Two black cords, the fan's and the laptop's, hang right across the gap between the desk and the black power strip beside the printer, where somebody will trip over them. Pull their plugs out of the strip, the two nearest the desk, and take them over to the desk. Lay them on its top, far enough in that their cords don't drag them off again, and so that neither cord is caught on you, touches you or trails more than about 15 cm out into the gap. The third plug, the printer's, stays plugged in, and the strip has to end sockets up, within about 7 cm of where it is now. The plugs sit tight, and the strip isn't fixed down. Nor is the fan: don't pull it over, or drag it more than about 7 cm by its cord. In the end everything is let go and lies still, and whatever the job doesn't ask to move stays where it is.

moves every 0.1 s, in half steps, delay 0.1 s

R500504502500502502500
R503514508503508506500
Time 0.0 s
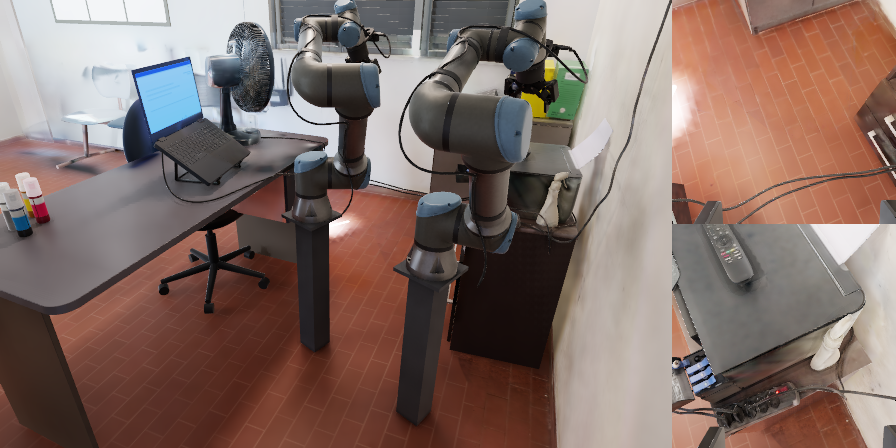C527 R648578587534587536573500431087 L532579700533588536573500432088

R505532518508516513500
R510550527511524521500
R513566533514532528500
R515578536517540534500
R517592536520546540500
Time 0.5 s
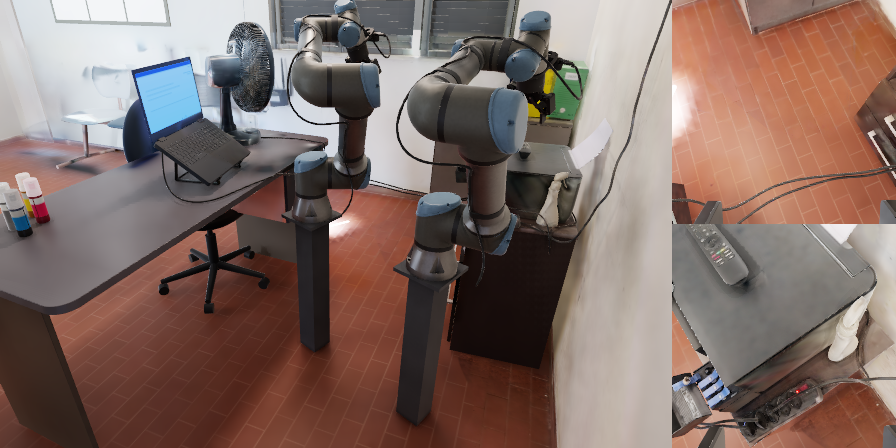C527 R650588592527589537559515421087 L532579700533588536573500432088

R519602534520552544500
R518610530521556549500
R518614524522560553500
R516618514522562557500
R513618504520564558500
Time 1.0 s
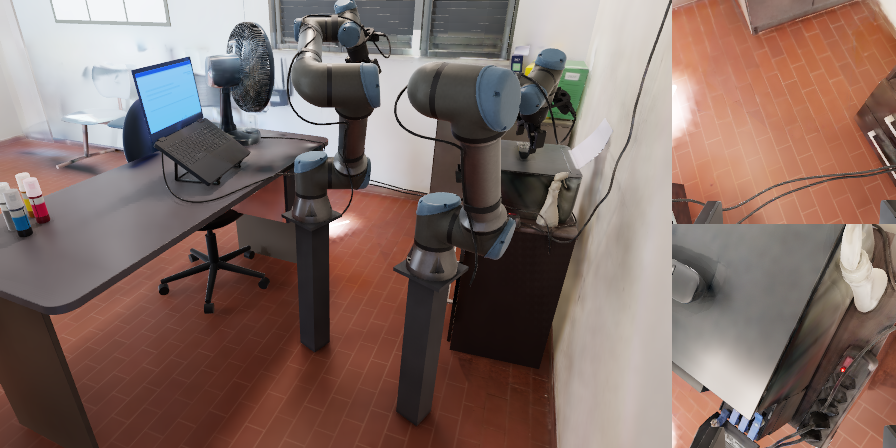C527 R654612599511589544511543410087 L532579700533588536573500432088

R507616495521566560500
R503608490521566562500
R497600480519564564500
R490592475519562564500
R484580470517558562500
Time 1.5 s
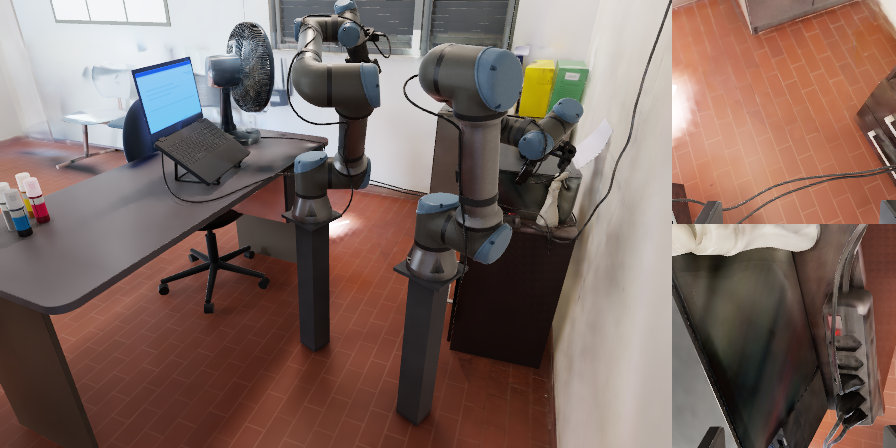C527 R655637597495582557445545429087 L532579700533588536573500432088

R479568469518554558500
R477556467516550556500
R475546467516544552500
R474536471513538547500
R476526475512532539500
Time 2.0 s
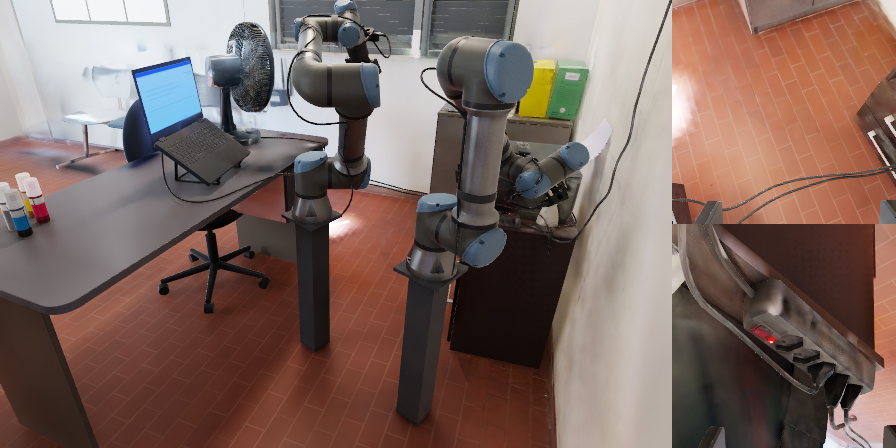C527 R650650590486569571409518464087 L532579700533588536573500432088

R479518479509526533500
R484512484508518525500
R490506489504510516500
R495504495503506506500
hold
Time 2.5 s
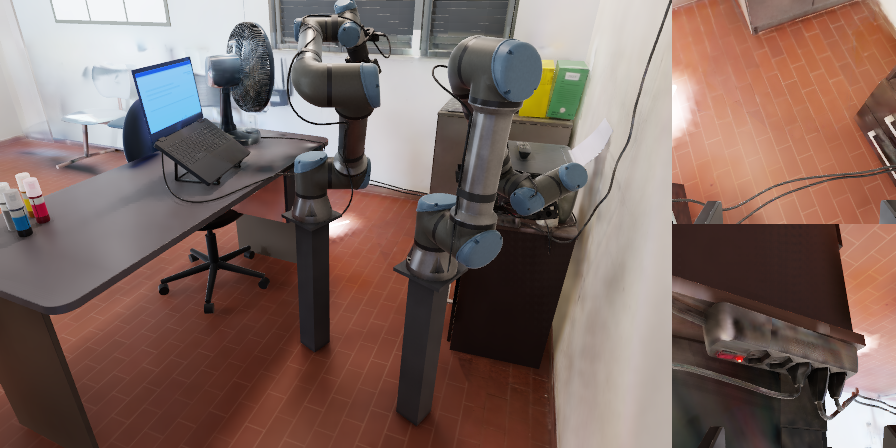C527 R646654586484562577402500480087 L532579700533588536573500432088

hold
hold
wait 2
L504502499498498498500
L510504501
L516506500495494497500
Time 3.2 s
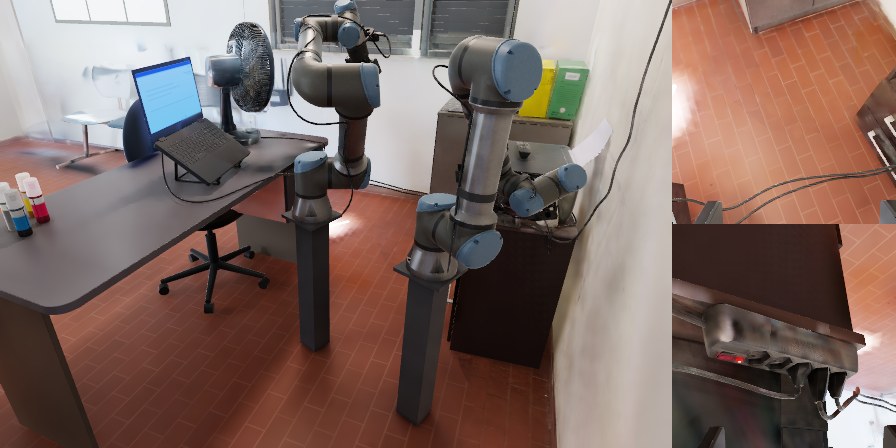C527 R646654586485562577402500481087 L533579700533588535573500432088

L522506501493492497500
L526508500491490495500
L532510499491490493500
L538510499491488493500
L544514496489484494500
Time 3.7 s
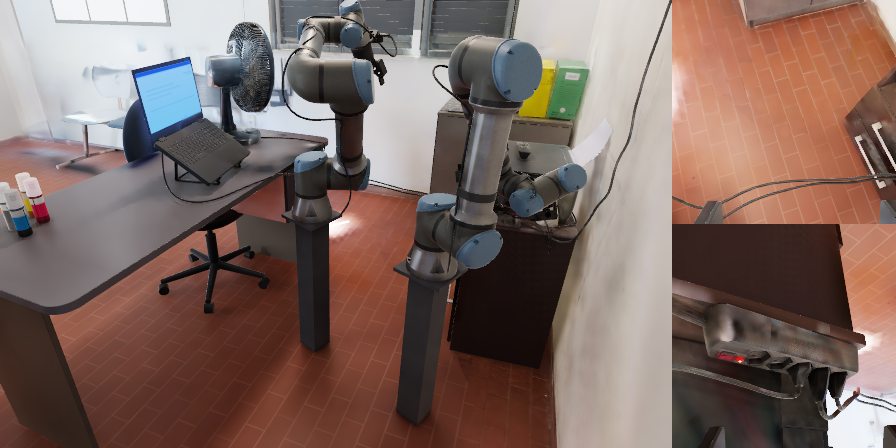C527 R646654586485562577402500481087 L538581700534588532578493437088

L550518495487482494500
L553518492485482492500
L559520489485482492500
L563520487483480494500
L566522484483478494500
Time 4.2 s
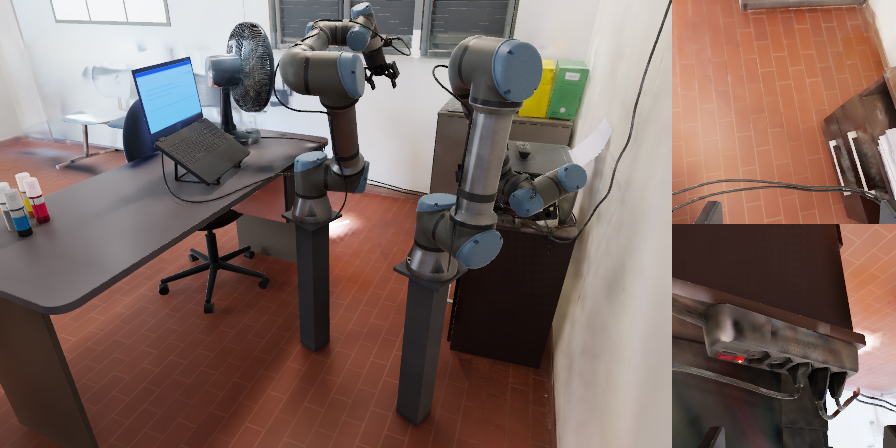C527 R646654586485561577402500481087 L552585698535590527586481452088

L572524480483476494500
L575526475483476494500
L578530468483476494500
L582532466481474495500
L583534460483474496500
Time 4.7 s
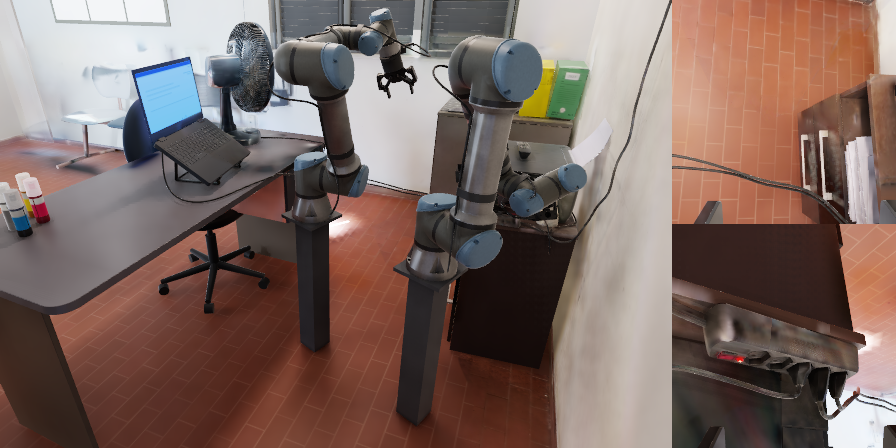C527 R646654586485561577402500481087 L567591692534592521591473470088

L586536453481472497500
L585536445484472498500
L586536439484472498500
L585538433484472498500
L583540429484472498500
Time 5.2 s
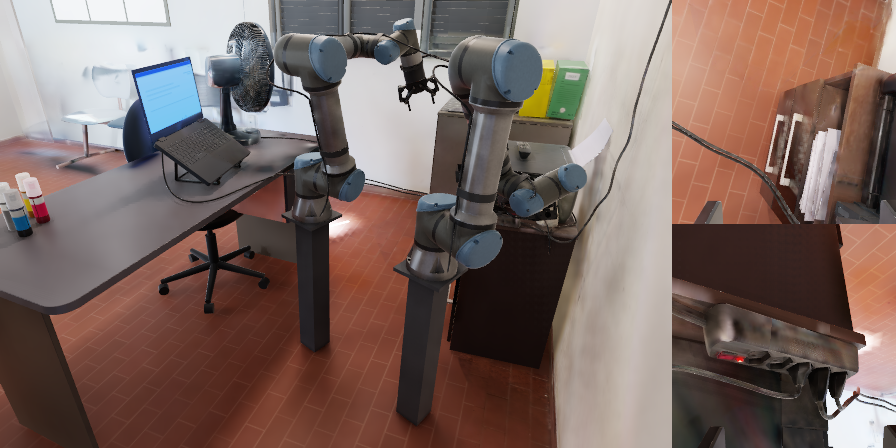C527 R646654586485561577402500481087 L586600680532594515595468495088

L582542424484470500500
L579542418486470502500
L576544412486470500500
L570544409488472500500
L565544406488472500500
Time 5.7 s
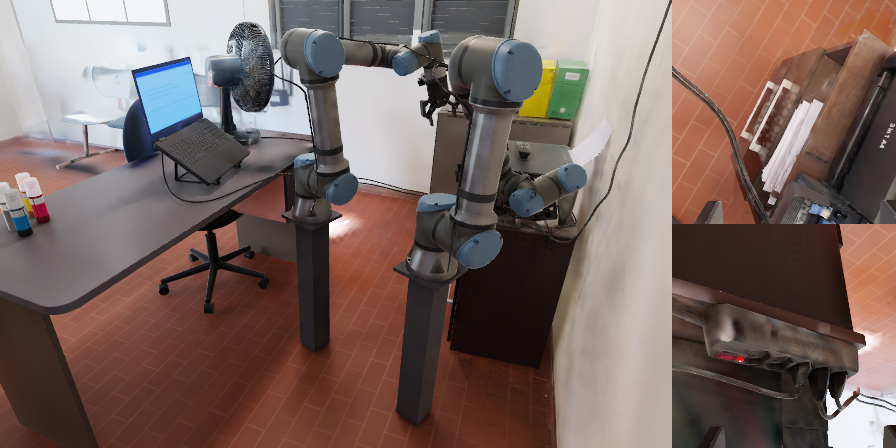C527 R646654586485561577402500481087 L604609662529595511593469521088

L559546403488474502500
L557544403488474502500
L550542402490474501500
L547540402492474501500
L539540403492476501500
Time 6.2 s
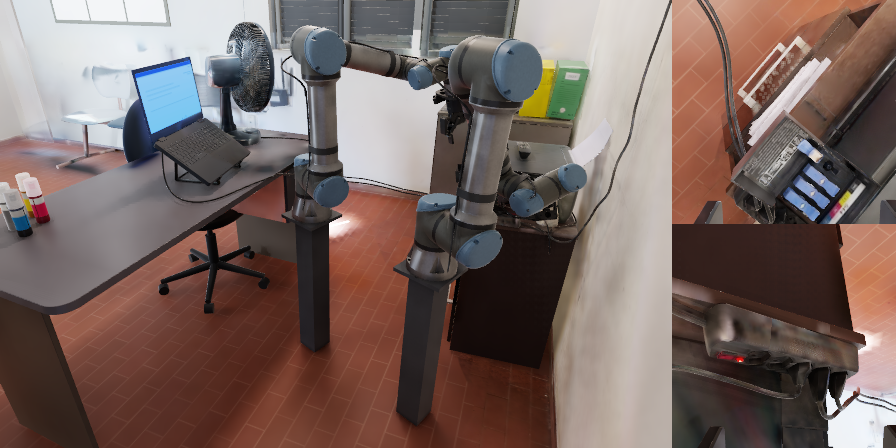C527 R646654586485561577402500481087 L617620638526596508586473544088

L535540406492478501500
L529538409494480501500
L526534413494480501500
L521532420496482501500
L516528427496484501500
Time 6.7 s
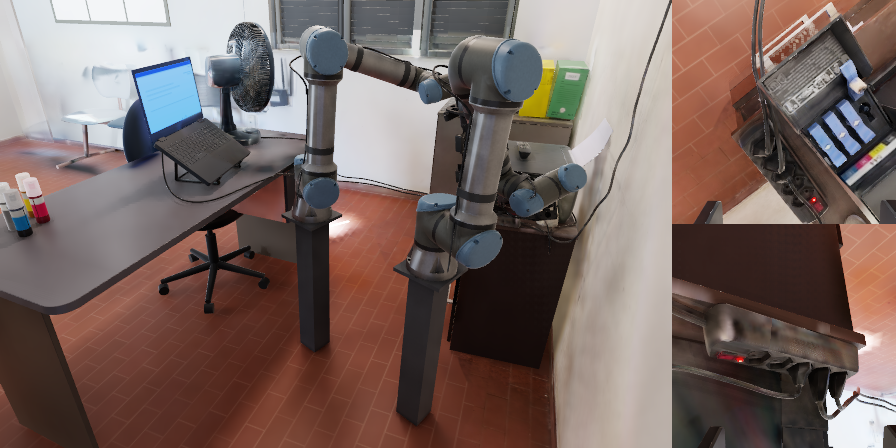C527 R646654586485561577402500481087 L623628619524597507578477558088

L513526434496486501500
L510524442496488501500
L509520450496488501500
L506516461498492500500
L504510471498494500500
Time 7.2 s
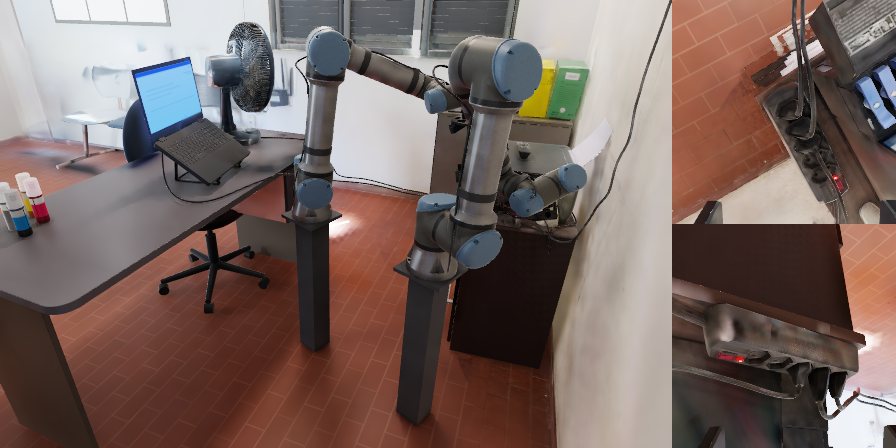C527 R646654586485561577402500481087 L625634605522597507572479566088

L504506483
L503502493
hold
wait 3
R501502506500500500492 L505510503502492502495
R501506510500500500492 L509520509502486502495
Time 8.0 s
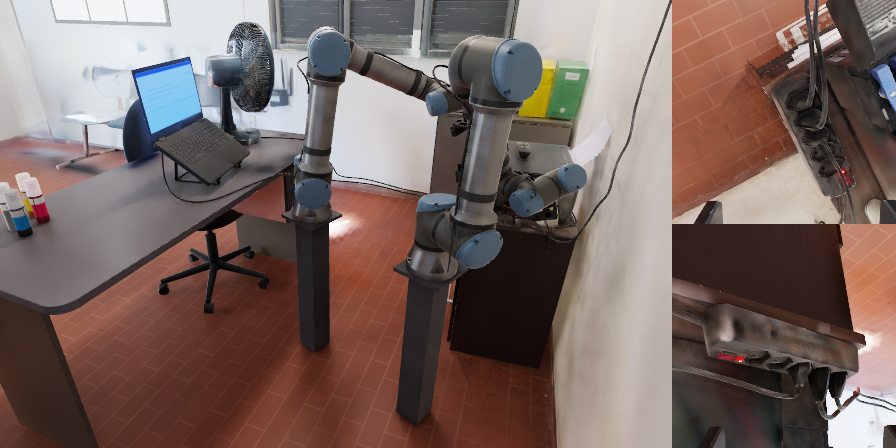C527 R646654586485561577402500481087 L626635603522597507570480568088

R502508512500500500484 L512528510505480503489
R502508512500500500491 L512528510503480504494
R500508512500500500484 L512528510503480504489
R500508512498500500492 L510528511503482504494
R499510510498500500485 L510528513505482503489
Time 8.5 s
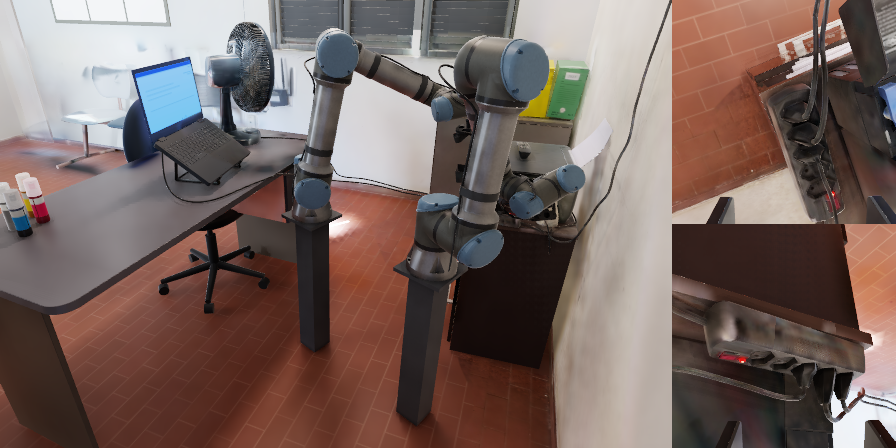C527 R646655588485561578402500481067 L628641605518598512560480577074

R501510510500500500492 L512528510505480503494
R502510512500500500484 L512528512503480504489
R500508512500500500491 L512528510503480504494
R500508512500500500484 L510528513503482504489
R502508512500500500491 L510530511503480504494
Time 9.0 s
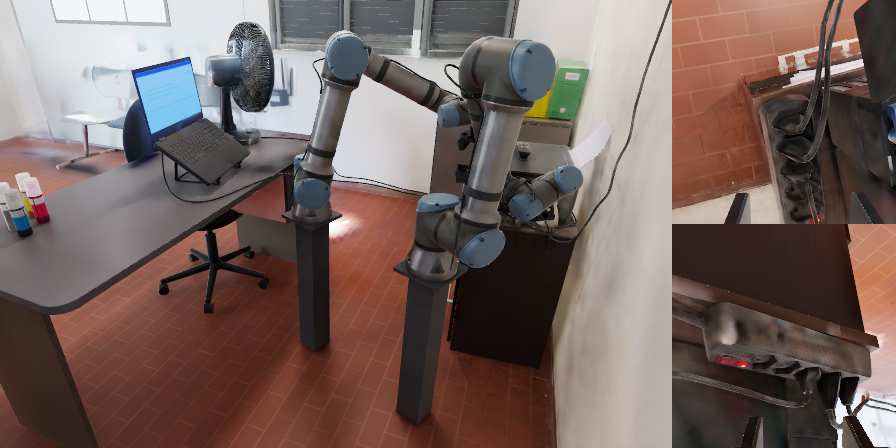C527 R647657591485562577402500481048 L631647608513598517548479585060

R499506508500500500492 L507518507502488502494
R499506506500500500492 L507518505502488502494
R501506506500500500492 L505518505502488502494
R499506506500500502492 L505520505502488502494
R499504508500500500491 L503518506500492502500
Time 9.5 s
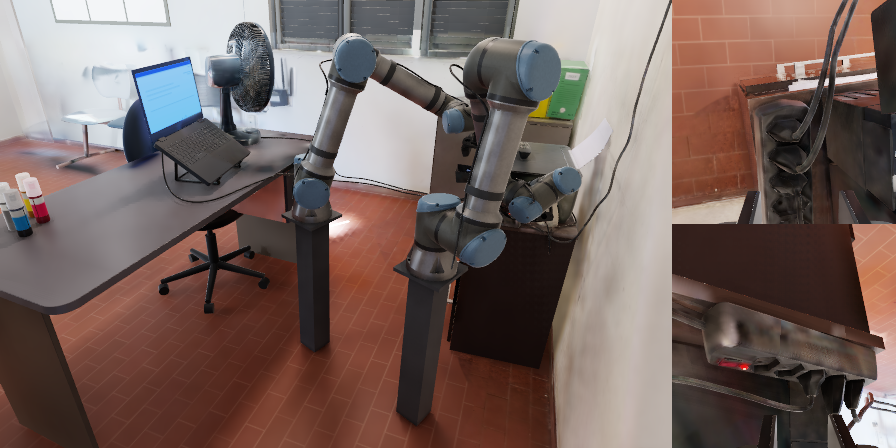C527 R647659593485561578402500481032 L633652610510597520539478589048

R501506508500500500492 L503518506500496502500
R501506508498500500492 L505518505500494502500
R501506506498500500492 L505516503
R499504508500500500492 L503514504
R499504508500500500492 L501514504
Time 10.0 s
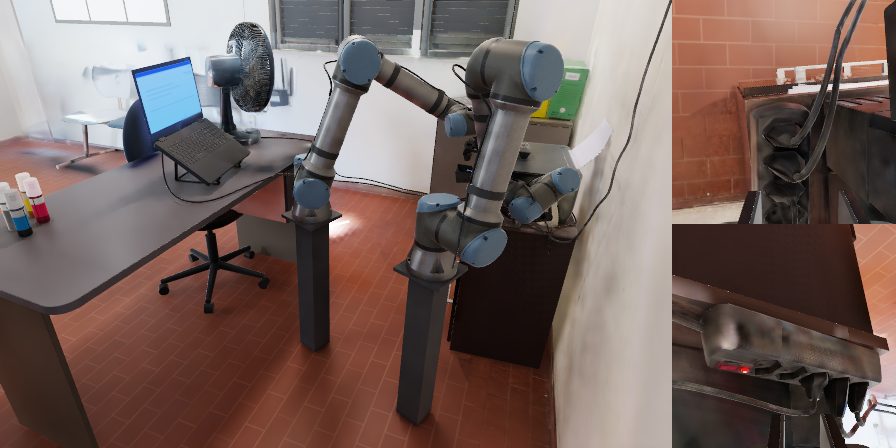C527 R647660594485562577402500481020 L633655611508597521535478591048

R499504506 L501514504
R499504504500500500492 L500514502
R501504504500500500492 L500512502
R501504504500500500492 L498512502
R501502504 L498512502
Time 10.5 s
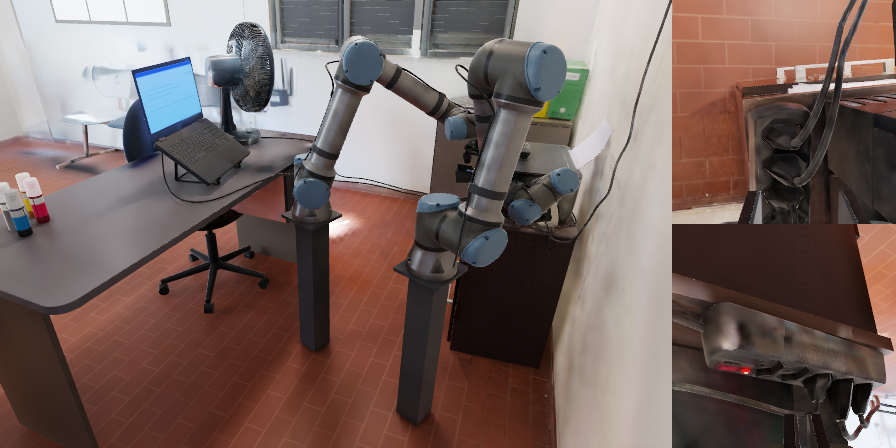C527 R647660595485562577402500481008 L634658611508597521535478591048

R501504504 L498512500
R501502504 L498510502
R499502504 L498508502
R500502502500500500492 L498506502
R500502502500500500492 L498506500
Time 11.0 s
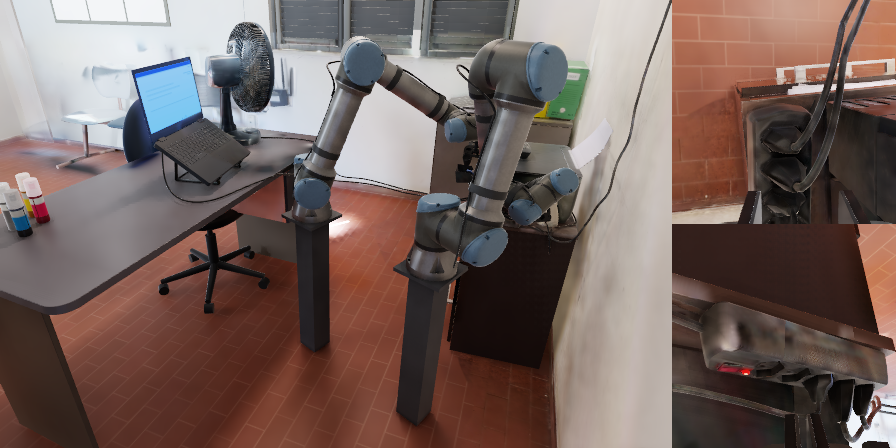C527 R647661596485562577402500481008 L634659612508597521535478591048

R500502502500500500492 L498508500
R501500504 L498508500
R501502504 L500508502
R500504502 L498508502
R500504502 L498508502
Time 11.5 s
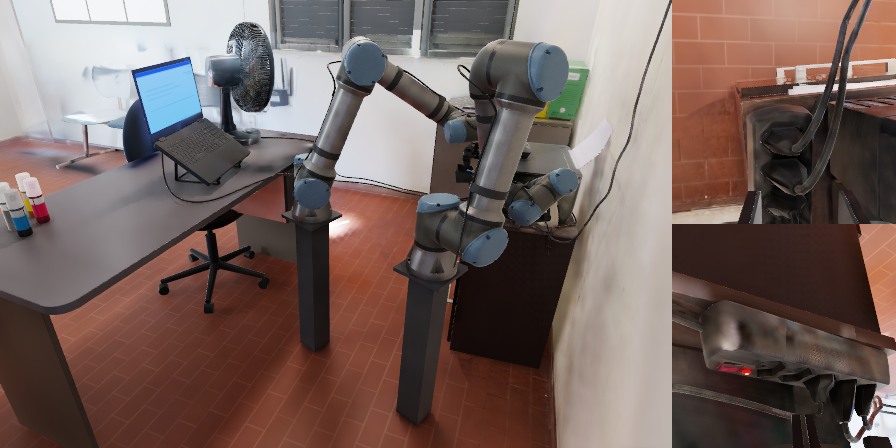C527 R647661597485562577402500481000 L634661612508597521535478591048

L498508500
R500502502 L500508500
R500502502 L498508500
L498506500
hold
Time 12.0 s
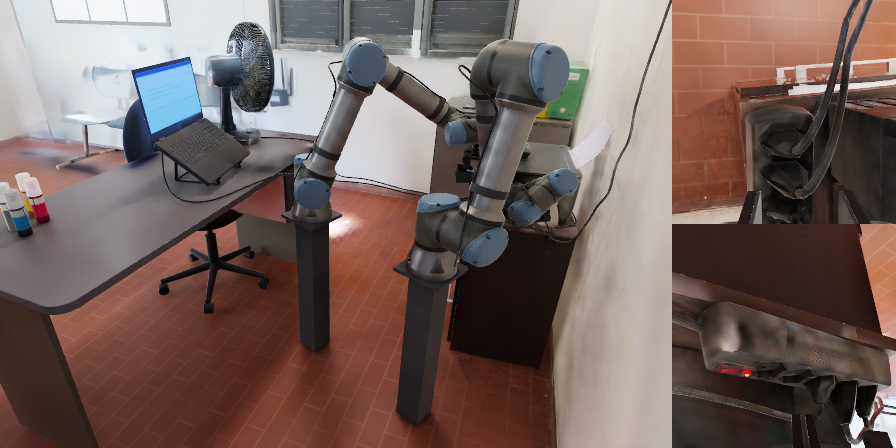C527 R647662597485562577402500481000 L634662612508597521535478591048

hold
hold
R499510508 L500510500
R498520516 L500518500
R497526521 L500524500
R497526519 L500524500
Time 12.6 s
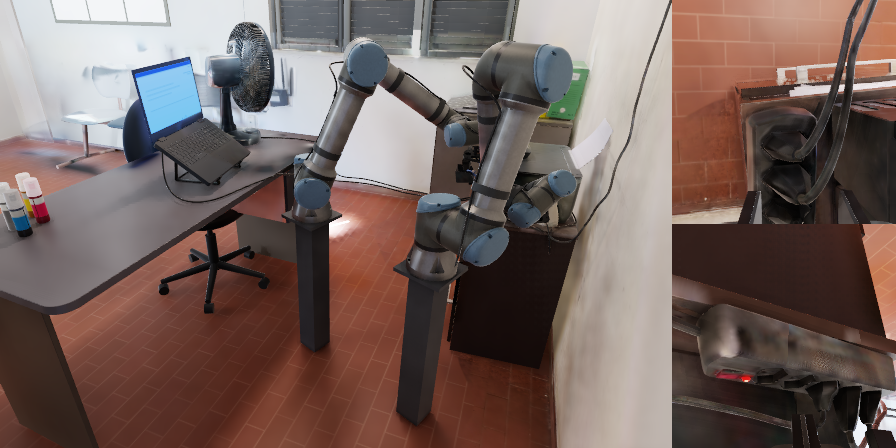C527 R647664599485562577402500481000 L634664612508597521535478591048

R497526519 L500526502
R495528519 L500526502
R496516513 L500516502
R498516512 L500514500
R500516512 L500516500
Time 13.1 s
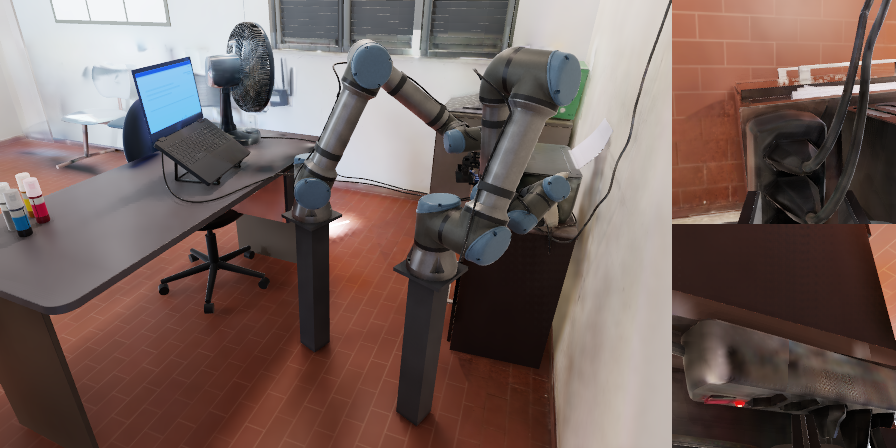C527 R646669603485562577402500481000 L634669612508597521535478591048

R500516512 L500516500
R499508506 L500510500
R499506504 L498506500
R499506504 L498508500
R499508504 L500510500
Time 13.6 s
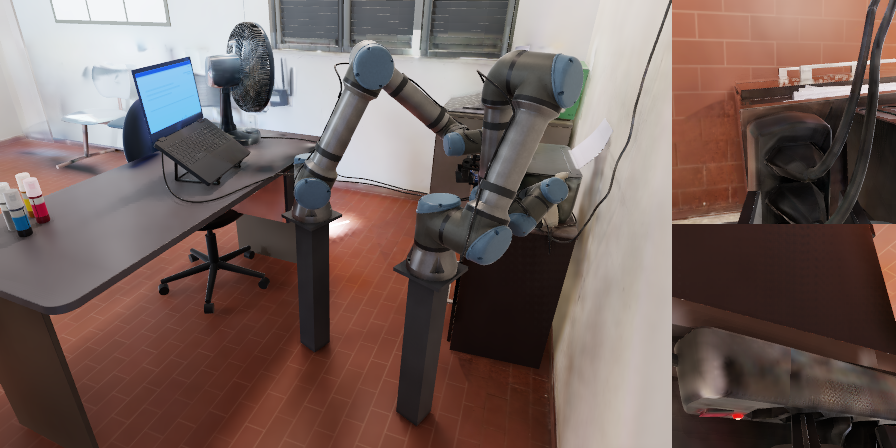C527 R646672605485562577402500481000 L634671612508597521535478591048

R500504502 L500506500
hold
L500500500500500500460
L500498500500500498460
L500498500500500498460
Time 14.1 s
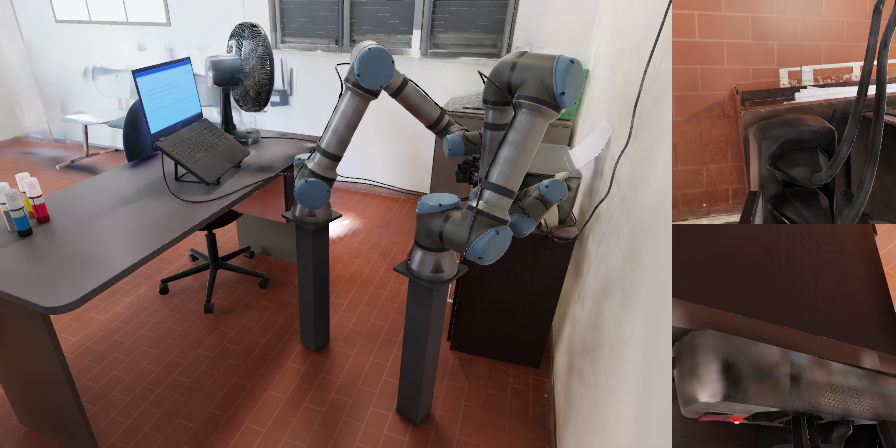C527 R646672605485561578402500481000 L634672612508597521535478591040

L498498498500500500468
L498500498500500500468
L498500498500500502468
hold
hold
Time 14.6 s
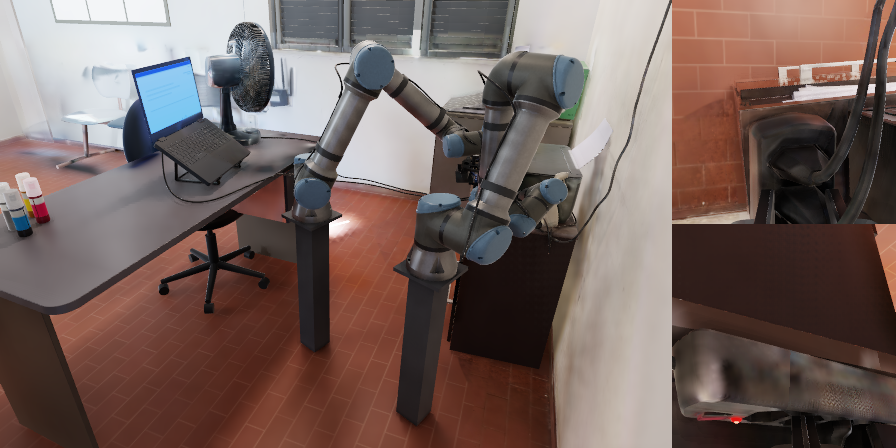C527 R646672605485561578402500481000 L634672612508597521535477591033

hold
hold
L500494500
L500488500
L500484500
L502480500
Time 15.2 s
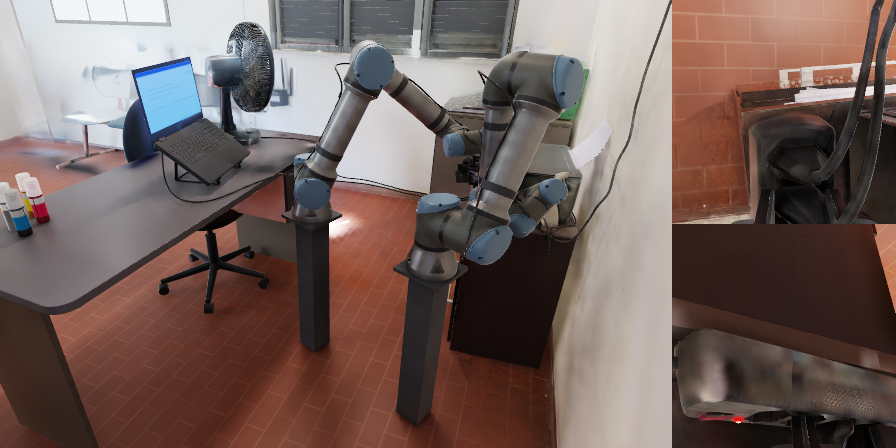C527 R646672605485561578402500481000 L634672612507597521536478591033

R500504498 L502478500
R500504498 L504478499
L502482498
L502486498
L502486498
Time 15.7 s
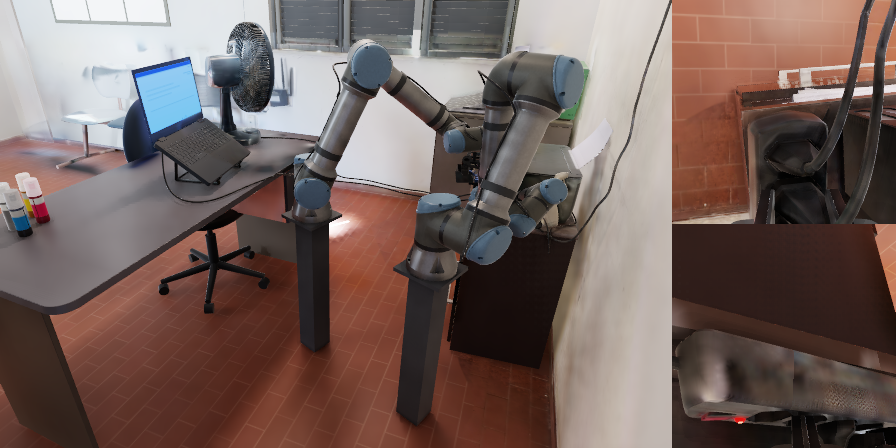C527 R646672605485561578402500481000 L634669612507597521535478591033

L502486498
L502486498
L502486498
L502488498
L502490498
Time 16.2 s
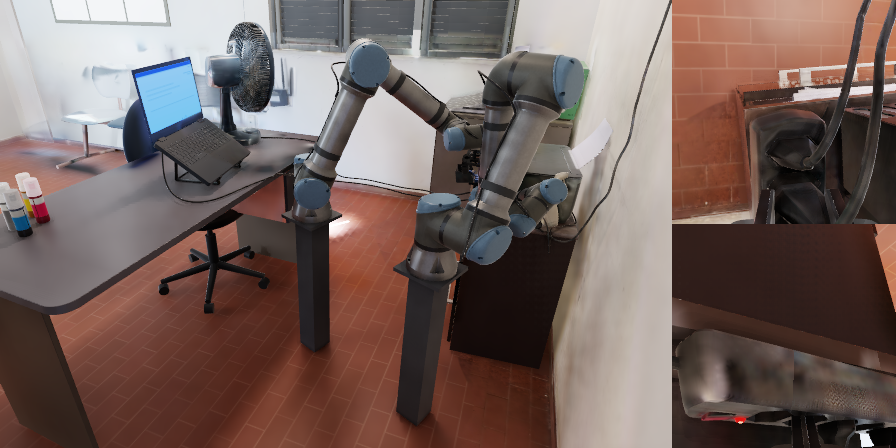C527 R646672605485561578402500481000 L633667612507597521536478591033

L502490500
L502490500
L502490500
L502490500
L502490500
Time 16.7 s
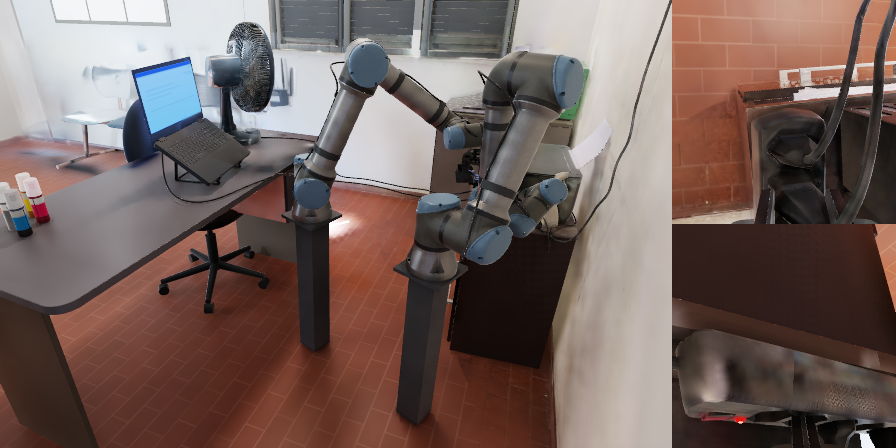C527 R646672605485561578402500481000 L633666611507597521536478591033

L502490500
L502490498
L502490498
L504488497
L504490499
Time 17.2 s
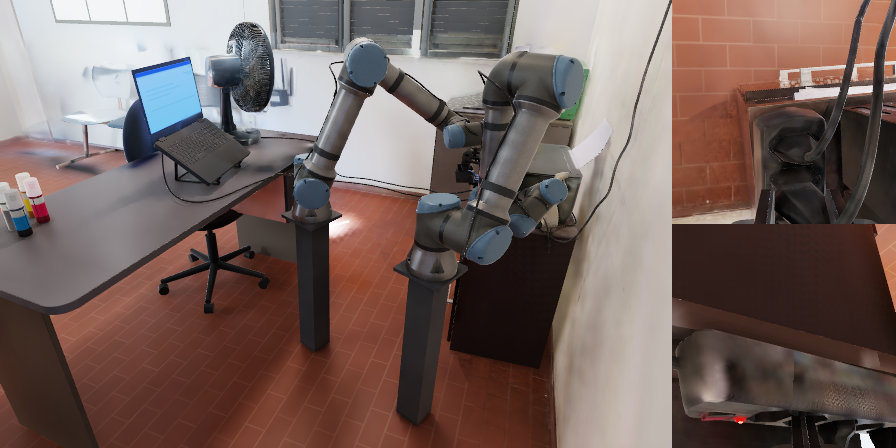C527 R646672605485561578402500481000 L633664611507597521536478591033

L502492500
L502494502
L502494502
L502496502
L502496502
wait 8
L494490501498502500490
L481460507496506503490
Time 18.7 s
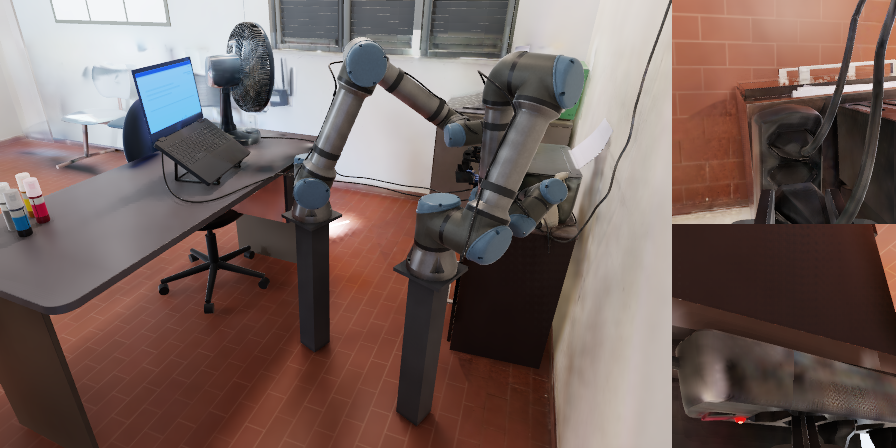C527 R646672605485561578402500481000 L633663611508597521536477591033

L457418512493512507490
L432380516491518509490
L407350515487524510490
L384338511485526510490
L365338503485526510490
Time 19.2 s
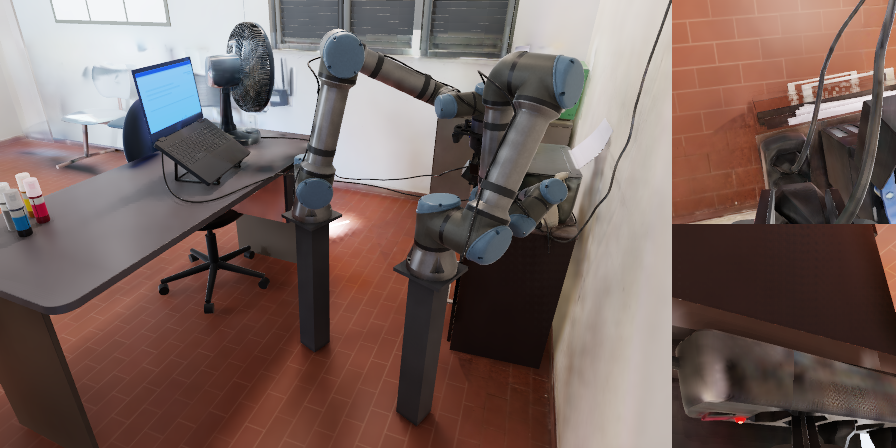C527 R646672605485561578402500481000 L620640614505599514548486587033

L356348497485526508490
L357364490485524506490
L366388485487522506490
L392418481488516504490
L429450486492512503490
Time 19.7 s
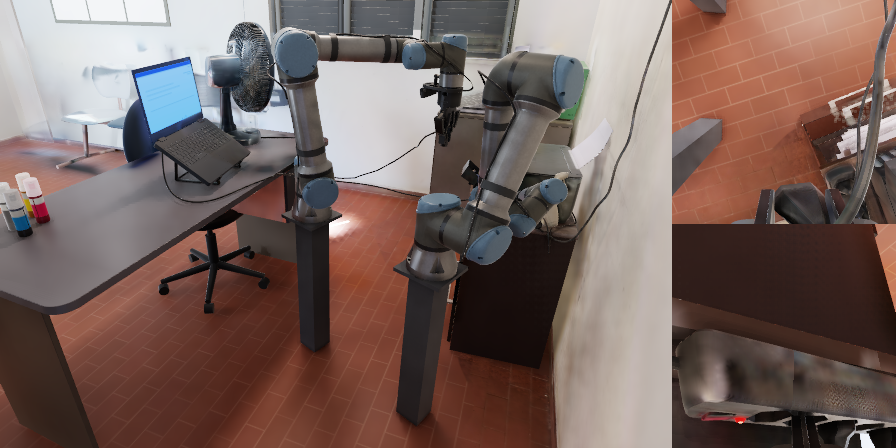C527 R646672605485561578402500481000 L587606612500600502565499576033

L469480492496504501490
L492498497
hold
hold
hold
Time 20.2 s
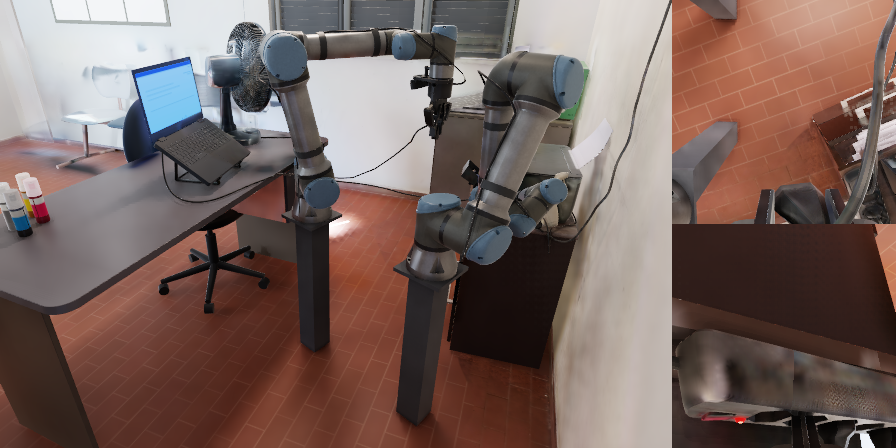C527 R646672605485561578402500481000 L583604611500600500566500575033

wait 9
L497498494
L484490476
L467478450500504500490
L442464423
L419456403500508500490
L393448388500508500490
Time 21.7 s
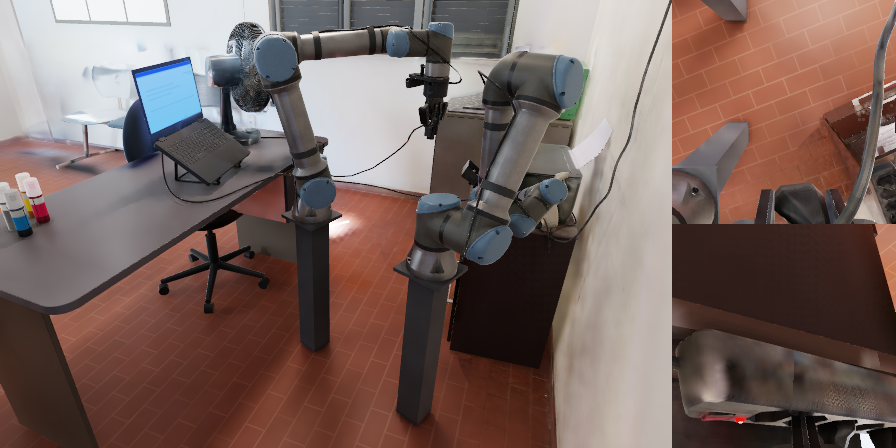C527 R646672605485561578402500481000 L574599599499600500568501574033

L366444382502510500490
L338440384502508498490
L311440394502510498490
L285444412500510498490
L265450437500512500490
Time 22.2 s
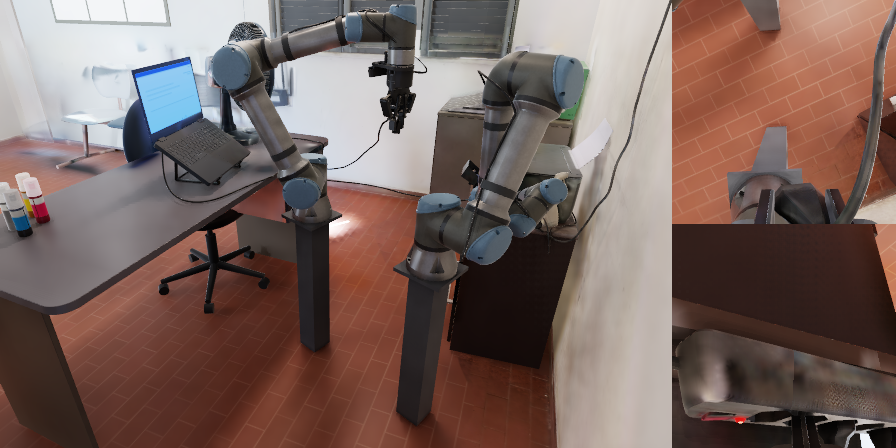C527 R646672605485561578402500481000 L541588576499600501573500569033

L249456470500512500490
L244466507500514500490
L246476547500514498490
L256486588500514498490
L274498626500514498490
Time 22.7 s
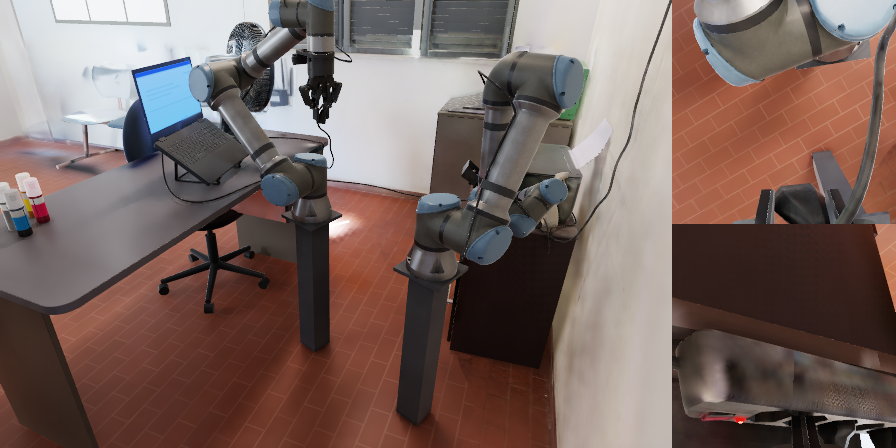C527 R646672605485561578402500481000 L485580574499600501579500561033

L299510658500514498490
L331524684500512498490
L368534703500512498490
L406544714500512498490
L443550718498514500490
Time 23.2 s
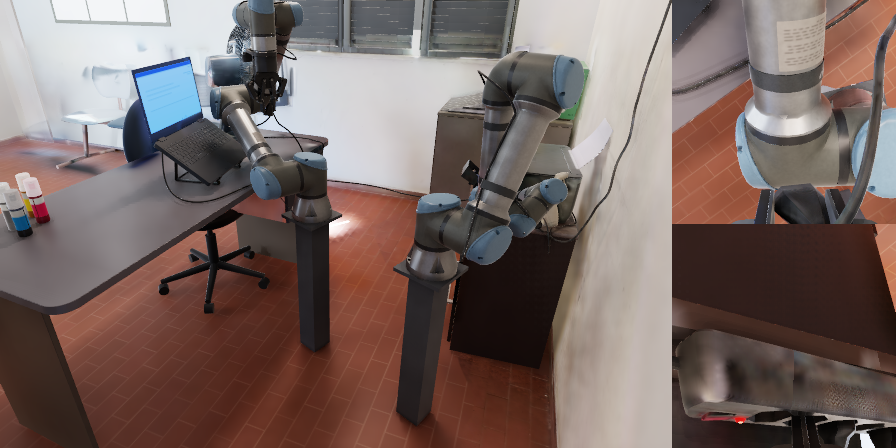C527 R646672605485561578402500481000 L444585613500600501585499552033

L476558712498512500490
L505562699498512500490
L528564680498510500490
L543562659498508500490
L552558636498508500490
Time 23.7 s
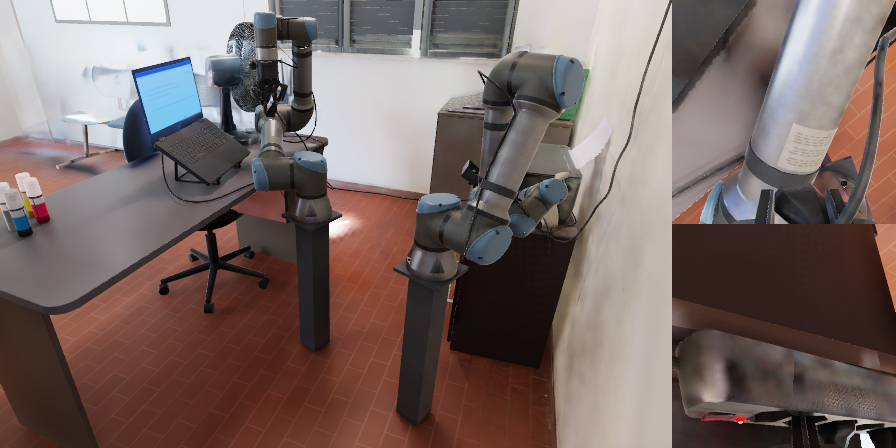C527 R646672605485561578402500481000 L442598658500600501590500544033

L552554612500506500490
L551544586500506500490
L541534561
L527520536
L512510514
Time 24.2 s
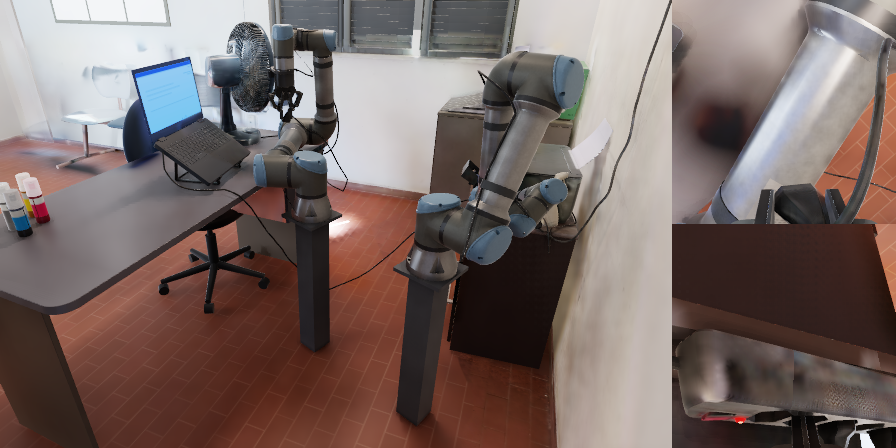C527 R646672605485561578402500481000 L453609680500600501592500540033

L503502504
hold
hold
hold
hold
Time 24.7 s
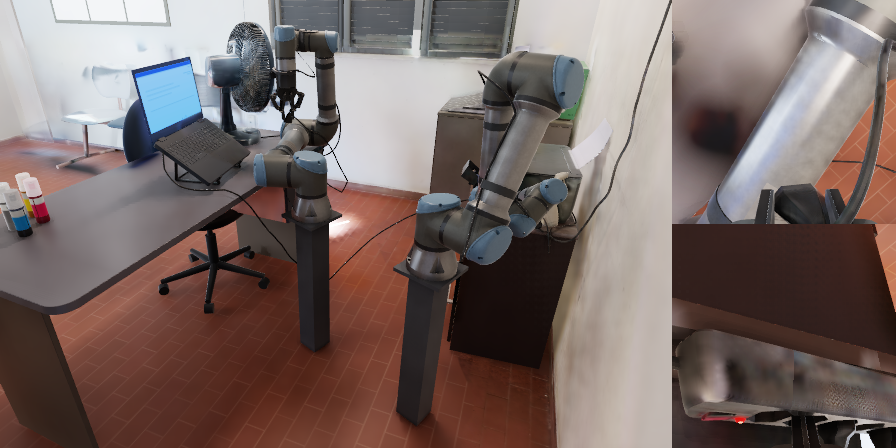C527 R646672605485561578402500481000 L453609681500600501592500540033

hold
hold
hold
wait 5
L500496500498504500490
L502480502498510500490
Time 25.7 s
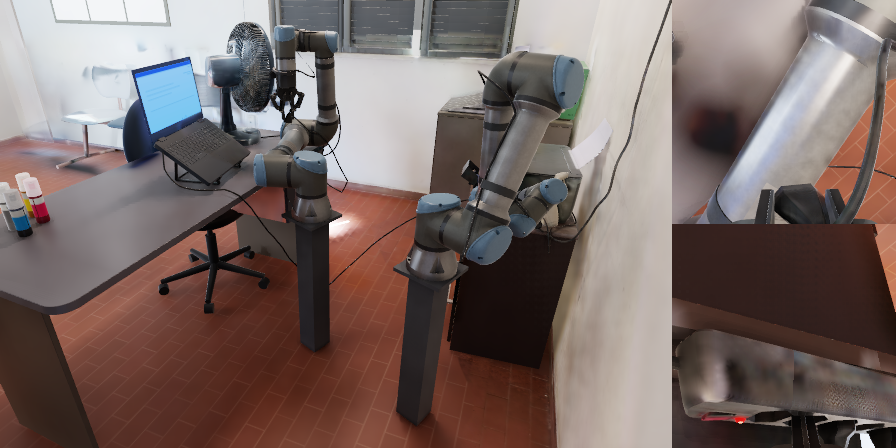C527 R646672605485561578402500481000 L453609681500600500592500540033

L505458503496520501490
L506434501496530503490
L508414501494542503490
L510396497494550503490
L511380492490558503490
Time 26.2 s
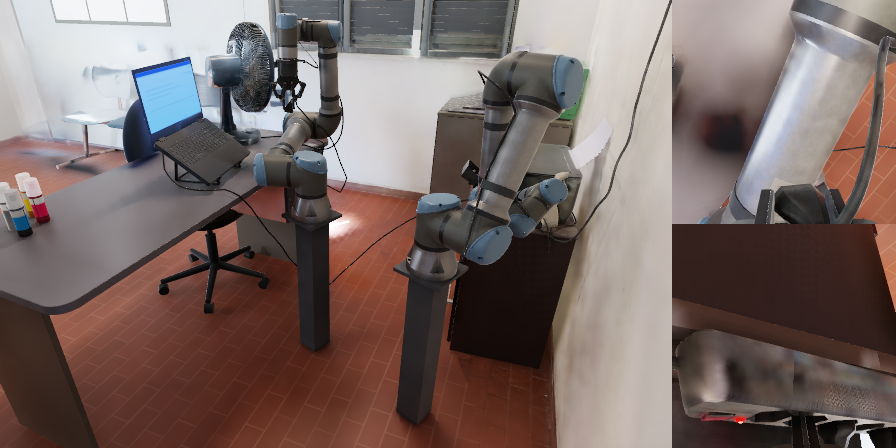C527 R646672605485561578402500481000 L455597682498600497598502520033

L508370487490562503490
L507364481488566502490
L504360475488568502490
L503358467486572502490
L499360462486572502490
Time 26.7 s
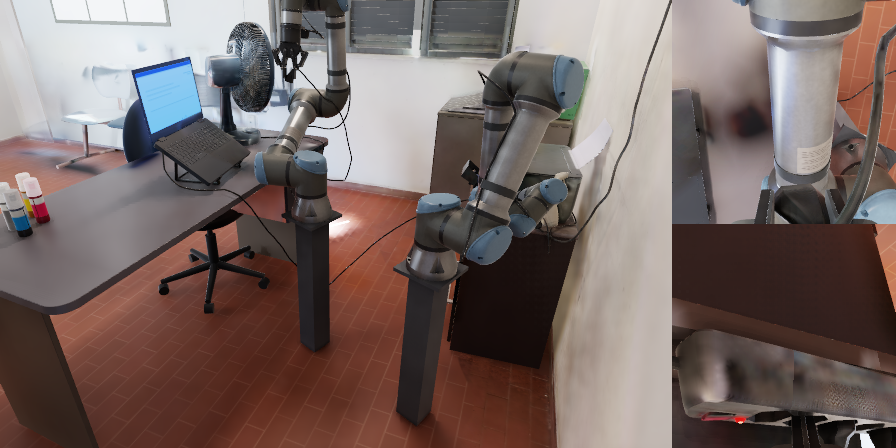C527 R646672605485561578402500481000 L457567678493599490595504469033

L496366456484572500490
L491374453484568500490
L487382449484566498490
L483394450486560498490
L483408452486556498490
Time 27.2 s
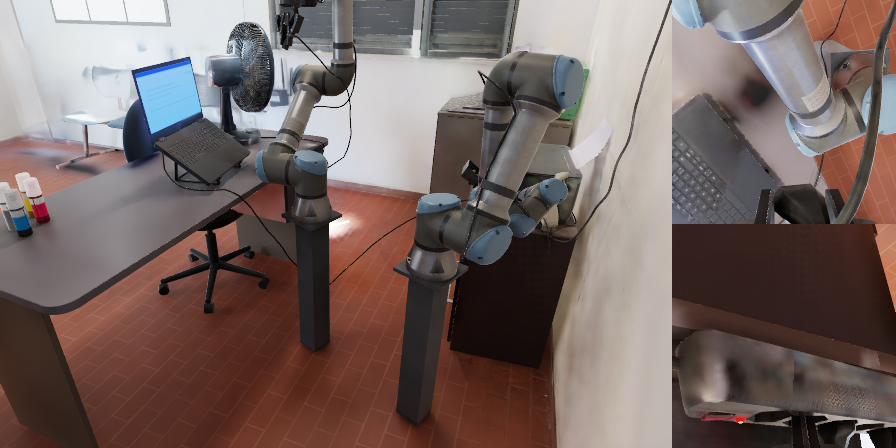C527 R646672605485561578402500481000 L455538669486597483565496424033

L484424458490548499490
L485438464490538499490
L486454472494528499490
L491472481496518501490
L495488491498508500490
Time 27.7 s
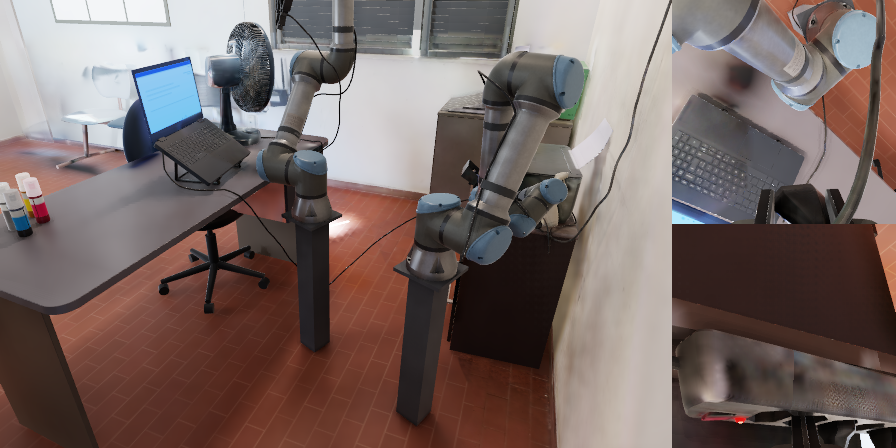C527 R646672605485561578402500481000 L452523661480596480537489408033

L497496494
hold
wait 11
L498500498
L493500493
L486500486
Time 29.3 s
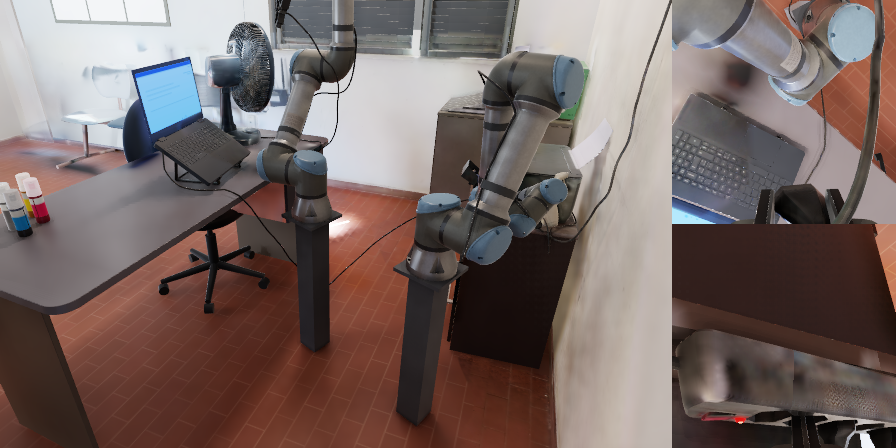C527 R646672605485561578402500481000 L452522660480596480536488408033

L478500477498498498490
L471498468
L463498457495496497490
L460498447
L458500435495496497490
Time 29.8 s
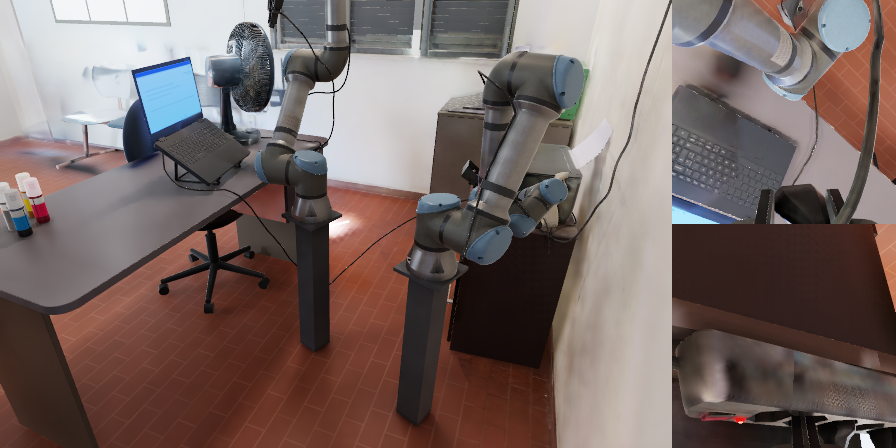C527 R646672605485561578402500481000 L446522653482596478538486408033

L459500425495496497490
L459500415493494495490
L464500404493494495490
L471502395493492493490
L479502384493492493490
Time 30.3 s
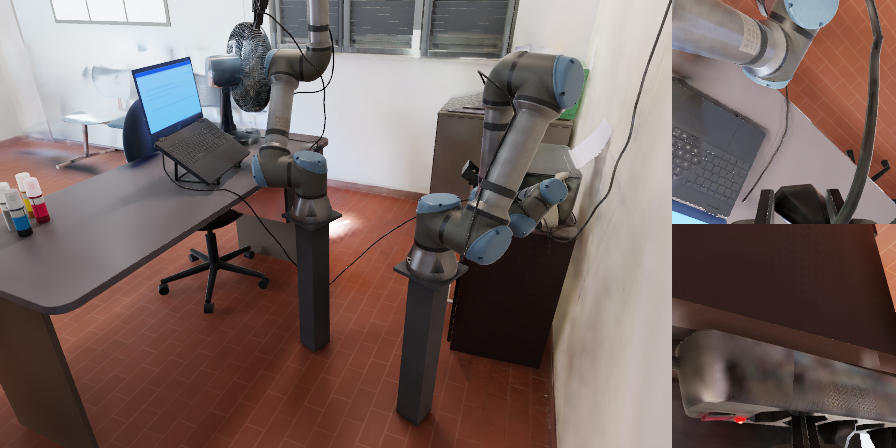C527 R646672605485561578402500481000 L437522634486595473541480411033

L488504376495492491490
L502506370495492491490
L517508366494492489490
L535510364494492489490
L551510363494492487490
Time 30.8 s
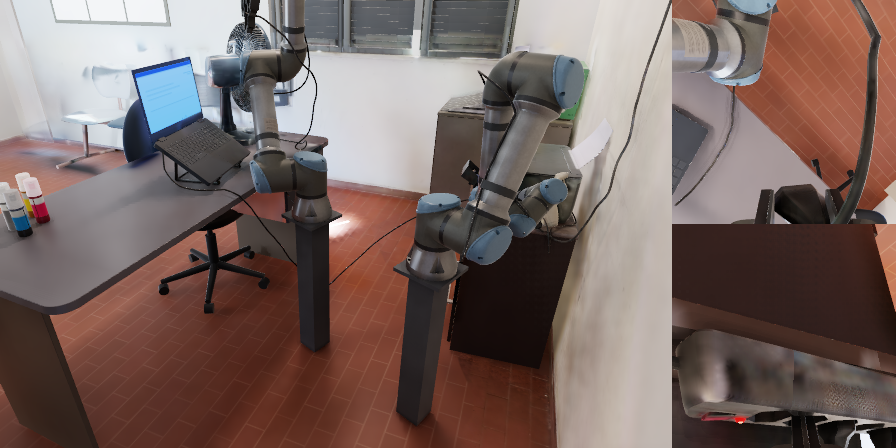C527 R646672605485561578402500481000 L437523605495595468545473415033

L569514365496490486490
L589516372496490486490
L608518381498490486490
L624520395500490484490
L642522409502490484490
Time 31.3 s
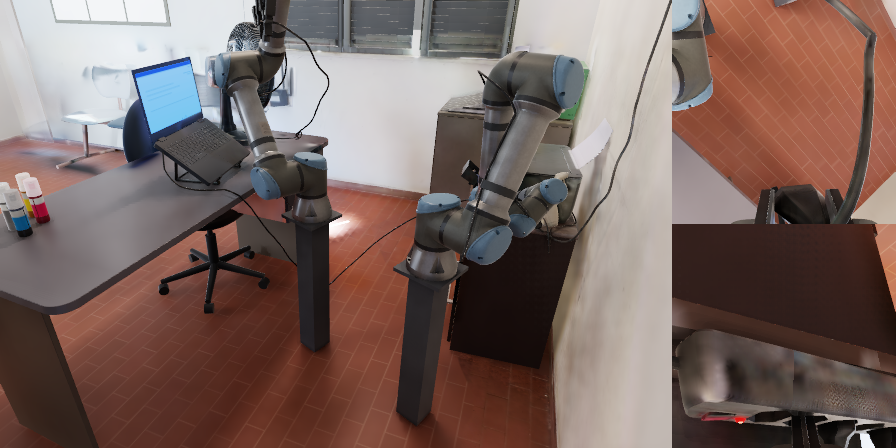C527 R646672605485561578402500481000 L456527576508593465547466419033

L657526427504488483490
L666526448504488483490
L672530471506490483490
L683532494506490483490
L682534516508490485490
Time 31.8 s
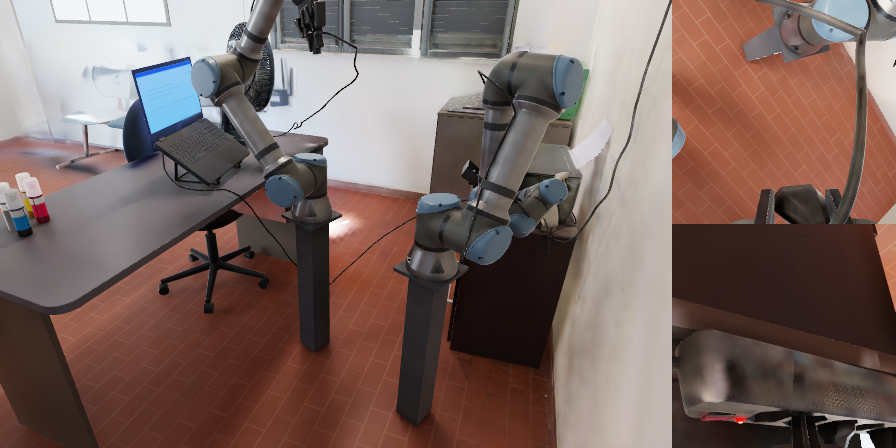C527 R646672605485561578402500481000 L497534563525592470550462422033

L682536540510488484490
L673538566512488484490
L668540589514488486490
L655540609514488488490
L639540625514488488490
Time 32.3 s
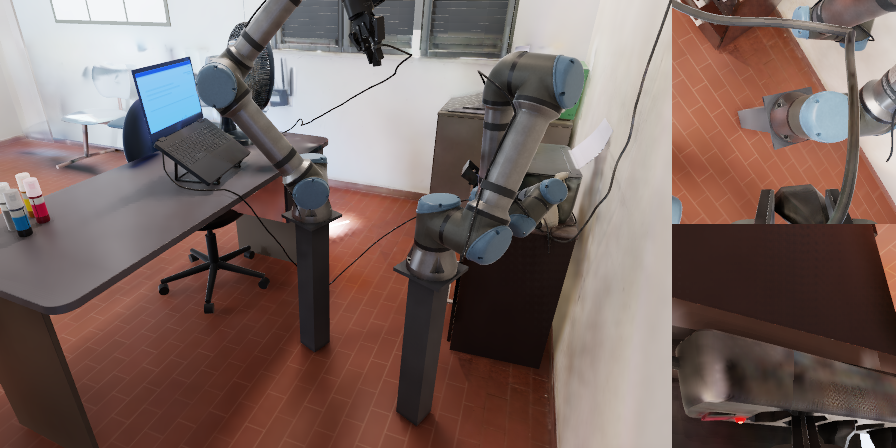C527 R646672605485561578402500481000 L533541576536591481552463423033

L622544644517488490490
L603546657517490491490
L585544666519490493490
L565546672518488495490
L546546675518488495490
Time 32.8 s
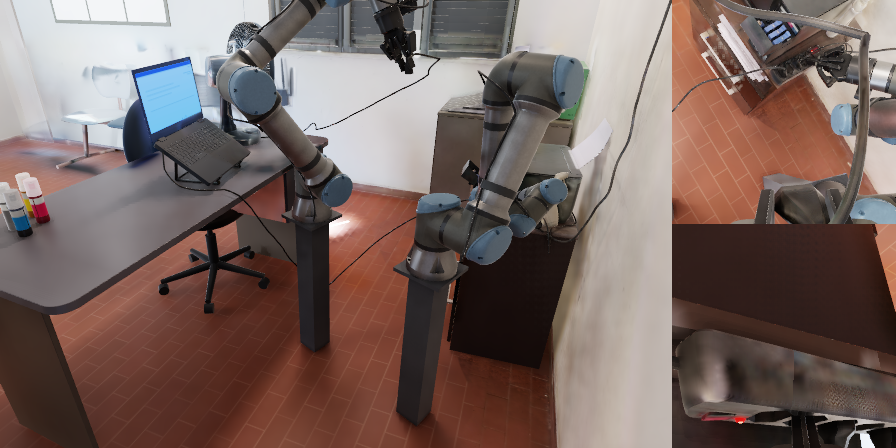C527 R646672605485561578402500481000 L558552610544590497557470424033

L525546676518488497490
L509544673518490499490
L492544667518490501490
L477544661517490504490
L463542651517490504490
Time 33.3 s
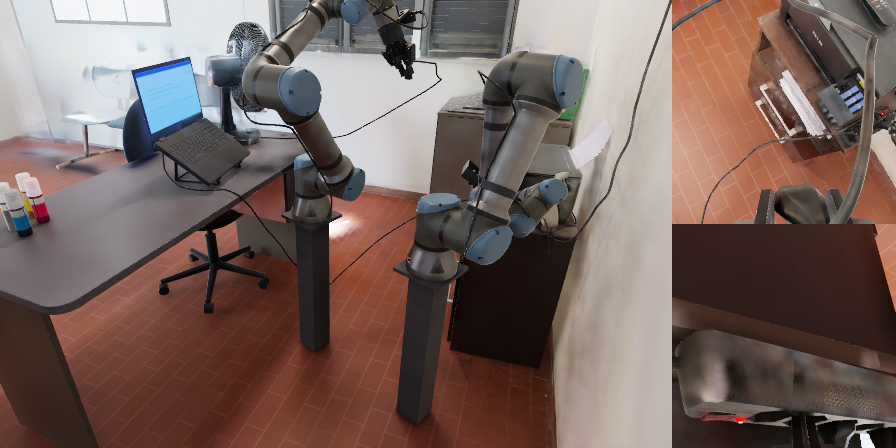C527 R646672605485561578402500481000 L561562649544589513563480425033

L454540640515492504490
L446538629513492504490
L440536618513492504490
L436534604511492505490
L436532592511494505490
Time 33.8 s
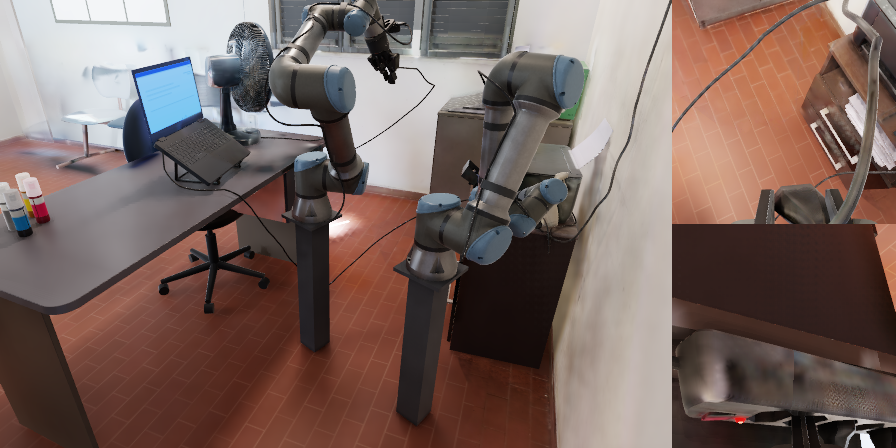C527 R646672605485561578402500481000 L550571680539588526569490428033

L438526578509494505490
L443524569509494505490
L447520556507496505490
L456518545507496505490
L464514533505498503490
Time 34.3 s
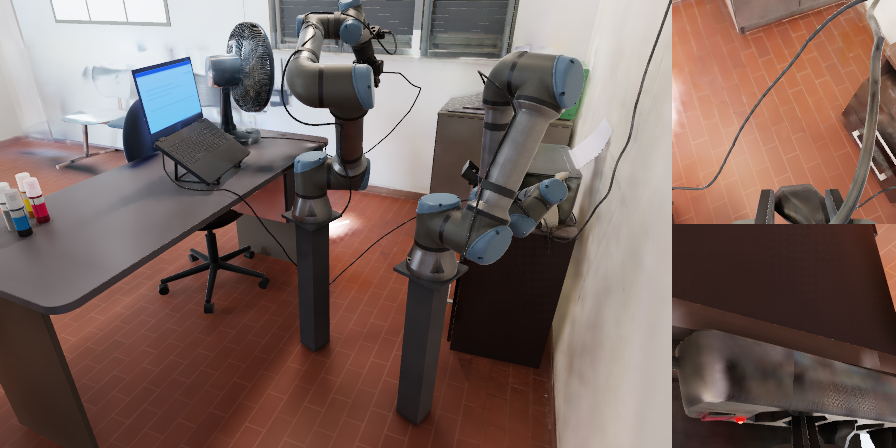C527 R646672605485561578402500481000 L537577696535588533572498431033

L473510524
L484504514
L493502505
hold
hold
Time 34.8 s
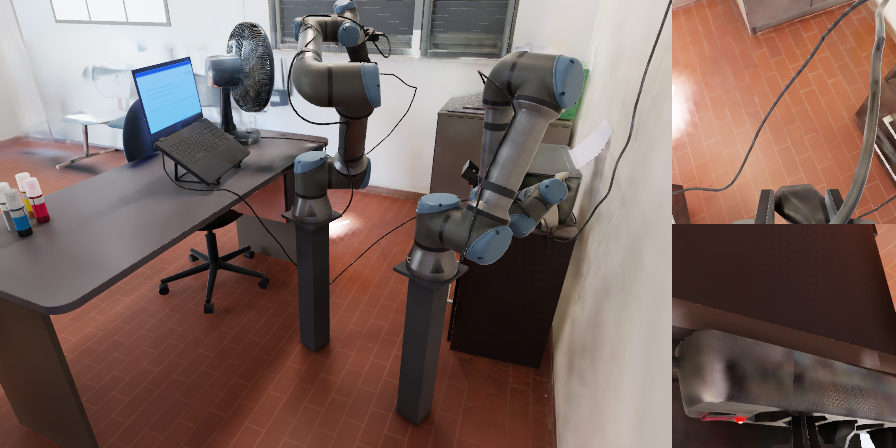C527 R646672605485561578402500481000 L532579700533588535573500431033

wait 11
L492504503500496502490
L467510511499492504490
L432522520497486508490
L395532525494480513490
L364542522490472516490
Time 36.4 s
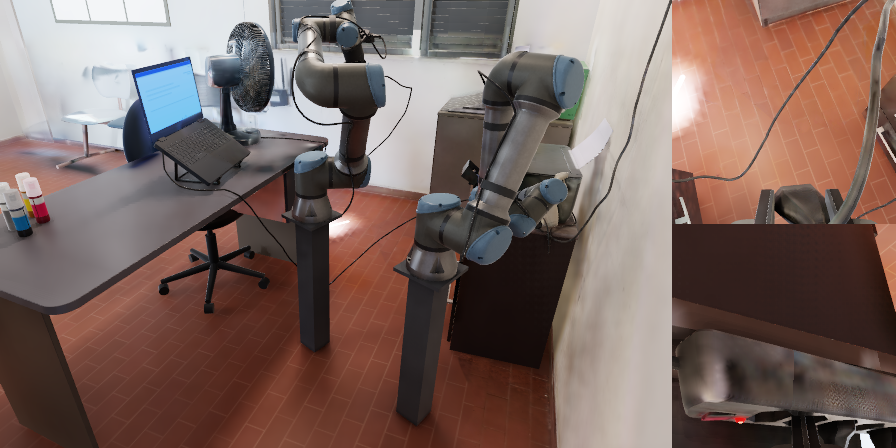C527 R646672605485561578402500481000 L525581702528589536576501436033

L338548513486468516490
L322552497484464516490
L315556476480464517490
L314556454478462515490
L321556435475462512490
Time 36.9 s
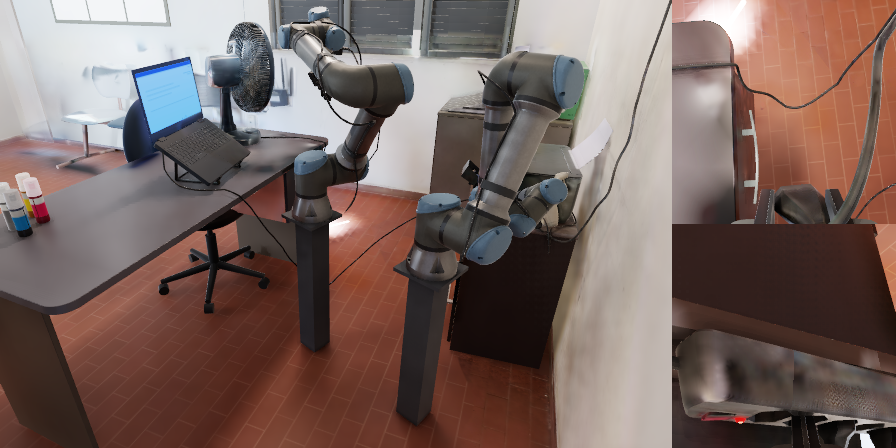C527 R646672605485561578402500481000 L487593702508595529590506457033

L335552419475462508490
L355550406474464504490
L378544398476466501490
L403540399478468499490
L426532406481474497490
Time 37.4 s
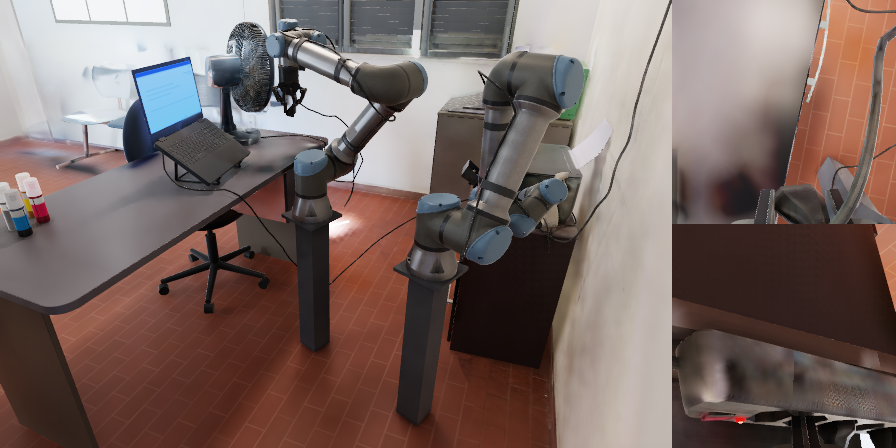C527 R646672605485561578402500481000 L453604683498599511599504484033

L446526419483478494490
L463518437487484496490
L478512461492490497490
L491506483
L499502496
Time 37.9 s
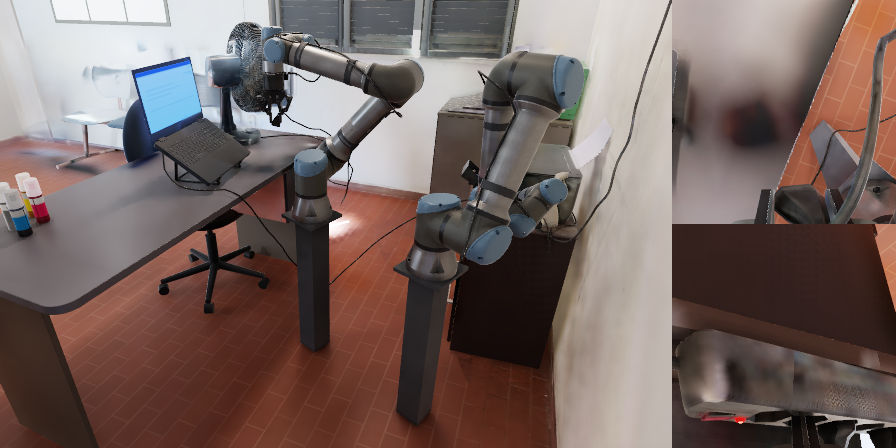C527 R646672605485561578402500481000 L443609668500600500600500497033

hold
hold
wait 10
L492498499
L471496498500502502490
L440492492500504502490
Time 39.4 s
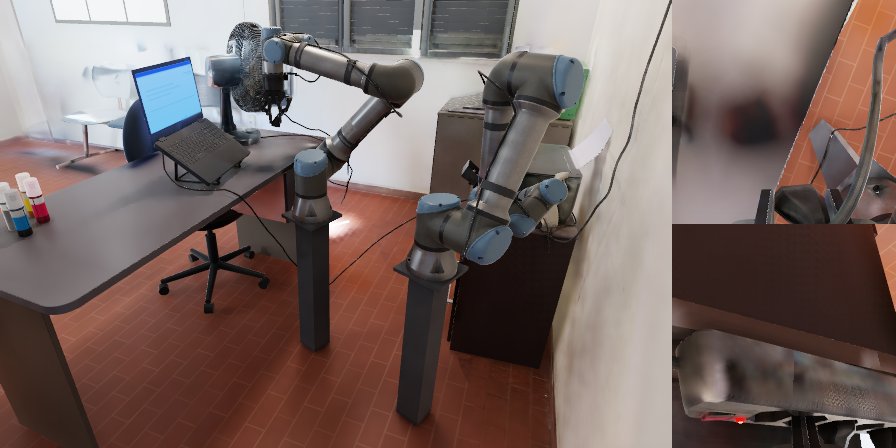C527 R646672605485561578402500481000 L442609668500600500600500497033

L407488485501506504490
L379484473499508504490
L352484457497510507490
L333486435495512505490
L319492411495512505490
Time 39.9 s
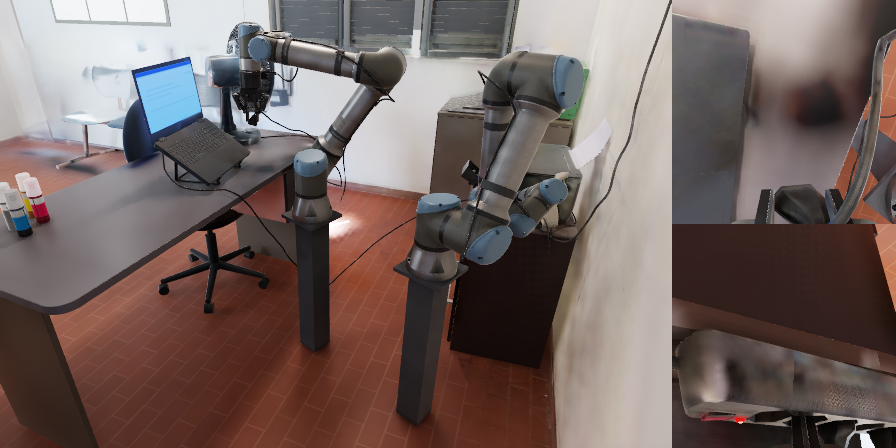C527 R646672605485561578402500481000 L418606662497600499600503491033

L313496383493512505490
L313502355493514505490
L320508328491514505490
L334516302490514503490
L353522283488512502490
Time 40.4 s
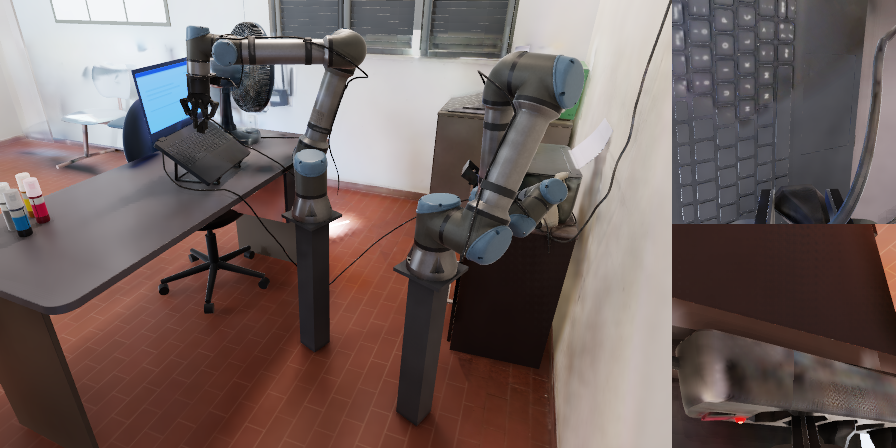C527 R646672605485561578402500481000 L377606631492599494598506480033

L378528269488512500490
L402532266488512500471
L429536272490512497478
L453536285490510497485
L500500500500500500492
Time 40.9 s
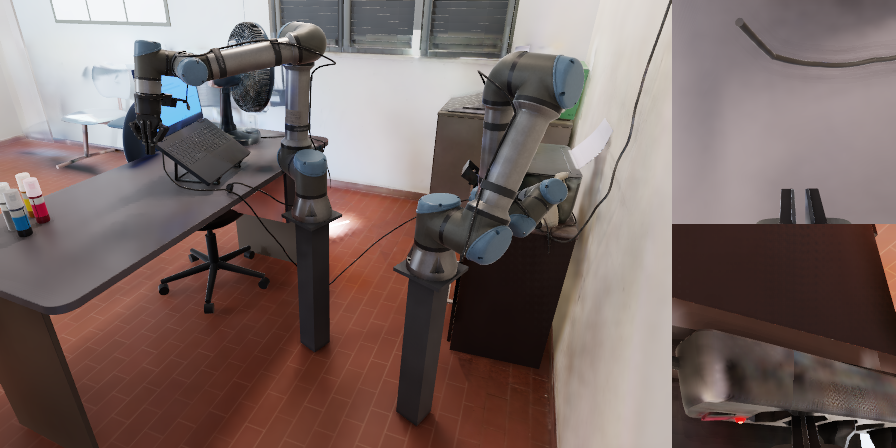C527 R646672605485561578402500481000 L353613580492599485596504471005

L500500500500500500500
L504496526
L487512437
hold
hold
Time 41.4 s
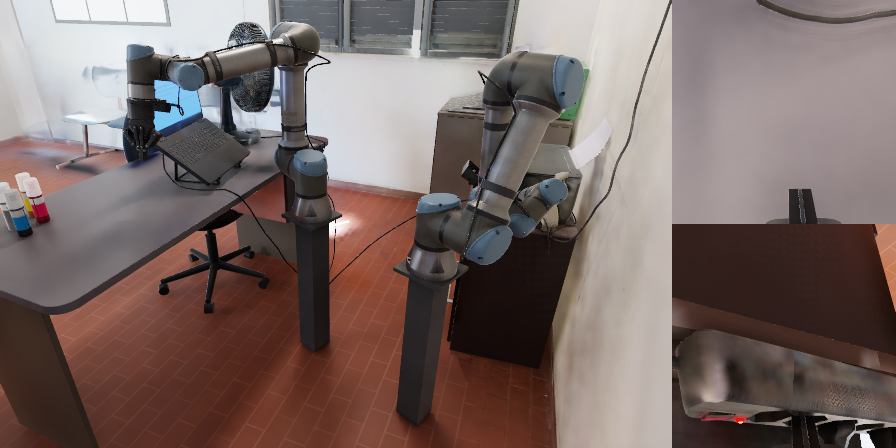C527 R646672605485561578402500481000 L352614576492598485595503470001

hold
hold
hold
hold
hold
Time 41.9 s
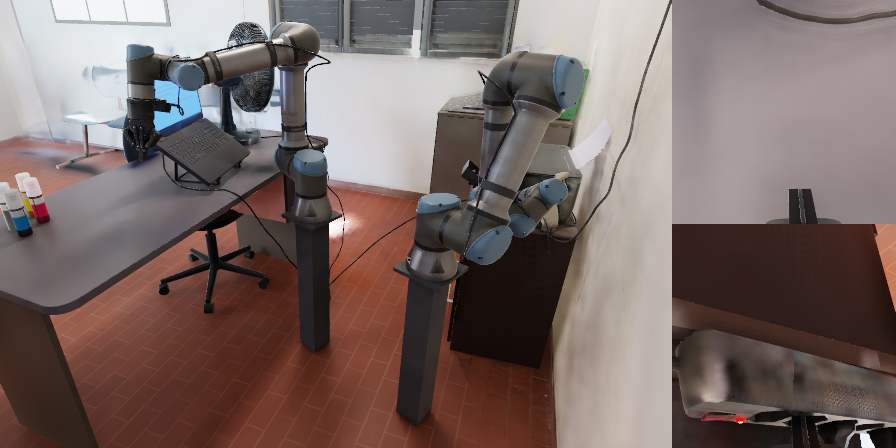C527 R646672605485561578402500481000 L352614576492598485595503470001

hold
hold
hold
hold
L500500500500500500535
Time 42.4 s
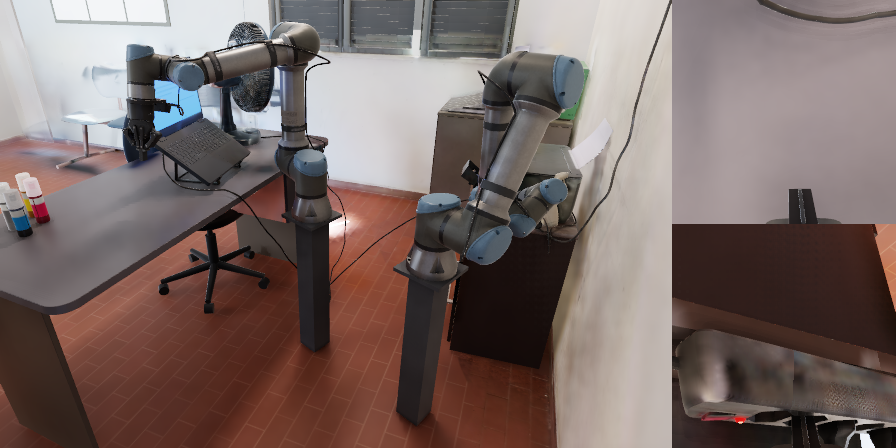C527 R646672605485561578402500481000 L352614575492598485595503470001

L500500500500500500535
L500500500500500500533
L500500500500500500520
L500500500500500500508
hold
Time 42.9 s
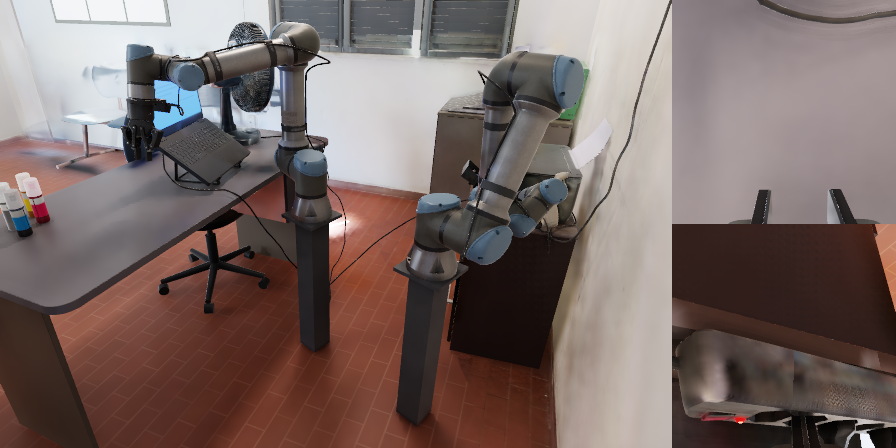C527 R646672605485561578402500481000 L352614575492598485595503470035

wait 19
L507498519
L523496574504498501500
L552496650508498501500
L590500717510496501500
L632510754512496498500
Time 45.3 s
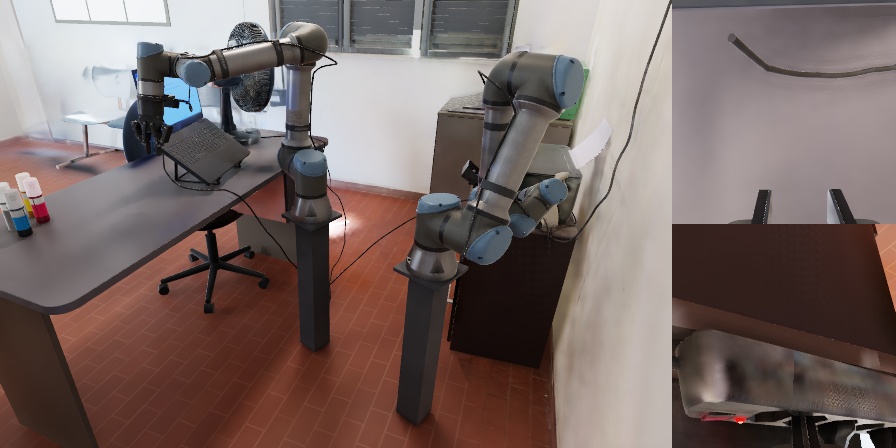C527 R646672605485561578402500481000 L358614592492599488596504471035

L675522764514494498500
L625518668510496499500
L645528651508496497500
L675544647507494493500
L658538629507496495500
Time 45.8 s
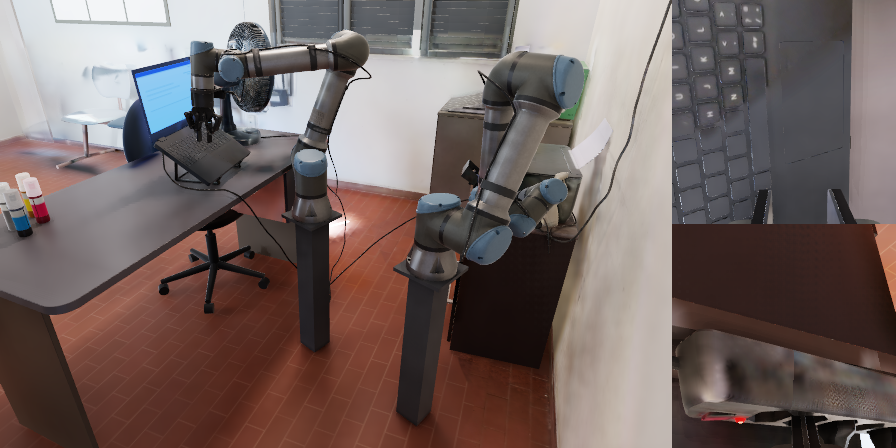C527 R646672605485561578402500481000 L389618638494600495597505475035

L653544597505496495500
L661554580505496495500
L703570588505494491500
L655558552503494493500
L597538526501496496500
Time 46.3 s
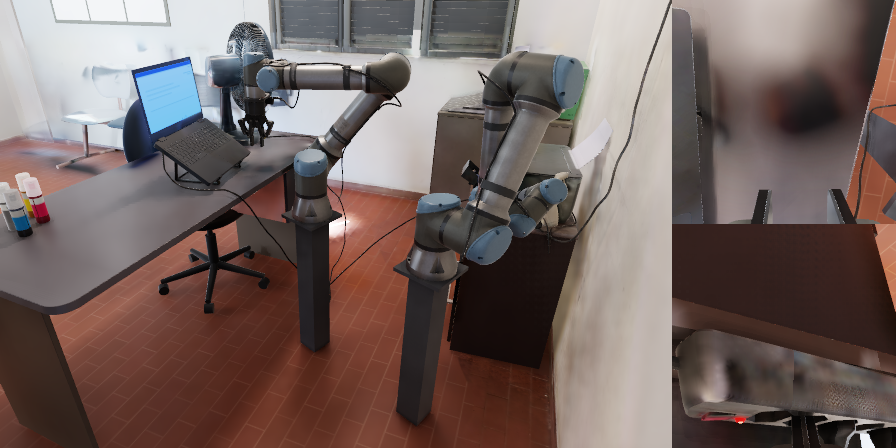C527 R646672605485561578402500481000 L429630661499600499598501479035

L544520510
L512506502
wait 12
L503500504
L512502512
L524502527500502500500
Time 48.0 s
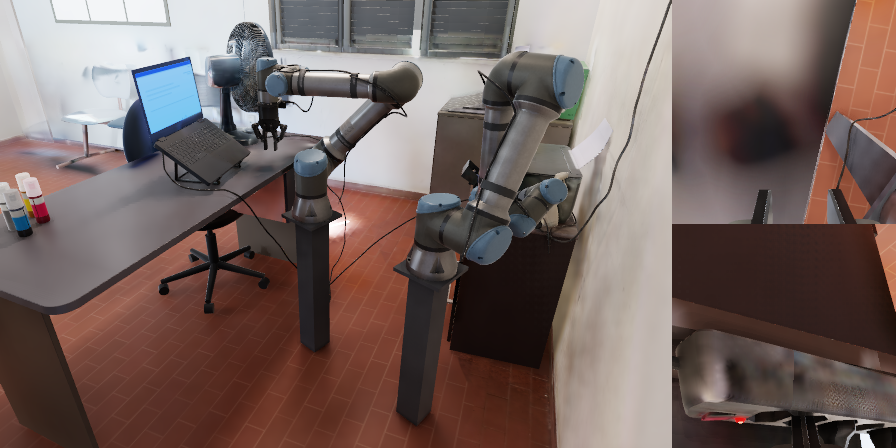C527 R646672605485561578402500481000 L438634663500600500598500480035

L538504541500504500500
L552504551500506500500
L565506557
L579506559500506500500
L591508558500506500500
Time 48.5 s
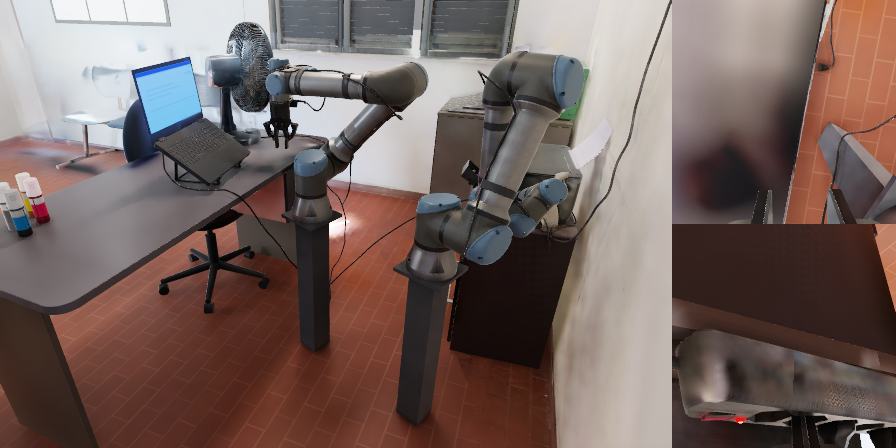C527 R646672605485561578402500481000 L449635674500600500597500477035

L602508552500508500500
L610508545500506500500
L614508536500506500500
L615510526500506500500
L611508516
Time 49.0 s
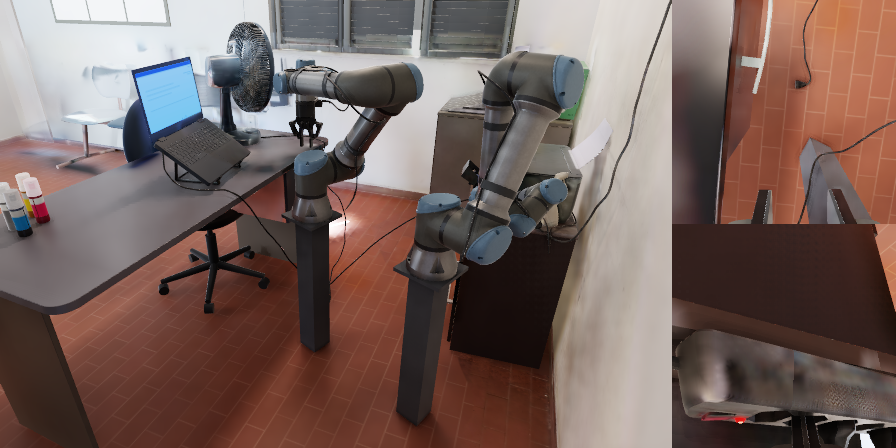C527 R646672605485561578402500481000 L473637684500600500596500472035

L606508507500506500500
L593508499
L576506497
L556504494500502500500
L536502497
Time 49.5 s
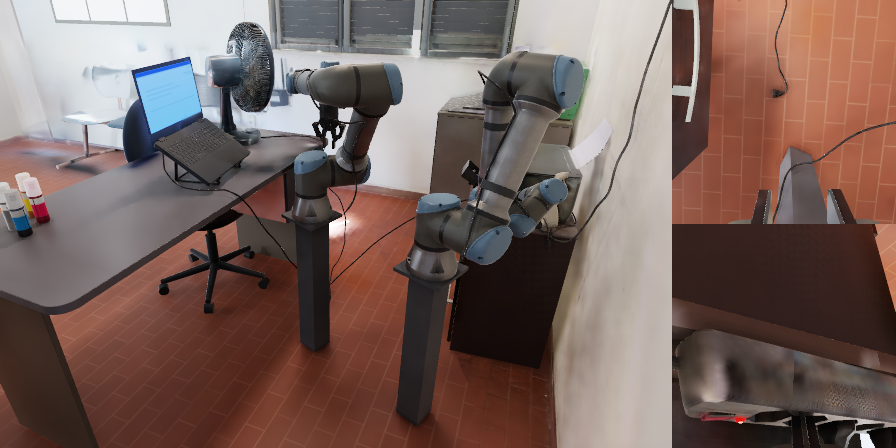C527 R646672605485561578402500481000 L495639684500600500595500469035

L516500500
L504500501
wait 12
L502500502
L513498504
L529496506500502502500
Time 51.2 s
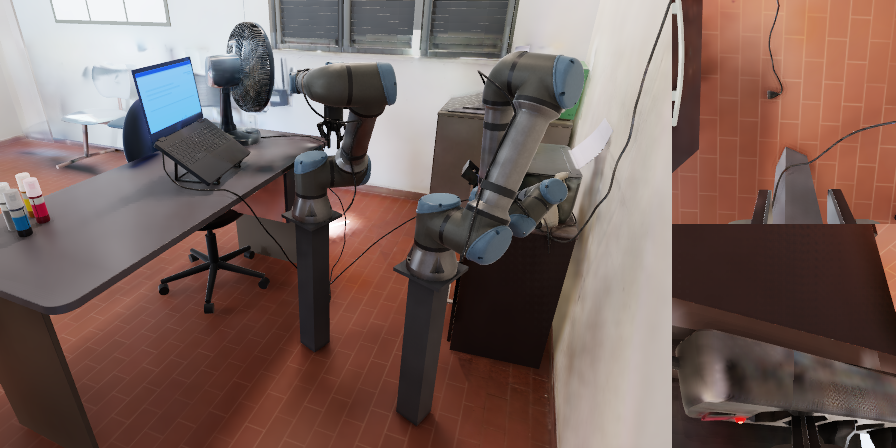C527 R646672605485561578402500481000 L498639684500600500595500469035

L547494505
L563492505503504504500
L579492503
L597490500504504501500
L612492492504502501500
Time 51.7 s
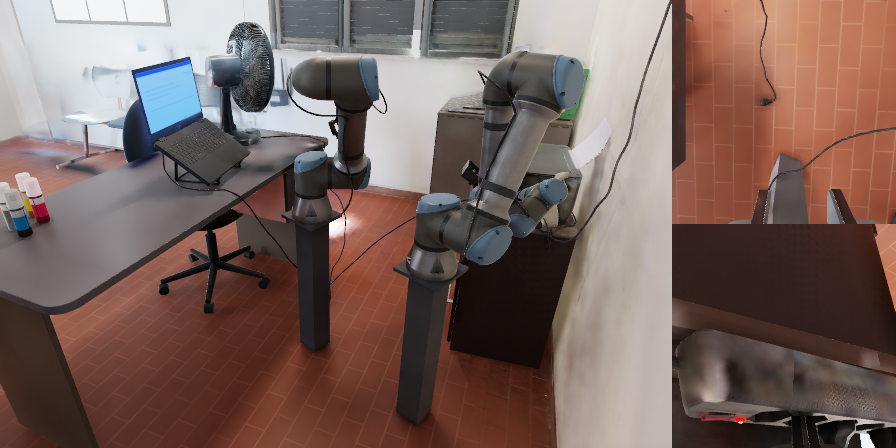C527 R646672605485561578402500481000 L514637685499600501594502467035

L625492482506504501500
L635494468504504501500
L643494453506504501500
L650498436506504501500
L652500417506504499500
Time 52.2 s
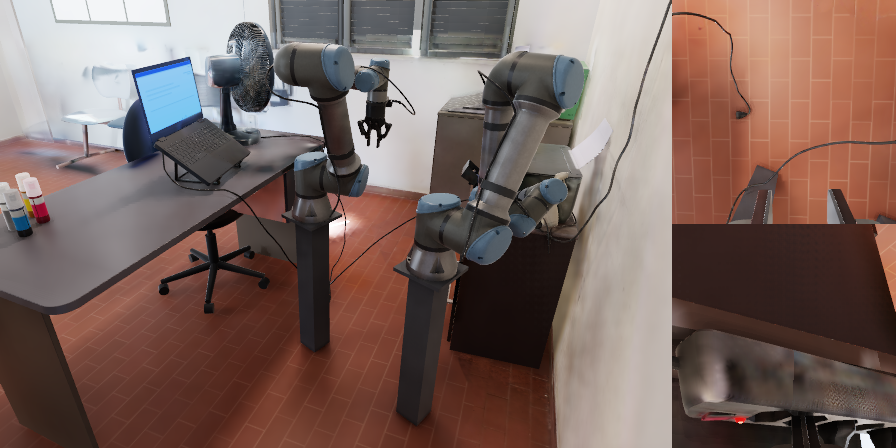C527 R646672605485561578402500481000 L544635677498600506593504464035

L649502402506504497500
L641504387506504497500
L631506372506504497500
L618508364505504495500
L603508358503504495500
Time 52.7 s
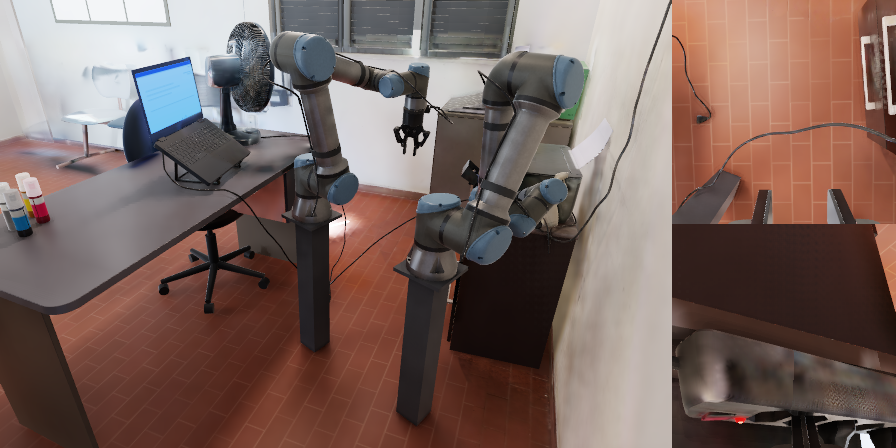C527 R646672605485561578402500481000 L573636655500599510592504461035

L587510360503504495500
L572510366501504496500
L555510379503502495500
L538508398501502496500
L525506422
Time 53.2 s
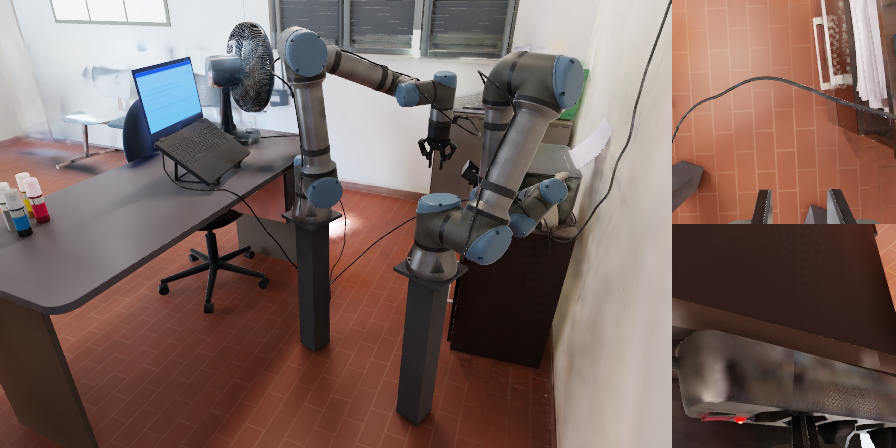C527 R646672605485561578402500481000 L592638622505599513591501459035

L514506454
L507502479
L501502496
hold
hold
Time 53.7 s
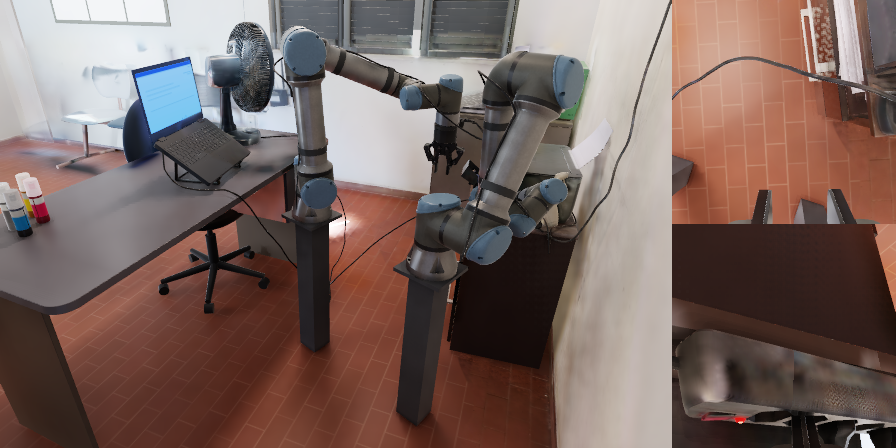C527 R646672605485561578402500481000 L594639617505599513591500459035

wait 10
L516508502502500498500
L557532504510498497500
L611564502517496493500
L651594496525494490500
L656612486525492488500
L632610479523494489500
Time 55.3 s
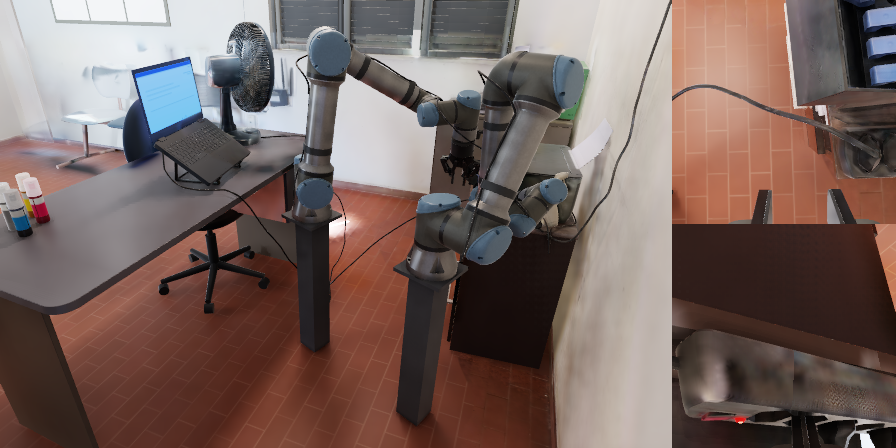C527 R646672605485561578402500481000 L613652617509597524592501461035

L588580481513496492500
L541538490505498495500
L514508498
hold
hold
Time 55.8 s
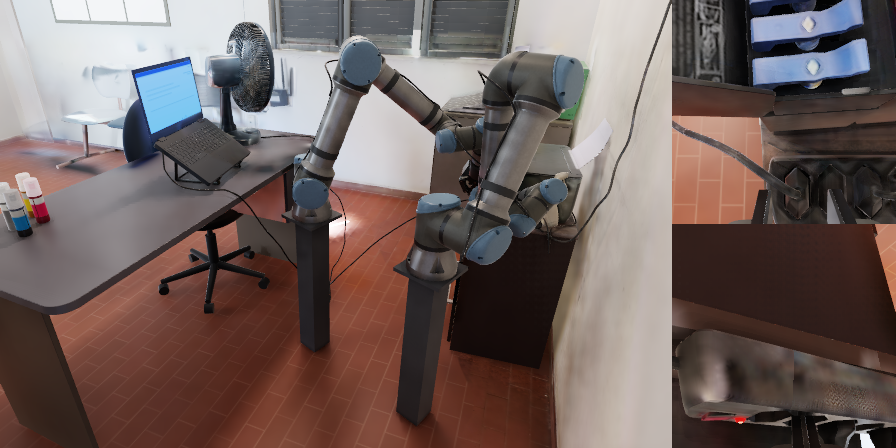C527 R646672605485561578402500481000 L628665614512594531593500464035

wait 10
L498506500
L498512502
L498522502
L498526502
L498528500
L498528500
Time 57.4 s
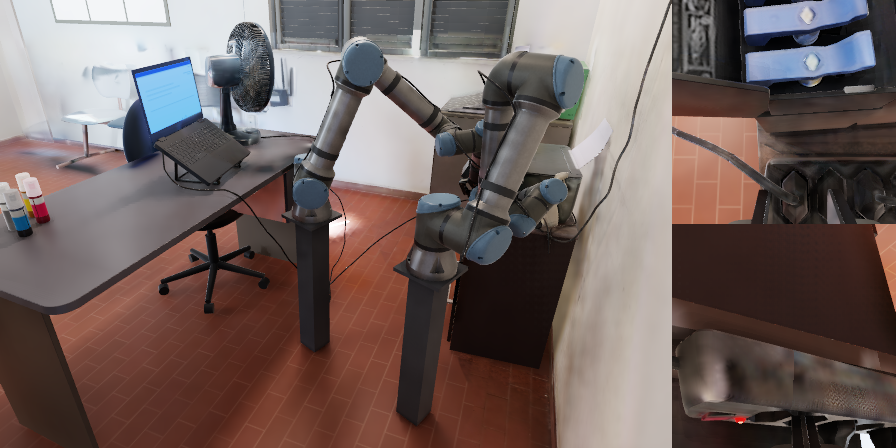C527 R646672605485561578402500481000 L628668614513594531593499464035

L498522500
L498516500
L498510500
L498510500
L496508501
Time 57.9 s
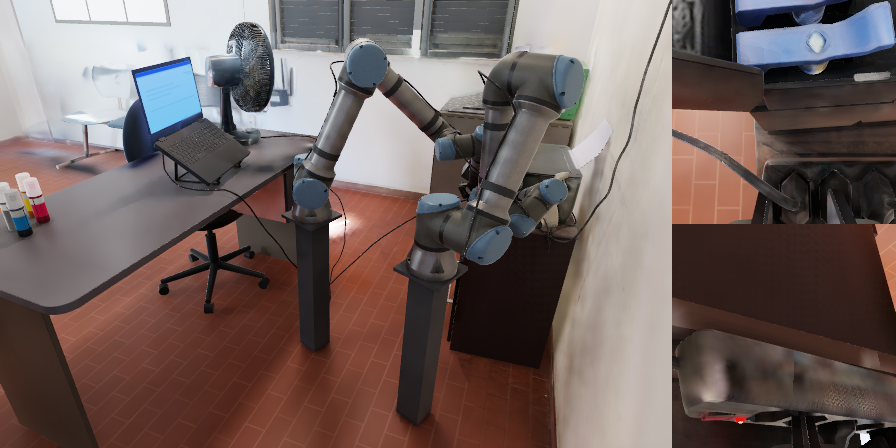C527 R646672605485561578402500481000 L628671614513594531593499464035

L496506501
L498502500500500502465
L498502500500500502465
L498502500500500502466
L500500500502500500483
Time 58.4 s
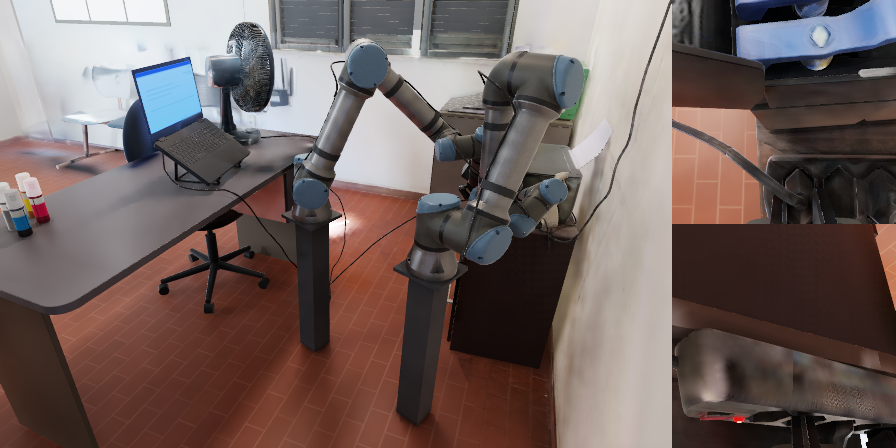C527 R646672605485561578402500481000 L628672614512594531593500464017

L500500500500500500485
L500500500500500500485
L500500500500500500485
hold
hold
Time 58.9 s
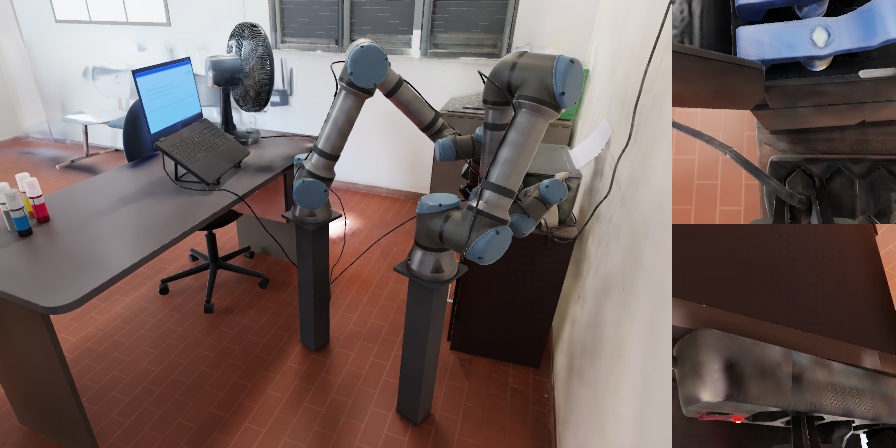C527 R646672605485561578402500481000 L628672614512594532593500464016

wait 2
L500494500
L500488500
L500482500
L500478500
R500504498 L502472500
R502504498 L502468500
R501494494 L500472498
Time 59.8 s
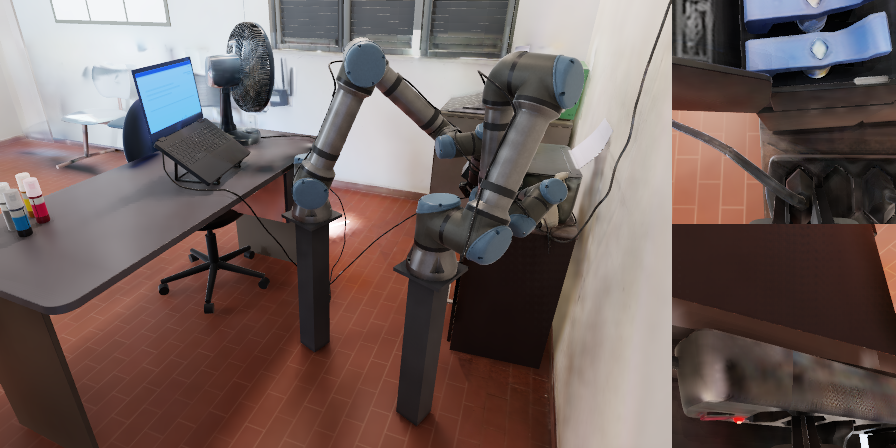C527 R646672605485561578402500481000 L628669614512594532593501464016

R501484490 L497476496
R502476486500500500514 L493482495
R502474486500500500509 L493484495
R503482490500500500509 L495488497
R503484490500500498511 L495490497
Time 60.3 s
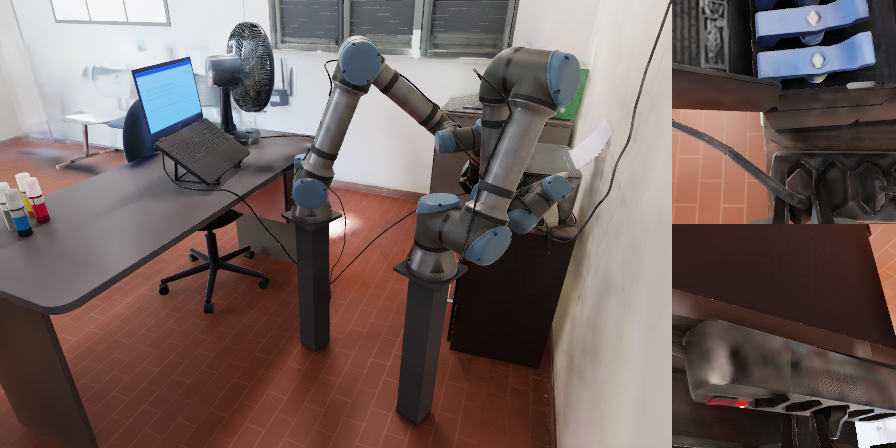C527 R647668603485562577402499482010 L627665613512594532593500464016

R503486490502500498512 L495490497
R503482490502500500513 L495488497
R501484490502500500515 L495490497
R501484490500500500513 L496490499
R501486490500500500512 L495490497
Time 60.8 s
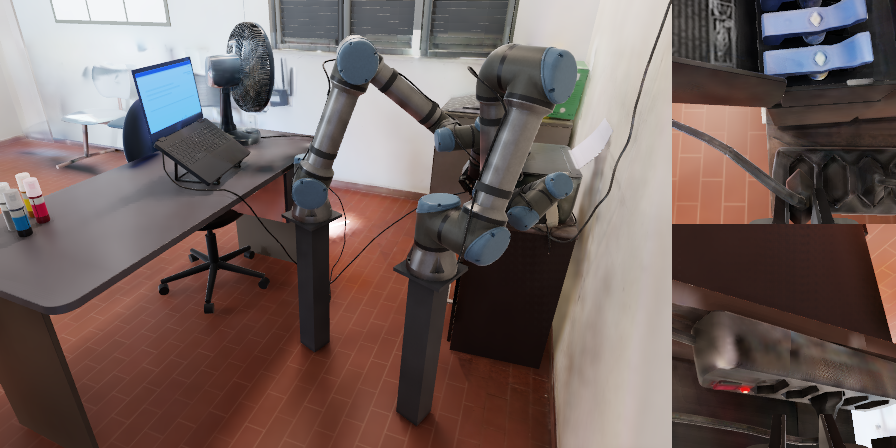C527 R647666601485562577402500482028 L626663613512594532593500464016

R501488492 L496492499
R501488494502500500513 L496492499
R503488495502500498513 L496494499
R503488493502500498513 L496492499
R501490494 L496494499
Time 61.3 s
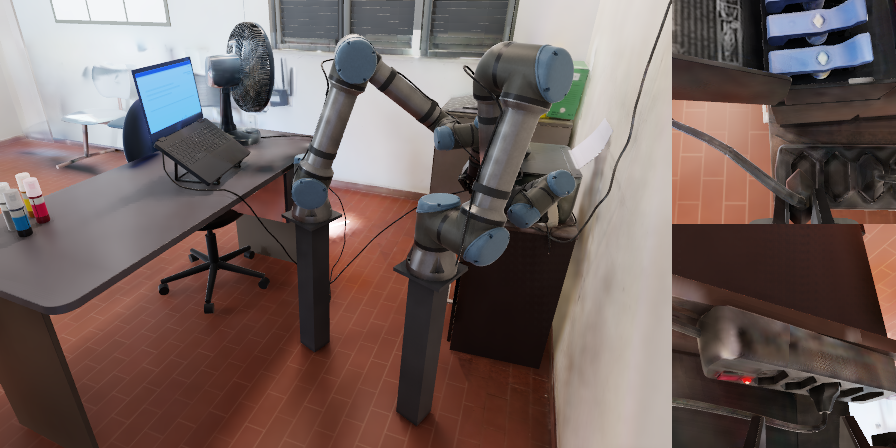C527 R647663599485562577402500482047 L625662612512594532593500464016

R501490494 L496492499
R499492496 L496494499
R499492496 L498494498
R500494498500500500513 L498496498
R501494496500500500513 L498496498
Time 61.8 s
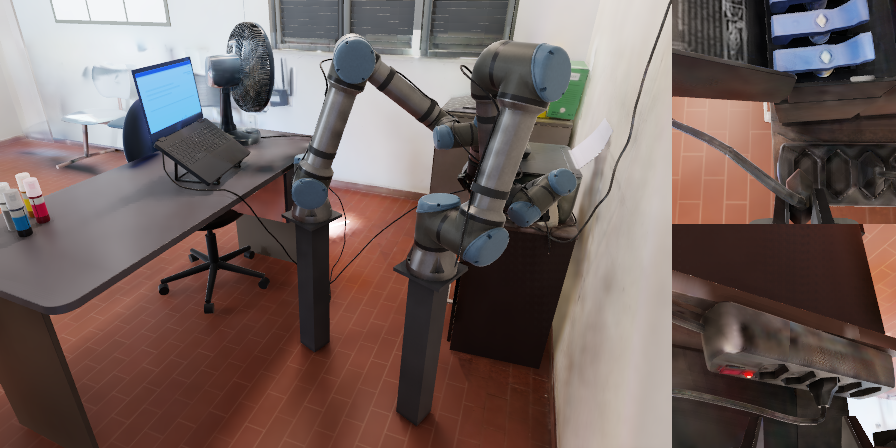C527 R647662598486562577402500482048 L625661612512594532593500464016

R501494496500500500513 L498494498
R501492496 L498494498
R502492498 L498494498
R502492498 L498496498
R502492498 L498496500
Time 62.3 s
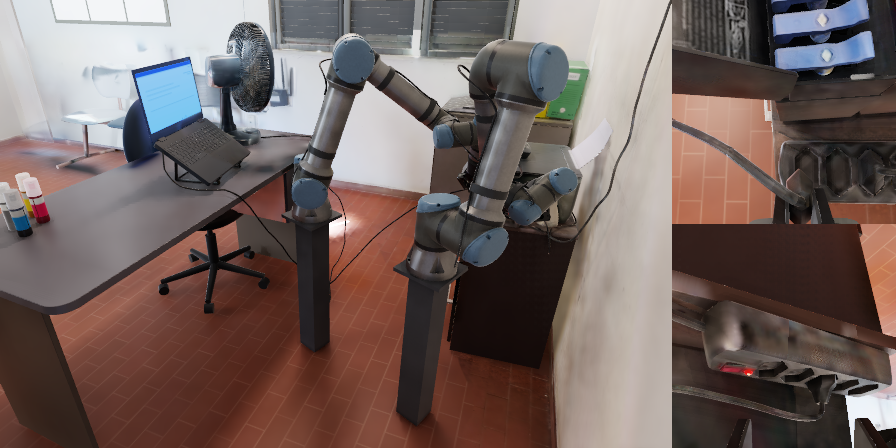C527 R647661597486562577402500482061 L625660612512594532593500464016

R502492498 L498496500
R501492496 L498496498
R501492496 L498496498
R500492498
R500496500
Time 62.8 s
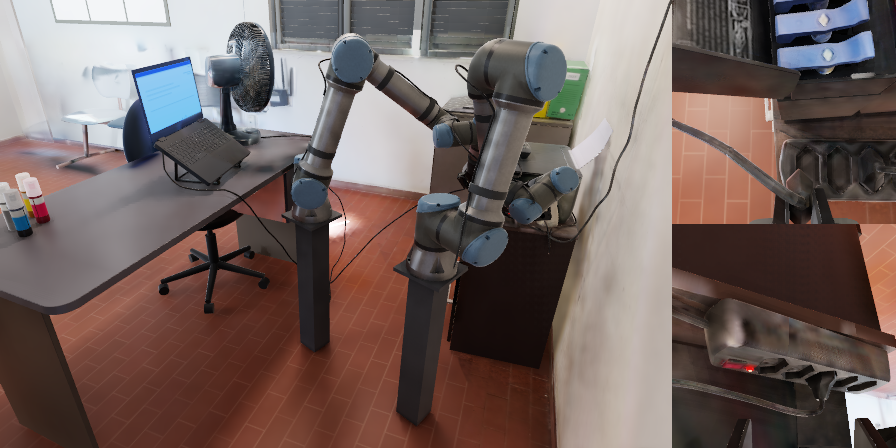C527 R648660597486562577402500482061 L624660612512594532593500464016

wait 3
L498496500500502500490
L495486505498506502490
L489474508497514505490
L484460512497520507490
L478446515495528509490
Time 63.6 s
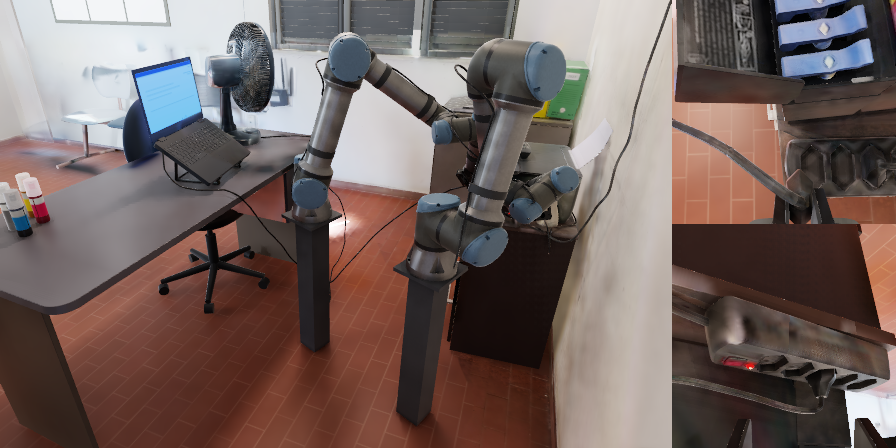C527 R648660597486562577402500482061 L623657612512594530591502459016

L468436519495532511490
L460428520494538511490
L456420520494540511490
L448418520492544511490
L444414516492548511490
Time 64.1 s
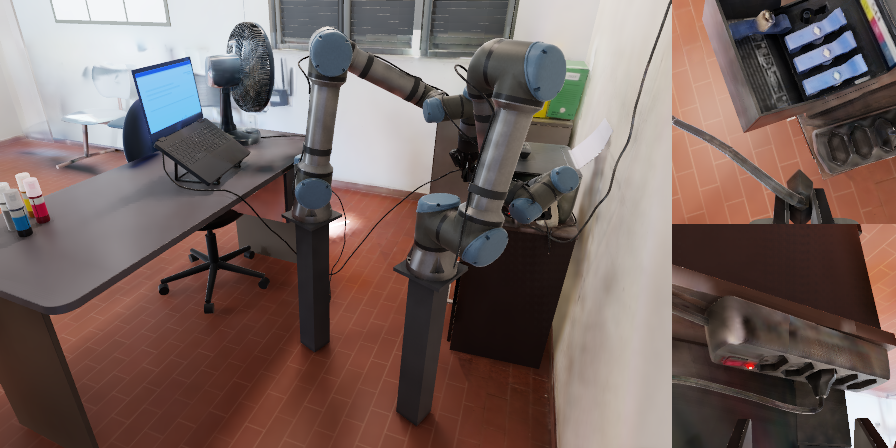C527 R648660597486562577402500482061 L615641617511597523576506435016

L437412513491550509490
L431414510493550509490
L428416508493550505490
L428422504492550503490
L427428500492548503490
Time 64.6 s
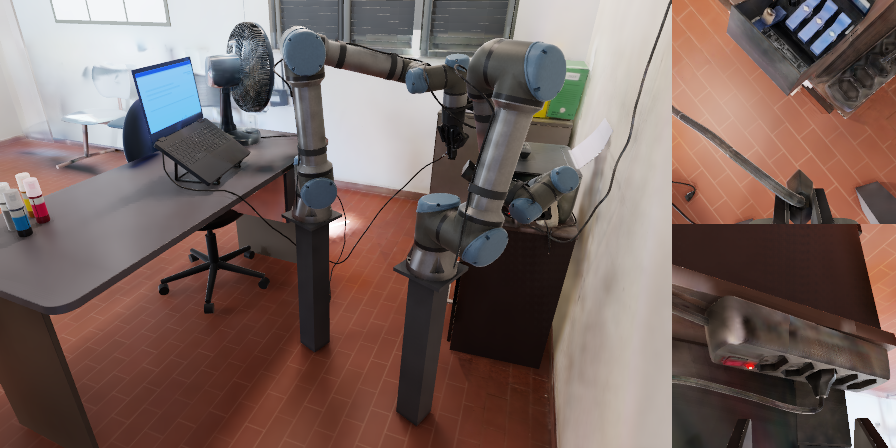C527 R648660597486562577402500482061 L600622619512599512545506411016

L431434496492544503490
L434442493494542501490
L442448492494538499490
L448458489496534499490
L456468490496526501490
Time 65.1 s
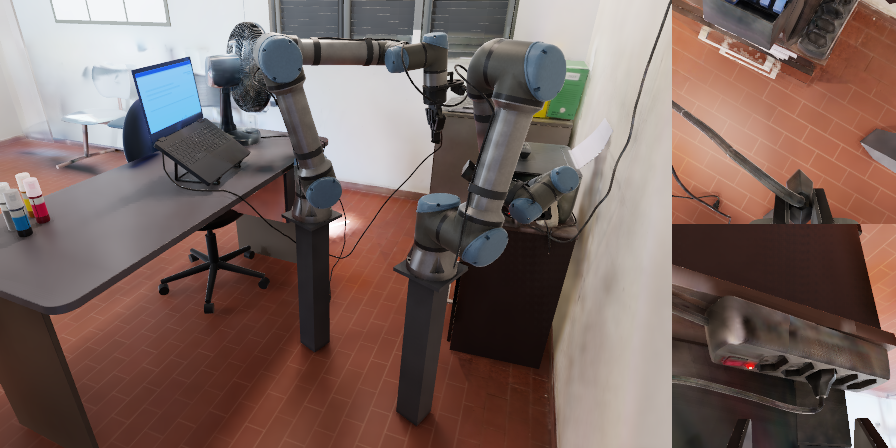C527 R648660597486562577402500482061 L584608618513599503513501401016

L469476492498520498490
L481484497498512498490
L494492499
hold
hold
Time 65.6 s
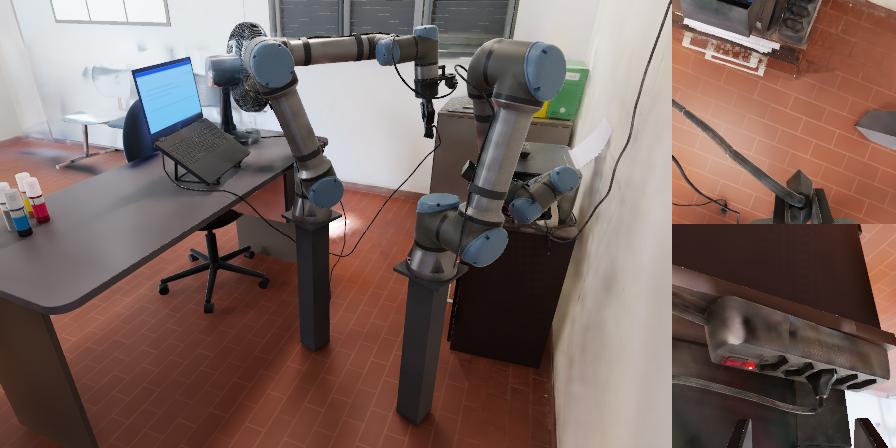C527 R648660597486562577402500482061 L579604617514599500501500400016

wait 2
L499500506
L495500521502500502490
L488500544502502502490
L479500568505506503490
L472500589505508503490
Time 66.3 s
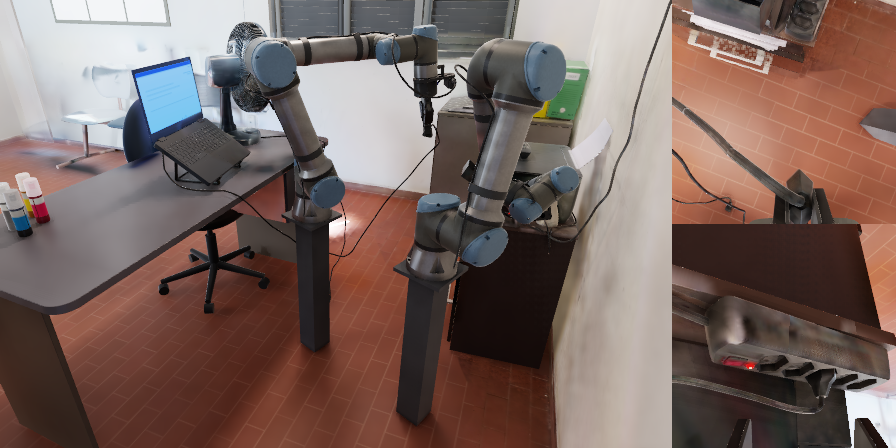C527 R648660597486562577402500482061 L578604622513599501500501400016

L460500601505510505490
L450500612503510506490
L436500618503510508490
L426502620503512508490
L414502618503512508490
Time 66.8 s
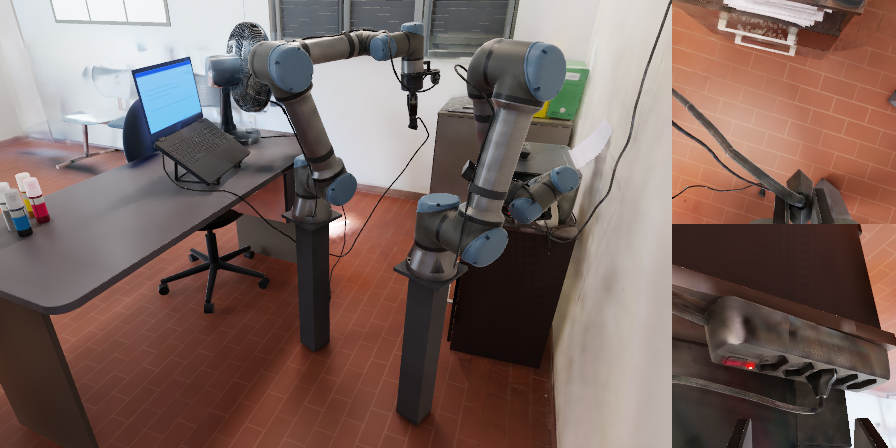C527 R648660597486562577402500482061 L567604646509600503492503400016

L405500611501514508490
L397500602501512508490
L394502590499514508490
L394502578499512506490
L396502565497512507490
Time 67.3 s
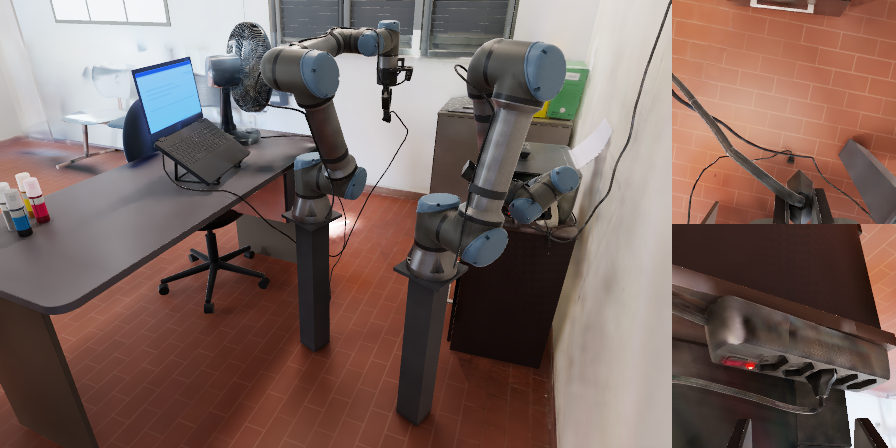C527 R648660597486562577402500482061 L546604670504600503481504402016

L402502552497510505490
L409504541497510505490
L421502530498508502490
L434502522498508502490
L451502513498506502490
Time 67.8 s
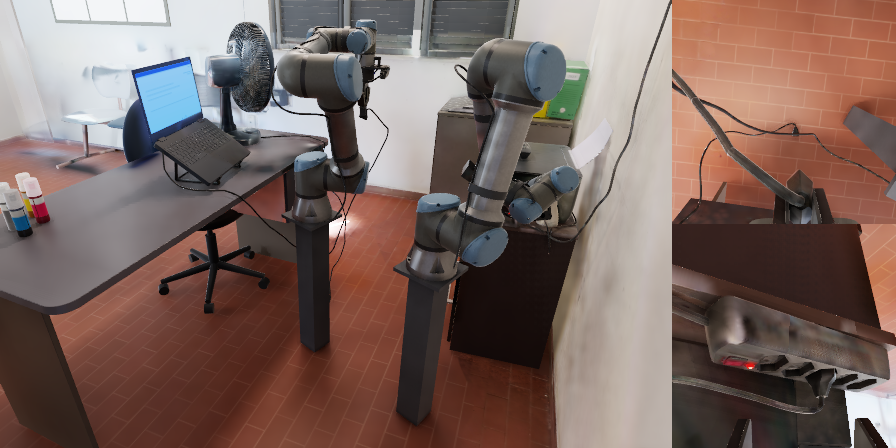C527 R648660597486562577402500482061 L525604680501600501474501404016

L471502508
L488502502
L496502499
hold
hold
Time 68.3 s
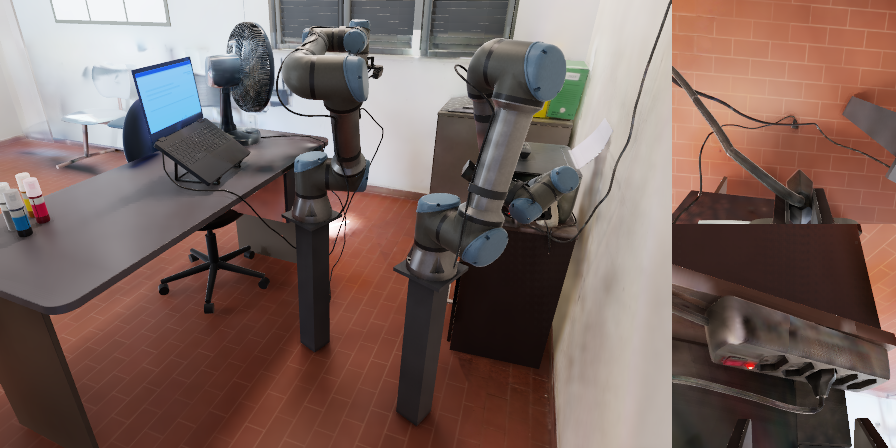C527 R648660597486562577402500482061 L520604682500600500472500404016

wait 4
L496500503
L487500506
L470502514500502500490
L452502519
L435504524498504500490
L423504523498506500490
L410506523500508500490
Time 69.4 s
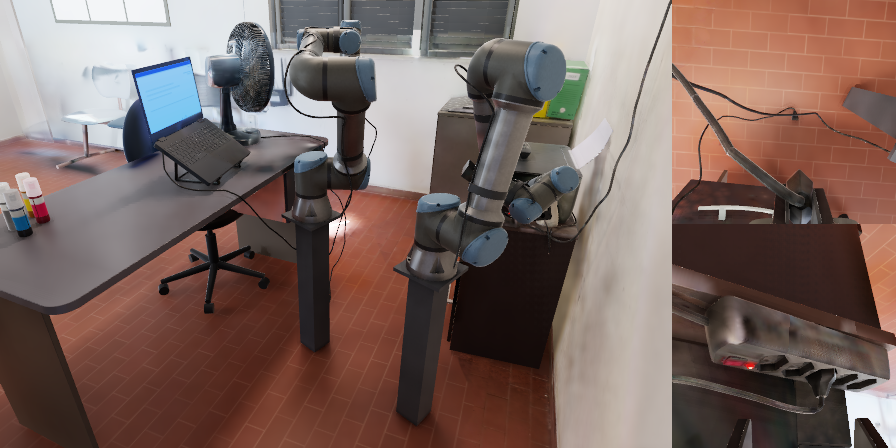C527 R648660597486562577402500482061 L509605686500600499469499405016

L402506520500506498490
L393506515500506498490
L388506506500506498490
L384506496500508500490
L385506488500508500490
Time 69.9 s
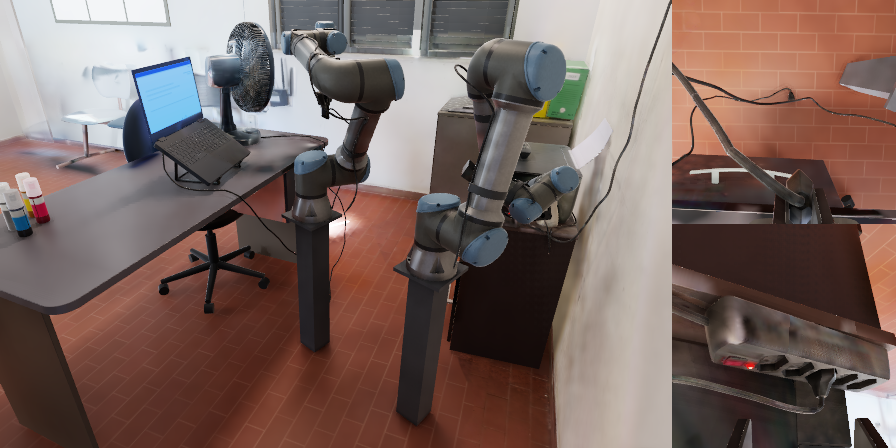C527 R648660597486562577402500482061 L487606689501600499465499406016

L386508482500508500490
L393508475502506500490
L401508470502506500490
L410506464500506500490
L418506461500506500490
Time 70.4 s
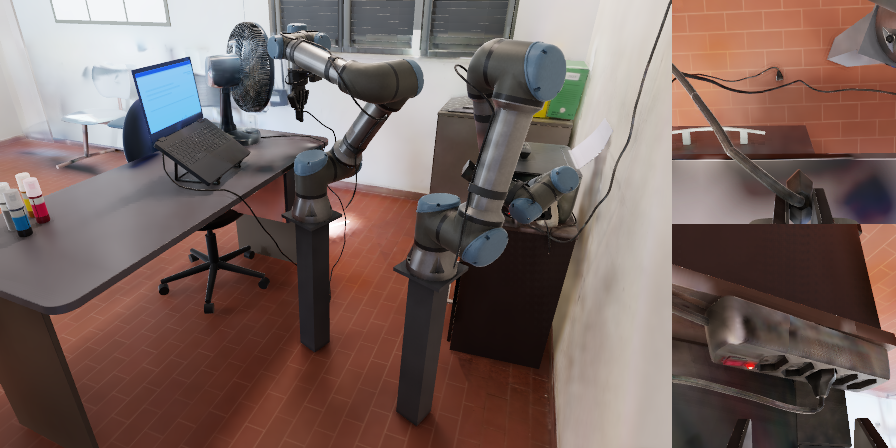C527 R648660597486562577402500482061 L460608683500600500459500409016

L430506462500506500490
L440506464
L453506470500504500490
L466504477
L482502484
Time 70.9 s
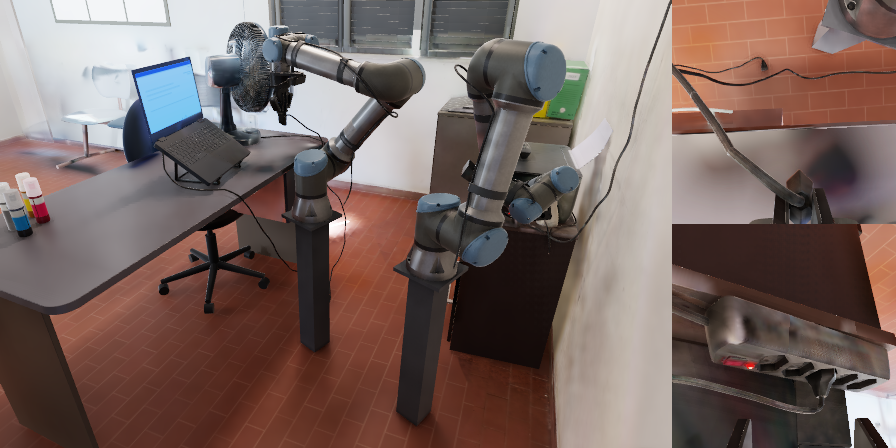C527 R648660597486562577402500482061 L448609676500600500456500410016

L493500493
hold
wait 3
L496500501500502500490
L484498500500504502490
L464496499500506502490
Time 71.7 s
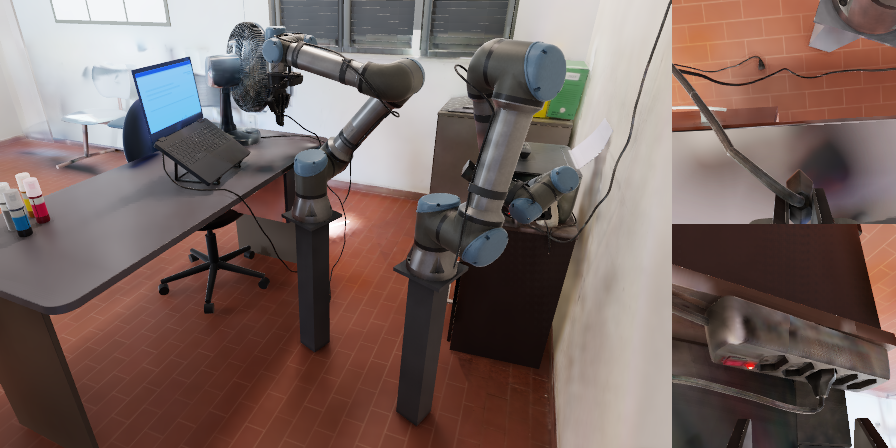C527 R648660597486562577402500482061 L446609674500600500455500411016

L441494496501508504490
L420494493501510504490
L403494488501512506490
L388492478501512506490
L374492466499514506490
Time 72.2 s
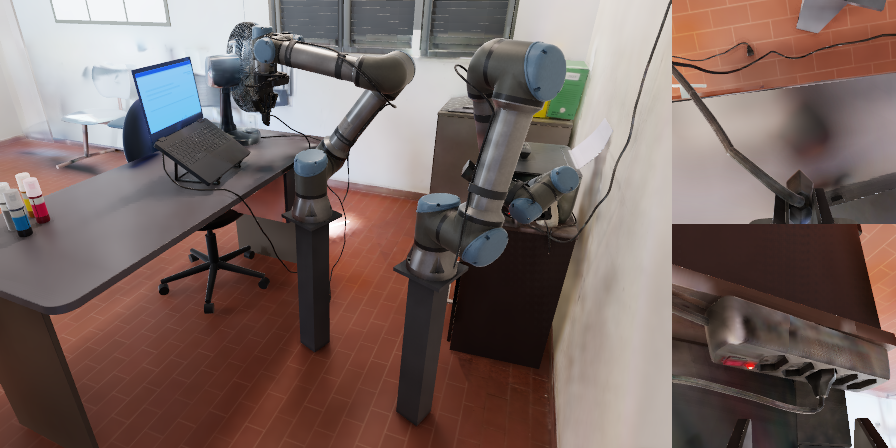C527 R648660597486562577402500482061 L428608672497600500448499415016

L362494453499516506490
L354496438497518508490
L347500421495520509490
L347502403493520509490
L348506383493520507490
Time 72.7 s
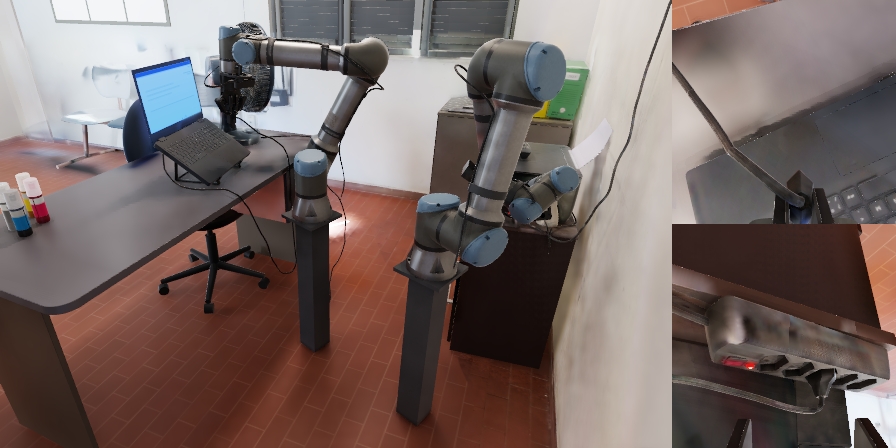C527 R648660597486562577402500482061 L399607660492600499438494422016

L353508364493520507490
L361512348491520507490
L371514335489522508490
L385518323489520506490
L400520314488520504490
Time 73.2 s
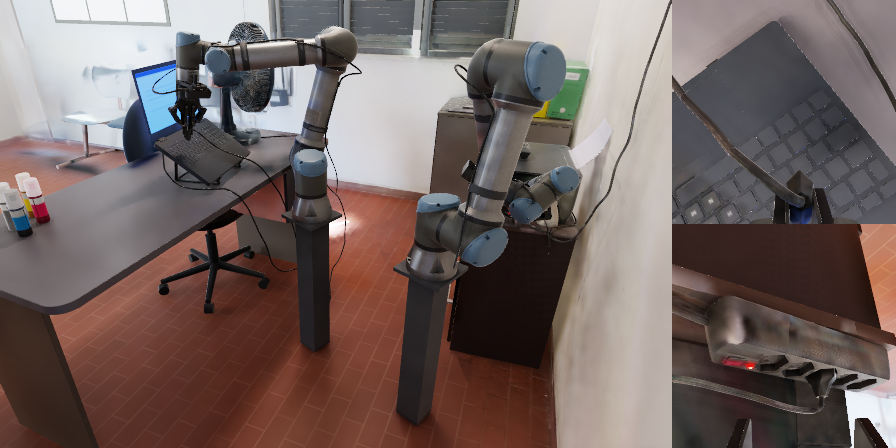C527 R648660597486562577402500482061 L365611623485599493425485435016

L418524310488518502490
L434524307488518502490
L452526311488516502490
L466526321488516502490
L480526335488514500490
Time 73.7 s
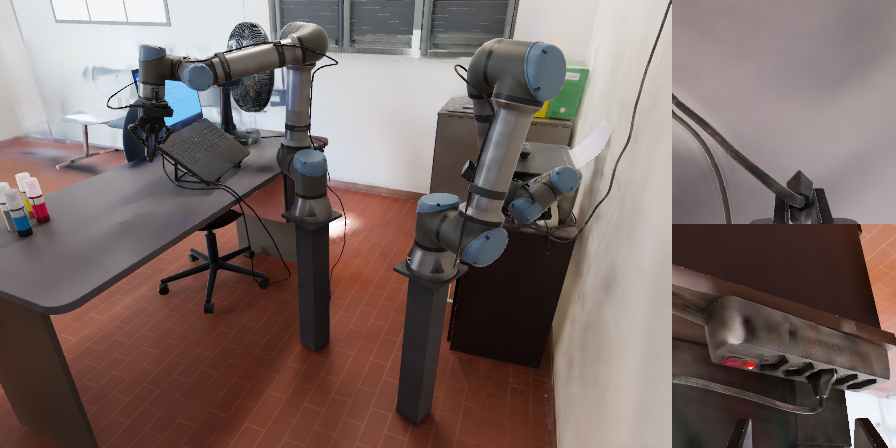C527 R648660597486562577402500482061 L351616580483598487418478448016

L489524352490514499490
L498520371492510497490
L501516395494508499490
L503512421494506499490
L501508451
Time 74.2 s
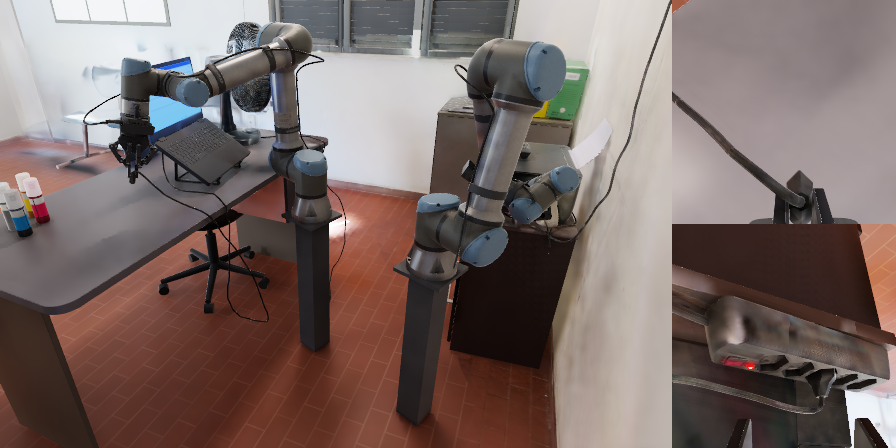C527 R648660597486562577402500482061 L350621555483597483414476455016

L499504478
L499500492
hold
hold
hold
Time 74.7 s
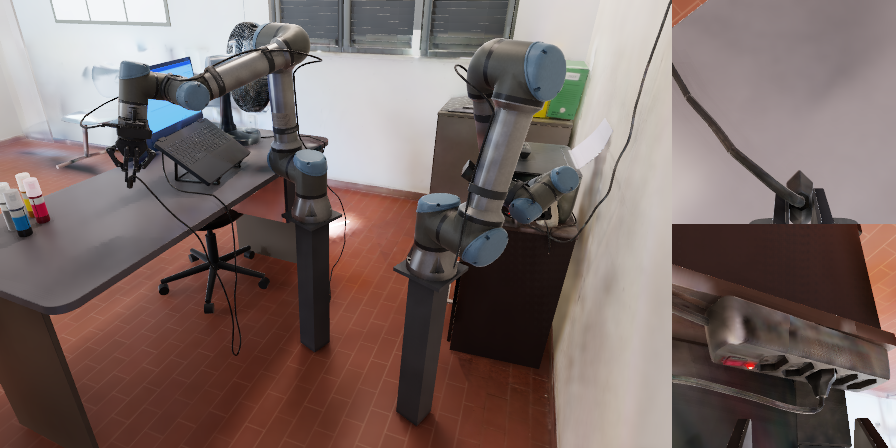C527 R648660597486562577402500482061 L350622551482597482413476457016

hold
hold
hold
hold
hold
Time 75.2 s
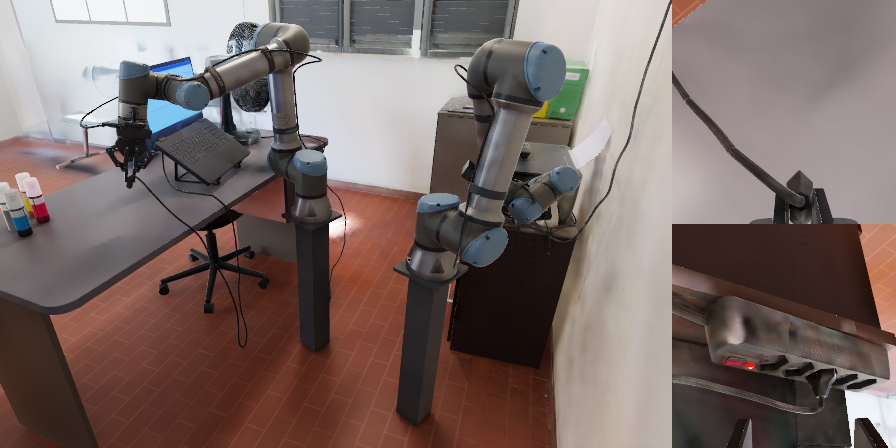C527 R648660597486562577402500482061 L350621550482597481413476457016

hold
hold
hold
hold
L493500493
L473504469497502494490
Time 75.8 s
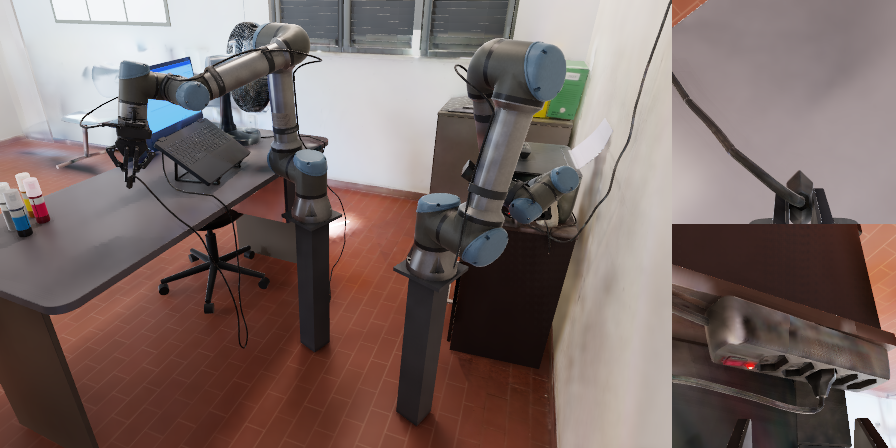C527 R648660597486562577402500482061 L350621550482597481413476457016

L445512439494506489490
L417526413491510483490
L396542396491512479490
L384558385488514475490
L380576386488516475490
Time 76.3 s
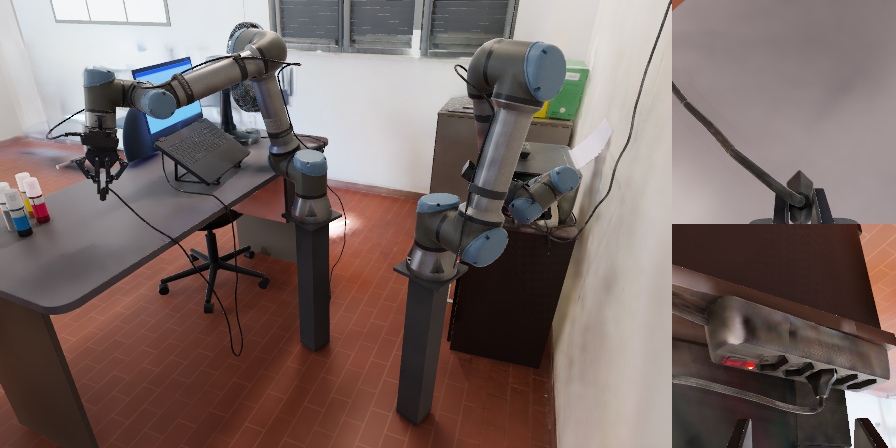C527 R648660597486562577402500482061 L334626533491597477409483463016

L386592393488516475490
L396598408489514477490
L414592425491512479490
L436578447493510483490
L461552469496506488490
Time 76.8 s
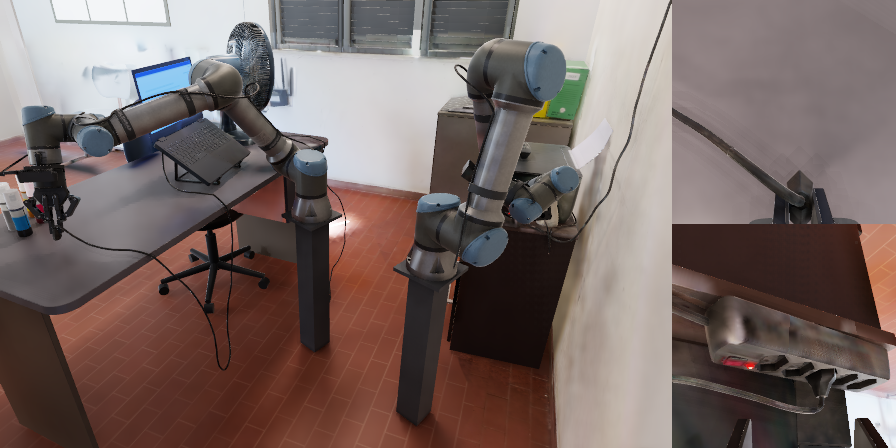C527 R648660597486562577402500482061 L311646511505595468403497474016

L482526490497504494490
L496508501
hold
hold
hold
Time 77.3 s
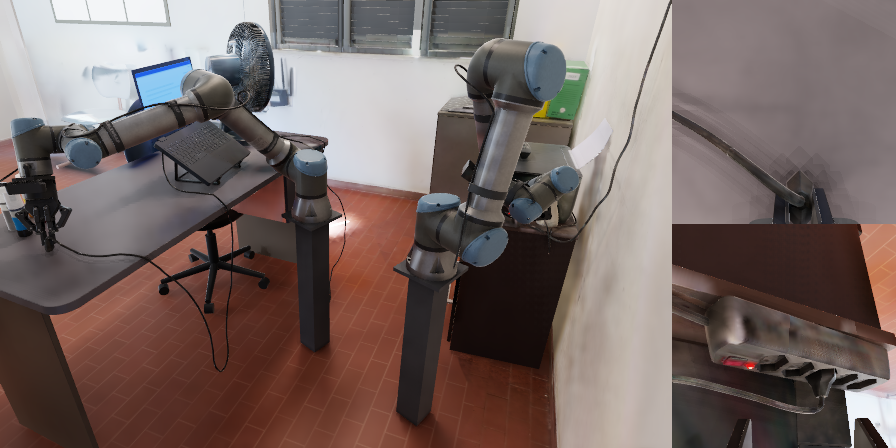C527 R648660597486562577402500482061 L307651508508594466403500477016

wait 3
L500502500
L500506500
L500510500
L500514500
L500512500500500500534
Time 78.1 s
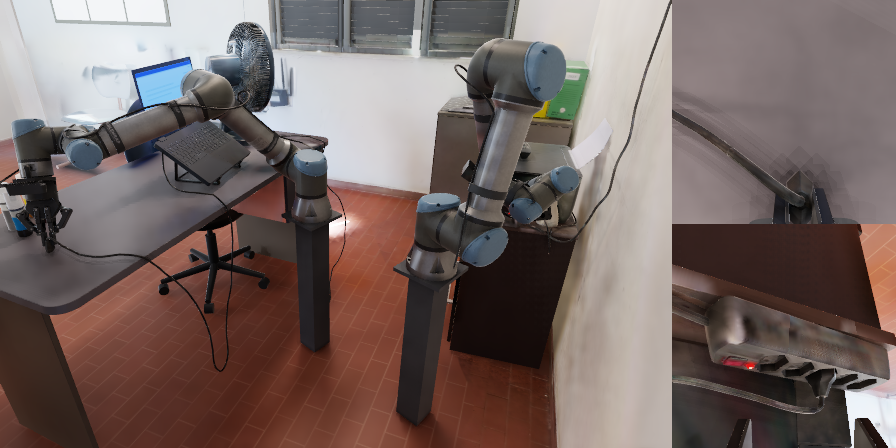C527 R648660597486562577402500482061 L307652508508594466403500477016

L500508500502500500534
L500506500502500500534
L500506500502500500522
L500506500500500500510
L500506500
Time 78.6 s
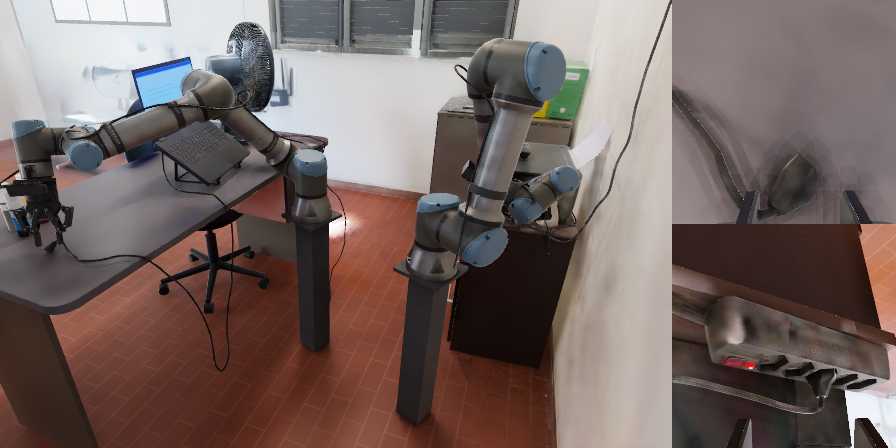C527 R648660597486562577402500482061 L307652509508594467403500477049

L500504500
hold
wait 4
L500492500
L500482500
L500474500500500500507
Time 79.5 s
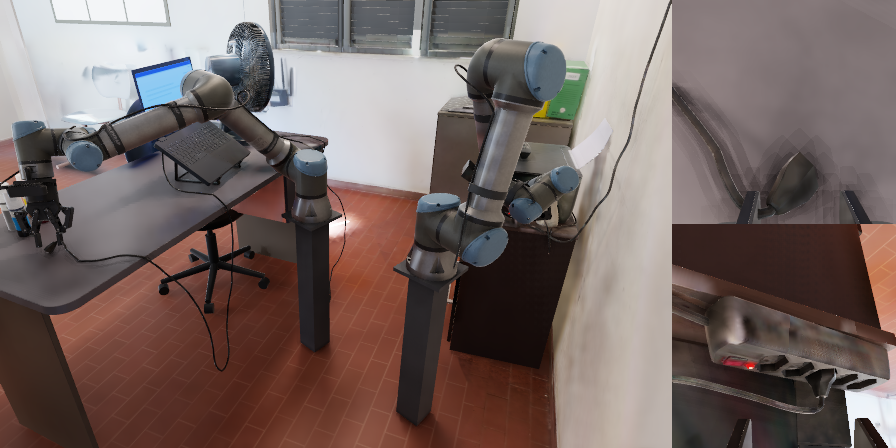C527 R648660597486562577402500482061 L307652509508594467403500477049

L500470500500500500507
L500468500500500500510
L500468500
L500466500498500500506
L500466498
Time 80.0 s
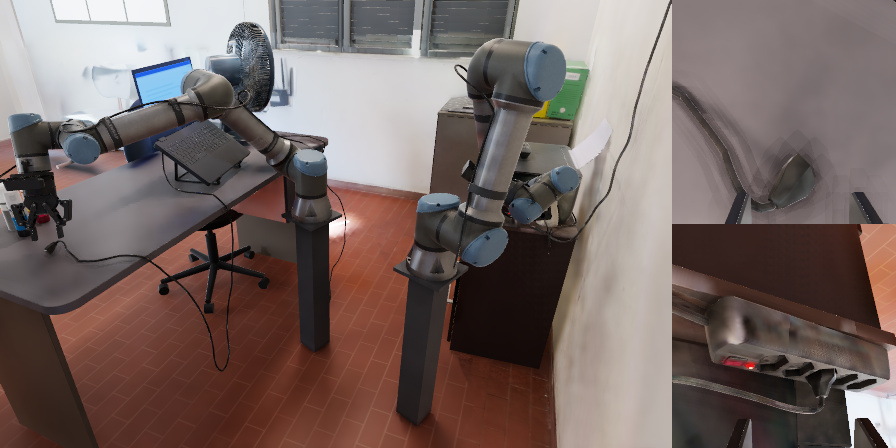C527 R648660597486562577402500482061 L307647509508594467403501477059

L500468500498500502507
L500468500
L500476502
L500486500
L500492500
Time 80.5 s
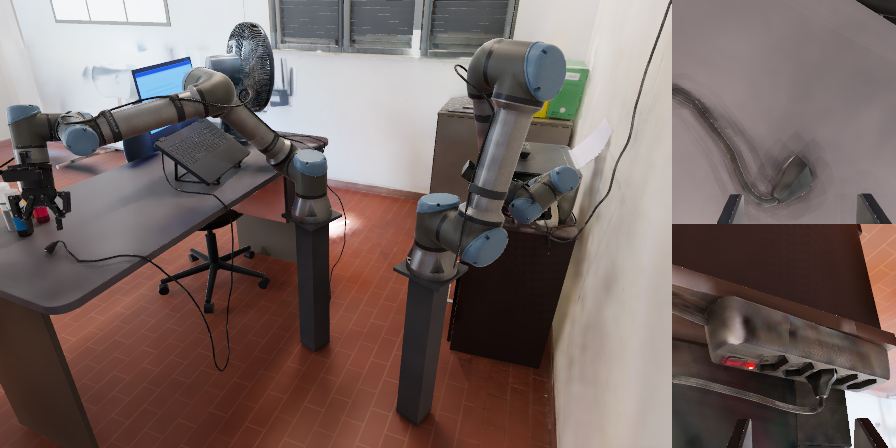C527 R648660597486562577402500482061 L307642508508594467403500477067

L500494500
L500494500
L500494500
L500496500
hold
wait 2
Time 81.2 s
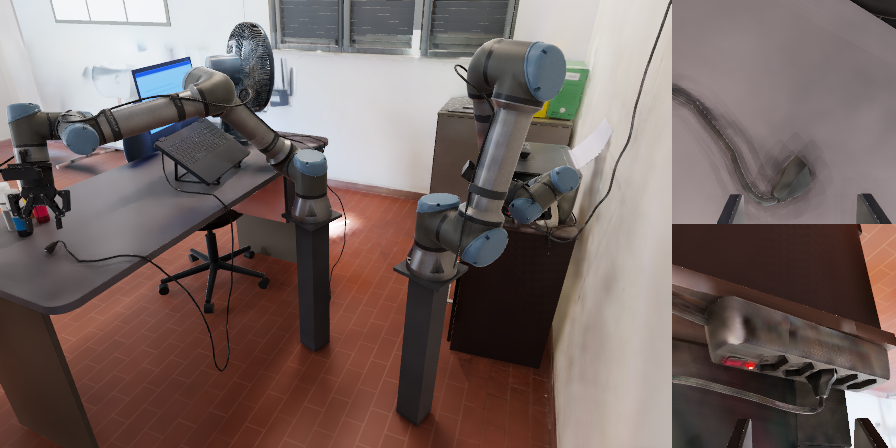C527 R648660597486562577402500482061 L307642509508594467403500477067

hold
L501496508
L502482530502496502500
L505462566503492504500
L513442605503488508500
L524426640503486510500
L539414670506482513500
L554410694508480513500
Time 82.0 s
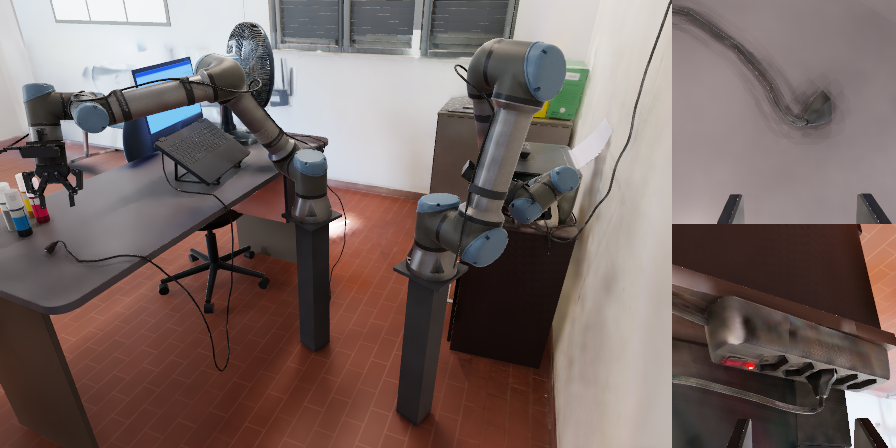C527 R648660597486562577402500482061 L311628533505595470405495468067

L577412713510476513500
L599416726510474513500
L625428733512472512500
L647440735512472512500
L666456729514470512500
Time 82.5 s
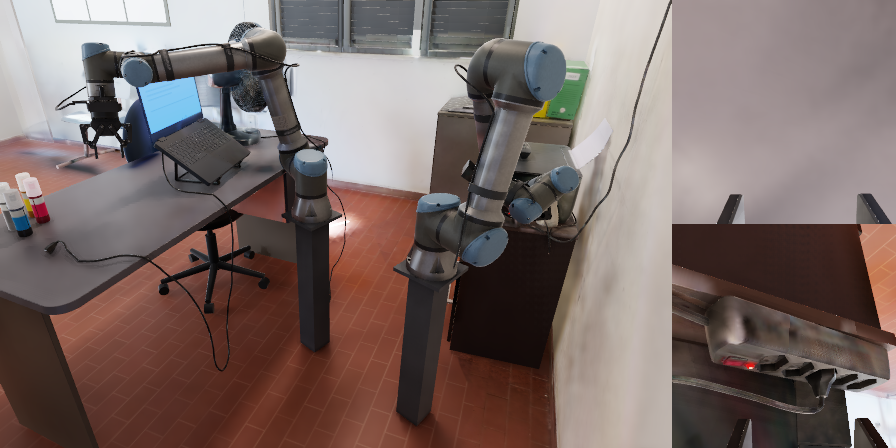C527 R648660597486562577402500482061 L331612578501597477414489451067

L683476718514470510500
L697496702515468508500
L704516685515470506500
L703532663515470504500
L698546639514472502500
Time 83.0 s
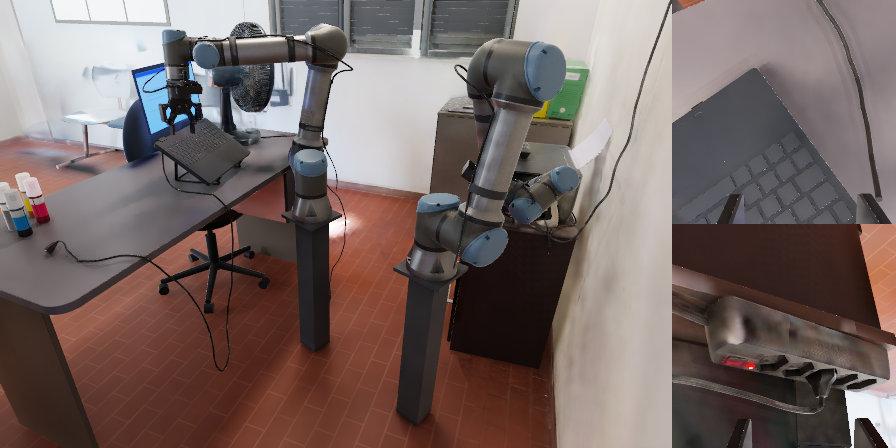C527 R648660597486562577402500482061 L379610628497599489431490428067

L687556619512472500500
L672562598512474498500
L651566579510478499500
L628562560510482497500
L603556544506484497500
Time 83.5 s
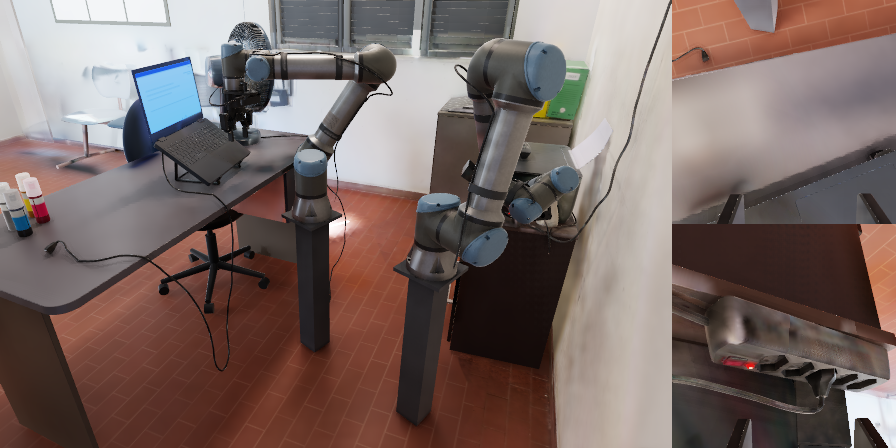C527 R648660597486562577402500482061 L416623650499600498446498416067

L575542530506488497500
L545528518502492500500
L520512509
L505504503
hold
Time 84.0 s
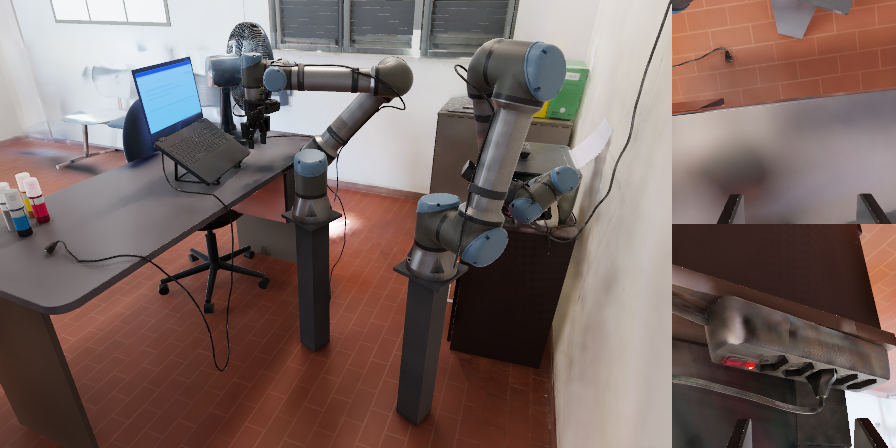C527 R648660597486562577402500482061 L427629654500600500451500413067

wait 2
L503502504
L508504515500502498500
L521506531
L533508548500504498500
L545510560500504500500
L559514570500506500500
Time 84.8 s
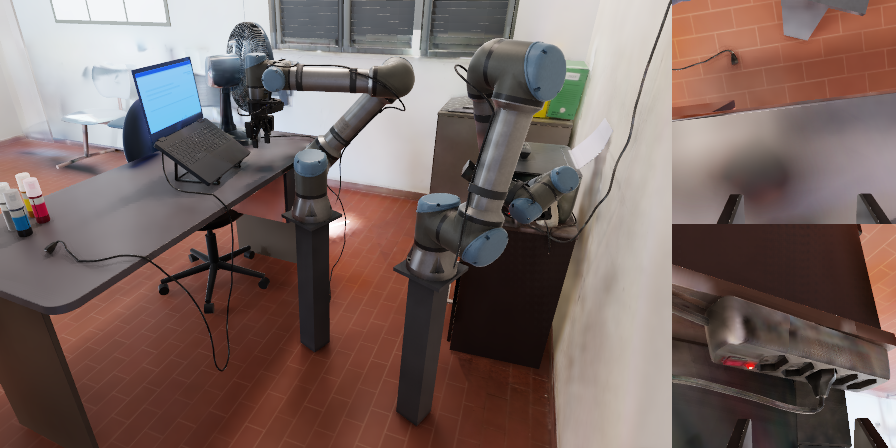C527 R648660597486562577402500482061 L431630660500600500450500414067

L571516575500506500500
L586518577500506500500
L597518573500506500500
L609518567500506500500
L615518558500508500500
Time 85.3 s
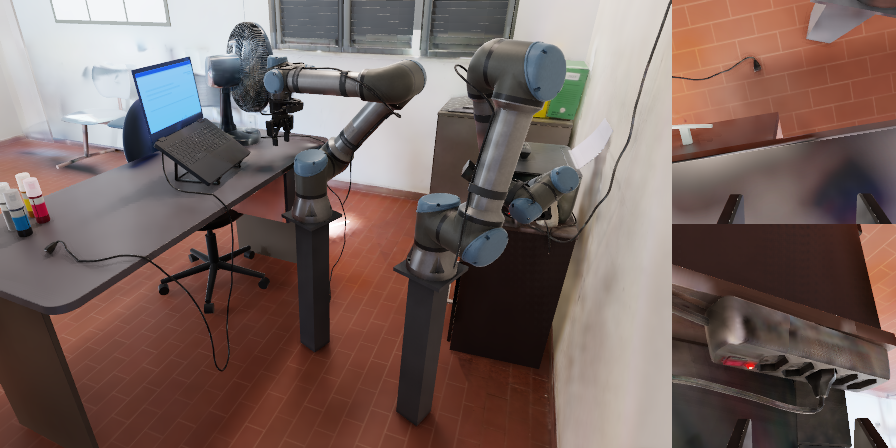C527 R648660597486562577402500482061 L449633677500600500446500416067

L620518547500508500500
L620518535500508498500
L617518524
L607516513500504500500
L596514504500504500500
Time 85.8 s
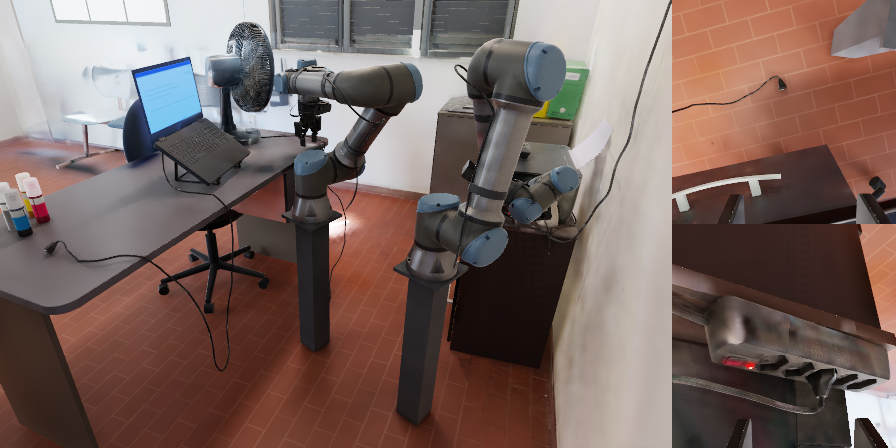C527 R648660597486562577402500482061 L475637686500600500441500419067

L579512499
L558510498498504500500
L536506497
L516502498
hold
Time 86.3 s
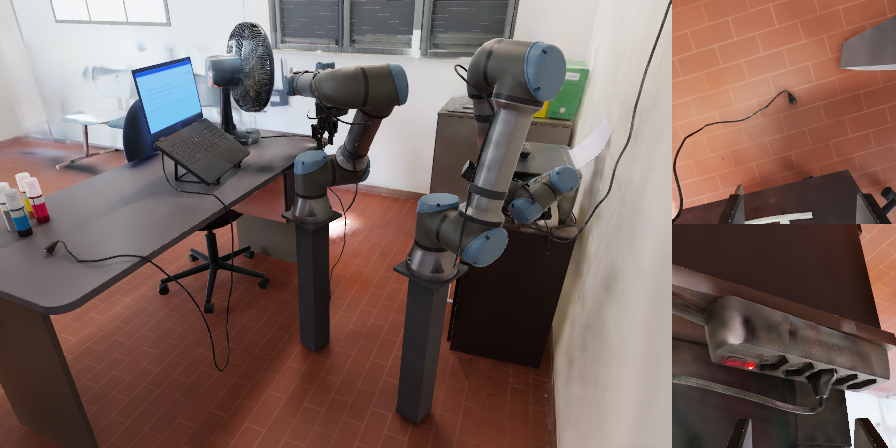C527 R648660597486562577402500482061 L490639686500600500439500421067

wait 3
L501502504
L506512511
L514524524498496502500
L523540535497494505500
L535554544495494507500
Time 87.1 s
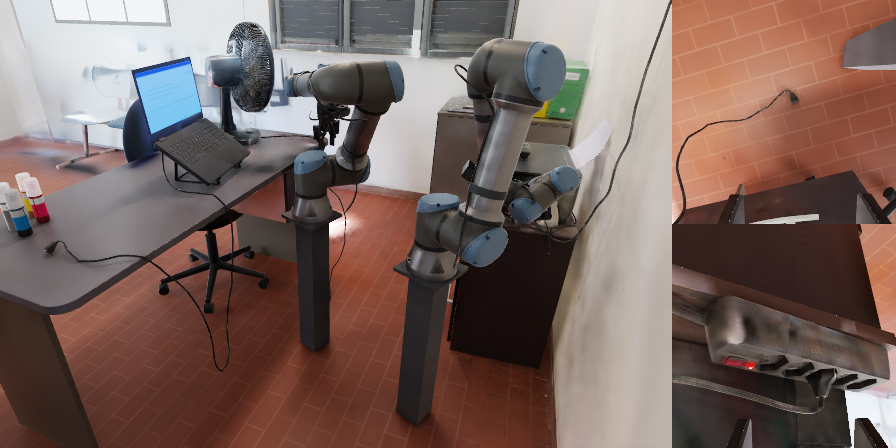C527 R648660597486562577402500482061 L491641689499600499440499420067

L550570549495494509500
L566586549495492511500
L581602545498490512500
L594614535500490514500
L608626521502490514500
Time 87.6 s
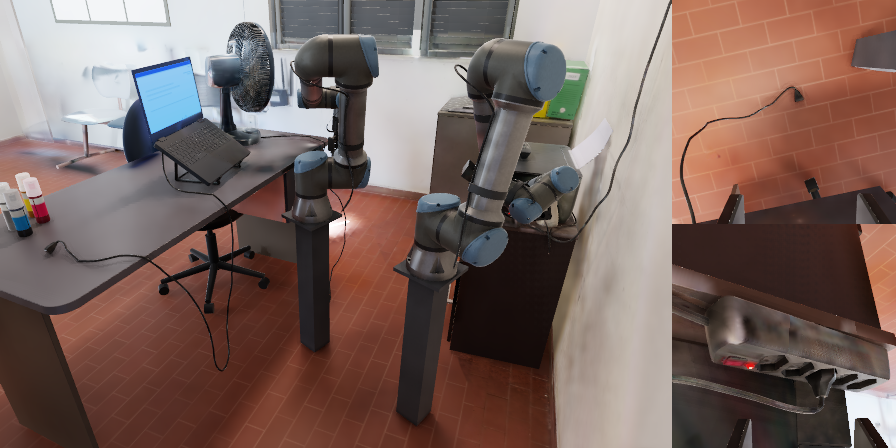C527 R648660597486562577402500482061 L507662700490599497446492416067

L615634502504490516500
L618642481506490515500
L614642461508492515500
L607640444512492512500
L595634432514494512500
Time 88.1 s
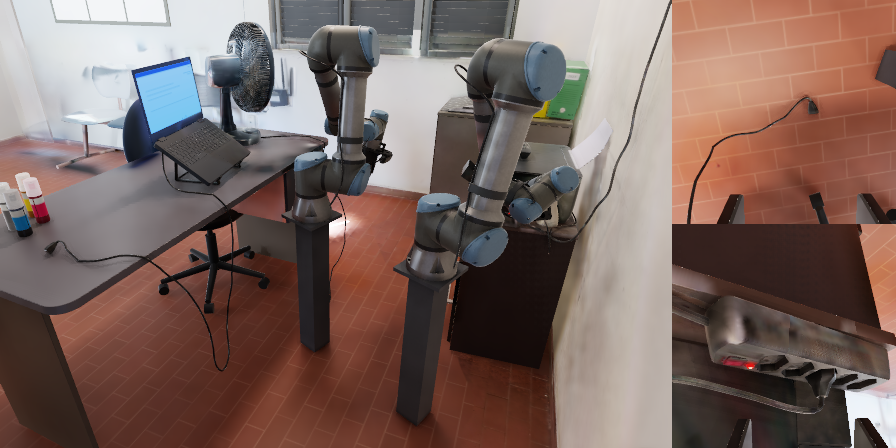C527 R648660597486562577402500482061 L531690698480598500453491412067

L580624422514494510500
L561612420513494508500
L547596422513494506500
L533578435511496505500
L521556448508498503500
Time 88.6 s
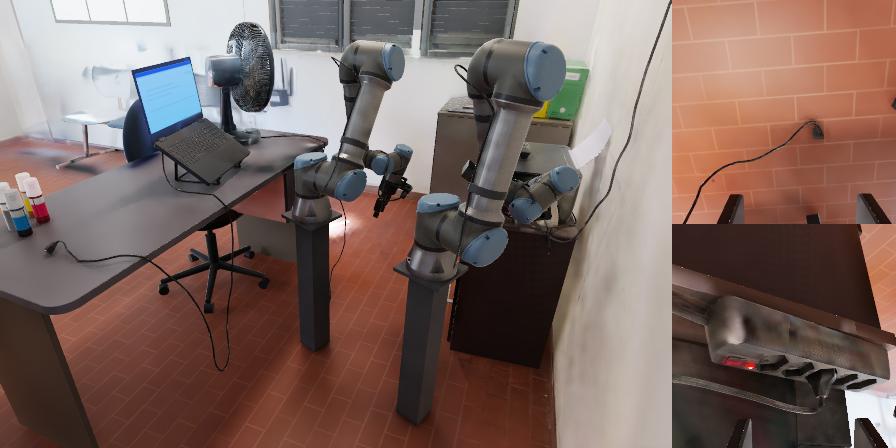C527 R648660597486562577402500482061 L547715681473596510458498409067

L510534468
L504516483
L499504496
hold
hold
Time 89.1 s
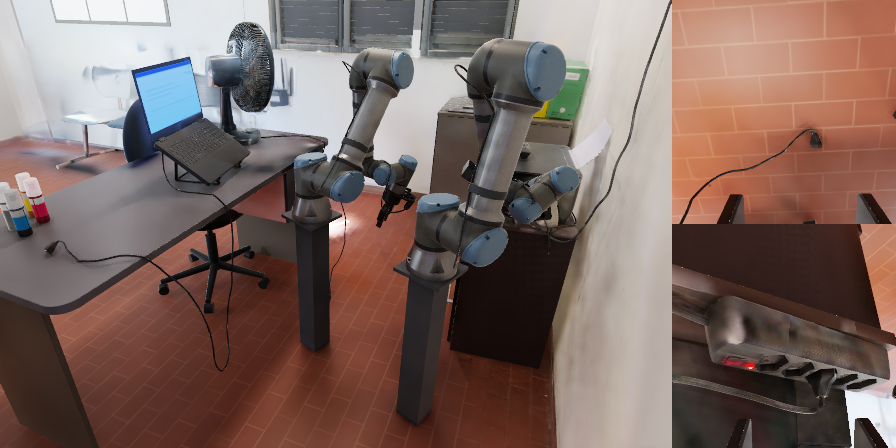C527 R648660597486562577402500482061 L549721676472595513458500409067

hold
L498506502
L498520514501498504500
L494542531503496506500
L489566548505494507500
L480590555505492509500
L471610563504490512500
L460628562504488514500
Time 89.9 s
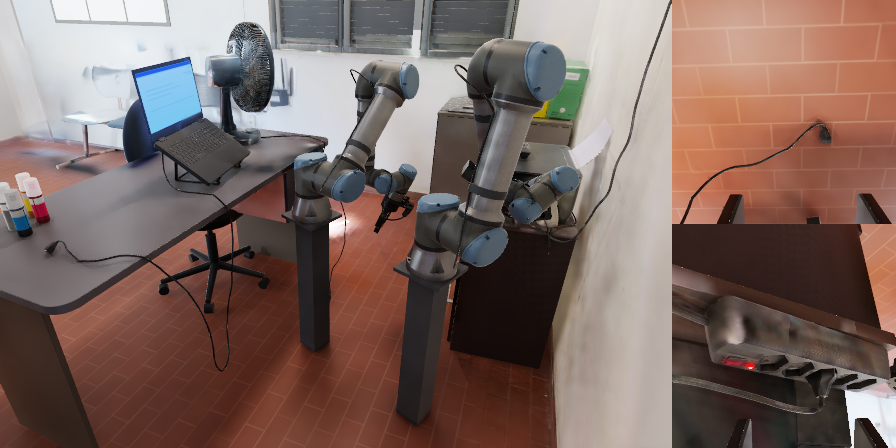C527 R648660597486562577402500482061 L546734685467593514462500408067

L445644556504488514500
L434656544506488515500
L421662530506488515500
L413664515504488516500
L407660497504488516500
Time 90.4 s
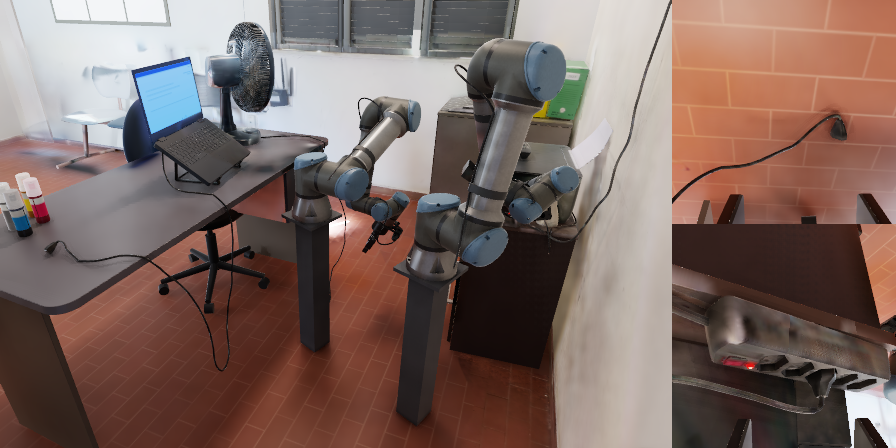C527 R648660597486562577402500482061 L533768695455588514471501404067

L404650481502490516500
L407634469504492514500
L416616464502492512500
L428592462501492510500
L445568466501494508500
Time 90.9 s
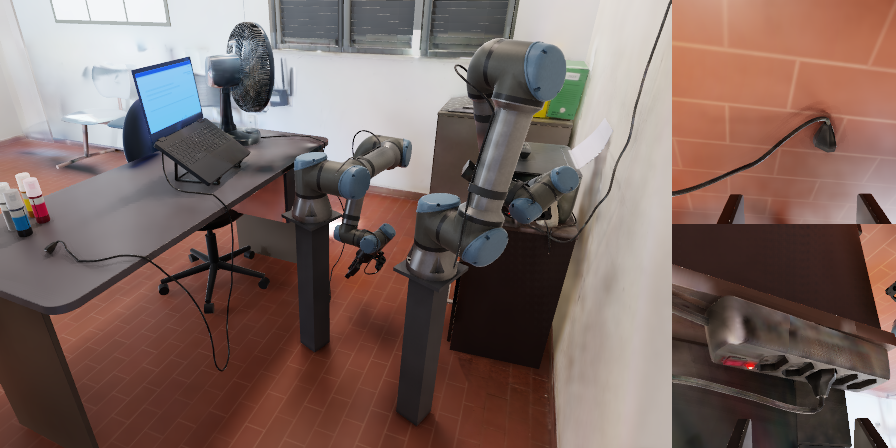C527 R648660597486562577402500482061 L513799690445583512478500402067

L464542477
L484520488
L496504499
hold
hold
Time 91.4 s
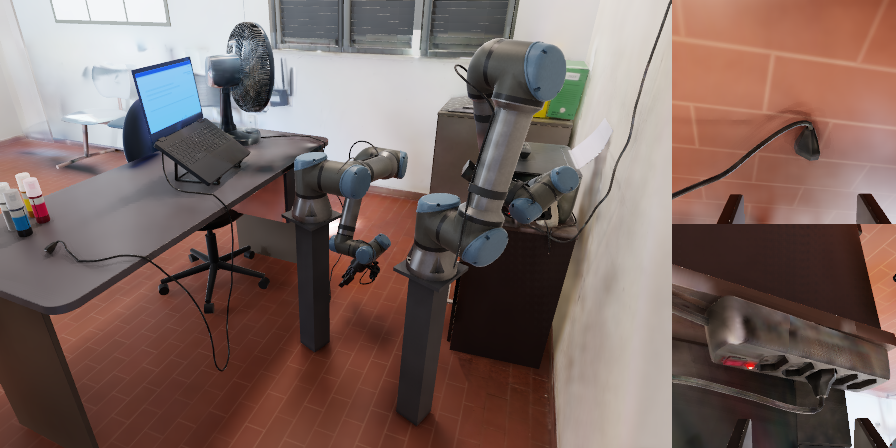C527 R648660597486562577402500482061 L507806687443581512480500402067

hold
L490506497500500502500
L481514497
L477516495501500504500
L477516497501500504494
L475516497501500504494
L477518497501500504495
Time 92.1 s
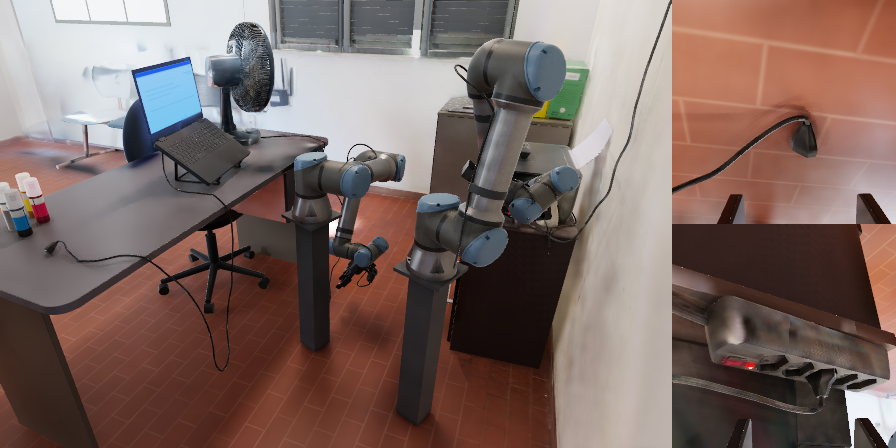C527 R648660597486562577402500482061 L503808686441580512480500402064

L477518495
L477518495501502504500
L477516495
L477516497501502504494
L475518497501500504494
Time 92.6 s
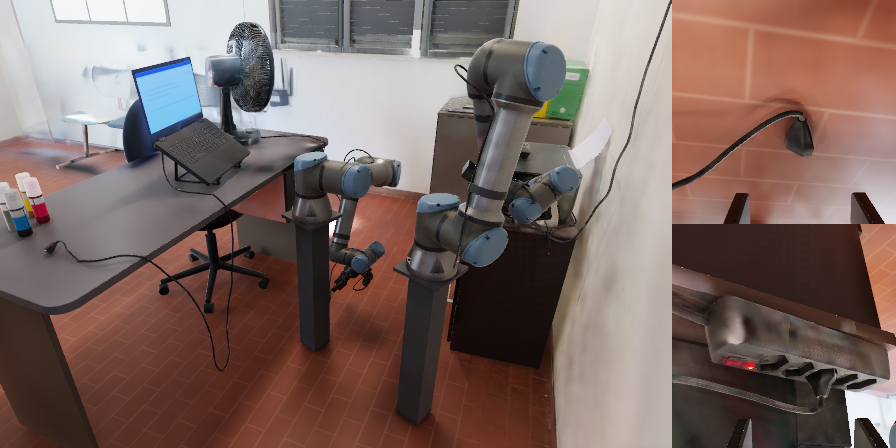C527 R648660597486562577402500482061 L497812685439578513479500402061

L477518497501500504494
L477518497
L477518497501502504500
L477518497
L479516497
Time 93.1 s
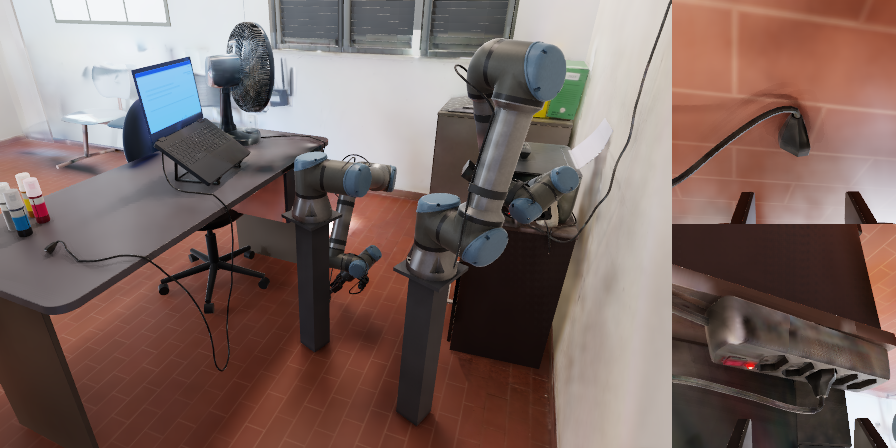C527 R648660597486562577402500482061 L492816685437576514478500402055

L482516499
L484516498
L486516500500500502495
L486514500500500502495
L488514502500500502495
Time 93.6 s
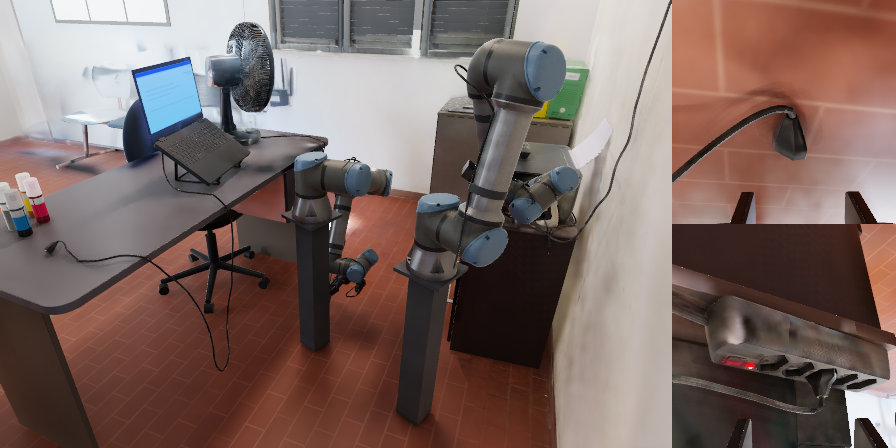C527 R648660597486562577402500482061 L488819685436576514478500402052

L490512501
L492510501
L492510501
L492510501
L494510501
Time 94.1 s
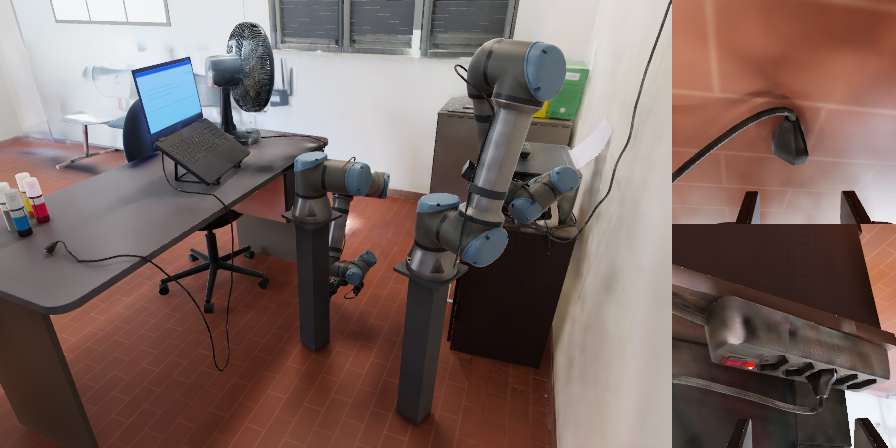C527 R648660597486562577402500482061 L486822685436575514478500402050

L494508501
L494508501
L496506501
L496506499
L496504499
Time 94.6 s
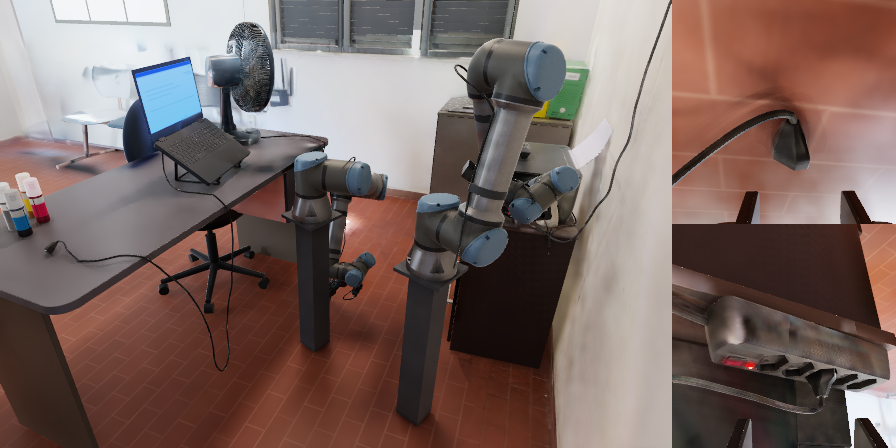C527 R648660597486562577402500482061 L485823686436575514478500402050

L496506501
L496504501
L498506500
L496506499
L496506501
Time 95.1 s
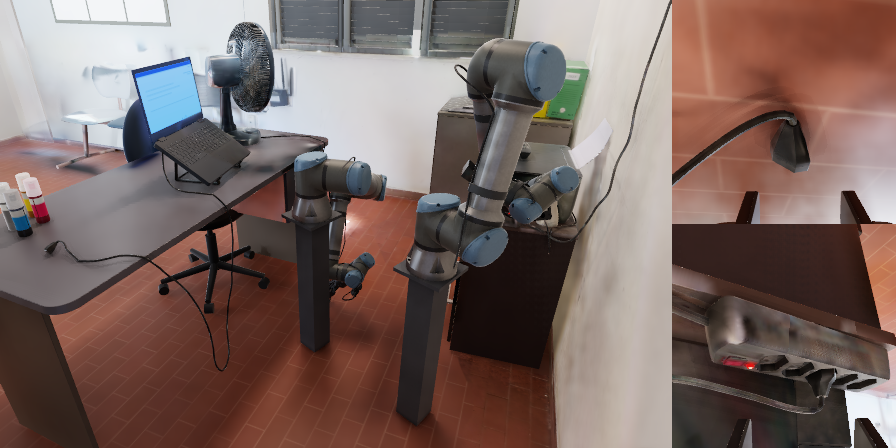C527 R648660597486562577402500482061 L485824686436575514478500402050

L496506499
L496504501
L496506501
L496504501
L498504500
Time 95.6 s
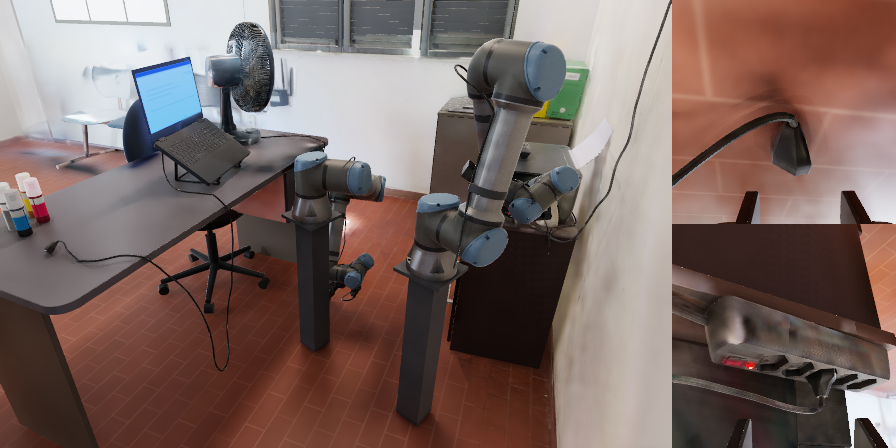C527 R648660597486562577402500482061 L484825686436575514478500402050

hold
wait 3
L498510500
L494518503502502500500
L493524505
L493524505500504500500
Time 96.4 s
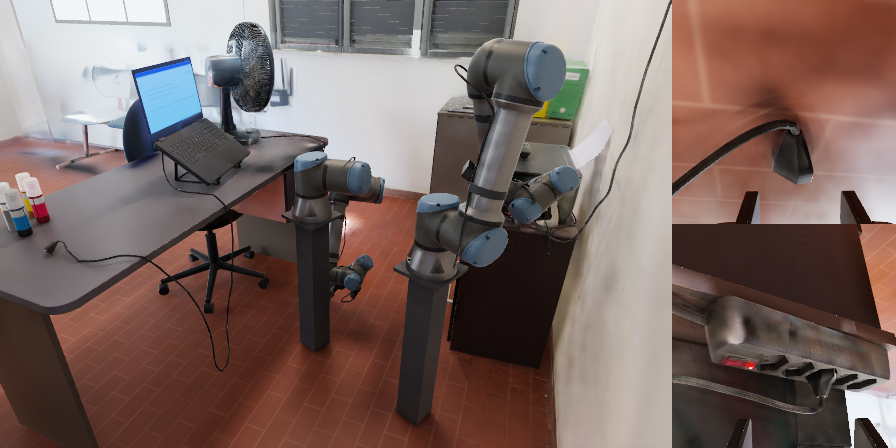C527 R648660597486562577402500482061 L483827686436575515478500403050

L495524505
L492524503
L495524505500502498500
L495524505
L496518503
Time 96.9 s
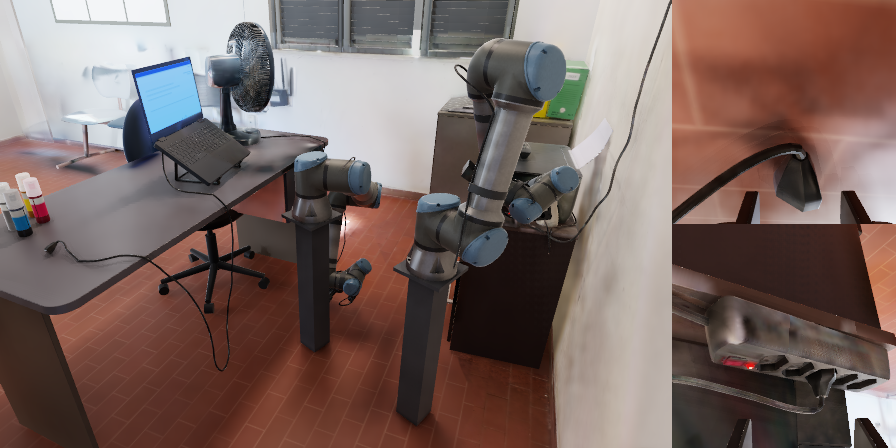C527 R648660597486562577402500482061 L481833688436575516476500403050

L496512501
L498510500
L500510500
L500506500
hold
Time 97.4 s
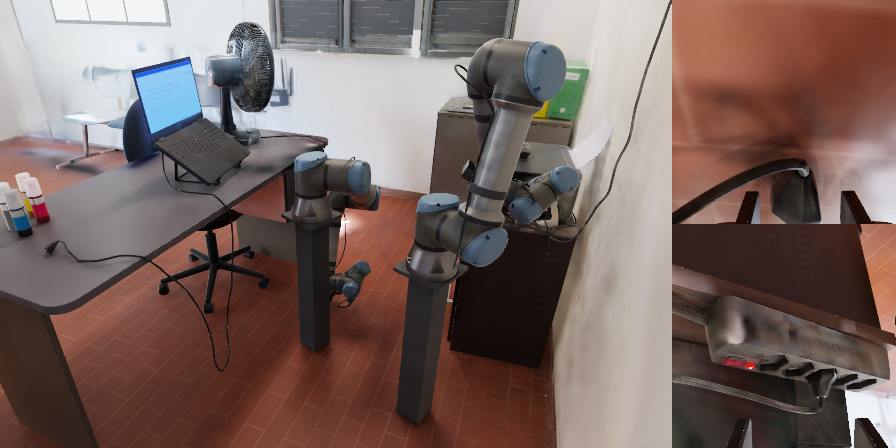C527 R648660597486562577402500482061 L481835688437576516475500403050

L500502500500502500460
L500502500500502500460
L500502500500500500460
L500500500500500500468
L500500500500500500473
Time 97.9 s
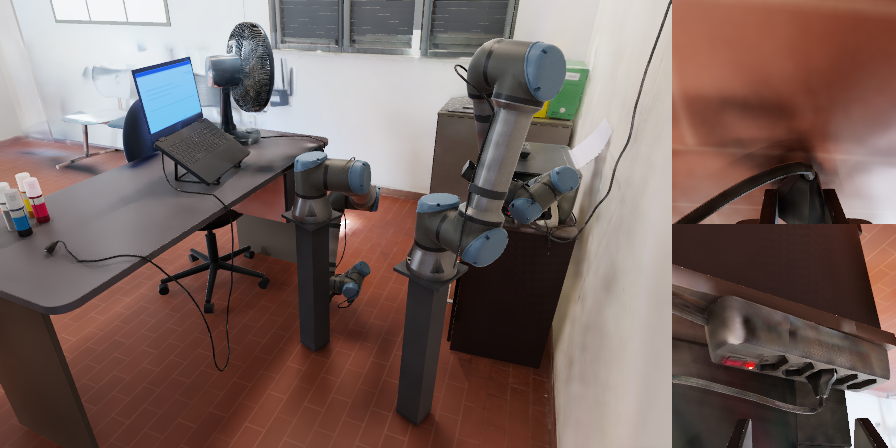C527 R648660597486562577402500482061 L481836688437576516475500403028

L502500500500500500473
L500500500500500500473
hold
hold
hold
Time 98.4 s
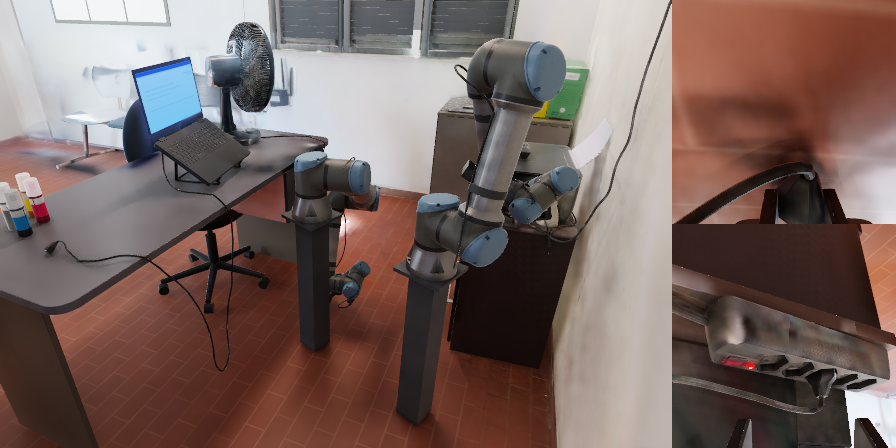C527 R648660597486562577402500482061 L481836688437576516475500403028

hold
L502492500
L504484497
L508478499
L510476503
L512474502
L514472500
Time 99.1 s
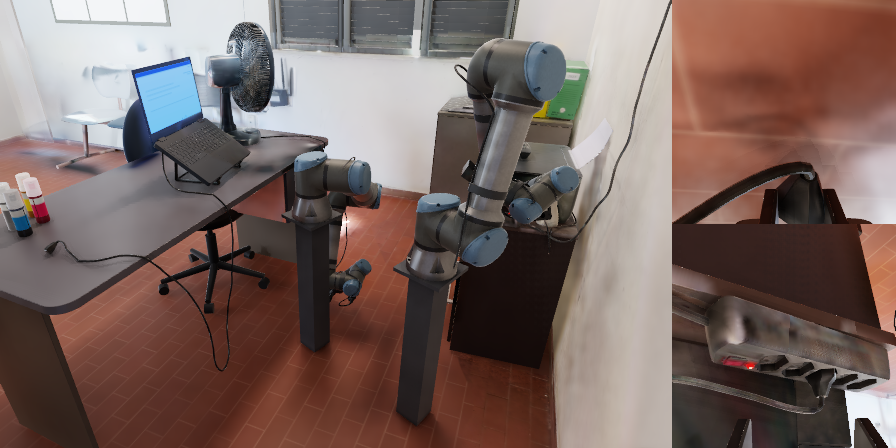C527 R648660597486562577402500482061 L482831687437576516475500403028

L516472502
L516472502
L516472502
L516472500
L510482501
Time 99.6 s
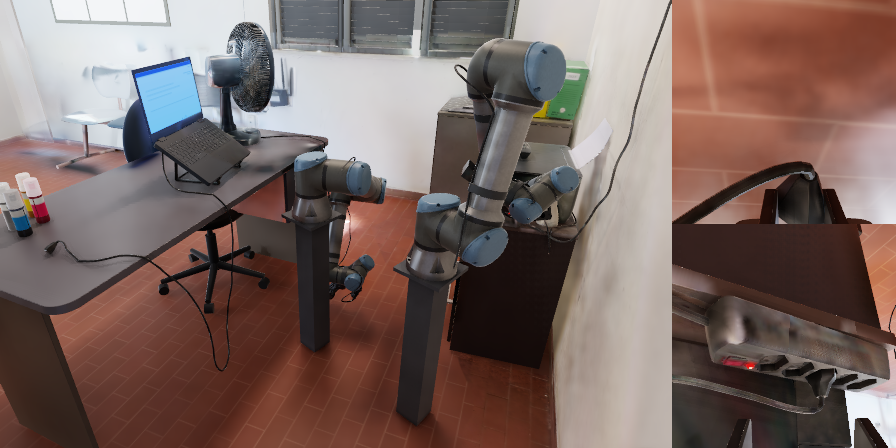C527 R648660597486562577402500482061 L485826687437576516475500403028

L504490501
hold
hold
L501498504
L501498504
hold
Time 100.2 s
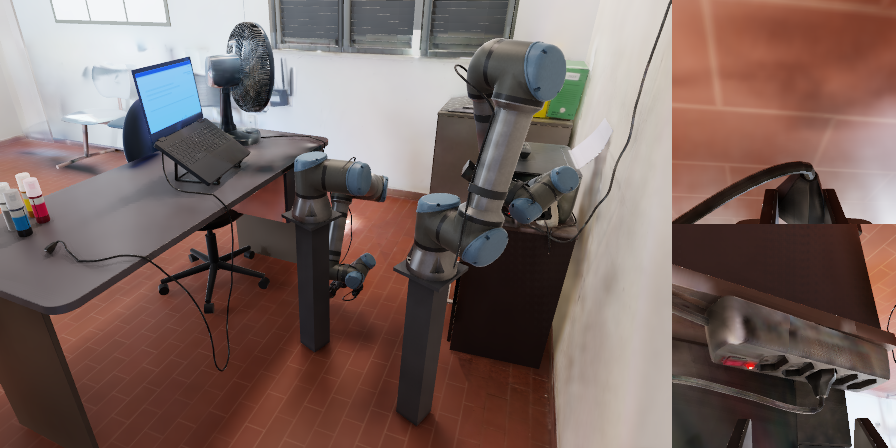C527 R648660597486562577402500482061 L486824687437576516475500403028

hold
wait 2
L505498505
L515494522498500498490
L535486544495500495490
L554476567492502489490
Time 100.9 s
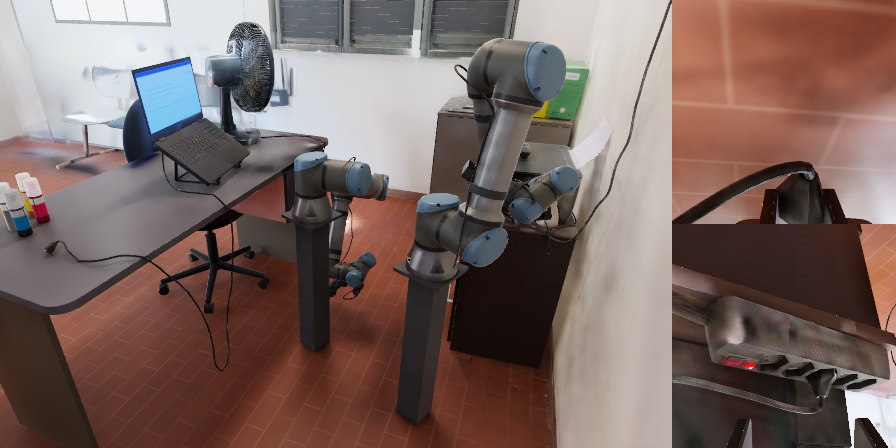C527 R648660597486562577402500482061 L488823689437576516475500403028

L573462584492502485490
L587446597490502483490
L601426601487502482490
L614406601485502480490
L623386595485502478490
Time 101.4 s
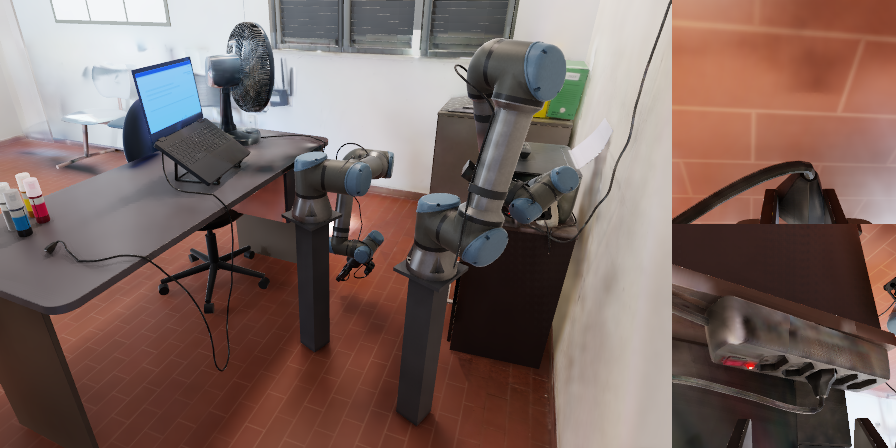C527 R648660597486562577402500482061 L509810711448585509473494404028

L627366585485500478490
L629346568482500476490
L628330550480500477490
L625316528480500477490
L618306507480498477490
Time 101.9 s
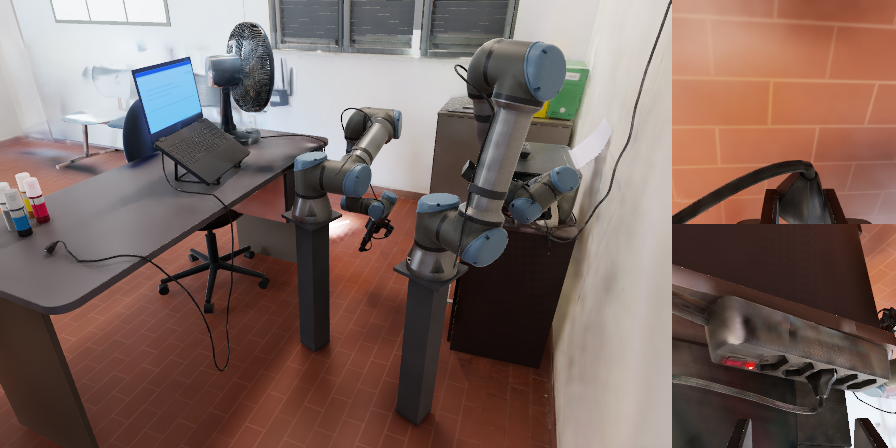C527 R648660597486562577402500482061 L534779726463593498471487405028

L609302484480498477490
L598302468481498479490
L588308449481498481490
L574316439481498482490
L561330431484498484490
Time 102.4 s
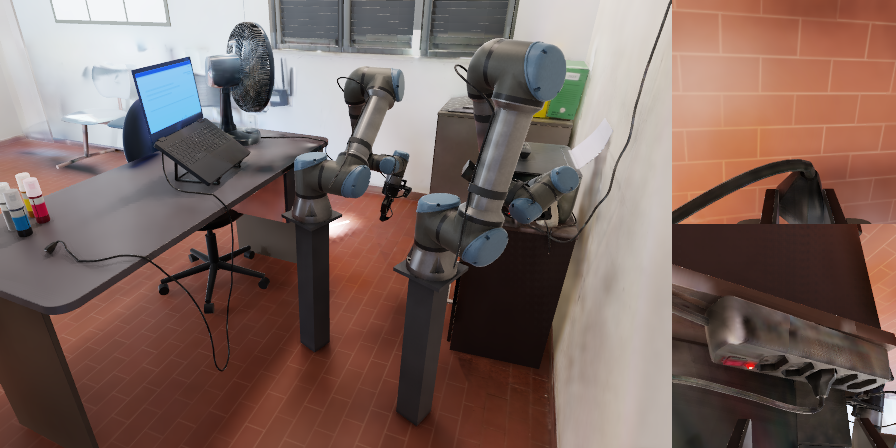C527 R648660597486562577402500482061 L557735720479596483470477407027

L548350428484498486490
L539372432486496488490
L530396441488498490490
L519424453493498493490
L512454470495500497490
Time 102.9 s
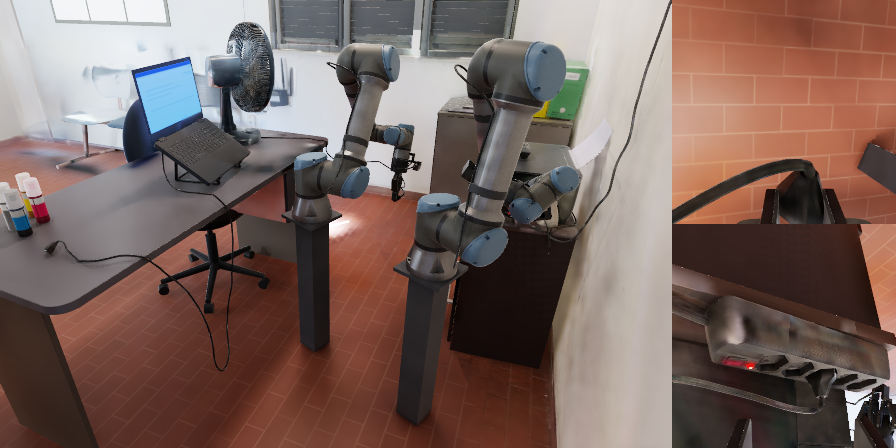C527 R648660597486562577402500482061 L567704706489595472469470410027

L504480485
L501496496
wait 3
L503494504
L506474513500500498490
L509444531499500496490
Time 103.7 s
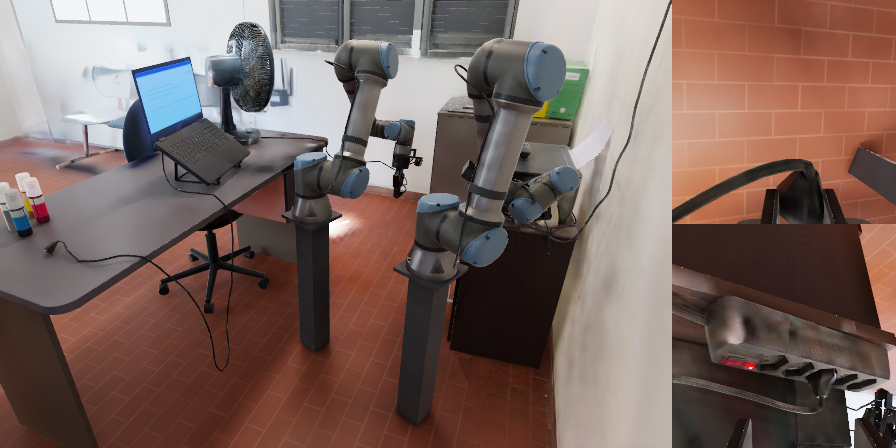C527 R648660597486562577402500482061 L568699704490595471468469410027

L511410549501500492490
L513380561503500490490
L510348567504500487490
L503318566504500487490
L495290561504500485490
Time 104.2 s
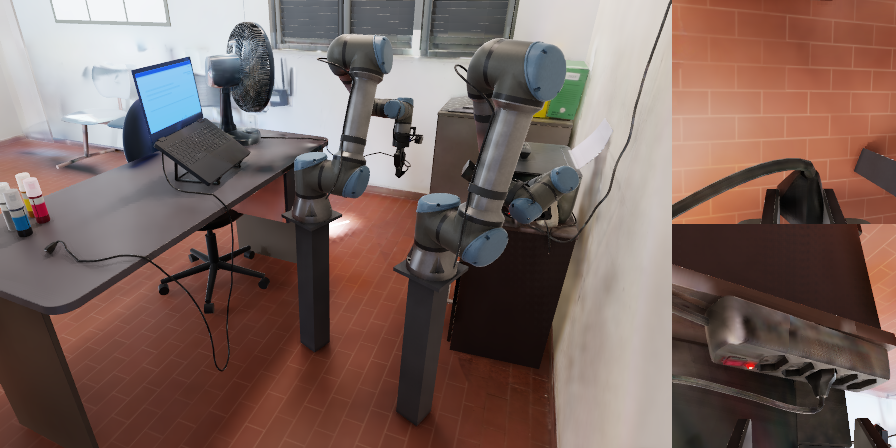C527 R648660597486562577402500482061 L570671717498596472466473410026

L485266547504502485490
L474248530506502485490
L462234505508502485490
L452228479508502483490
L444228449510502482490
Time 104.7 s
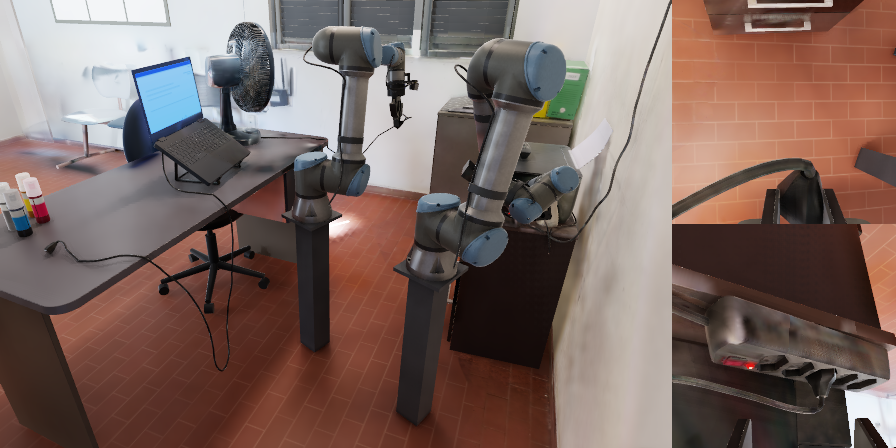C527 R648660597486562577402500482061 L563614722509597477462482409026

L438234422510502482490
L434246394510502484490
L433266370510502486490
L436290352510502486490
L443318343510502488490
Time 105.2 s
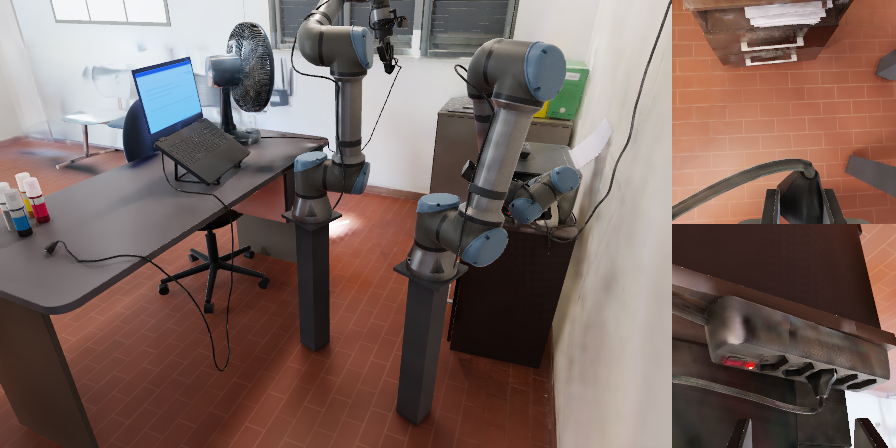C527 R648660597486562577402500482061 L550563701519597483459492409026

L451346339510502488490
L459376344509502491490
L467404357507502491490
L475426380505502493490
L483450408505502495490
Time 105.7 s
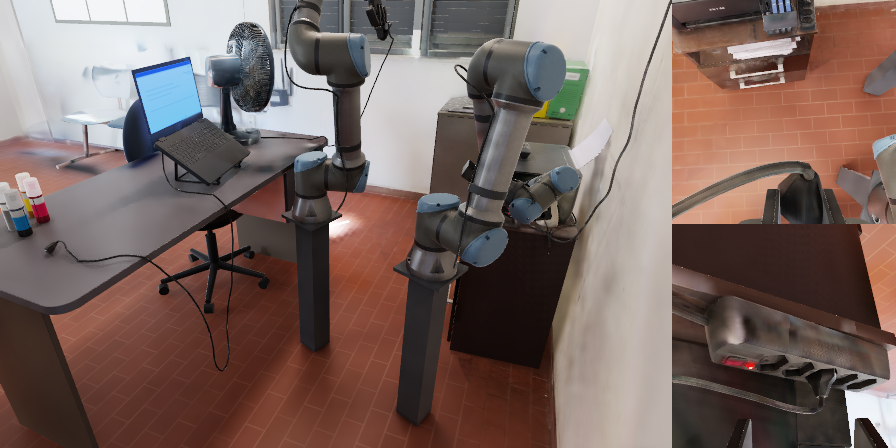C527 R648660597486562577402500482061 L540532667527596489458502409026

L490470443
L496488474
L499496494
hold
hold
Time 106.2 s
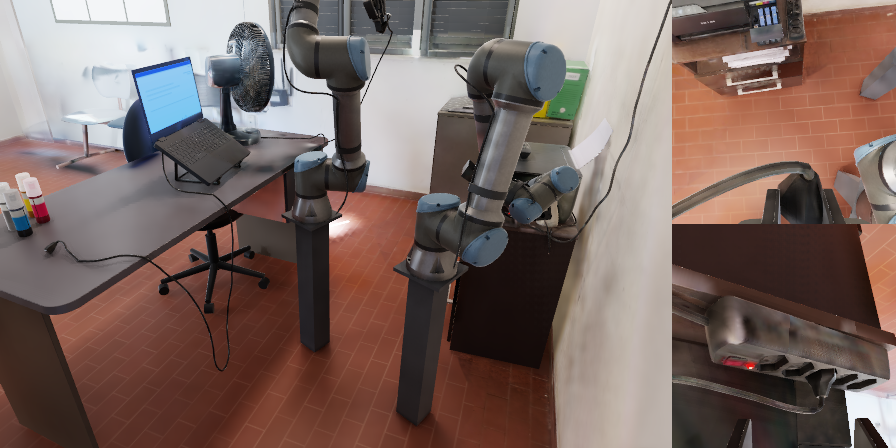C527 R648660597486562577402500482061 L538527657528595491457504410026

hold
L497500505
L484502518504500501490
L465504539509500505490
L442506561513500508490
L422504574516498510490
L399504581518498514490
L376504581519500518490
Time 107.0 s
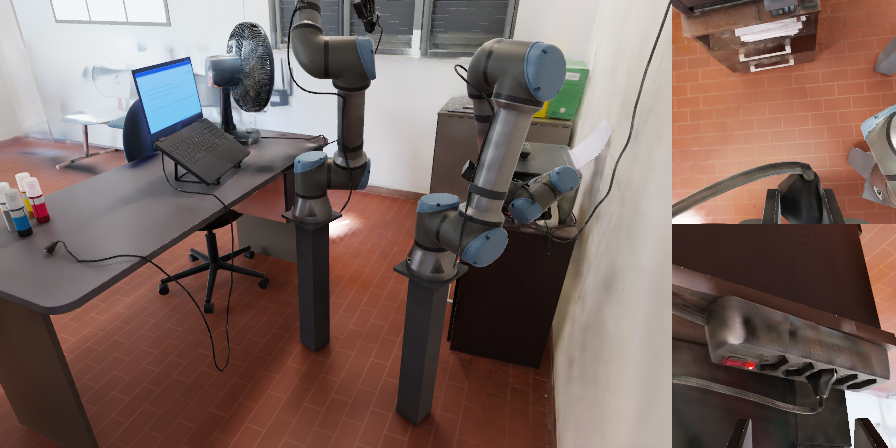C527 R648660597486562577402500482061 L525527670523597501457511410026

L357504575517500522490
L340502566514500526490
L325500549510498529490
L314498527507500531490
L310496503500498530490
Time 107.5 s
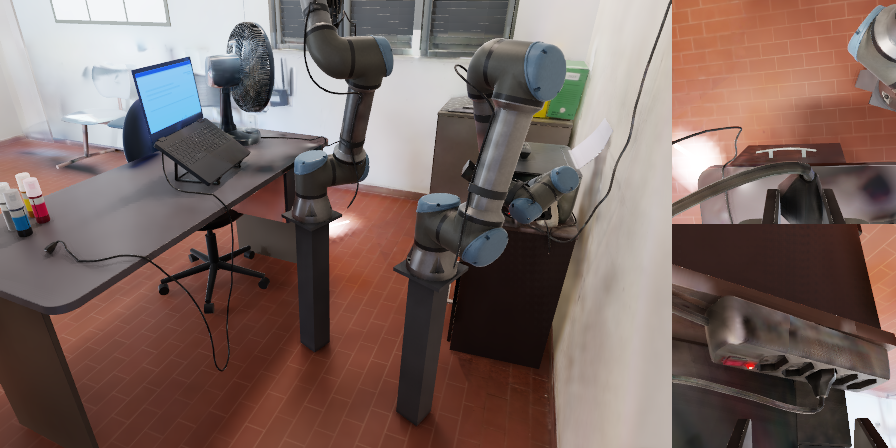C527 R648660597486562577402500482061 L488528683503599511455511411026

L315494480496498531490
L323492461490498530490
L336492441486498528490
L352490426483498525490
L371490418481496521490
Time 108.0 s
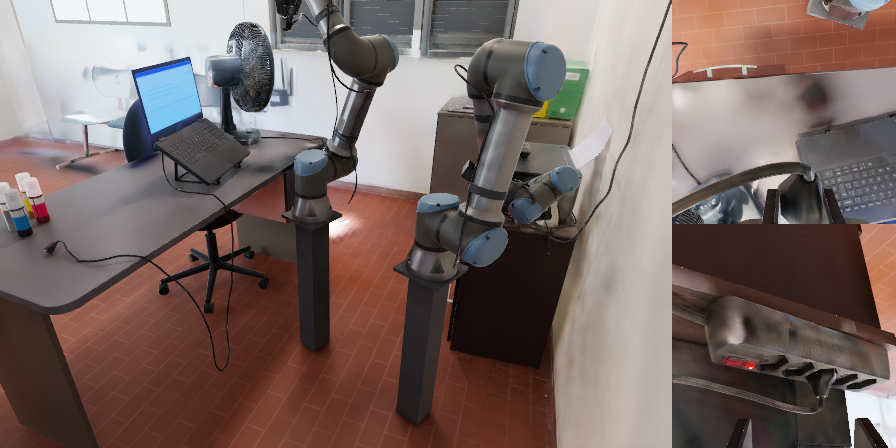C527 R648660597486562577402500482061 L453526676482598505455496411026

L393490416480496515490
L416490421481496511490
L435492431485496508490
L454492446489498506490
L473496466492498503490
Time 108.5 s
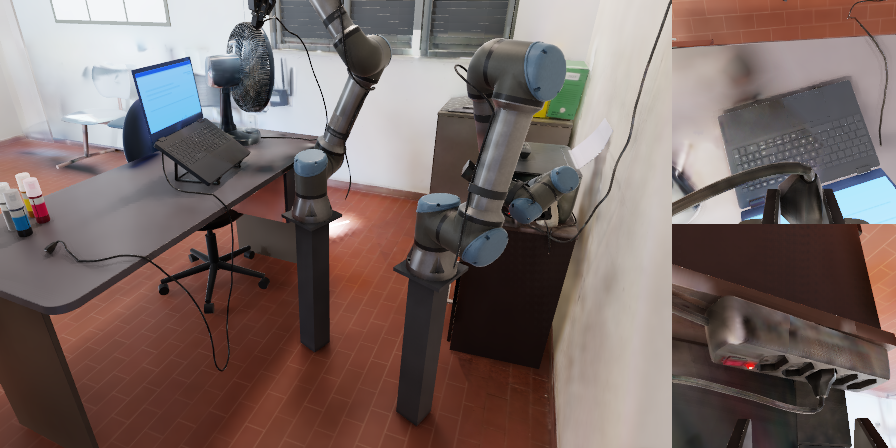C527 R648660597486562577402500482061 L431524657472595490459479411026

L490498483
L497500494
hold
hold
hold
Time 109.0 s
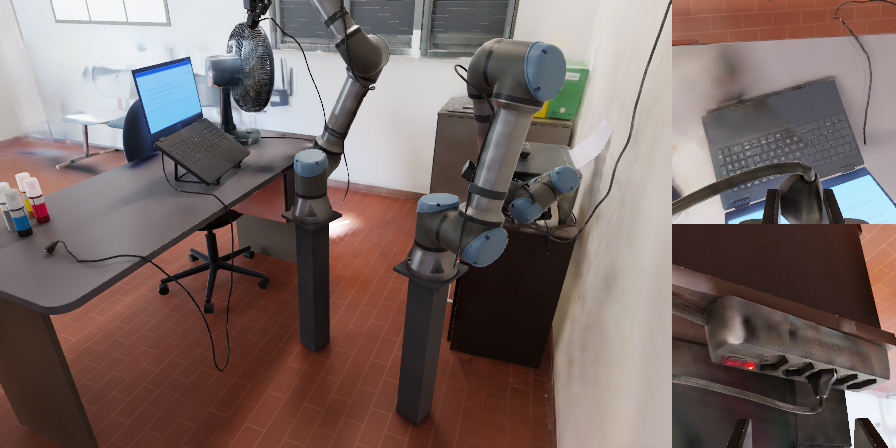C527 R648660597486562577402500482061 L429523655471595489460477411026

L491500491
L482500484
L476498477500502500490
L476498477
L476498475502502502490
L481500482
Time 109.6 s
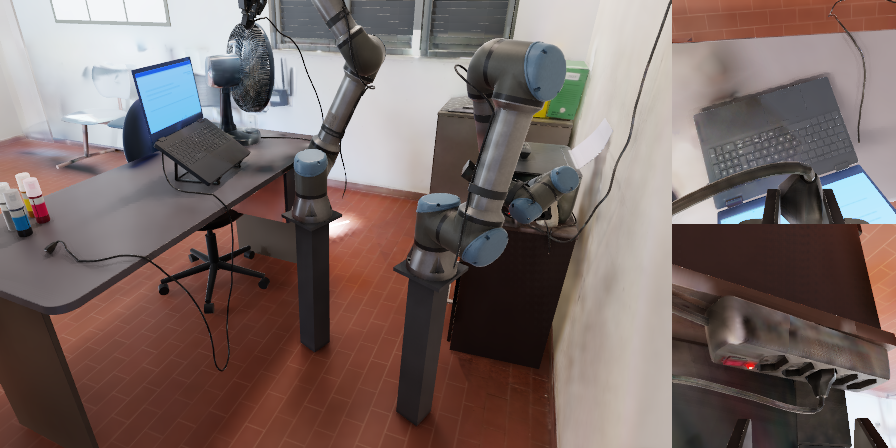C527 R648660597486562577402500482061 L425523651471595489459477412026

L481500482
L481500482
L476498475502502500490
L476498477
L476498475
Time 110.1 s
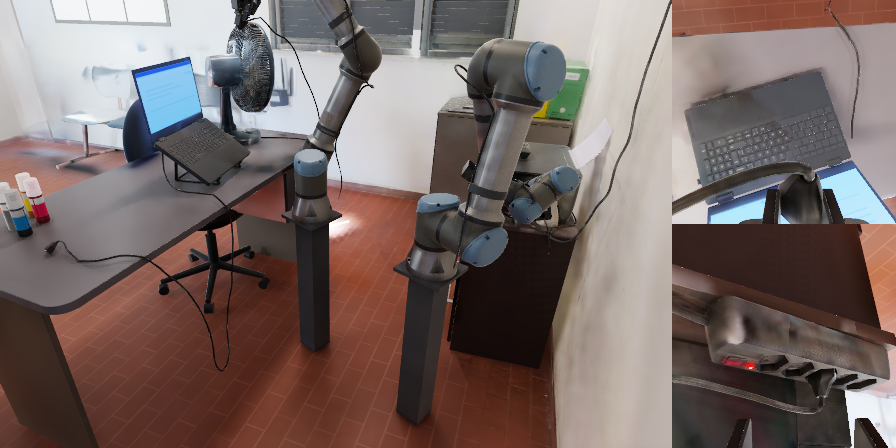C527 R648660597486562577402500482061 L420523646470595491458479412026

L483498482
L479498481502502500490
L479498481
L476500475
L476500477
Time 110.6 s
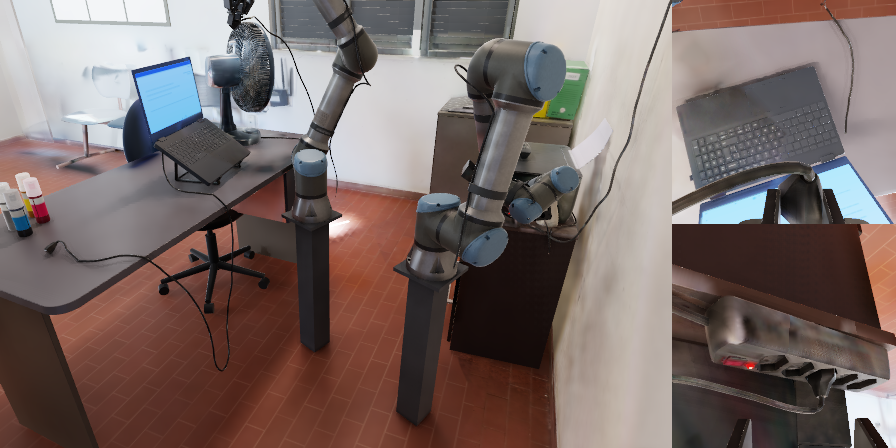C527 R648660597486562577402500482061 L416523642470595492457479412026

L476500475502502500490
L474498475
L476498475
L486500486
L486500484
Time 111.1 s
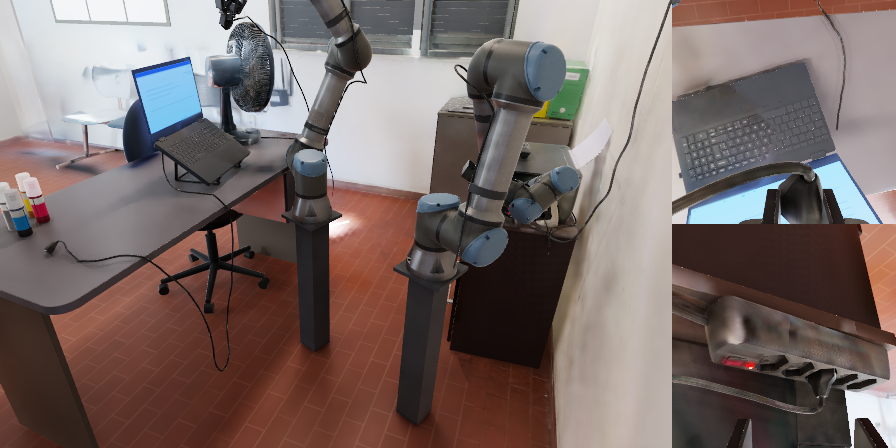C527 R648660597486562577402500482061 L411522636470595493456480412025

L483500482502502500490
L476498475
L476500475
L476500475502502500490
L476500477
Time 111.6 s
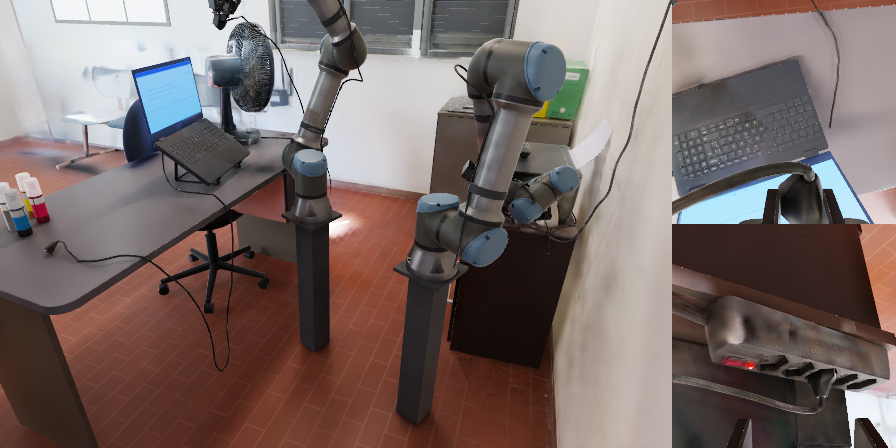C527 R648660597486562577402500482061 L407522632470595494456481412025

L476498475
L478500477
L478500477502502500490
L478500477
L476498475
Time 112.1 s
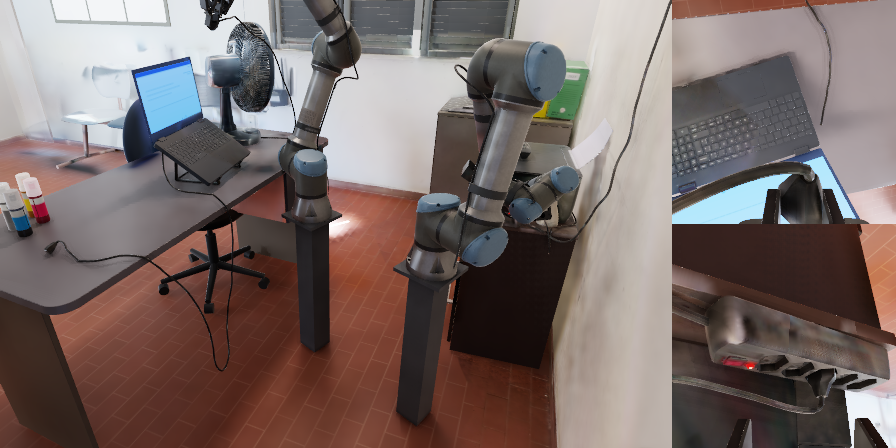C527 R648660597486562577402500482061 L402522627470595496454482413025

L476500475502502500490
L476500475
L478500475
L478500475502500500490
L478500477
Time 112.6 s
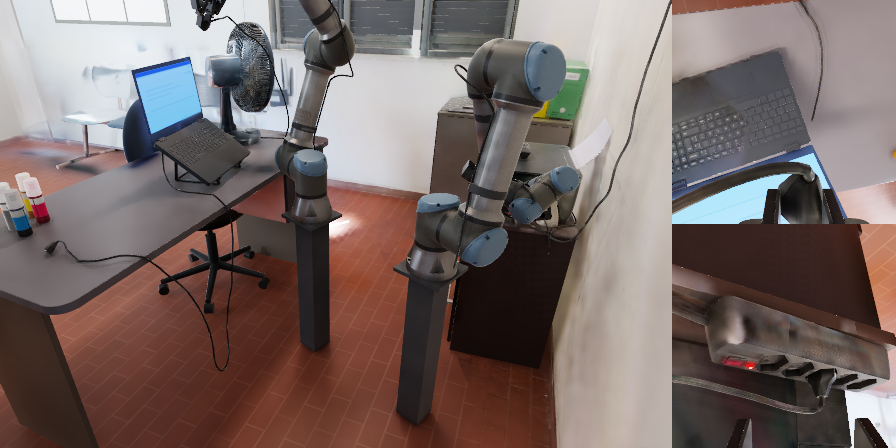C527 R648660597486562577402500482061 L397522621470595497453483413025

L478504477502502502490
L478508477
L478510475
L478510475502502500490
L480512475
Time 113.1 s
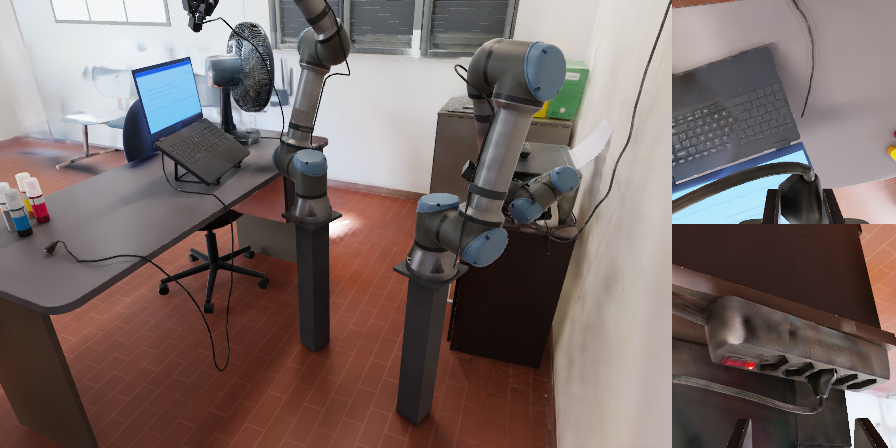C527 R648660597486562577402500482061 L392523615469595499453483414025

L478512475
L480512475502502500490
L480510477
L482514476
L483518478
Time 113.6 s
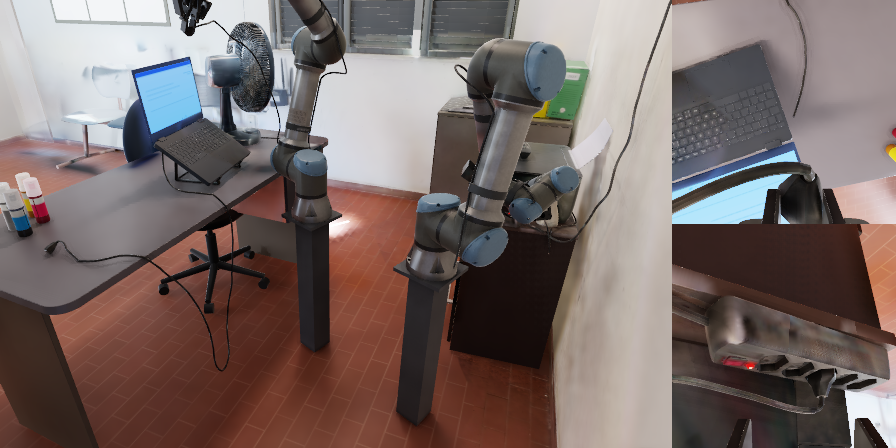C527 R648660597486562577402500482061 L388525611469595500451485414025

L482520476502500500490
L483520478
L483520478502502500490
L483520478
L482520476
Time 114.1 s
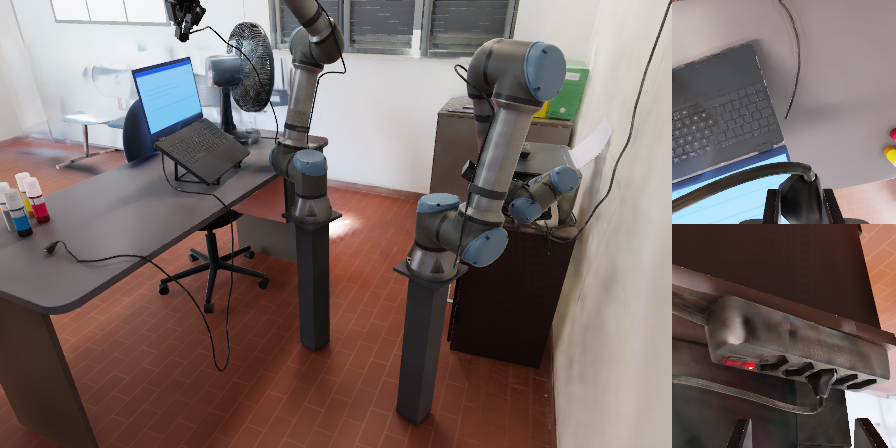C527 R648660597486562577402500482061 L385530606469595501451485414025

L483518478502500500490
L485520480504502499490
L487522480
L487526480
L487524480502502500490
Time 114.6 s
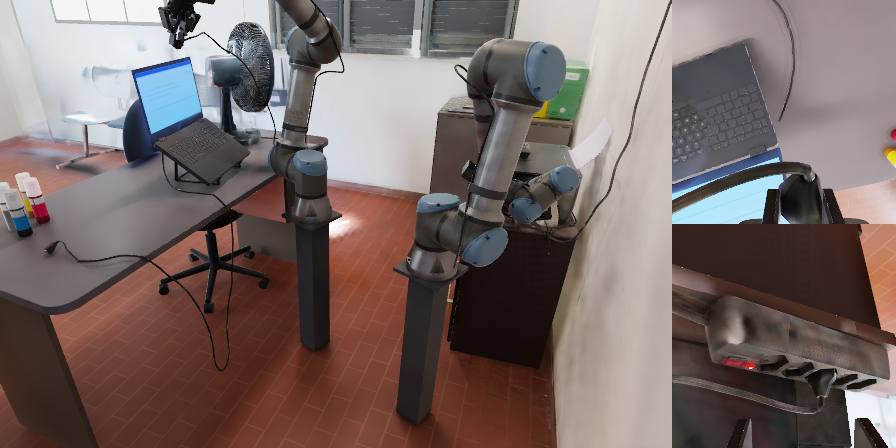C527 R648660597486562577402500482061 L382534601470595503450487415025

L487524480
L487524480
L485526480502502500490
L487522482
L487524482
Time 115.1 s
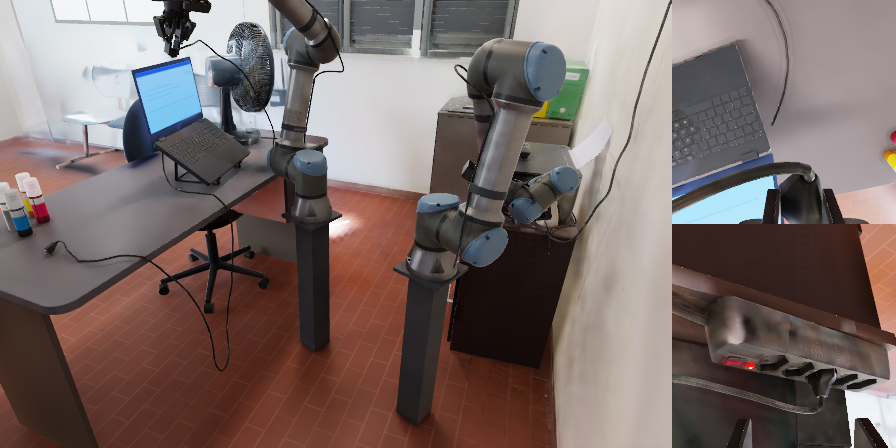C527 R648660597486562577402500482061 L378540596470595505448488415025

L489526481502502500490
L489528481
L489526481504502499490
L487528482
L487528482502502500490
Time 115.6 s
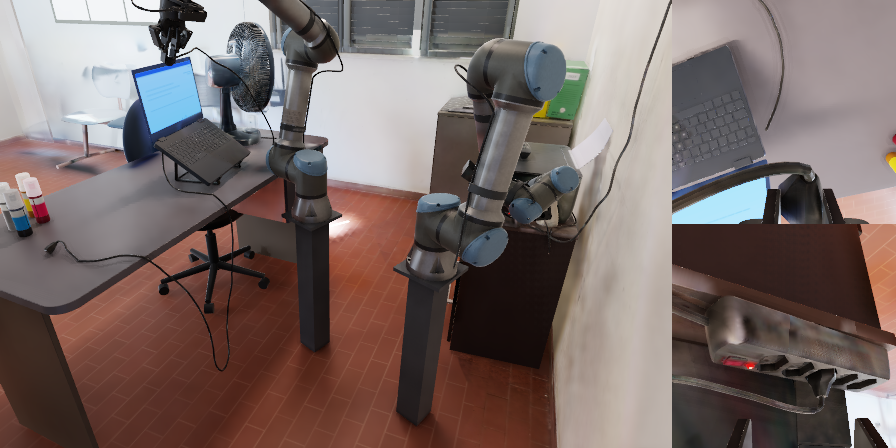C527 R648660597486562577402500482061 L376545593470595507447489416025

L489528481
L491524483502502502490
L491526483
L490528483502502500490
L490528483
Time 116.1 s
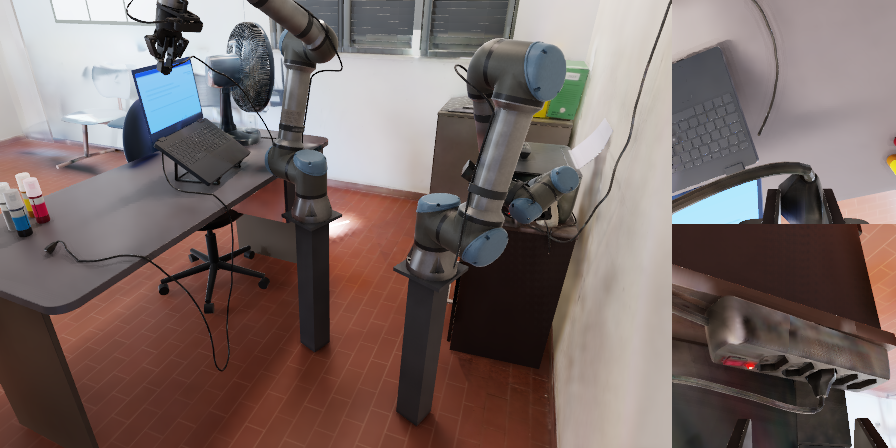C527 R648660597486562577402500482061 L374551589469595508446490416025

L491528483502502500490
L491530483
L491530483504502499490
L491528483
L491526483
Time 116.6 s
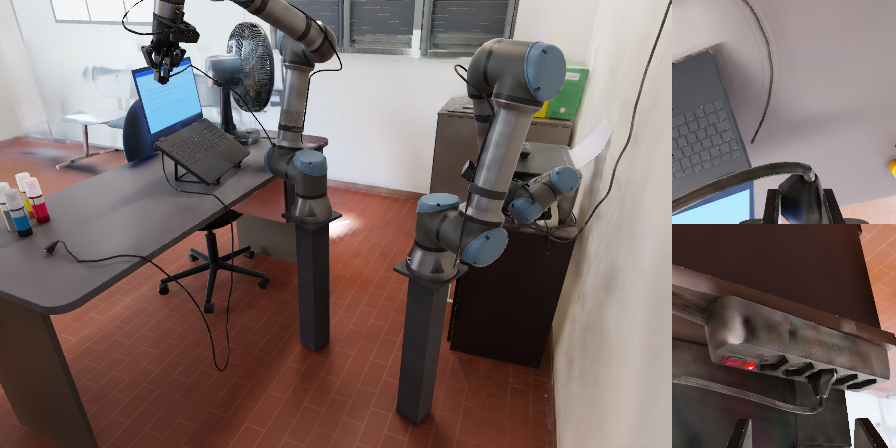C527 R648660597486562577402500482061 L372557585470595510445491417025

L492528485502502500490
L492530485
L492530485
L492530485502502500490
L492530485
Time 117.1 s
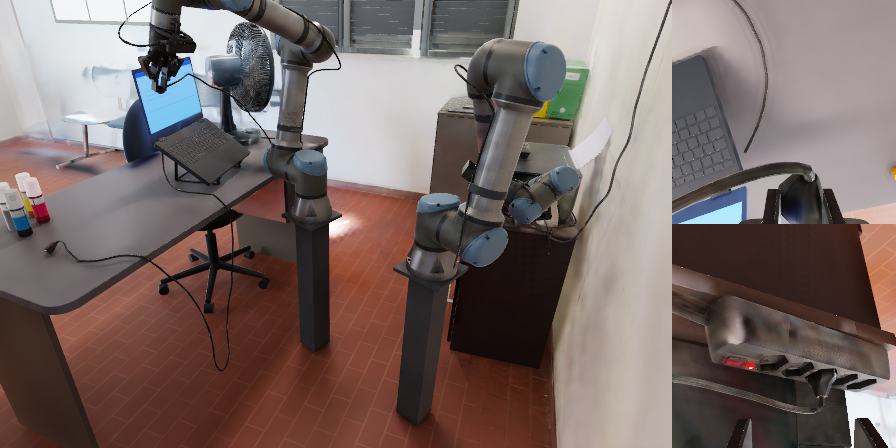C527 R648660597486562577402500482061 L371564582470595511444492417025

L492532485
L492530485
L494528485502502502490
L494528485
L494530485
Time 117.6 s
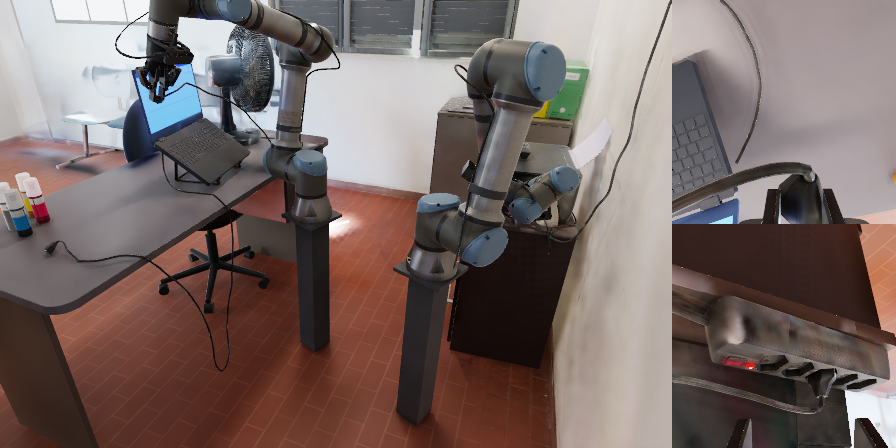C527 R648660597486562577402500482061 L369569579470595513443493418025

L492532485
L492530485502502500490
L492530485
L494530485
L494532485502500500490
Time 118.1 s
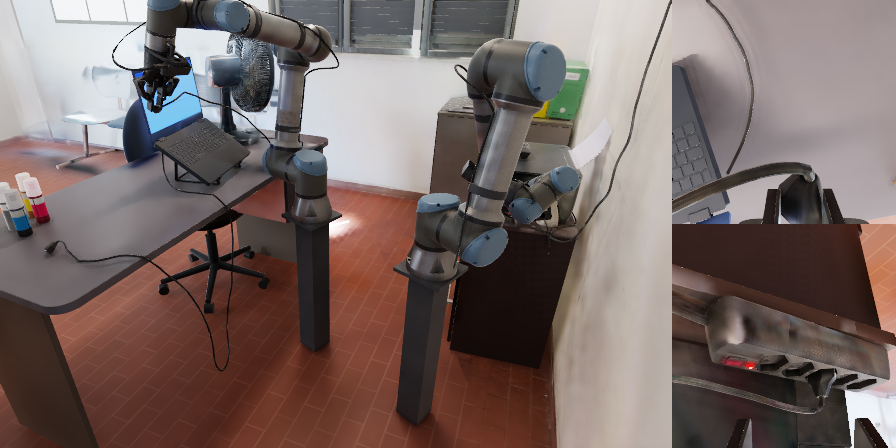C527 R648660597486562577402500482061 L368576575470594514442494419025

L494530485
L492530485502502500490
L492530487
L492530485502502500490
L494530485
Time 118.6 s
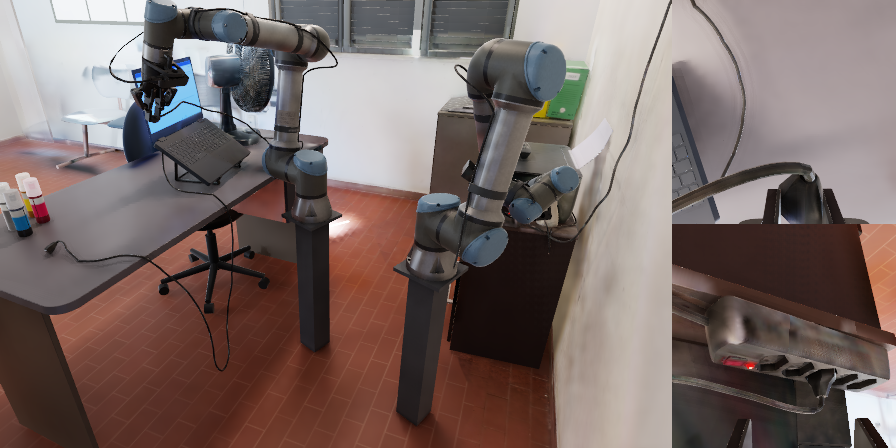C527 R648660597486562577402500482061 L366582572470594515442494419025

L494530485504502499490
L494532487
L492532485
L494530485
L494528485
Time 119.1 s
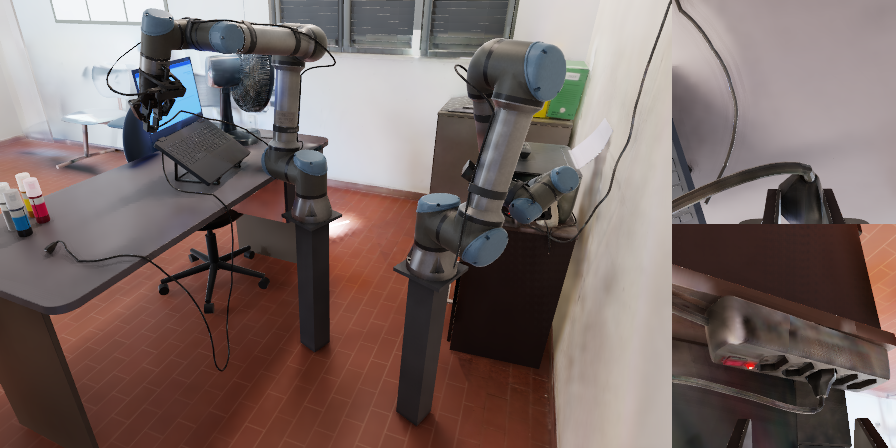C527 R648660597486562577402500482061 L365589569470594517441496419025

L494528487502502500490
L492530485
L492532485
L494532485502502500490
L494532487
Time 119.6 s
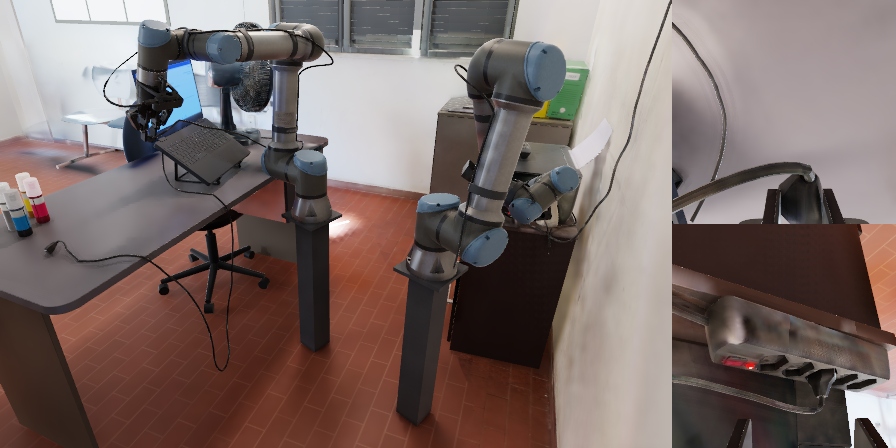C527 R648660597486562577402500482061 L363595566470594518440496420025

L494530485
L492530487
L494528485502502500490
L494530487
L494530485
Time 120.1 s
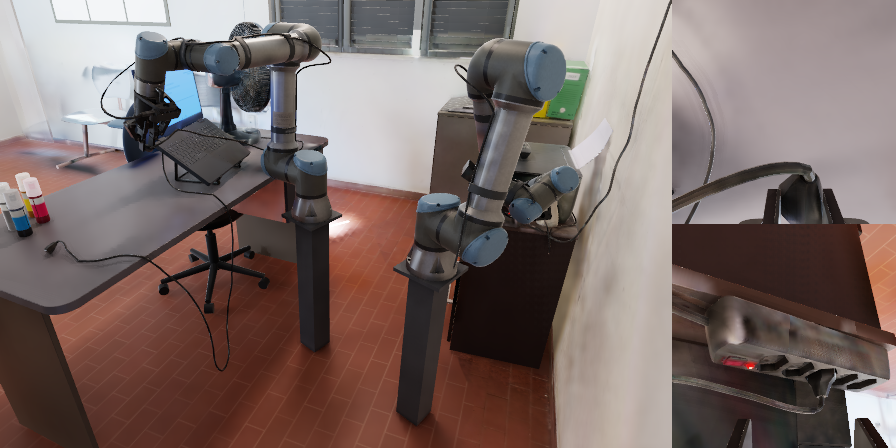C527 R648660597486562577402500482061 L362601563471594519439497421025

L492532487502502500490
L494532485
L494532485
L494530485502500500490
L492528487
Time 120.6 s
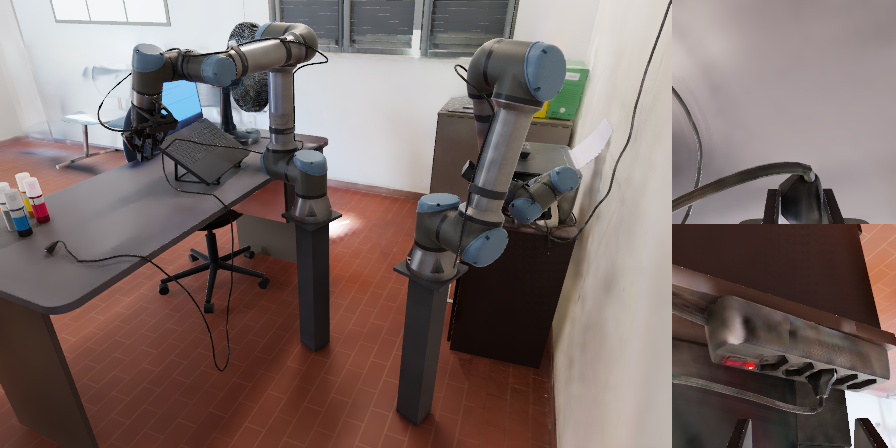C527 R648660597486562577402500482061 L360608559471593521438498422025

L494528487502502500490
L494526489
L496524488
L495520493502500500490
L497518492
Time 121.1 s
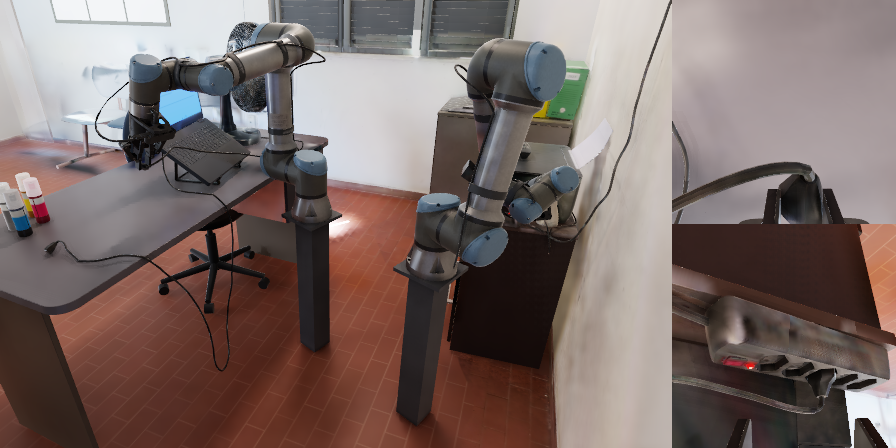C527 R648660597486562577402500482061 L359613557471593522437499422025

L497516492
L497516492
L497516494502502500490
L497514494
L497512494
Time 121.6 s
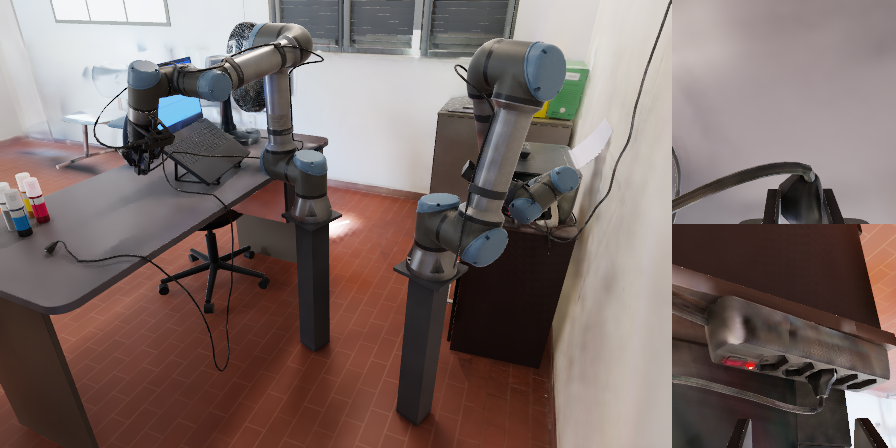C527 R648660597486562577402500482061 L359616555471593523437499422025

L497508494
L497508494
L497508496
L497508496
L500508498
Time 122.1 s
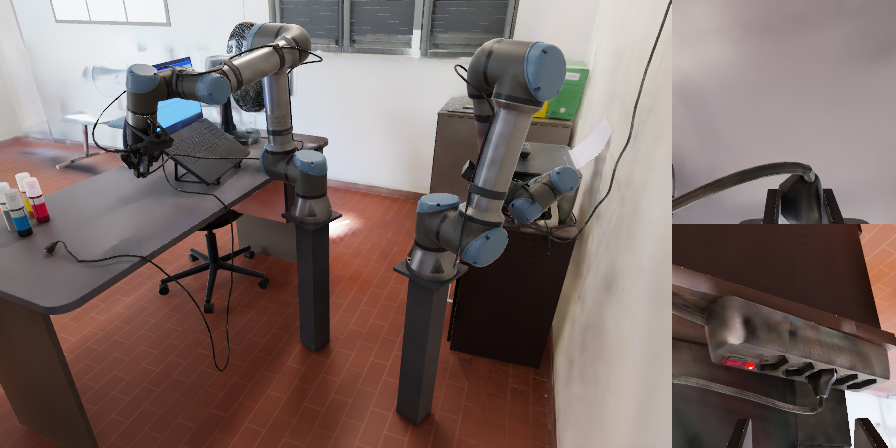C527 R648660597486562577402500482061 L358618554471593523437500423025

L500508498
L500508498
L497508496
L497508496
L497508496
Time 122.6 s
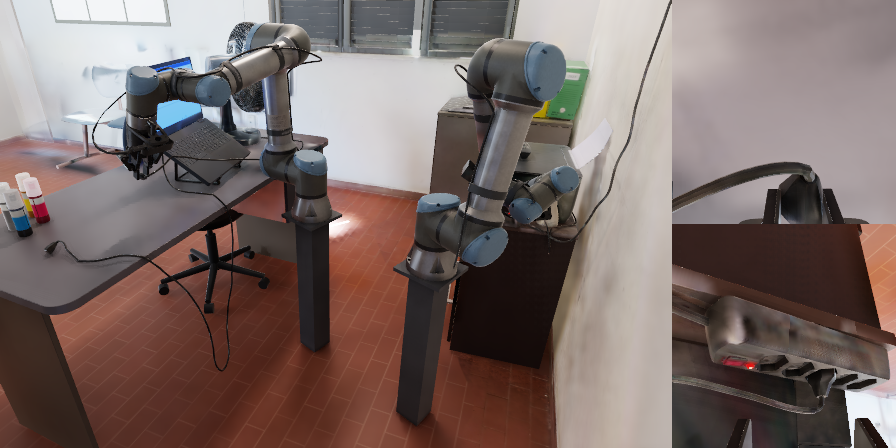C527 R648660597486562577402500482061 L358619554471593523437500423025

L500506498
L500508498
L500508498502500502490
L497508496
L500506498
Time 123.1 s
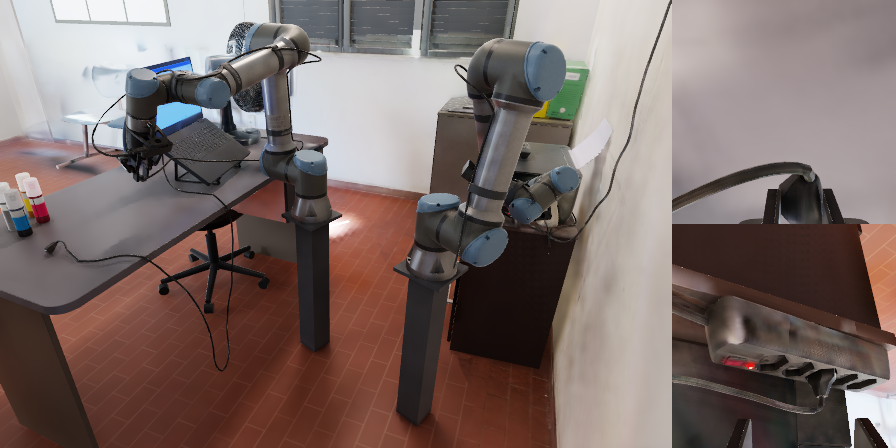C527 R648660597486562577402500482061 L358620553471593523437500423025

L500504498
hold
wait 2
L478516491505500503490
L431556470512502514490
L375606447524502527490
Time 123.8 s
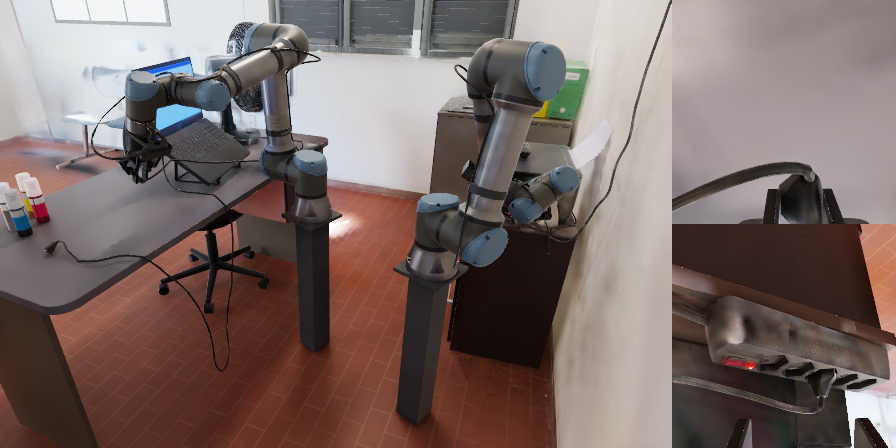C527 R648660597486562577402500482061 L353624551468591526436500423025

L349642437529500536490
L360642443529498536490
L406606463520500525490
L457550484510500513490
L489512495
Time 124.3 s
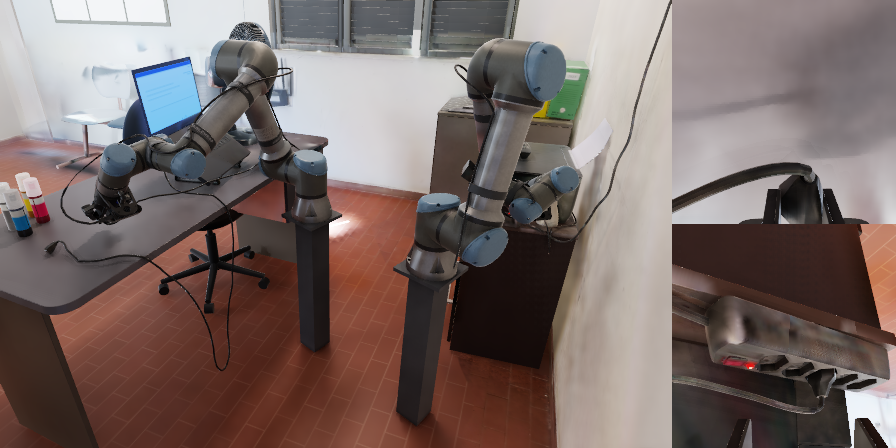C527 R648660597486562577402500482061 L328650541450576542436500423025

hold
hold
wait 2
L500504500
L500508500
L500512500
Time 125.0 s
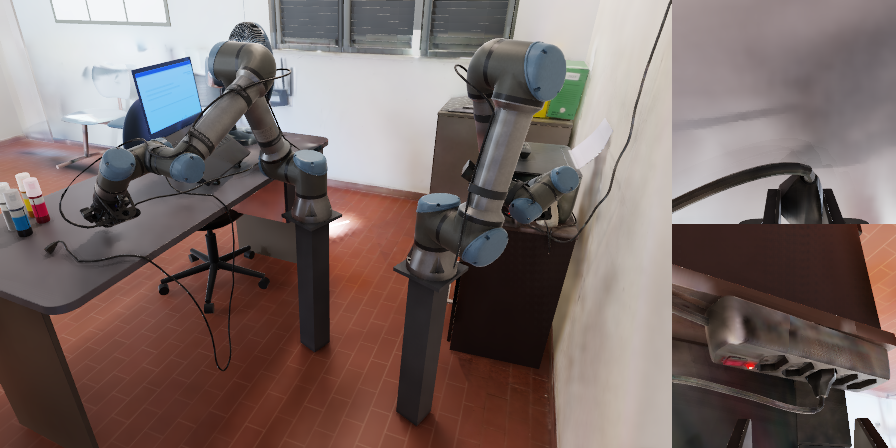C527 R648660597486562577402500482061 L328650541449575542436500423025

L500516502
L500512502502500500528
L500508502502500500528
L500504502500500500528
L502502500500500500519
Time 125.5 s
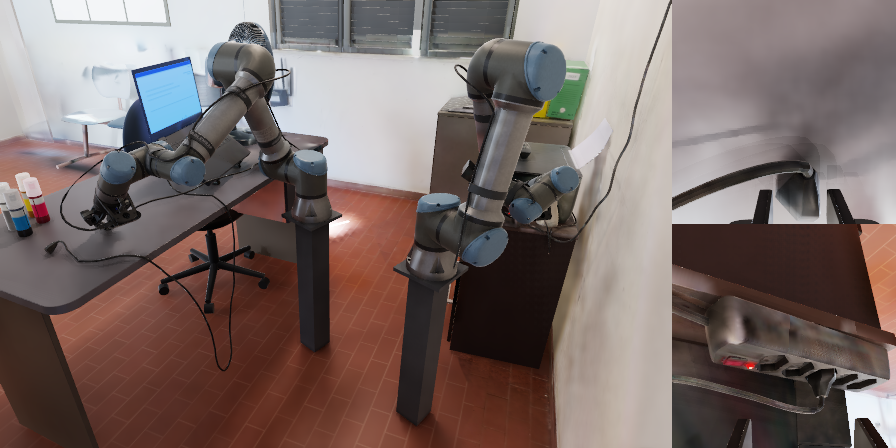C527 R648660597486562577402500482061 L328652541449575542437500423041

L502502500500500498506
hold
hold
hold
hold
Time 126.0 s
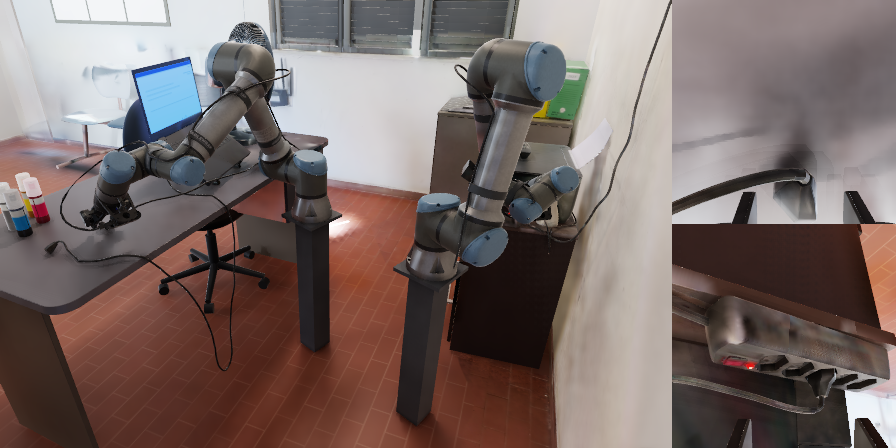C527 R648660597486562577402500482061 L328652541450576542437501423053

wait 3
L505492495
L511482492
L511480490
L510474488
L510474488
L510474488
L509474491
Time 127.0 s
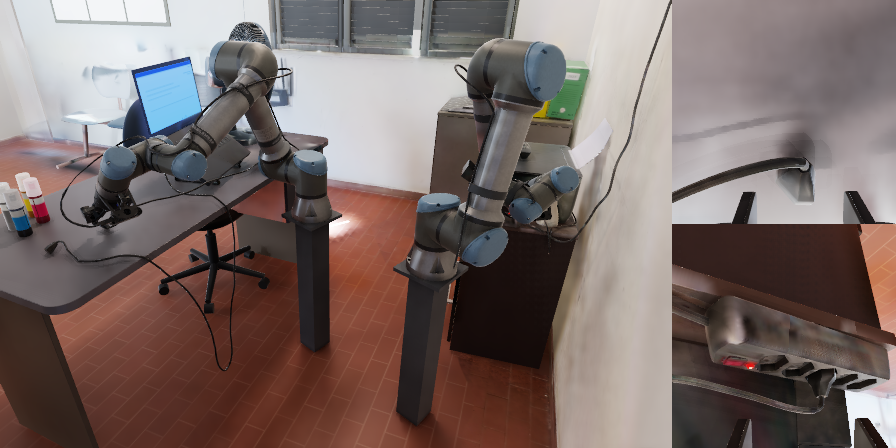C527 R648660597486562577402500482061 L330648539450576542436501423053

L509470491
L509466491
L505464493
L501464496
L502462498
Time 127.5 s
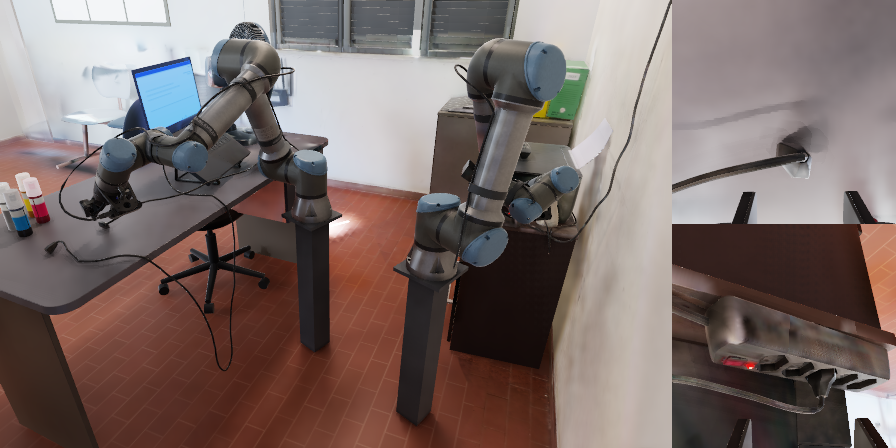C527 R648660597486562577402500482061 L332641538450576542436501423053

L502462498
L502468498
L504468497498500498500
L506468499495500497500
L506462499493500495500
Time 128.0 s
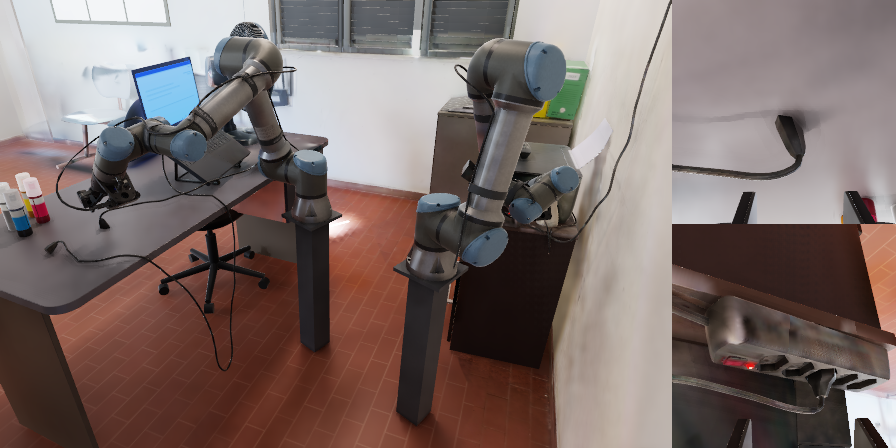C527 R648660597486562577402500482061 L332635537450576542436501423053

L504464501493500493500
L504464501493500493500
L506464501493500493500
L506466501495500495500
L506466501495500493500
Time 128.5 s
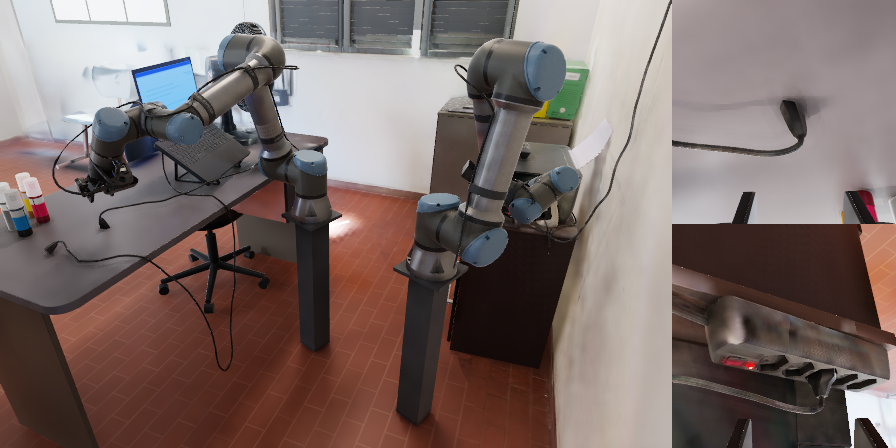C527 R648660597486562577402500482061 L333628538454581538436501423053

L506466501493500493500
L506464501491500491500
L508464501491500493500
L508464501493500491500
L508464501493500493500
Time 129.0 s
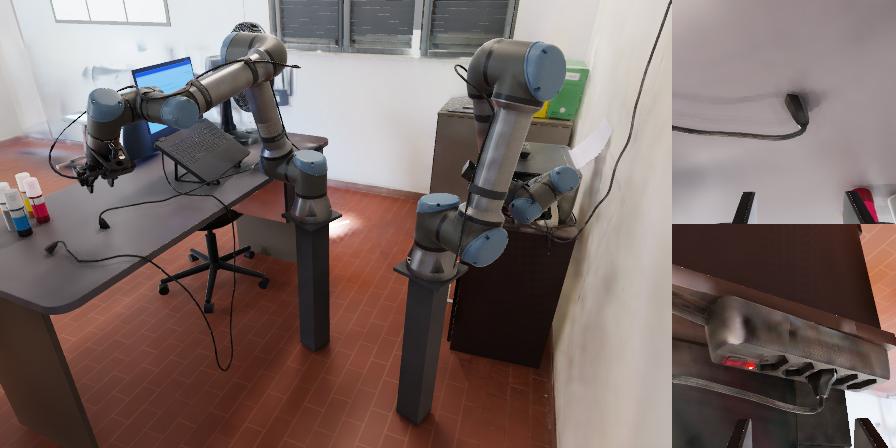C527 R648660597486562577402500482061 L335621538460585534436500423053

L506464501493500491500
L506468501493500493500
L506466501493500493500
L508466501493500493500
L508462501493500491500
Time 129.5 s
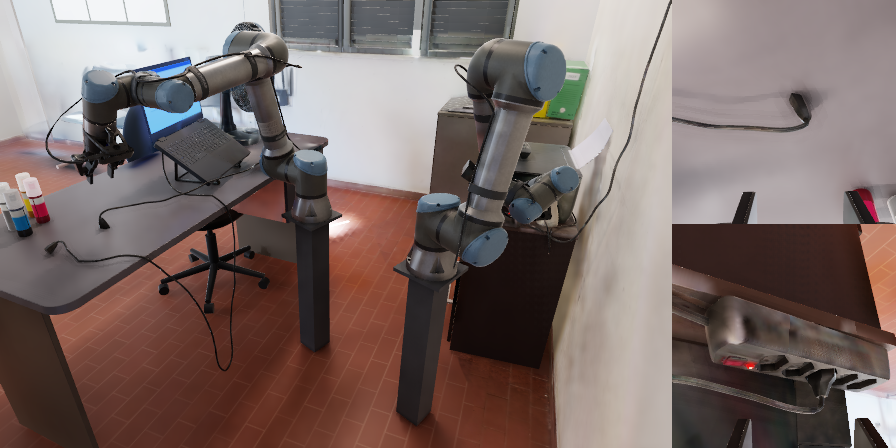C527 R648660597486562577402500482061 L336615538465589529436501423053

L508464501493500491500
L508464501493500491500
L508464503491500493500
L507462503491500491500
L507466503493500493500
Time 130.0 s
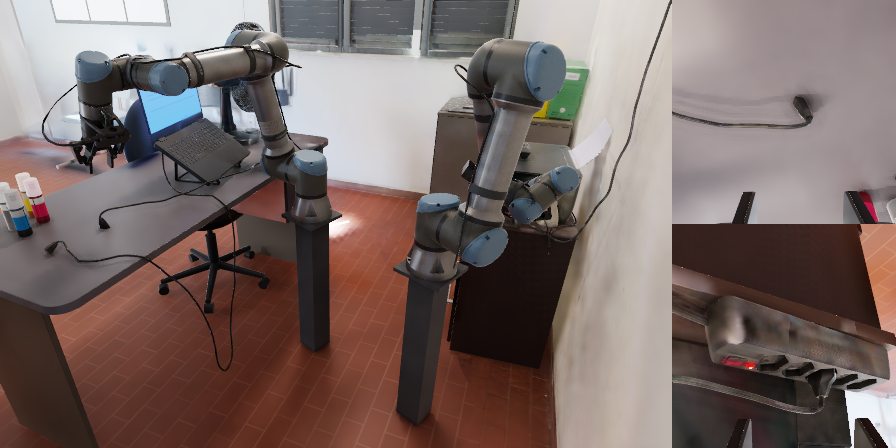C527 R648660597486562577402500482061 L338607539471593524436500423053

L504478499495500495500
L502494500
hold
hold
hold
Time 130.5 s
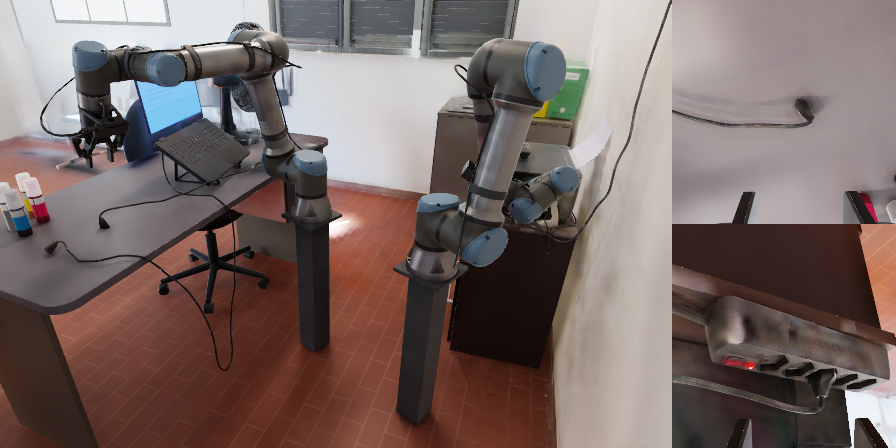C527 R648660597486562577402500482061 L338604539474594522436500423053

hold
R494490503500502500487
R488480504500506500487
R485470506500510500487
R485470506500510500500
R483472509500510500500
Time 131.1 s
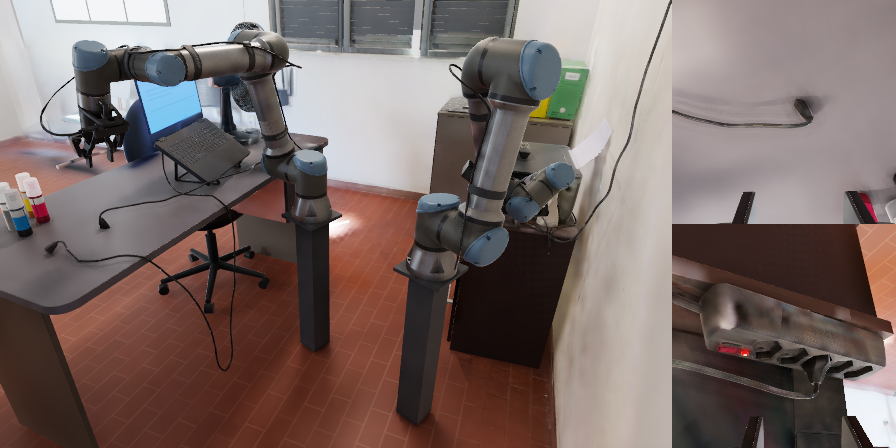C527 R646656597489562578401500486048 L338604539474594522436500423053

R483472507500508500500
R487476506500508500500
R487476506500508500486
R485478508500508500486
R483472510500510500486
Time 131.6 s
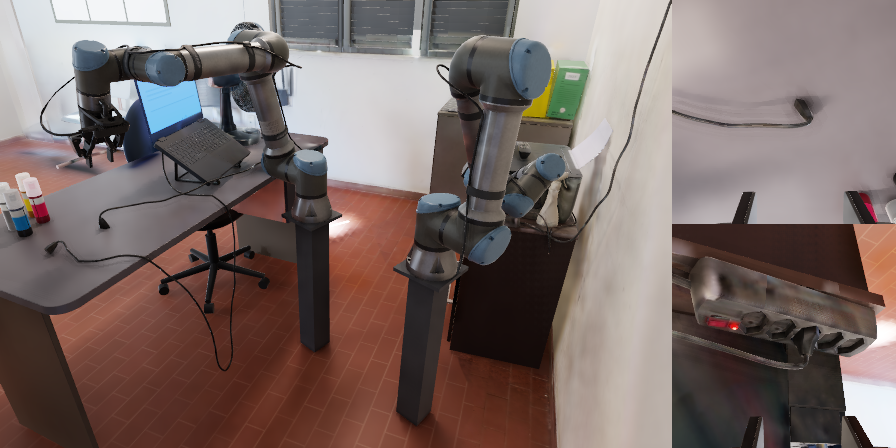C527 R642651599494562578400500492042 L338604539474594522436500423053

R485472510500510500500
R483472510500510500500
R483474510500508500500
R485478510500508500500
R488480514500508500488
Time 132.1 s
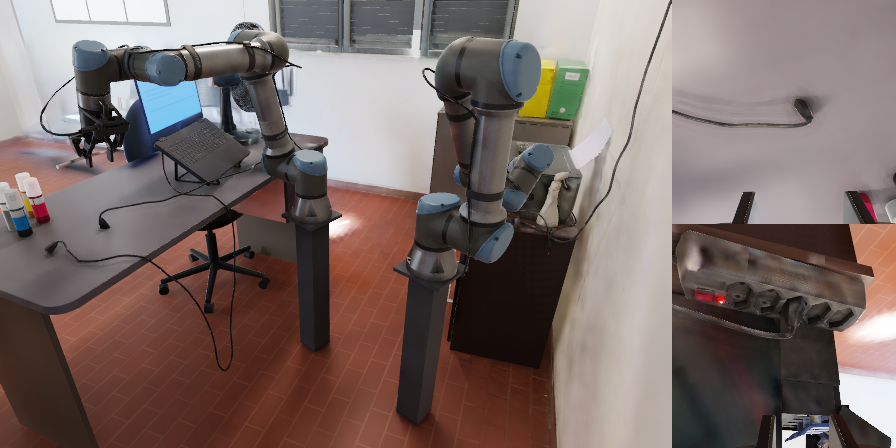C527 R639644601500562579400500500034 L338604539474594522436500423053

R488482518500510500488
R487480522500510498488
R485482522500510500500
R485482522500510500500
R487482522500510500500
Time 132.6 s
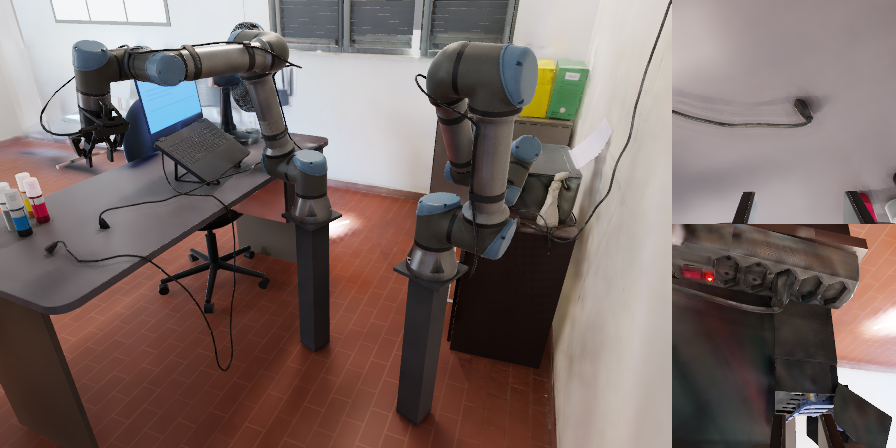C527 R636640606506562578400500508022 L338604539474594521436500423053

R489486524500510500492
R490490528500508500492
R490492530500508500492
R490490530502510500500
R490490530502510500500
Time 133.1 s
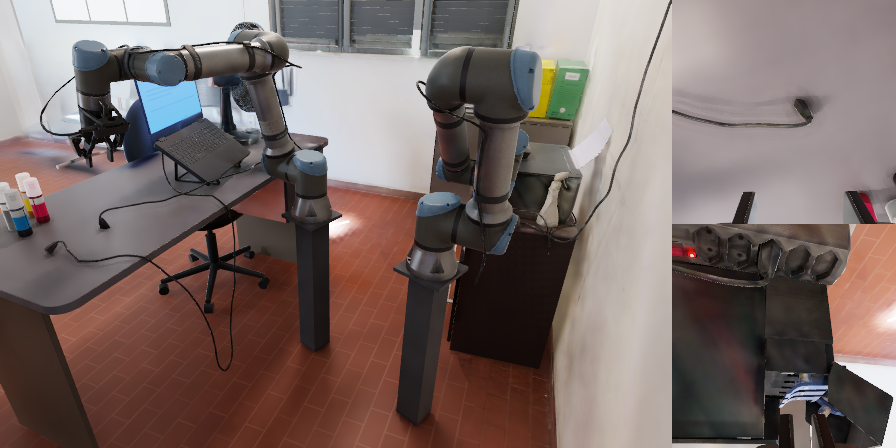C527 R633637612512562578401500515014 L338604539474594521436500423053

R493494521500506500500
R493496523500506500493
R496496525500506500493
R492496531500508500493
R494498527500506500500
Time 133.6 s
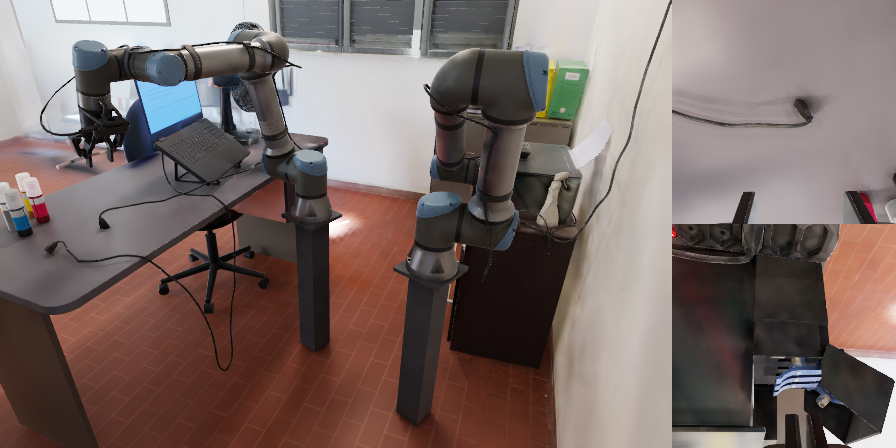C527 R632636618516562577402500521006 L338604539474594521436500423053

R494498525500506500500
R497496523500506500500
R497496519
R496498517500504500493
R496498515500504500493
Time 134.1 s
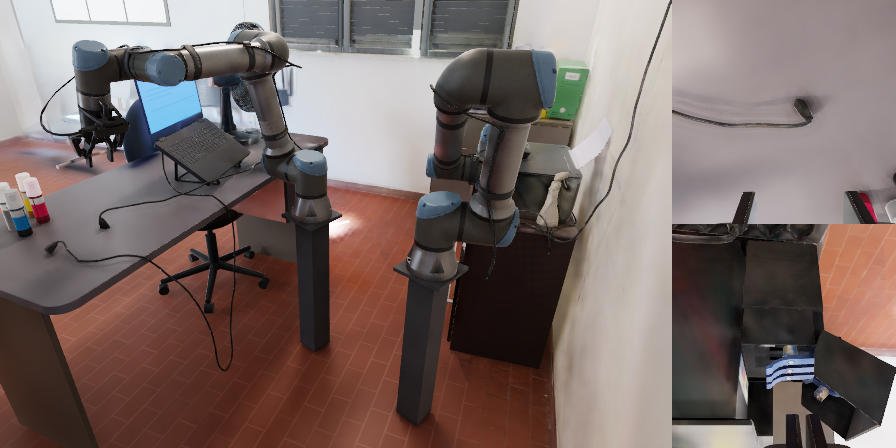C527 R631636622519562576403500524006 L338604539474594521436500423053

R496498517500504500493
R498498514500504500500
R498498512
R497498510
R497498510500502500500
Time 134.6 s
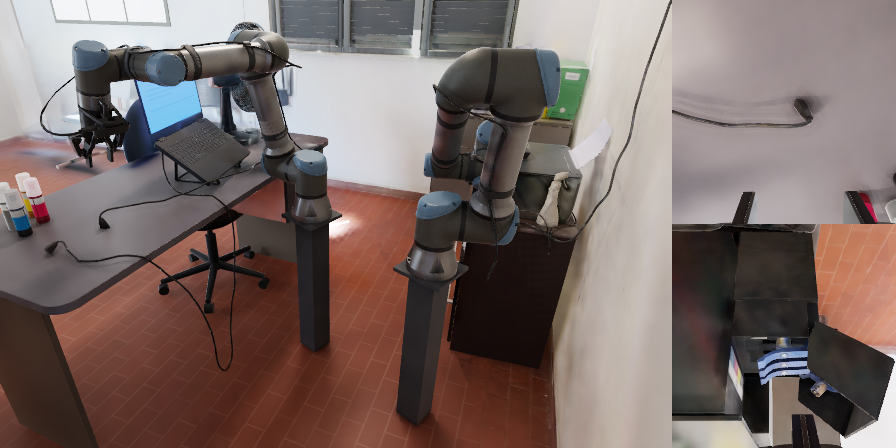C527 R630636625521562576404500527000 L338604539474594521436500423053

R497498510
R499498510500504500500
R499498508
R499500506
R499500506
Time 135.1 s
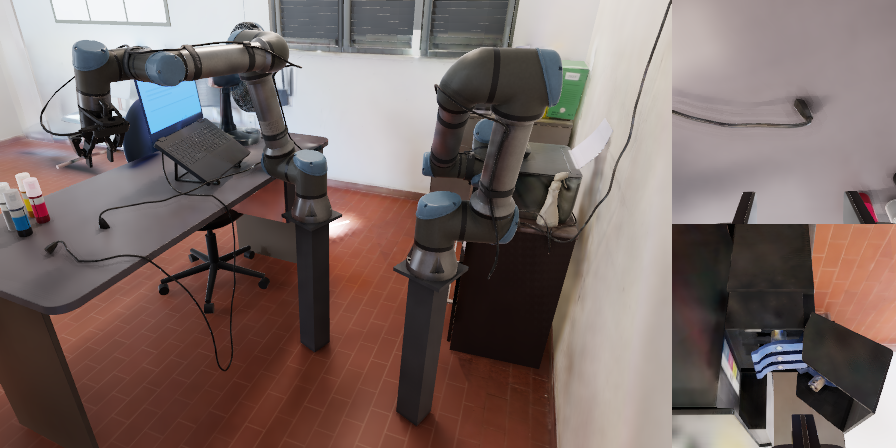C527 R630635627523562575404500529000 L338604539474594521436500423053

R499500506
R499498506500502500500
R499500506
R499500506
R499500506500502500500
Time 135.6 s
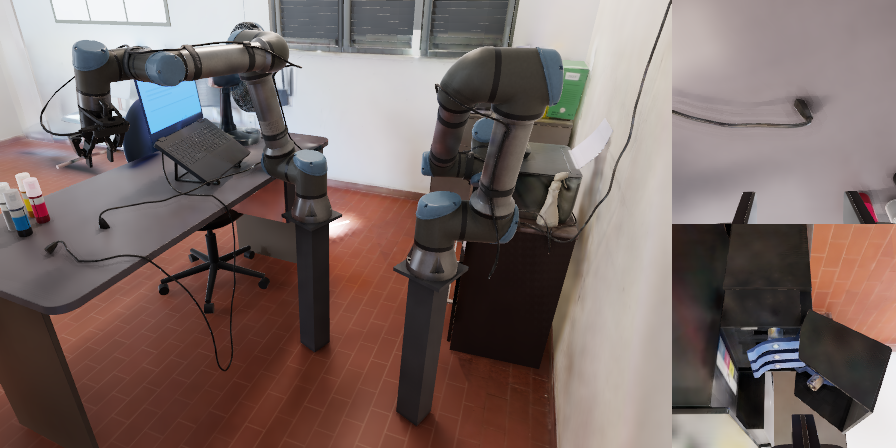C527 R630635628523562575404500530000 L338604539474594521436500423053

R497498507
R497498507
R499498506
R499498506500502500500
R501500504
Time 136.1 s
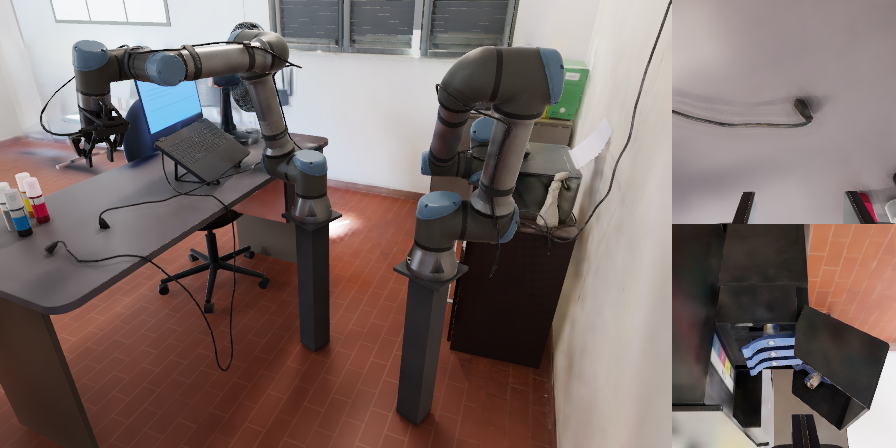C527 R629635630524562575405500531000 L338604539474594521436500423053

hold
hold
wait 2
R490506501
R480512501
R476516499
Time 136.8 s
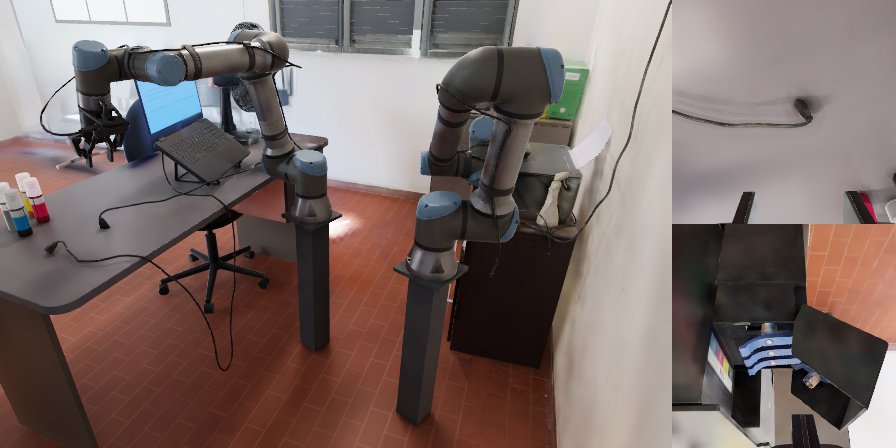C527 R628635630525562575405500531000 L338604539474594521436500423053

R478512501
R480506503
R480502505
R480502505
R486502504
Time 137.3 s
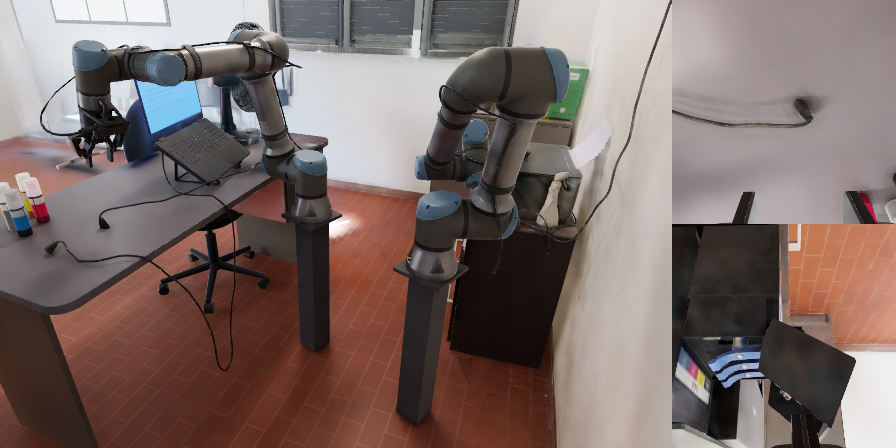C527 R624637631525562575405500531000 L338604539474594521436500423053

R488504504
R490504501
R488506502
R488506502
R490506503
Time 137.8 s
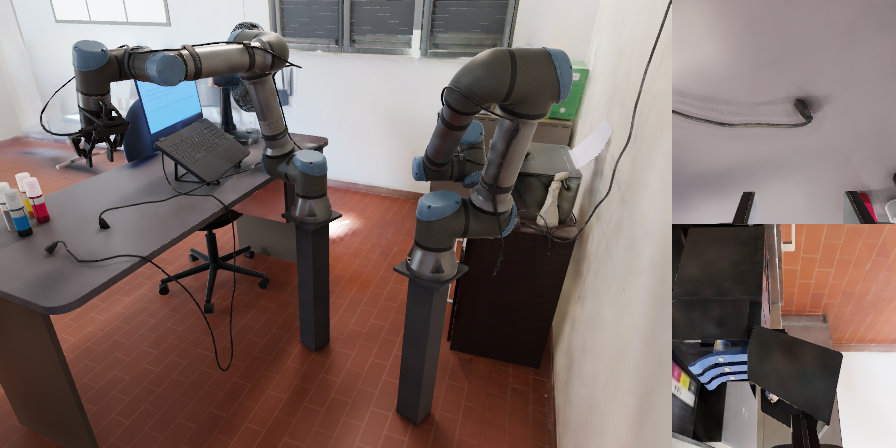C527 R621638632525562575405500531000 L338604539474594521436500423053

R490506503
R492504501
R492504501
R492504501
R494506501
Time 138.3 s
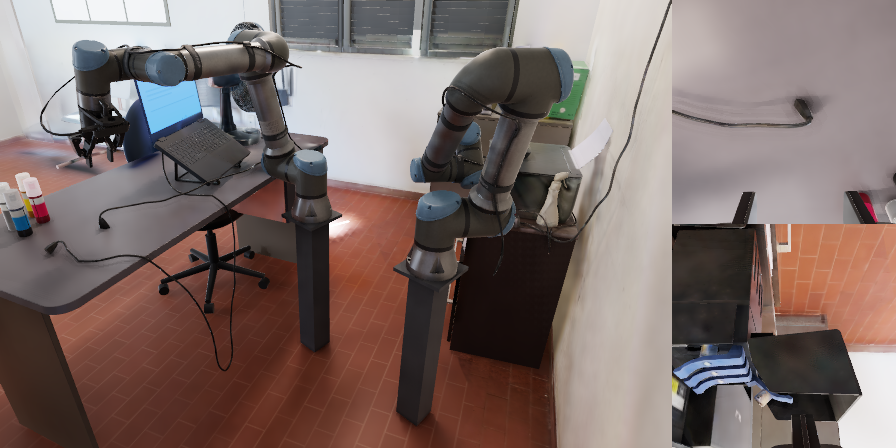C527 R618639632525562575405500531000 L338604539474594521436500423053

R494506501
R496506501
R496504501
R498504500
R496504501
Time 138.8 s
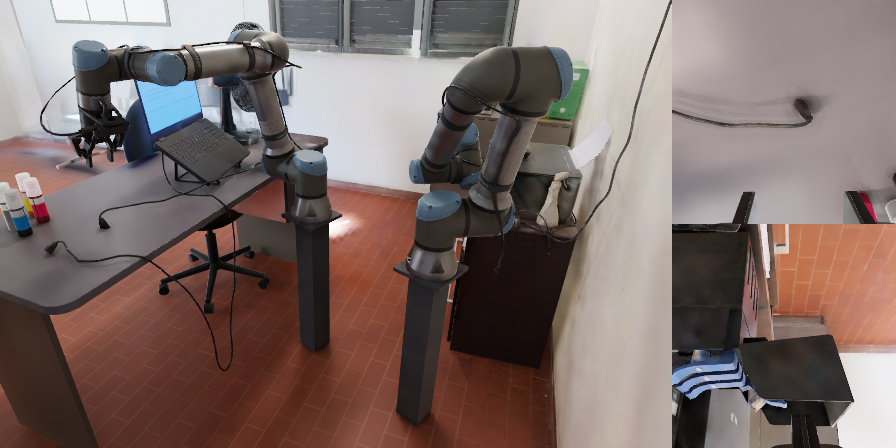C527 R617640633525562575405500531000 L338604539474594521436500423053

R496504501
R496504501
R498504500
R496506499
R496506501
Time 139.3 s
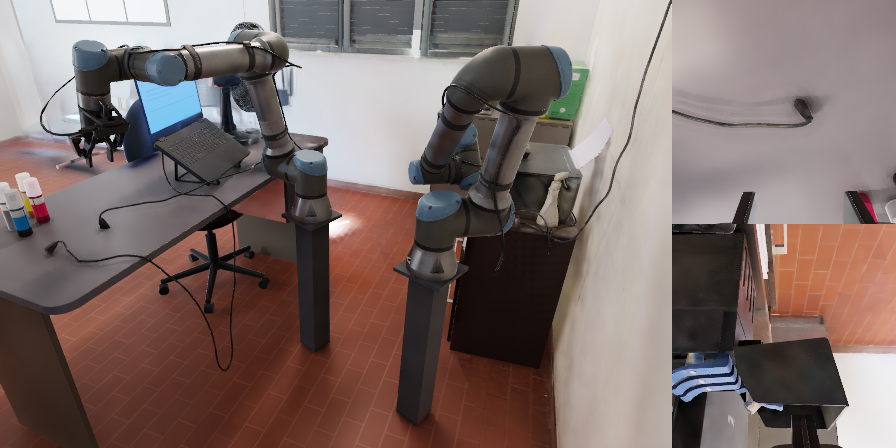C527 R617640633525562575405500531000 L338604539474594521436500423053

R496504501
R498504500
hold
hold
hold
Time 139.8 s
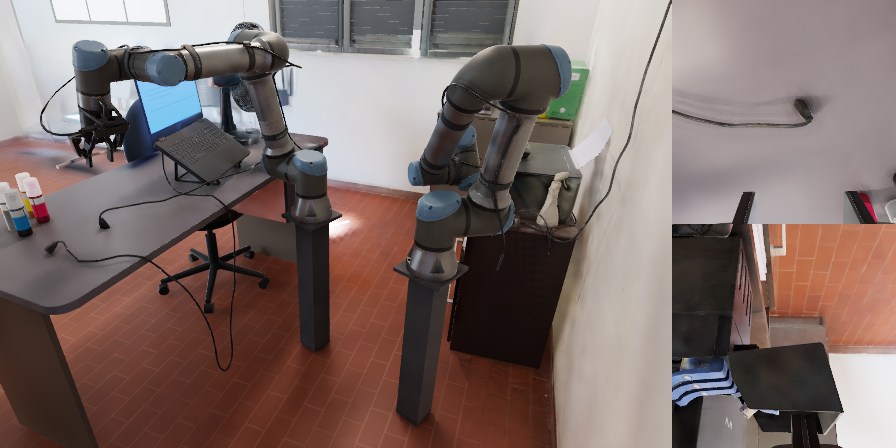C527 R616641633525562575405500531000 L338604539474594521436500423053

hold
R499490496
R499476494
R501466494
R502476498
R503478493500500500514
R505478489500500500506
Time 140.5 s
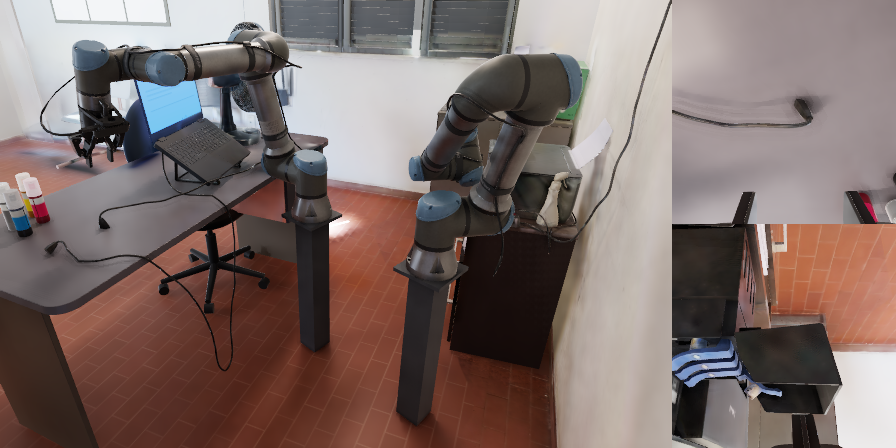C527 R616637632525562574405500531000 L338604539474594521436500423053

R506468487500500500506
R506470487498498500495
R508470487498498502518
R510472484498498502518
R512474482498500500518
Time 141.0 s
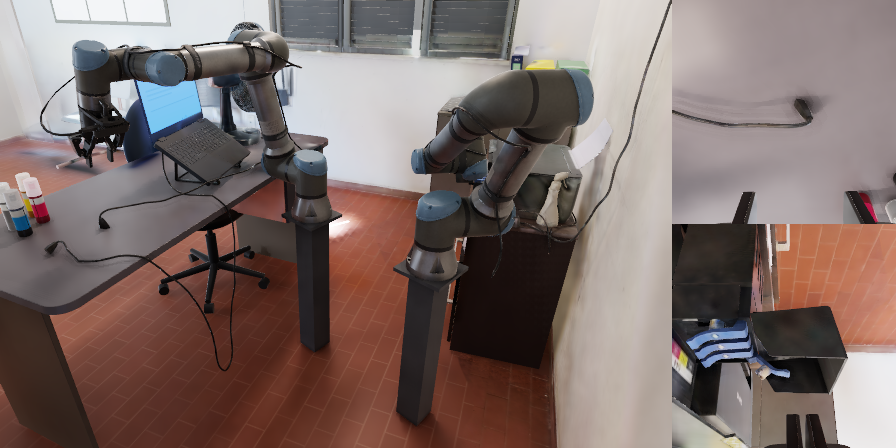C527 R618631629524563574405500531012 L338604539474594521436500423053

R512474482496498501507
R512474482
R512472482
R508480487
R508480487498500500519
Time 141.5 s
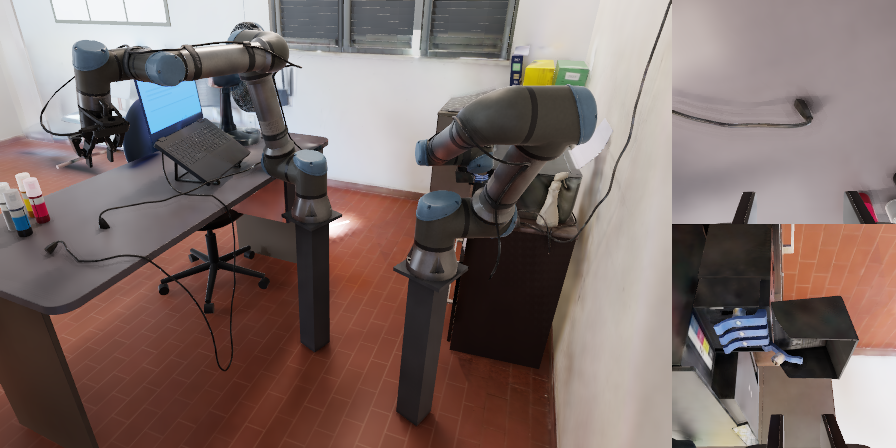C527 R620625625523564573405500530024 L338604539474594521436500423053

R510480486496498501519
R512472482496498501518
R514474482496498501507
R512474482
R512474482498498502500
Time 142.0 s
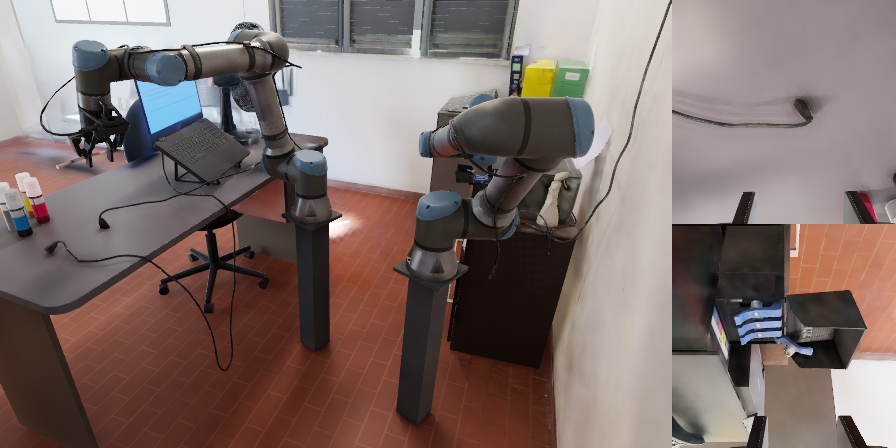C527 R623620621522567571404501529043 L338604539474594521436500423053

R508480487
R508480487498498500518
R510480484496500501518
R512474482496500501518
R512474482498500500507
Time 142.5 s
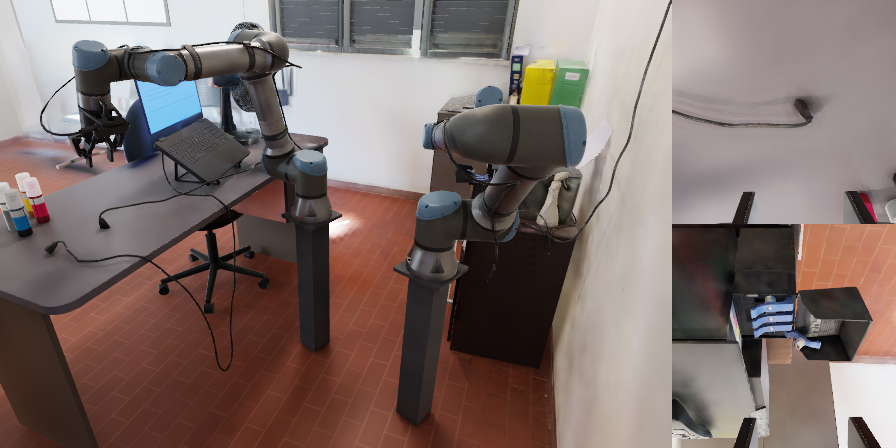C527 R625616618521568570404500528058 L338604539474594521436500423053

R512472482498498500500
R511472480
R508480487
R503490493
hold
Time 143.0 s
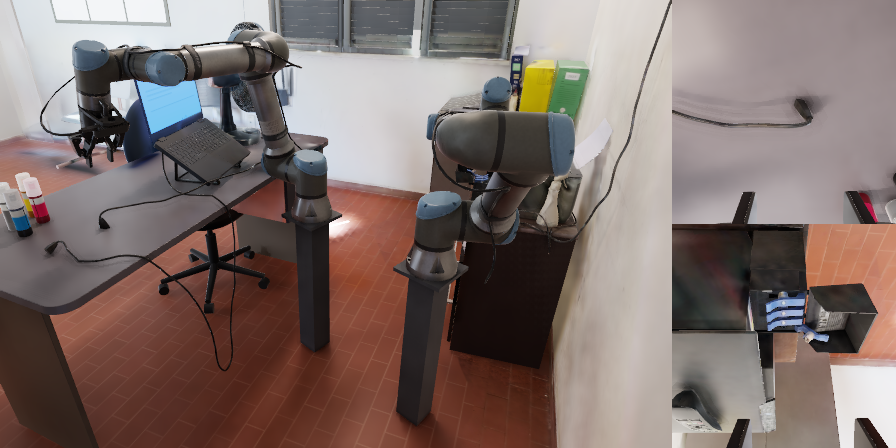C527 R627611614520569569404500528061 L338604539474594521436500423053

hold
hold
hold
hold
hold
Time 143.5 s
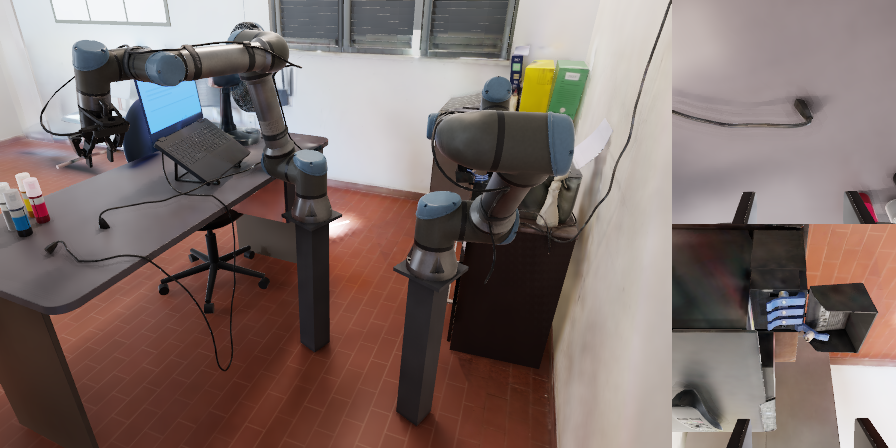C527 R627611614520569569404500528061 L338604539474594521436500423053

hold
hold
hold
hold
hold
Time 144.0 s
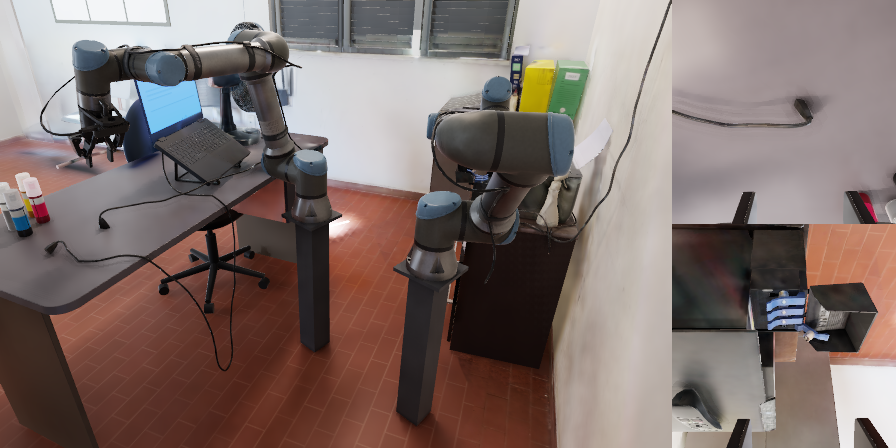C527 R627610614520569569404500528061 L338604539474594521436500423053

hold
hold
hold
hold
hold
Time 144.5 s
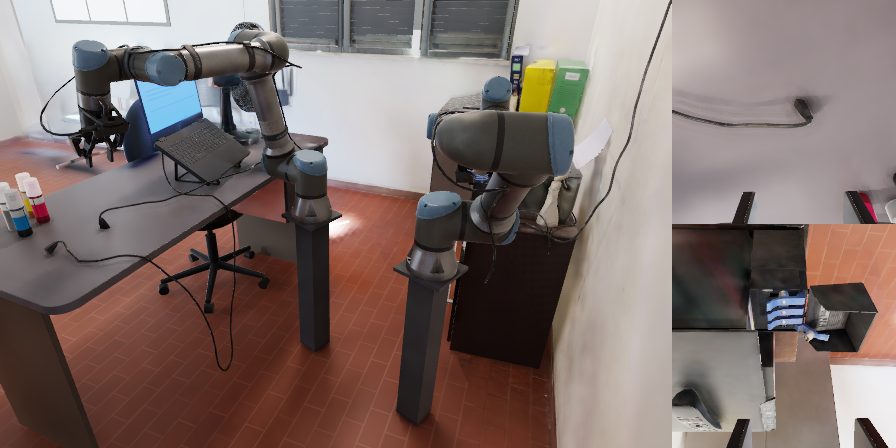C527 R627610614520569569404500528061 L338604539474594521436500423053

done
